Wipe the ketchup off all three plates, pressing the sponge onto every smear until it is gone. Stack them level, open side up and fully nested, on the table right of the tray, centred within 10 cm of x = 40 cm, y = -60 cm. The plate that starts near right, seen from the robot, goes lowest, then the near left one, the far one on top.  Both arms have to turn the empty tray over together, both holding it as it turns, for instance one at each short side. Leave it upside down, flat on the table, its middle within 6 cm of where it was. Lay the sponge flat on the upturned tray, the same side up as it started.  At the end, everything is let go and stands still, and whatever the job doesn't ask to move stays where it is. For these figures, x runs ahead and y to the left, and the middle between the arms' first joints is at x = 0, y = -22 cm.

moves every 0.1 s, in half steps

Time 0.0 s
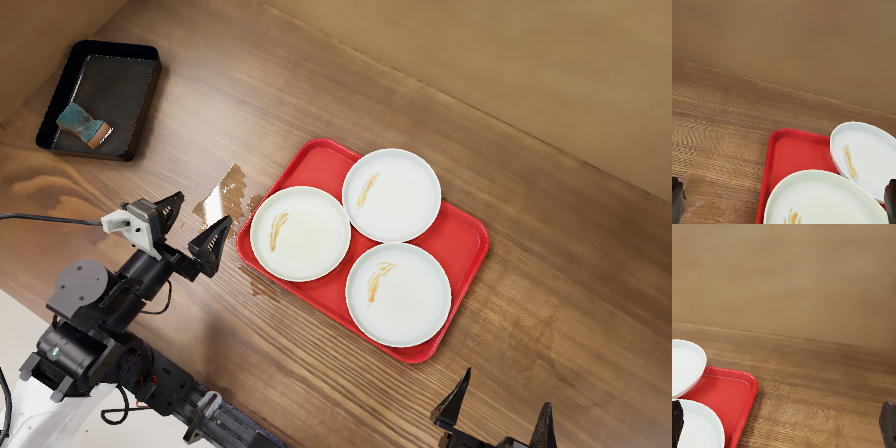C570 R555646248544500590590491457095 L454652313554512583582473450095

R500510514486494504460 L477506520487490499472
R498520530471486507460 L455512537474480498472
R496520541462480508471 L441508549468474495486
R495500544466476503489 L445486548473478492500
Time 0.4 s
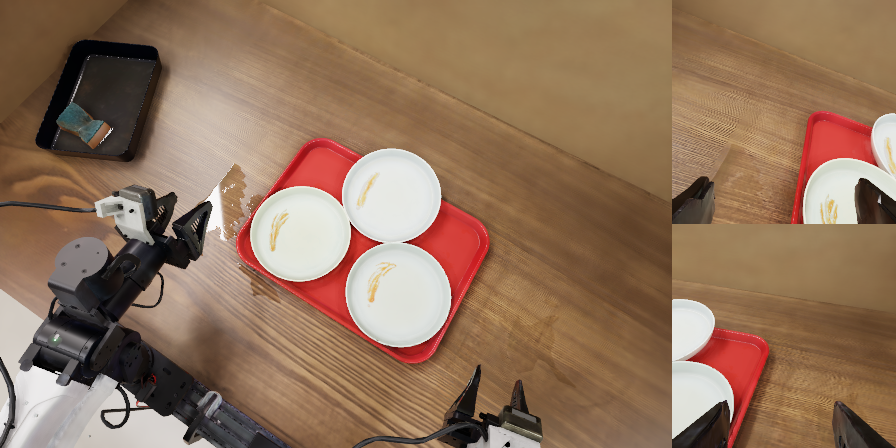C570 R555654253537522590593492464047 L445659319541528587589467468067

R497492545468474502495 L447480550475478490500
R495496547468474502500 L448484549473480492500
R495498547468474502500 L448484551473478492500
R495500547468474502500 L445484555473478492500
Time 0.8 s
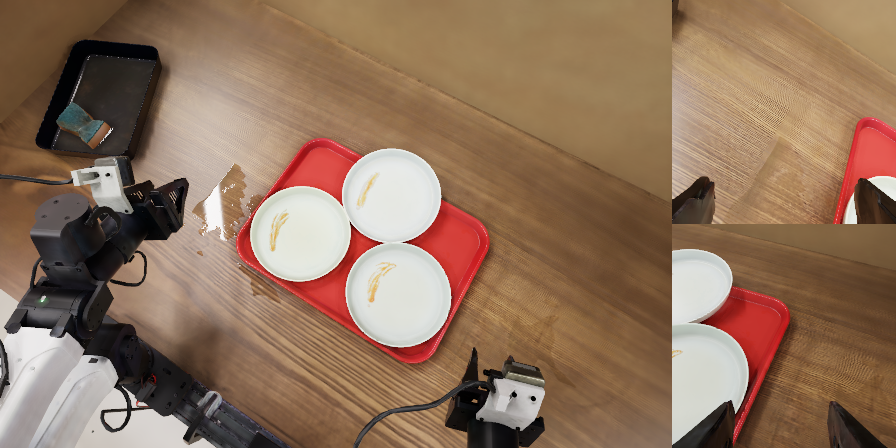C570 R555659258525545586597492476045 L434661327528545585592461491066

R496498548468472502500 L444486556473476492500
R495498551468472502500 L441488556474474493500
R493498555471470503500 L439488557474474493500
R492498556471470503500 L436488559473472496500
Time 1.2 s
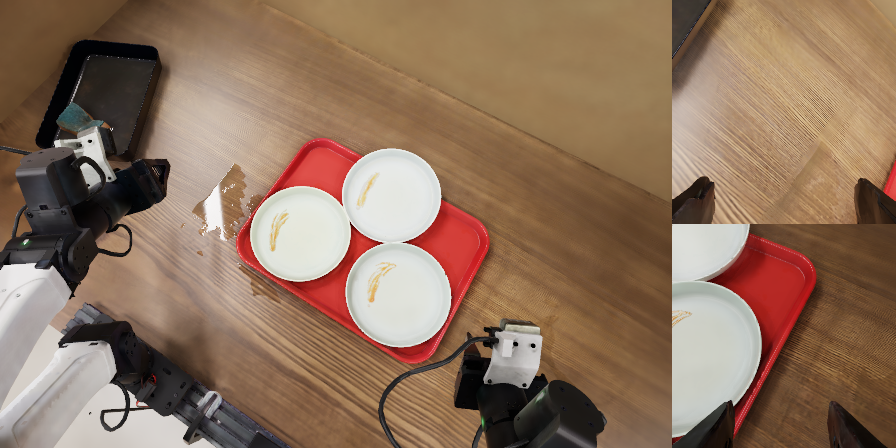C570 R555664264511567574599496489045 L425664335518563576590458513066

R494496557471470503500 L431486562473468499500
R494500557471470503500 L427488563473466499500
R495500558472470504500 L422490564474466500500
R495504558470470505500 L419492563472464502500
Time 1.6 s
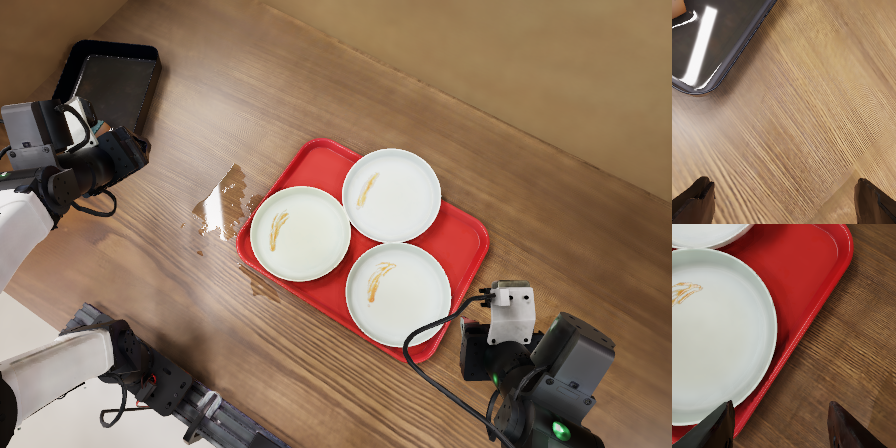C570 R554667270497583556600502502045 L415666343508578563585462536066

R495504558470470505500 L421494562472464502500
R495506558470470505500 L419494563472464502500
R498508559470470505500 L418494561472464502500
R501512559472470504500 L417496562472464502500
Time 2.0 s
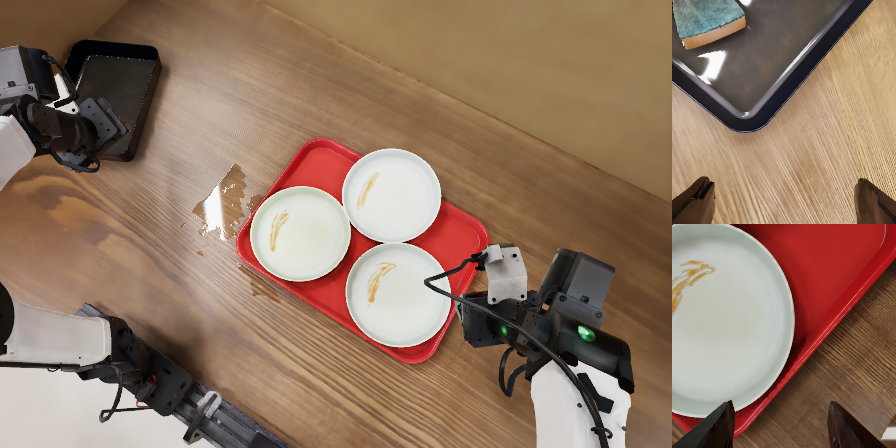C570 R554671277484592535598512514045 L404668352500589545577471557066

R501516559470472505500 L418496564472464504500
R501516557469472504500 L417498562472464504500
R501510545483478499500 L439494545484474506500
R503510541486480500500 L443494540487474506500
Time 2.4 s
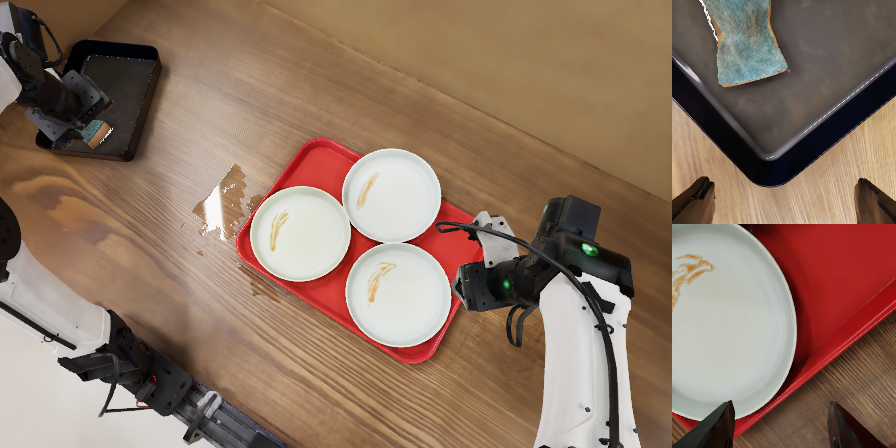C570 R554674284476596515595521521045 L394670360495596528567482572066

R500508533482480502500 L447494535483476504500
R500512540482480502500 L444498542483476504500
R497514528488484501500 L456500527489482505500
R498510526493486500500 L461498524492484506500
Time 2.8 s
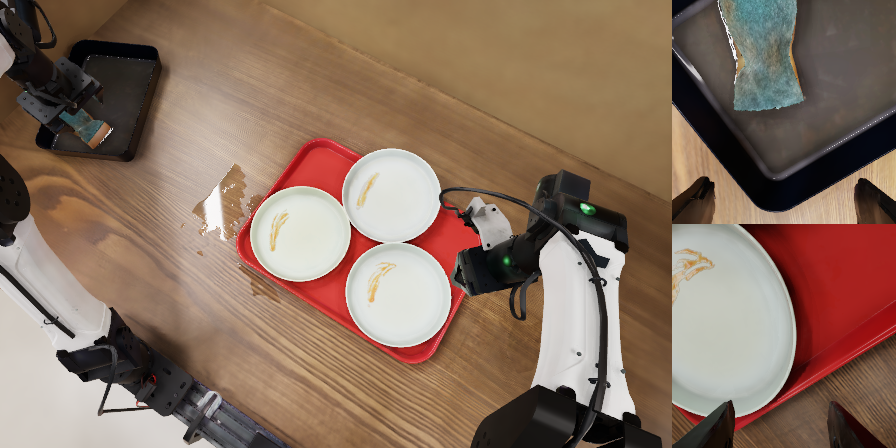C570 R554675287472596503593526525045 L389671365493598518560490579066

R498506523493488500500 L464494522492486506500
R498508526493488500500 L462498523493486504500
R496512519491488501500 L465502516493488504500
R495512518491488501500 L468500514493488504500
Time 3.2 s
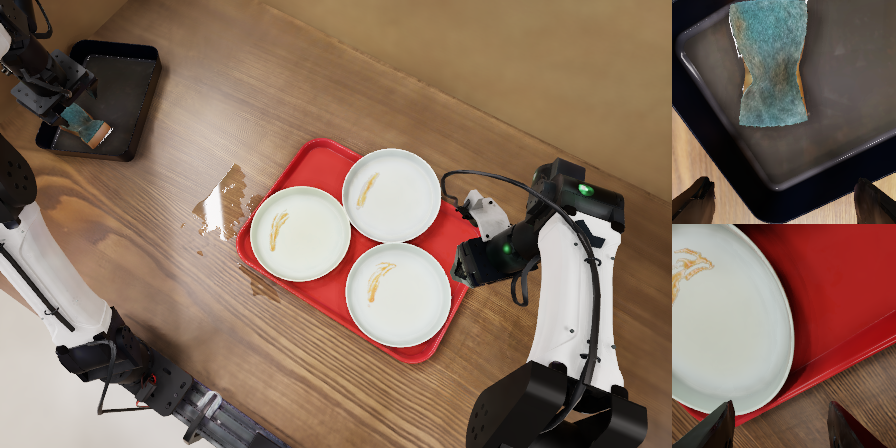C570 R555676289471596496592529526045 L386671367492599512556494582066

R497510517494488502500 L469498515493488504500
R496510519496488501500 L469500515493490504500
R495510518494490502500 L469502515493490504500
R494508513496490501500 L475502509496492505500
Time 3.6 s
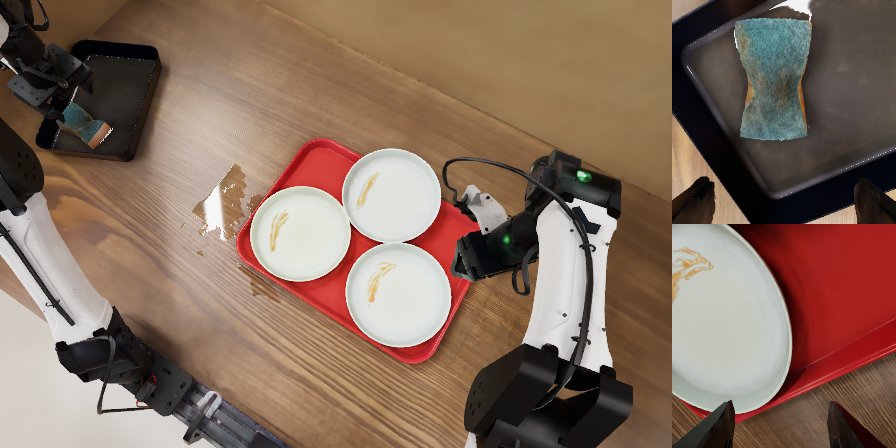C570 R555676291470595491591531527045 L384671370492599509553497585066

R495508511500492500500 L480500506498494504500
R494506509502494499500 L484498501499496503500
R496504508502494499500 L482496502
R494504506 L484498501
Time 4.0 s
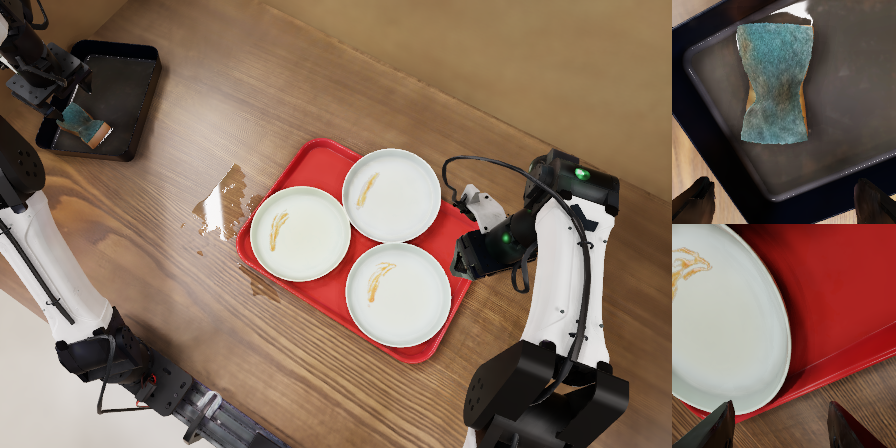C570 R555677291470595491591532528045 L383671370492599508552497585066

R493504507 L486498500
R493504507 L487500502
R493504507 L488500501
R494504506 L487500499
R494504506 L487500499
R494504506 L488500501
R494504506 L487500499
R494504506 L488500501
R494504506 L488500501
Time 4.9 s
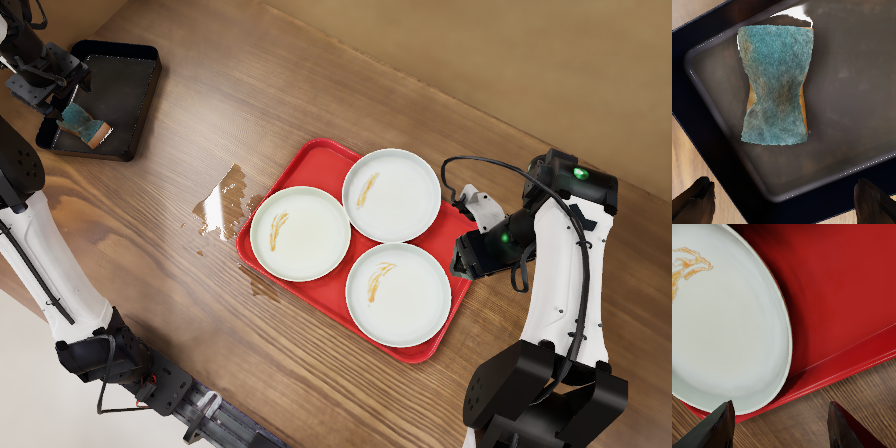C570 R555677291470595491590531529045 L383671370492599508552497585066

R496504505 L488500501
R496504505 L488500501
R496504505 L488500501
R498504504 L488500501
R498504504 L488500501
R498504504 L488500501
R498504504 L488500501
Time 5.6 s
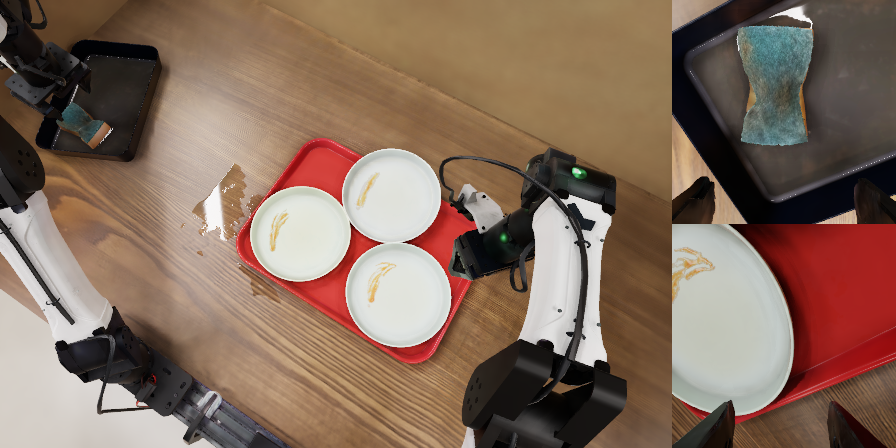C570 R554677291470595490590531529045 L383671370492599508552497585066

R498504504 L488500501
R498504504 L488500501
R498504504 L488500501
R501504504 L488500501
R499504503 L492502498
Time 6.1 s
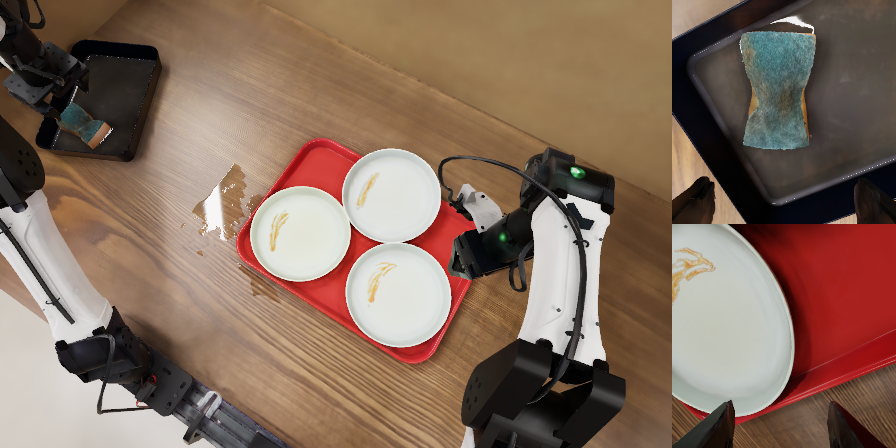C570 R554677291470595490590531530045 L382671370491599508552498586066

R499502503 L494500499
hold
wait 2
R497512502 L488528503499504503500
R494526502 L477556508501508502500
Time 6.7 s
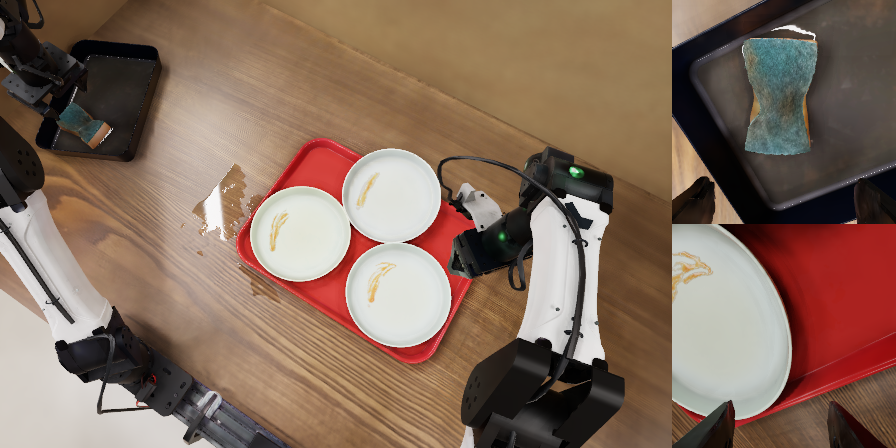C570 R554678293471595492590530531045 L380671372490599510551497586066

R491532497 L473576503497510499500
R486538486492500503500 L485586488489512498500
R486536486494500502500 L497580488491512497500
R486536486494502502500 L505564489493510497500
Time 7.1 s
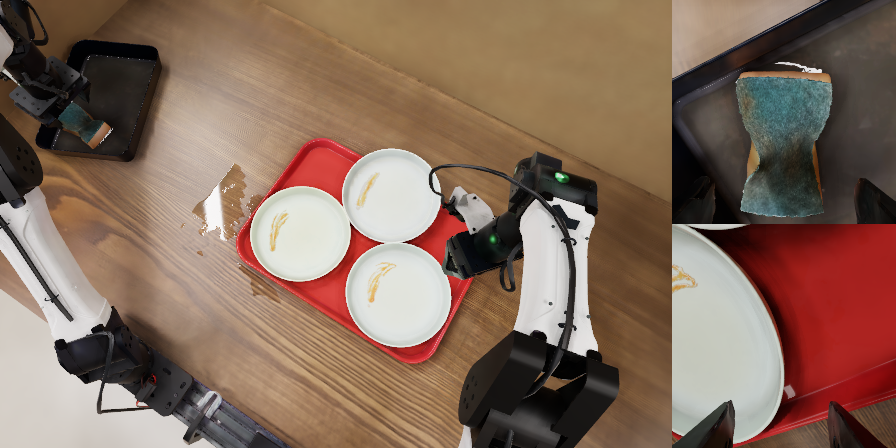C570 R553683293471595492590530532045 L376682373489599510553497585066

R487526484494502502500 L507546488493508497500
R491518487494504502500 L507540488493506497500
R492516488 L507540488496506498500
R492516488497504502500 L507540488496506498500
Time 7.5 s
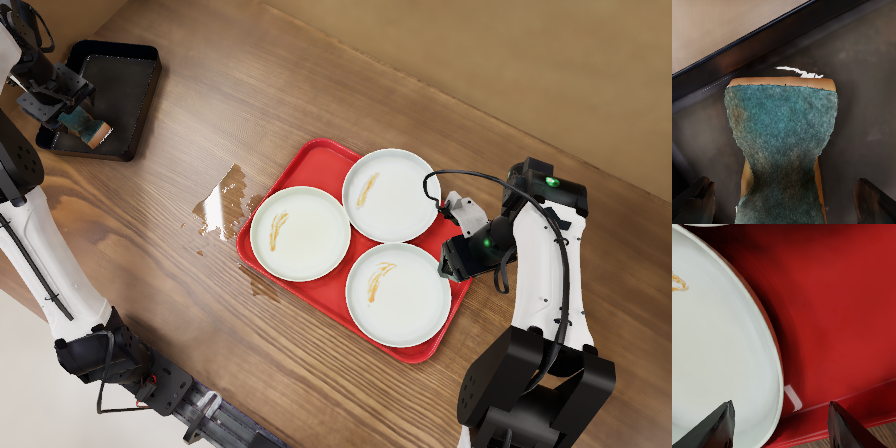C570 R552687293471595492590530532045 L376686373489599510554497584066

R491518487494504502500 L507538486493506497500
R488516486494504502500 L507534488495506496500
R489514488497504502500 L507536488495506496500
R489516488495504503500 L508538487495506496500
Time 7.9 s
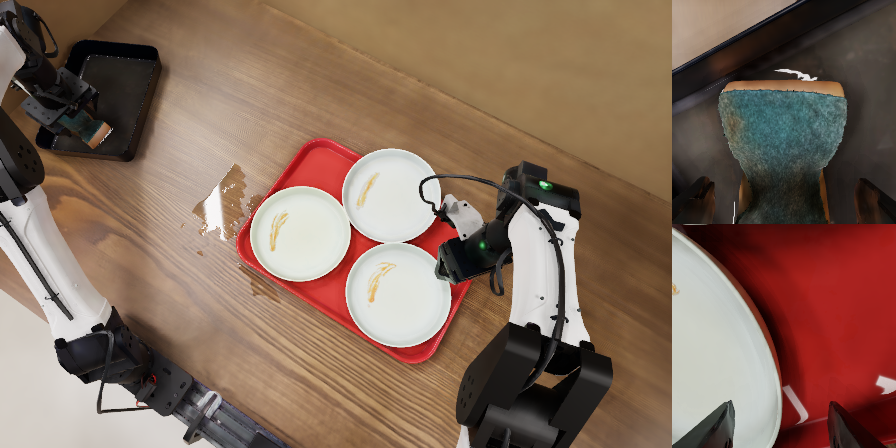C570 R551689293471595491590530533045 L376689373489599510554498584066

R491510487494504502500 L510534486493504497500
R493506490497504502500 L510526486495504496500
R493506490497504502500 L510522486495504496500
R494504487495504503500 L509518489496504498500
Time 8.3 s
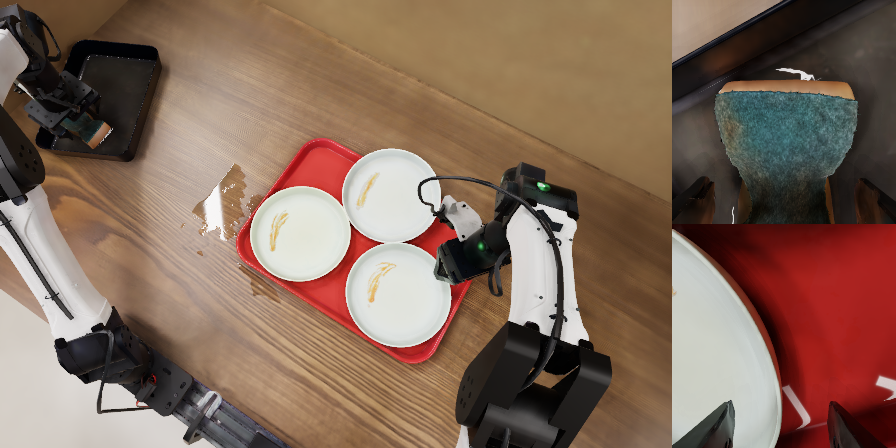C570 R551690293471595491590530533045 L376691373489599509554498584066

R494502487494506502500 L509518489496504498500
R495502489497506502500 L509518489496504498500
R496502491497504502500 L509516489496504498500
R494502487495504503500 L509516489496504498500
R495500489497504502500 L509516489496504498500
R494502492497506502500 L509516489496504498500
R496502491497506502500 L509516489496504498500
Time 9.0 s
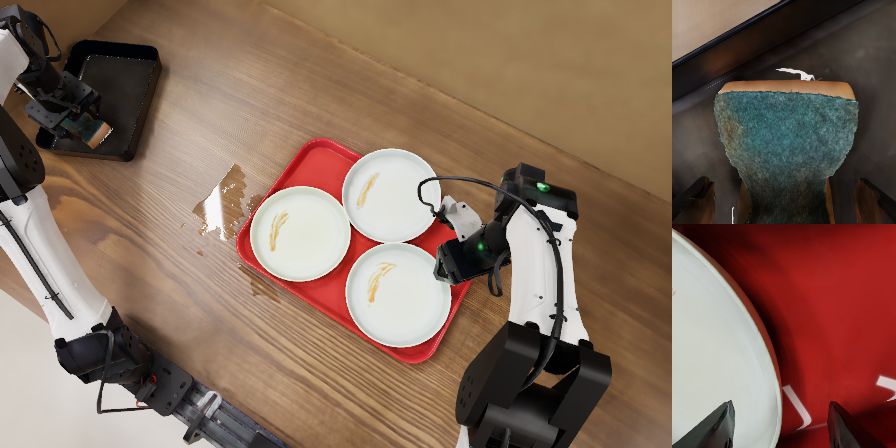C570 R551690293471595491590530533045 L376691372489599509554498584066

R495500489497504502500 L509516489496504498500
R495500489497504502500 L507510493496504498500
R495500489497504502500 L505504497
R495500489497506502500 L504502499
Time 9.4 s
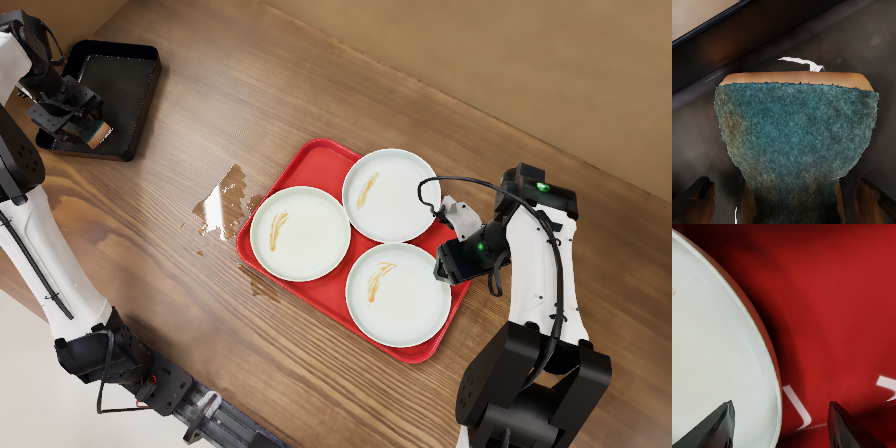C570 R551690293471595491590530533045 L376693371490599508555499584066

R495500489495506503500 L504502499
R495500489495504503500 L504502499
R494500492 L504502499
R494500492 L504502499
R494500492497506502500 L504502499
R494500492497506502500 L504502499
R494500492497504502500 L504502499
R496500491 L504502499
R494500492 L504502499
R494500492497504502500 L504502499
R494500492497506502500 L504502499
R494504492497506502500
R493510490497504502500
R489514488497504502500
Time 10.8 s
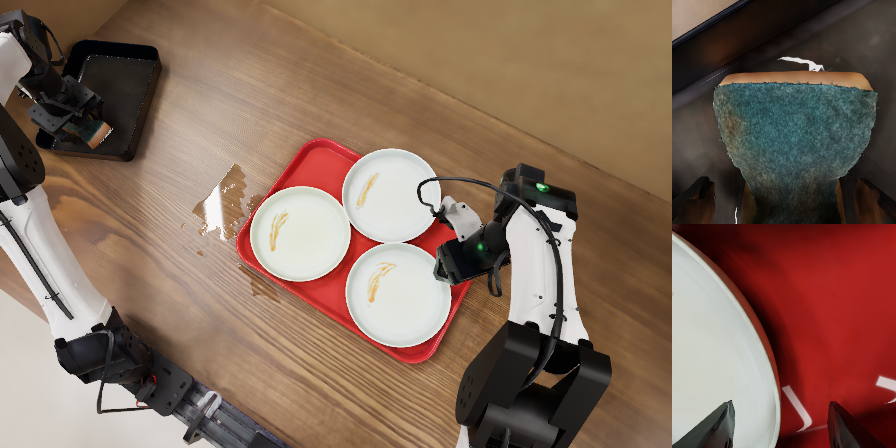C570 R551691293471595491590530533045 L376693371490599508555499583066

R488516486495504503500
R487516484494504502500
R489514488497504502500
R488516486495506503500
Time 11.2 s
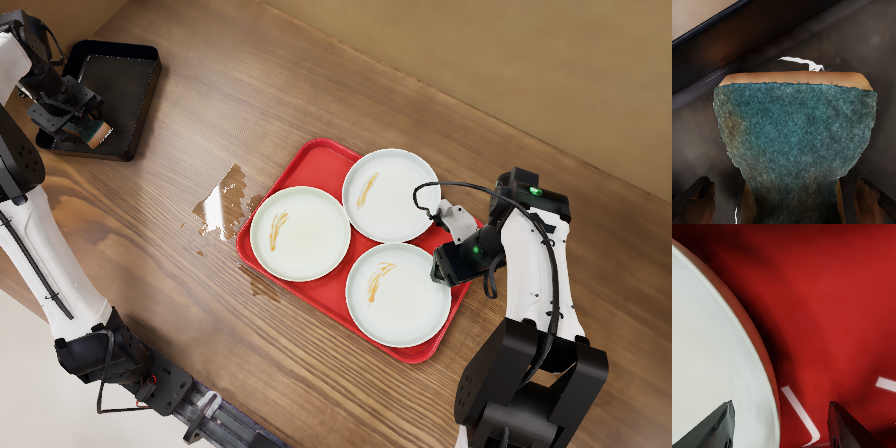C570 R550693292471595491589530533045 L376693371490599508555499583066

R488516486494506502500
R488514486495506503500
R500500500500500500500
hold
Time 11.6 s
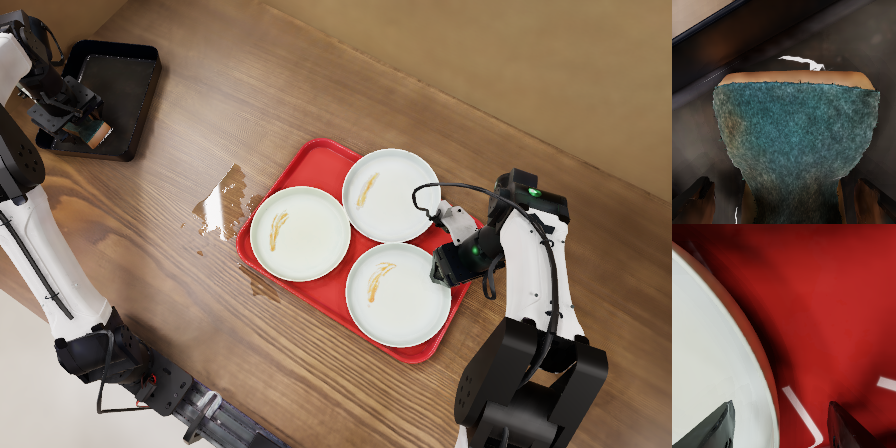C570 R550694292471595491590530533045 L376693371490599507555499583066

R500498500
hold
R501496497 L500506500
R498494494 L500512500
R500494493 L500510500
R499494491 L498506504
R499494491500500500495 L497500507504500502495
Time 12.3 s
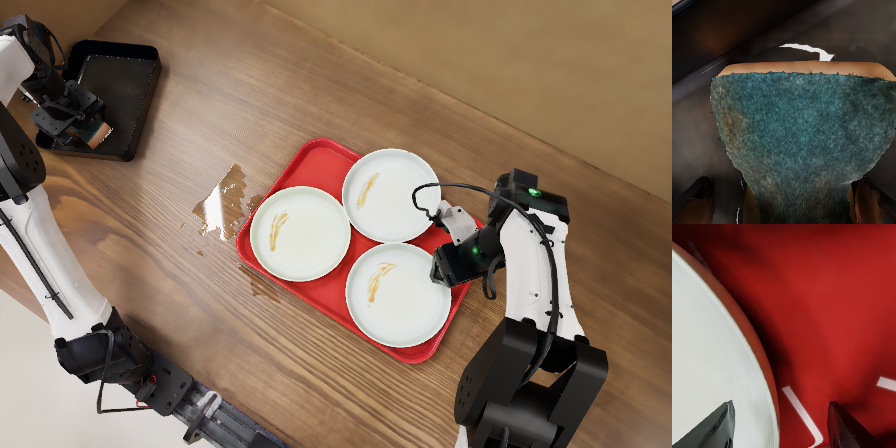C570 R550694292471595491590530533044 L377695370491599506555500583065

R499494491500500500495 L496498508506500501495
R499494491500500500490 L497496507503500501490
R499494491500500500490 L497494507504502502490
R498494489498500501490 L497494507504502502490
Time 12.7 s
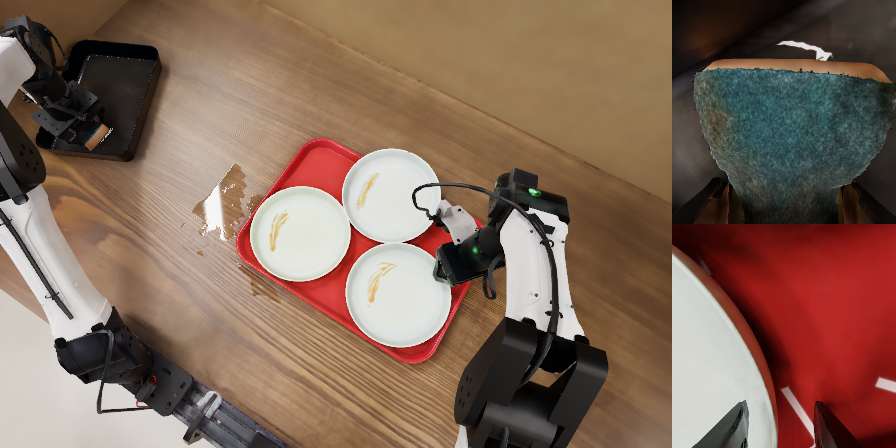C570 R550694293472596492590529533030 L377695370492599507556499583052

R498494489498502501490 L494492506504500502490
R499494491500502500490 L496492505502500503490
R499494491500502500490 L495492503502500503490
R498494489498502501490 L493492504502500503490
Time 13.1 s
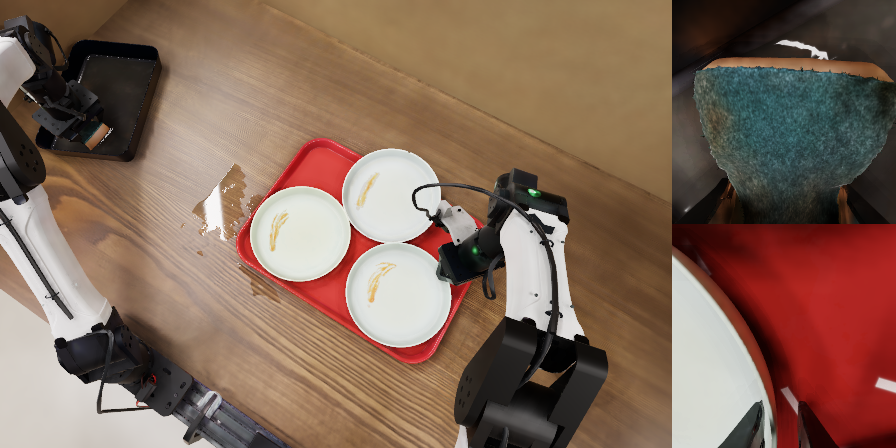C570 R550694293472596492590529533015 L377695371492599507556498583045

R498492489498502501492 L493492504502500503495
R499492491498502501494 L493492504502500503495
R499492491500502500495 L495492503502500503495
R500492493500502500495 L495492503502500503505
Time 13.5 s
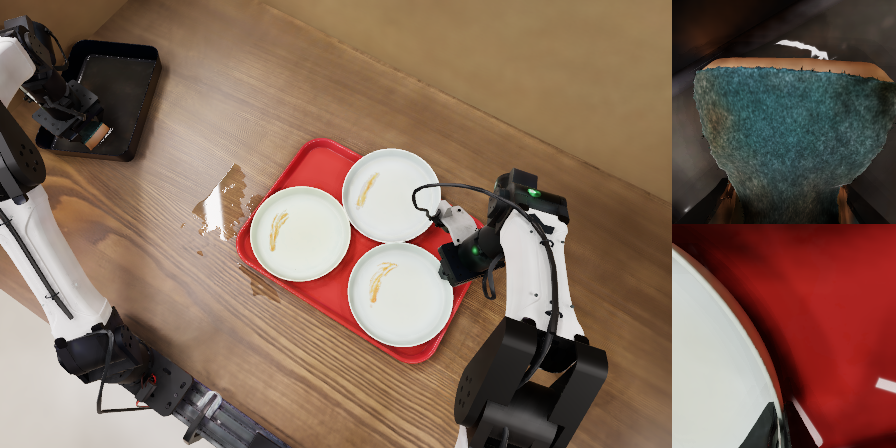C570 R550694293471595492590530533004 L377695371492599507556498583045

R499492491 L495492503
R499492491 L495492503
R499492491 L495492503
R499492491499502498505 L495494503
R499492491 L495494503
R499492491 L495464503
R499492491 L495434503
R499492491 L493404507
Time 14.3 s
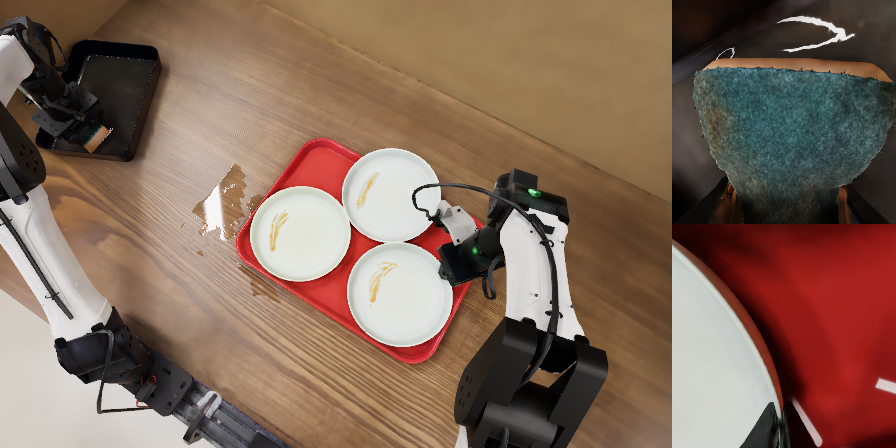C570 R550694293471595492589530534004 L378694368494600502556502583045

R499494491 L488404522512500507500
R499492491 L492390527516500509500
R499492491 L499376517514502507500
R501494490 L501360516517504508500
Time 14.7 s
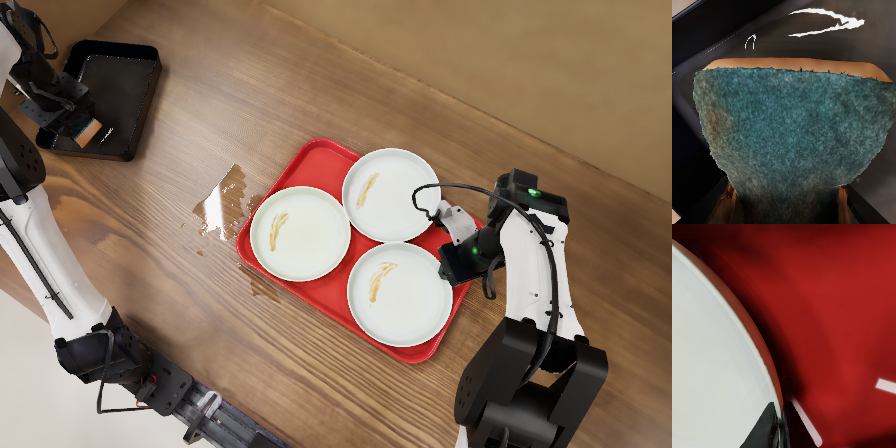C570 R550694293471595492589530534004 L379685367495600499556504583045

R501494490 L498376523521504510500
R501492490 L522400512523510509500
R499492491 L548426492517516508500
R499494491 L569442471512522507500
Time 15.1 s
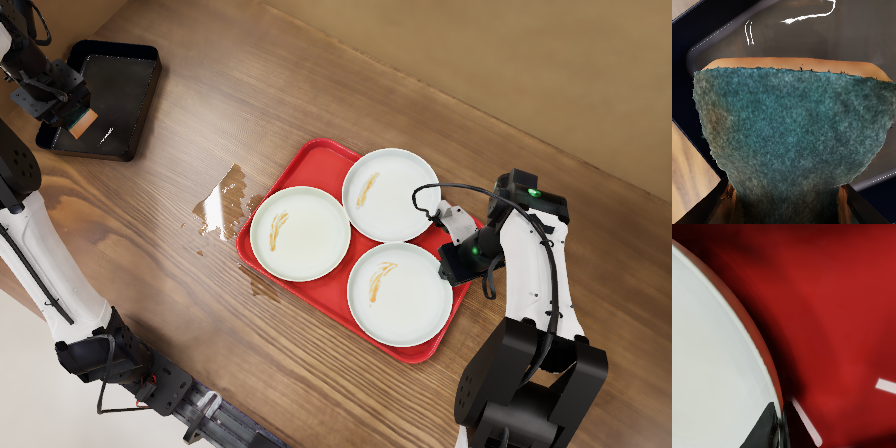C570 R550694293471595492589530534004 L383677366493600504561501579045

R499494491 L555450478511518505500
R499492491 L553456475511518505500
R501492490 L556460472512518504500
R499492491 L567462463509520503500
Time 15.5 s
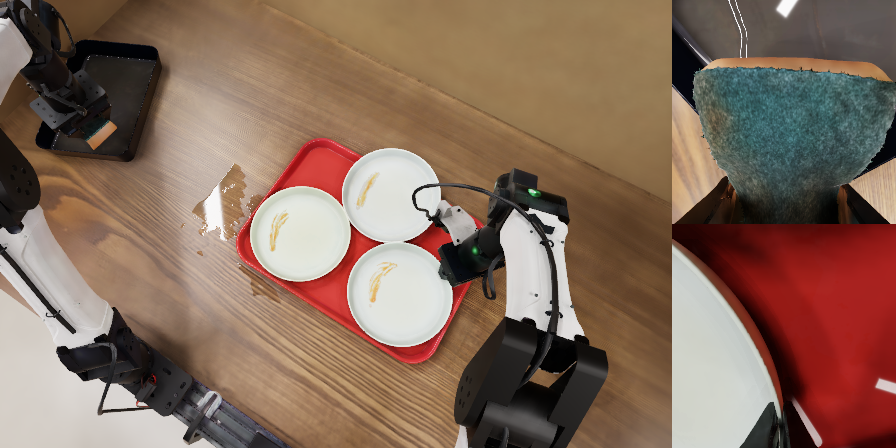C570 R550694293471595492589530534004 L394676359494600504569501573045

R499494491 L555460478512518504500
R499492491 L555462478512518504500
R499492491 L559466473511518502500
R501492490 L571466465511520502500
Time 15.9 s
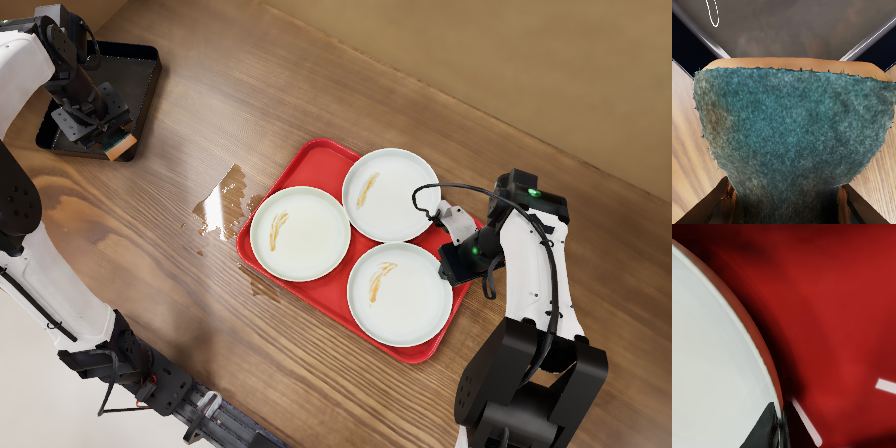C570 R550694293471595492589530534004 L404675353494600505576501565045

R501492490 L555464478511516502500
R501494490 L555466478511516502500
R499494491 L559470473510518501500
R499494491 L571472465510520501500
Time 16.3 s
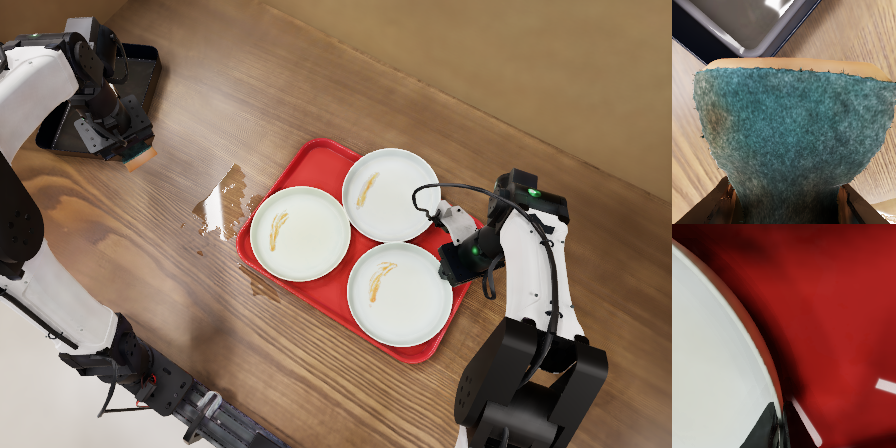C570 R550694293471595492589530534004 L415675347495600505583501556045

R501494490 L557470477513516501500
R501494490 L555470478513516501500
R499492491 L559474473512516499500
R501494490 L571476465510518501500
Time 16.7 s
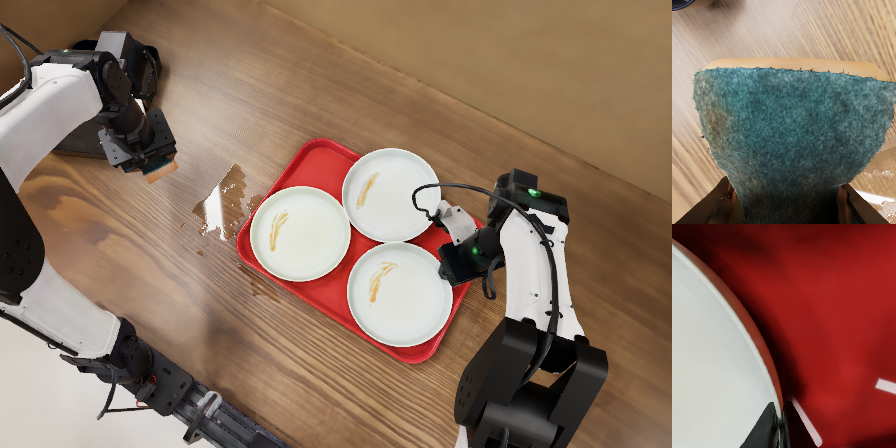C570 R550694293471595492589530534004 L425675341495600507589501546045

R501494490 L554474476512512499500
R499492491 L554474476512510499500
R499494491 L559476473511512498500
R501494490 L571478465511514498500
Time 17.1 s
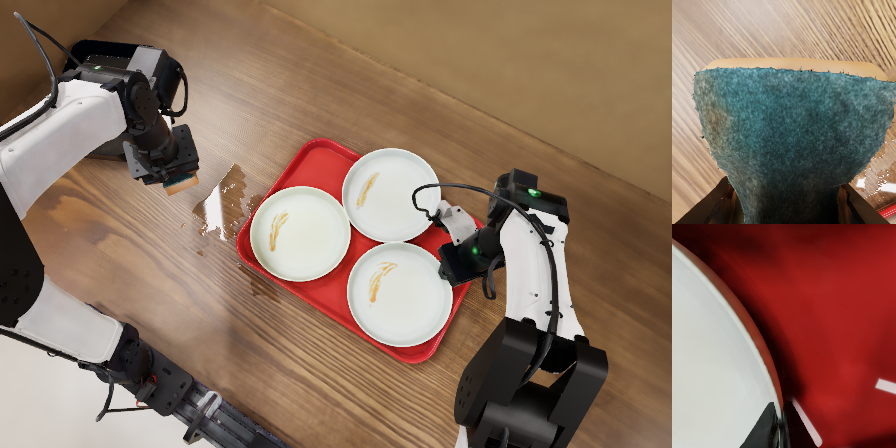C570 R550694293471595492589530534004 L436674335496600507594501535045

R501494490 L555478478511510498500
R501492490 L554478476511508498500
R501494490 L561478472511510498500
R501494490 L572478464509514496500
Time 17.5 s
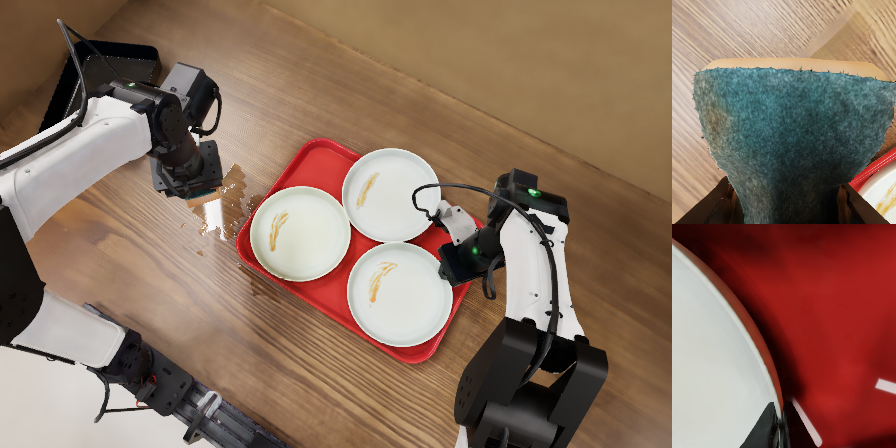C570 R550694293471595492589530534004 L446675329497600508597501524045

R501494490 L557478477509508496500
R499494491 L554480476509508496500
R501492490 L559480470509510496500
R499494491 L572480464509514496500
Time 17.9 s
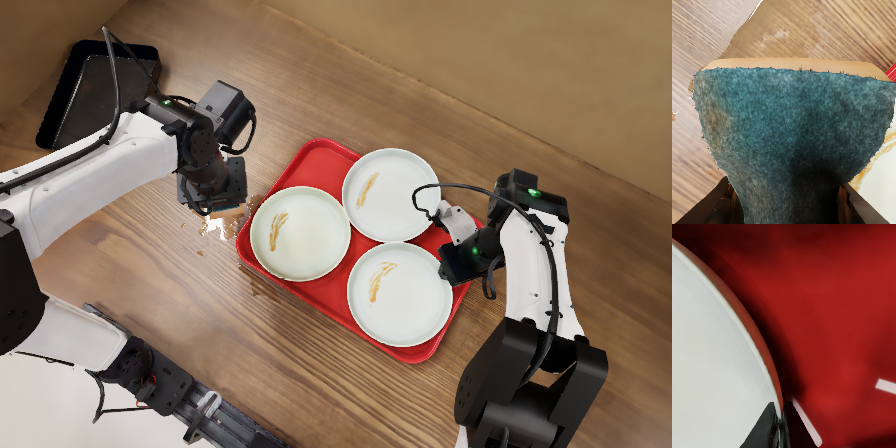C570 R550694293471595492589530534004 L457675323498600508599501514045

R499494491 L554478476509508496500
R499494491 L554480476509506496500
R499494491 L560480475509508496500
R499494491 L573480466508512494500
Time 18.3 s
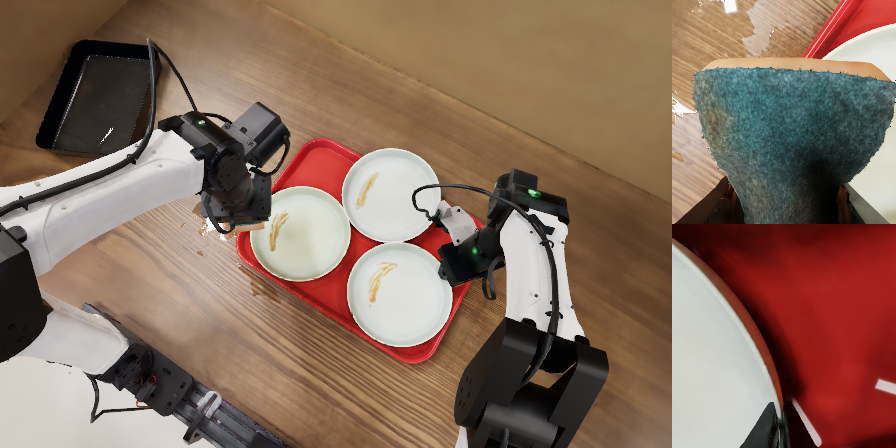C570 R550694292471595492589530534004 L466675317499600509600501503045

R499494491 L558480479508508494500
R501494494 L560480482508508494500
R501494497 L569482481508510494500
R502494499 L584482475507512496500
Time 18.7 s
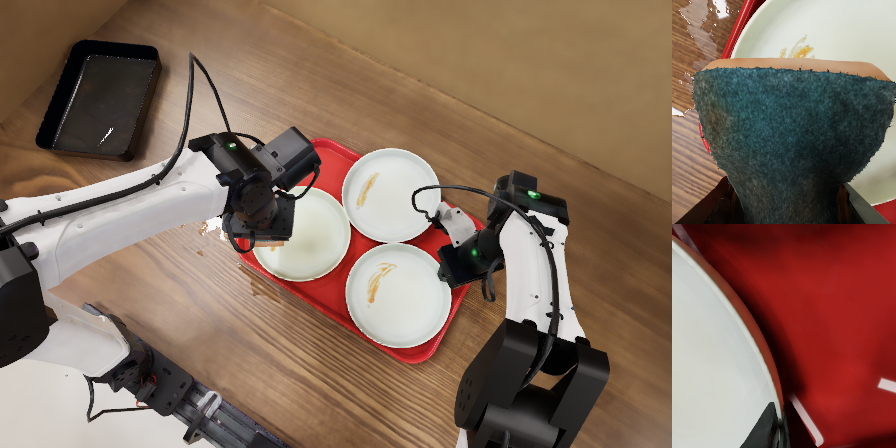C570 R550694292471595492589530533004 L476675310500600509600501493045

R502494499 L569482485507508496500
R502494499 L568482484507508496500
R502494499 L573482480506510494500
R502494499 L585482473506514494500
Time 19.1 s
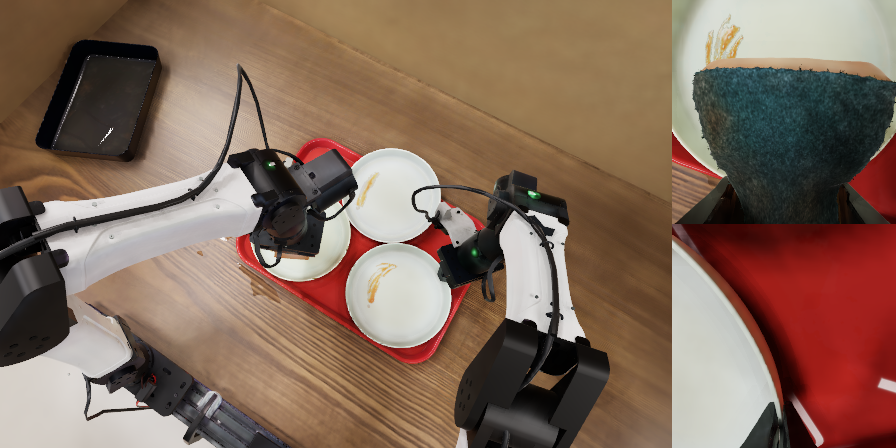C570 R550694292471595492589530533004 L485675306502599510599500485045

R502494499 L566484480504508495500
R502494499 L568484479504508495500
R503494501 L573484476504510495500
R501496502 L586486467506514494500
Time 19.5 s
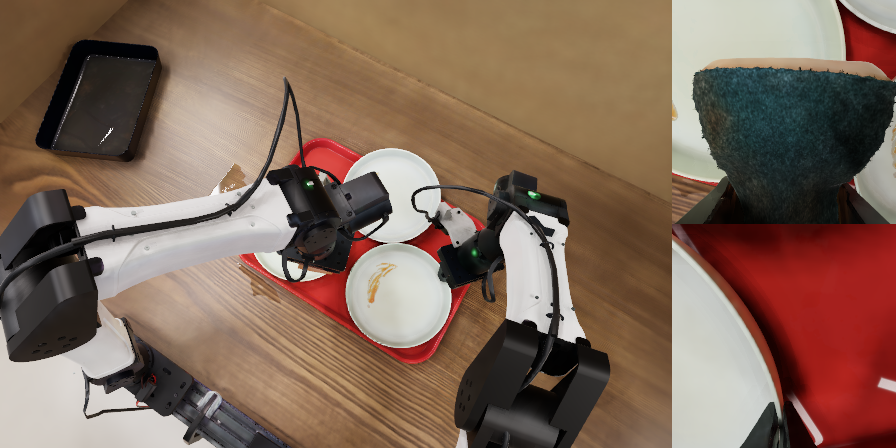C570 R550693292471595492590530533004 L497675299503599510596500474045

R501496502 L568486476504508495500
R501496502 L567492477504504495500
R501496502 L573498476504502495500
R501496502 L581504470504504495500
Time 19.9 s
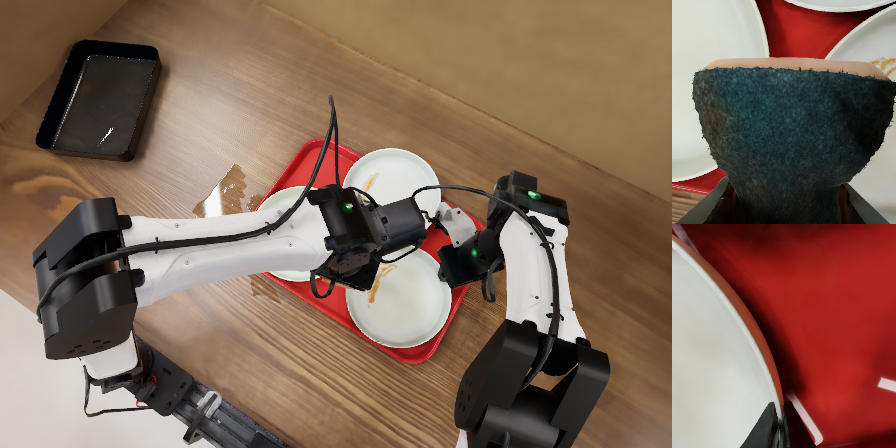C570 R550693291471595492590530533004 L507677293504599509594500467045

R501496502 L566500476504502495500
R501496502 L557500481504498495500
R501496502 L552500487506494494500
L550502488506494494500
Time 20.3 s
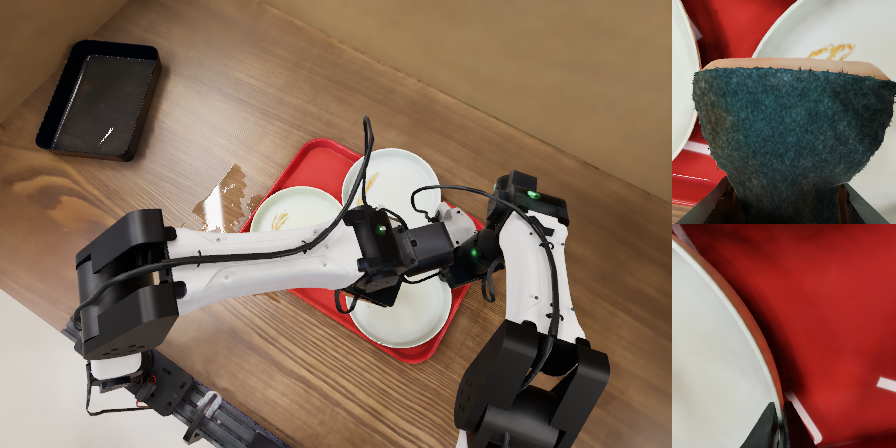C570 R550693292471595492590530533004 L515680289503600509593500464045

L544502490504494495500
L540496495504492495500
L537492497503492493500
L534492497503494493500
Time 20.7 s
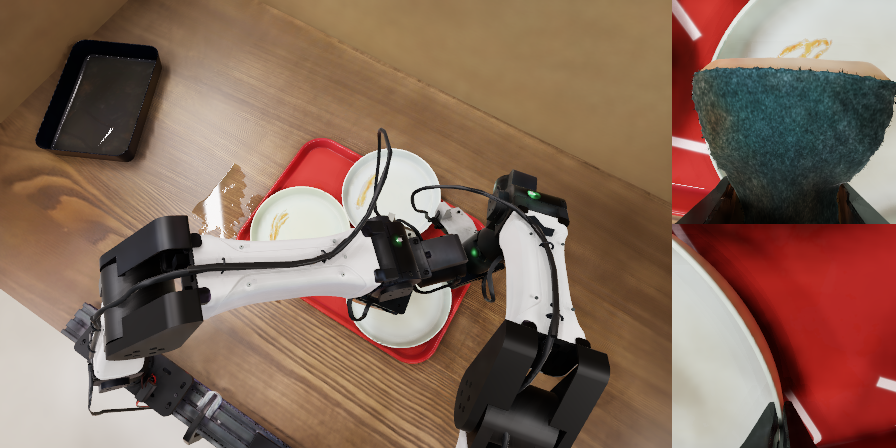C570 R550693292472596492590530533004 L518682287503600509594500465045

L531492496504494495500
L531494496504496495500
L531494496504496495500
L526492500504494495500
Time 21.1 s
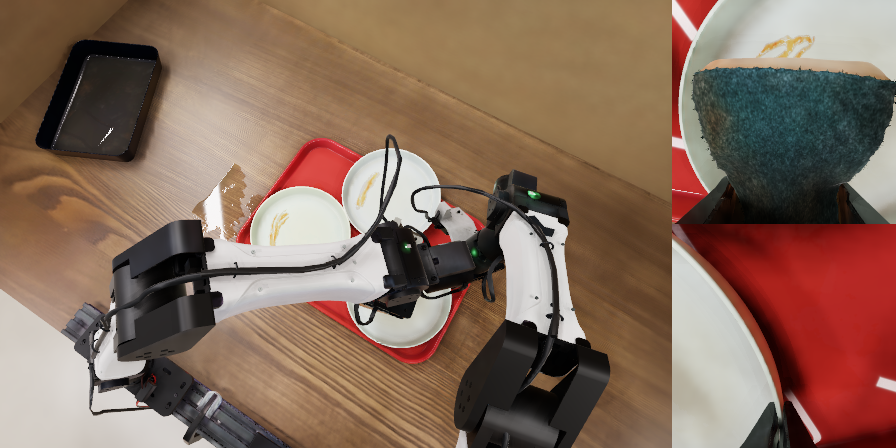C570 R550693292472596492590530533004 L521684285503600509593500464045

L523488502504494495500
L519486504503494493500
L519484504503496493500
L517486503504496495500
L517486503504496495500
L517486503504496495500
L517486503504496495500
L517486503504496495500
L517486503504496495500
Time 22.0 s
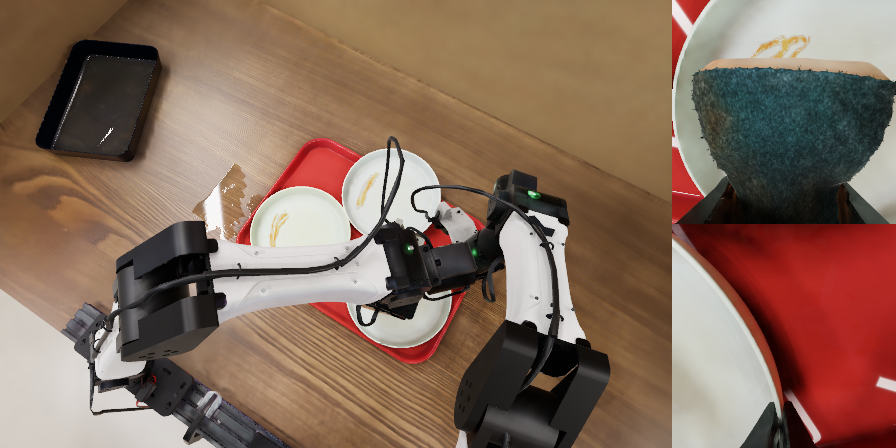C570 R550693292472596492590530533004 L521684285503599510594500465045

L517486503504496495500
L514488503504496495500
L507494503
L501496502
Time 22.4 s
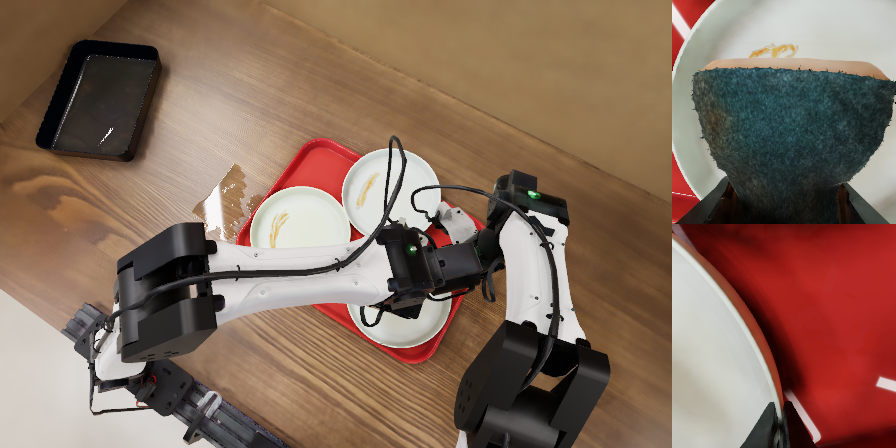C570 R550693291472596492590530533004 L523682286505599511594499466045

hold
hold
L503526498499490498500
L507558496498482497500
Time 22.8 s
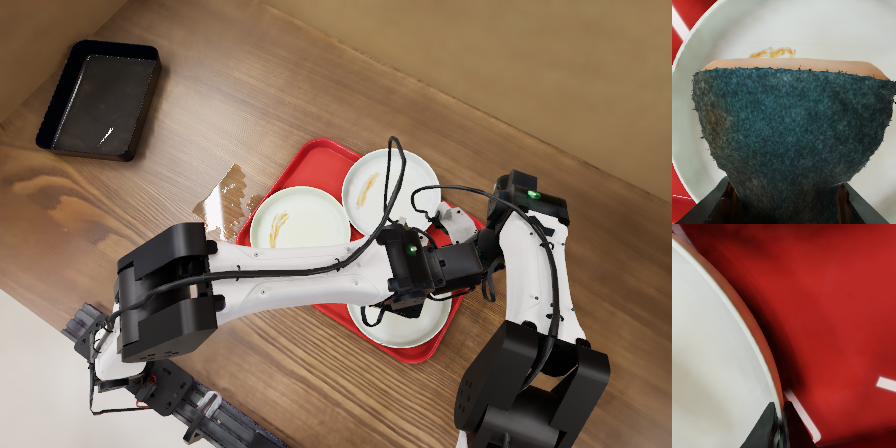C570 R550693291472596492590530533004 L525683286508599512595496469045

L503584498498478497500
L486602497496476505500
L475576517496482508500
L475544538497488507500
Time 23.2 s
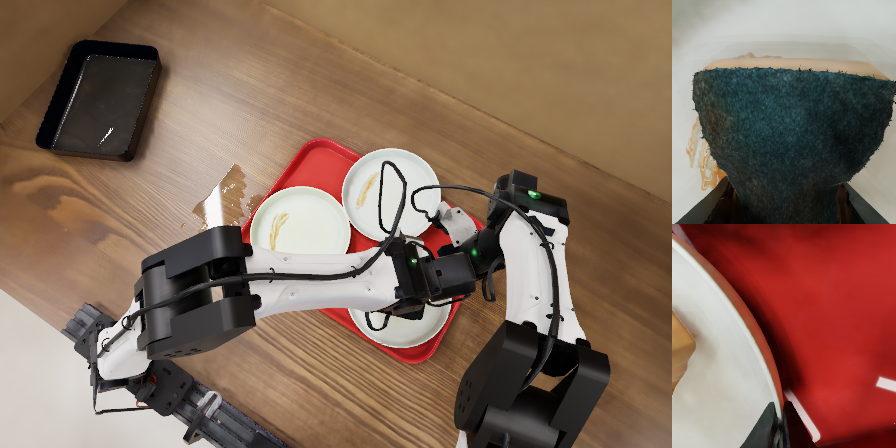C570 R550693292472596492590529533004 L526694286508599512597495477045

L457520526498494504500
L439520516498494504500
L430522491498496508500
L427522469498498511500
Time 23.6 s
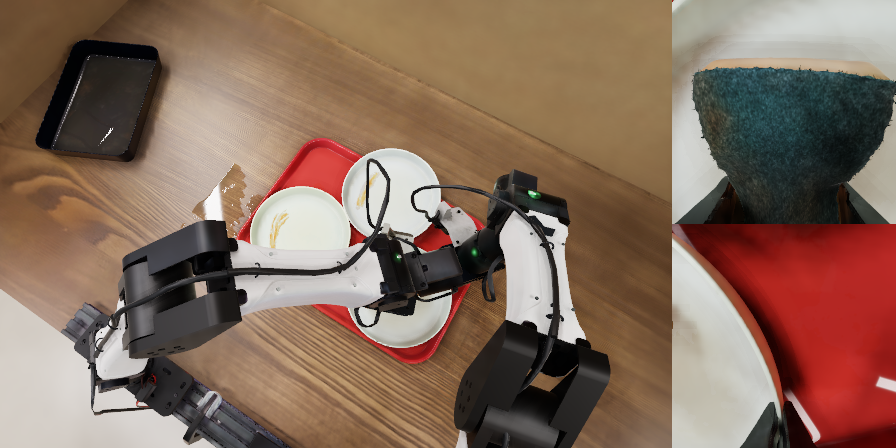C570 R550693292472596492590529533004 L523694287511599513598492479045

L447520449498498511500
L461520437495498511500
L489518433494500509500
L506518433490500507500
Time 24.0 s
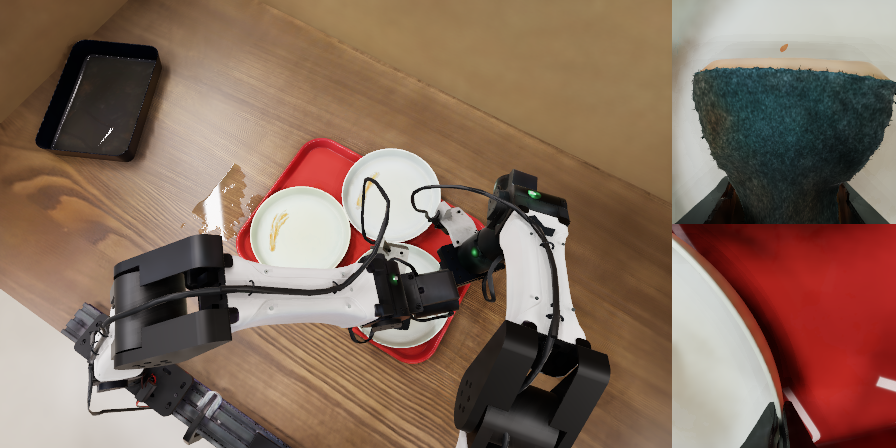C570 R550693291472596492590530533004 L521694282509598516598495480045

L525518457489500505500
L541520482491498504500
L539522508489498502500
L532524527489500502500
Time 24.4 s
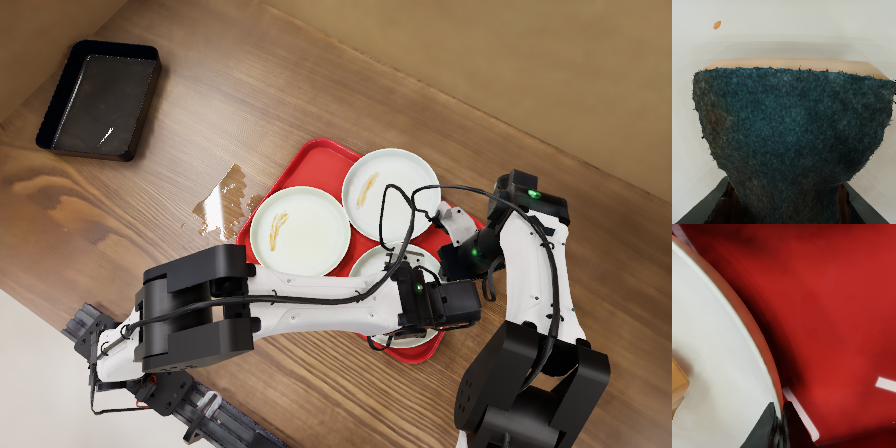C570 R550693292472596492590529533004 L528694280508599515598495480045

L510522541491500504500
L494522557493500504500
L468524557496502505500
L452526554497504507500
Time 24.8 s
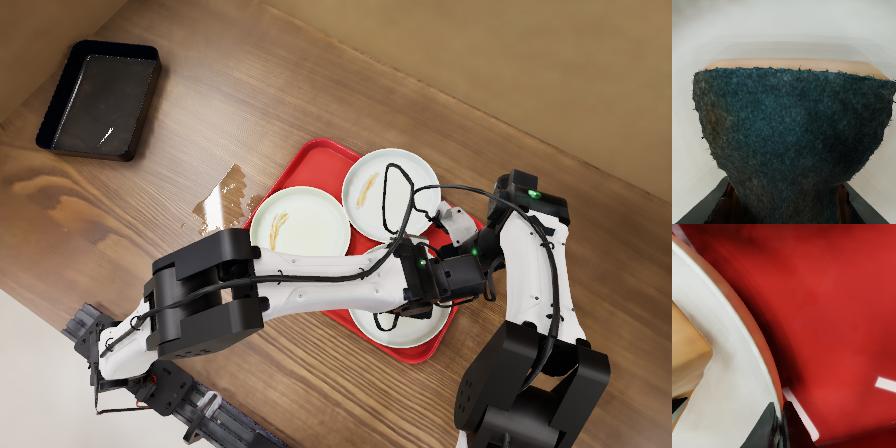C570 R550693292472596492590529533004 L530694287510599513598493481045

L433528525496504508500
L415526506497504509500
L413526481496502512500
L421526461496502515500
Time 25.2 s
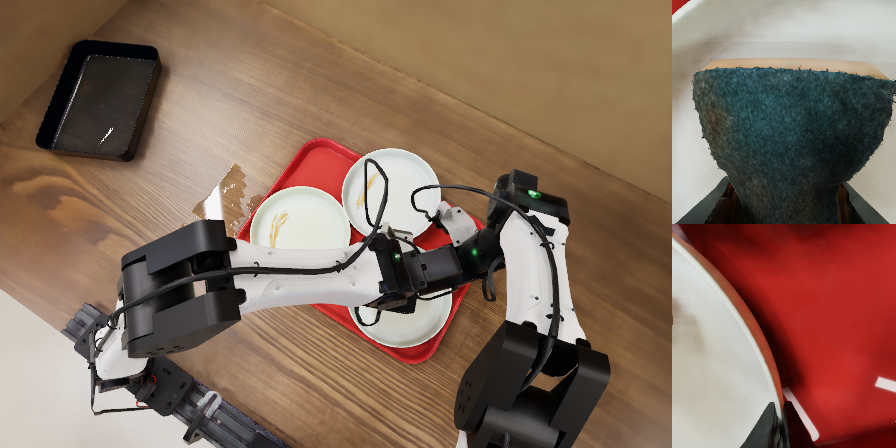C570 R550693292472596492590529533004 L523694288512598513598491481045

L444524444494502513500
L463522433495502511500
L488520431494500509500
L507520431491500508500
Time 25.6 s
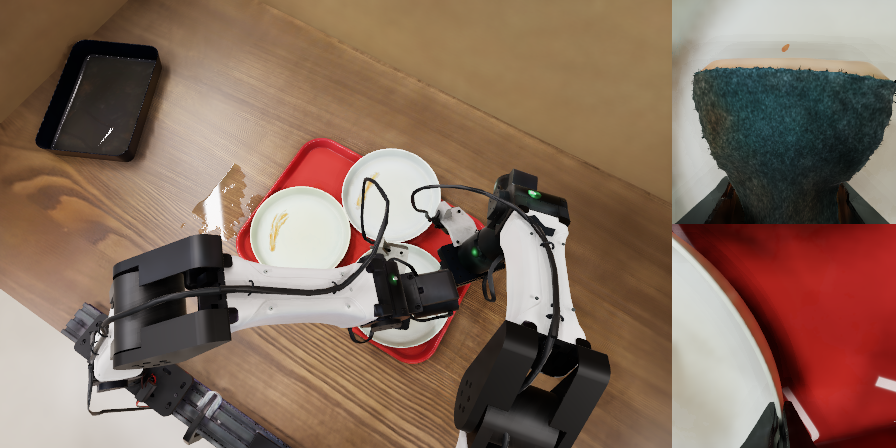C570 R550693292472596492590529533004 L521694282509598517598494480045

L516510463488500508500
L524504496490498507500
L508472519490498507500
L491442530493500504500
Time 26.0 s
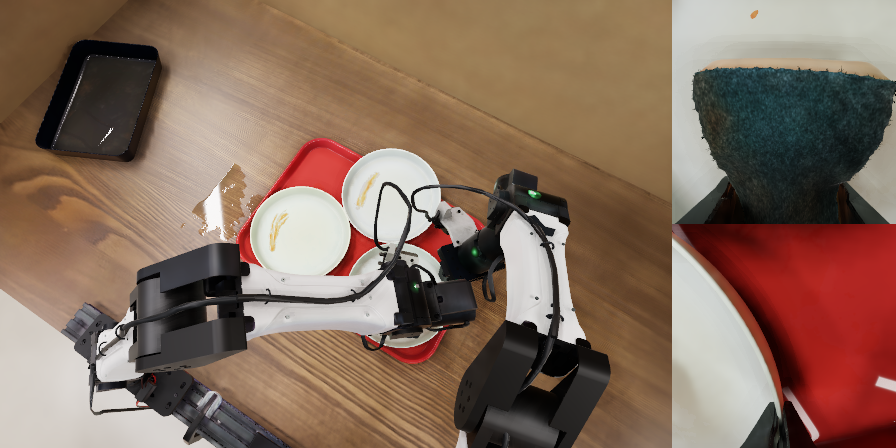C570 R550693292472596492590529533004 L523693280502599514598500480045

L472408533
L467380529496502493500
L462382533497504485500
L464402543498504479500
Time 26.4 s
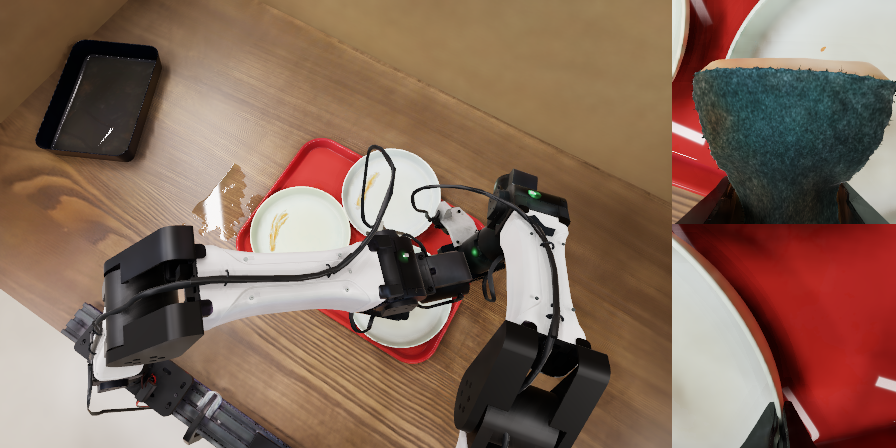C570 R550693292472596492590529533004 L516680285500599513598502481045

L444434549497504488500
L446474531496506498500
L442488529496508501500
L436488533494510499500
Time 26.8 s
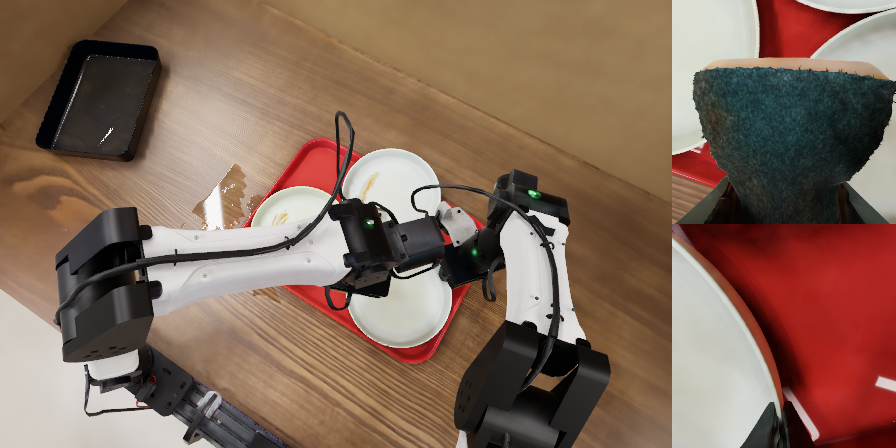C570 R550693292472596492590529533004 L508676292500599513598502482045

L428482547497508495500
L446480538497508492500
L447482535497508492500
L442488536497510495500
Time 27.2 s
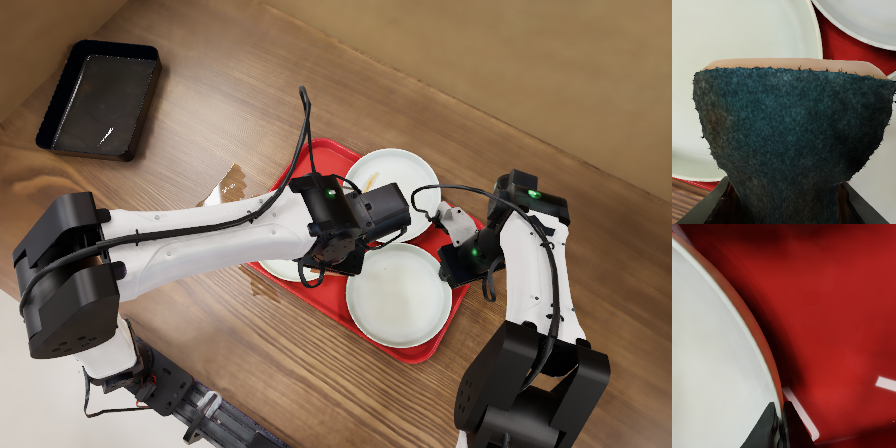C570 R550693292472596492590529533004 L499675300501599513598502482045

L432488543497508495500
L447488533498508494500
L454490525498510494500
L460492519498510494500
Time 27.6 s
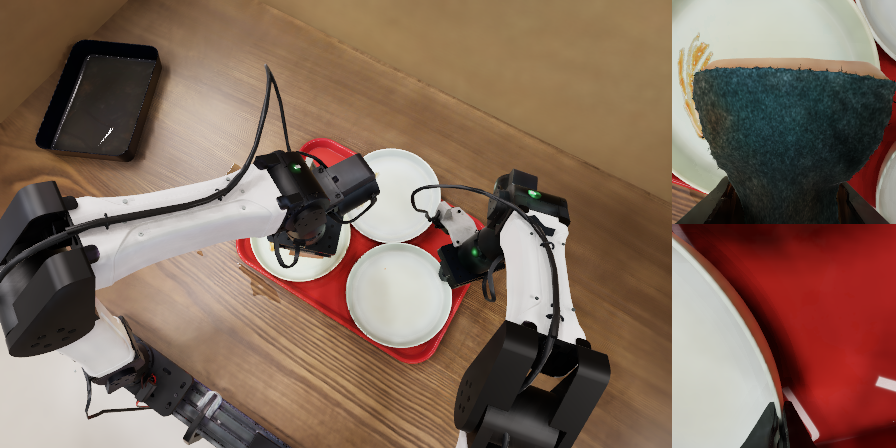C570 R550693292472596492590529533004 L490675307500599513598502481045

L460494519498508494500
L465492516497508492500
L472494512497508492500
L477496508497508492500
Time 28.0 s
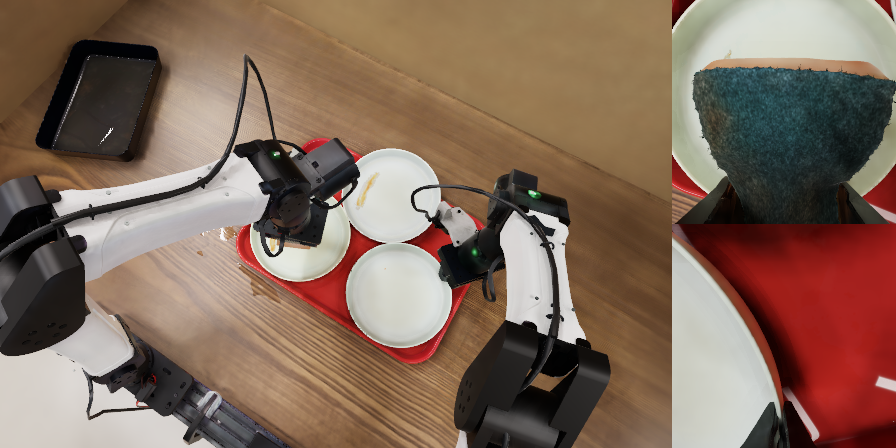C570 R550693292472596492590529533004 L486676311501599513598502480045

L479496504498508494500
L481496503498506494500
L481496503498506494500
L481496503497504492500
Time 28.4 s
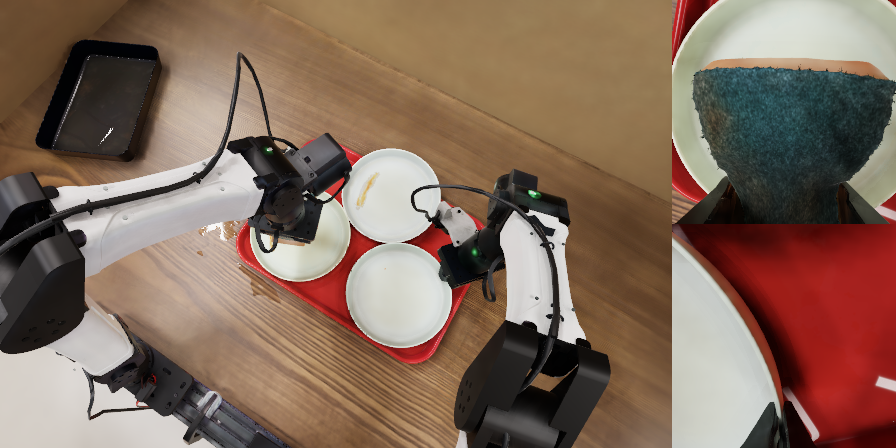C570 R550693292472596492590529533004 L483677313500599512598502479045

L484496501497504492500
L489494498499504491500
L494494494500504493500
L493496493500504493500
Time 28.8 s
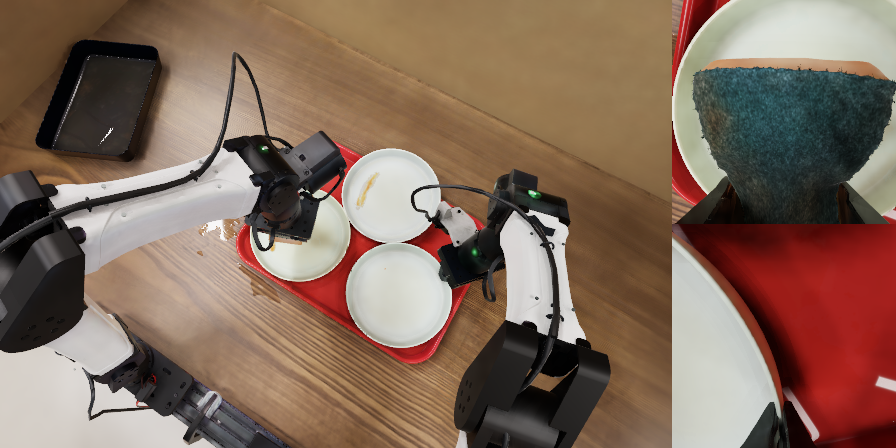C570 R550693292472596492590529533004 L482678314501599512598502479045

L494498494500504493500
L500500500500500500500
L500500500
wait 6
L524500482
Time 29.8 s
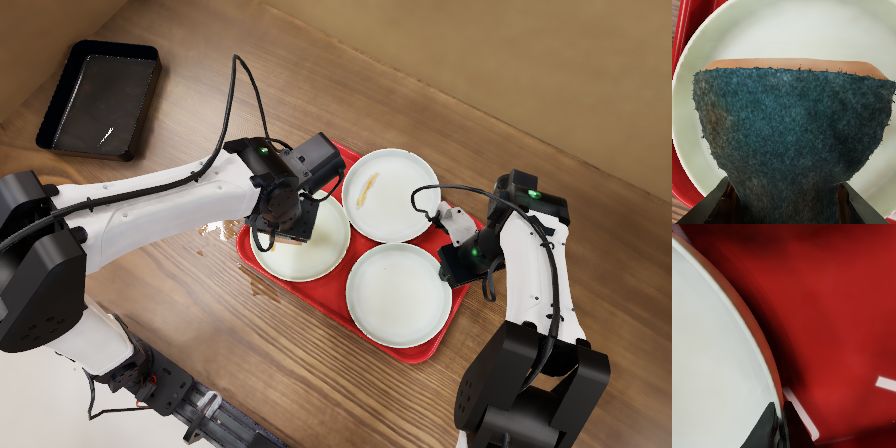C570 R550693292472596492590529533004 L482679314501599512598502479045

L548502464499502498500
L565506450
L553508460501500497500
L551508461501498497500
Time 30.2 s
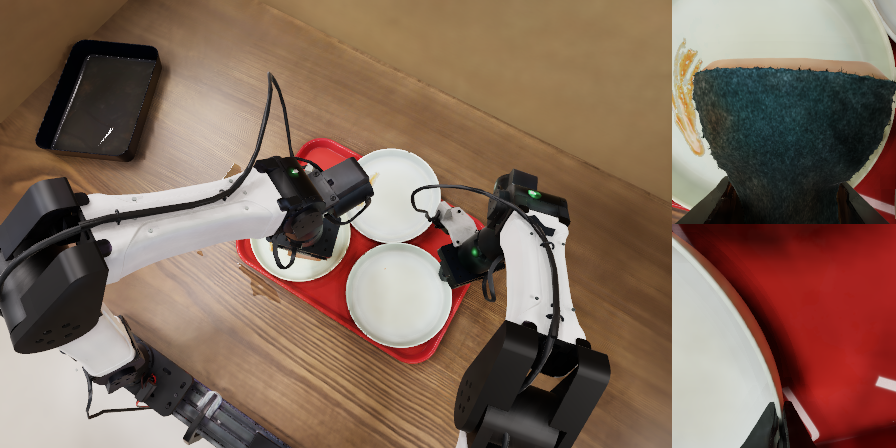C570 R550693292472596492590529533004 L491680307501599512597502476045

L554508459
L568508450499500496500
L551510461
L549508462
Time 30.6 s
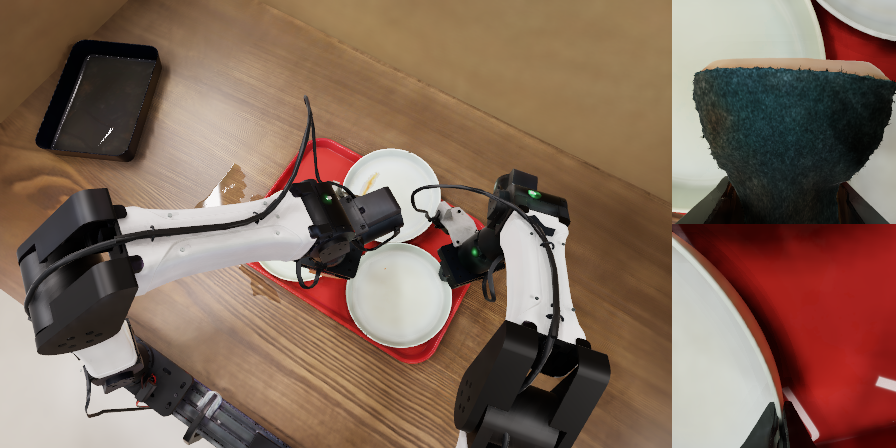C570 R550693292472596492590529533004 L500682300503599512597501474045

L558508457
L568508448501498497500
L552510459
L548516464499498498500
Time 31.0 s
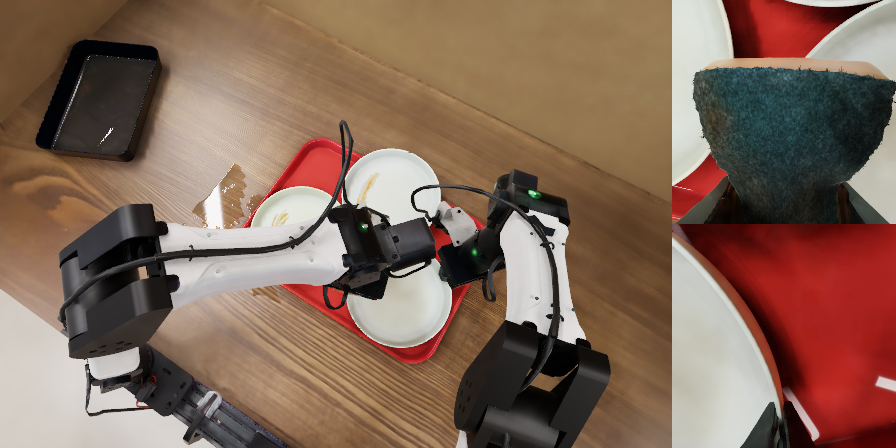C570 R550693292472596492590529533004 L511683292504599512596499473045

L554520462
L562524456499500498500
L553548465496500498500
L543570481
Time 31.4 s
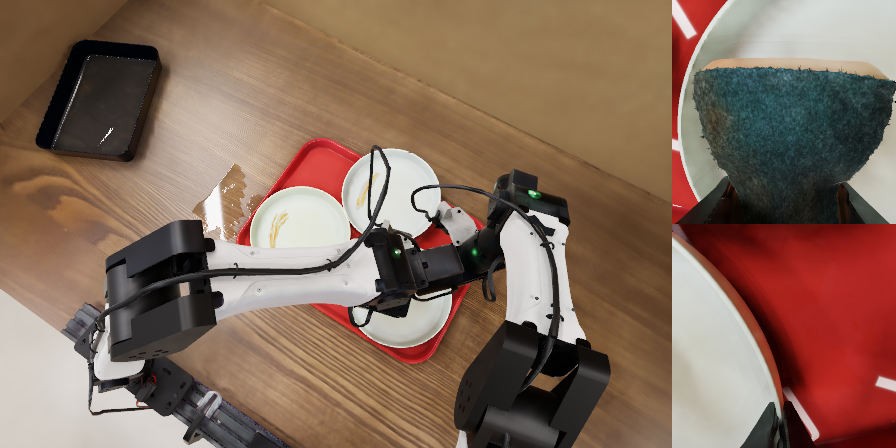C570 R550693292472596492590529533004 L520689286505599512596498472045

L524560493
L519562500494498499500
L524562508494498494500
L516564521494500499500
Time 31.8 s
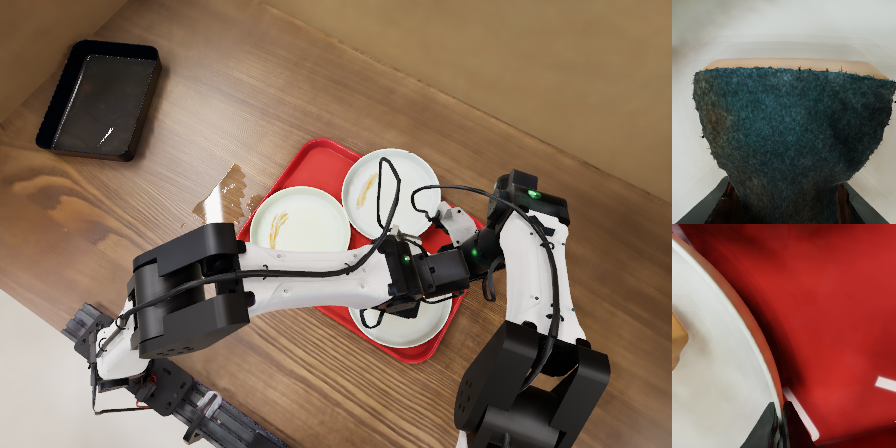C570 R550693292472596492590529533004 L526694287510599513596494473045

L498560533492500506500
L466558525491500508500
L438558512492502513500
L422562487494502516500
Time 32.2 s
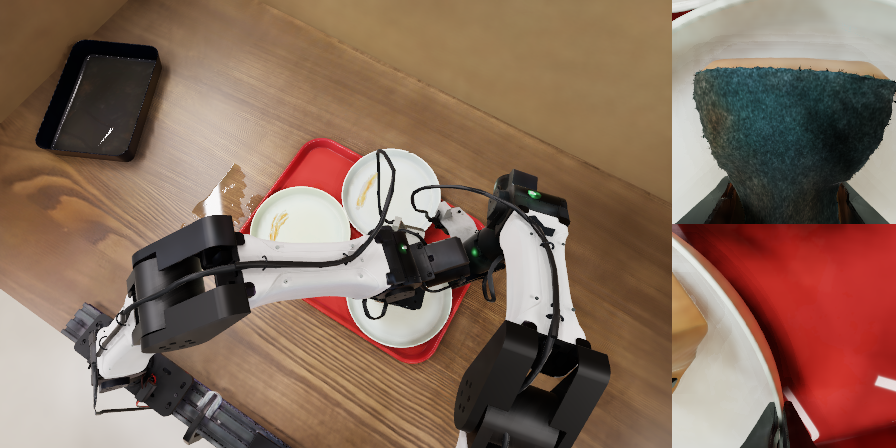C570 R550693292472596492590529533004 L528694290516598512596487474045

L411558468493502519500
L421556449494502523500
L433554432492502524500
L460556433492500524500
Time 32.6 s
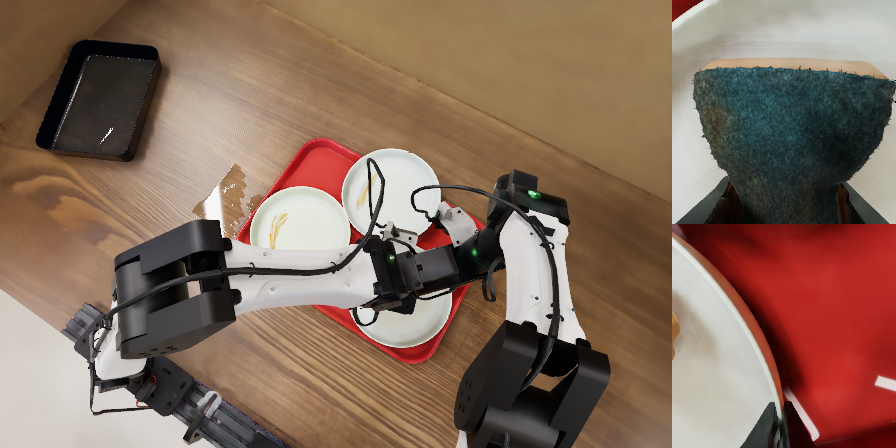C570 R550693292472596492590529533004 L525694288516597516596489473045

L481552431486500522500
L502550456483500518500
L519548482484500513500
L517546503485502510500
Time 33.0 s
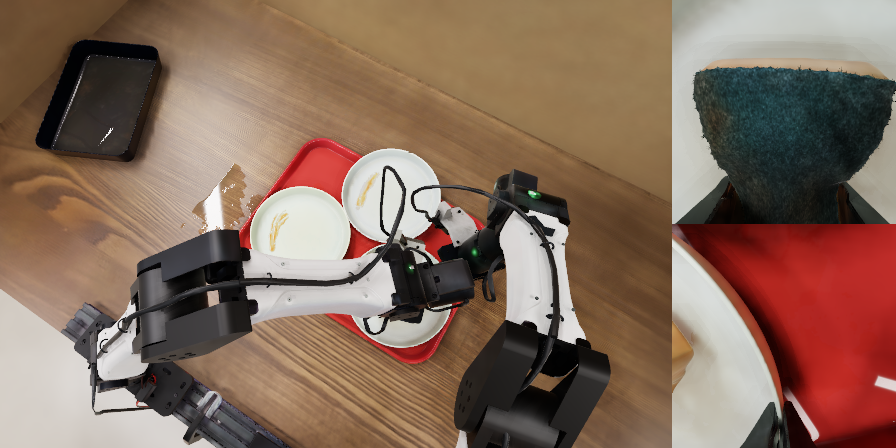C570 R550693292472596492590529533004 L527694286510598515596494474045

L504548524487502509500
L479548530487504509500
L457550540488504508500
L436550526492504510500
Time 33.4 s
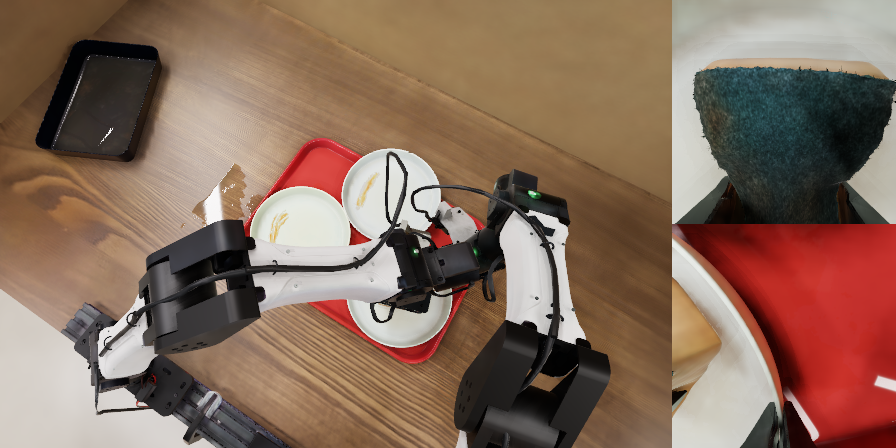C570 R550693292472596492590529533004 L530694289513599511596490474045

L413552510494502513500
L417546483499502520500
L427536462498502523500
L447504456499502524500
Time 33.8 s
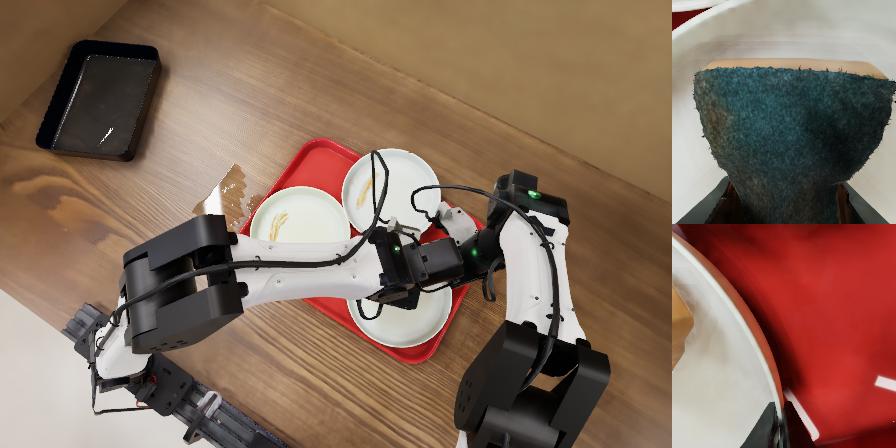C570 R550693292472596492590529533004 L525694289513598512596490473045

L460470457499500524500
L465426473499500513500
L480388499
L468390524503498491500
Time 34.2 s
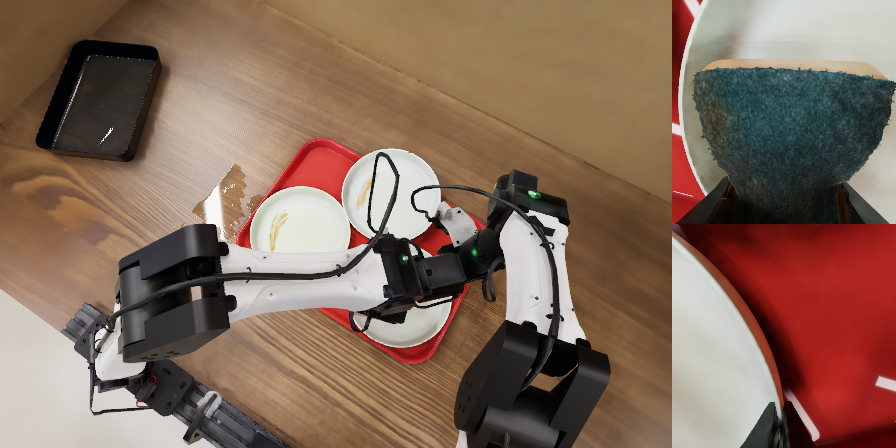C570 R550693292472596492590529533004 L516687284499600510596504472045

L464400540504498485500
L452426554506498487500
L449464536
L440486533
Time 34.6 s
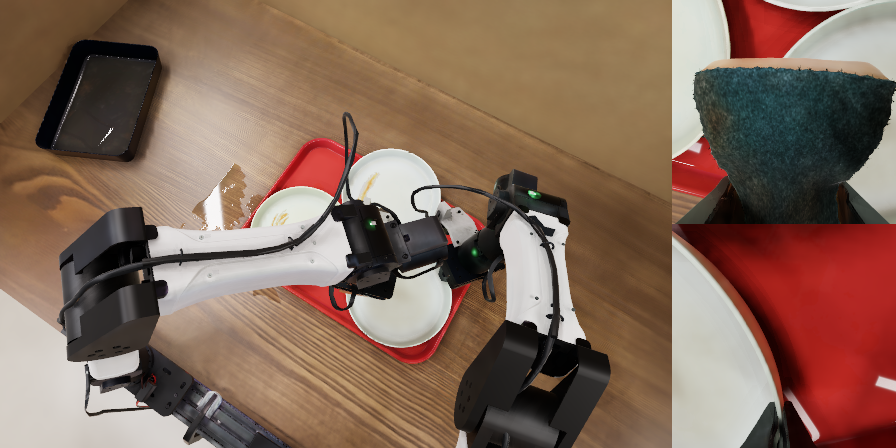C570 R550693292472596492590529533004 L511677291504599512597499476045

L432492535500504500500
L423486551
L444482539501504494500
L447484535501506494500
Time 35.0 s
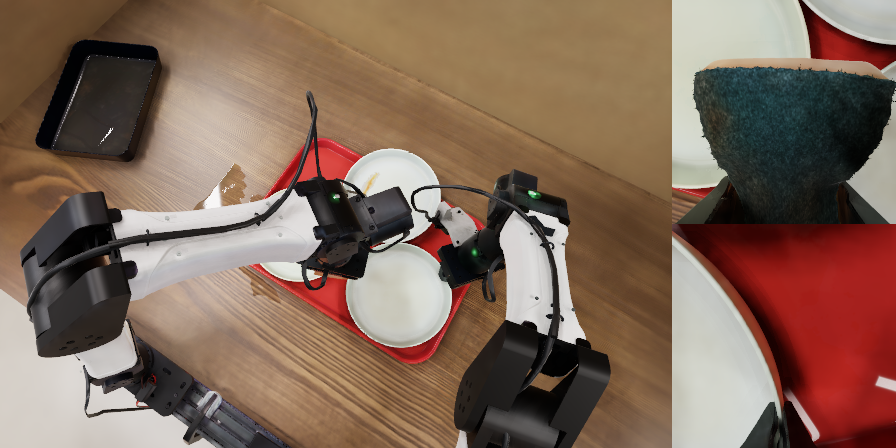C570 R550693292472596492590529533004 L501677299502599512598500478045

L441490537499506496500
L429492542
L444492532499506496500
L455492523499508496500
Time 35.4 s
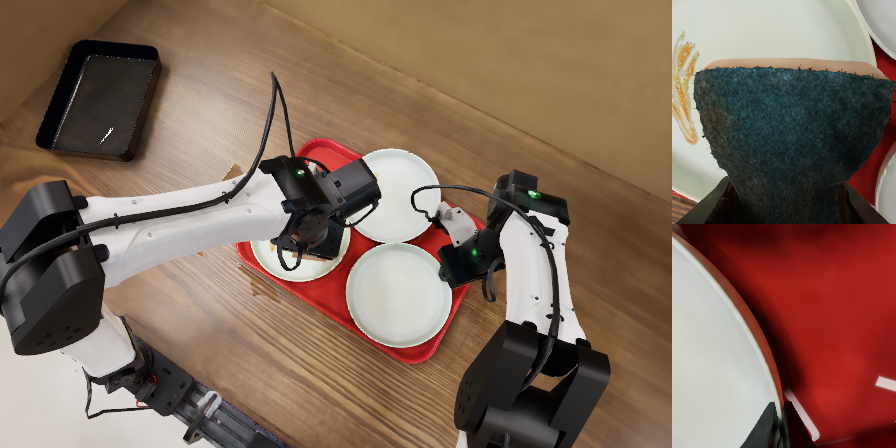C570 R550693292472596492590529533004 L492677307501599513598501480045

L461494517498508494500
L461496517497506495500
L466496513498506494500
L474496508498508494500
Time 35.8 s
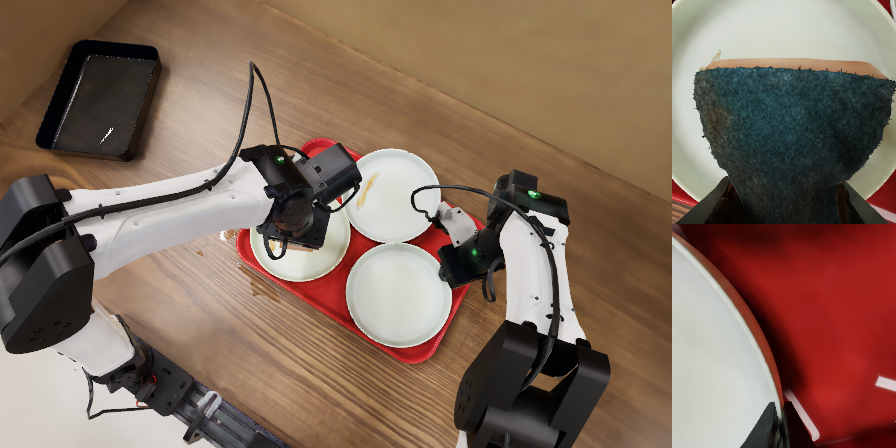C570 R550693292472596492590529533004 L486678311501599512598502480045

L476498504498506494500
L481498503498506494500
L482498502498506494500
L482498502498506494500
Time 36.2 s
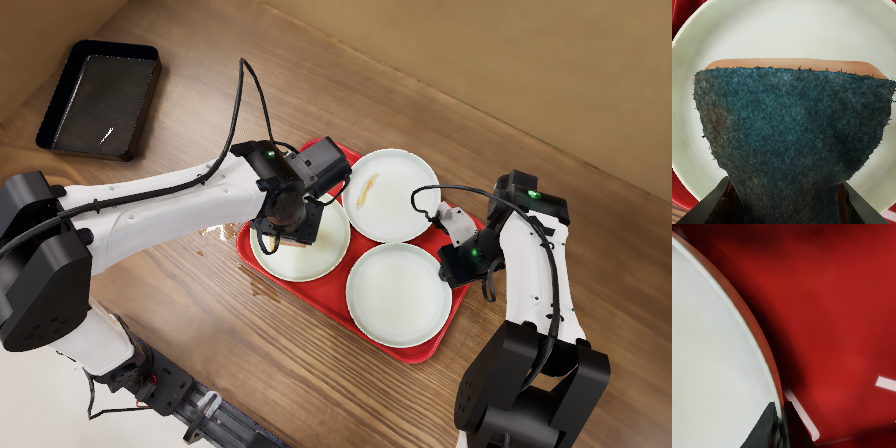C570 R550693292472596492590529533004 L484679313501599512598502479045

L481498500498504494500
L484500498498504494500
L491496494498504494500
L494496492498504494500
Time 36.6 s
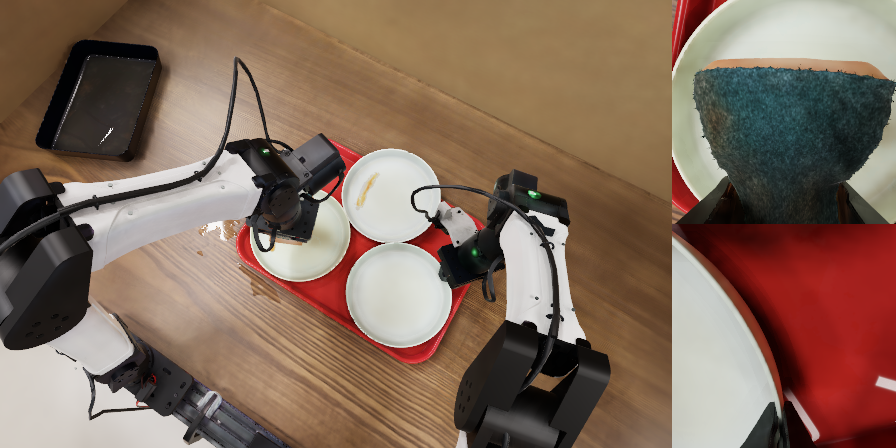C570 R550693292472596492590529533004 L482680314501599512598502479045

L496498491498504494500
L494502492498504494500
L500500500500500500500
L500500500
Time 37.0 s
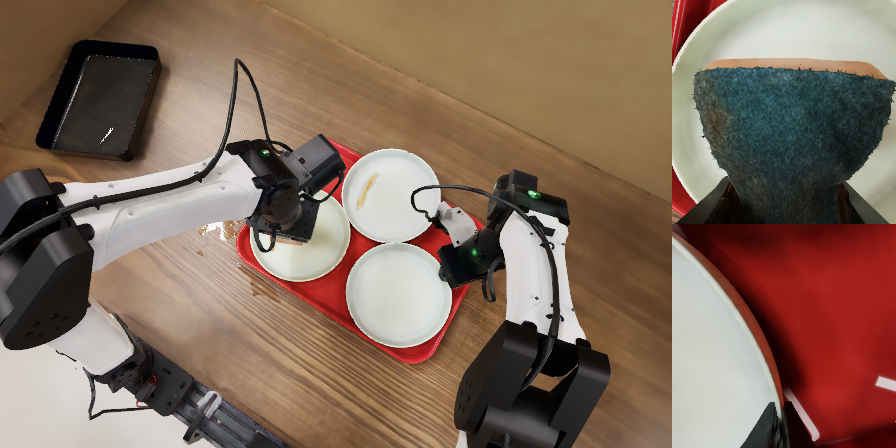C570 R550693292472596492590529533004 L483681314501599513598501479045

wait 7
R502454499500500500490
R503408498
R527400487503516501497
R552412477507530500498
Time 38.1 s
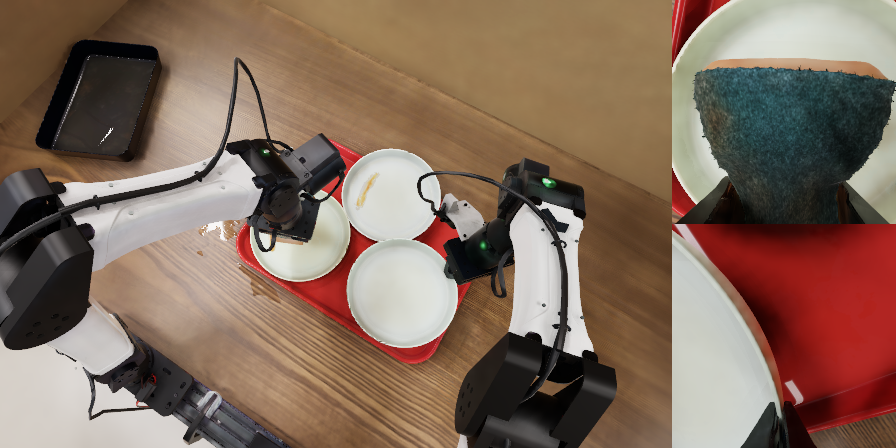C570 R551682290472595491590530530003 L483681314501599513598501479045

R569442459504542499498
R574470449501548502498
R543492457499536506498
R535502455497536507498
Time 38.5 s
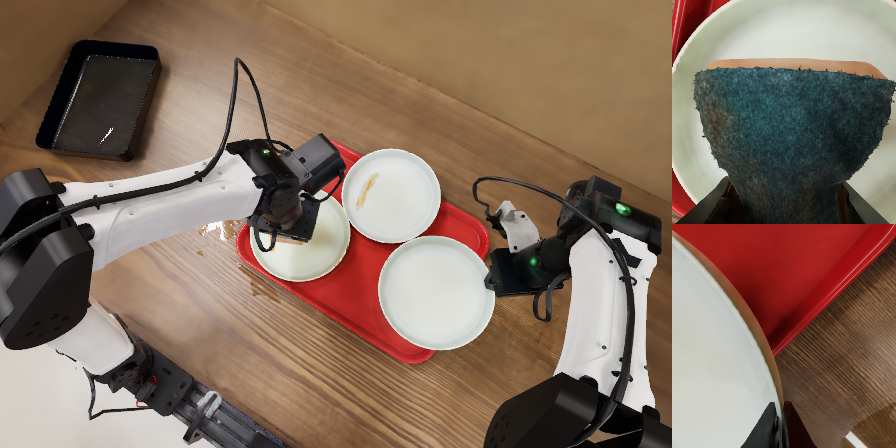C570 R564677284473596499596527510003 L483681314501599513598501479045

R542502451498540508498
R527496461498532508498
R541492456500536507498
R545494456500540507498
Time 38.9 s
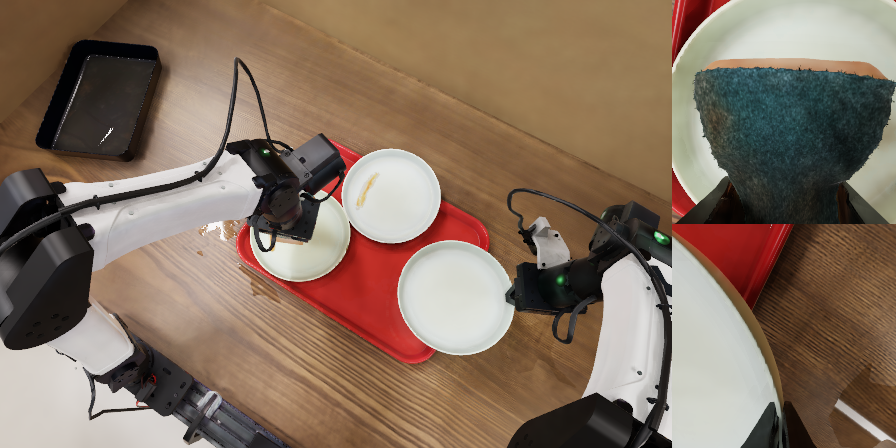C570 R572677278472596504596528492003 L483681314501599513598501479045

R528496462500532507498
R537496459500536507498
R541496454500538507498
R531496463500530507498
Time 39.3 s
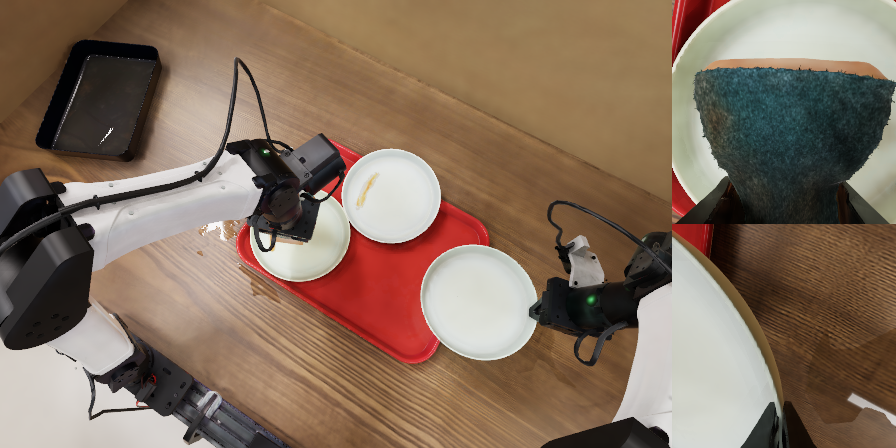C570 R581677272473596509592528475003 L483681314501599513598501479045

R539496457502536506498
R543496457502540506498
R529496464502532506498
R536496460502536506498
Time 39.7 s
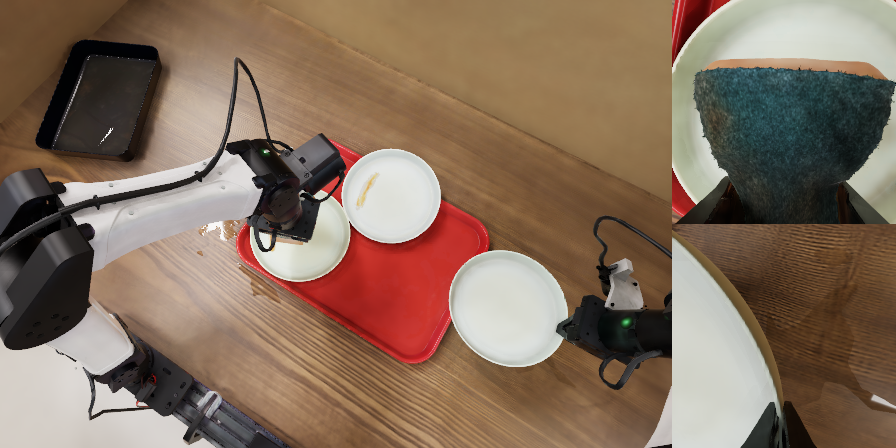C570 R590676266475596514586528458003 L483681314501599513598501479045

R541496456502538506498
R529496464502532506498
R537496459502536506498
R542496458502538506498
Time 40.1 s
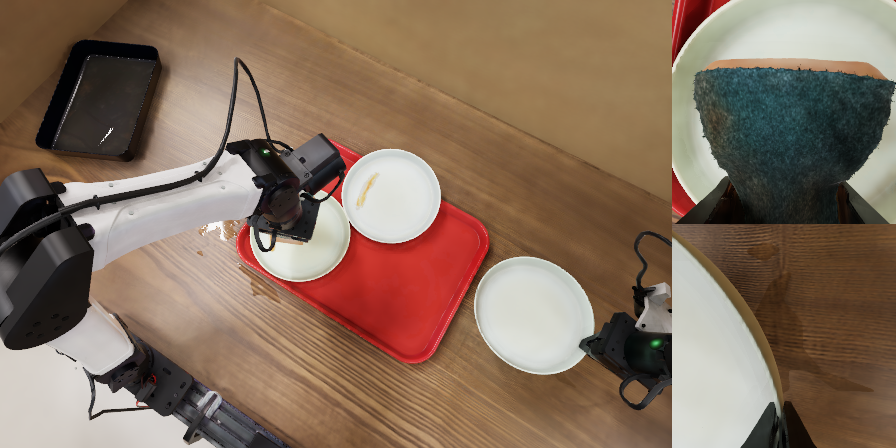C570 R597676260478596518577529443003 L483681314501599513598501479045

R531496467502532506498
R542496465503536505498
R552496466505540504498
R543496474505532504498
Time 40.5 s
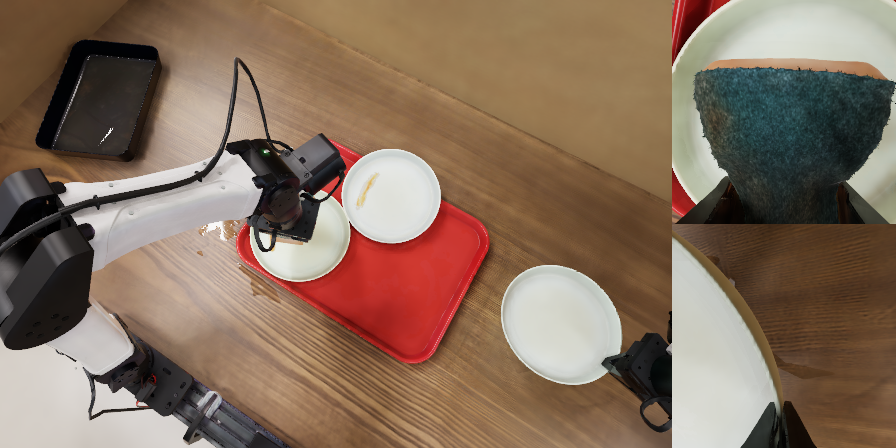C570 R605676254481596522565529430003 L483681314501599513598501479045

R551496469505536504498
R556502468503538505498
R544506476503532505498
R548522468503530508498
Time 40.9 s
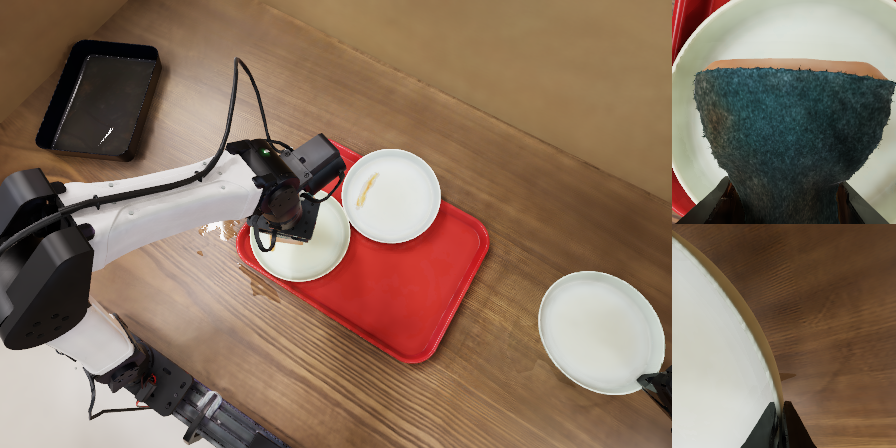C570 R614673248488596526552529420003 L483681314501599513598501479045

R552536466502528511498
R558542461502528511498
R556552461501520509498
R546556467501512509498
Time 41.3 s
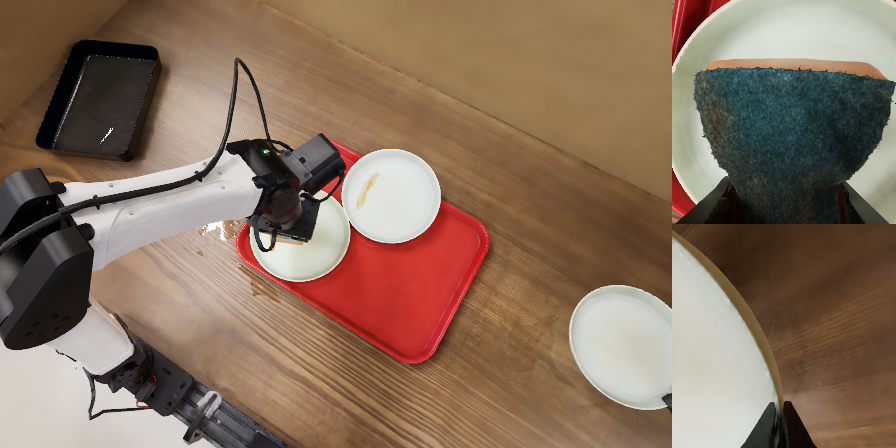C570 R623676243490596528542529414003 L483681314501599513598501479045

R537556476501504509498
R528552481501502509498
R519544485502498506498
R508542490502498506498
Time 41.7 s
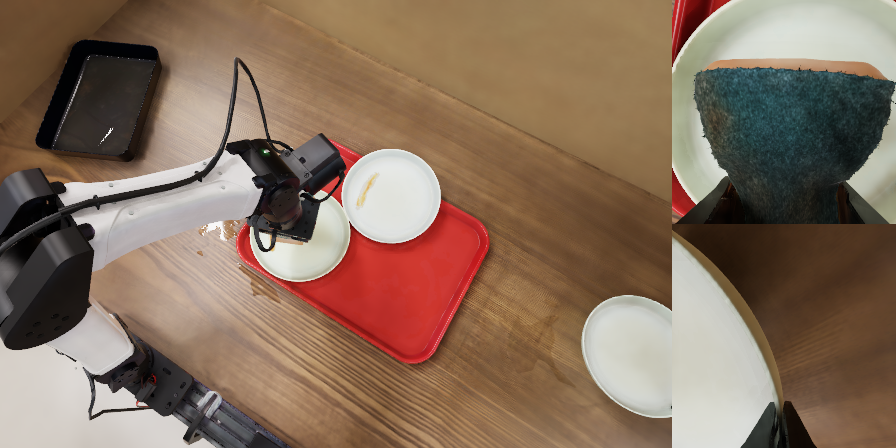C570 R629681239490596528538529412003 L483681314501599513598501479045

R501544494502496506498
R499546498502496506498
R495550496501496509498
R489552495501498509498
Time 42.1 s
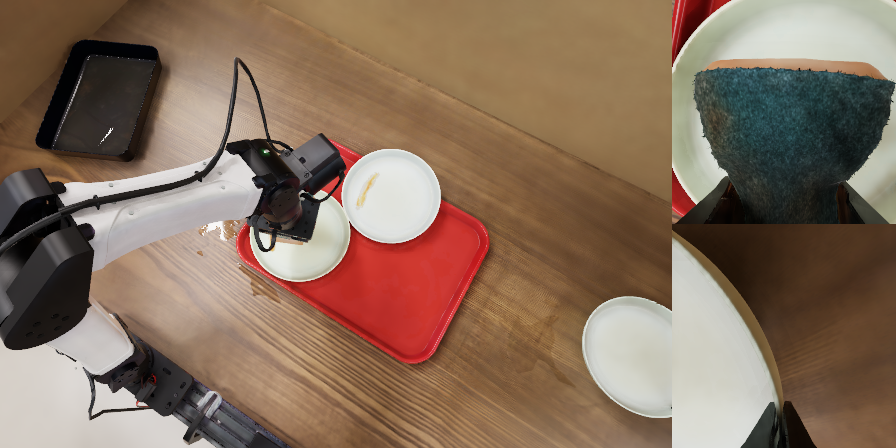C570 R631683239492596528539529413003 L483681314501599513598501479045

R489554495501498509498
R486554493501498512498
R480550492500498514498
R480548492500498514498
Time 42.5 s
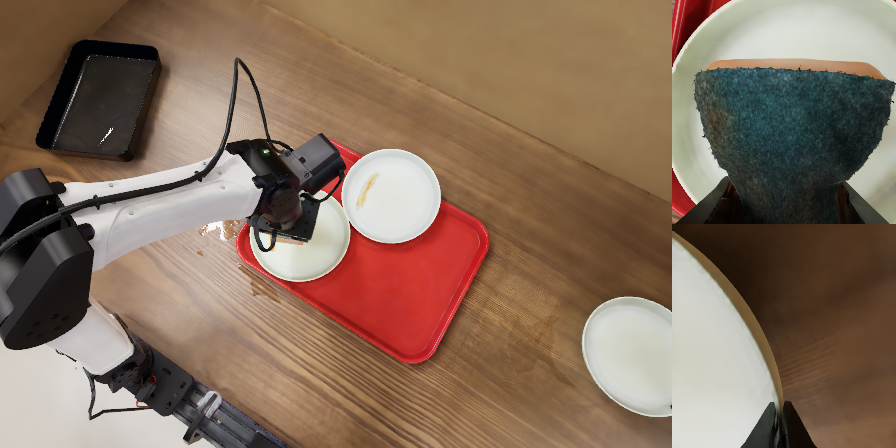C570 R632685239493596529539529413003 L483681314501599513598501479045

R481546493499498513498
R481542493501498512498
R481542493501498512498
R480542492499498513498
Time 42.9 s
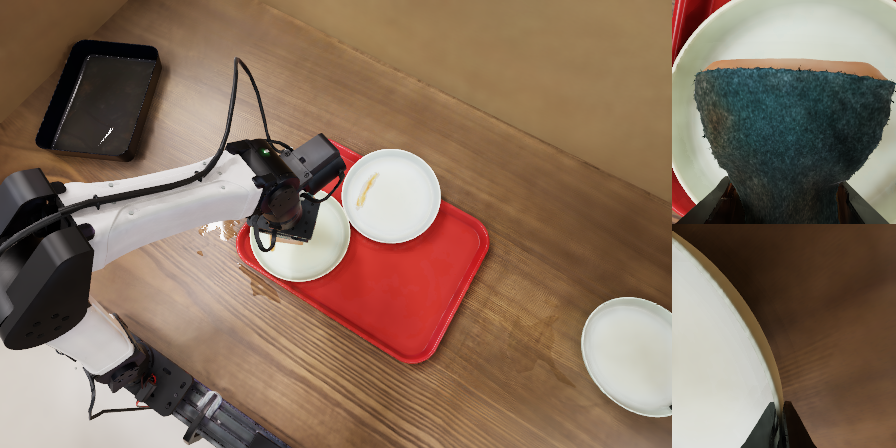C570 R632685239493596529539529413003 L483681314501599513598501479045

R481540493501498512498
R481540493501498512498
R481540493501498512498
R481540493499498513498
R481538493499498513498
R481538493501498512498
R481538493501498512498
R481538493501498512498
R481538493501498512498
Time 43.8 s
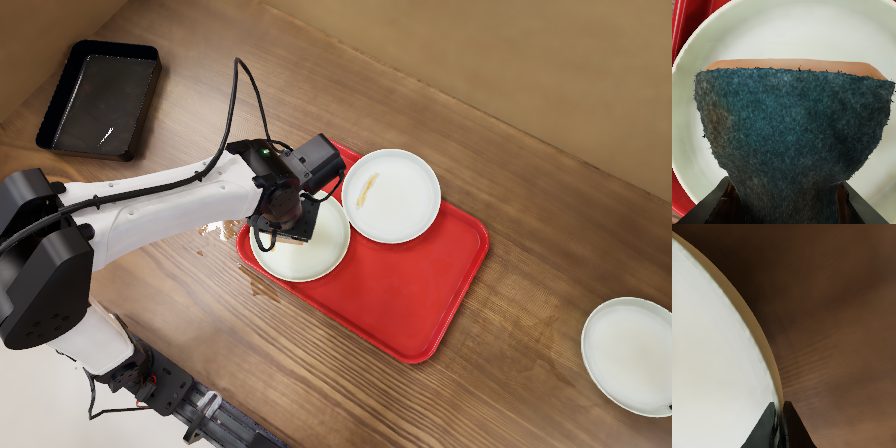C570 R632686239493596529539529413003 L483681314501599513598501479045

R481538493499498513498
R482534495501498512498
R486524497501498509498
R490514499502498506498
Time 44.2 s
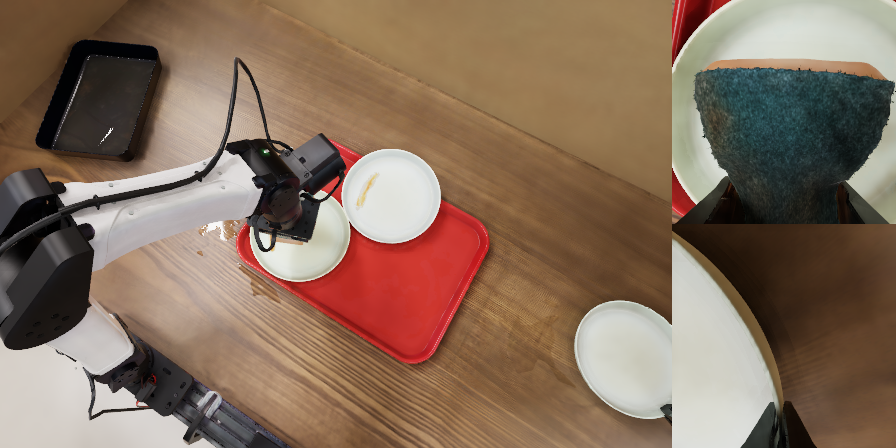C570 R631689238489595528539530413003 L483681314501599513598501479045

R492512498
R492512498
R492512498
R492512498
R490512499
R492510498
R493510500
R493510500
R493510500
R493508500
R493508500
R492518498 L494506494499502496500
R492526498 L488514489498504494500
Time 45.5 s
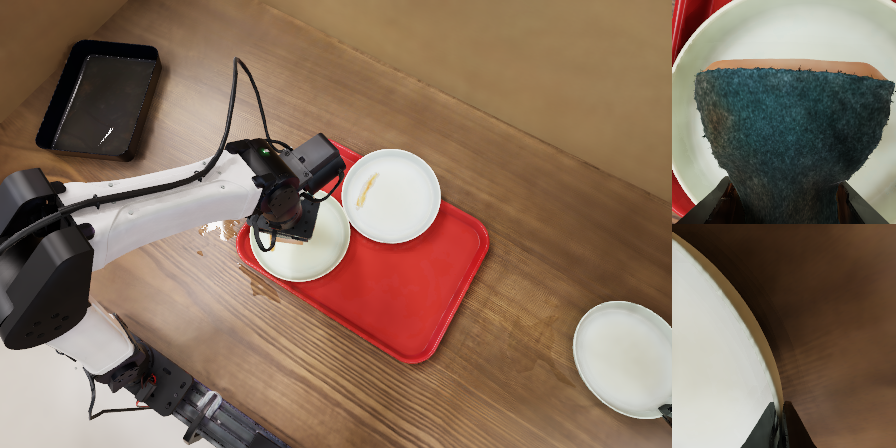C570 R630690238489595529539531413003 L483681315502599513598501479045

R490532499 L487514487498504494500
R492532498499498506498 L487508484498506497500
R492524498500500507498 L493496490501506497500
R494518499 L494494492
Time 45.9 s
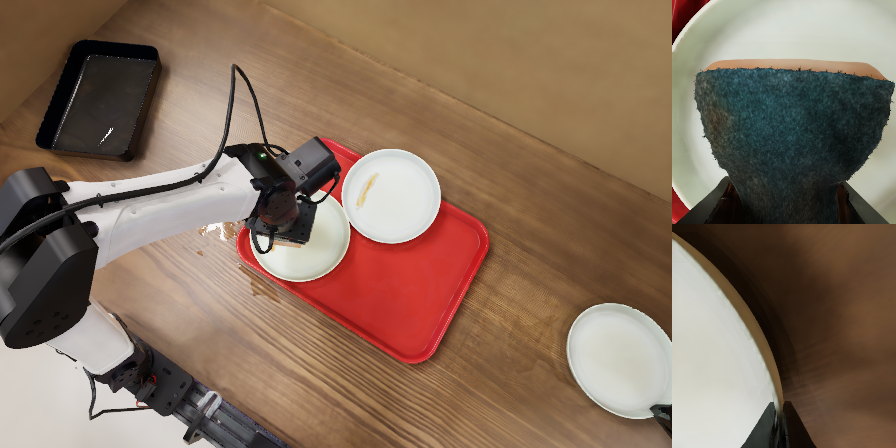C570 R629693238487595528538531413003 L482683314503599511598500479045

R496504501501500502518 L494494492
R497498499499498503518 L494494492
R497498499499500503512 L494494492
L494494492
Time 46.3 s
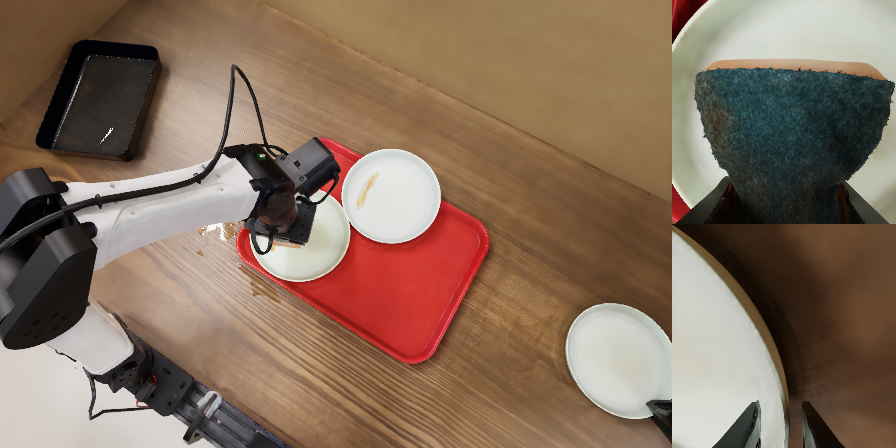C570 R629693238486595529538532413020 L481683314503599511598500478045

R507470493 L496494493
R513442484501500497500 L499494496
R522428483500500493500
R504426499502490489524
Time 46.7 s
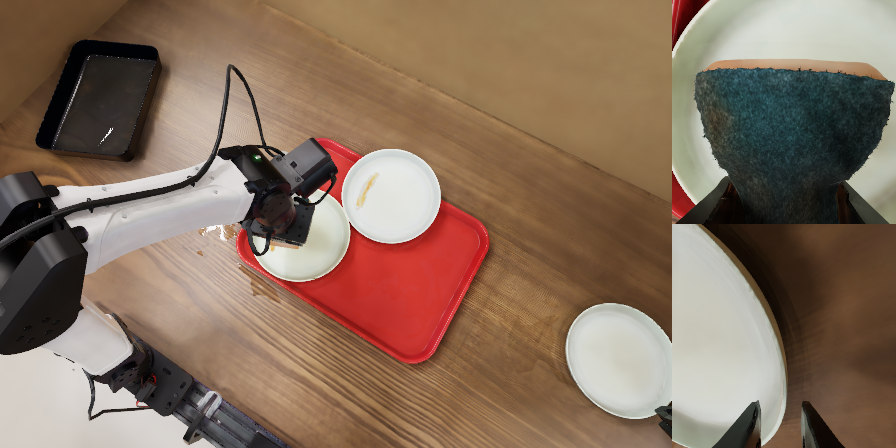C570 R628688236483594528536532413026 L481682313503599512597499477045

R476426518502480489524
R468428524502478489511
R451430538501474487500
R434446549502468489500
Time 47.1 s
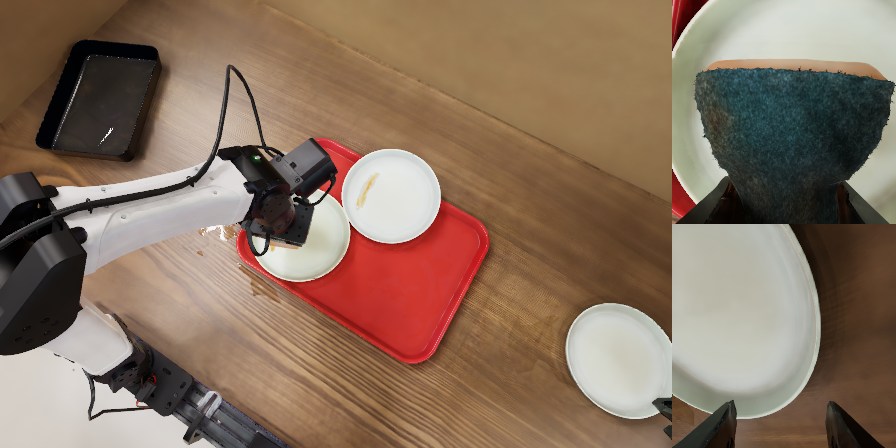C570 R623682238482594527544533416043 L481682313503599512597499477045

R423458554502466492500
R443466540502472492500
R444466539501474490500
R439464543501472490500
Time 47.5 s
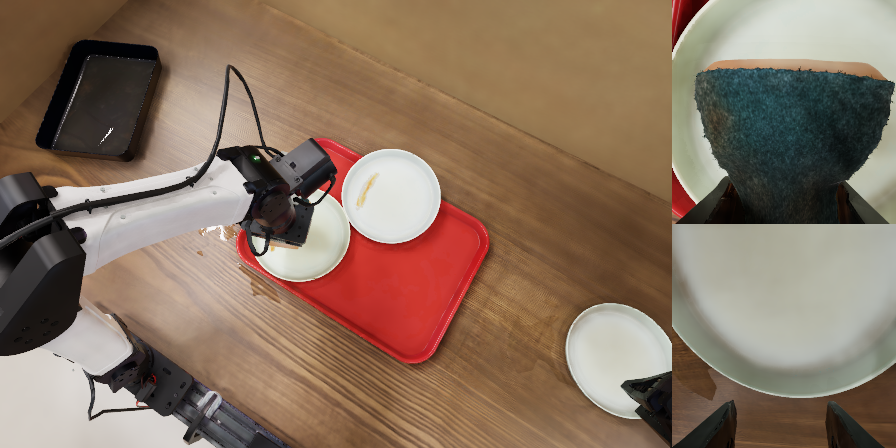C570 R612680244477594525555533423043 L481682313504599512597499477045

R427462549502468492500
R444464542502474489500
R445466536502474489500
R439468538502474492500
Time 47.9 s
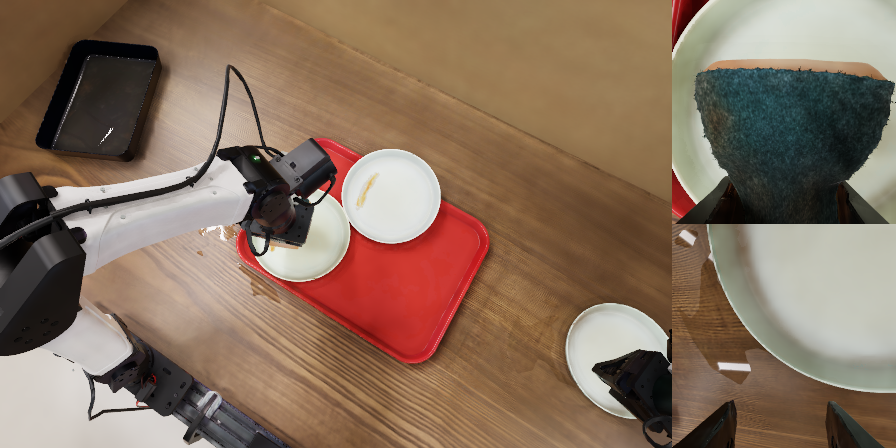C570 R602678250474594522565534432043 L481682313504599512597499477045

R427468546502470492500
R442470539502474492500
R442470536503476491500
R438472536503478491500
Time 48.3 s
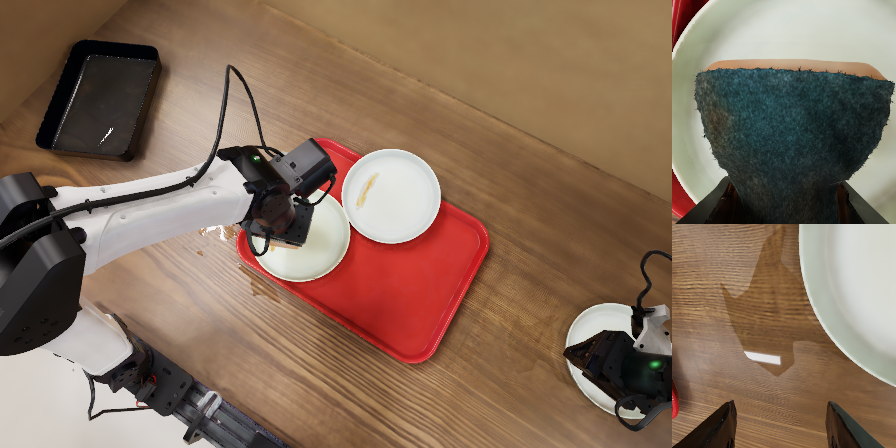C570 R591677256472594518573534441043 L481682313504599512597499477045

R426472544503476491500
R441472537502480492500
R441474537502484492500
R438476536502486492500
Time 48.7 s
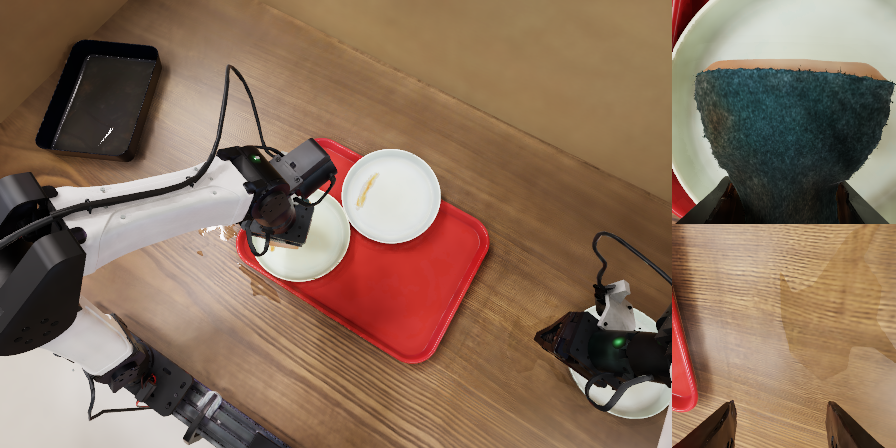C570 R581676262470594516580533450043 L481682313504599512597499477045

R425476542503484493500
R441476534503488493500
R441478534501490494500
R436478538501492494500
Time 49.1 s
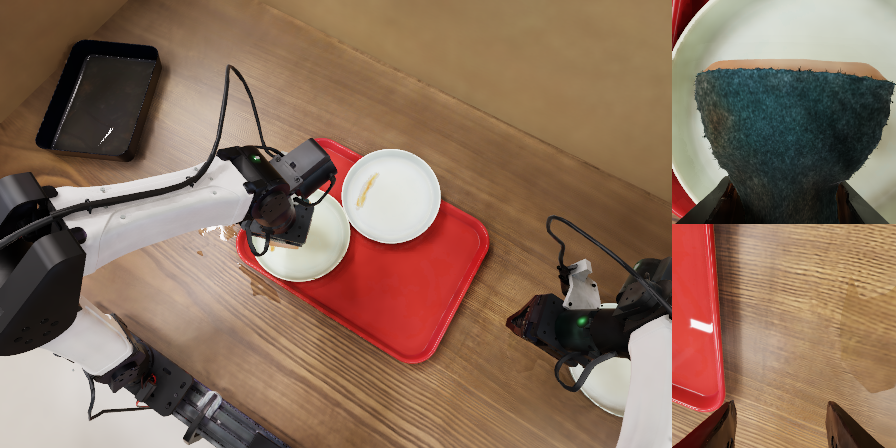C570 R571676268469594513584533457043 L481682313504599512597499477045

R422480545503490493500
R437478535503494493500
R440478533502498496500
R438480536502498496500
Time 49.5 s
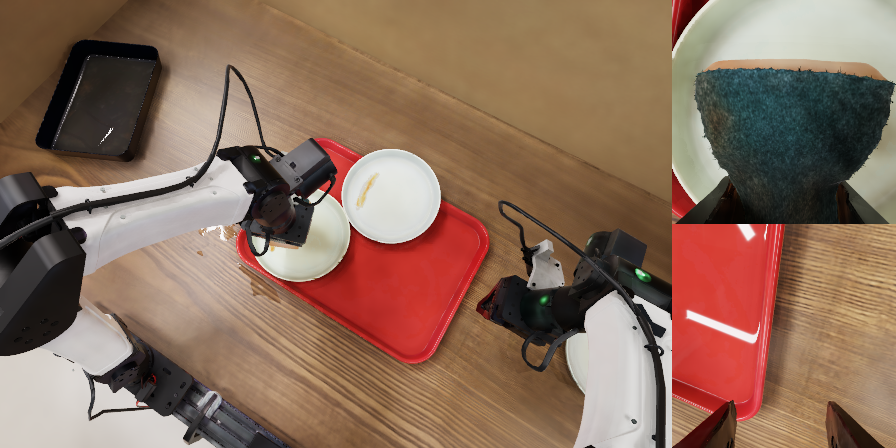C570 R561676274469595511587532462043 L481682313504599512597499477045

R423482544504496495500
R435482536
R437484532
R435484536503504498500
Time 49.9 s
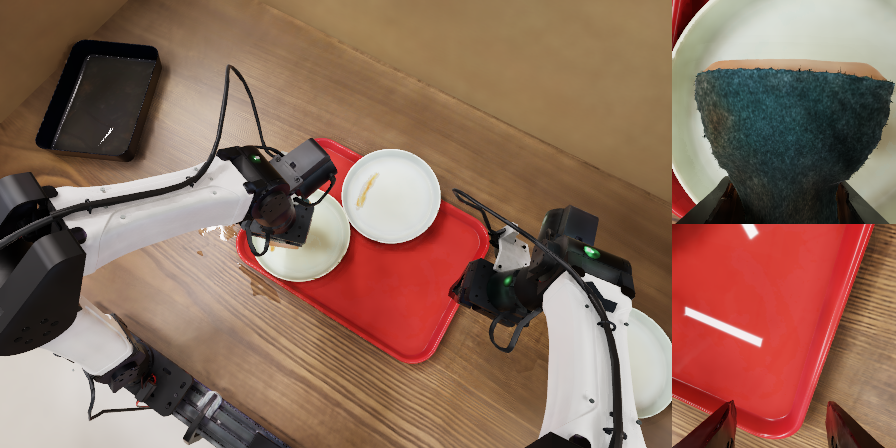C570 R551676281470595510588532466043 L481682313504599512597499477045

R422486542
R436486533
R437490535
R436492540
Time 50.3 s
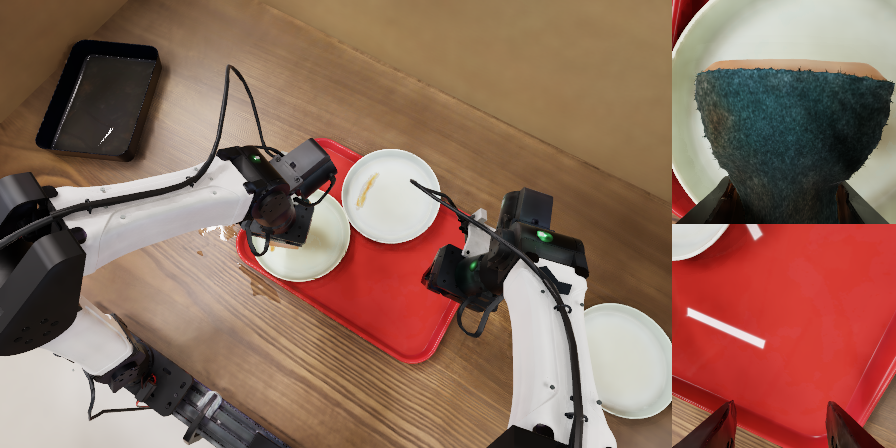C570 R540676286470595511589532467043 L481682313504599512597499477045

R424494548502504499500
R438496541
R442498546
R437500549501506497500
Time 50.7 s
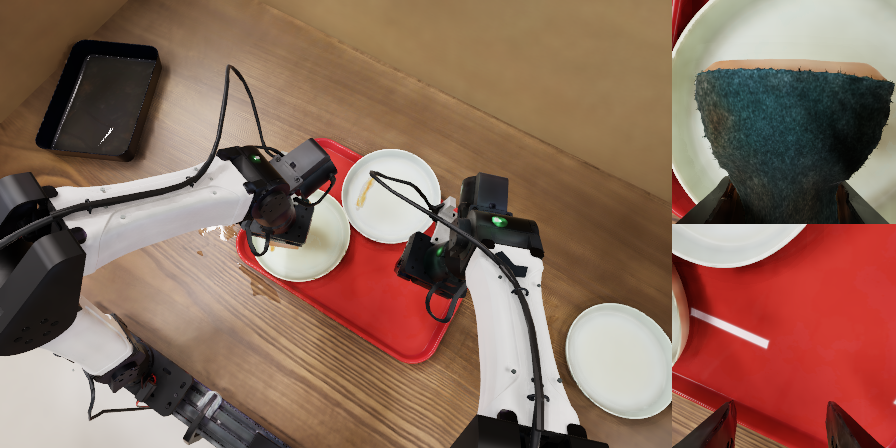C570 R530677291470595510589532467043 L481682313504599512597499477045

R427500556
R439500545
R452500539501506497500
R462498537501506497500
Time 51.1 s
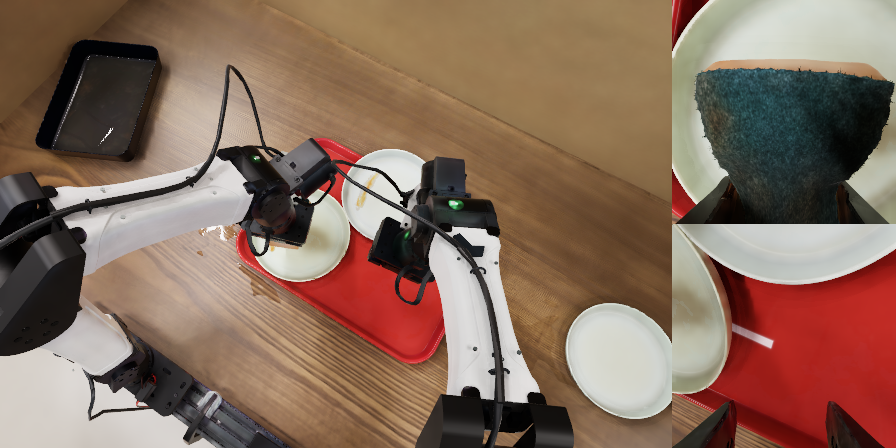C570 R520678297469594510588533467043 L481682313504599512597499477045

R462498537502506496500
R463498532502504496500
R468498528502504496500
R476498525501504494500
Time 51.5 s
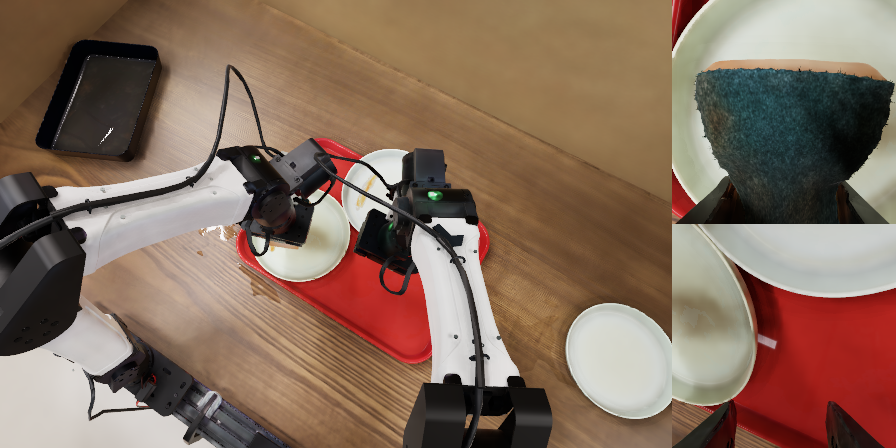C570 R515678300468594510588533466043 L481682313504599512597499477045

R478498524503504493500
R479496523503502493500
R479496523504502495500
R481496522
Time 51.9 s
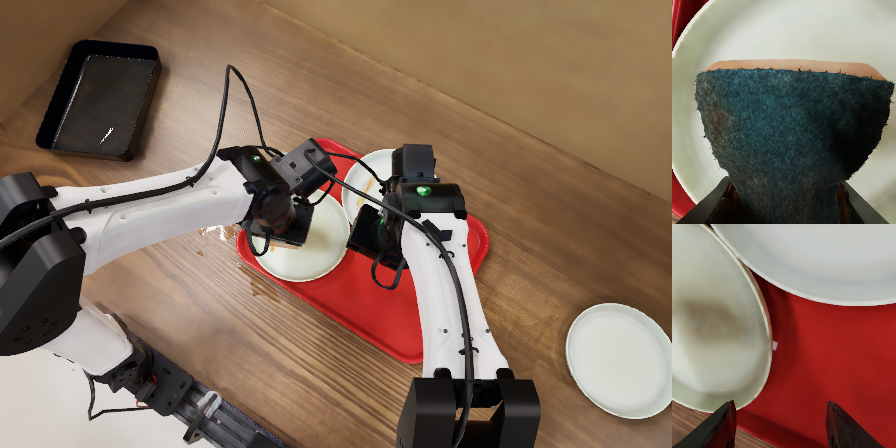C570 R512678302469594510588533466043 L481682313504599512597499477045

R483498518
R488496518
R491496516
R493496514
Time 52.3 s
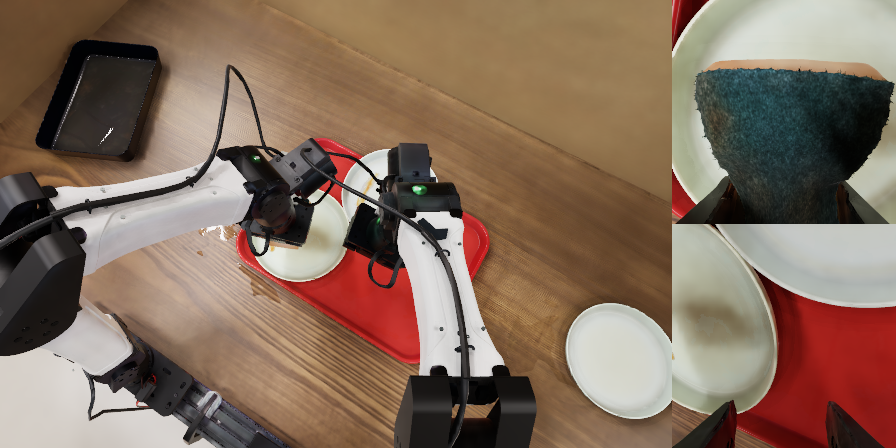C570 R511679302469594510588533465043 L481682313504599512597499477045

R493496514
R493496514
R493496514
R493496514
R493496514
R495496511
R499498506
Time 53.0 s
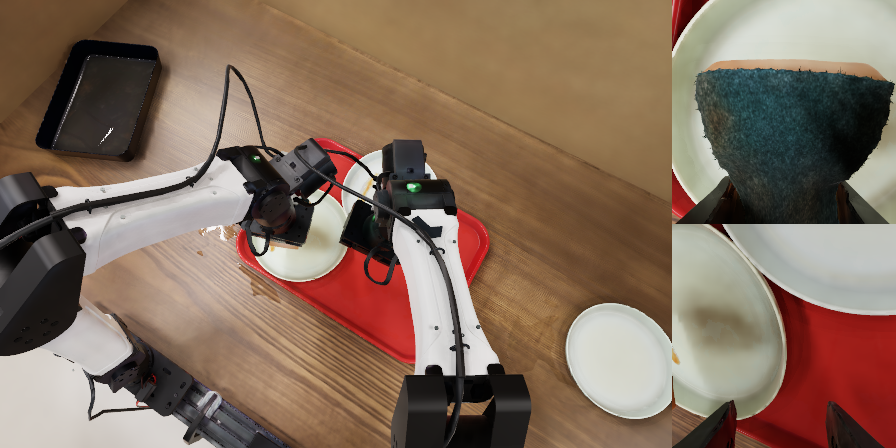C570 R510678304470595511588532466043 L481682313504599512597499477045

hold
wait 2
R495516503 L498508501
R490532507 L497516502
R486544500 L496514501
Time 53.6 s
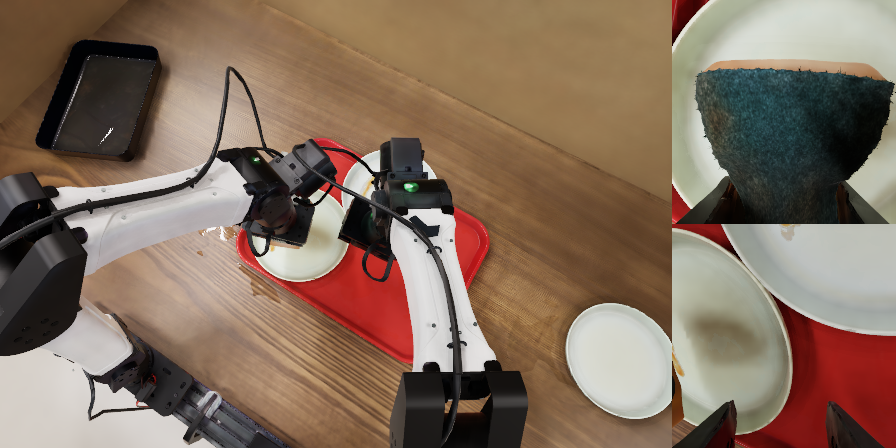C570 R509679307470594515588533467043 L481683313505599513597498477045

R484550491493500500500 L494510499
R489548483490500499500 L496508501
R492538481490500499500 L496508501
R494534480490500499500 L496508501
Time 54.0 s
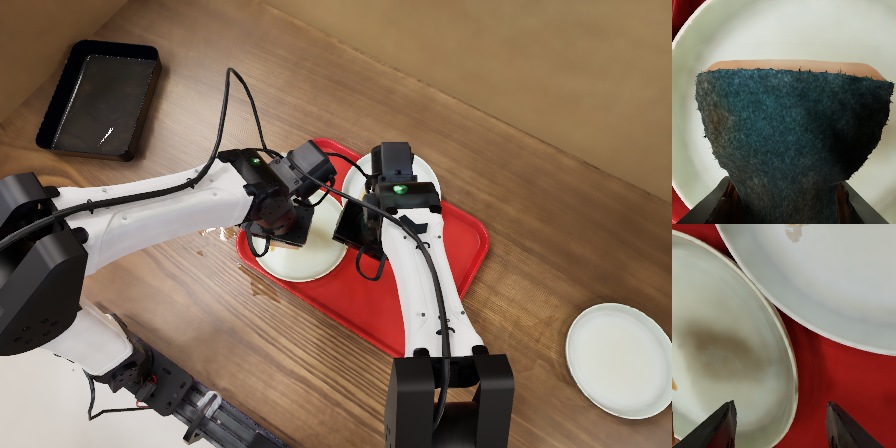C570 R507684308470594514588533466043 L481683313505599513597499477045

R493532483493500500500 L496508501
R493536483493500500500 L496506501
R494536480490500499500 L496506501
R494536480490500499500 L496506501
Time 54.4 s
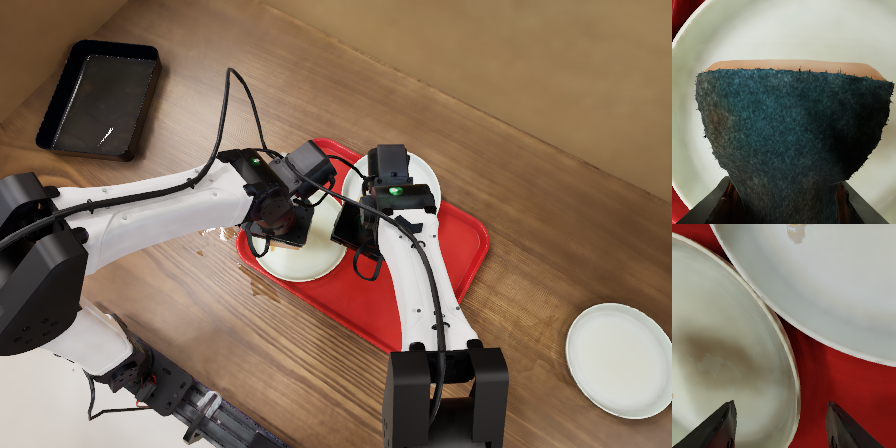C570 R507687308470594514588533466043 L481683313505599513597499477045

R495534482493500500500 L496506501
R497526481493500500500 L496506501
R497522478493500500500 L496506501
R498520479493500500500 L497506499
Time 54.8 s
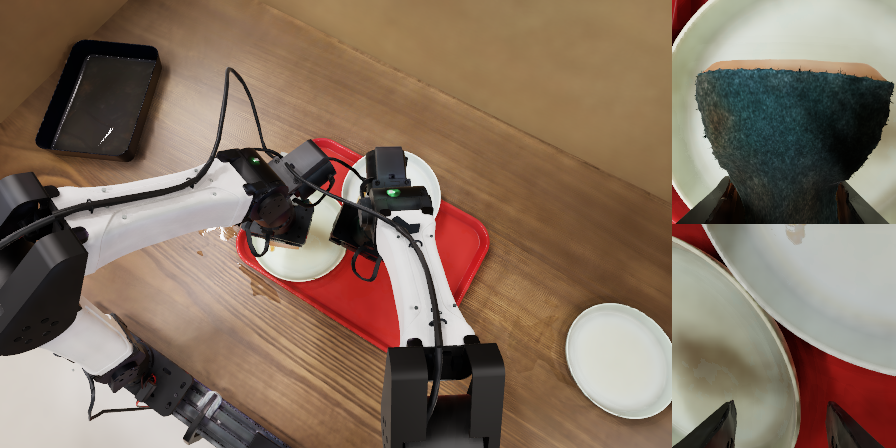C570 R506688308470594515588533466043 L481683314505599513597499477045

R498520479493500500500 L497506499
R498518479493500500500 L499506498
R498516479493500500500 L499506498
R500518478492500498500 L499506498
R498516479492498498500 L499506498
R498516479493498500500 L499506498
R498516479493498500500 L499506498
R500516481493500500500 L499506498
R501516480493500500500 L499506498
R501516480493500500500 L499506498
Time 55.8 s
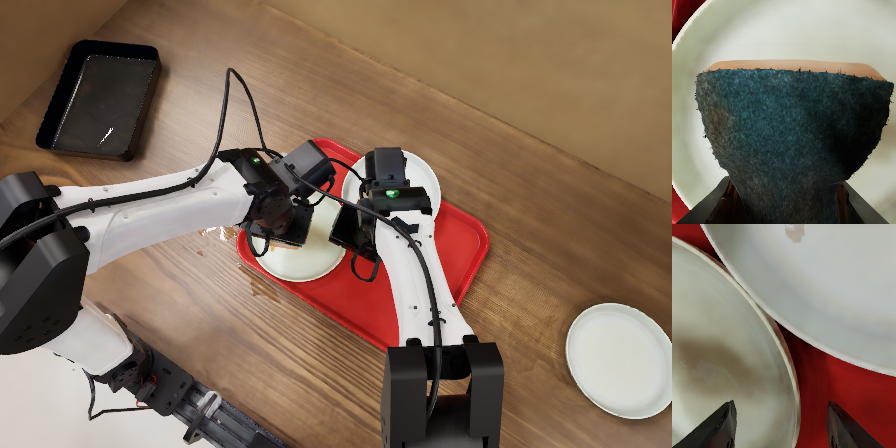C570 R506688308470594515588533466043 L481684313504599512597499477045

R501516480493500500500
R501516480493500500500
R501516480493500500500
R501516480493500500500
R501516480493500500500
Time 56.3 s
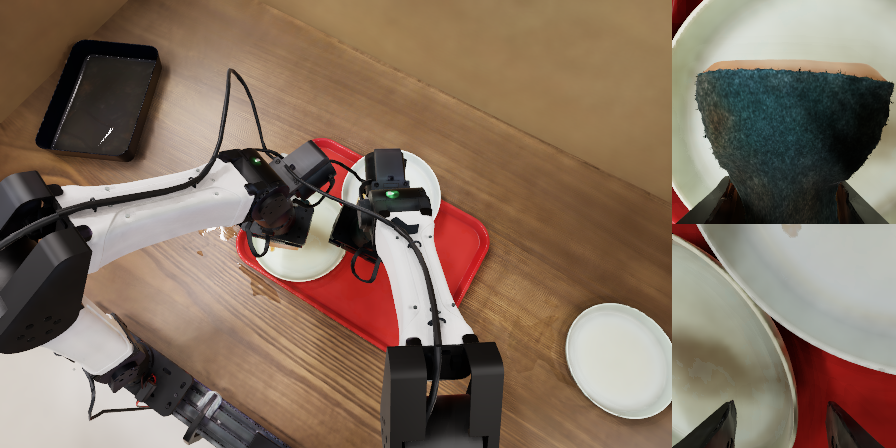C570 R506689307470595513588532466043 L481684313504599512597499477045

R502512484494500499500
R501506490
R501502494
R499502496
R499502496
R499502496
R499502496
R497508495
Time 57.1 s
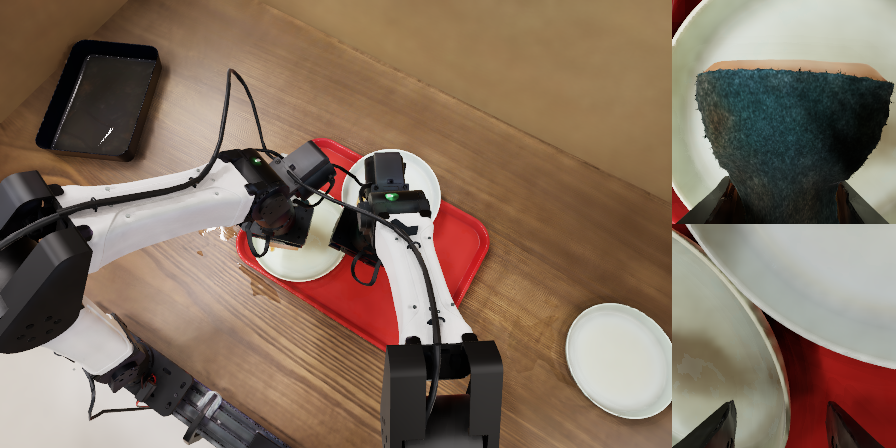C570 R506690306470595512588532465043 L481684313504599512597499477045

R495510496
R496508498
R497506499
R498504501500498500460
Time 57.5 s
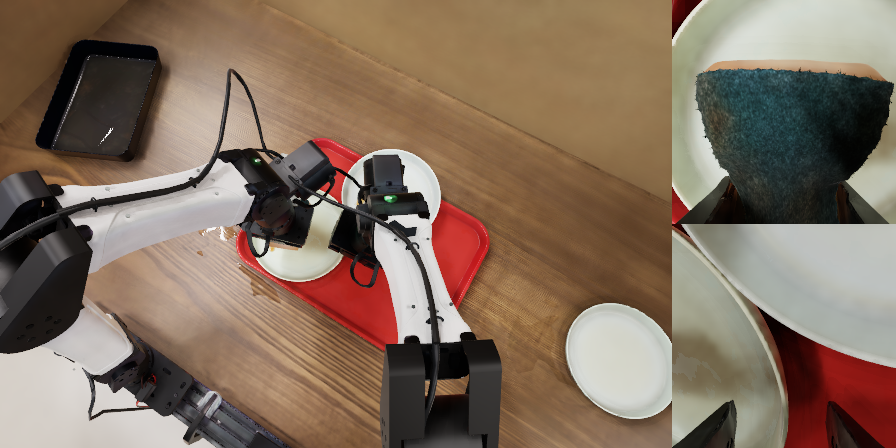C570 R506691305470595511588532465031 L481684313504599512597499477045

R498504501500498500460
R498502501500498500481
hold
hold
hold
hold
R499502503
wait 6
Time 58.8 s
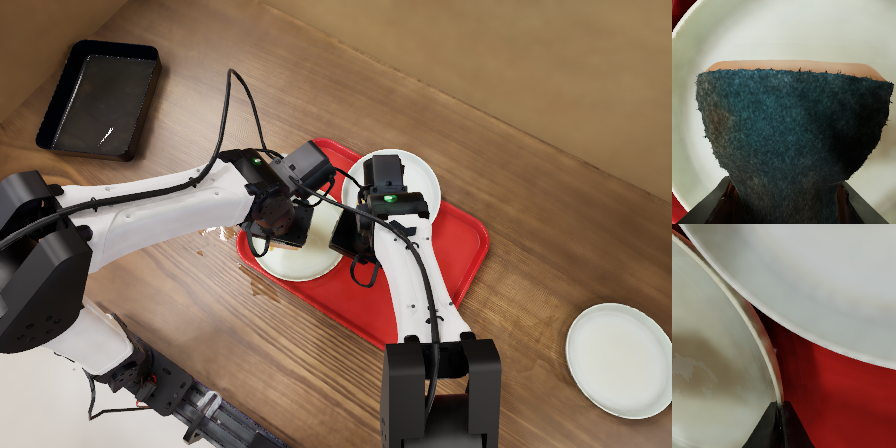C570 R506691306471595511588532465002 L481684313504599512597499477045

hold
hold
hold
hold
L502528499501500497500
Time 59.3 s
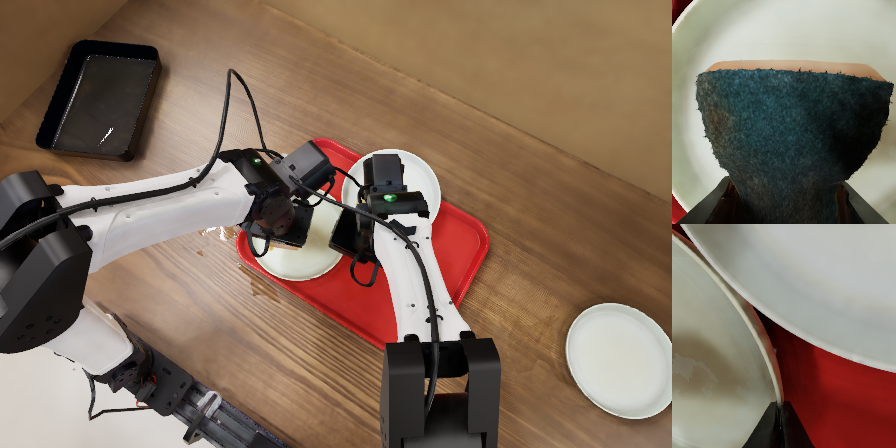C570 R506691306470595511588532465002 L481684313504599512597499477045

L506560498499500496500
L499570506
L496562515494500502500
L487534530
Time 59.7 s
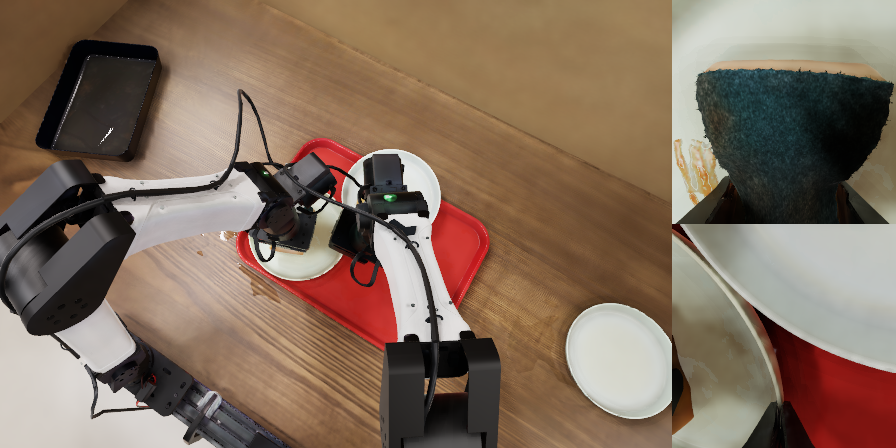C570 R506691306471595511588532465002 L482694315507599512597496477045

L477516542
L458518520
L443518497500502507500
L440518470499502510500
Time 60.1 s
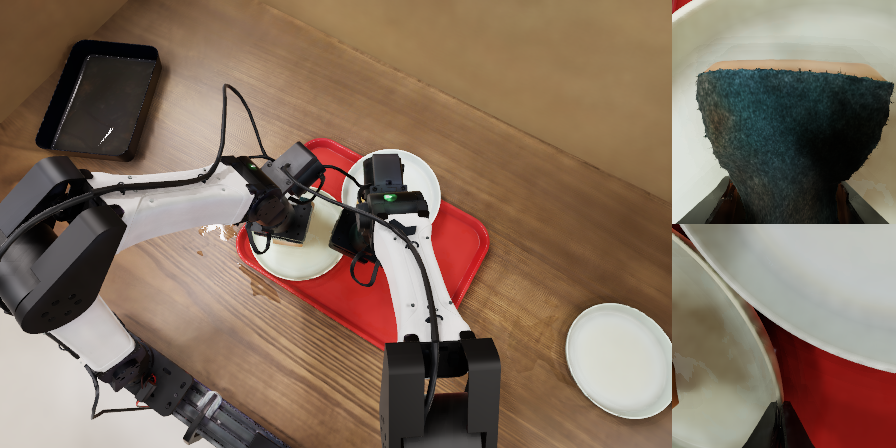C570 R506691306471595511588531465002 L481694318513598513597490477045

L437516448497500514500
L454514434497500514500
L474510428496500512500
L505510439494498509500
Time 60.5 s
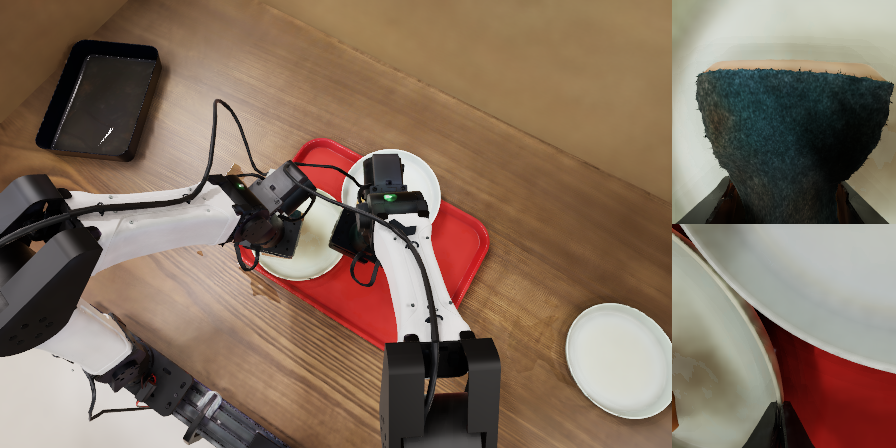C570 R506691306471595511589531466002 L477694312510598515597494476045

L525510447493498507500
L537510473491496504500
L545510496491496501500
L542508520493496500500
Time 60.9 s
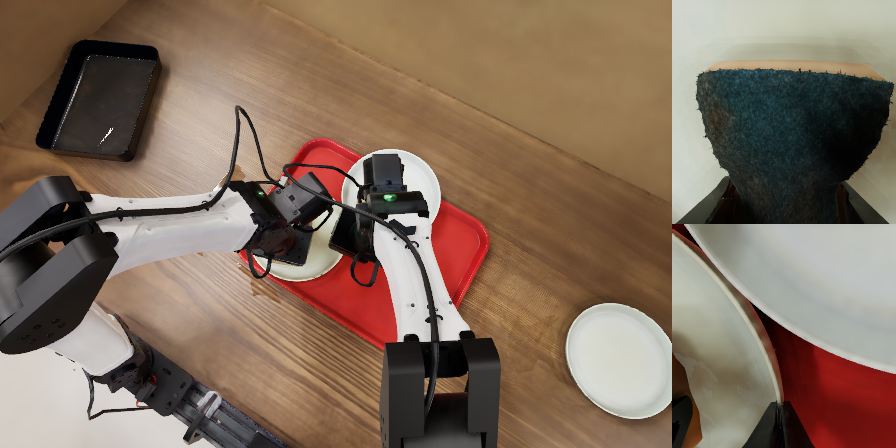C570 R506691306471595511589532467002 L482694309506599514597497477045

L537508538494500499500
L518510548
L500508562
L484506563
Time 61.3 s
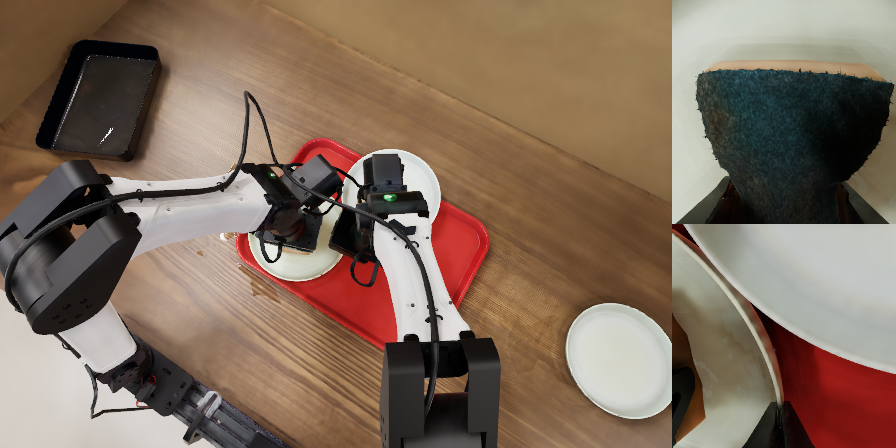C570 R506691306471595511589532466002 L485694315508599512598494479045

L457506543
L442508514499504506500
L436508490500504507500
L435508464499504510500
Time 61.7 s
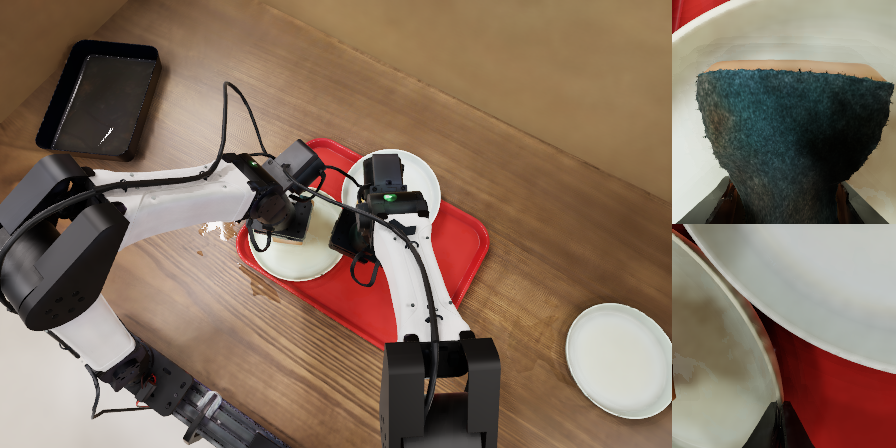C570 R506691306471595511589532466002 L481694318512599512597491478045

L440508449499502510500
L462508439499500510500
L480506434498500508500
L509506441497498507500
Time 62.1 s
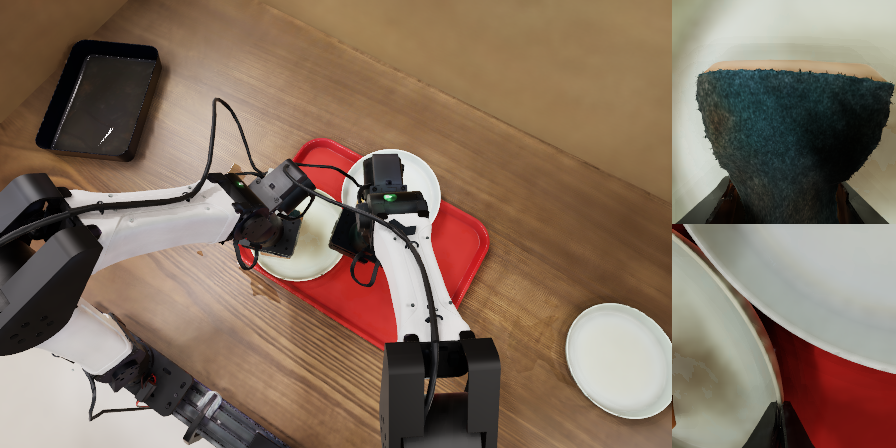C570 R506691306471595511589532467002 L477694312509598515597494476045

L525506447494498506500
L536506471493496504500
L544508495492496503500
L543506522493496500500
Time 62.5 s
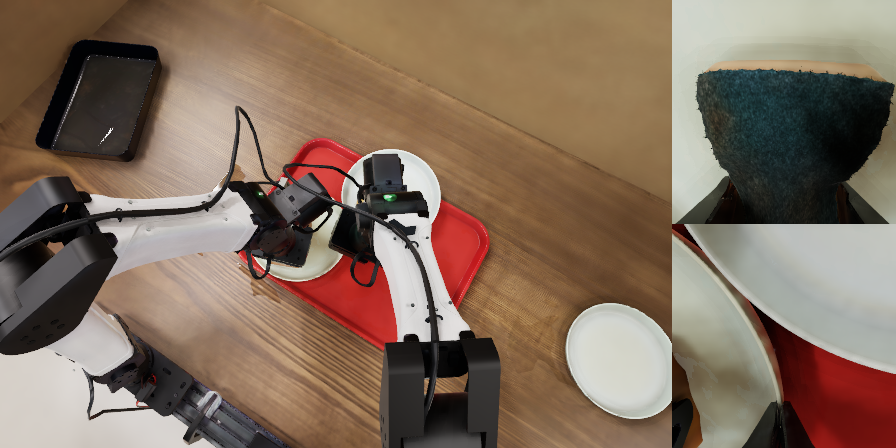C570 R506691306471595511589532467002 L481694309506599513597497477045

L540506538
L519504550
L501502557
L481484522499502503500
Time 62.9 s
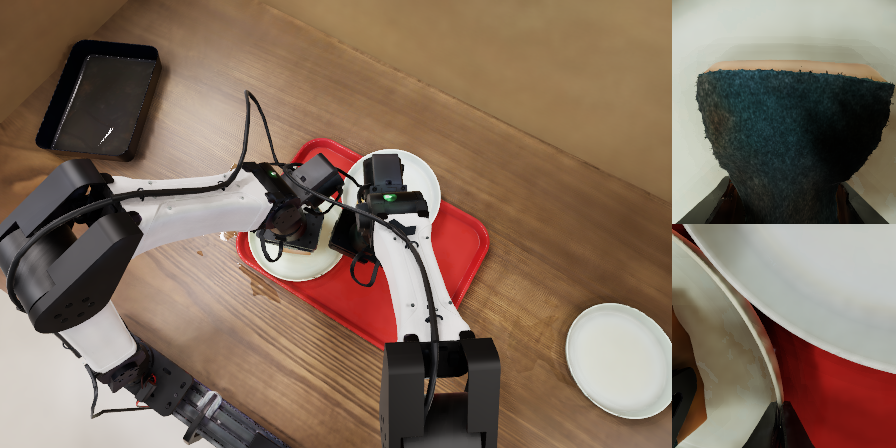C570 R506691306471595511589532466002 L485694315508599511598494479045

L467466486503504508500
L456426481503504508500
L448388494506502506500
L453366524512508497500
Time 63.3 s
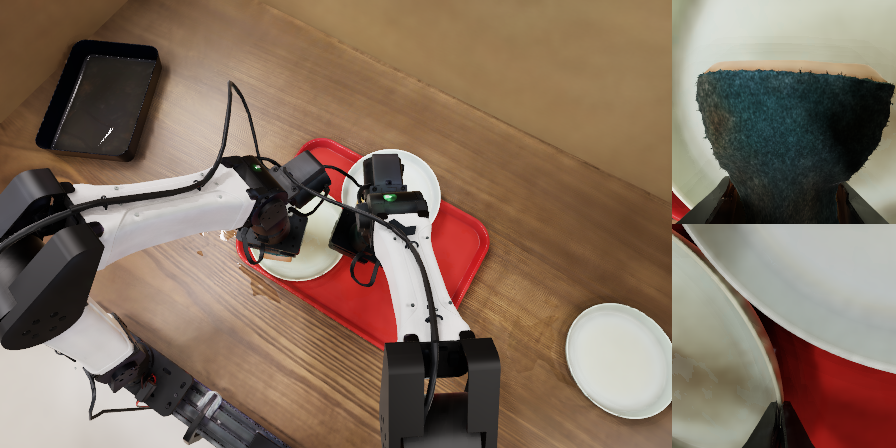C570 R506691306471595511589532466002 L476686309500600505598501478045

L455358549516516492500
L451386564517530489500
L448416563515544490500
L462448544512542492500
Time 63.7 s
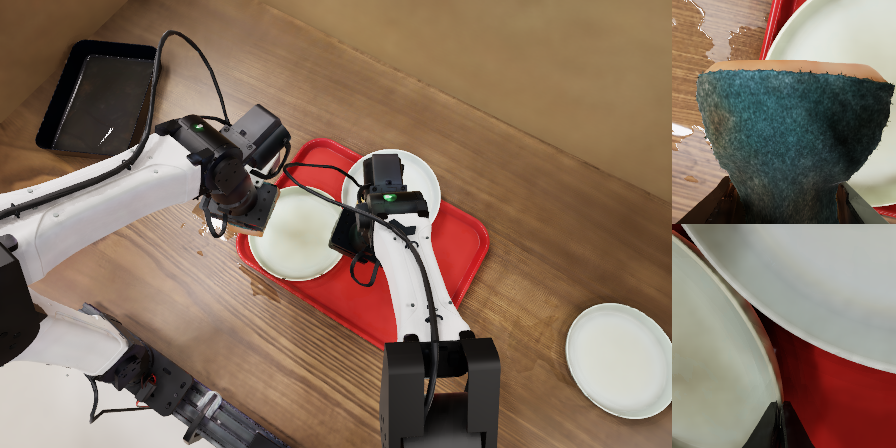C570 R506691306471595511588532466002 L466674317502600508595500470045

L465454538510546493500
L466454535510546493500
L464452536510544493500
L480458528510534493500
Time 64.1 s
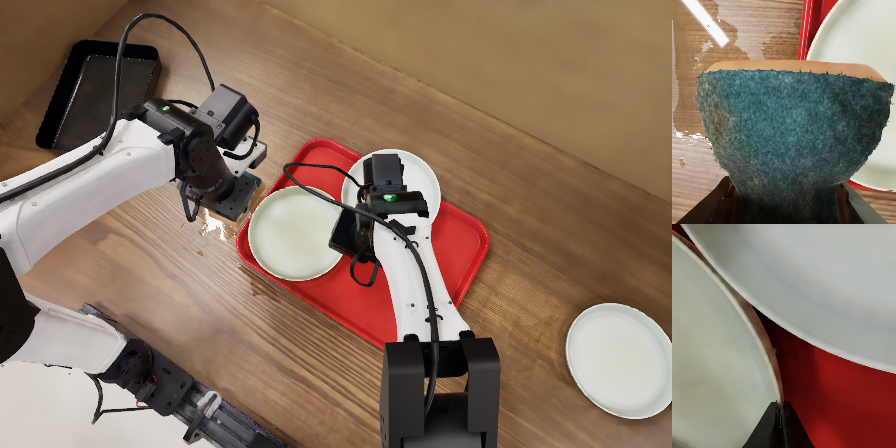C570 R506691306471595511588532466002 L458672321503600506589500454045

L489460527512532492500
L489460527511528491500
L485462529511524491500
L490462528512522492500
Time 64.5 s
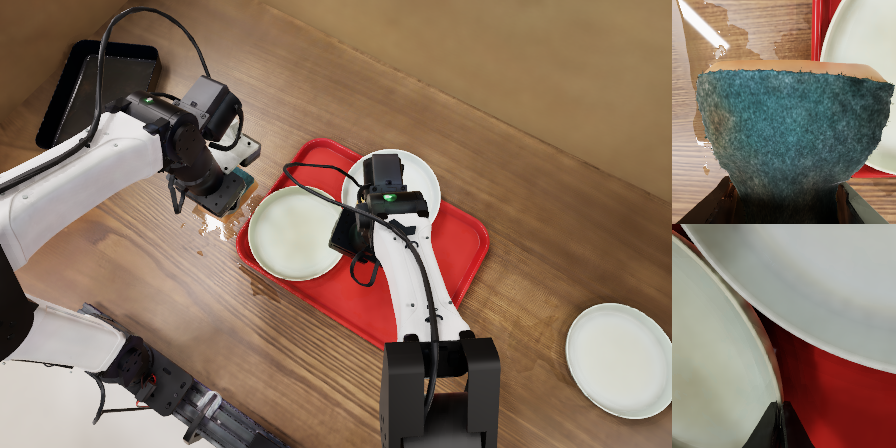C570 R506691306470595511588532466002 L455672323505600505583499445045

L495464525512520492500
L495466525510518493500
L494468523510516493500
L492470524510516493500
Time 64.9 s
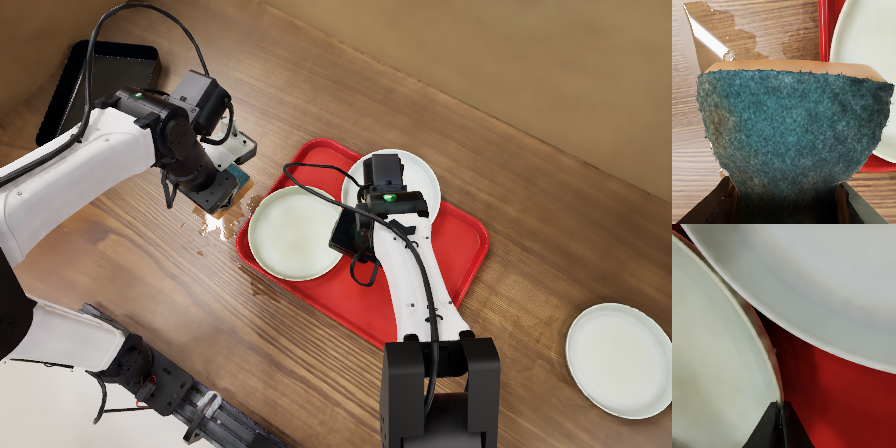C570 R506691306470595511588532466002 L452672325506600505579498439045

L497474521510514493500
L500474519510510493500
L506476516508508494500
L506480516508504494500
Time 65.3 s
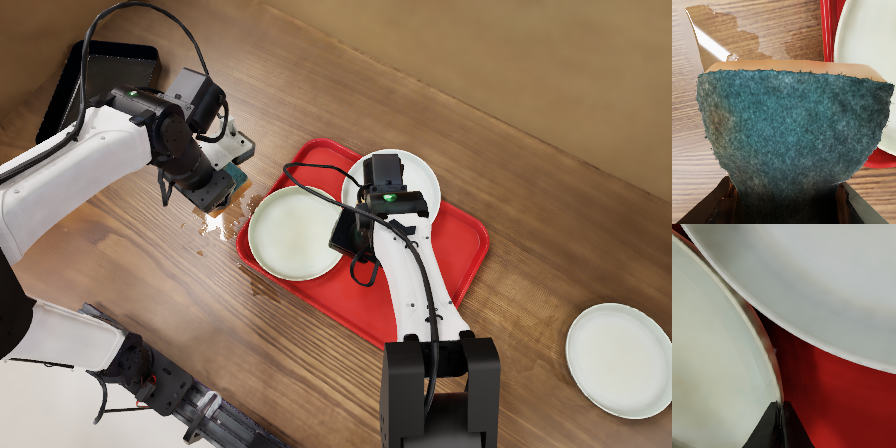C570 R506691306470595511588532466002 L452672325506600505577498436045

L506482516508504494500
L500500500500500500500
L500500500
hold
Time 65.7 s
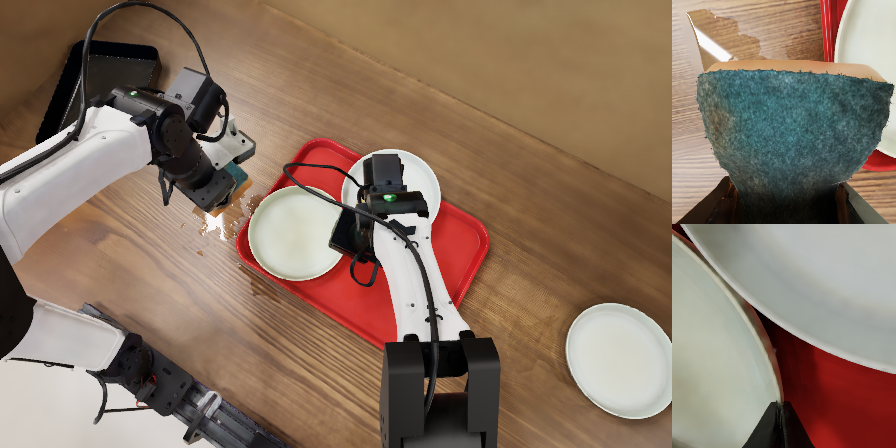C570 R506691306470595511588532466002 L452672326507600506577498436045

hold
L500496500
L500496500
L500496500
L500496500
L500496500
L500496500
L500496500
L501496502
L501496502
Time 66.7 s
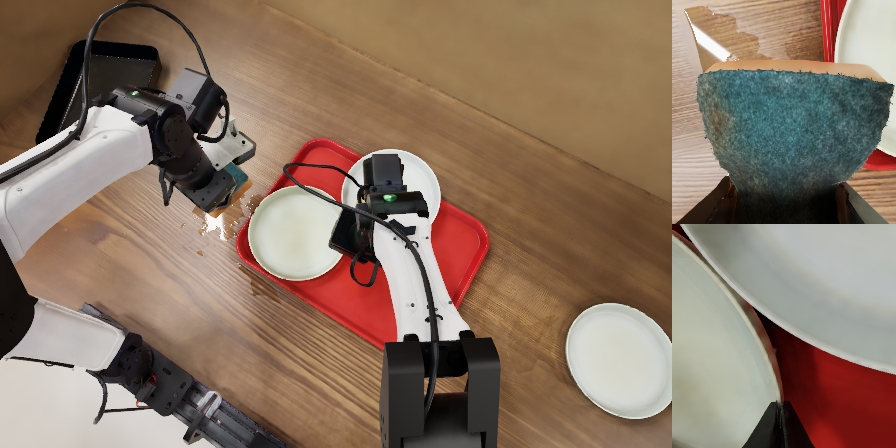C570 R506691306470595511588532466002 L452672325506600505577498436045

L501496502
L499496503
L501496502
L501496502
L501496502
L499496503
L501496502
L501496502
L501496502
L499496503
L499496503
L502496503
L501496504
L502496503
L502496503
L501496504
R502452499 L501496504
R503404498 L502496503
R526394492504506499499 L501496504
R547392502517510501498 L502496503
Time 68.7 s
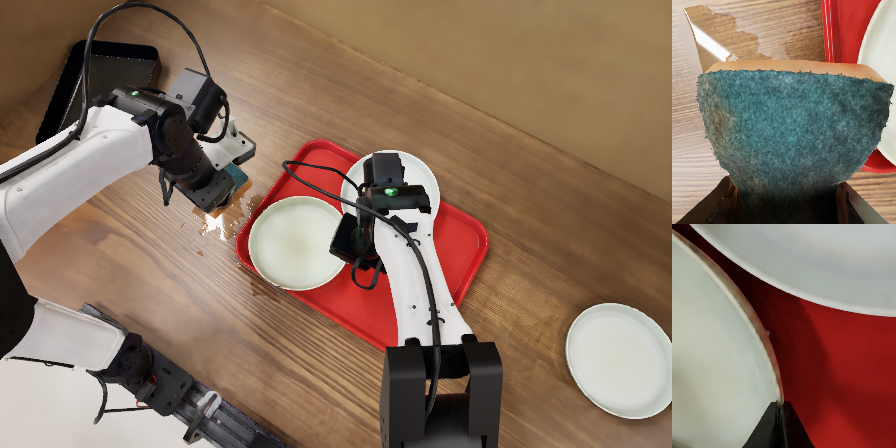C570 R507688300472596502589527462002 L452672325506600505577498436045

R562392500523514502498 L502496503
R580402490523518502498 L501496504
R587420483520518501498 L501496504
R584436475517516501498 L501496504
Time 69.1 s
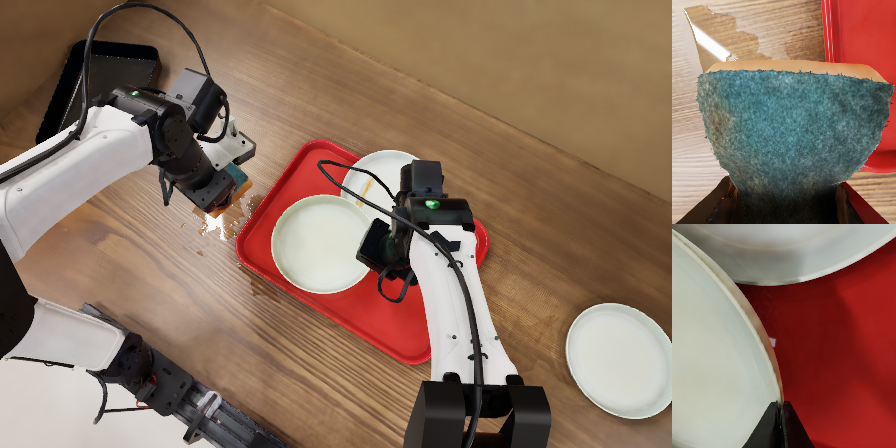C570 R518682295472596506584527454002 L452672325506600505577498436045

R561442491517510501498 L501496504
R561438491519508500498 L502496503
R567438489521510498499 L501496504
R579438481521512498498 L501496504
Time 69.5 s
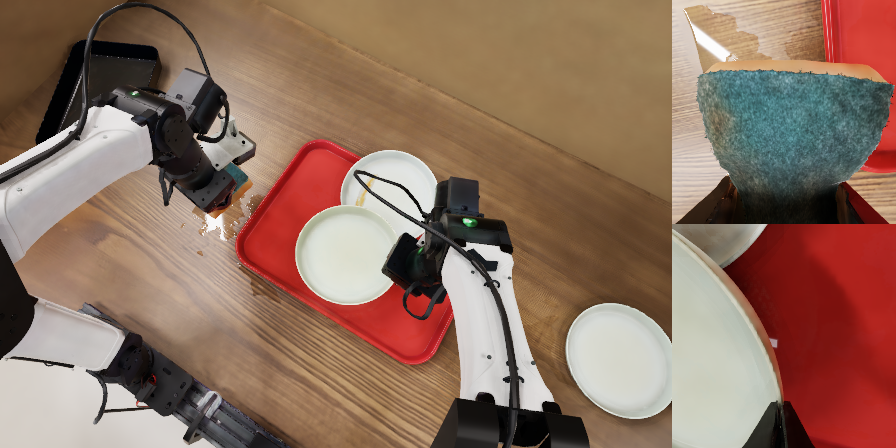C570 R528682289473596507581526448002 L452672325506600505577498436045

R565438493523510499499 L502496503
R564440491522510497499 L502496503
R568442486521510498499 L502496503
R578442480521512498499 L502496503
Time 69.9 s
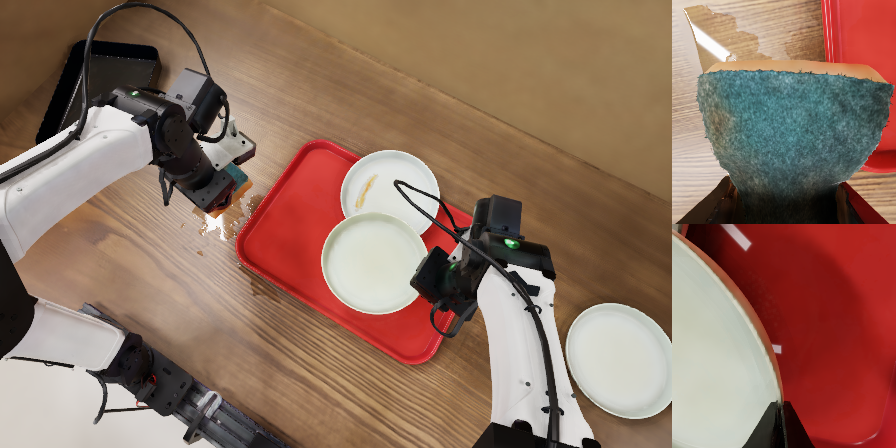C570 R538681284474596510577527442002 L452672325506600505577498436045

R565442490521510498499 L501496504
R564442489519508497499 L502496503
R567444485519508497498 L502496503
R576446476519510497499 L501496504
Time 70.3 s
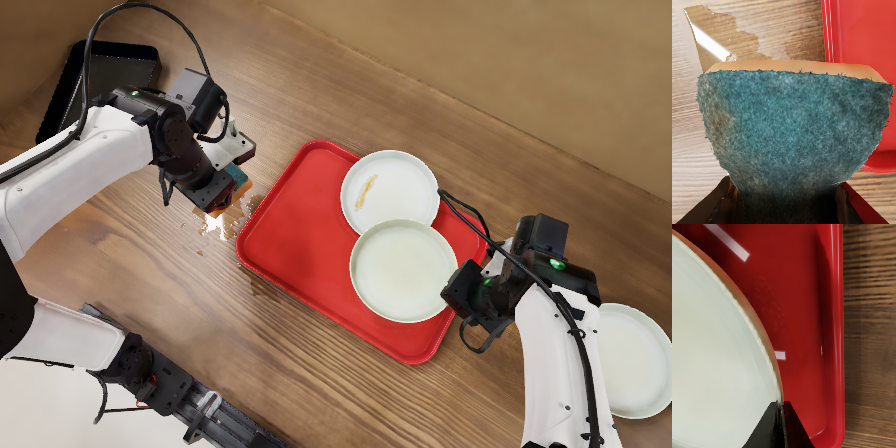C570 R549681279475596512572527436002 L452672325506600505577498436045

R564446484519508497499 L501496504
R561446484519508497499 L502496503
R566446480519508497499 L501496504
R576446474517512496499 L501496504
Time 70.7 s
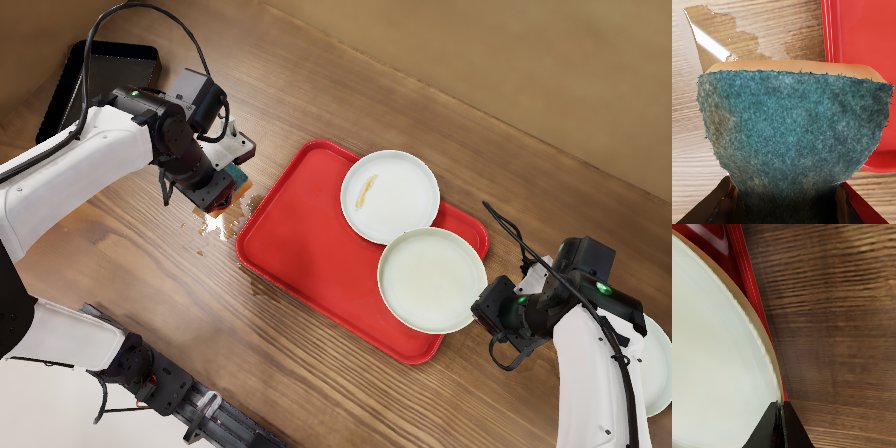C570 R560680273476596515567527431002 L452672325506600505577498436045

R564446484518510495499 L502496503
R562446485518508495499 L502496503
R570444482519508492499 L501496504
R583444476519512492499 L501496504
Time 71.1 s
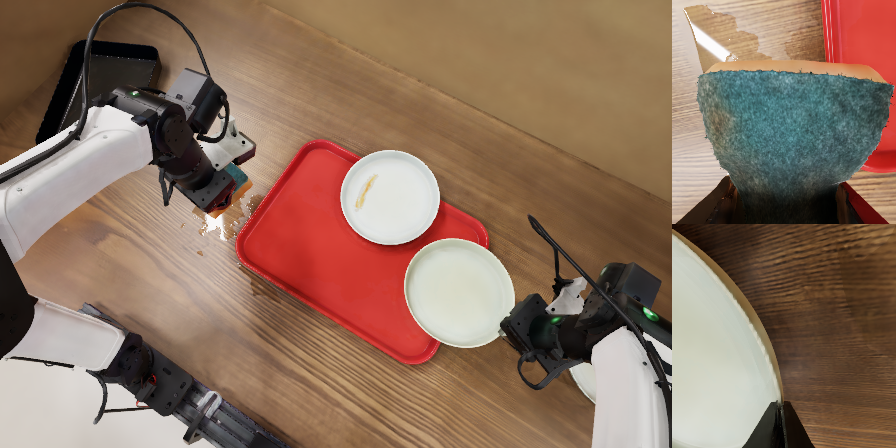C570 R569680267476596516562527426002 L452672325506600505577498436045

R572444489519508492499 L502496503
R571444491519508490499 L502496503
R581444492519508490499 L502496503
R593446484519512490499 L501496504
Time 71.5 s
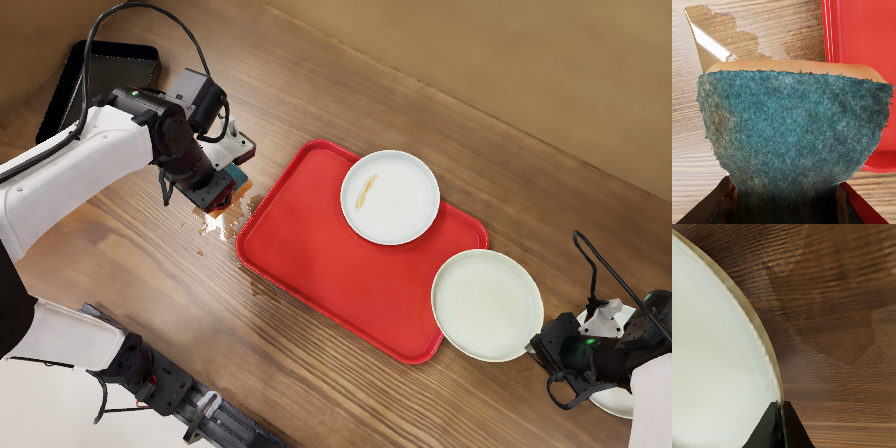C570 R578679261478596518557528422002 L452672325506600505577498436045

R579450493518510491499 L501496504
R575458491514508493499 L502496503
R579462486513508494499 L502496503
R593462481513512491499 L501496504
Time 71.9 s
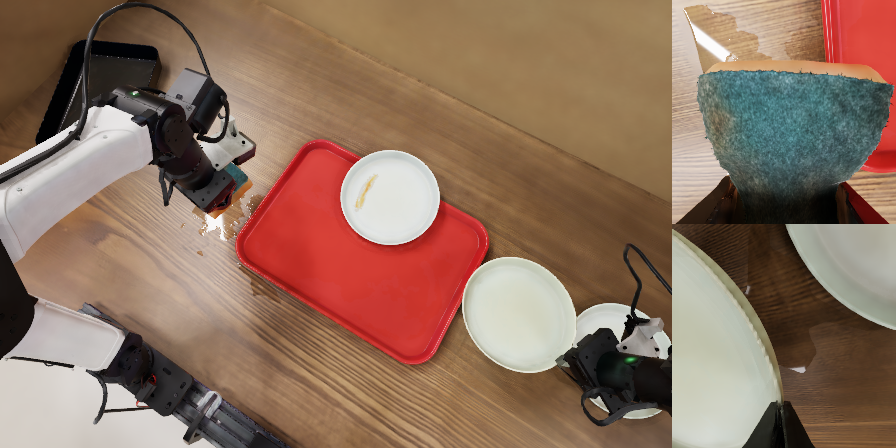C570 R589677255479596520551528419002 L452672325506600505577498436045

R579462486515510490499 L501496504
R578460484515510490499 L502496503
R582460482513510491499 L502496503
R597460476512512489499 L501496504
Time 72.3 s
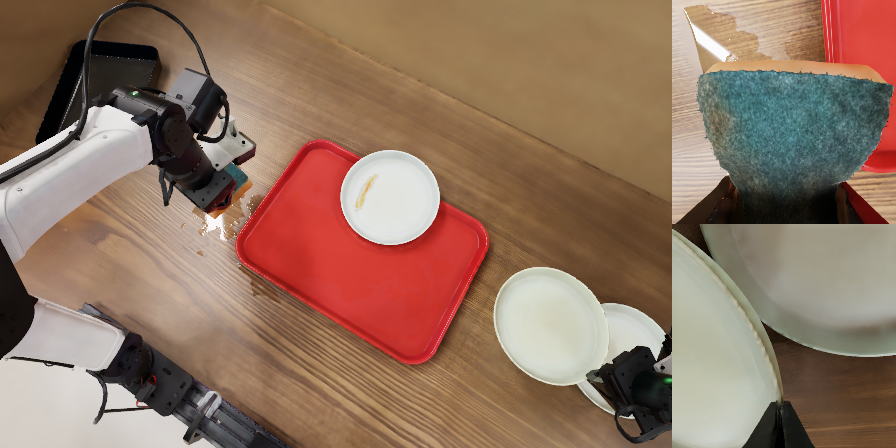C570 R599677250481596522545529415002 L452672325506600505577498436045

R580462483512510489499 L501496504
R579466481512508489499 L502496503
R584468478512508489499 L502496503
R593472474511508488499 L501496504
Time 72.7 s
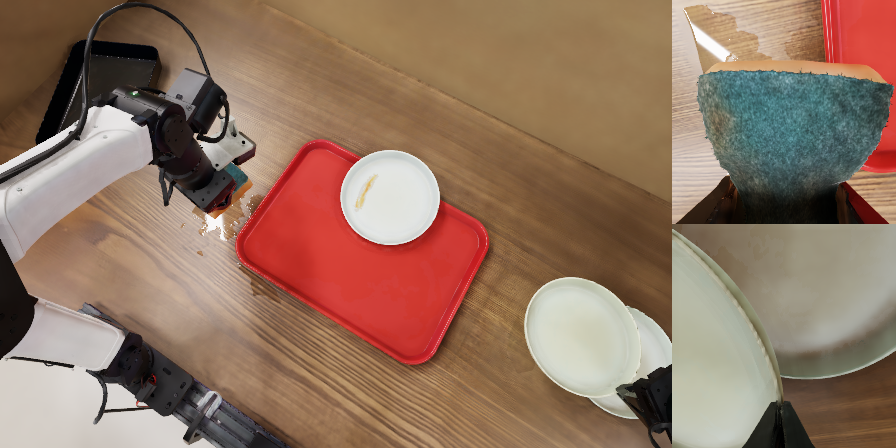C570 R609678245483596524539529413002 L452672325506600505577498436045

R578470477511506488499 L501496504
R567474482511502488499 L502496503
R560478489509500489499 L501496504
R557480489509500489499 L501496504
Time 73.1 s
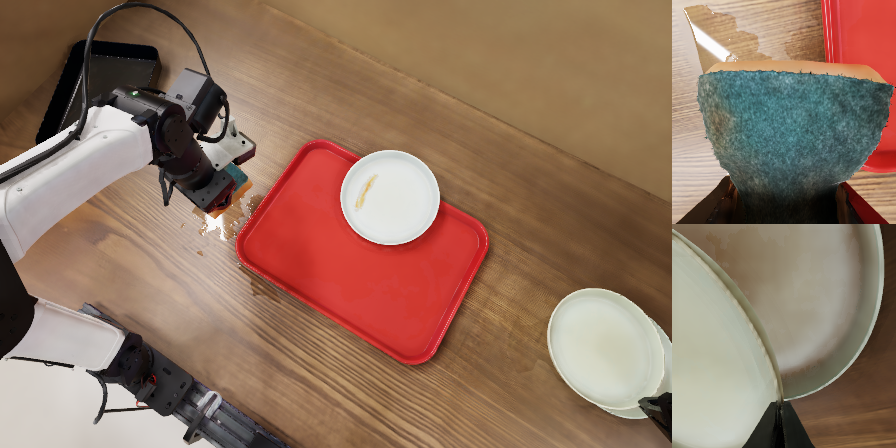C570 R617680241483595525537529412002 L452672325506600505577498436045

R553480489509500489499 L502496503
R548476490509500489499 L502496503
R546472493509500489499 L501496504
R542470494509500489499 L501496504
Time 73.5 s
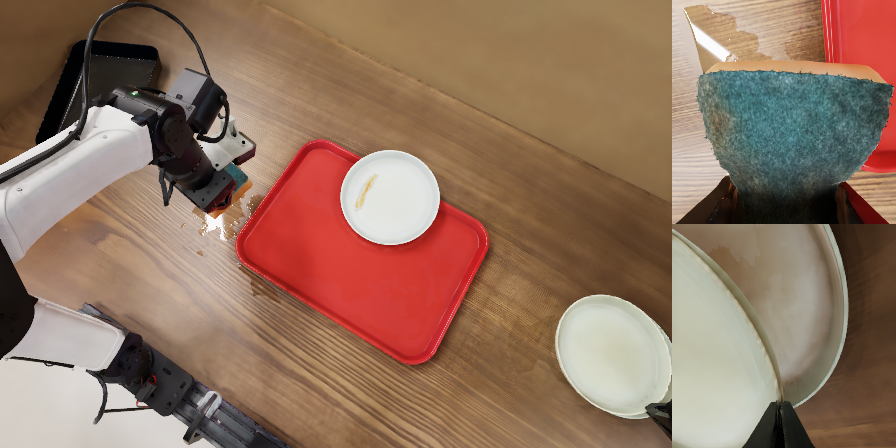C570 R621682239483595525537529412002 L452672325506600505577498436045

R542472494509500489499 L501496504
R540472495509500489499 L502496503
R542472494509500489499 L502496503
R537468497509500489499 L501496504
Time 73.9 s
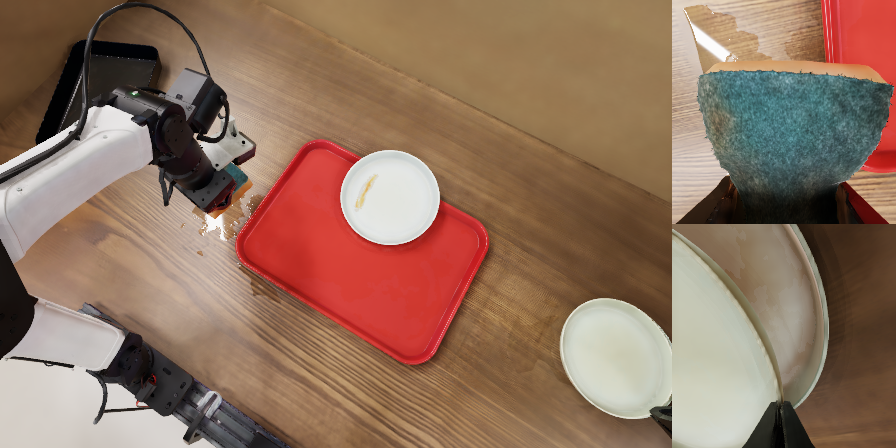C570 R623684238483595525537530412002 L452672325506600505577498436045

R533466500509500489499 L502496503
R528464503509500489499 L501496504
R528464503509500489499 L501496504
R527464501509500489499 L502496503
R527464501509500489499 L502496503
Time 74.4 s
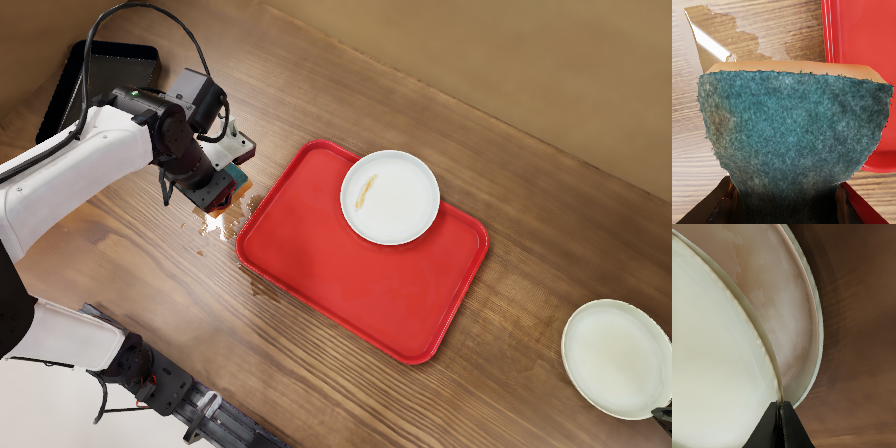C570 R623684238483595525537530412002 L452672325506600505577498436045

R527464501509502489499 L502496503
R527464501509502489499 L501496504
R526464502509502489499 L501496504
R526464502509502489499 L501496502
R526464502508502490499
R526464502508502490499
R527464501509502489499
R526464502509502489499
R526464502509502489499
R526464502508502490499
R526464502508502490499
R527464501509502489499
R528464503509502489499
R526464502509502489499
R526464502509502489499
R526464502508502490499
R526464502508502490499
R527464501509502489499
R528464503509502489499
R528464503509502489499
R533470502509502489499
R537474502509502489499
R539478501509502489499
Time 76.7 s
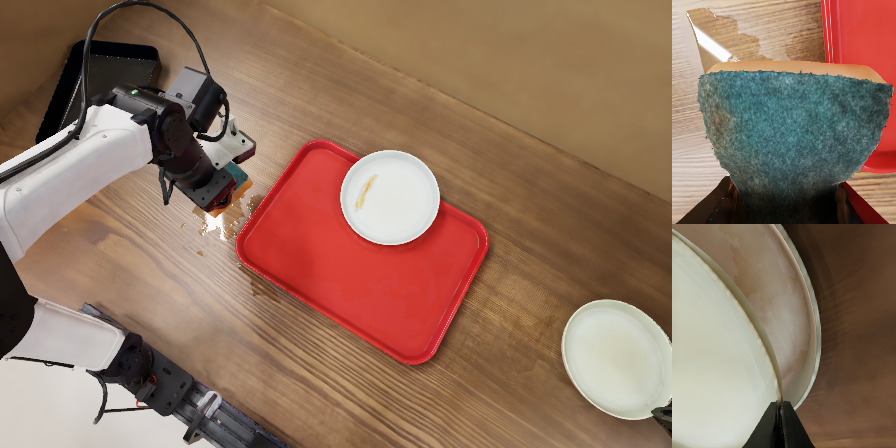C570 R624685237483595525537530412002 L452672326506600505577498436045

R540478500509502489499
R542476501509500489499
R544474502508500487499
R539472501508500487499
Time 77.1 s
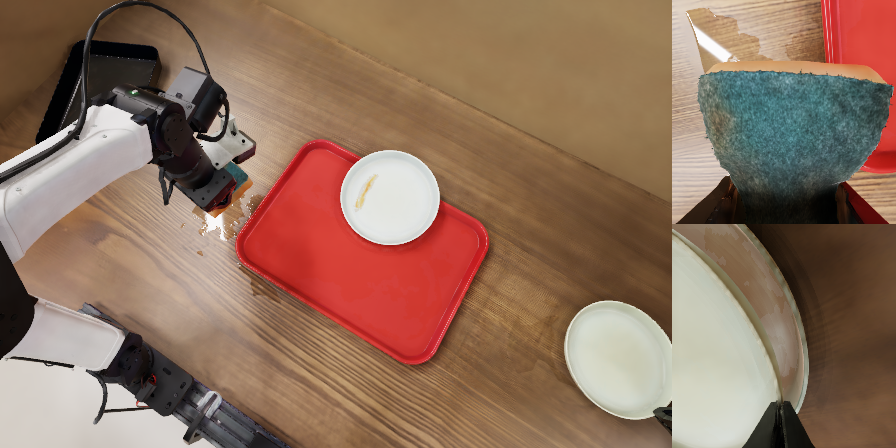C570 R626687237483595525537530412002 L452672326506600505577498436044

R533468500509500489499
R531466499509502489499
R529466500509502489499
R527466501508502490499
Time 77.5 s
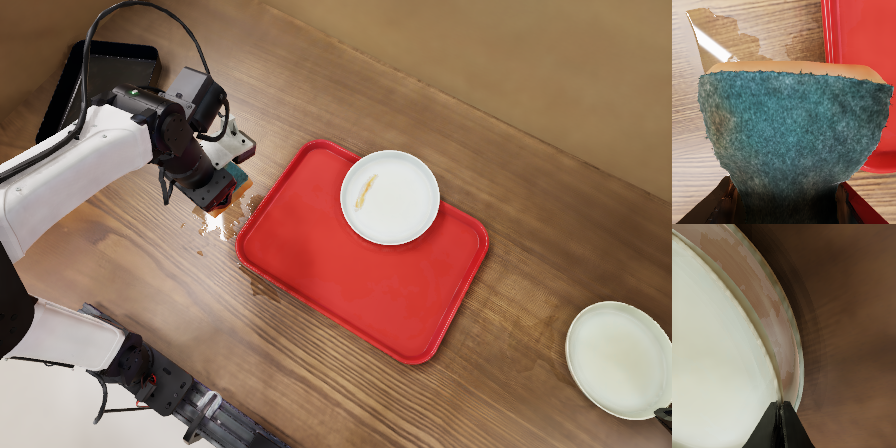C570 R627687237483595525537530412002 L452672326506600505577498436044

R527466501508500490499
R527466501509502489499
R527466501509502489499
R527464501509502489499
R524464501508500490499
R526464502508500490499
R527464501509502489499
R527466501508502487499
R527466501509502489499
R524466501508502490499
R524466501508502490499
R524466501508502490499
R527466501508502490499
R527466501509502489499
R527466501509502489499
R527466501509502489499
R524466501508502490499
R524466501508502490499
R524466501508502490499
R527466501509502489499
R527466501509502489499
R527472501508502490499
R527476501508502490499
R527476501508502490499
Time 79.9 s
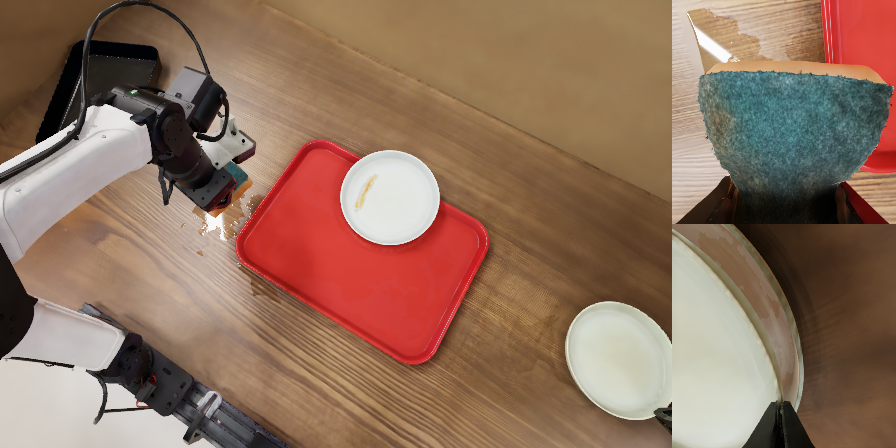C570 R627687237483595525537530412002 L452672326507600505577498436044

R529482500508502490499
R530486502508502490499
R527486501508502490499
R528488498508502490499
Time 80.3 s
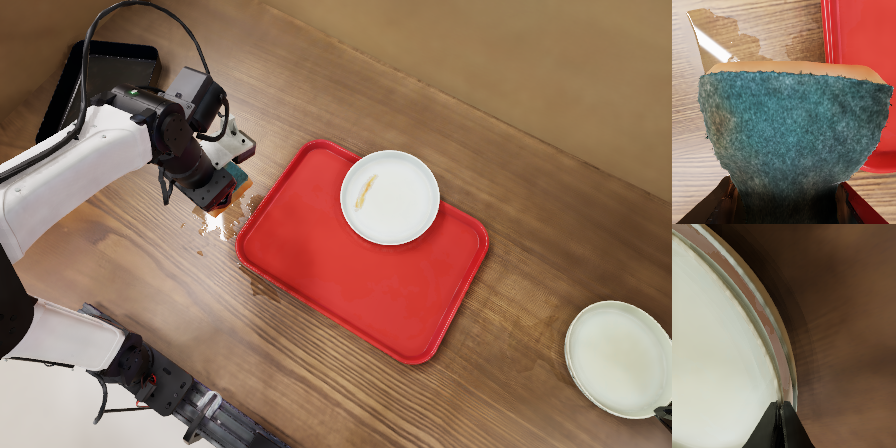C570 R628688238484595526538530412002 L452672326507600505577498436044

R525492498506500491499
R519490497506500494499
R517488496506500494499
R519482497506502494499
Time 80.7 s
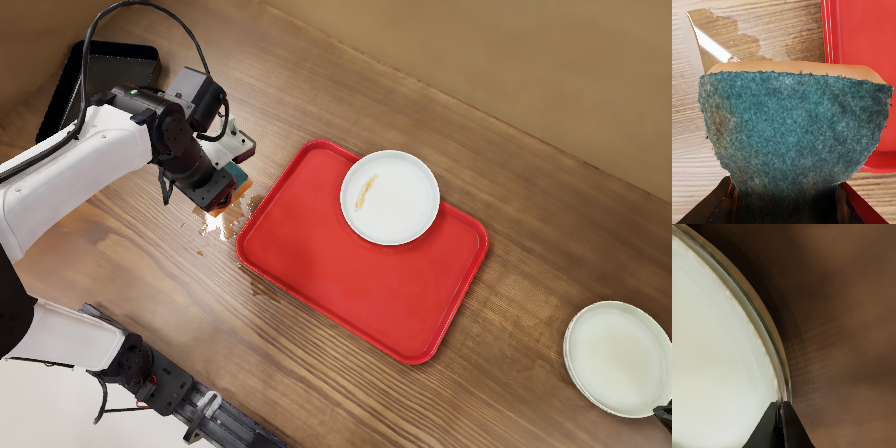C570 R628690238484595526538530412002 L452672326507600505577498436044

R519480497507502493499
R519480497507502493499
R519480497507502493499
R517480496506500494499
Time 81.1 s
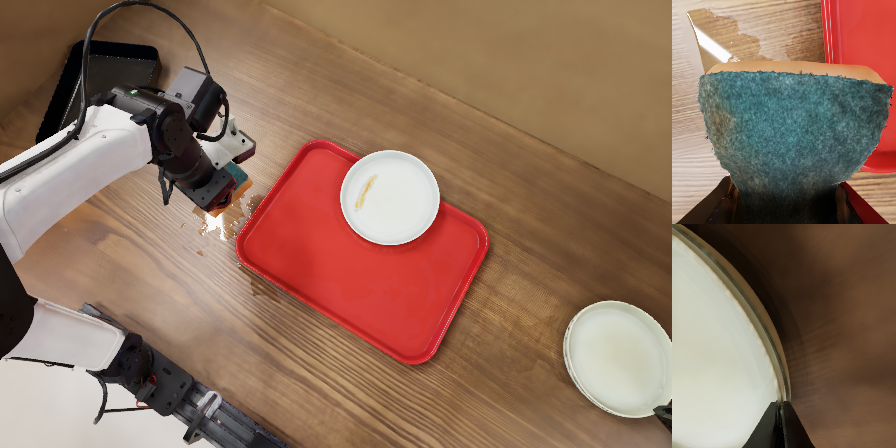C570 R629690238484595526538530412002 L452672326507600505577498436044

R517480496506502494499
R516480499506500494499
R514480500506500494499
R514480500506500494499
R514480500506500494499
R514480500506500494499
R514480500506500494499
R514480500506502494499
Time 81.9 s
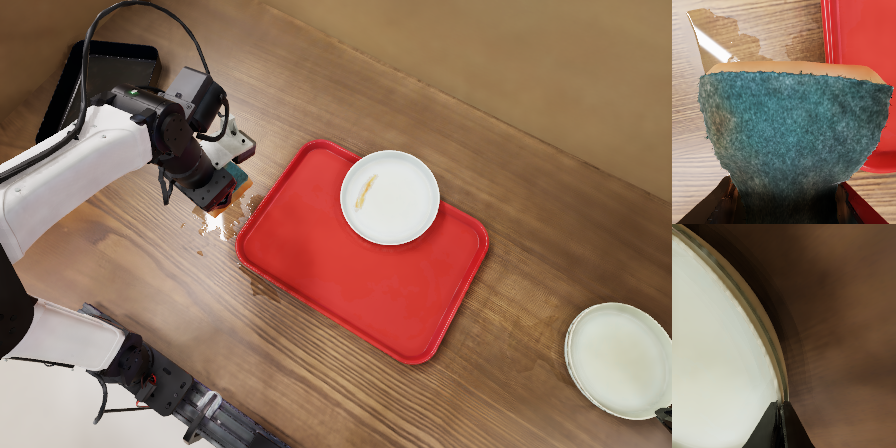C570 R629690237484595527538531413002 L452672326507600505577498436044

R514480503506500494499
R512482504503500493499
R511482505503500493499
R511482505503500493499
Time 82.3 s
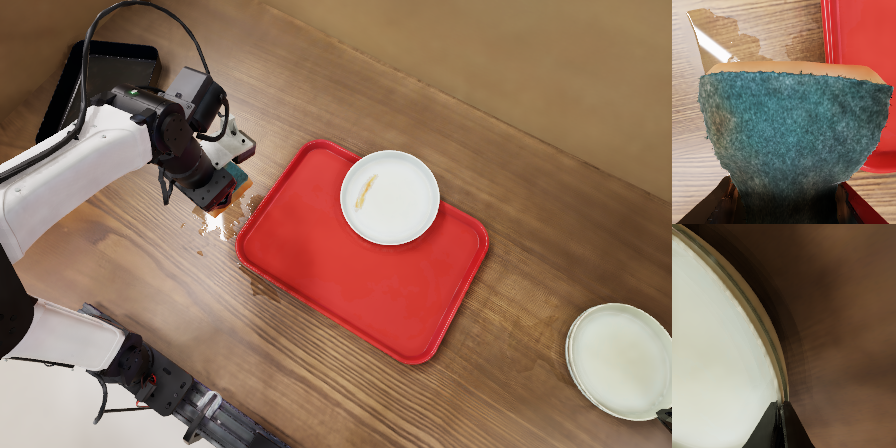C570 R629690237485595527538531413002 L452672326507600505577498436044

R511482505503500493499
R511482505
R511482505
R509482503
R509482503
R508482504
R508482504
R508488504503500493499 L528500503503496498500
R504492507503500493499 L558500505505492497500
R501492504 L579502507507488496500
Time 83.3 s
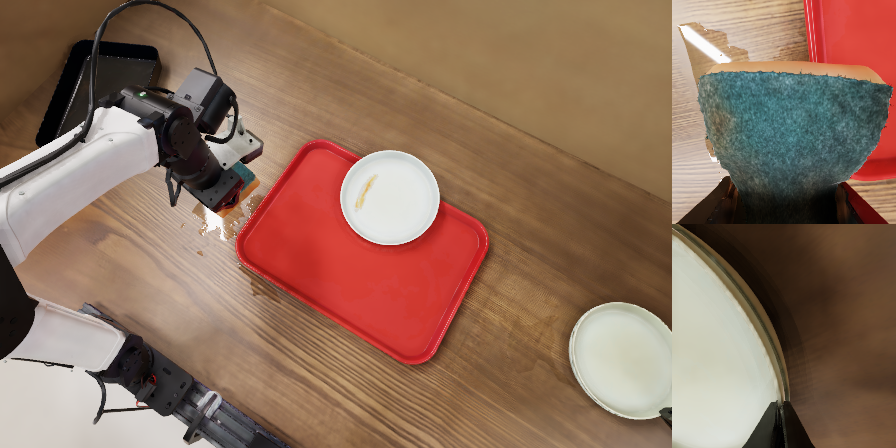C570 R631690237487595528538531413002 L457671326509599508577498436044

R495490503 L586506510505484497500
R495486503501500497519 L582516508502480499500
R495482503499500498519 L579522507500480500500
R494482502499500498512 L579522510500478500500
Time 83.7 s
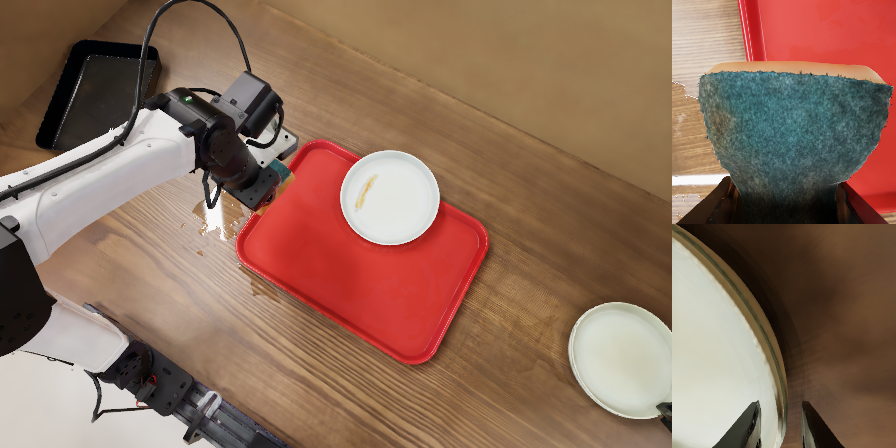C570 R631691237487595529538532413020 L472670326512599511580497440044

R497480502 L580520512503478501500
R500452493 L573520512503480501500
R502422484 L564522510502482503500
R514408481500500493500 L551522512502482503500
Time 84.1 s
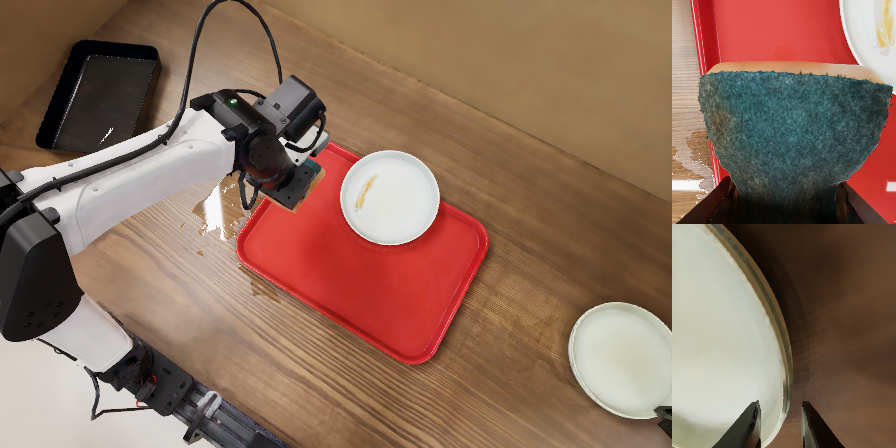C570 R628687235482594528537532413020 L485669327514598514584496445044

R506410508504490485524 L551524512502484503500
R479422533506478484524 L553524511502484503500
R460428545504472485511 L553524511502486503500
R442434565506468487500 L552526509502486503500
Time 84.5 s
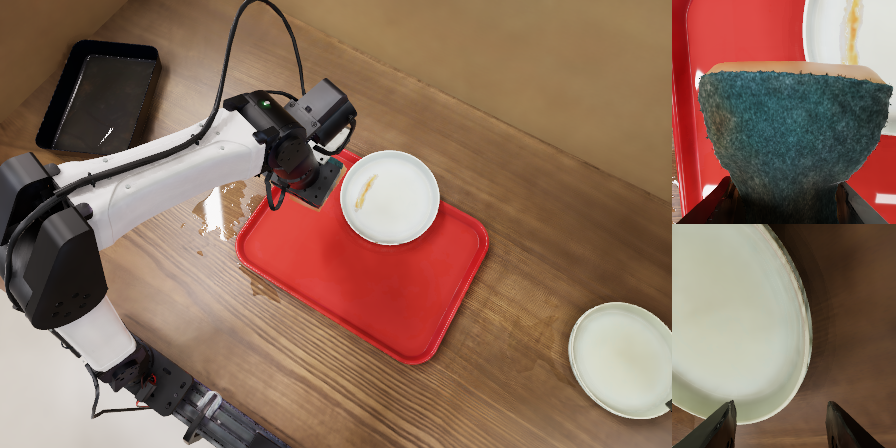C570 R627679237485595528544532416043 L494669327515597516586495450044

R432446574507464488500 L550526510503486505500
R427458575505464489500 L550526510503488505500
R448464556505474489500 L534528508502490506500
R449464553505474489500 L532528508502490506500
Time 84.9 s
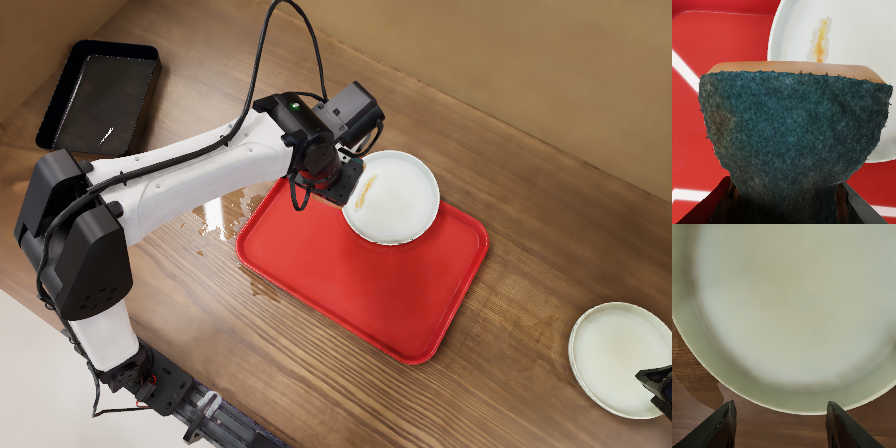C570 R617677247482595527558533425043 L503669328517597519588494453044

R445462555507472488500 L537528509502488506500
R434460567507468488500 L546530508502488506500
R445460558508474490500 L534532504500490507500
R447462557508476490500 L531534503501490509500
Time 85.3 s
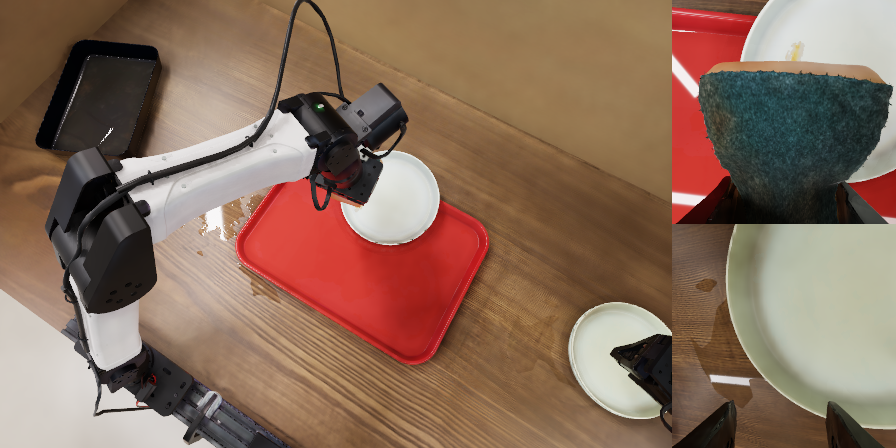C570 R609675256480594526568533435043 L510669328517596521590493457044

R444466556506476491500 L535532506501490509500
R433466566506474491500 L546532508503490508500
R443466555506478491500 L532534505503492508500
R444466554506480491500 L528542506503492508500
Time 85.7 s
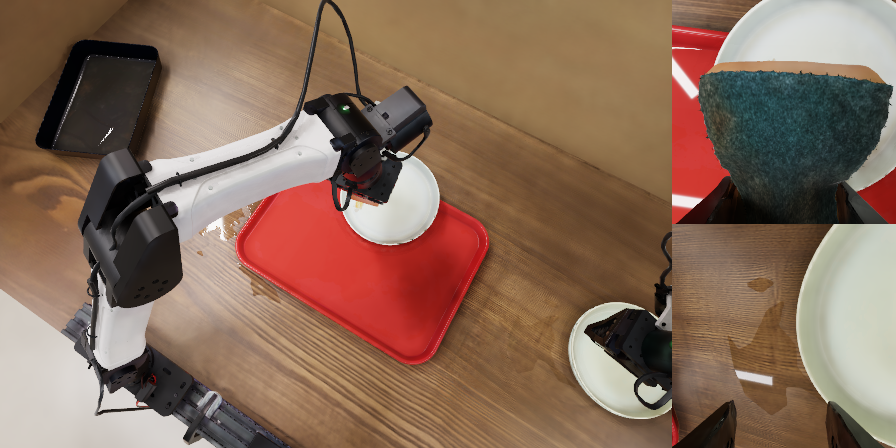C570 R601674264478594525576532444043 L517669329517596522591493459044

R443468555508482490500 L526546507503490508500
R432470564508480490500 L532552508503490508500
R440470551504484492500 L522550505501492509500
R442470550504488495500 L511556505501494509500
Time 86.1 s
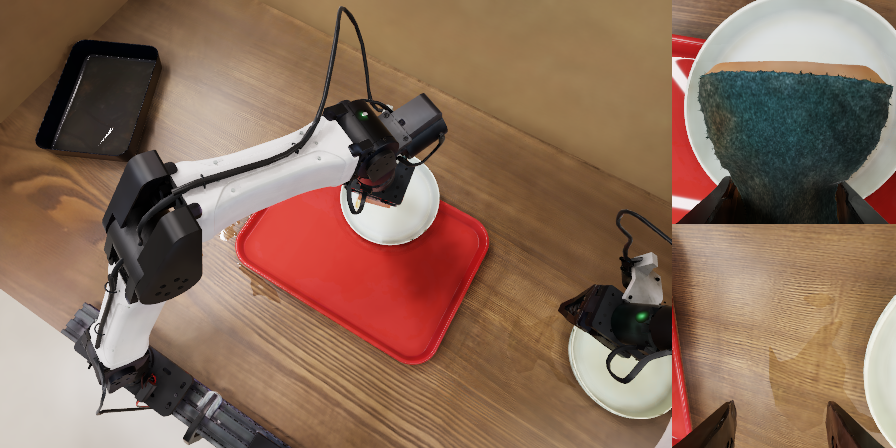C570 R593674272478594525582531453043 L521671329517596523592493462044

R443472552506492494500 L503558505501496509500
R437472564504492492500 L499566506501496509500
R442472550504494495500 L494570502499498510500
R444474549504496495500 L488568496497498514500
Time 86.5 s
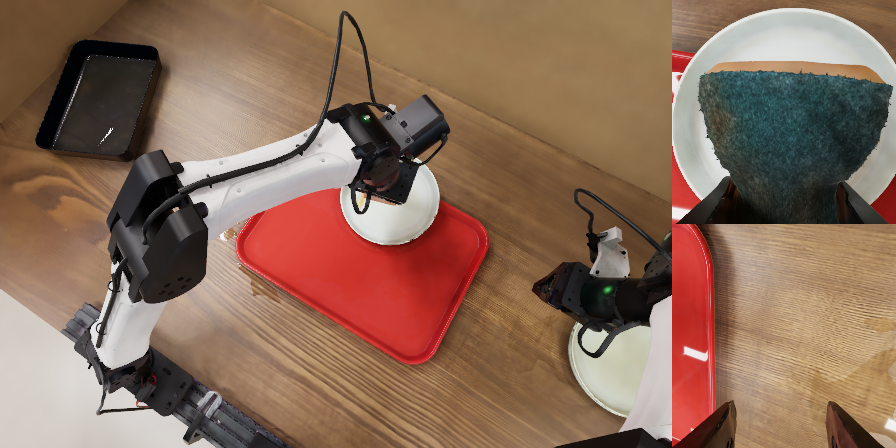C570 R584674281477594524586531459043 L524673330520595526592491463044

R447476554504500495500 L481564493496498515500
R437480564504498495500 L484560494496498515500
R446480553504500495500 L484558494496498515500
R450484555503502493500 L484556494497498514500
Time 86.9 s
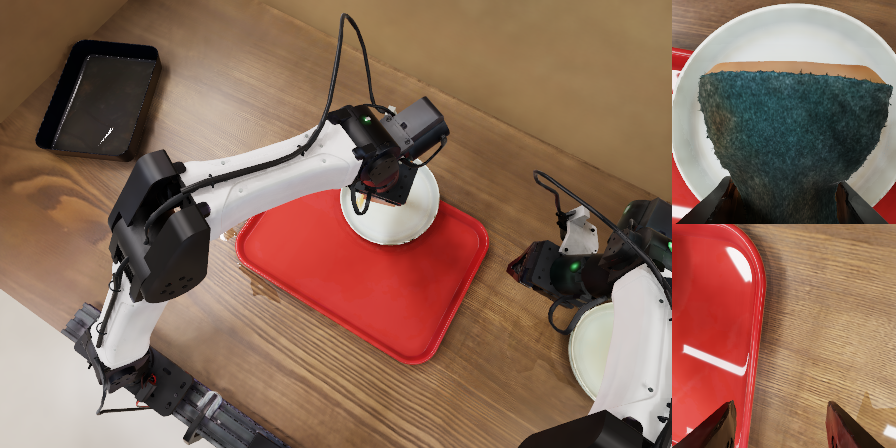C570 R576674289477594524587531463044 L524673330520595525592491463044

R452488558501504494500 L484556494497500514500
R443492566501504494500 L484556494497500514500
R454494557 L484554494497500514500
R454504554498506497500 L485554496497498514500
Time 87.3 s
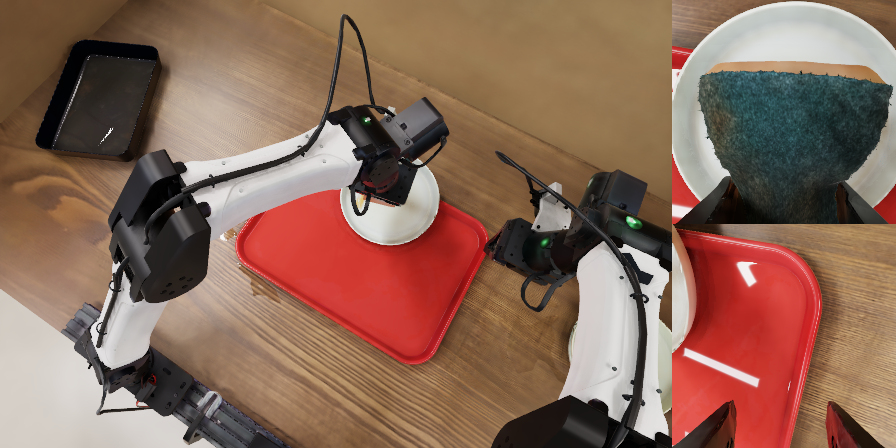C570 R566673298477594526588531464044 L524674330519595525593491463044

R454508557498508497500 L485554496497498514500
R448508566498506497500 L485554496497500514500
R452506554498506497500 L485554496497500514500
R459504546498506497500 L485554496497500514500
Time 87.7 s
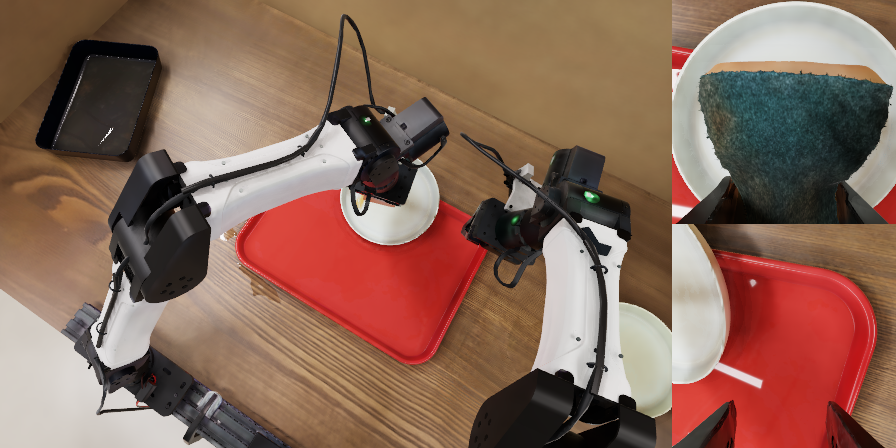C570 R559675306477594525588531464044 L524674330519595525593491463044

R467502541498506497500 L485554496497498514500
R470502542499506496500 L485554496497498514500
R470504534498504497500 L487548494497500514500
R473504528 L488538496498500511500
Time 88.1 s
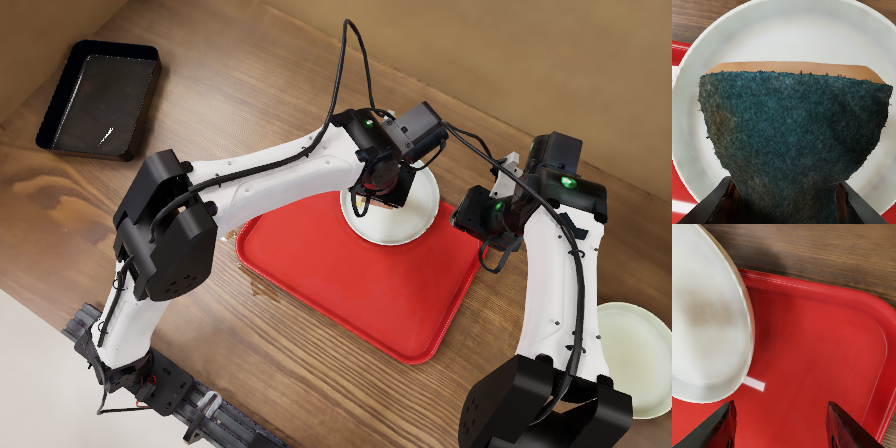C570 R555675312478594526588531463044 L523676330517595525593493463044

R478502524 L488534496499500510500
R482500519498504497500 L489534495498500508500
R481500518 L489534495498500508500
R481500518 L491532497498500508500
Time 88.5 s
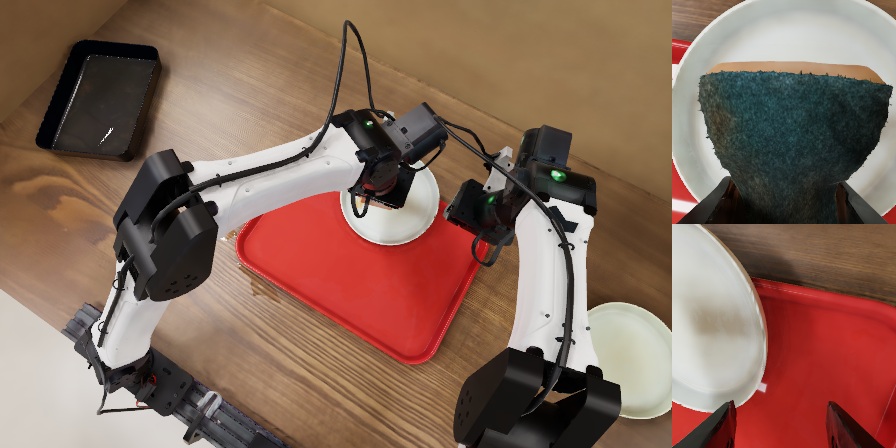C570 R553676314478594526587531463044 L523677330517595525593493463044

R479502519 L491532497498500508500
R482502517 L491532497498500508500
R486500512 L491532497498500508500
R490500507 L491532497498500508500
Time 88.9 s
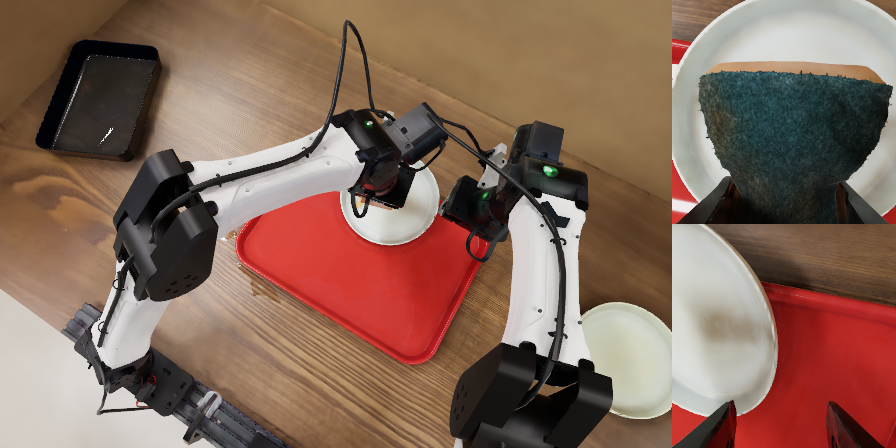C570 R551676315478594526587531463044 L523677330517595525593493463044

R492498506 L491532497498500508500
R492498506 L491530497498500508500
R492498506 L493520497499500506500
R492498506 L497508499
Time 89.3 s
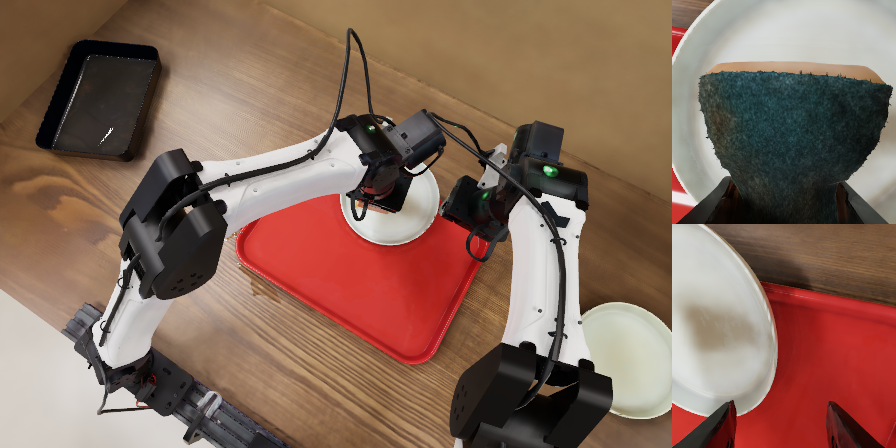C570 R551676315478594526587531462044 L522680330514596523593496464044

R492498506
R490498507
R492498506
R496500505
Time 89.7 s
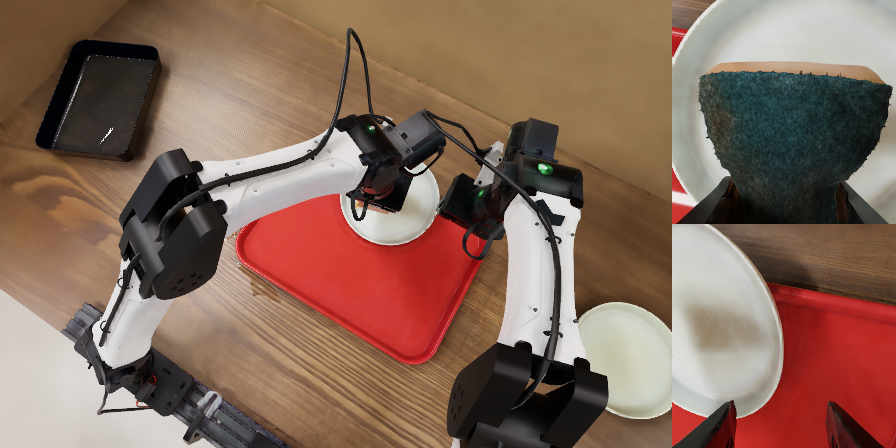C570 R550676316479594526588530462044 L522680330514596524593496464044

hold
hold
hold
hold
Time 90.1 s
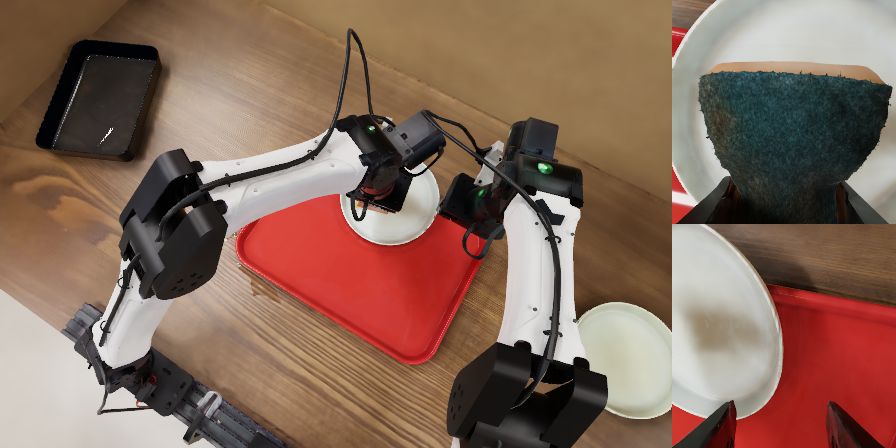C570 R550676316479594526588530462044 L522680330514596524593496464044

hold
hold
hold
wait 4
R496516505 L498506501503500501500
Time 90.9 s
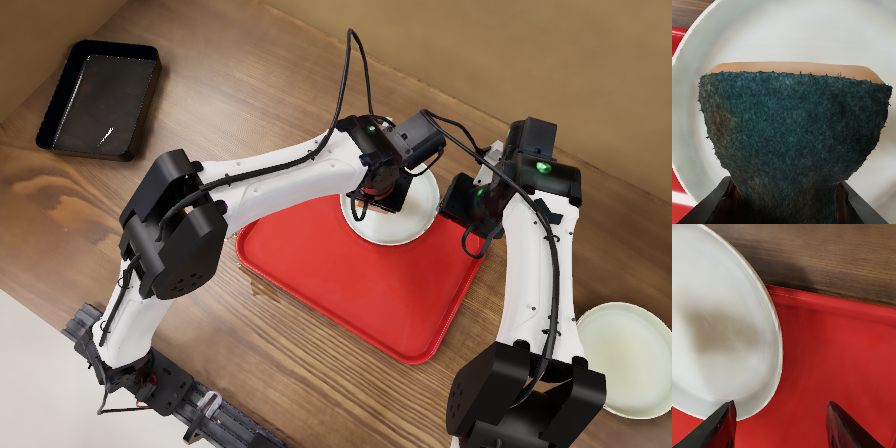C570 R550676316480595525588529461044 L522681330514596524593496464044

R491532511 L496514505
R487544513 L495512503
R484548506498500501500 L497504502
R488546496 L498500504
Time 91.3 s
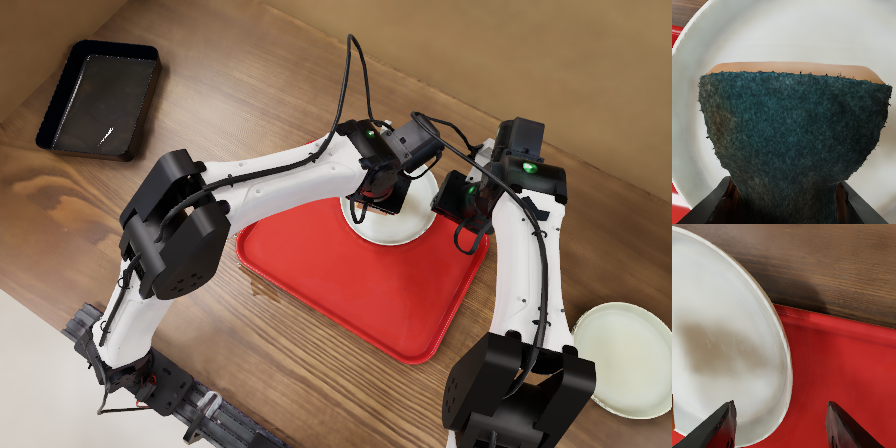C570 R549679320480594528588530463044 L521682330513596525593496464044

R493538490
R494534492
R493534493
R493536493
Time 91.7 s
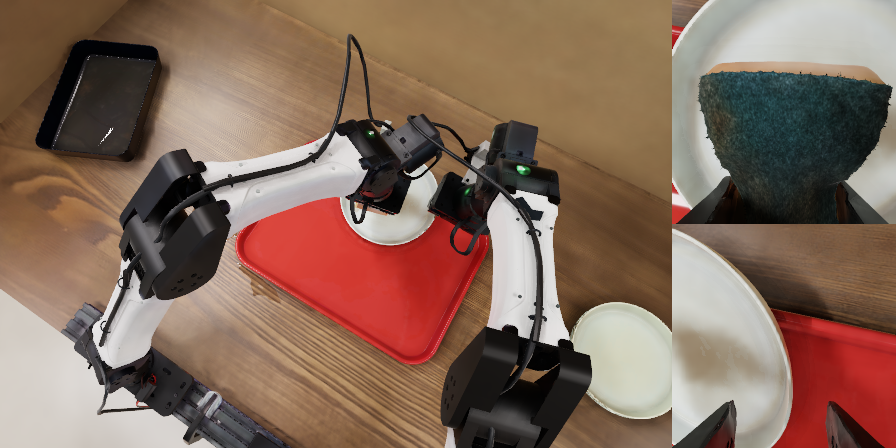C570 R548683321480594528588530463044 L521682330513596525593496464044

R492538491
R492538491
R492534491
R493528490
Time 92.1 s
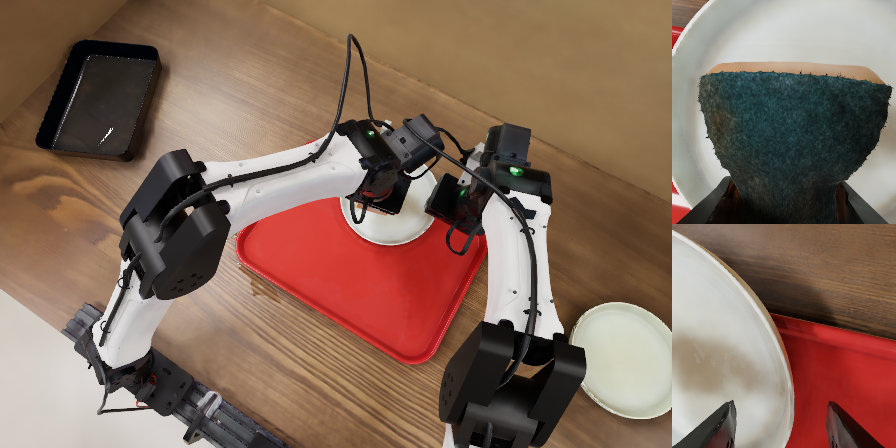C570 R547685321480594528588530462044 L521682330513596525593497463044

R495524489
R497520488
R497518488
R497520488
R497518488
R497518488
R497518488
R497518488
R497518488
R497518488
R497518488
R497516488
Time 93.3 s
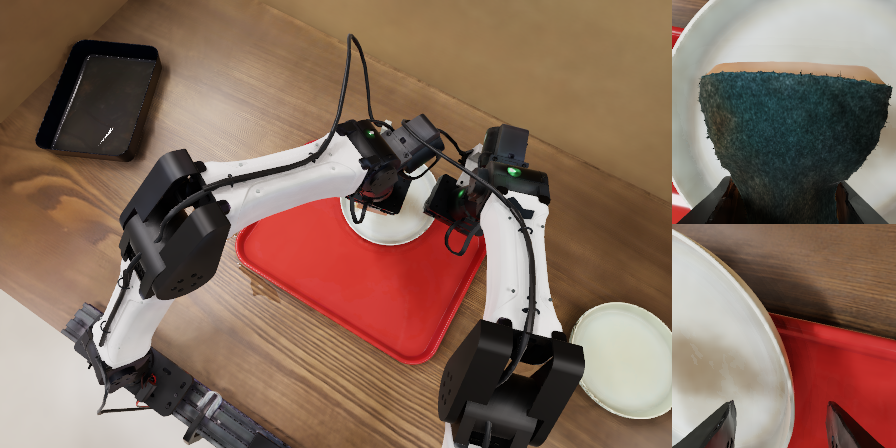C570 R547686321480594527588530462044 L521682330513596525593497463044

R497516488
R499512491
R500510493
R500510493
R500510493
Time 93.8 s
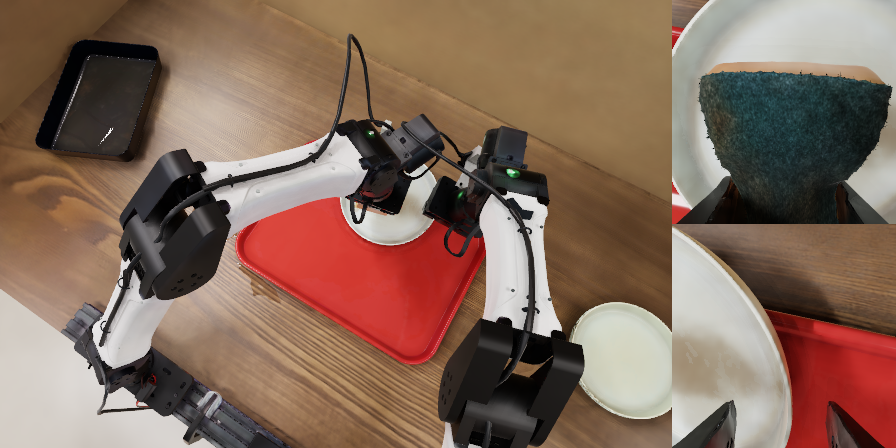C570 R547687321480594527588530462044 L521682330513596525593497463044

R500510493
R498508494
R499504496
hold
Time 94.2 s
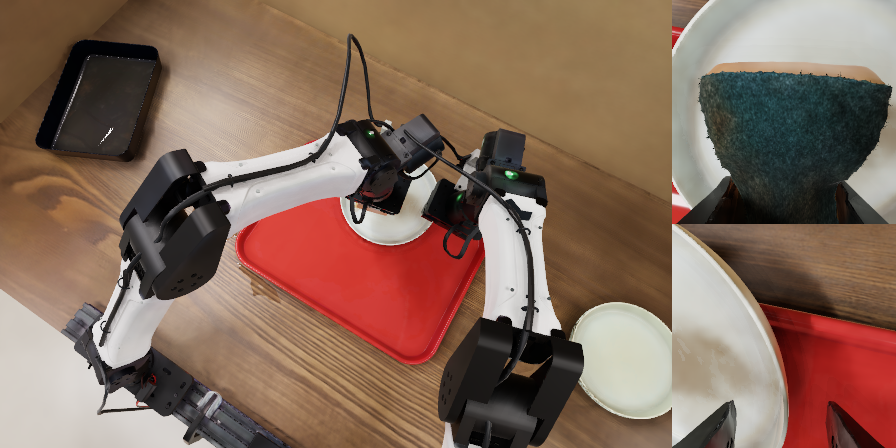C570 R547688320479594526588529462044 L521682330513596525593497463044

hold
hold
R499502503503500501500
R499506503
R498504501
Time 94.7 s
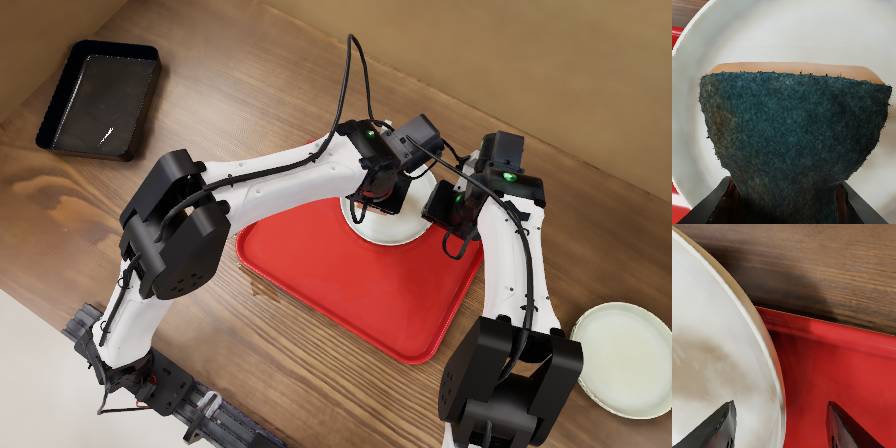C570 R547689320480594526588530462044 L521682330513596525593497463044

hold
R498498501500500500460
R498498501500500500460
R498496501500500500481
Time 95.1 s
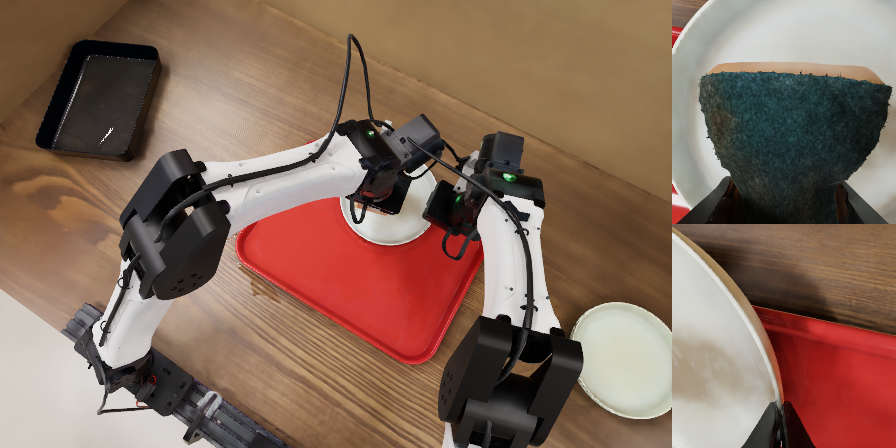C570 R547690320480594526588529462003 L521682330513596525593497463044

hold
hold
hold
hold
hold
hold
hold
hold
hold
R499496503
R499498503
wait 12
L504528502501500497500
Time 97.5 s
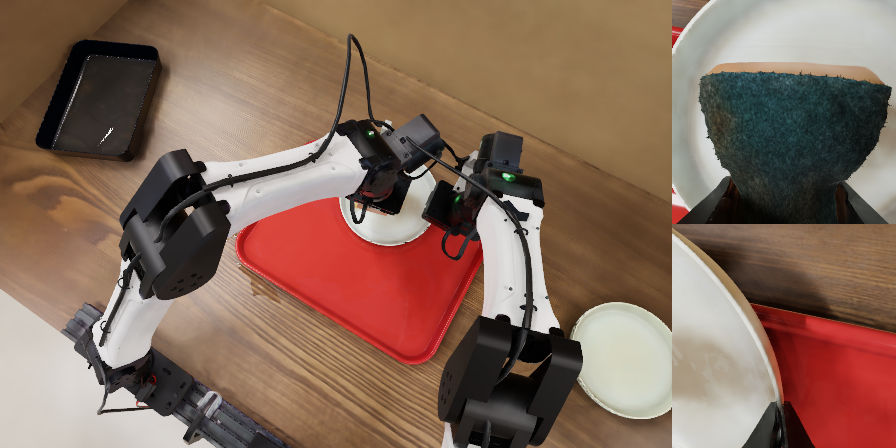C570 R547690320480594526588529462003 L522682330515596526593496463044

L511560505
L503574512496500501500
L496576519492500506500
L484548530492502503500
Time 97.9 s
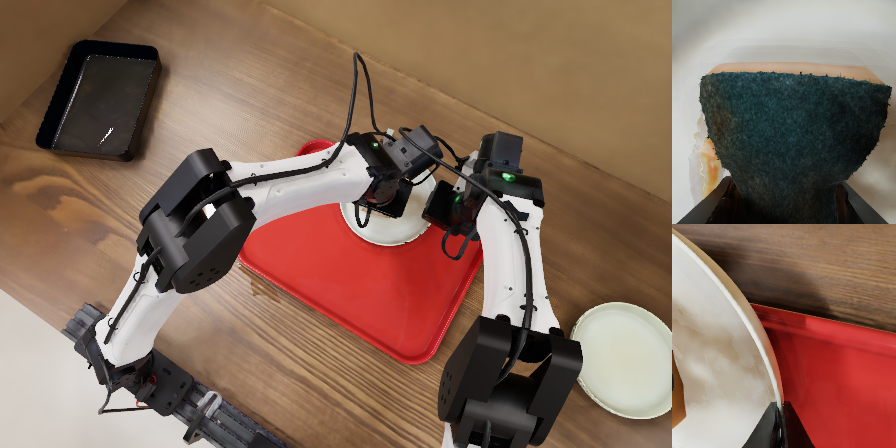C570 R547690320480594526588529462003 L524692332515595525593495463044

L480516542
L463516527
L445520508
L438526479
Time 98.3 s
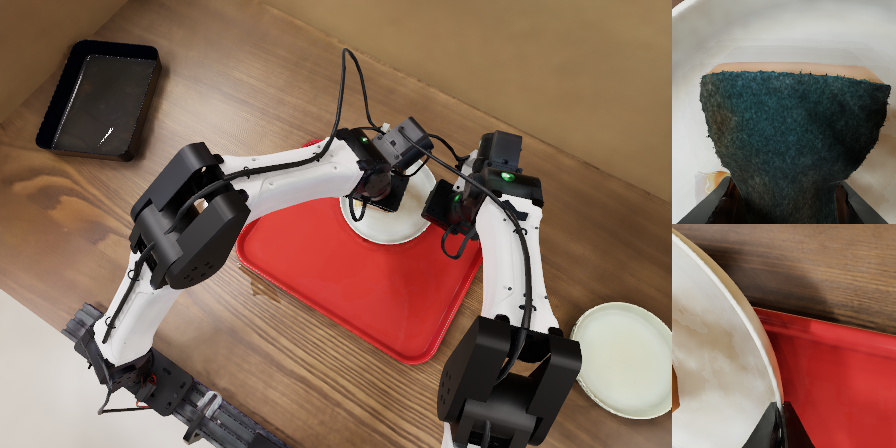C570 R546689320480594526587529461003 L524692335522594526592490461044

L430530460497498509500
L444532444494496513500
R504500499 L462534432493496514500
R504500499 L494530440493496512500
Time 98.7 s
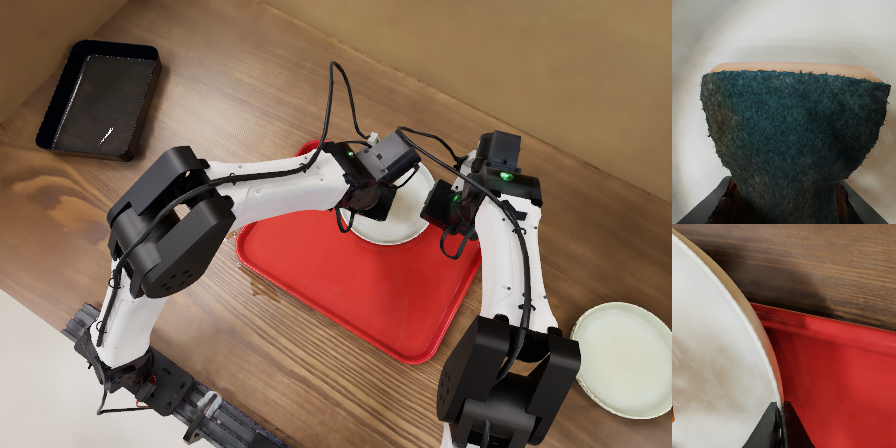C570 R546689320480594526587529461003 L519692331519594529592493462044

L517526438491498508500
L535520458489498505500
L550518481488500503500
L544516512490498499500
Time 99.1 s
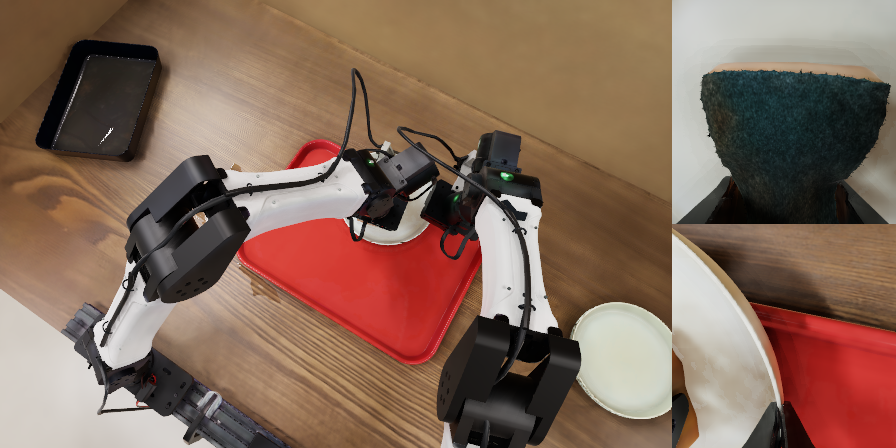C570 R546689320480594526588529461003 L523693328515595528593496462044

L539512534492498498500
L516514542492498498500
L500514550493498497500
L468518545493500500500
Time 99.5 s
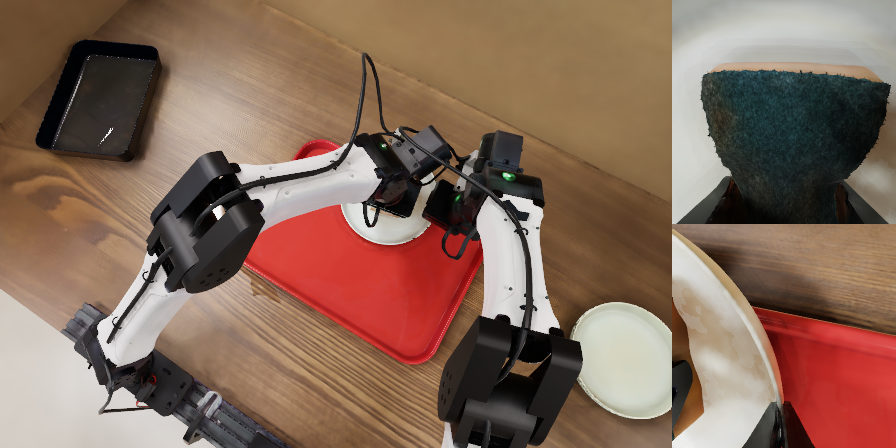C570 R547689320480595526587529461003 L528692333518595526592493462044

L444520539495500503500
L432526514496500505500
L420530491496500508500
L417534469494498513500
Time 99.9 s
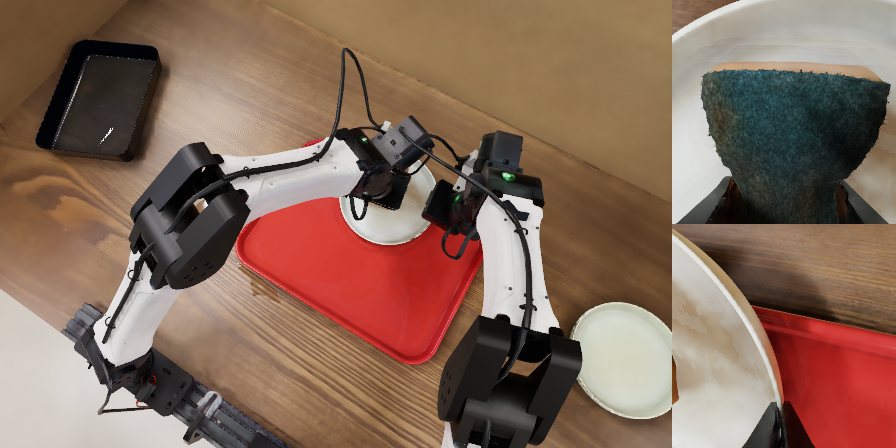C570 R546690320479594526588530462003 L524691336523593527592489461044

L424538450493498514500
L445538438493498514500
L467538428492498513500
L495534434492498513500
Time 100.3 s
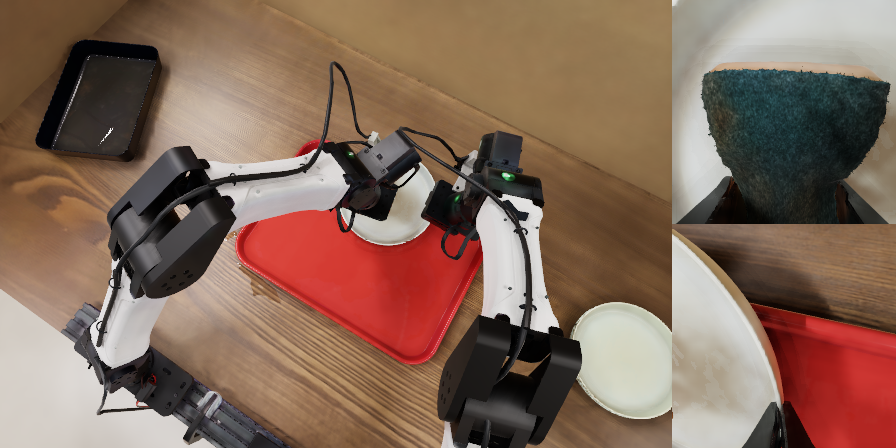C570 R546690320479594526588530462003 L519692332519593530592493462044

L517530436489498509500
L536524460486498504500
L549522484488498503500
L543518515488498501500
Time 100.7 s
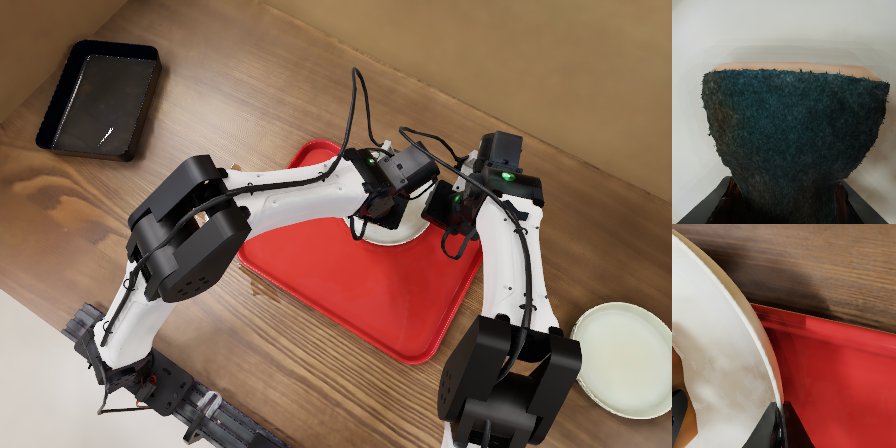C570 R546690320479594526588530462003 L524692329515595528593497462044

L537516531492498498500
L512512528492498498500
L489510527493500500500
L463488503493500504500
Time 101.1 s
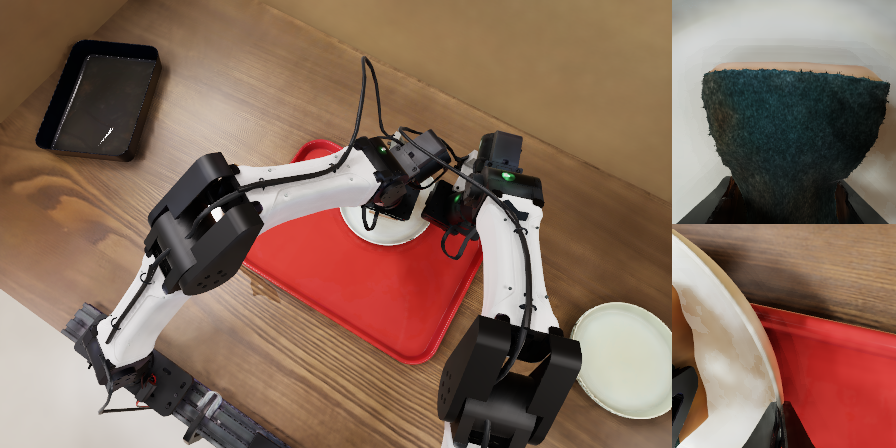C570 R546690320479594526588530462003 L528692331517595526592494462044

L447466482497498507500
L430422481498498508500
L421382490
L422366506503508498500
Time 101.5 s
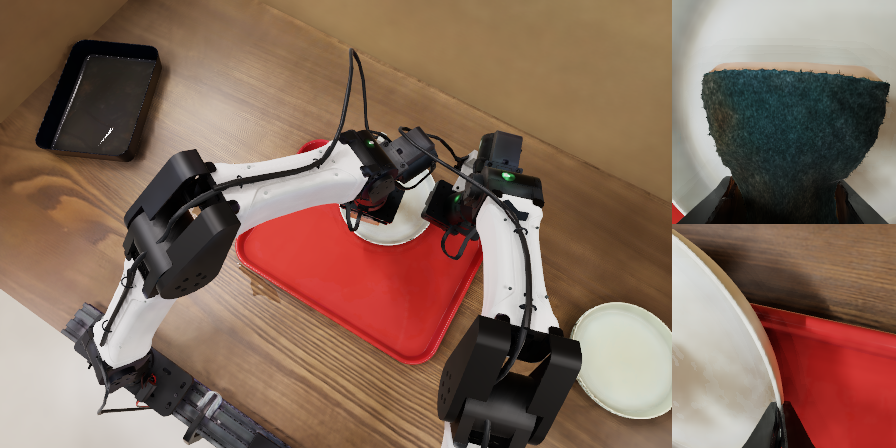C570 R546690320479594526588530462003 L517686328509597522593500462044

L416364510503520493500
L408398499499534498500
L410436488494542502500
L432466480491540501500
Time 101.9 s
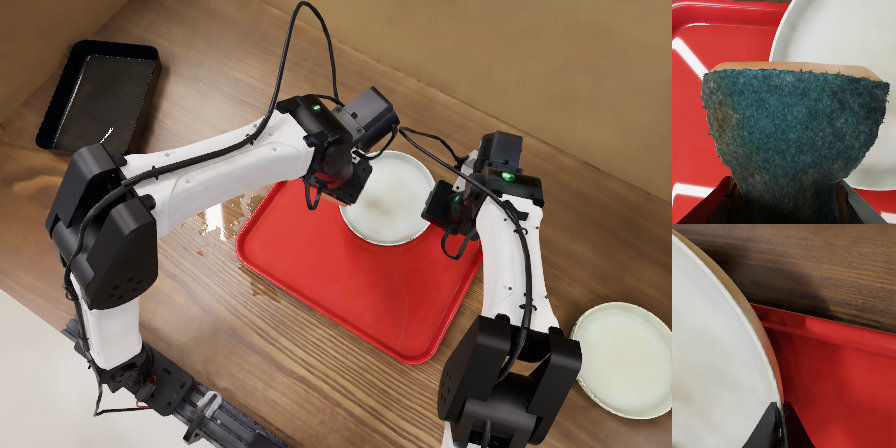C570 R546690320479594526588530462003 L503673330510597521588502452044

L434472477489542502500
L437468477490542499500
L438462479492540498500
L463466484497530495500
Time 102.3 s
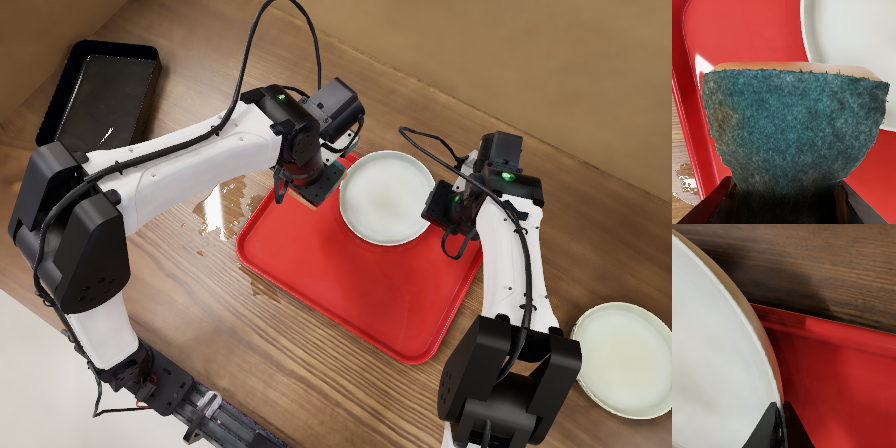C570 R546690320479594526588530462003 L492672329508599514578502437044

L470472484497526495500
L471478481497524495500
L467476483497520495500
L471474485496518493500
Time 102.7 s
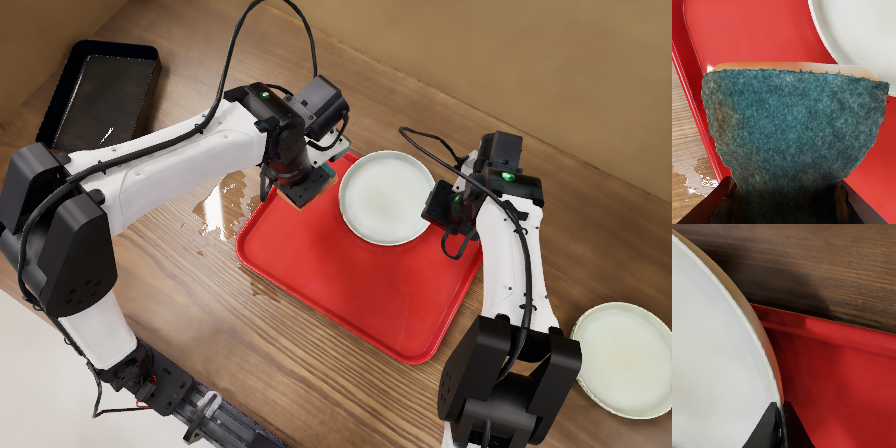C570 R546690320479594526588530462003 L488672329508599512571503430044

L477474487497516492500
L478478486496514493500
L480480484497514495500
L482480483498512494500
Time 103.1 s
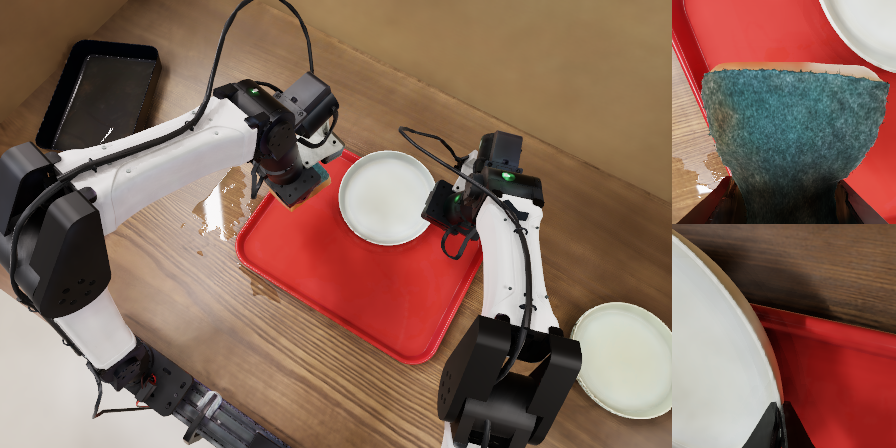C570 R546690320479594526588530462003 L485673328507599509567502425044

L482480483497512492500
L487476487497508492500
L493478490499504491500
L498480489499504491500
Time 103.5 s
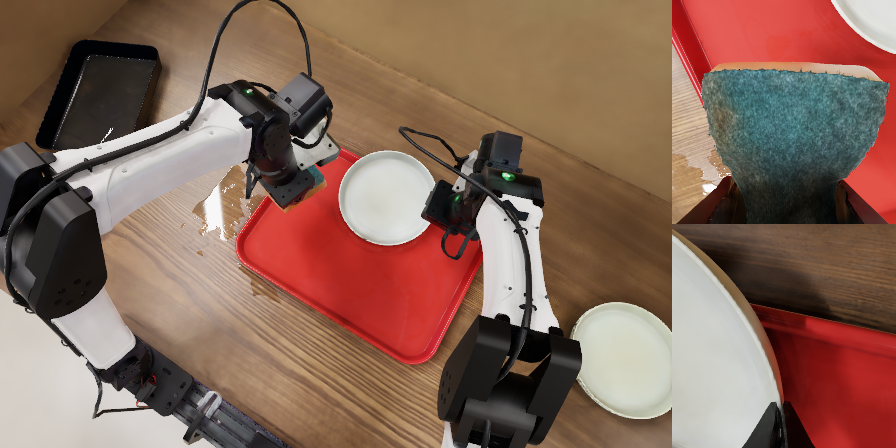C570 R546690320479594526588530462003 L483673328507599508564502423044

L498484489499502491500
L500500500500500500500
hold
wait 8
R501468497 L476498511
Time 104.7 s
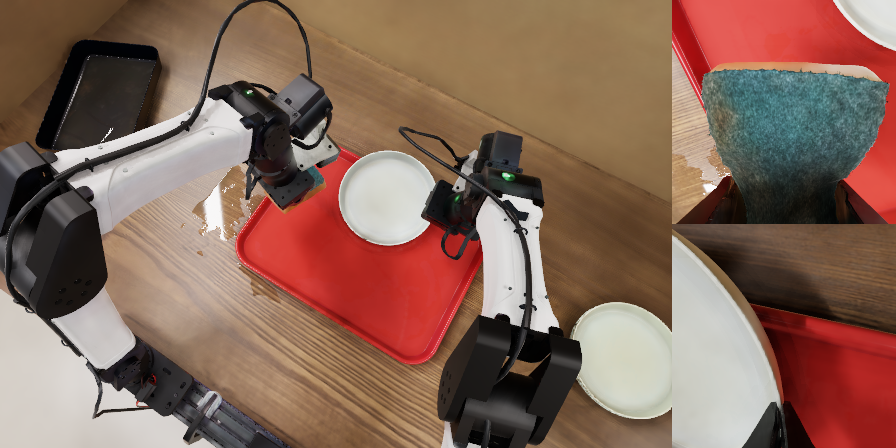C570 R546690320479594526588530462003 L483673328506599508564502423044

R501438497 L452496525
R503412501 L428498533
R503416512509500499498 L441498523
R522428493510506501498 L441494515502508499500
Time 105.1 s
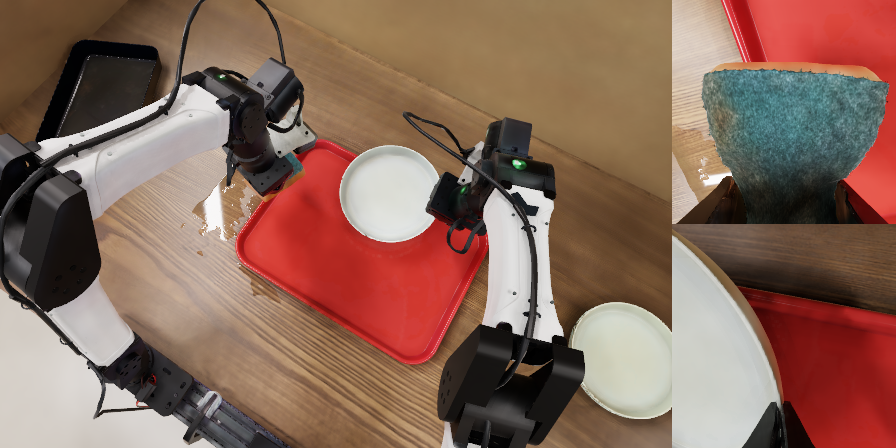C570 R547682319480595524588529461003 L473675334505600508567503425044

R538440467506510501498 L438488519504510495500
R553438446502514503498 L424486526504508495500
R542452455502512503498 L446484516504508495500
R539470450501512504498 L451486513504510495500
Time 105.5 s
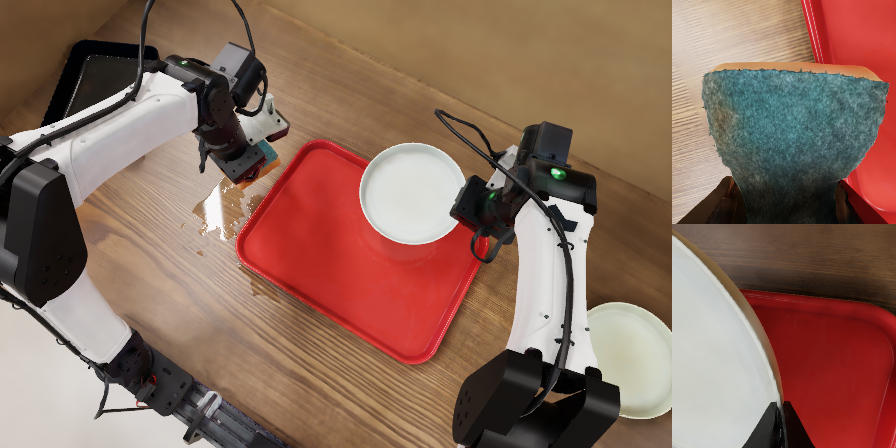C570 R555675314482595527584529455003 L462674340505600508567503426044

R539486443499512506498 L447488514504510495500
R545490434499512506498 L432486521504510495500
R541484449502510506498 L445486515504508495500
R542480448503512505498 L448486515504510495500
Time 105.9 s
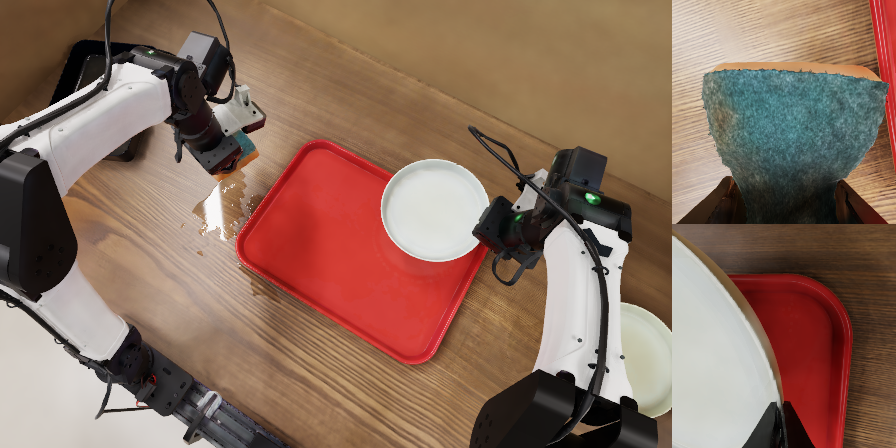C570 R563675305483595525580528447003 L452675344505600509566503425044

R541480446504510507498 L447486518504510495500
R543482438503510508498 L436484526504508495500
R536482452503508505498 L451484520504508495500
R536484450503506505498 L454484525504510495500
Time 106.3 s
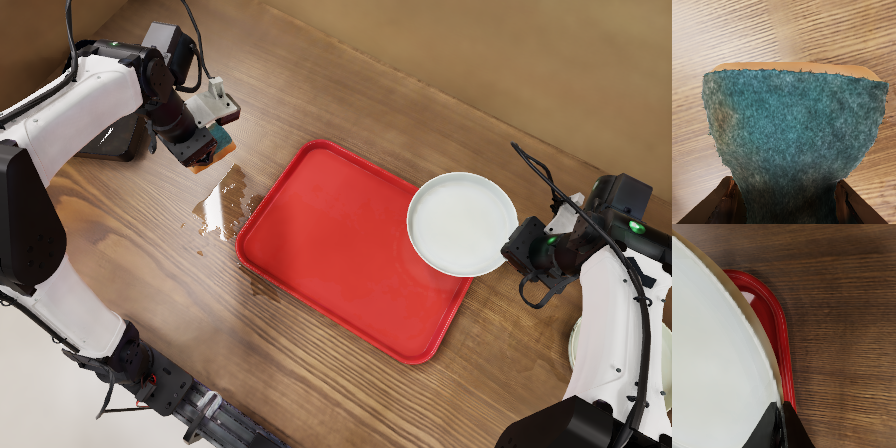C570 R572674296484595526574529439003 L442674348505599510566504425044

R538484446503506505498 L449486529504510495500
R543486438504508507498 L438490536504508495500
R536484450503506505498 L452498525499508496500
R533484449503506505498 L453502524498510497500
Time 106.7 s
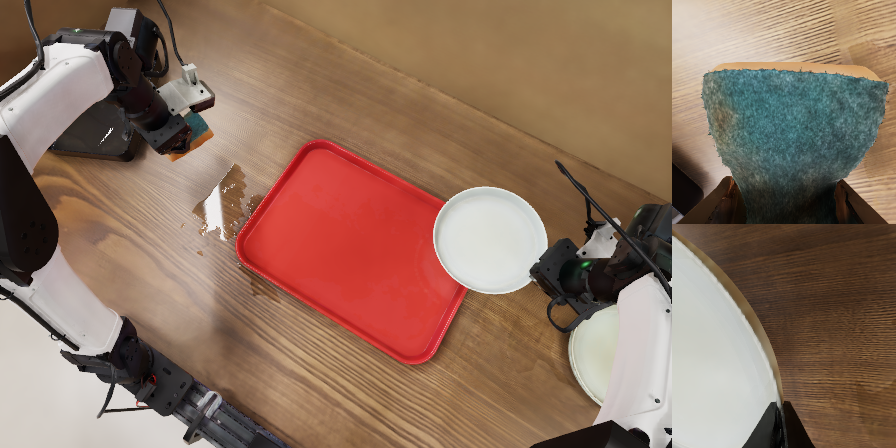C570 R582674288486595527568529433003 L431672353505599511566505425044

R534486446502506506498 L451500528499510496500
R537486437503508508498 L438498536501508494500
R532488447503506505498 L453498526501508494500
R531486446503506505498 L454498525501510494500
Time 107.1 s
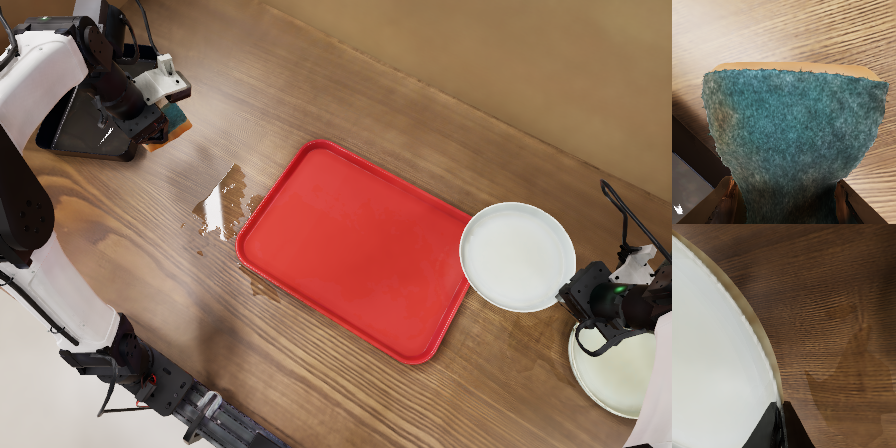C570 R590674279486595527562529428003 L421672358506599512566505425044

R533486445502506506498 L451498528499510496500
R537486440503508508498 L438498536502508496500
R533486452503506505498 L451500528502506496500
R537484454505506504498 L454500525501508494500
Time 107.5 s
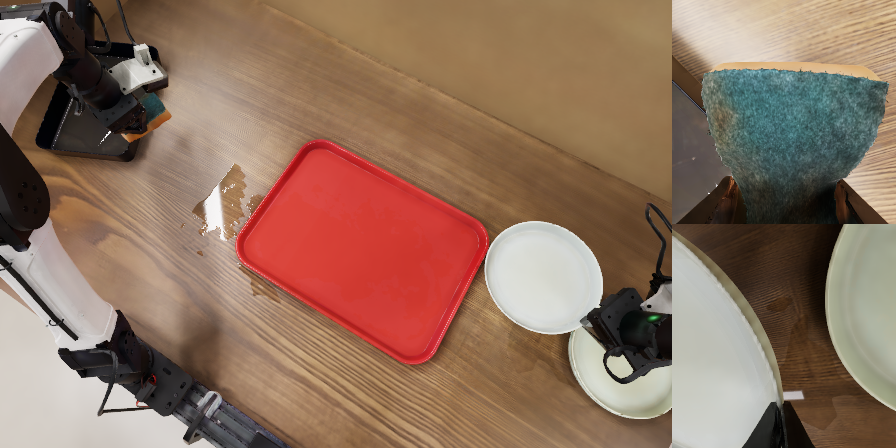C570 R598673270486596526556529422003 L411672363506599512566505425044

R540484455505506504498 L449498529501508494500
R549482451507508503498 L438500536501508494500
R545486463506506501498 L450500526501506494500
R544492461505506504498 L453500526502508496500
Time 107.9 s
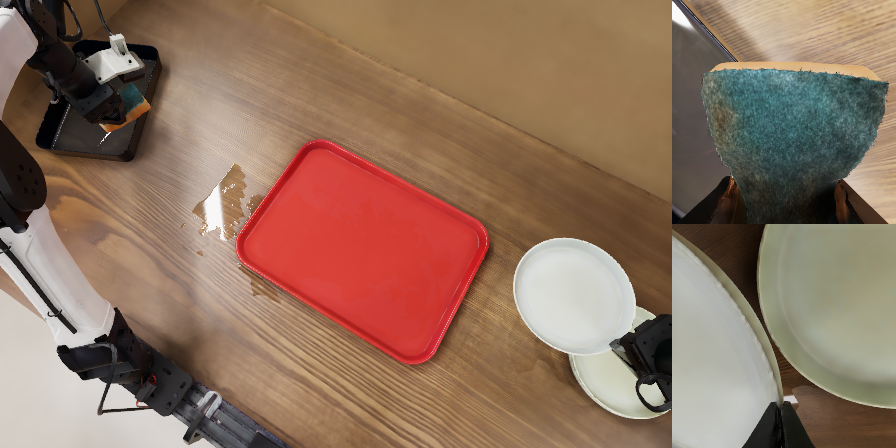C570 R606671261488596527549529418003 L401672368506599512566505425044

R544498459503506505498 L451498530502508496500
R552506451502508506498 L439500535501508494500
R542514458503506508498 L451504528501506494500
R543518457503506508498 L453508526501506494500
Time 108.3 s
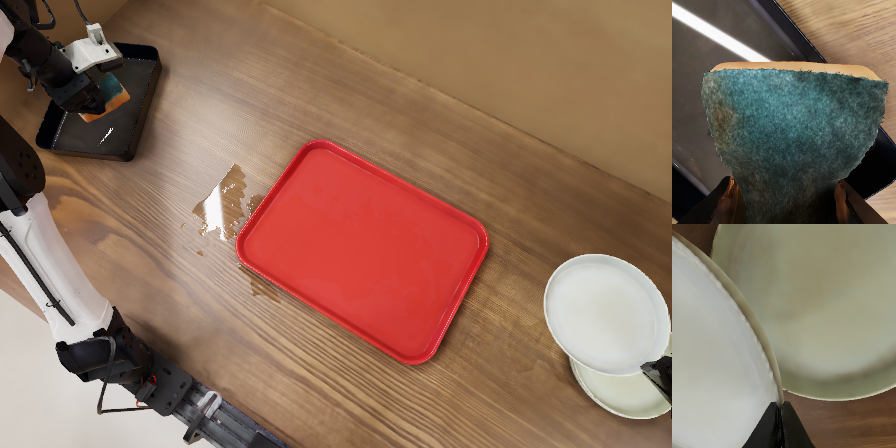C570 R614669254490596528544529415003 L392672373506599513566506425044

R545520456503504508498 L454510528501508494500
R553520450502506506498 L444512535503508493500
R541520461502504506498 L456514524501506494500
R539530462502500506498 L476528514501506494500
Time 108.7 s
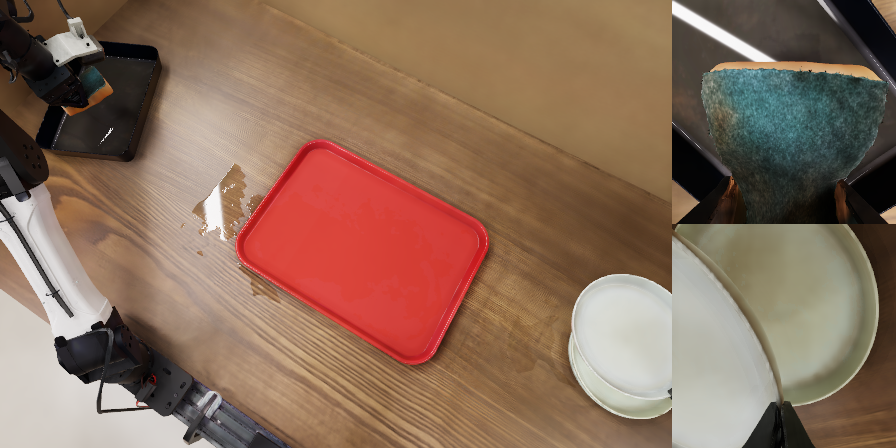C570 R623671245491596528537529412003 L382673377506599512565505424044

R541542461503496505498 L494538509498506494500
R547552452503494505498 L500550507497506492500
R535548458502494506498 L499546506497504492500
R517530479503494505498 L499558503496504493500
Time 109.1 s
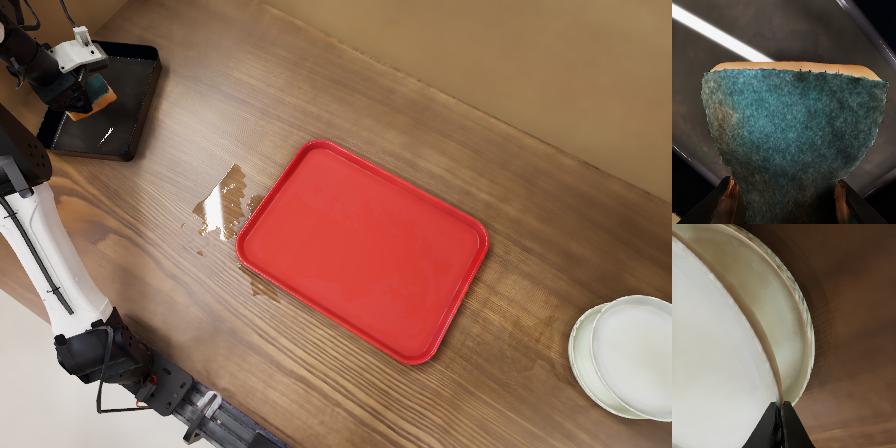C570 R630676237491596528536529411003 L381679379507599511564504424044

R502516499503492505498 L500570500496504493500
R497510507503492505498 L504590495492502491500
R496514508503492505498 L509606484486502490500
R494518506503494505498 L509582482486502490500
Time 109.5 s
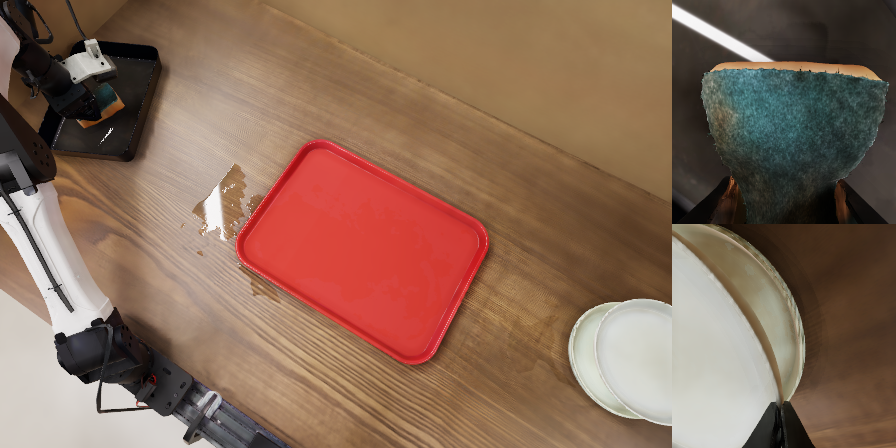C570 R631676236491596528537529412003 L380690380507599510564503423044

R493518504503494505498 L508550483490502492500
R492518506502494506498 L507522488496502493520
R490518507503494508498 L505514489497502492520
R492518506503494508498 L505514489497502492511
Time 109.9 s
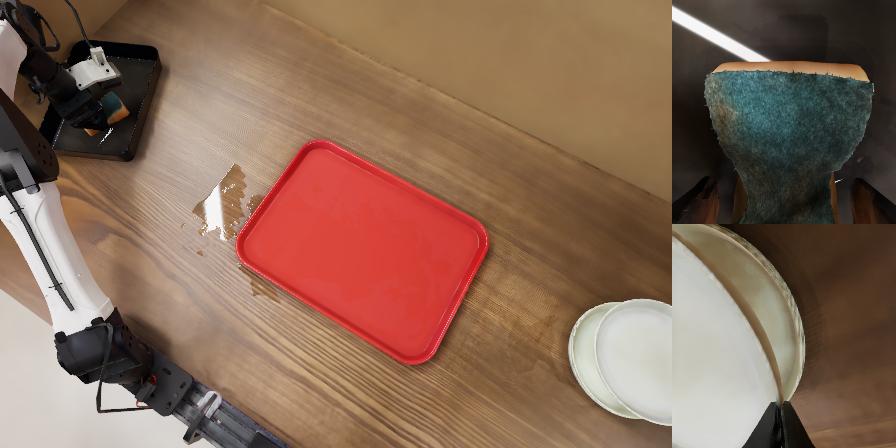C570 R631676236491596528537529412003 L380693380508599508564501423063

R493518504503494505498 L505514489497502492500
R494518506503496505498 L505514489498502494500
R492518506503496508498 L508514490497502495500
R490518507503496508498 L508512490497502495500
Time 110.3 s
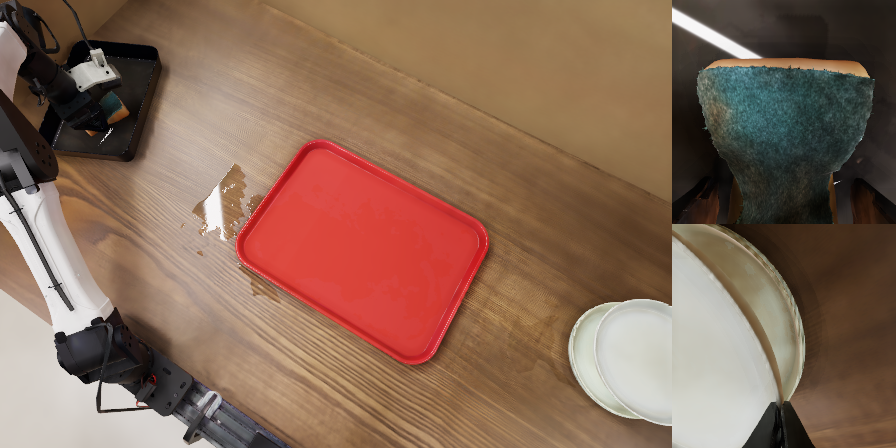C570 R631676236491596528537529412003 L380694379509599508564500423063

R492518506502496506498 L506508494
R492518506503496505498 L506478494499502496500
R491518504503496508498 L504448492502502496500
R491518504503496508498 L503422501509502499500
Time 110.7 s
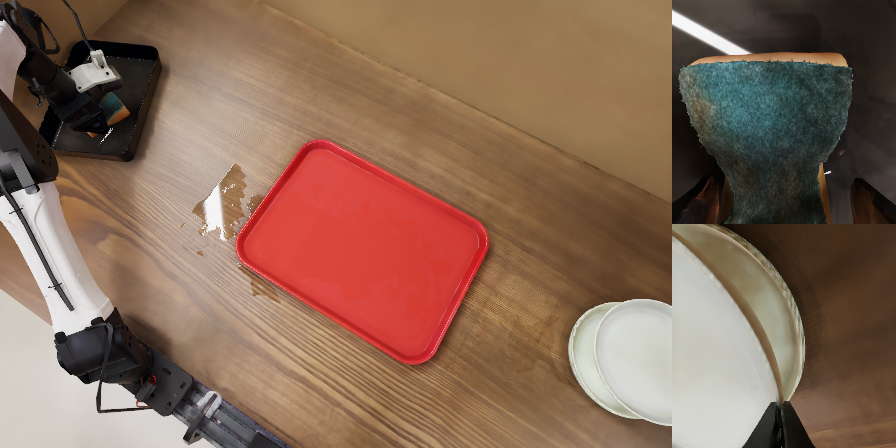C570 R631676236491596528537529412003 L381693377510599504564497423063

R490518507502496506498 L498420508513502501500
R492518506502496506498 L496406512516502502500
R491518504503496508498 L496398515518502502500
R491518504503496508498 L495398518519502504500
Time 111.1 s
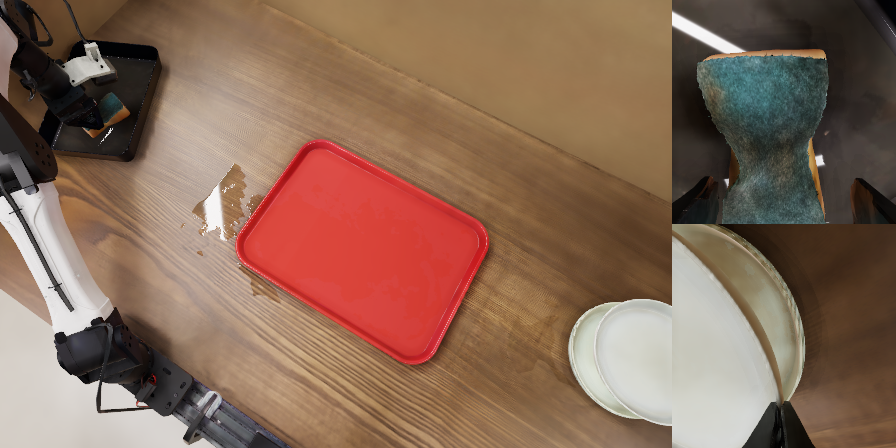C570 R631676236491596528537529412003 L381687377510599505564497423063

R492518506502496506498 L496404515519502504500
R492518506502496506498 L496414512517502503500
R491518504503496508498 L497422509516502502500
R491518504503496508498 L497428509516502502500
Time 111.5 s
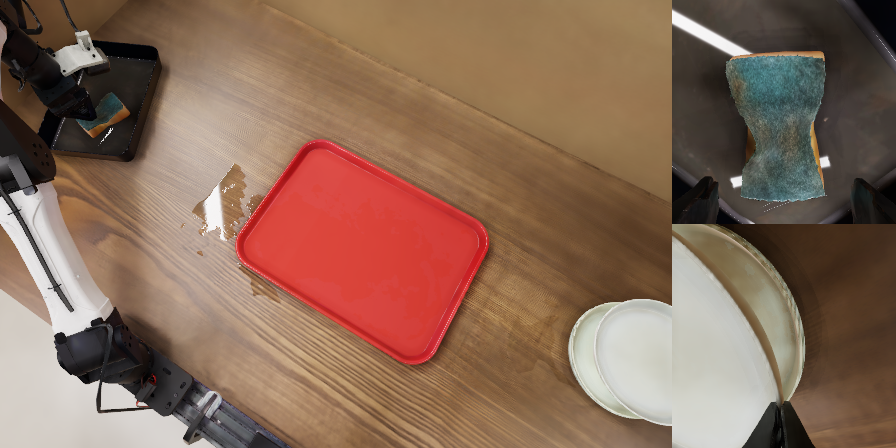C570 R631676236491596528537529412003 L381681378510599507564499423063

R492518506502496506498 L498432508514502503500
R492518506502496506498 L497428507514500503500
R492518506503496508498 L498426508516500502500
R491518504503496508498 L498434508514500503500
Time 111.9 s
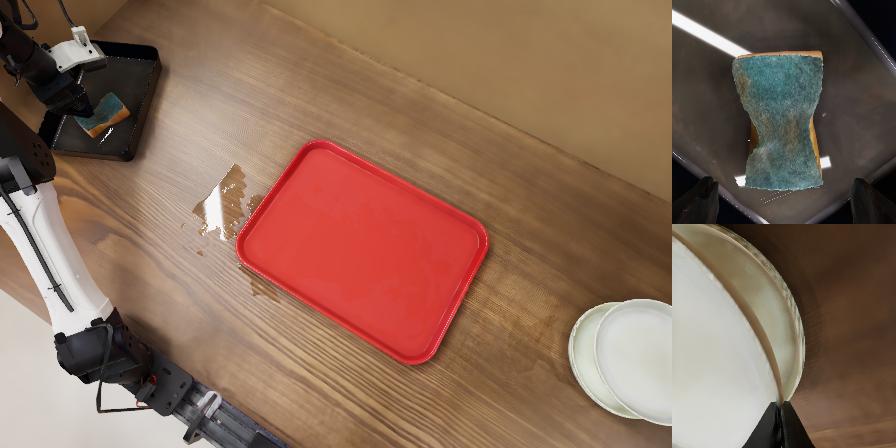C570 R631676236491596528537529412003 L381678378510599508564500423063

R492518506502496506498 L498440508514500503500
R492518506503496505498 L498444508514502503500
R492518506502496506498 L499446506513500501500
R489518505503496508498 L501446504513500501500
R489518505503496508498 L499446506513502501500
R491518504503496508498 L499446503511502502500
R489518505503496508498 L501448504511502502500
R492518506502496506498 L499448506513500501500
R492518506503496508498 L499448506513500501500
R489518505503496508498 L499448506513500501500
R492518506502496506498 L499448503511500502500
R492518506502496506498 L499448503511500502500
R491518504503496508498 L499448503511500502500
R489518505503496508498 L499448503511500502500
R492518506503496508498 L499450503511500502500
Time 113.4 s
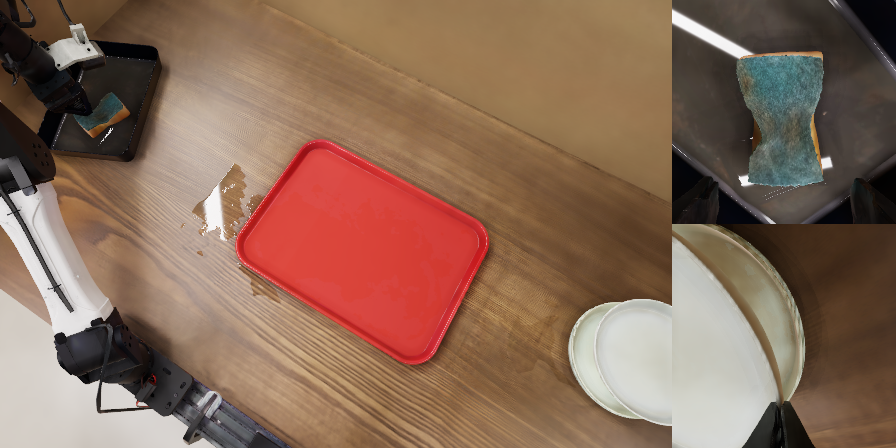C570 R631676236491596528537529412003 L381677378509599509564501423063

R492518506502496506498 L499450503510500501500
R492518506503496505498 L501456502510500501500
R492518506503496508498 L499468503507500500500
R489518505503496508498 L502472499
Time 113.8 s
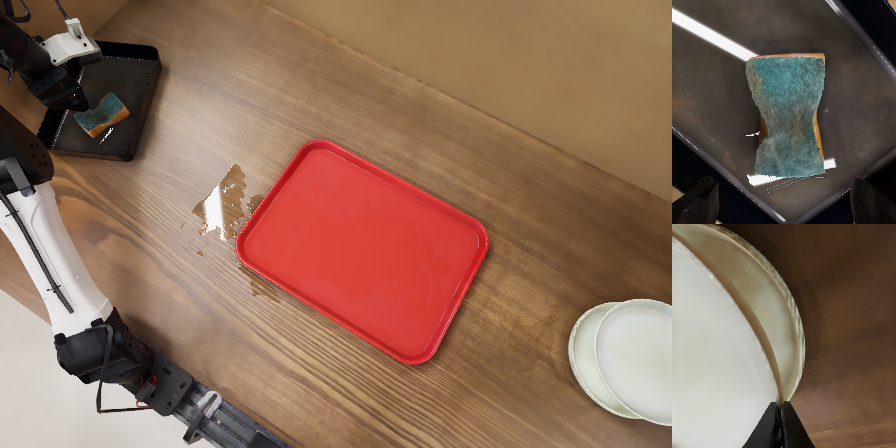C570 R631676236491596528537529412003 L381674378509599510564503423063

R492518506502496506498 L501472502507500500500
R492518506502496506498 L499472503507500500500
R489518505503496508498 L502474499
R489518505503496508498 L500474500
R489518505503496508498 L500474500
R489518505503496508498 L500474500507502500500
R492530506503496508498 L501474502507500500500
R494542506502496506498 L502474499
R494548506502496506498 L502476499
R493544504502496506498 L502478499
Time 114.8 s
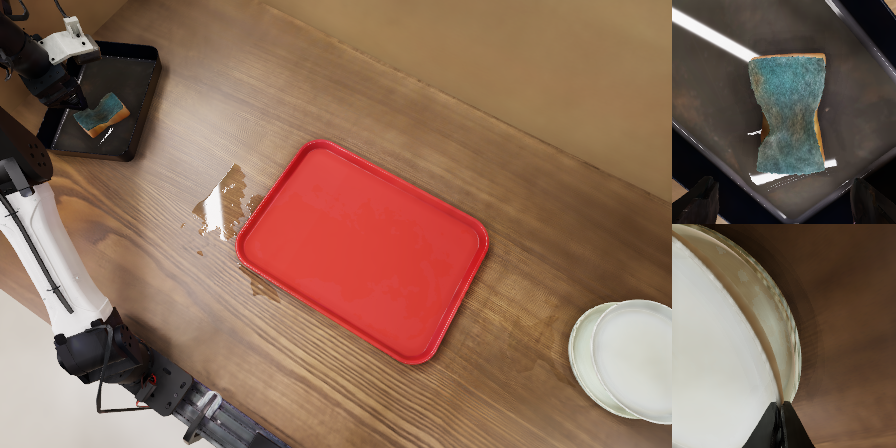C570 R632679236491596528538529412003 L381673378508599511564503423063

R491540504502498506498 L502480499
R491532504502498506498 L502480499
R489530505502498506498 L502480499
R491530504502498506498 L502480499
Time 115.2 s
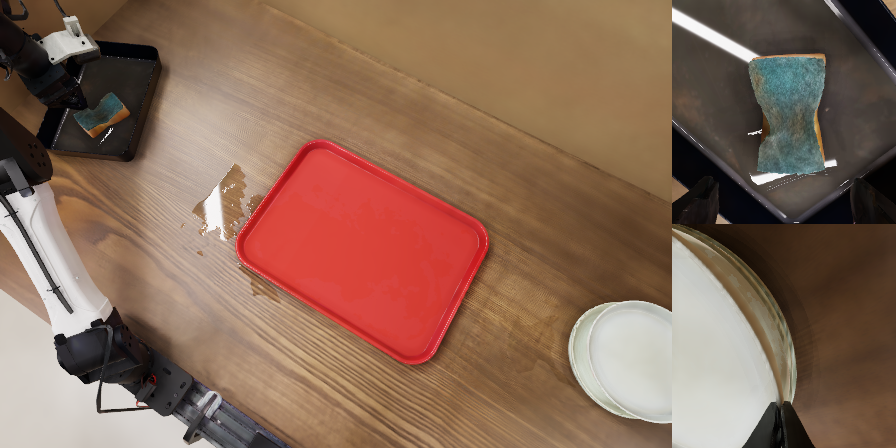C570 R633682237491596528538529412003 L381673378508599512564504423063

R491534504502498506498 L502484499
R489536505501498509498 L502488499
R488532503501498509498 L502490499
R488524503502498506498 L502490499
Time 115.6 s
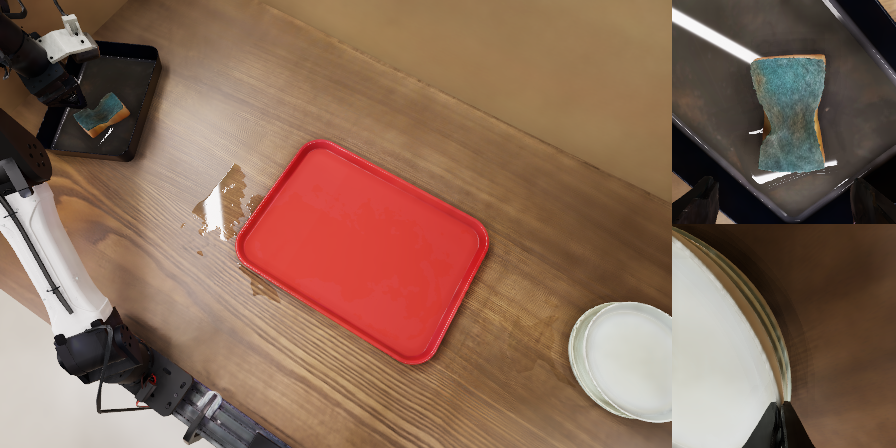C570 R633685237490596528537529412003 L381672378508599512564504423063

R491516504 L502490499
R489514505 L502490499
R489512505 L502490499
R489512505 L502490499
R489510502 L502490499
R491510504 L502490499
R491510504 L502490499
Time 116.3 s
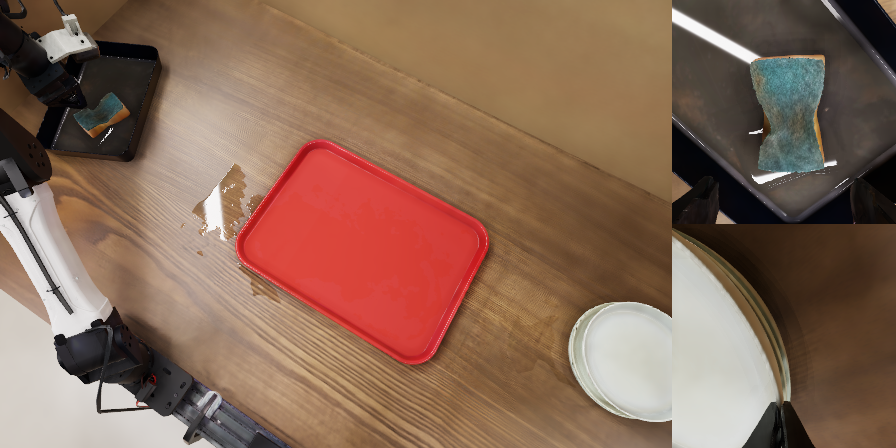C570 R633686237490595528537530412003 L381672378509599512564504423063

R491510504 L502490499
R491510504 L500492500
R491510504 L500496500
R489510502
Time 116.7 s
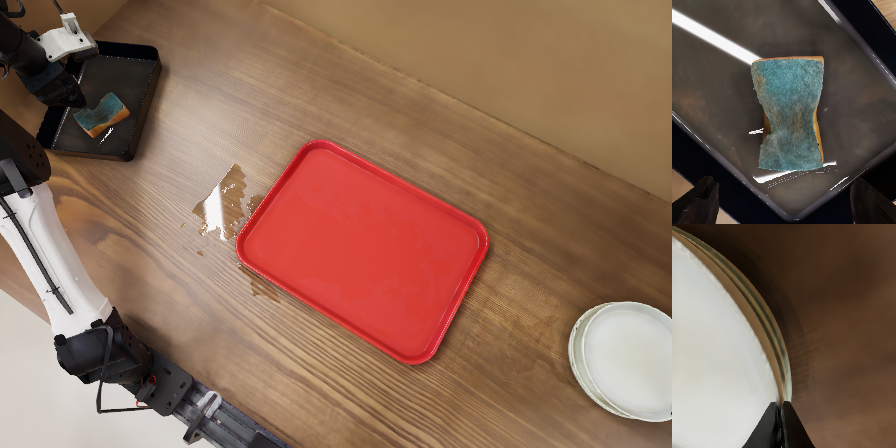C570 R632686237489595528537530412003 L381671378509599513564504423063

R492510503
R495506503
R498504504
R497504502
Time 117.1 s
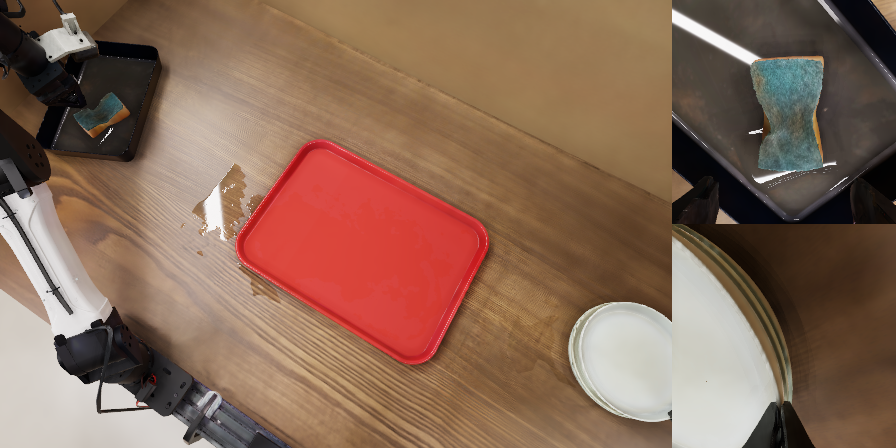C570 R632686237488595528537531412003 L381671378509599513564504423063

R497504502
R497502502
hold
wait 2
R499506503 L528500491494498494495
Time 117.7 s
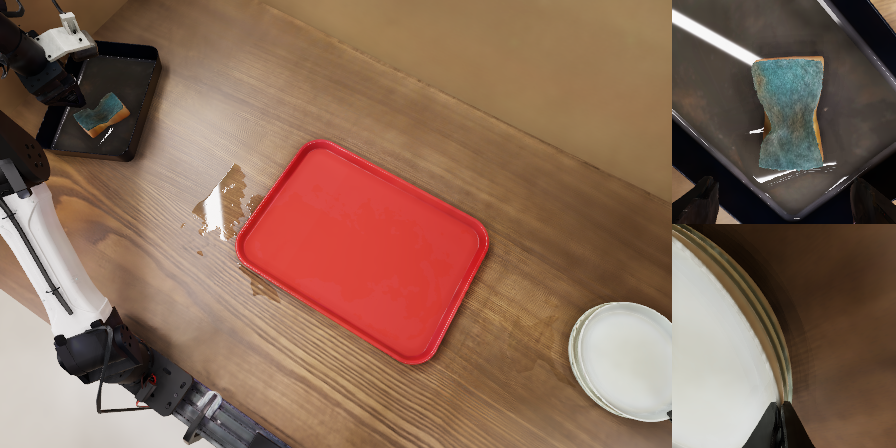C570 R631687237488595528537531413003 L381671378509599513564504423062

R499508503 L558502483489496488495
R499512503 L582502479486494483490
R498510501 L599500480485492481490
R498508501 L607500480484490479490
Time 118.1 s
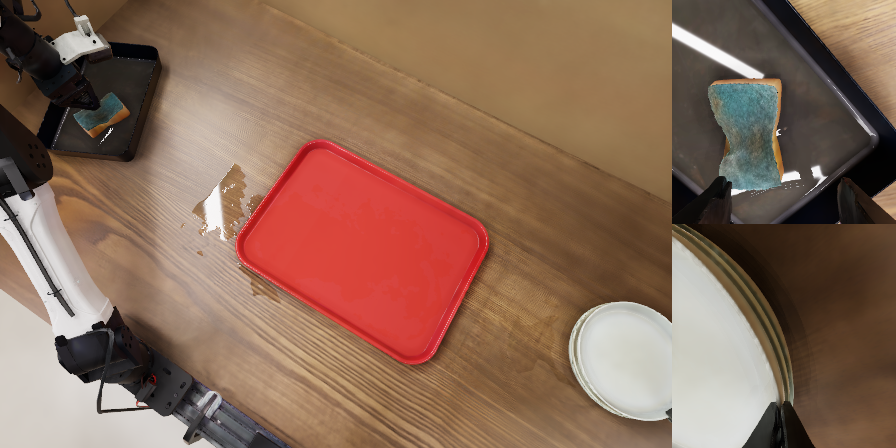C570 R631687237488595529538531413003 L391671375516598508565495424049

R498506501 L603500478482488481490
R498504501499498503518 L599502475482486481490
R498502501499498503518 L597502476482486481493
R501498502498500501513 L600500477481486479500
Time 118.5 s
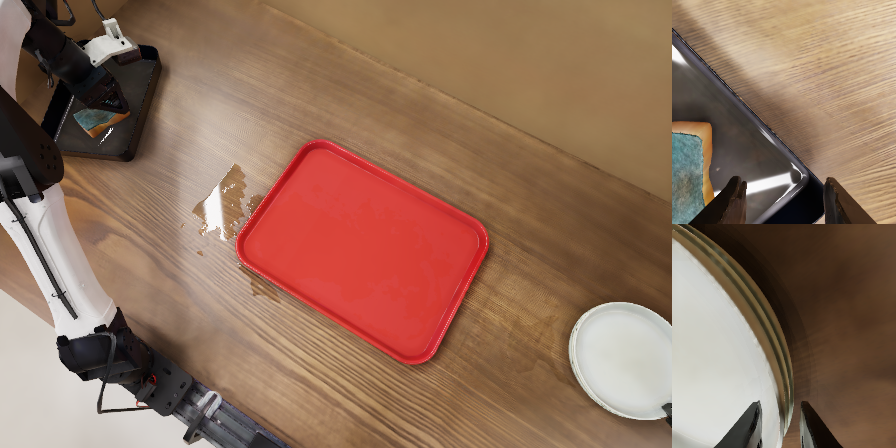C570 R631688237487595529538532413019 L405672371525597500567483428037

R504494502 L600500477481488479500
R506492501 L600500474481488479500
R506492501 L600500474481488479500
R508468494 L600500474481486479500
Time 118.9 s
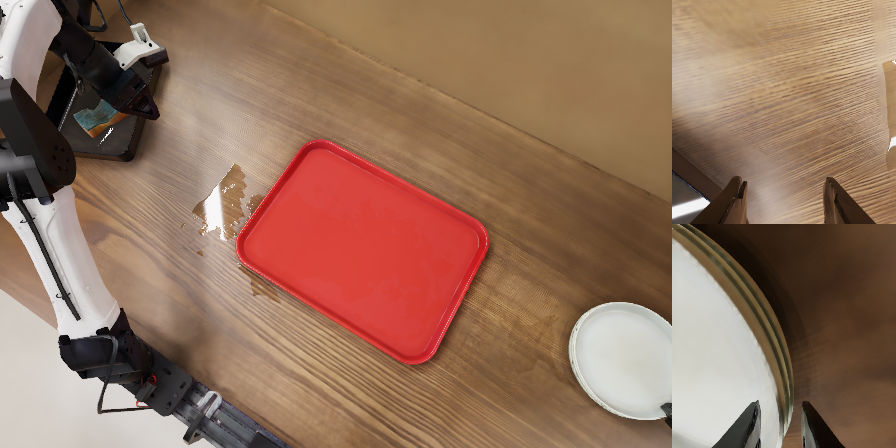C570 R630688237486595529537532413020 L420672367535594493568470433037

R510446486 L600498474481486479500
R522426483500500493500 L600498474480486480500
R511432498504496492516 L602498476481488479500
R492442513508494494516 L603500478481488479500
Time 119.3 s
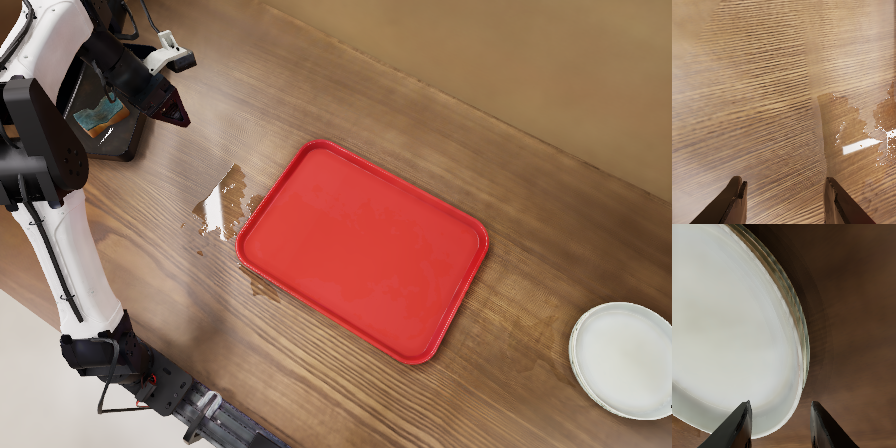C570 R630681237484594529538533414032 L435673363544589486567457440037

R476446521511492498507 L600500477481488479500
R459448536513490498500 L600498477481486479500
R445450551515486497500 L599496475480486480500
R436450566518484495500 L599496475480488480500
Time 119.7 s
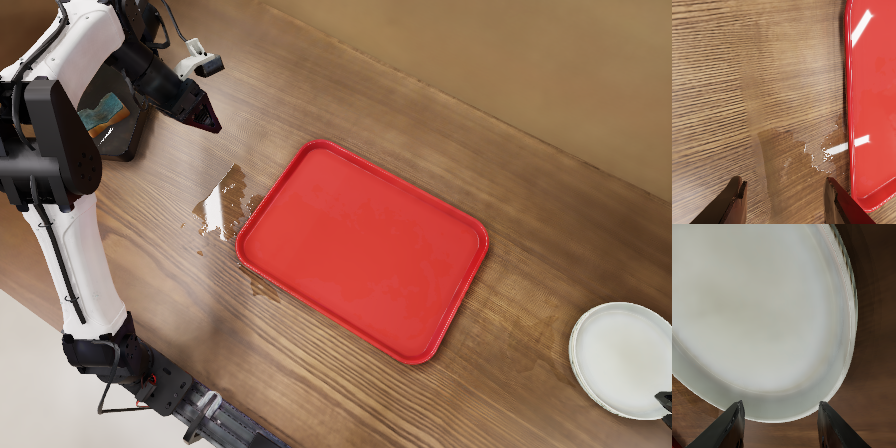C570 R622679241478592533540539417036 L449673359553583482565446446037

R458454552514488493500 L573496483485490484500
R457456548514490496500 L572496481483490485500
R454460550517490496500 L578496480482490483500
R442460560518488498500 L590496476481488482500
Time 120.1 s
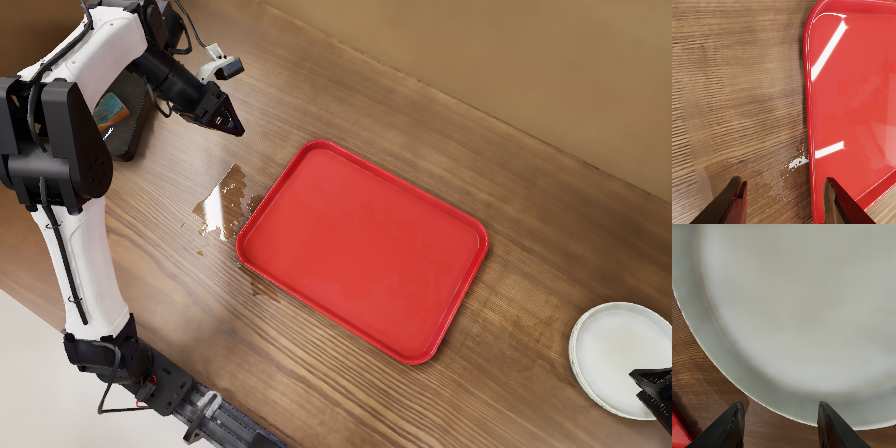C570 R614679249474589537545545423036 L460673357560577479563438453037

R457458548514490496500 L574496477484492487500
R457458550517490496500 L570502475481492486500
R452460551517492496500 L571508480483492485500
R439460560518490498500 L580514476480490484500
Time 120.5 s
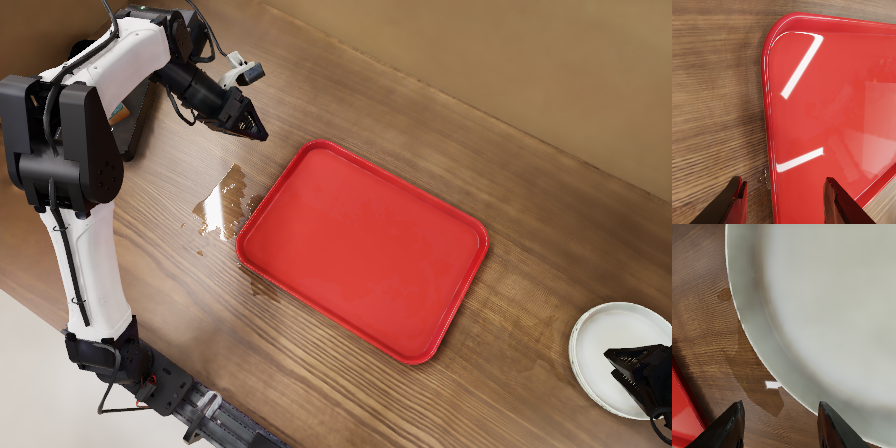C570 R606678257470586541549551429036 L470675355566572478560432458037

R454458547513492498500 L564510477482494488500
R455458549514494500500 L544526480483494492500
R454462550516494499500 L527544490489496495500
R439462560517492501500 L517564489489496498500
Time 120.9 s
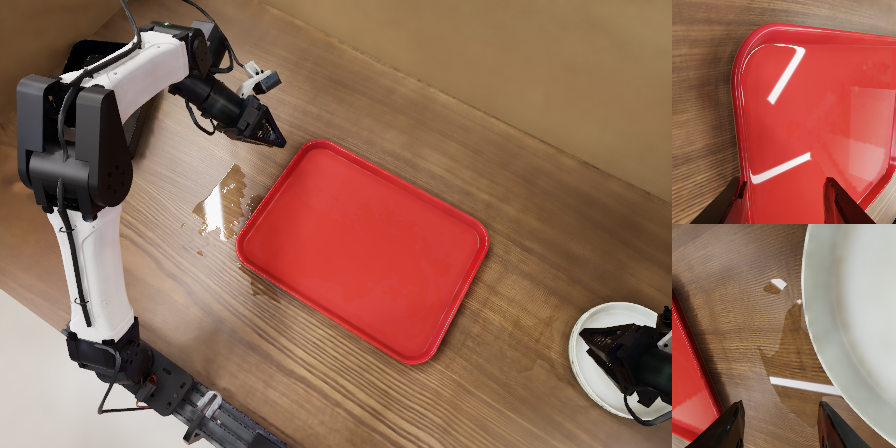C570 R598678265465583544552556436036 L477678353570568478557428460037

R454460547514494500500 L513554487487498499500
R454458547516494502500 L510542486486498500500
R452460551517494501500 L509534489486500500500
R439462560518492502500 L508534487487500502500
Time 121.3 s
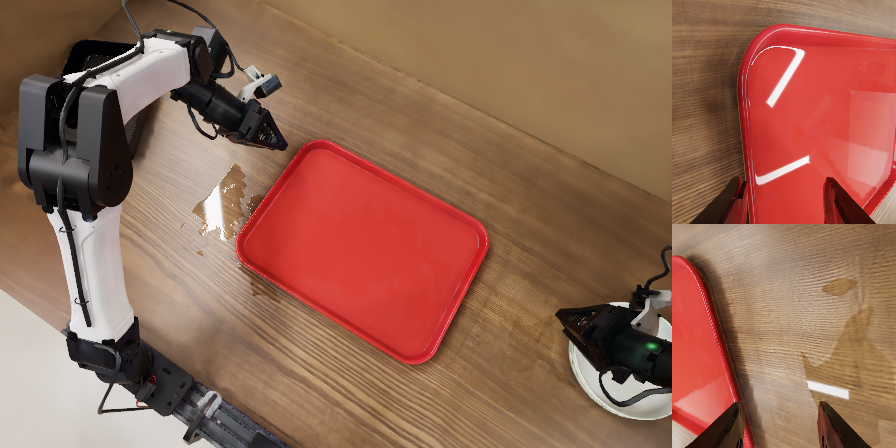C570 R590677273461579547554561442036 L477680353571567478557427461037

R452462546514494500500 L508534487487500502500
R452460546514494503500 L507534488487500502500
R451460549516494502500 L507534488487500502500
R439460560518492502500 L507534488487500502500
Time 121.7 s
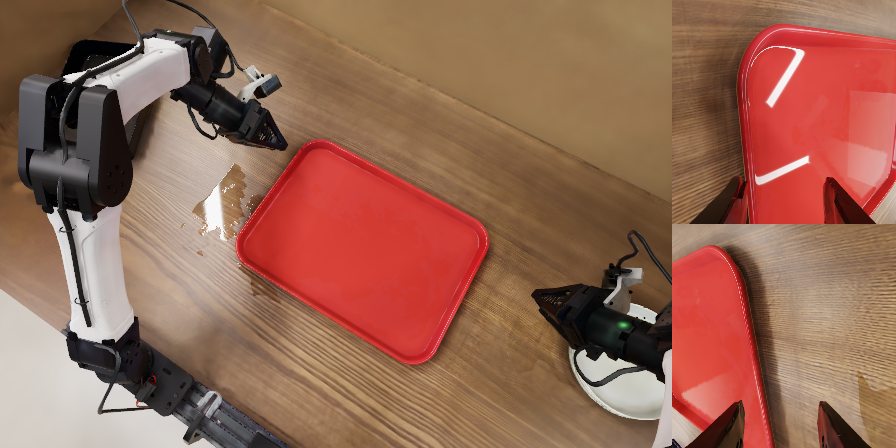C570 R581677281456575549556566450036 L477680353571567478557427461037

R449460543514494503500 L508534487487500502500
R451466542515494504500 L508534487487500502500
R455472544516496502500 L507532488488500501500
R448476549515494504500 L507532488488502501500
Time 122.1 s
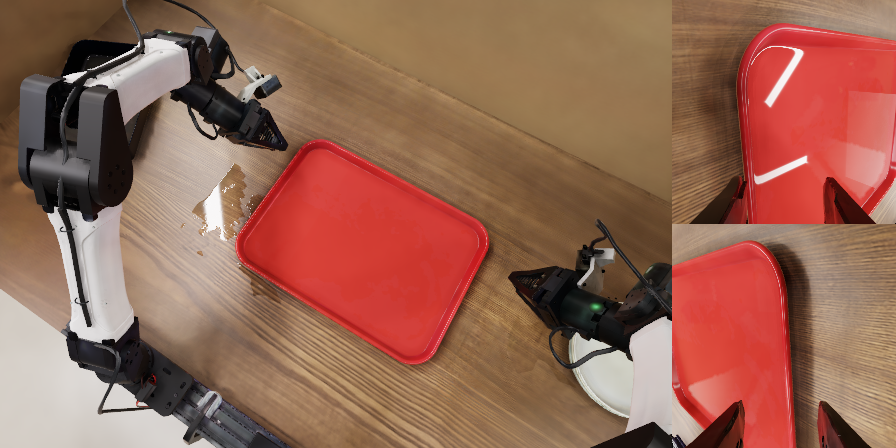C570 R573678288452571552557570457036 L477680353571567478557427462037

R453472538511494505500 L507532488489502502500
R473484525509498503500 L506532491489502502500
R489500512506502501500 L506530491491502501500
R492508506 L506530491491502501500
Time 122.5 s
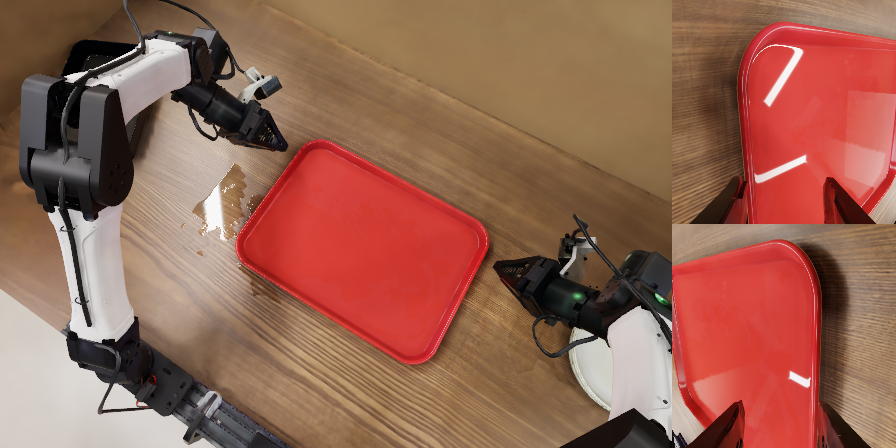C570 R569679292450568554558572462036 L477680353571567478557427463037

R491510504 L506530491491502501500
R492510506 L506528491491502501500
R492510503 L506528491491502501500
R492514503 L506528491491502501500
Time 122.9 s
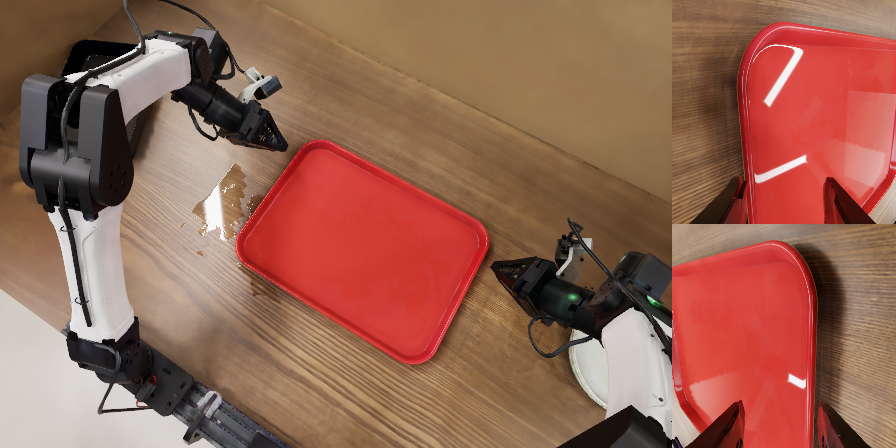C570 R569680292451568555558572463036 L477680353571567478557427463037

R492518503 L506530491491502501500
R491520504498500504500 L506530491491502501500
R489516502 L506524491492502503500
R491510501 L506516494
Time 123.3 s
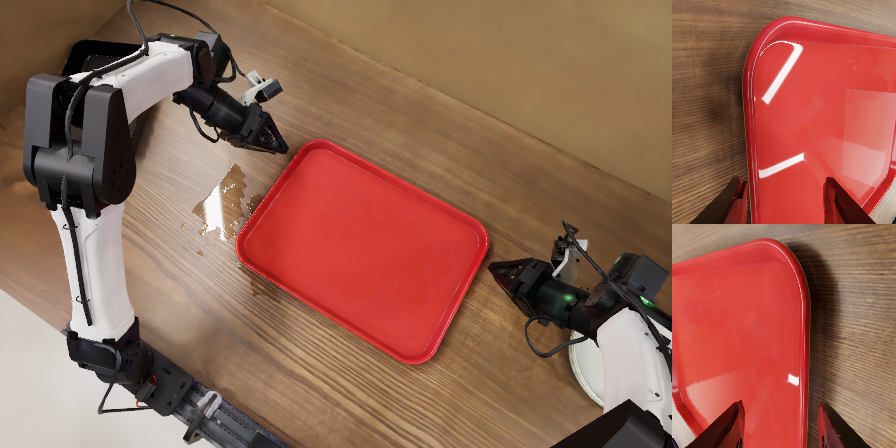C570 R569683292451568555558572463036 L477682353571566476557426464037

R494504502 L506514494
R494504502 L505514497
R494504502 L505516497
R494504502 L505516497
R494504502 L505516497
R494504502 L505514497
R494504502 L505516497
R496502501 L505516497
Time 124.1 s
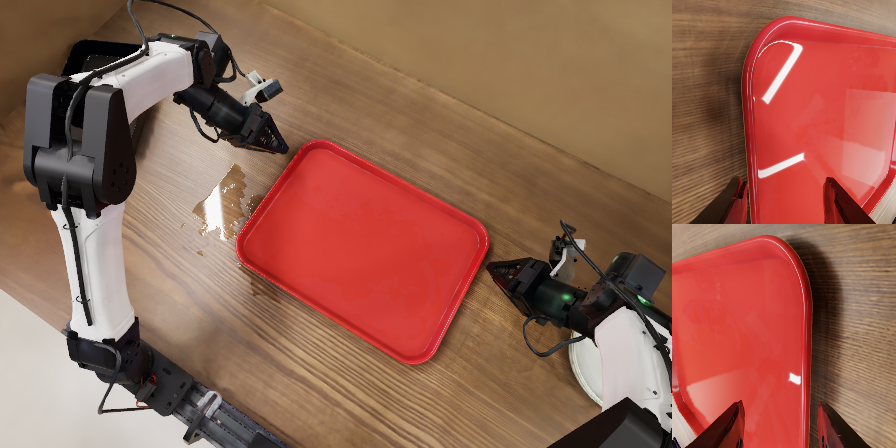C570 R568683293450568554558573462036 L477682353571566476557426464037

L505514497
L505516497
L505514497
L505514497
L505514497
L505514497
L505516497
L505514497
L505516497
L505514497
L505514497
L505514497
L505516497
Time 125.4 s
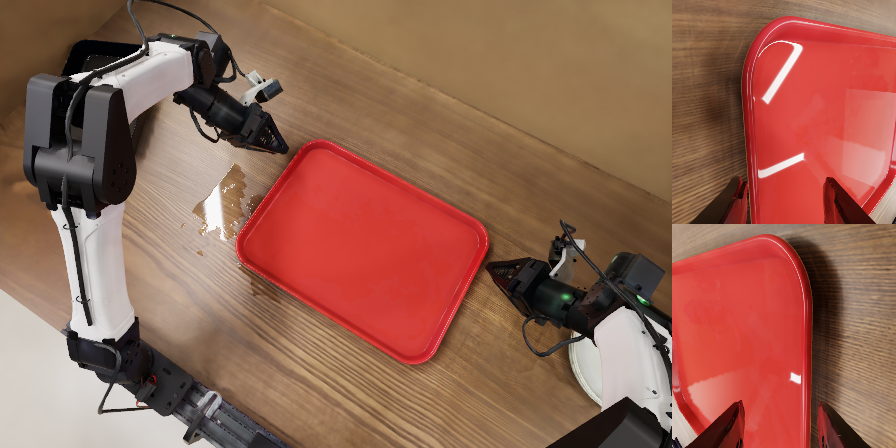C570 R568683293450568554557573462036 L477682353571566476557426464037

L505516497
L506512498
L504510499
L504510499
L503508501
L502508499
R499510503 L502520499
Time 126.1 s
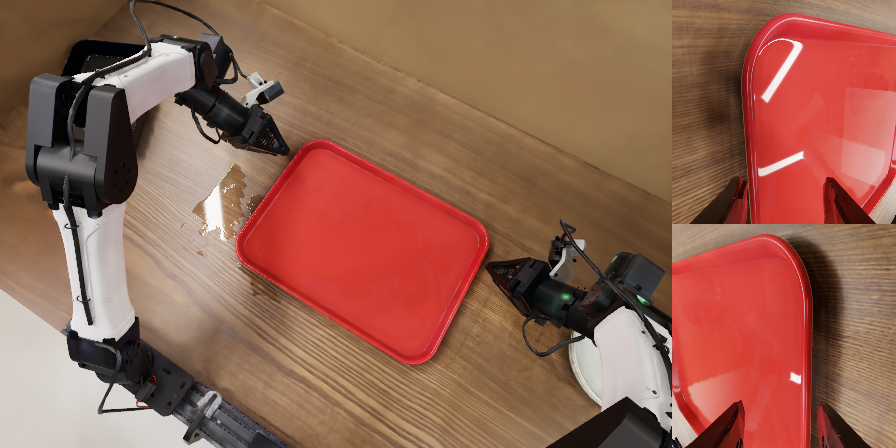C570 R568683293450568554557573462036 L478683352571566476557426464037

R498520504 L501528497
R497524502 L499534496
R496520501 L497534492496498501500
R498516501500498500500 L497532492
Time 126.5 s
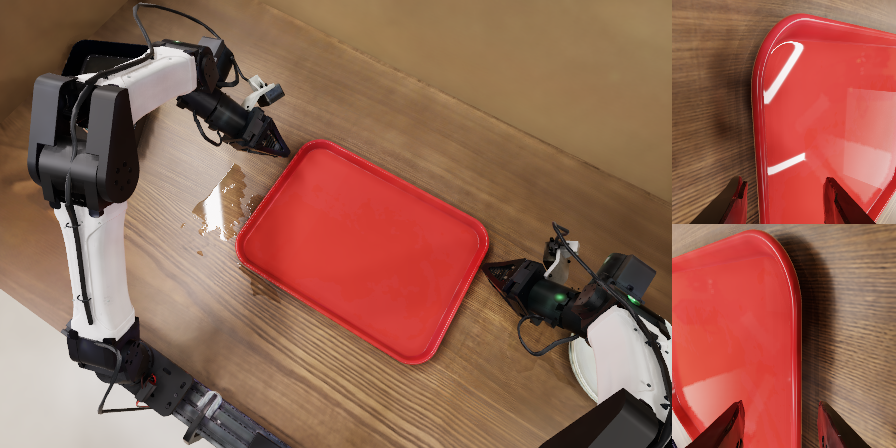C570 R567686293450568554557573462036 L478686352571566476557426464037

R499514503 L498530489494498502500
R499516503 L498528494494498502500
R498516504 L497530492494498502500
R497514502 L497530492494498502500
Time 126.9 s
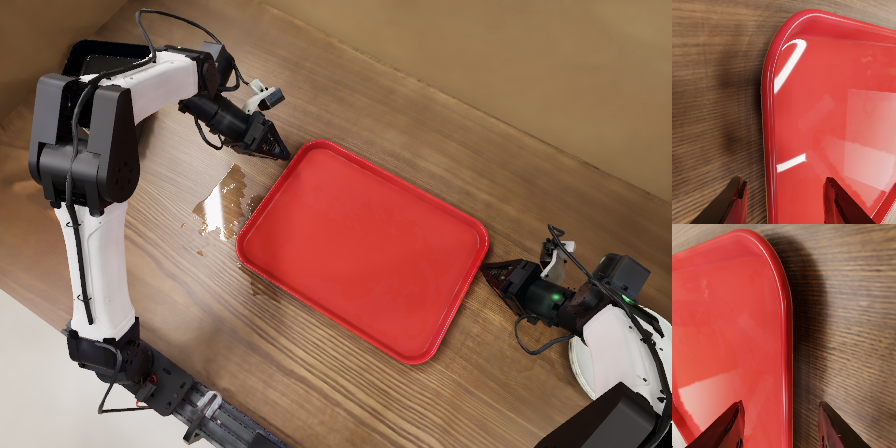C570 R567689294450568554557573462036 L478688352571566476557426464037

R498510501 L497524492494500502500
R500504500 L498520494494500502500
L498516497
L498514497
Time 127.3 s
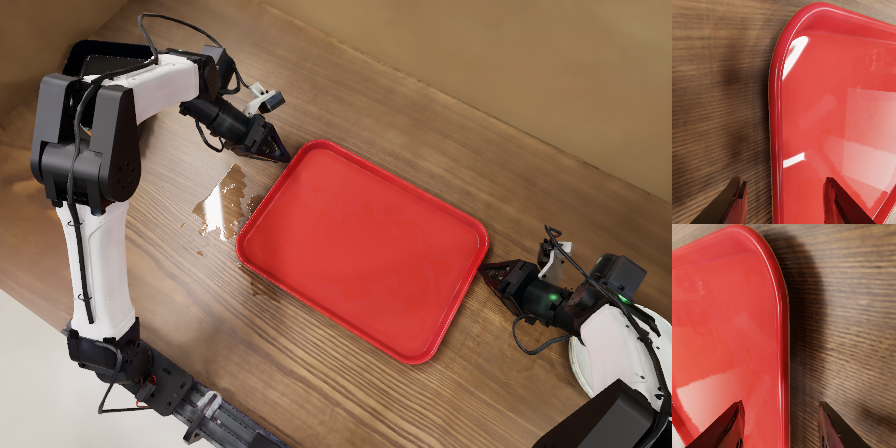C570 R567690294449568553557573462036 L477689352571566476557426464037

L499512498
L499512498
L499512498
L499512498
L499512498
L499512498
L499508498
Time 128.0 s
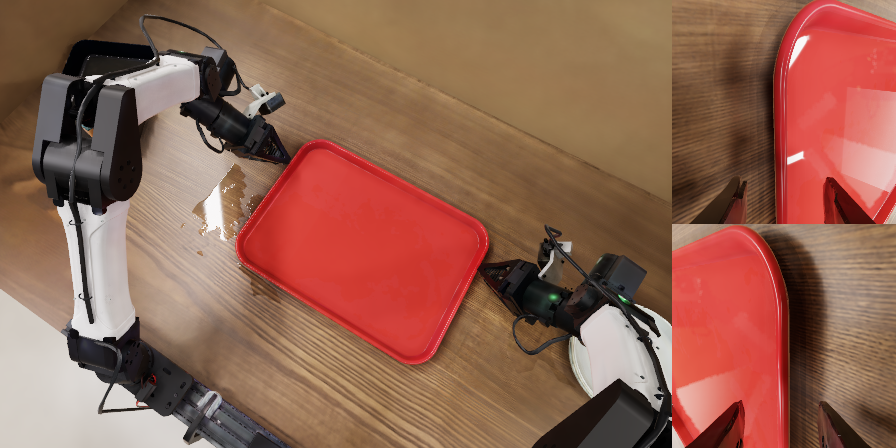C570 R567690294449568554558573463036 L477690351571566475557426465037

L500506500
L500504500
L500504500
L498504501
L498504501
L500504500
L500504500
L500504500
L500504500
L500504500
L498504501
L498504501
L500504500
L500504500
R493504504 L507506496
R487506509 L513508491
R476506514 L522508483
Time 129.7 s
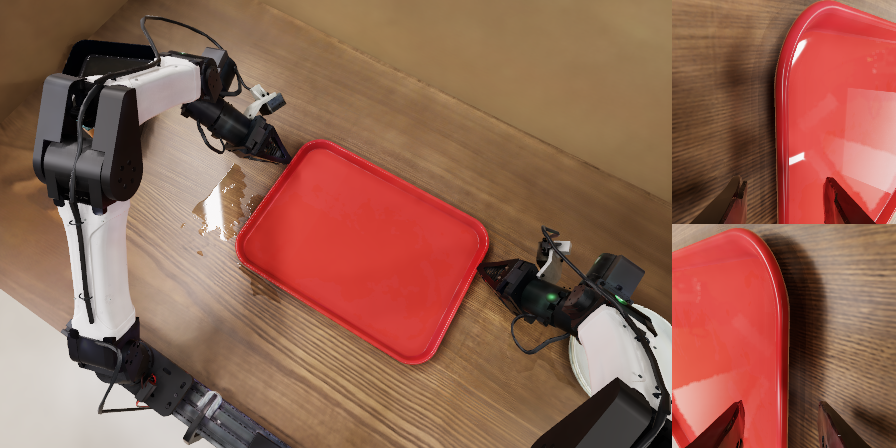C570 R566690294450567554559573464036 L478691351571566476557426465037

R468502517 L529506476
R466500518496502505500 L531498475
R472496516495504503500 L528490481
R480494513495504503500 L522486486
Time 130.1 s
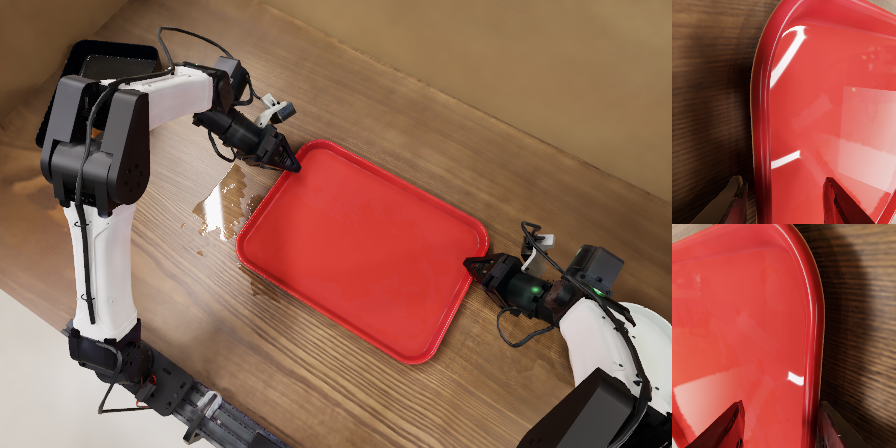C570 R561691297449567553559573465036 L483693348571565474556425466036

R488492508497504502500 L512486489
R496492505 L506486491
R498496504498504501495 L499492496502498503495
R501502502498504501495 L498496497505500504495
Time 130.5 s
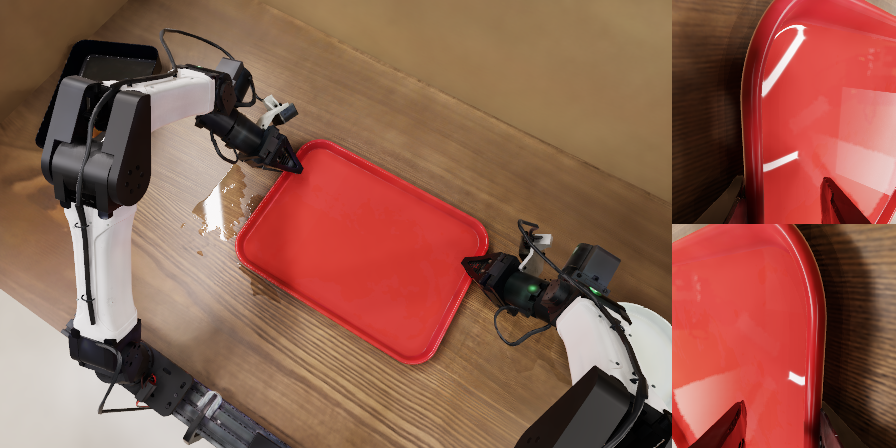C570 R561692297449567553558573464034 L483693348571565474557425467034

R500502500498502501492 L498496497504500502492
R502504499499502503492 L496500498504500502492
R502506499499502503492 L496502498502500503492
R500506500501502504492 L496502498501502502492
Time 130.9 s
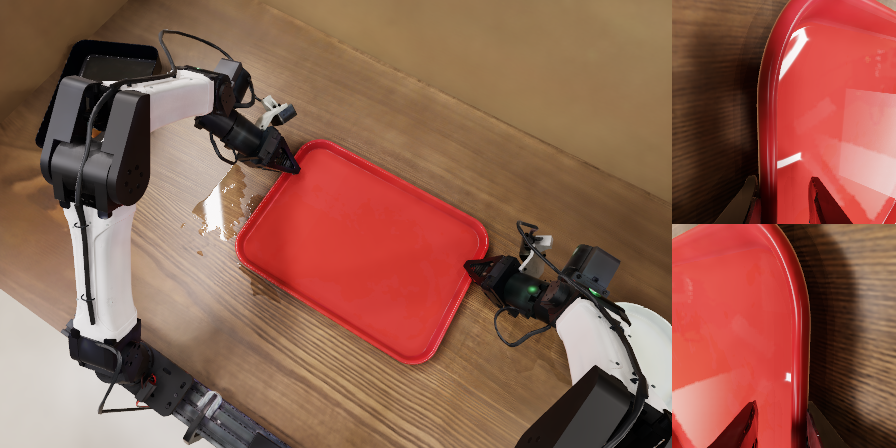C570 R561693297450569553559572463021 L482694348570566475558426467021

R500504500501500504492 L498500497500502500492
R498502501501500504492 L501498497502502499492
R497498502501500504493 L503494498502502496493
R495496503501500504494 L507490496501502494494
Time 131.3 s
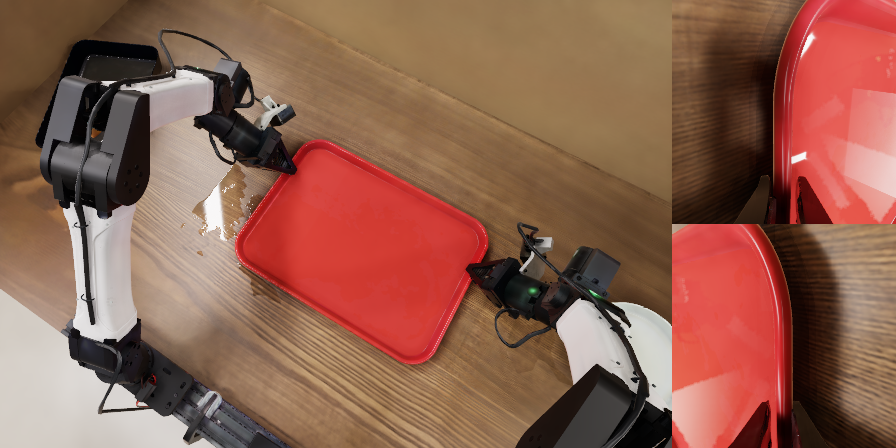C570 R562694297451569553559571462009 L481695349569569476560428466010

R493494504503500505495 L508488494500502493495
R493492504503500505495 L510488493499502491495
R493492504502500506495 L510488493499502491495
R493492504502500506495 L512488492499502491495
R493492504502500506506 L512488492499502491506
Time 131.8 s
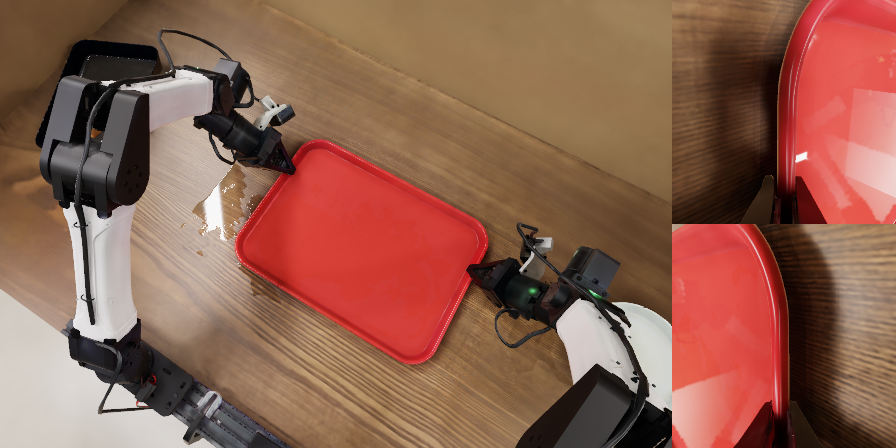C570 R562695297451569553559571462007 L481695349568569476560428466008

R493492504502500506500 L512488492499502491500
R493492504502500506500 L510488493499502491500
R493492504502500506500 L512488492499502491500
R493492504502500506500 L510488493499502491500
R493492504502500506500 L510488493497502492500
R493492504502500506500 L510488493499502491500
R493492504502500506500 L510488493499502491500
R494492506 L510486493499502491500
R494492506 L510488493499502491500
R494492506 L510488493499502491500
R494492506 L510488493497502492500
R494492506 L510488493497502492500
R494492506 L510488493499502491500
R494492506 L511488495500502493500
R494492506 L510488493499502491500
R496492505 L510486493499502491500
R496492505 L512486492497502492500
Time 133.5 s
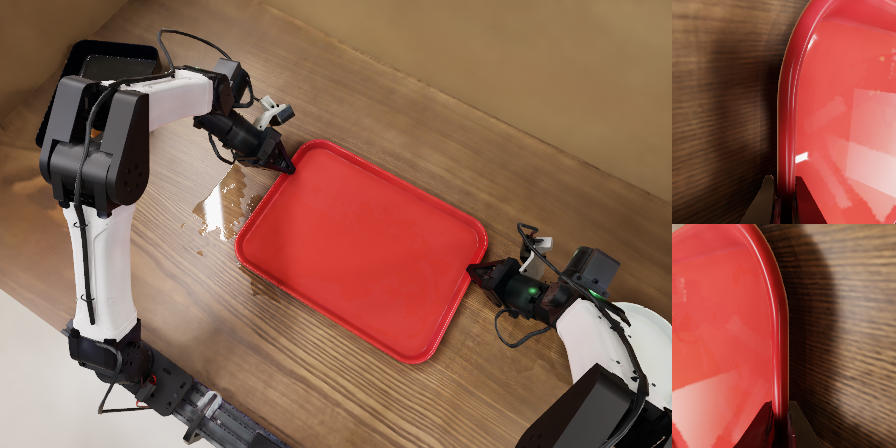C570 R562695297451569553559571462008 L481695349568569476560428466008

R496492505 L512486492497502492500
R498492504 L513486494499502491500
R496492505 L513486494499502491500
R497464499514500496500 L506462494510502486500
R497438495524500489500 L500436493522502478500
R493412490534500482500 L498410489530502473500
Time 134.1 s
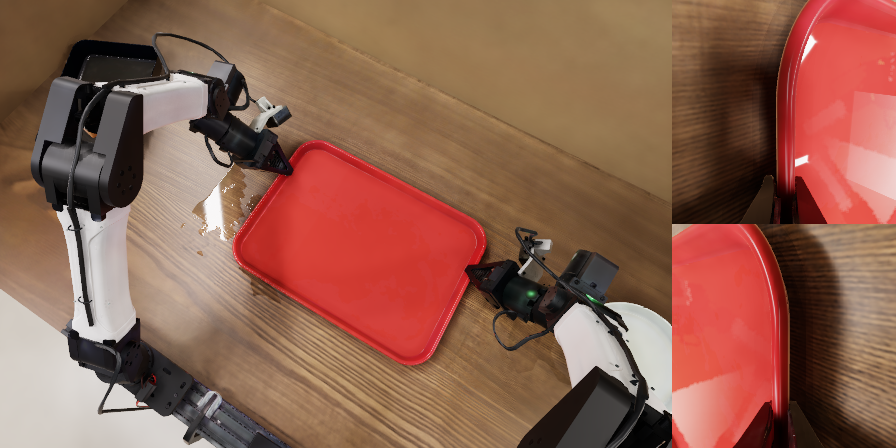C570 R561693296451567556559572465008 L480694348570568480559428464008

R497388488541500475500 L503386491538504467500
R499366488548498471500 L505362489548504464500
R497356485549498470500 L503352486549504462500
R497356481551498469500 L501348480549506462500
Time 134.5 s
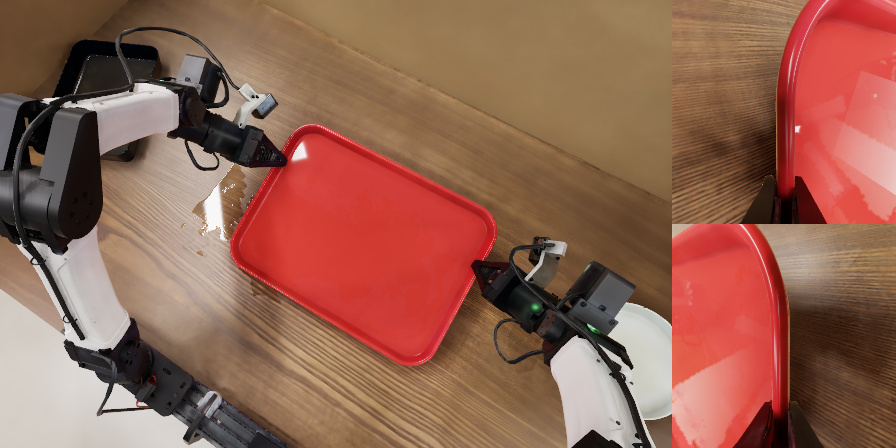C570 R560678295460559570570569481008 L479679346579561495550431448008

R496360479551498469500 L500350478549506462500
R495370477547494466500 L496360472550508467500
R495378477543488464500 L495368467551510471500
R496384479543486460500 L494374466554512476500
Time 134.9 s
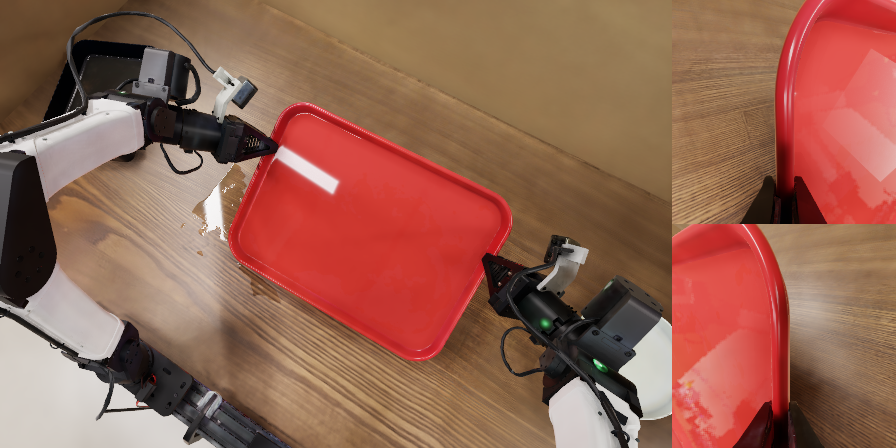C570 R559661293465548580578562497008 L477662344586550507541438433008

R497390481544484454500 L495378463558516479500
R496400479545482449500 L495392463562518481500
R496408479546480446500 L495404463566520483500
R496418479545478444500 L495416463566524487500
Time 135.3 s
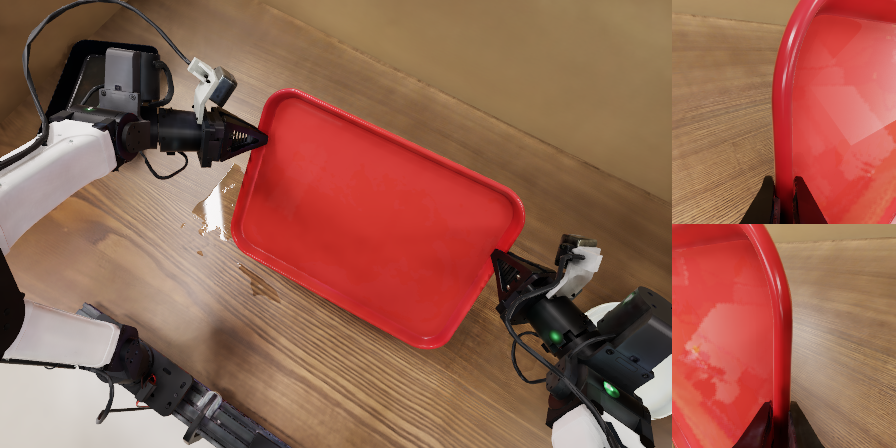C570 R558650291465539585587548514008 L475649340590540515535452419008

R495422477546478443500 L495422463567524489500
R495426477548478442500 L493426464572524489500
R491430475548476439500 L492428462573524490500
R491444475547478437500 L493434461573526490500
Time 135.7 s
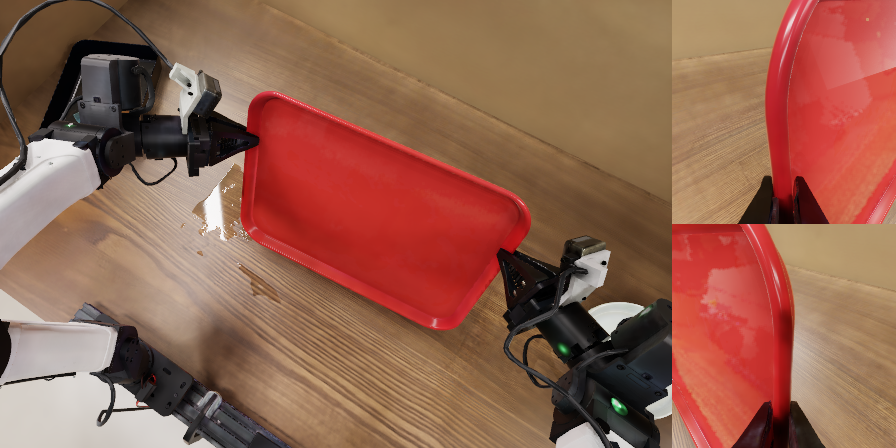C570 R557643290462531587590532529009 L473644337592534517529469409009

R491454472548478435500 L493440461575526491500
R490468471548480435506 L492454459577526492506
R489476469547480433500 L493462457578524494500
R488486467547482433500 L493468457579522496500
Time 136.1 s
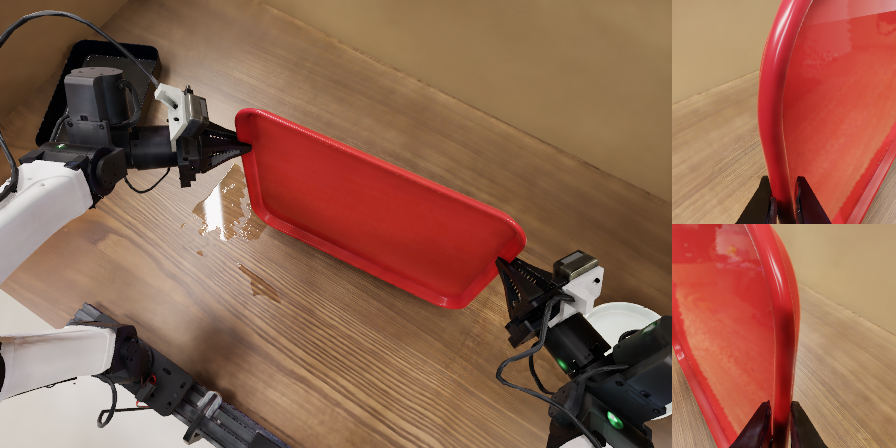C570 R556641286456522587590505544010 L471642333594527519521496402010

R488490467547484430500 L493474457575522498500
R488494467549484429500 L493478457575522498500
R488496467549484429506 L495480460578522499506
R486500468550484426500 L495486460580522502500
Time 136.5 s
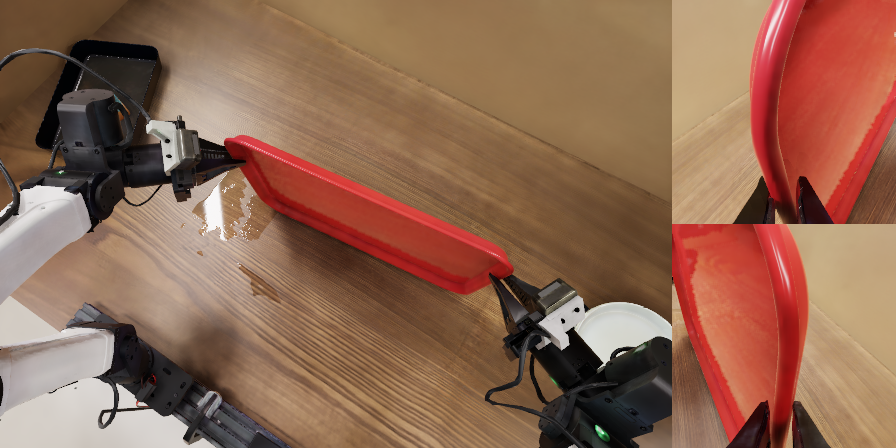C570 R554644282452517586584479551012 L468644328595522520516521403012

R487508470550486426500 L493494461580522505500
R486522471548488425500 L493508461581522506500
R486534471548488425506 L493524461582520508506
R488548474546490424500 L496536464582518511500
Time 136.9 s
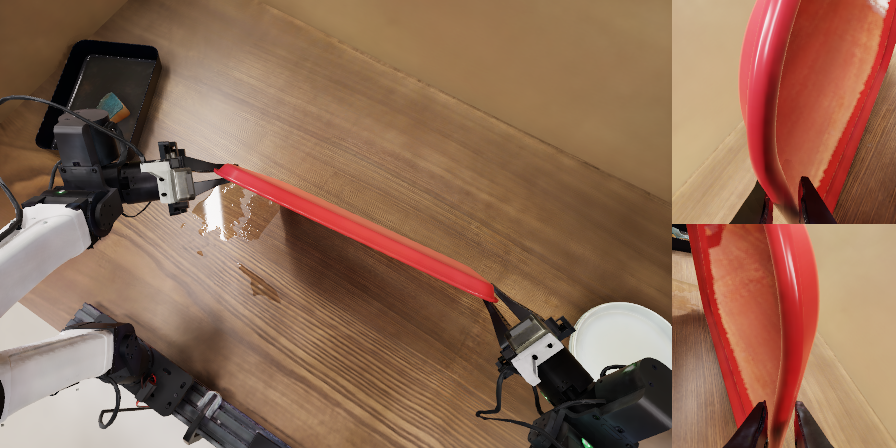C570 R552648278449512585571450550014 L466648324596518520509548413014

R490560481544490425500 L498546468578516513500
R490576485539490429500 L500560474577516514506
R489582488538490431506 L500574478573516516500
R490588492539492429500 L502586482570516519500
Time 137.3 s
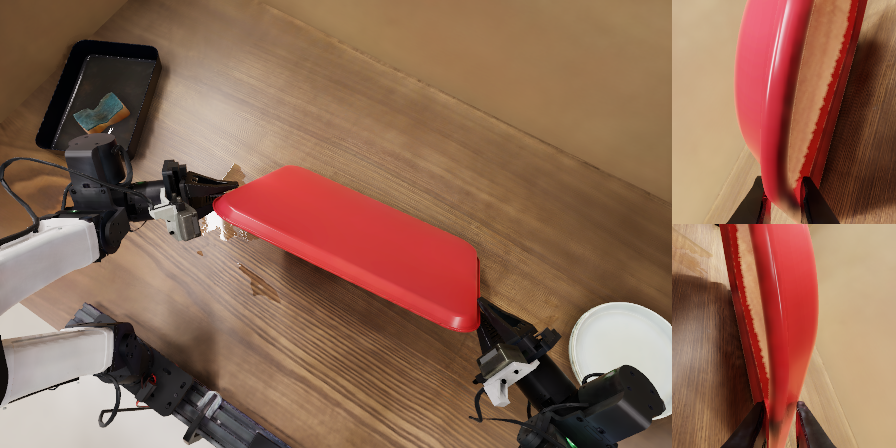C570 R552660276446511584553428544015 L465658321596518520501572431016

R490592492537492432500 L505590482567516518500
R489568495527496446500 L506562484553514515500
R492554498511498459515 L507554486527512516514
R493550500496500469514 L508550490508508516514
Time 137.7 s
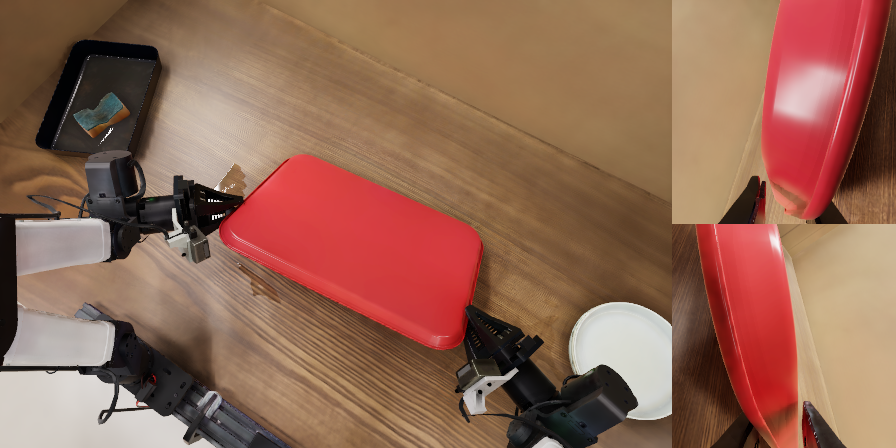C570 R550670274443513581540418541025 L465669318596521518492582443024

R503552508485504474525 L507550503488506518525
R528550517478510471517 L499542524479500519517
R537550523473514470525 L498536540477496523525
R539554522467514469517 L496538541475496524517
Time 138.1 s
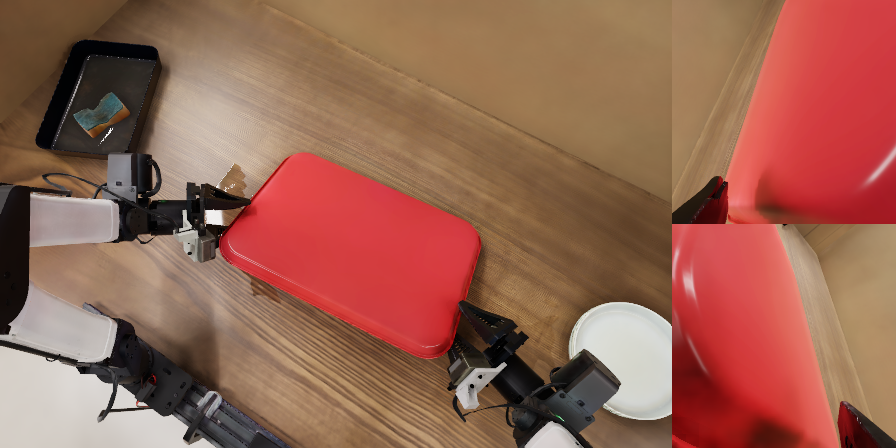C570 R548676274441522577541425552059 L466677318595531510486568428058

R537560519466516463516 L497542535485496532517
R536558515467514457509 L497540531498496537509
R535556510469514456505 L496536527505498537500
R533546507476512461500 L495526522505498530500
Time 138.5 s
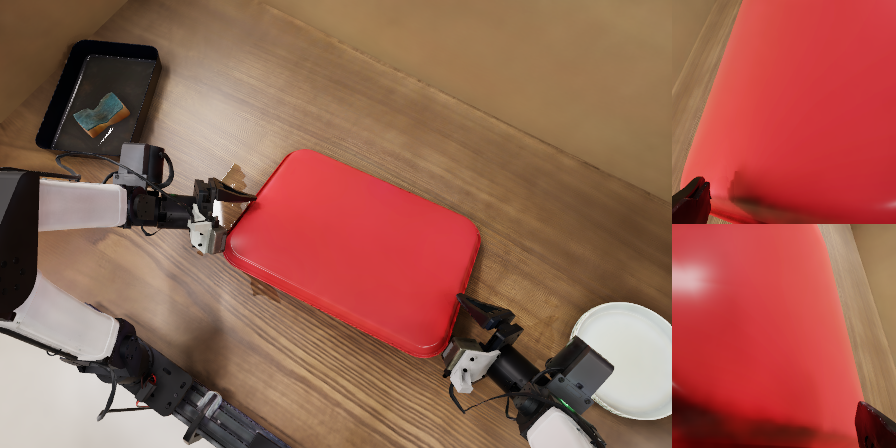C570 R548682276444538574536431562071 L466683320589545508476560424071

R535540506479512461509 L495520522505498526509
R534538504479512461509 L497516521504498524509
R533538502477512462500 L499514520504498524500
R533536502477512462500 L499514520504498524500
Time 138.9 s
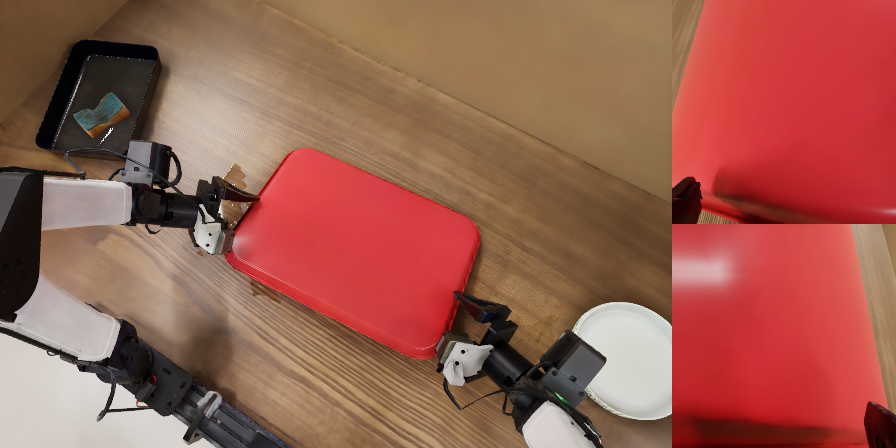C570 R549686276448547571532434568080 L465687321583556508469557424079

R535534503477512462500 L500512519504498524500
R534526501482510466500 L500504519504498517500
R536518500487510470500 L500496519502498511500
R533512500490510473500 L499496517502498506500
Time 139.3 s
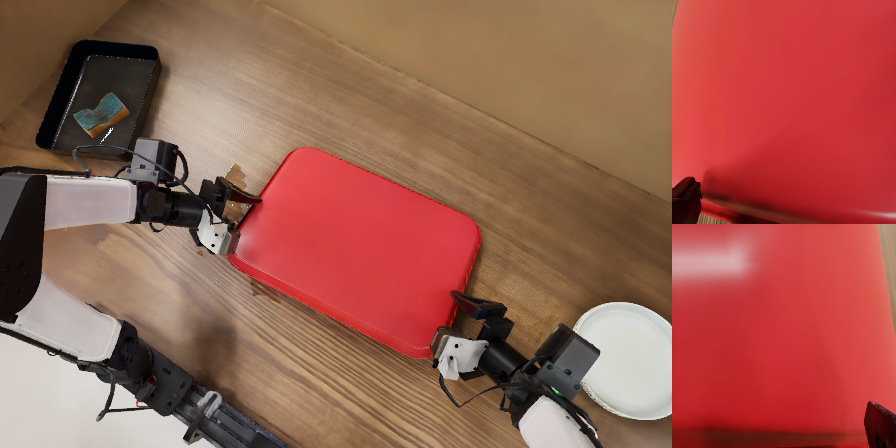C570 R549688276451553569530436571080 L465689321579561508465555425079

R535512498492510474500 L499496517503498505500
R535510498492510474500 L499494517503496505500
R535510498492510474500 L498496516503496505500
R535510498492510474500 L500496514502496506500
R535510498492510474500 L498496516502496506500
R535510498492510474500 L498496516502496506500
R535510498492510474500 L498496516502496506500
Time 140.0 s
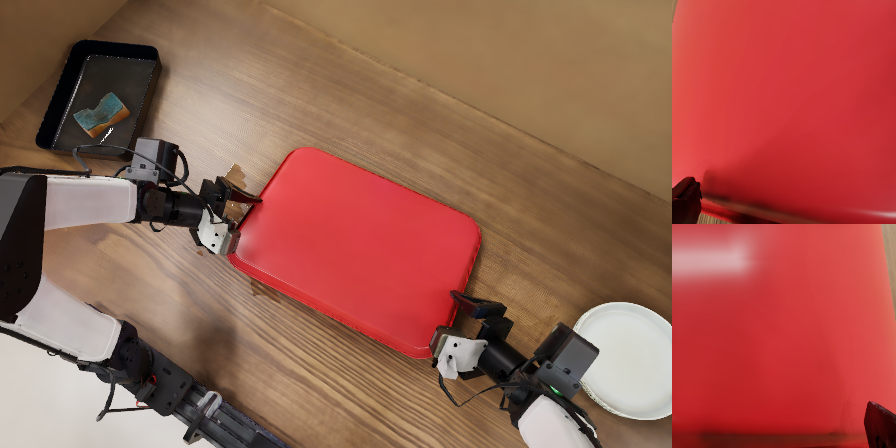C570 R549688276452555568529436572080 L465689321579561507464555425079

R533510500493508476500 L498496516502496506500
R532508498493508478500 L498496516502496506500
R532508498493508478500 L497496514
R532508498495508477500 L498496511
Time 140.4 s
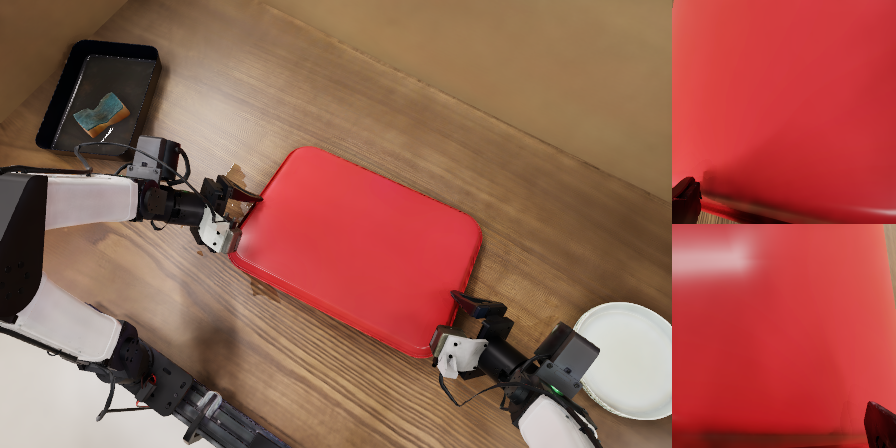C570 R549689276452555568529437572080 L466689322578562508464554424080

R532508498495508477500 L497496509
R531508499495508477500 L498496508
R531508499496508479500 L498494508
R531508499496508479500 L498494508
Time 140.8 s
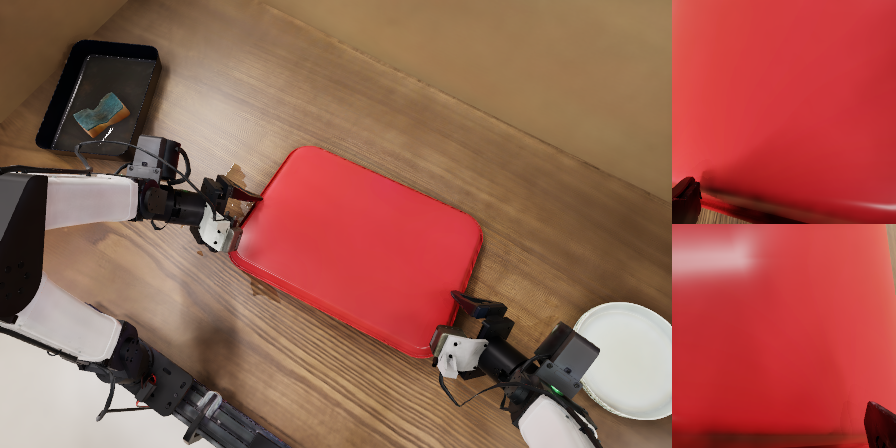C570 R549689276452556568529437572080 L465689322578563508465553423080

R531508499496508479500 L498494508
R531508499496508479500 L498494508
R531508499496508479500 L498494508
R531508499496508479500 L498494508
R527506497495506482500 L499494506
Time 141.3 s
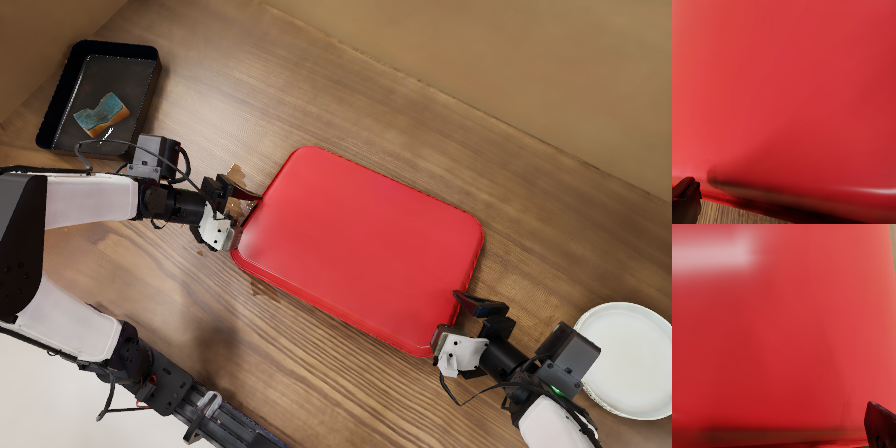C570 R551689277455558568527436572080 L465689322577563508464553423080

R521506496497506485500 L499494503
R515504497498504489500 L499494503
R512504497497504492500 L499494503
R508504494497502495500 L501494502
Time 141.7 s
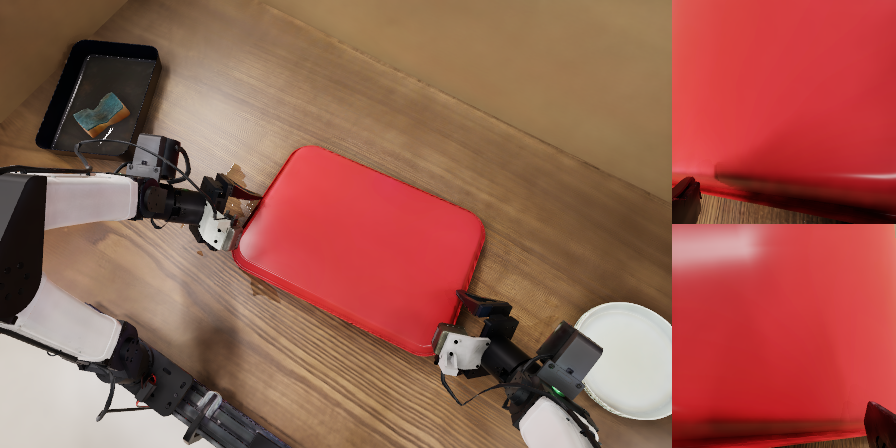C570 R552689277458560568526436572080 L465689322577564508464553423080

R507502496 L501494502
R507502496 L501494502
R521506491489506498500 L489498509495498503500
R533508488479510502500 L478500517487494509500
R546498489477512501500 L472490523485492510500
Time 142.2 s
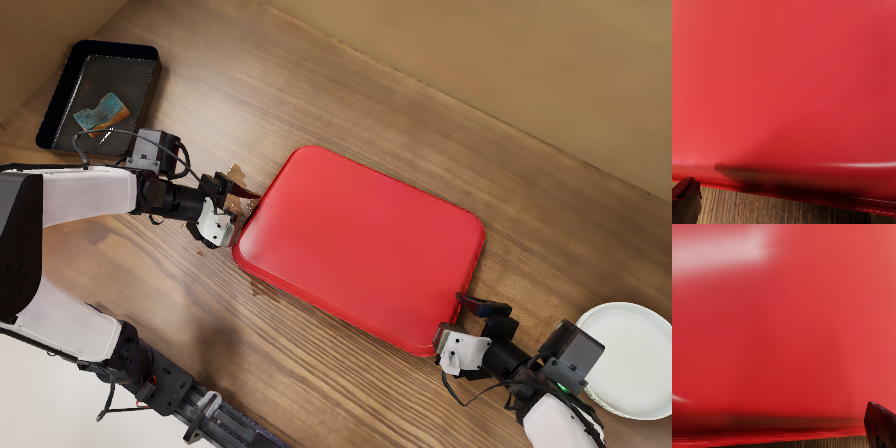C570 R552689275457563564529442576080 L463689323574567506463547420080

R556492490476514499500 L467482527485490510500
R547454491483510497500 L473446518490494507500
R533418492494506494500 L478412507
R527388490500508493500 L472388519507494503500
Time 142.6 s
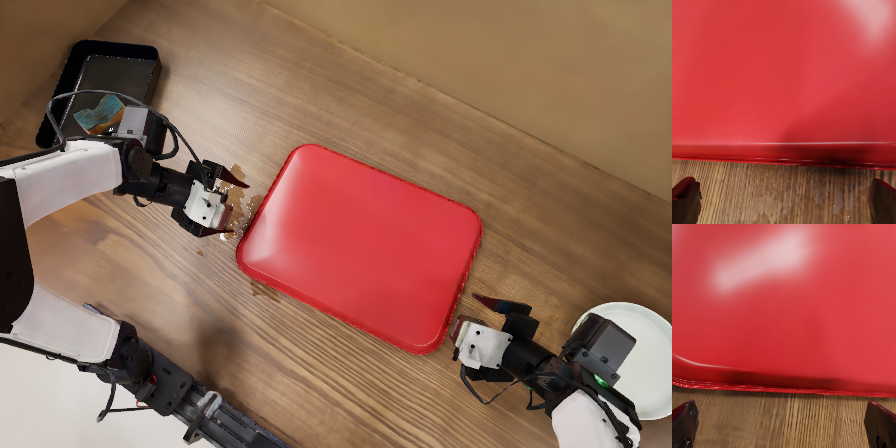C570 R556683273457568559534452581080 L460681324570571501465536414080

R528378484503514493500 L460380534511490502500
R523412473499524498500 L443426548504480507495
R516446466496532505500 L431470555498474511495
R509474463491534511500 L434500546492474513492
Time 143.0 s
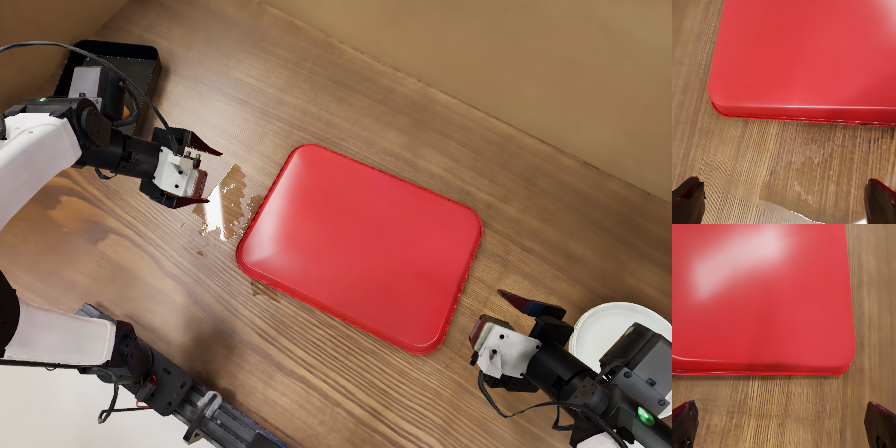C570 R558662271465566566540446575080 L451664332567573512473538412074

R501496454486536519500 L432514545487472513492
R497508449484540523500 L427522546482468512494
R498514451483538521500 L431524544482470512500
R500510452484540520500 L431524544482468512500
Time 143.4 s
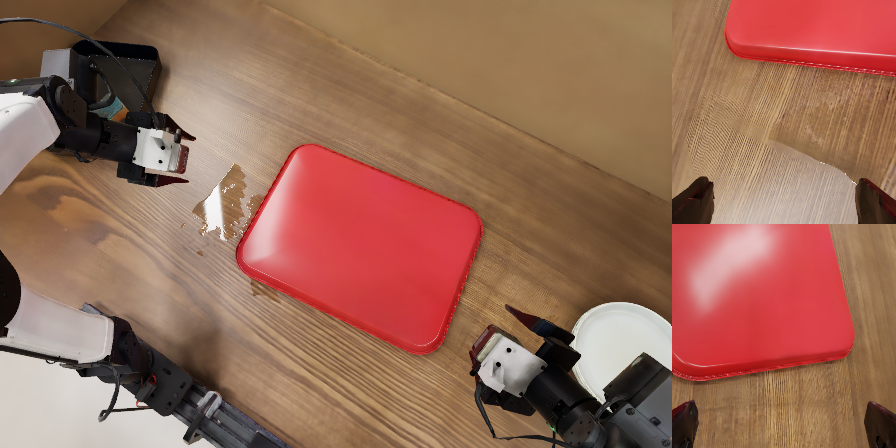C570 R557659265470565570555452568080 L441664340560578518485533407067

R502512453484540520500 L427524546479466512500
R503514455483540518500 L431524541481466510500
R503514455483540518500 L428526543479466512500
R503516450483542521500 L425526542479464512500
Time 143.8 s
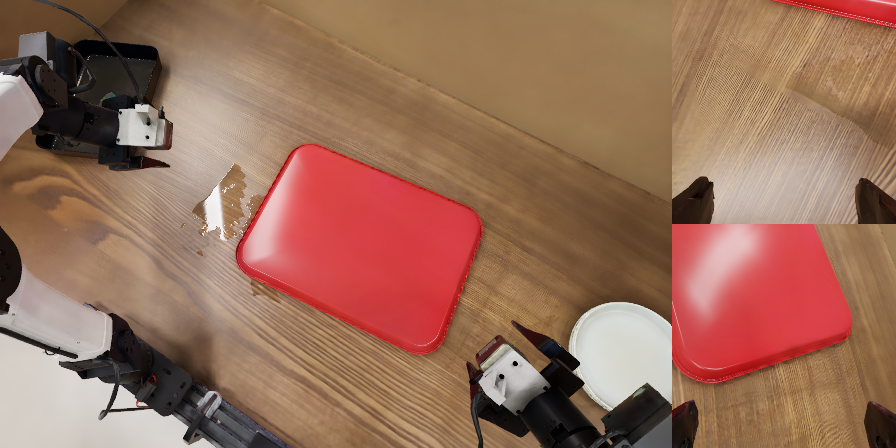C570 R555656260477564574569457559080 L430665348551583522499526403067

R504518452483540521500 L429526542481466510500
R506524465484530515500 L426526540479466512500
R507528478483520511500 L425526542479464512500
R508534483484514508500 L428526540481466510500
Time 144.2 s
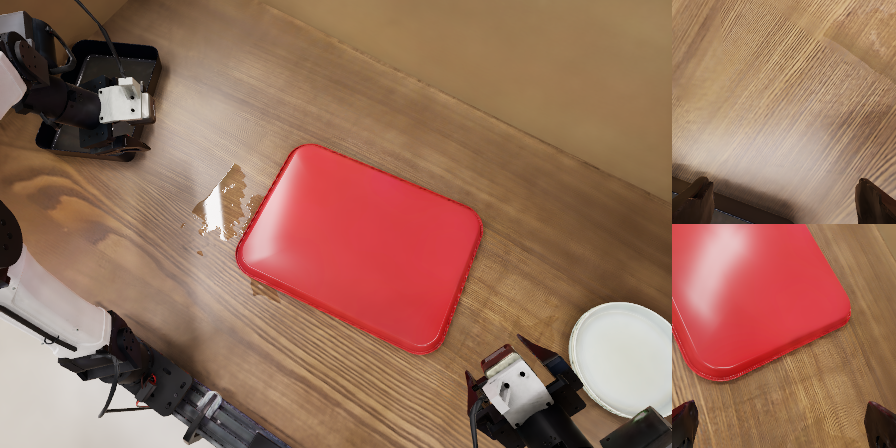C570 R555654257481564575577462551080 L419666356542588524514520403067

R508532483487512506500 L424530538481464510500
R508532483487510506500 L421530540479464512500
R506530484488508503500 L426530537481466510500
R507530486488508503500 L426532540479464512500
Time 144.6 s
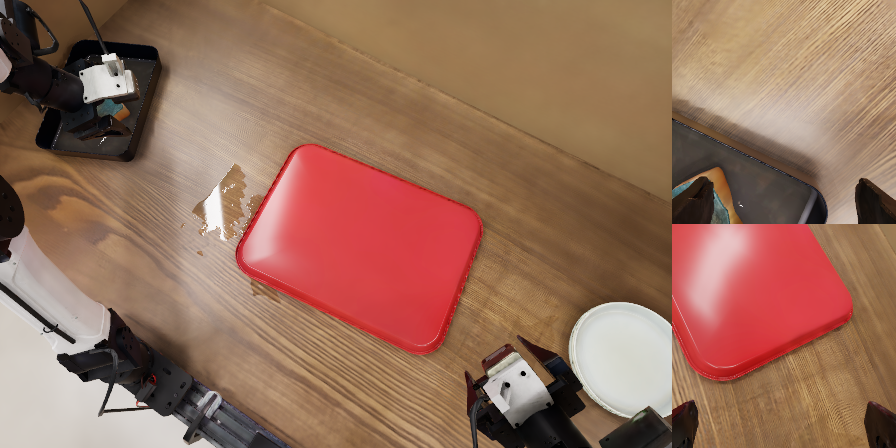C570 R555655256482564574578463551080 L409666363532592524529514405067

R509530484488508503500 L421532540479462512500
R507530486488508503500 L424532538481464510500
R507530486488508503500 L422534537481464510500
R509530484488508503500 L423534536481464510500
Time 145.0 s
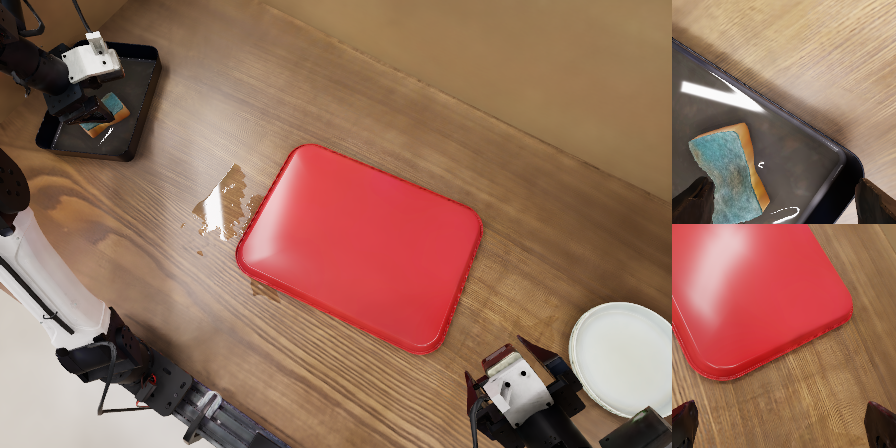C570 R555655256482564574578464551080 L398667370523595522544510411067

R507530486488508503500 L426534537482466512500
R507528486489508502500 L444534520484474508500
R507530486488508503500 L452534515486478507500
R506530484488506503500 L456534513486480504500
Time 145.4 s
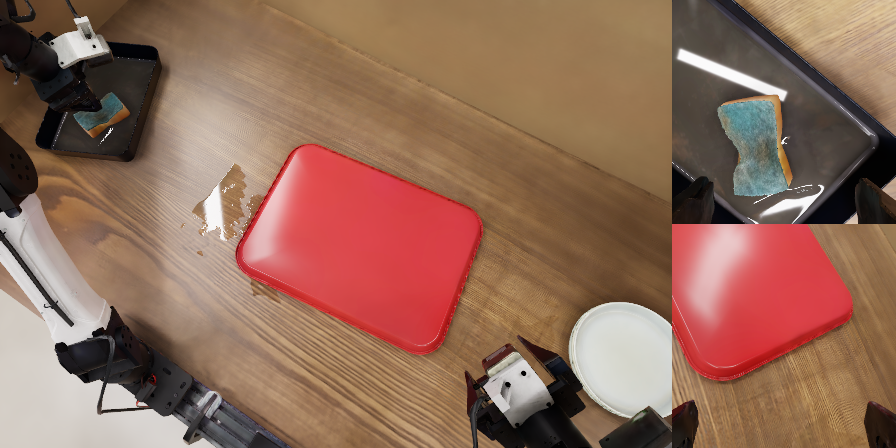C570 R555655256482564574578464551080 L391667375515597519555508417067

R507530486489506502500 L455534515489480505500
R507528486489506502500 L457536512488482503500
R507528486489506502500 L464536507488486503500
R507528486489506502500 L468536507489488502500
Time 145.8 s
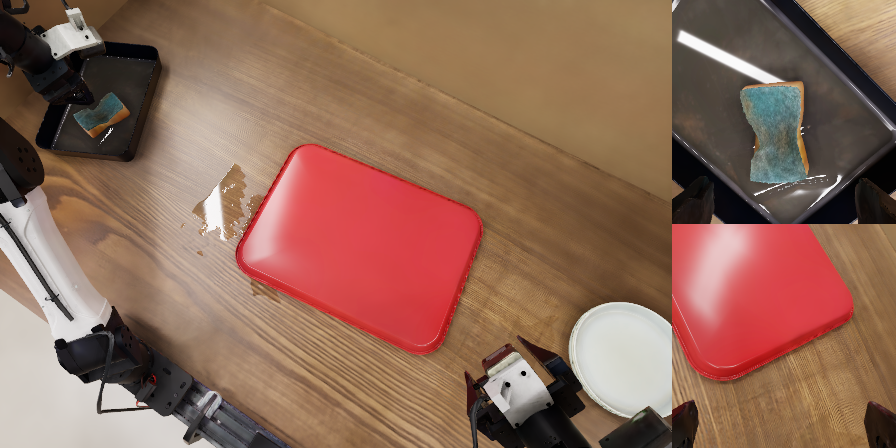C570 R555655256482564574578464551080 L387667378511598518560508421067

R507528486489506502500 L470536505489488502500
R507528486489506502500 L471536503489488502500
R506526487489506502500 L469536504489488502500
R505520489491504501500 L472538502488490501500
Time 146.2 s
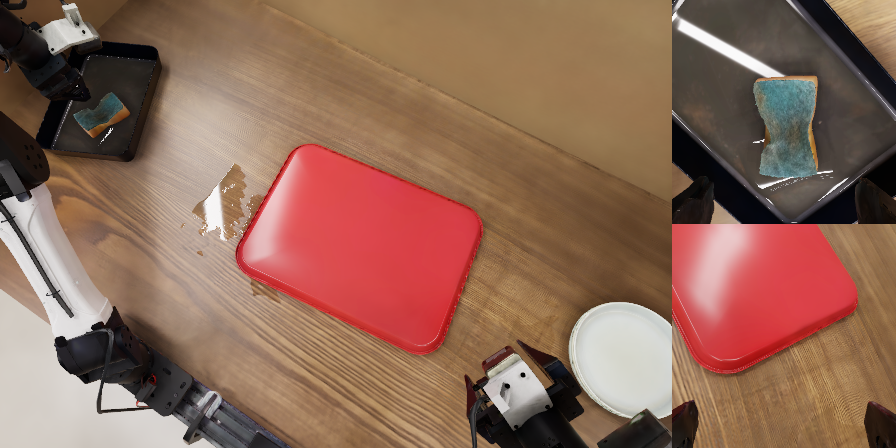C570 R555657255483566573579466550080 L384667380509598517564508423067

R504514495496502501500 L477538498490494499500
R503510498 L482538495492496498500
R503510498 L486536493492496498500
R503508498 L486536493492496498500
R503508498 L486536493492498498500
R502508499 L486536493492498498500
R502508499 L486536493492498498500
R502508499 L486536493492498498500
R502508499 L486536493492498498500
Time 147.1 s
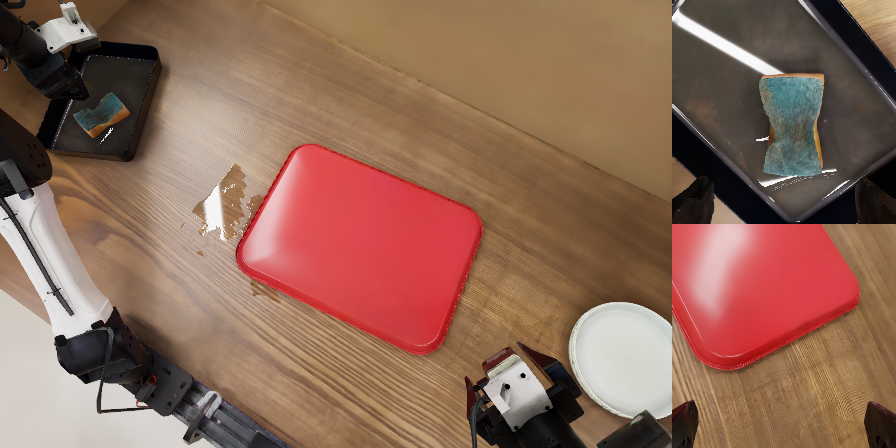C570 R555657254483567572580466550080 L383668380509598517565507424067

R502508499 L486536493492498498500
R502508499 L488530493493498500500
R502504499 L495518496
L499506498
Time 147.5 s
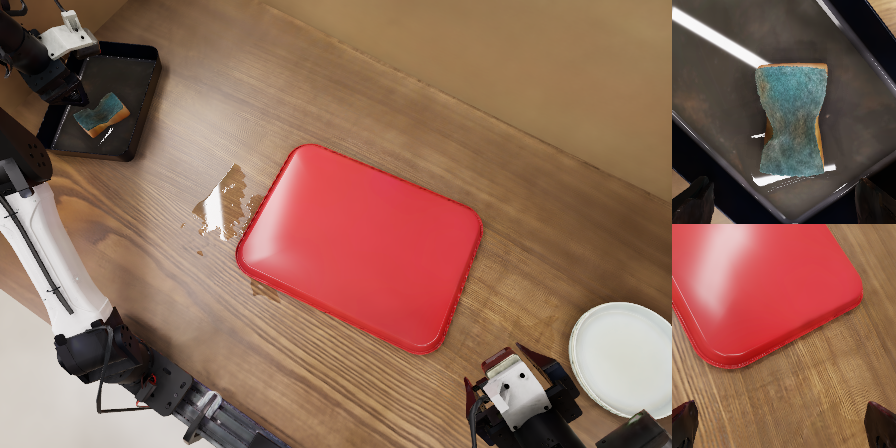C570 R555658254483567572580467550080 L382671379509599514566505425067

L502504499
L502504499
L502504499
L502504499
L502504499
L502504499
L502504499
L502504499
L502504499
L502504499
L502504499
L502504499
L502534499493500497500
L502564499489502495500
L502586499485502496500
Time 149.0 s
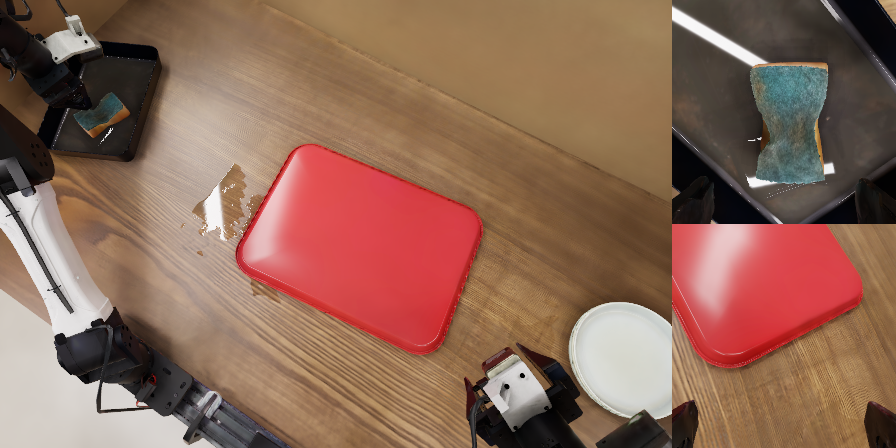C570 R555658254483567572580467550080 L382676379509599511566502425067

L502592499488500496500
L502588499493500497500
L504582495
L508582490493502497500
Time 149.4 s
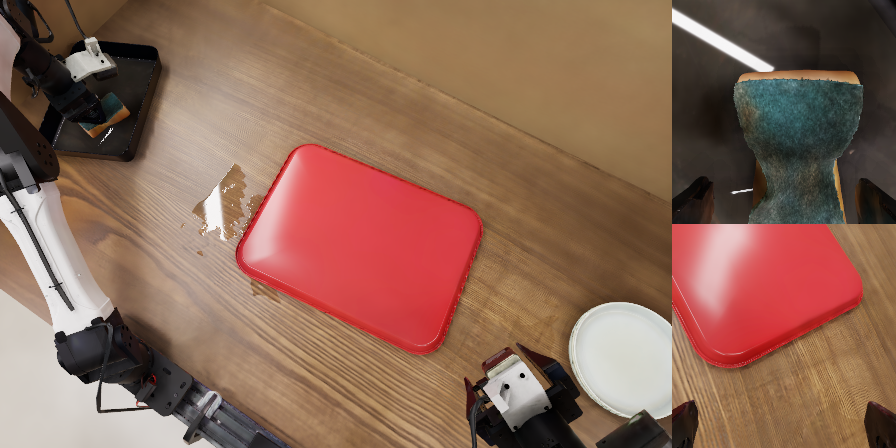C570 R555658254483567572580467550080 L381690381510599509566501425067

L507556488493500497500
L507534488494500499500
L506520491
L504512492
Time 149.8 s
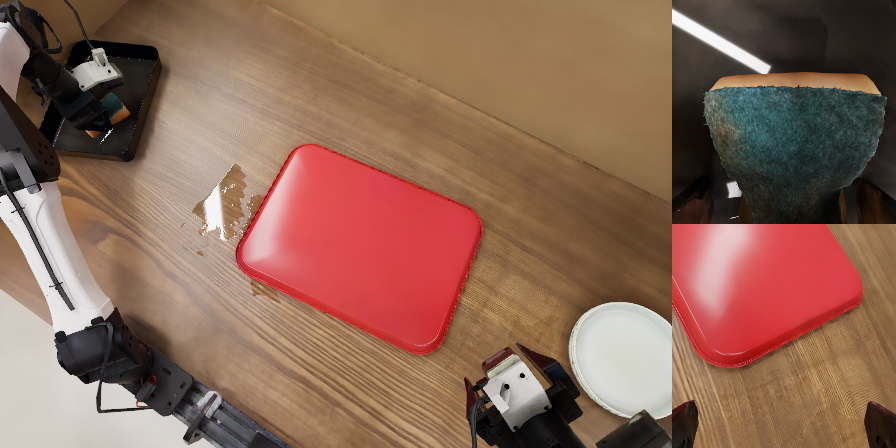C570 R555658254483567572580467550080 L381694380510599508566499425067

L506508494497502499495
L506506494499502498495
L504506495499502498490
L506506494499500498490
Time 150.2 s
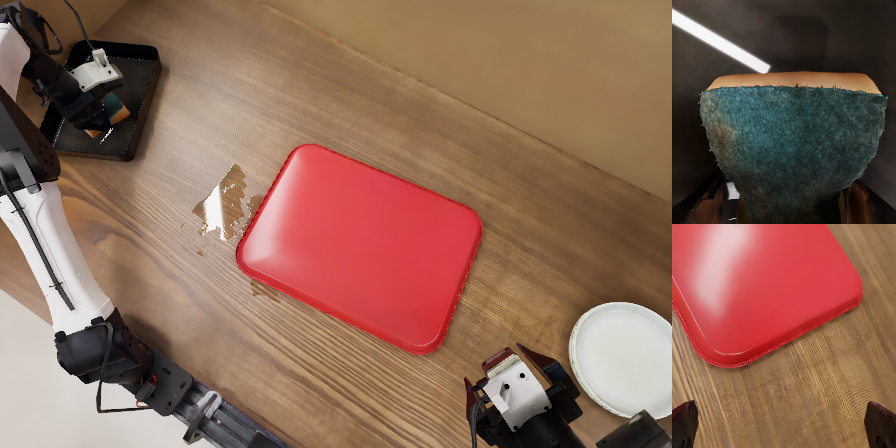C570 R555658254483567572580467550080 L381695380510599508566499425056

L505506497499500498490
L504506495499500498490
L505504497499502498490
L505504497499502498490
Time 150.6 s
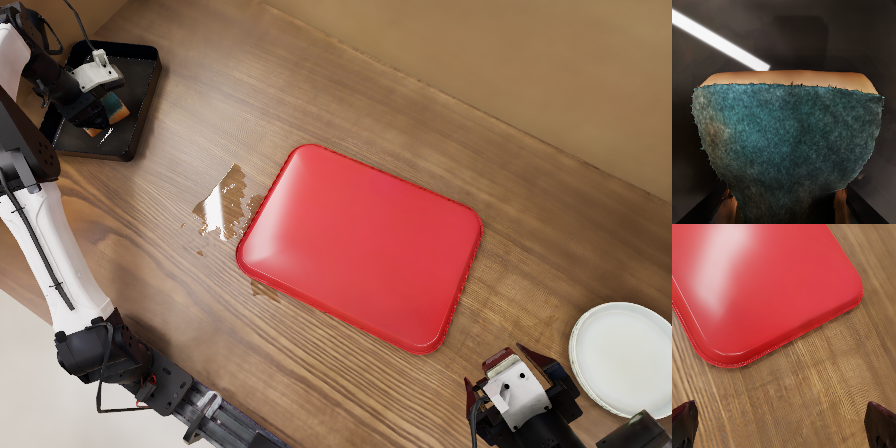C570 R555658254483567572580467550080 L381695380510599508566499425044

L505504497499500498490
L505504497499500498490
L505504497499500498495
L505504497499502498495
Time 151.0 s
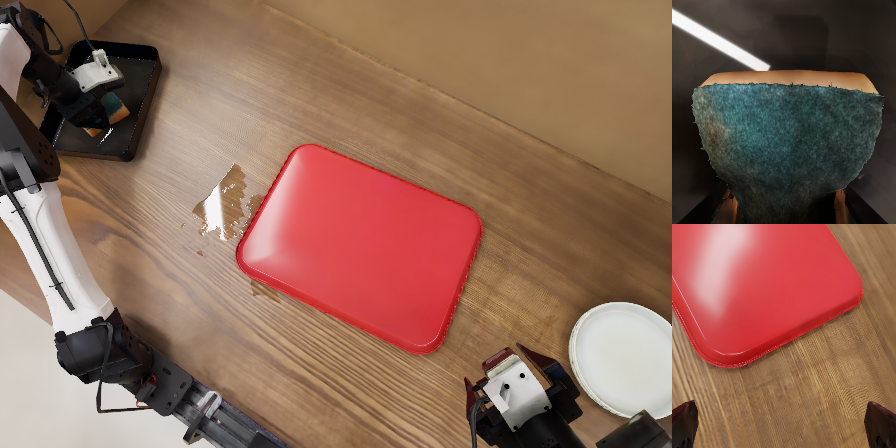C570 R555658254483567572580467550080 L381695380510599508566499425044

L505454497502502499495
L504406495506500501505
L507364500514502503500
L511328512524504508500
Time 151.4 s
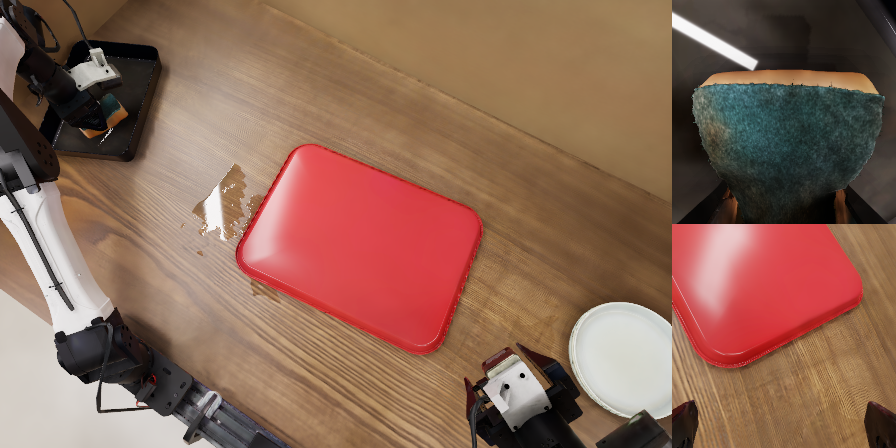C570 R555658254483567572580467550080 L383689376512599502566494425044

L508346519526504507500
L530380509526510507500
L556424487518516505500
L582452465508520502500
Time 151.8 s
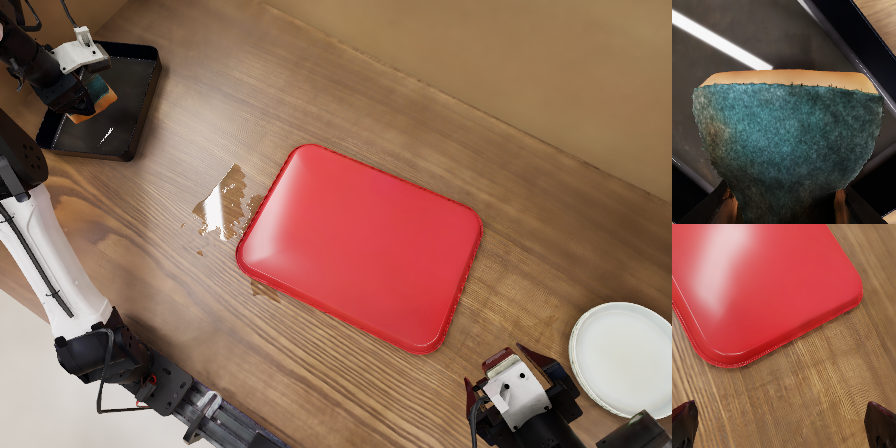C570 R555658254483567572580467550080 L386676375510599509564501423044

L572458474506518501500
L569460474508520502500
L569462471508520502500
L577464461508522502500
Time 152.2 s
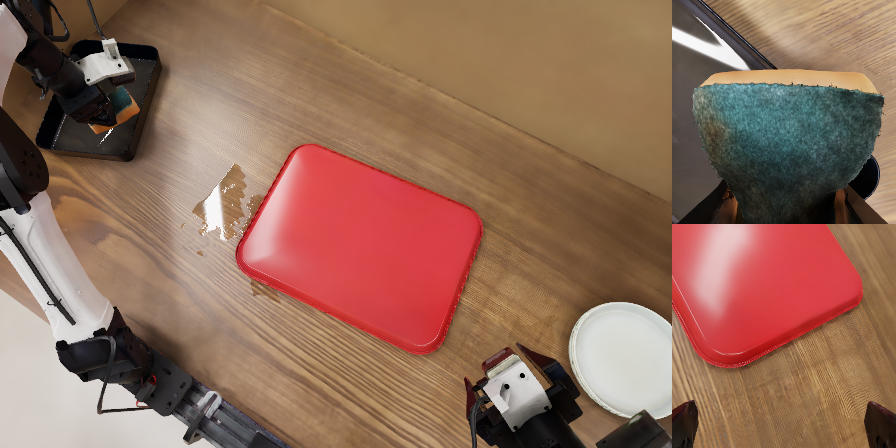C570 R555658254483567572580467550080 L397677369511599506557499418044

L566460473511520502500
L567462470510520501500
L569466466508520502500
L579470460508522502500
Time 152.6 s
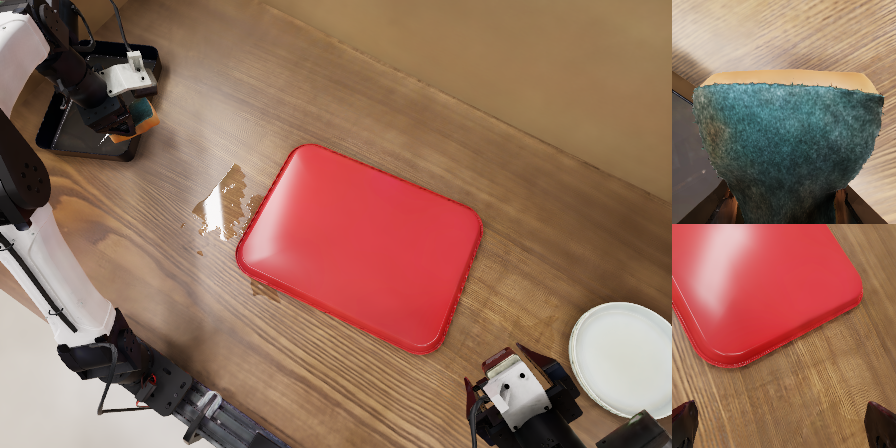C570 R555658254483567572580467550080 L408676363511599505550499413044

L566468473508520502500
L565468471508518502500
L566472466507518500500
L575474458507520500500
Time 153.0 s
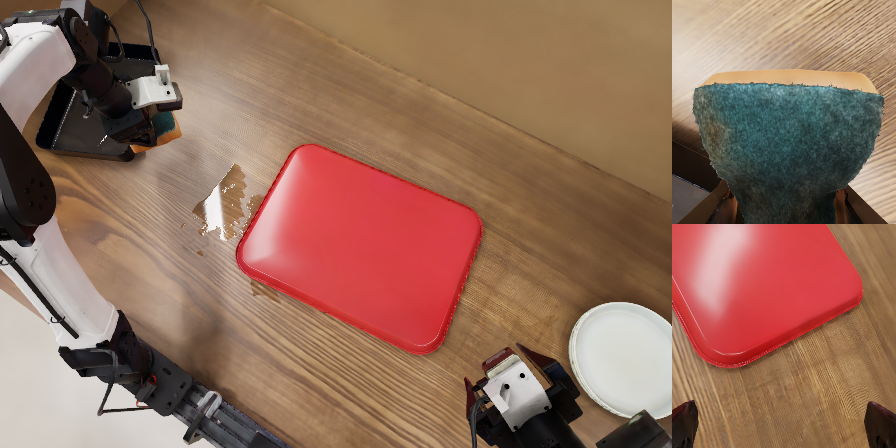C570 R555658254483567572580467550080 L419676358512599503541498409044

L564472470509516499500
L564472470509514499500
L568474465507516500500
L579476457507516500500
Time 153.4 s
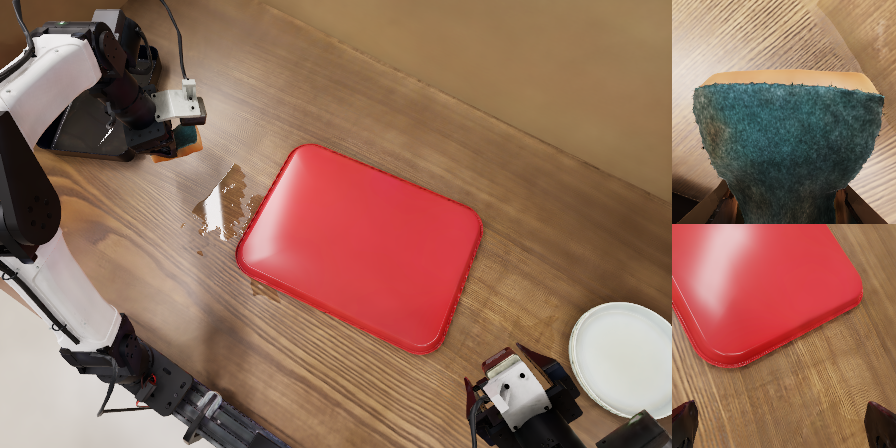C570 R555658254483567572580467550080 L430676352512599502532498405044

L564476470509514499500
L561476469506512498500
L565478464506514498500
L575480458506516498500
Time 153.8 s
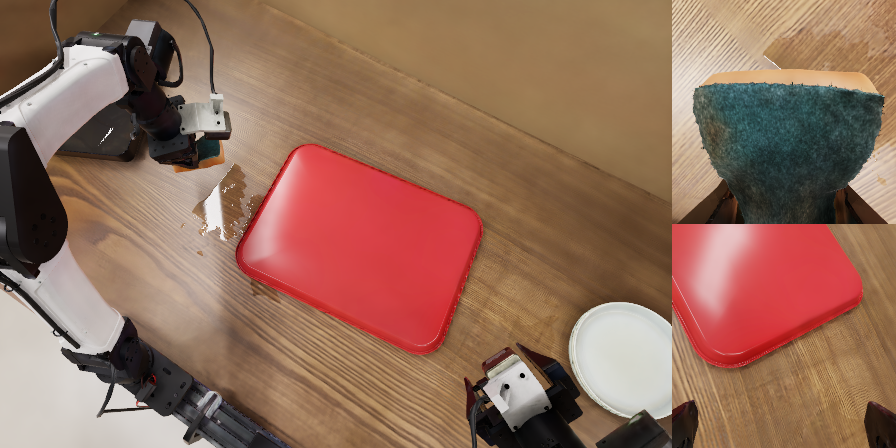C570 R555658254483567572580467550080 L440676346512599500523498403044

L563478465508512497500
L562478466508512497500
L567478463506512498500
L575480458506514498500
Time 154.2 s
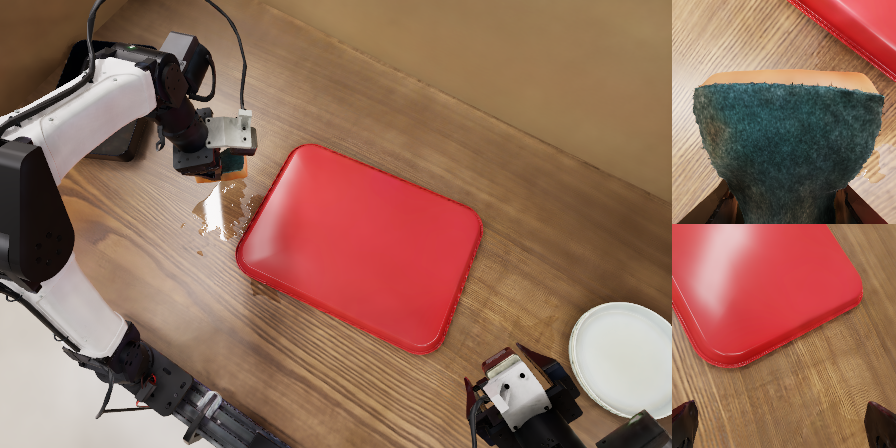C570 R555658254483567572580467550080 L451676341512599499514497401044

L562480466506512498500
L559480466505510497500
L562480464505512497500
L574482456505514497500
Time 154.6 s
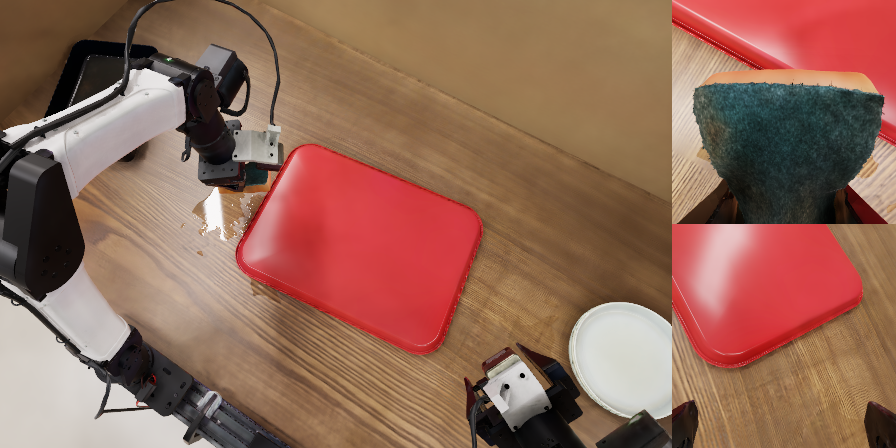C570 R555658254483567572580467550080 L462677335511599497506496400044

L559482463507512496500
L558482464507510496500
L564482462505512497500
L575482458505514497500
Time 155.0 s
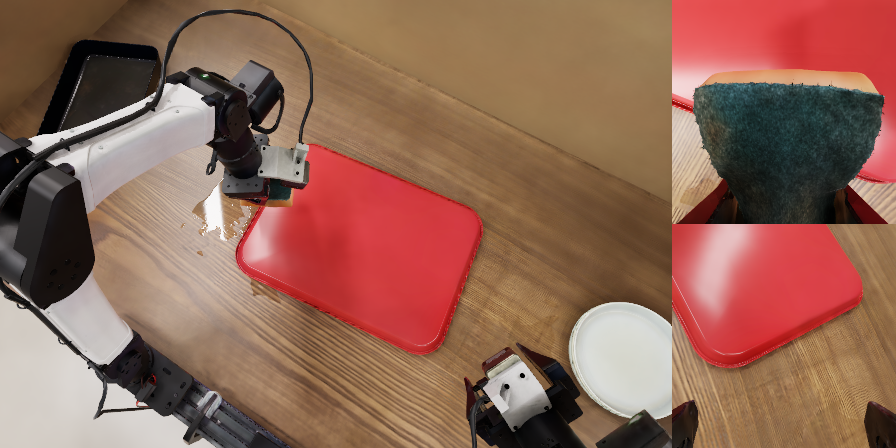C570 R555658254483567572580467550080 L472677329511599496498496400044

L562482466504510495500
L561490472504506495500
L568498472506504494500
L578504470504506495500
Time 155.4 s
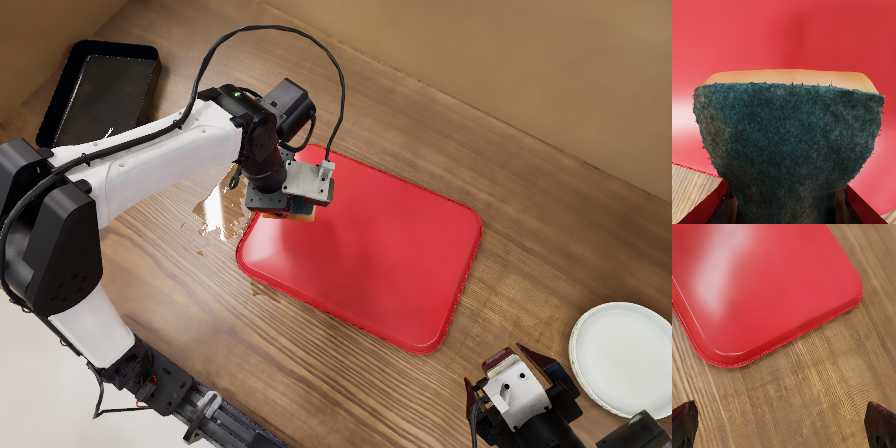C570 R555658254483567572580467550080 L482677323512599496492497400044

L563508472
L553512479
L549508487
L547506488505498497500
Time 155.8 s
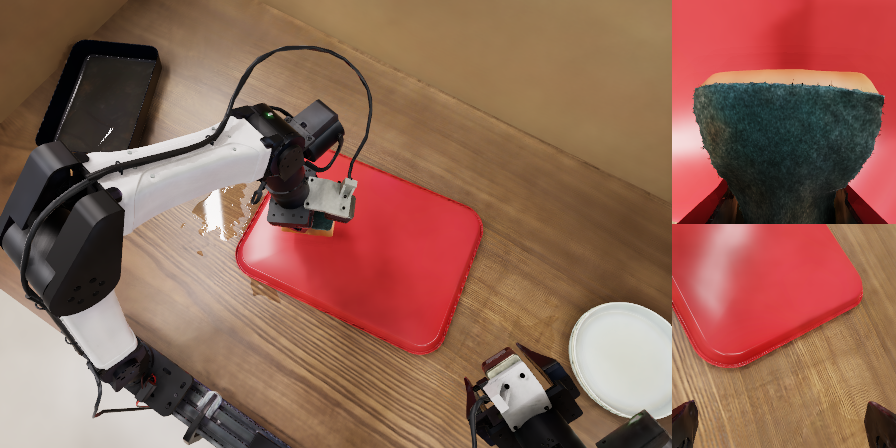C570 R555658254483567572580467550080 L489681318511599495490496401044

L543504488
L536502493
L533500495
L531498499504498495500
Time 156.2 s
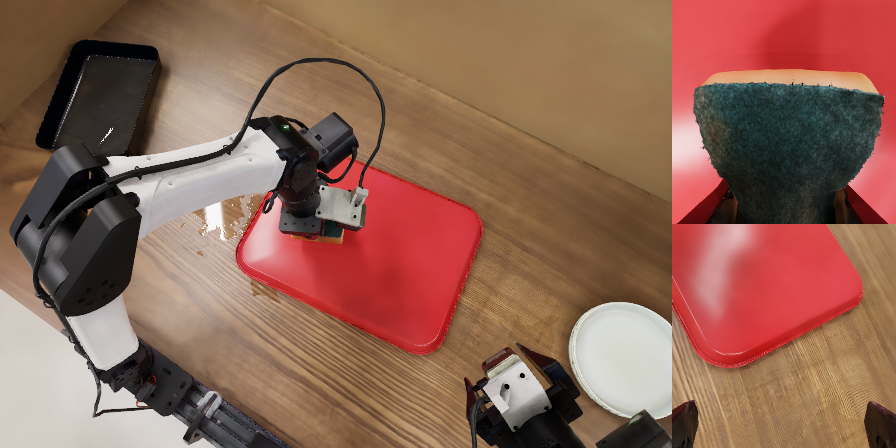C570 R555658254483567572580467550080 L493683316511599495490496401044

L531498499
L531498499
L531498496
L528494498
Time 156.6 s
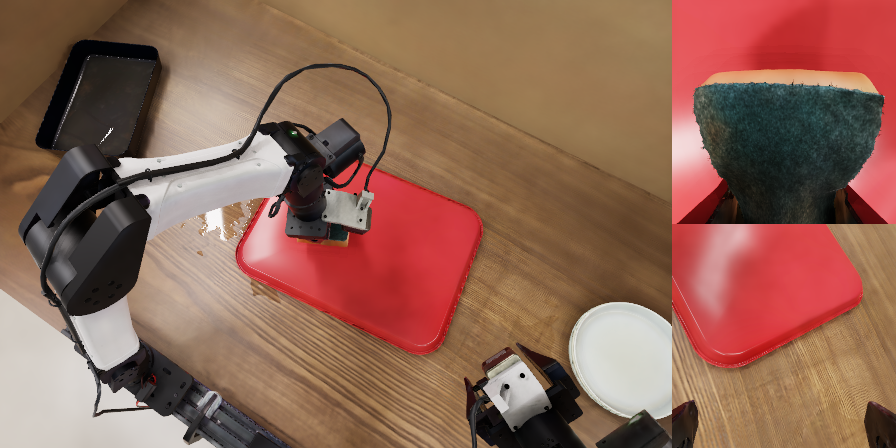C570 R555658254483567572580467550080 L495685315511599495491496400044

L522492500
L519490504
L518490505
L517490503
L517490503
L517490503
L517490503
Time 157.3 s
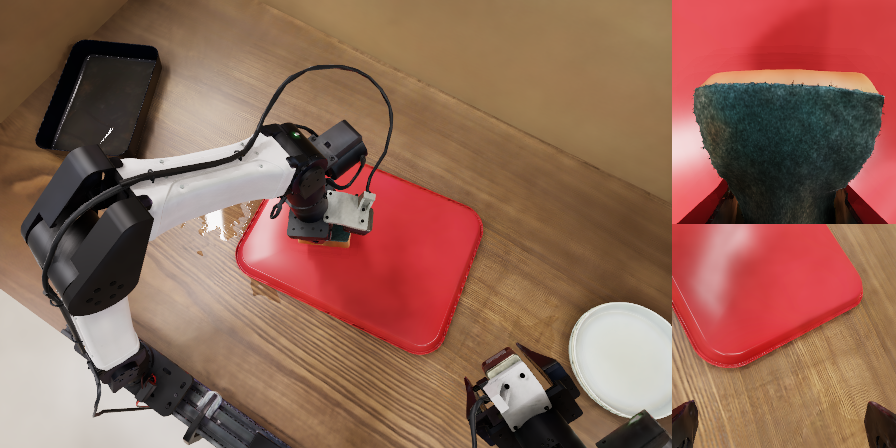C570 R555658254483567572580467550080 L496685314511599495491496400044

L517490503
L514492503
L509494503
L504496502
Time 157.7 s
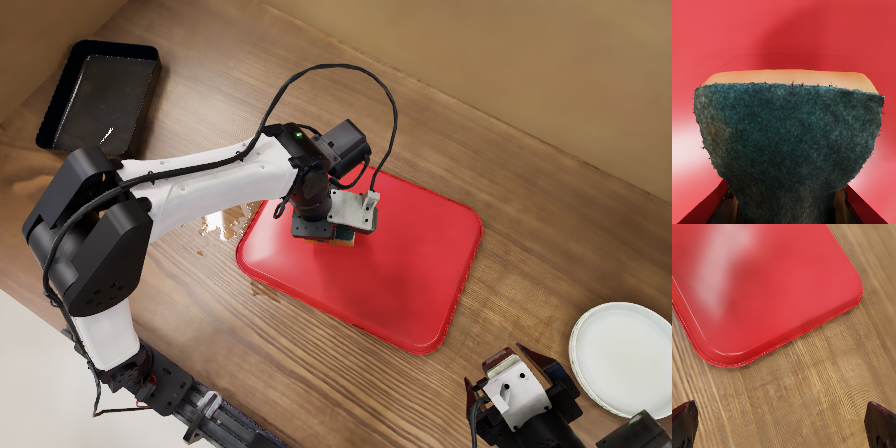C570 R555658254483567572580467550080 L498684315513599497491498400044

hold
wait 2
L500512500
L500526500
L496540498
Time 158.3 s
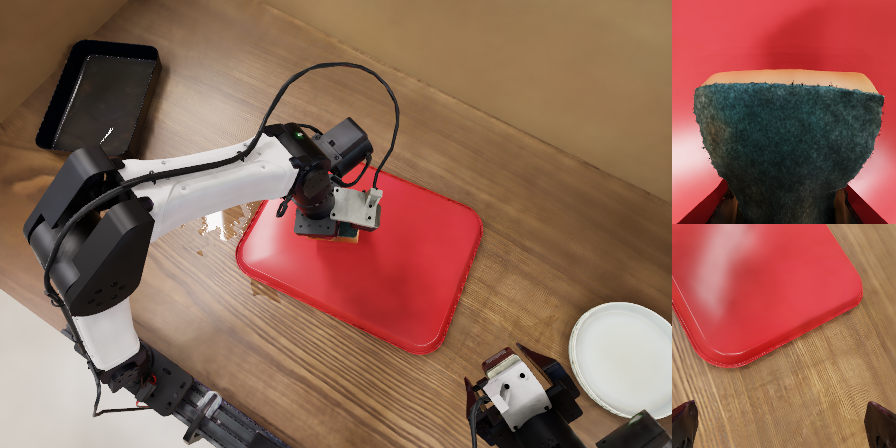C570 R555658254483567572580467550080 L500684317516599499491501400044

L486552490497500507500
L478546486494500509500
L476534482494500509500
L480522484496500508523
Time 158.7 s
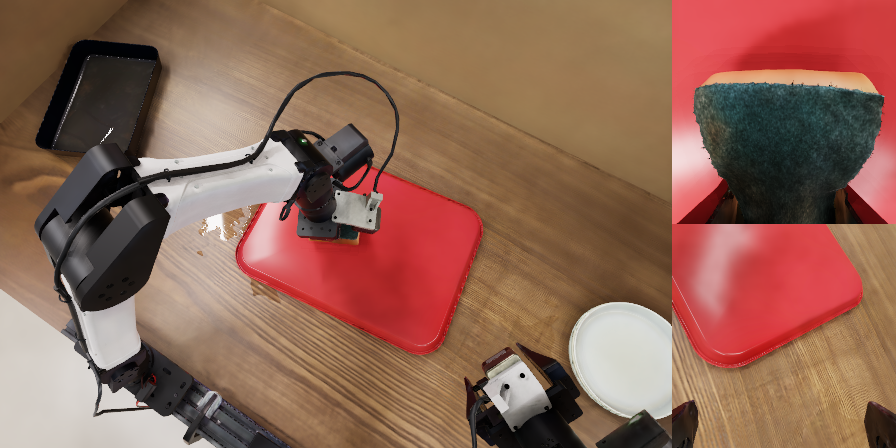C570 R555658254483567572580467550080 L500688317515599499491501400048

L481518486494500506523
L481518486494500506513
L483518485494500506500
L483518485494500506500
L483518485494500506500
L476470485494500506500
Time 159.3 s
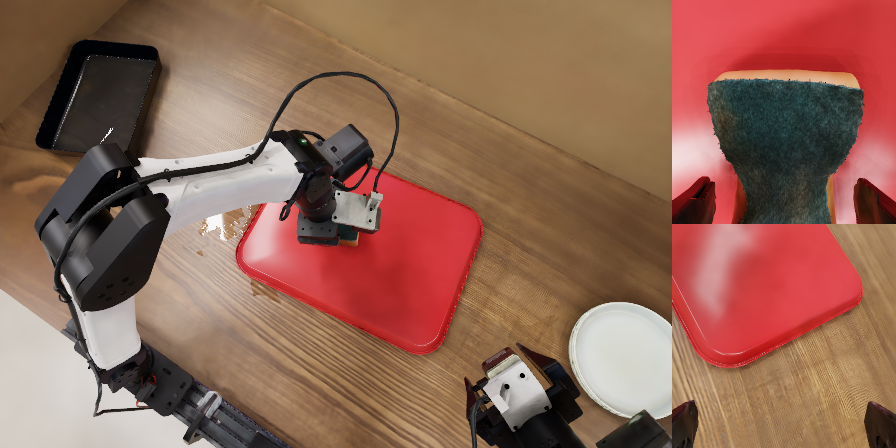C570 R555658254483567572580467550080 L499688316514599499491500400066

L470424487494502506500
L474376498
L494336516508500487500
L507366522512502482500
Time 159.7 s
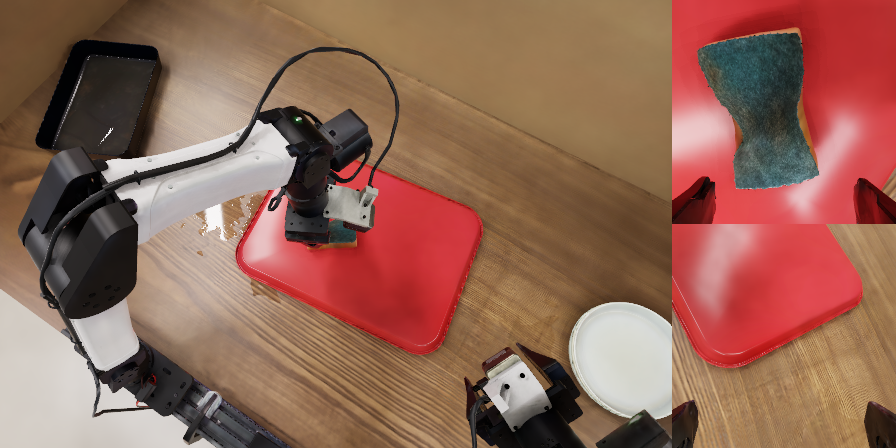C570 R555658254483567572580467550080 L495674313508599494491495401066

L505420518512502485500
L498466508504502492500
L492480503
L492480503
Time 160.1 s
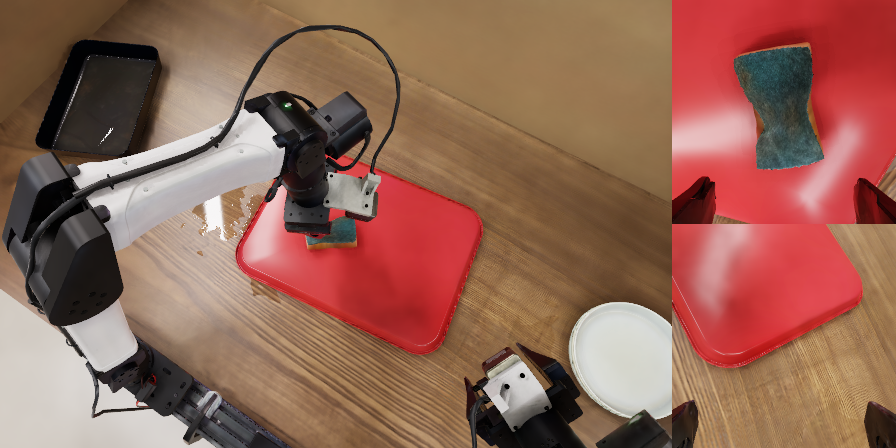C570 R555658254483567572580467550080 L496669315511599496491497400066

L493480504
L493480504
L493480504
L493480504
L493480504
L497480502504502495500
L501480502504502495500
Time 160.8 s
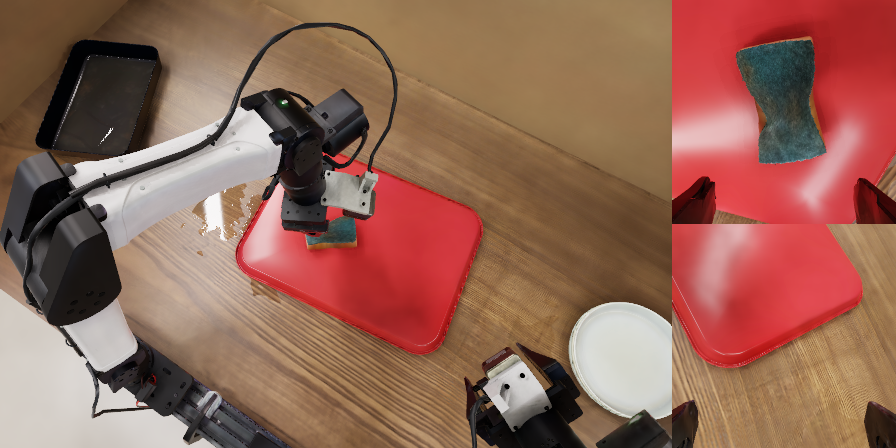C570 R555658254483567572580467550080 L495668315511599497491498400066

L500484500
L500492500
L500492500
L499492498
L499492498
L500492500
L499492498
L499492498
L500492500
L499492498
L500492500
L499492498
L500492500
L500492500
L501492497
L500492500
L500492500
L500492500
L500492500
L500492500
L502492499
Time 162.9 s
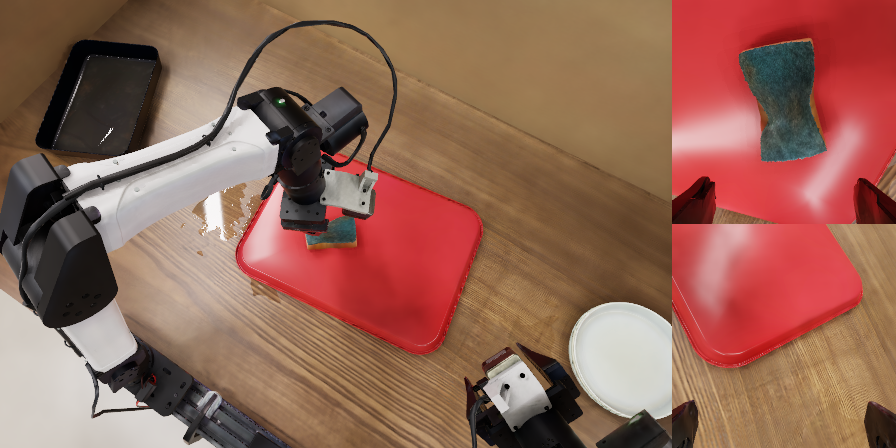C570 R555658254483567572580467550080 L495667315512599497490499400066

L500494500
hold
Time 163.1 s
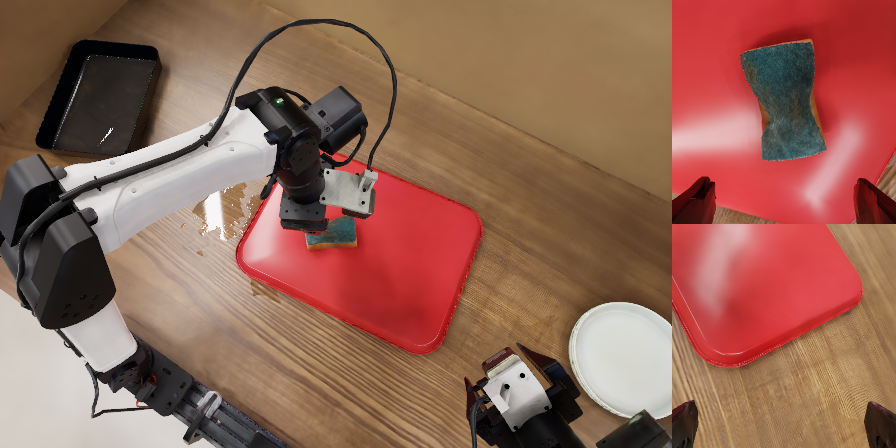C570 R555658254483567572580467550080 L495667315513599498490499400066

done
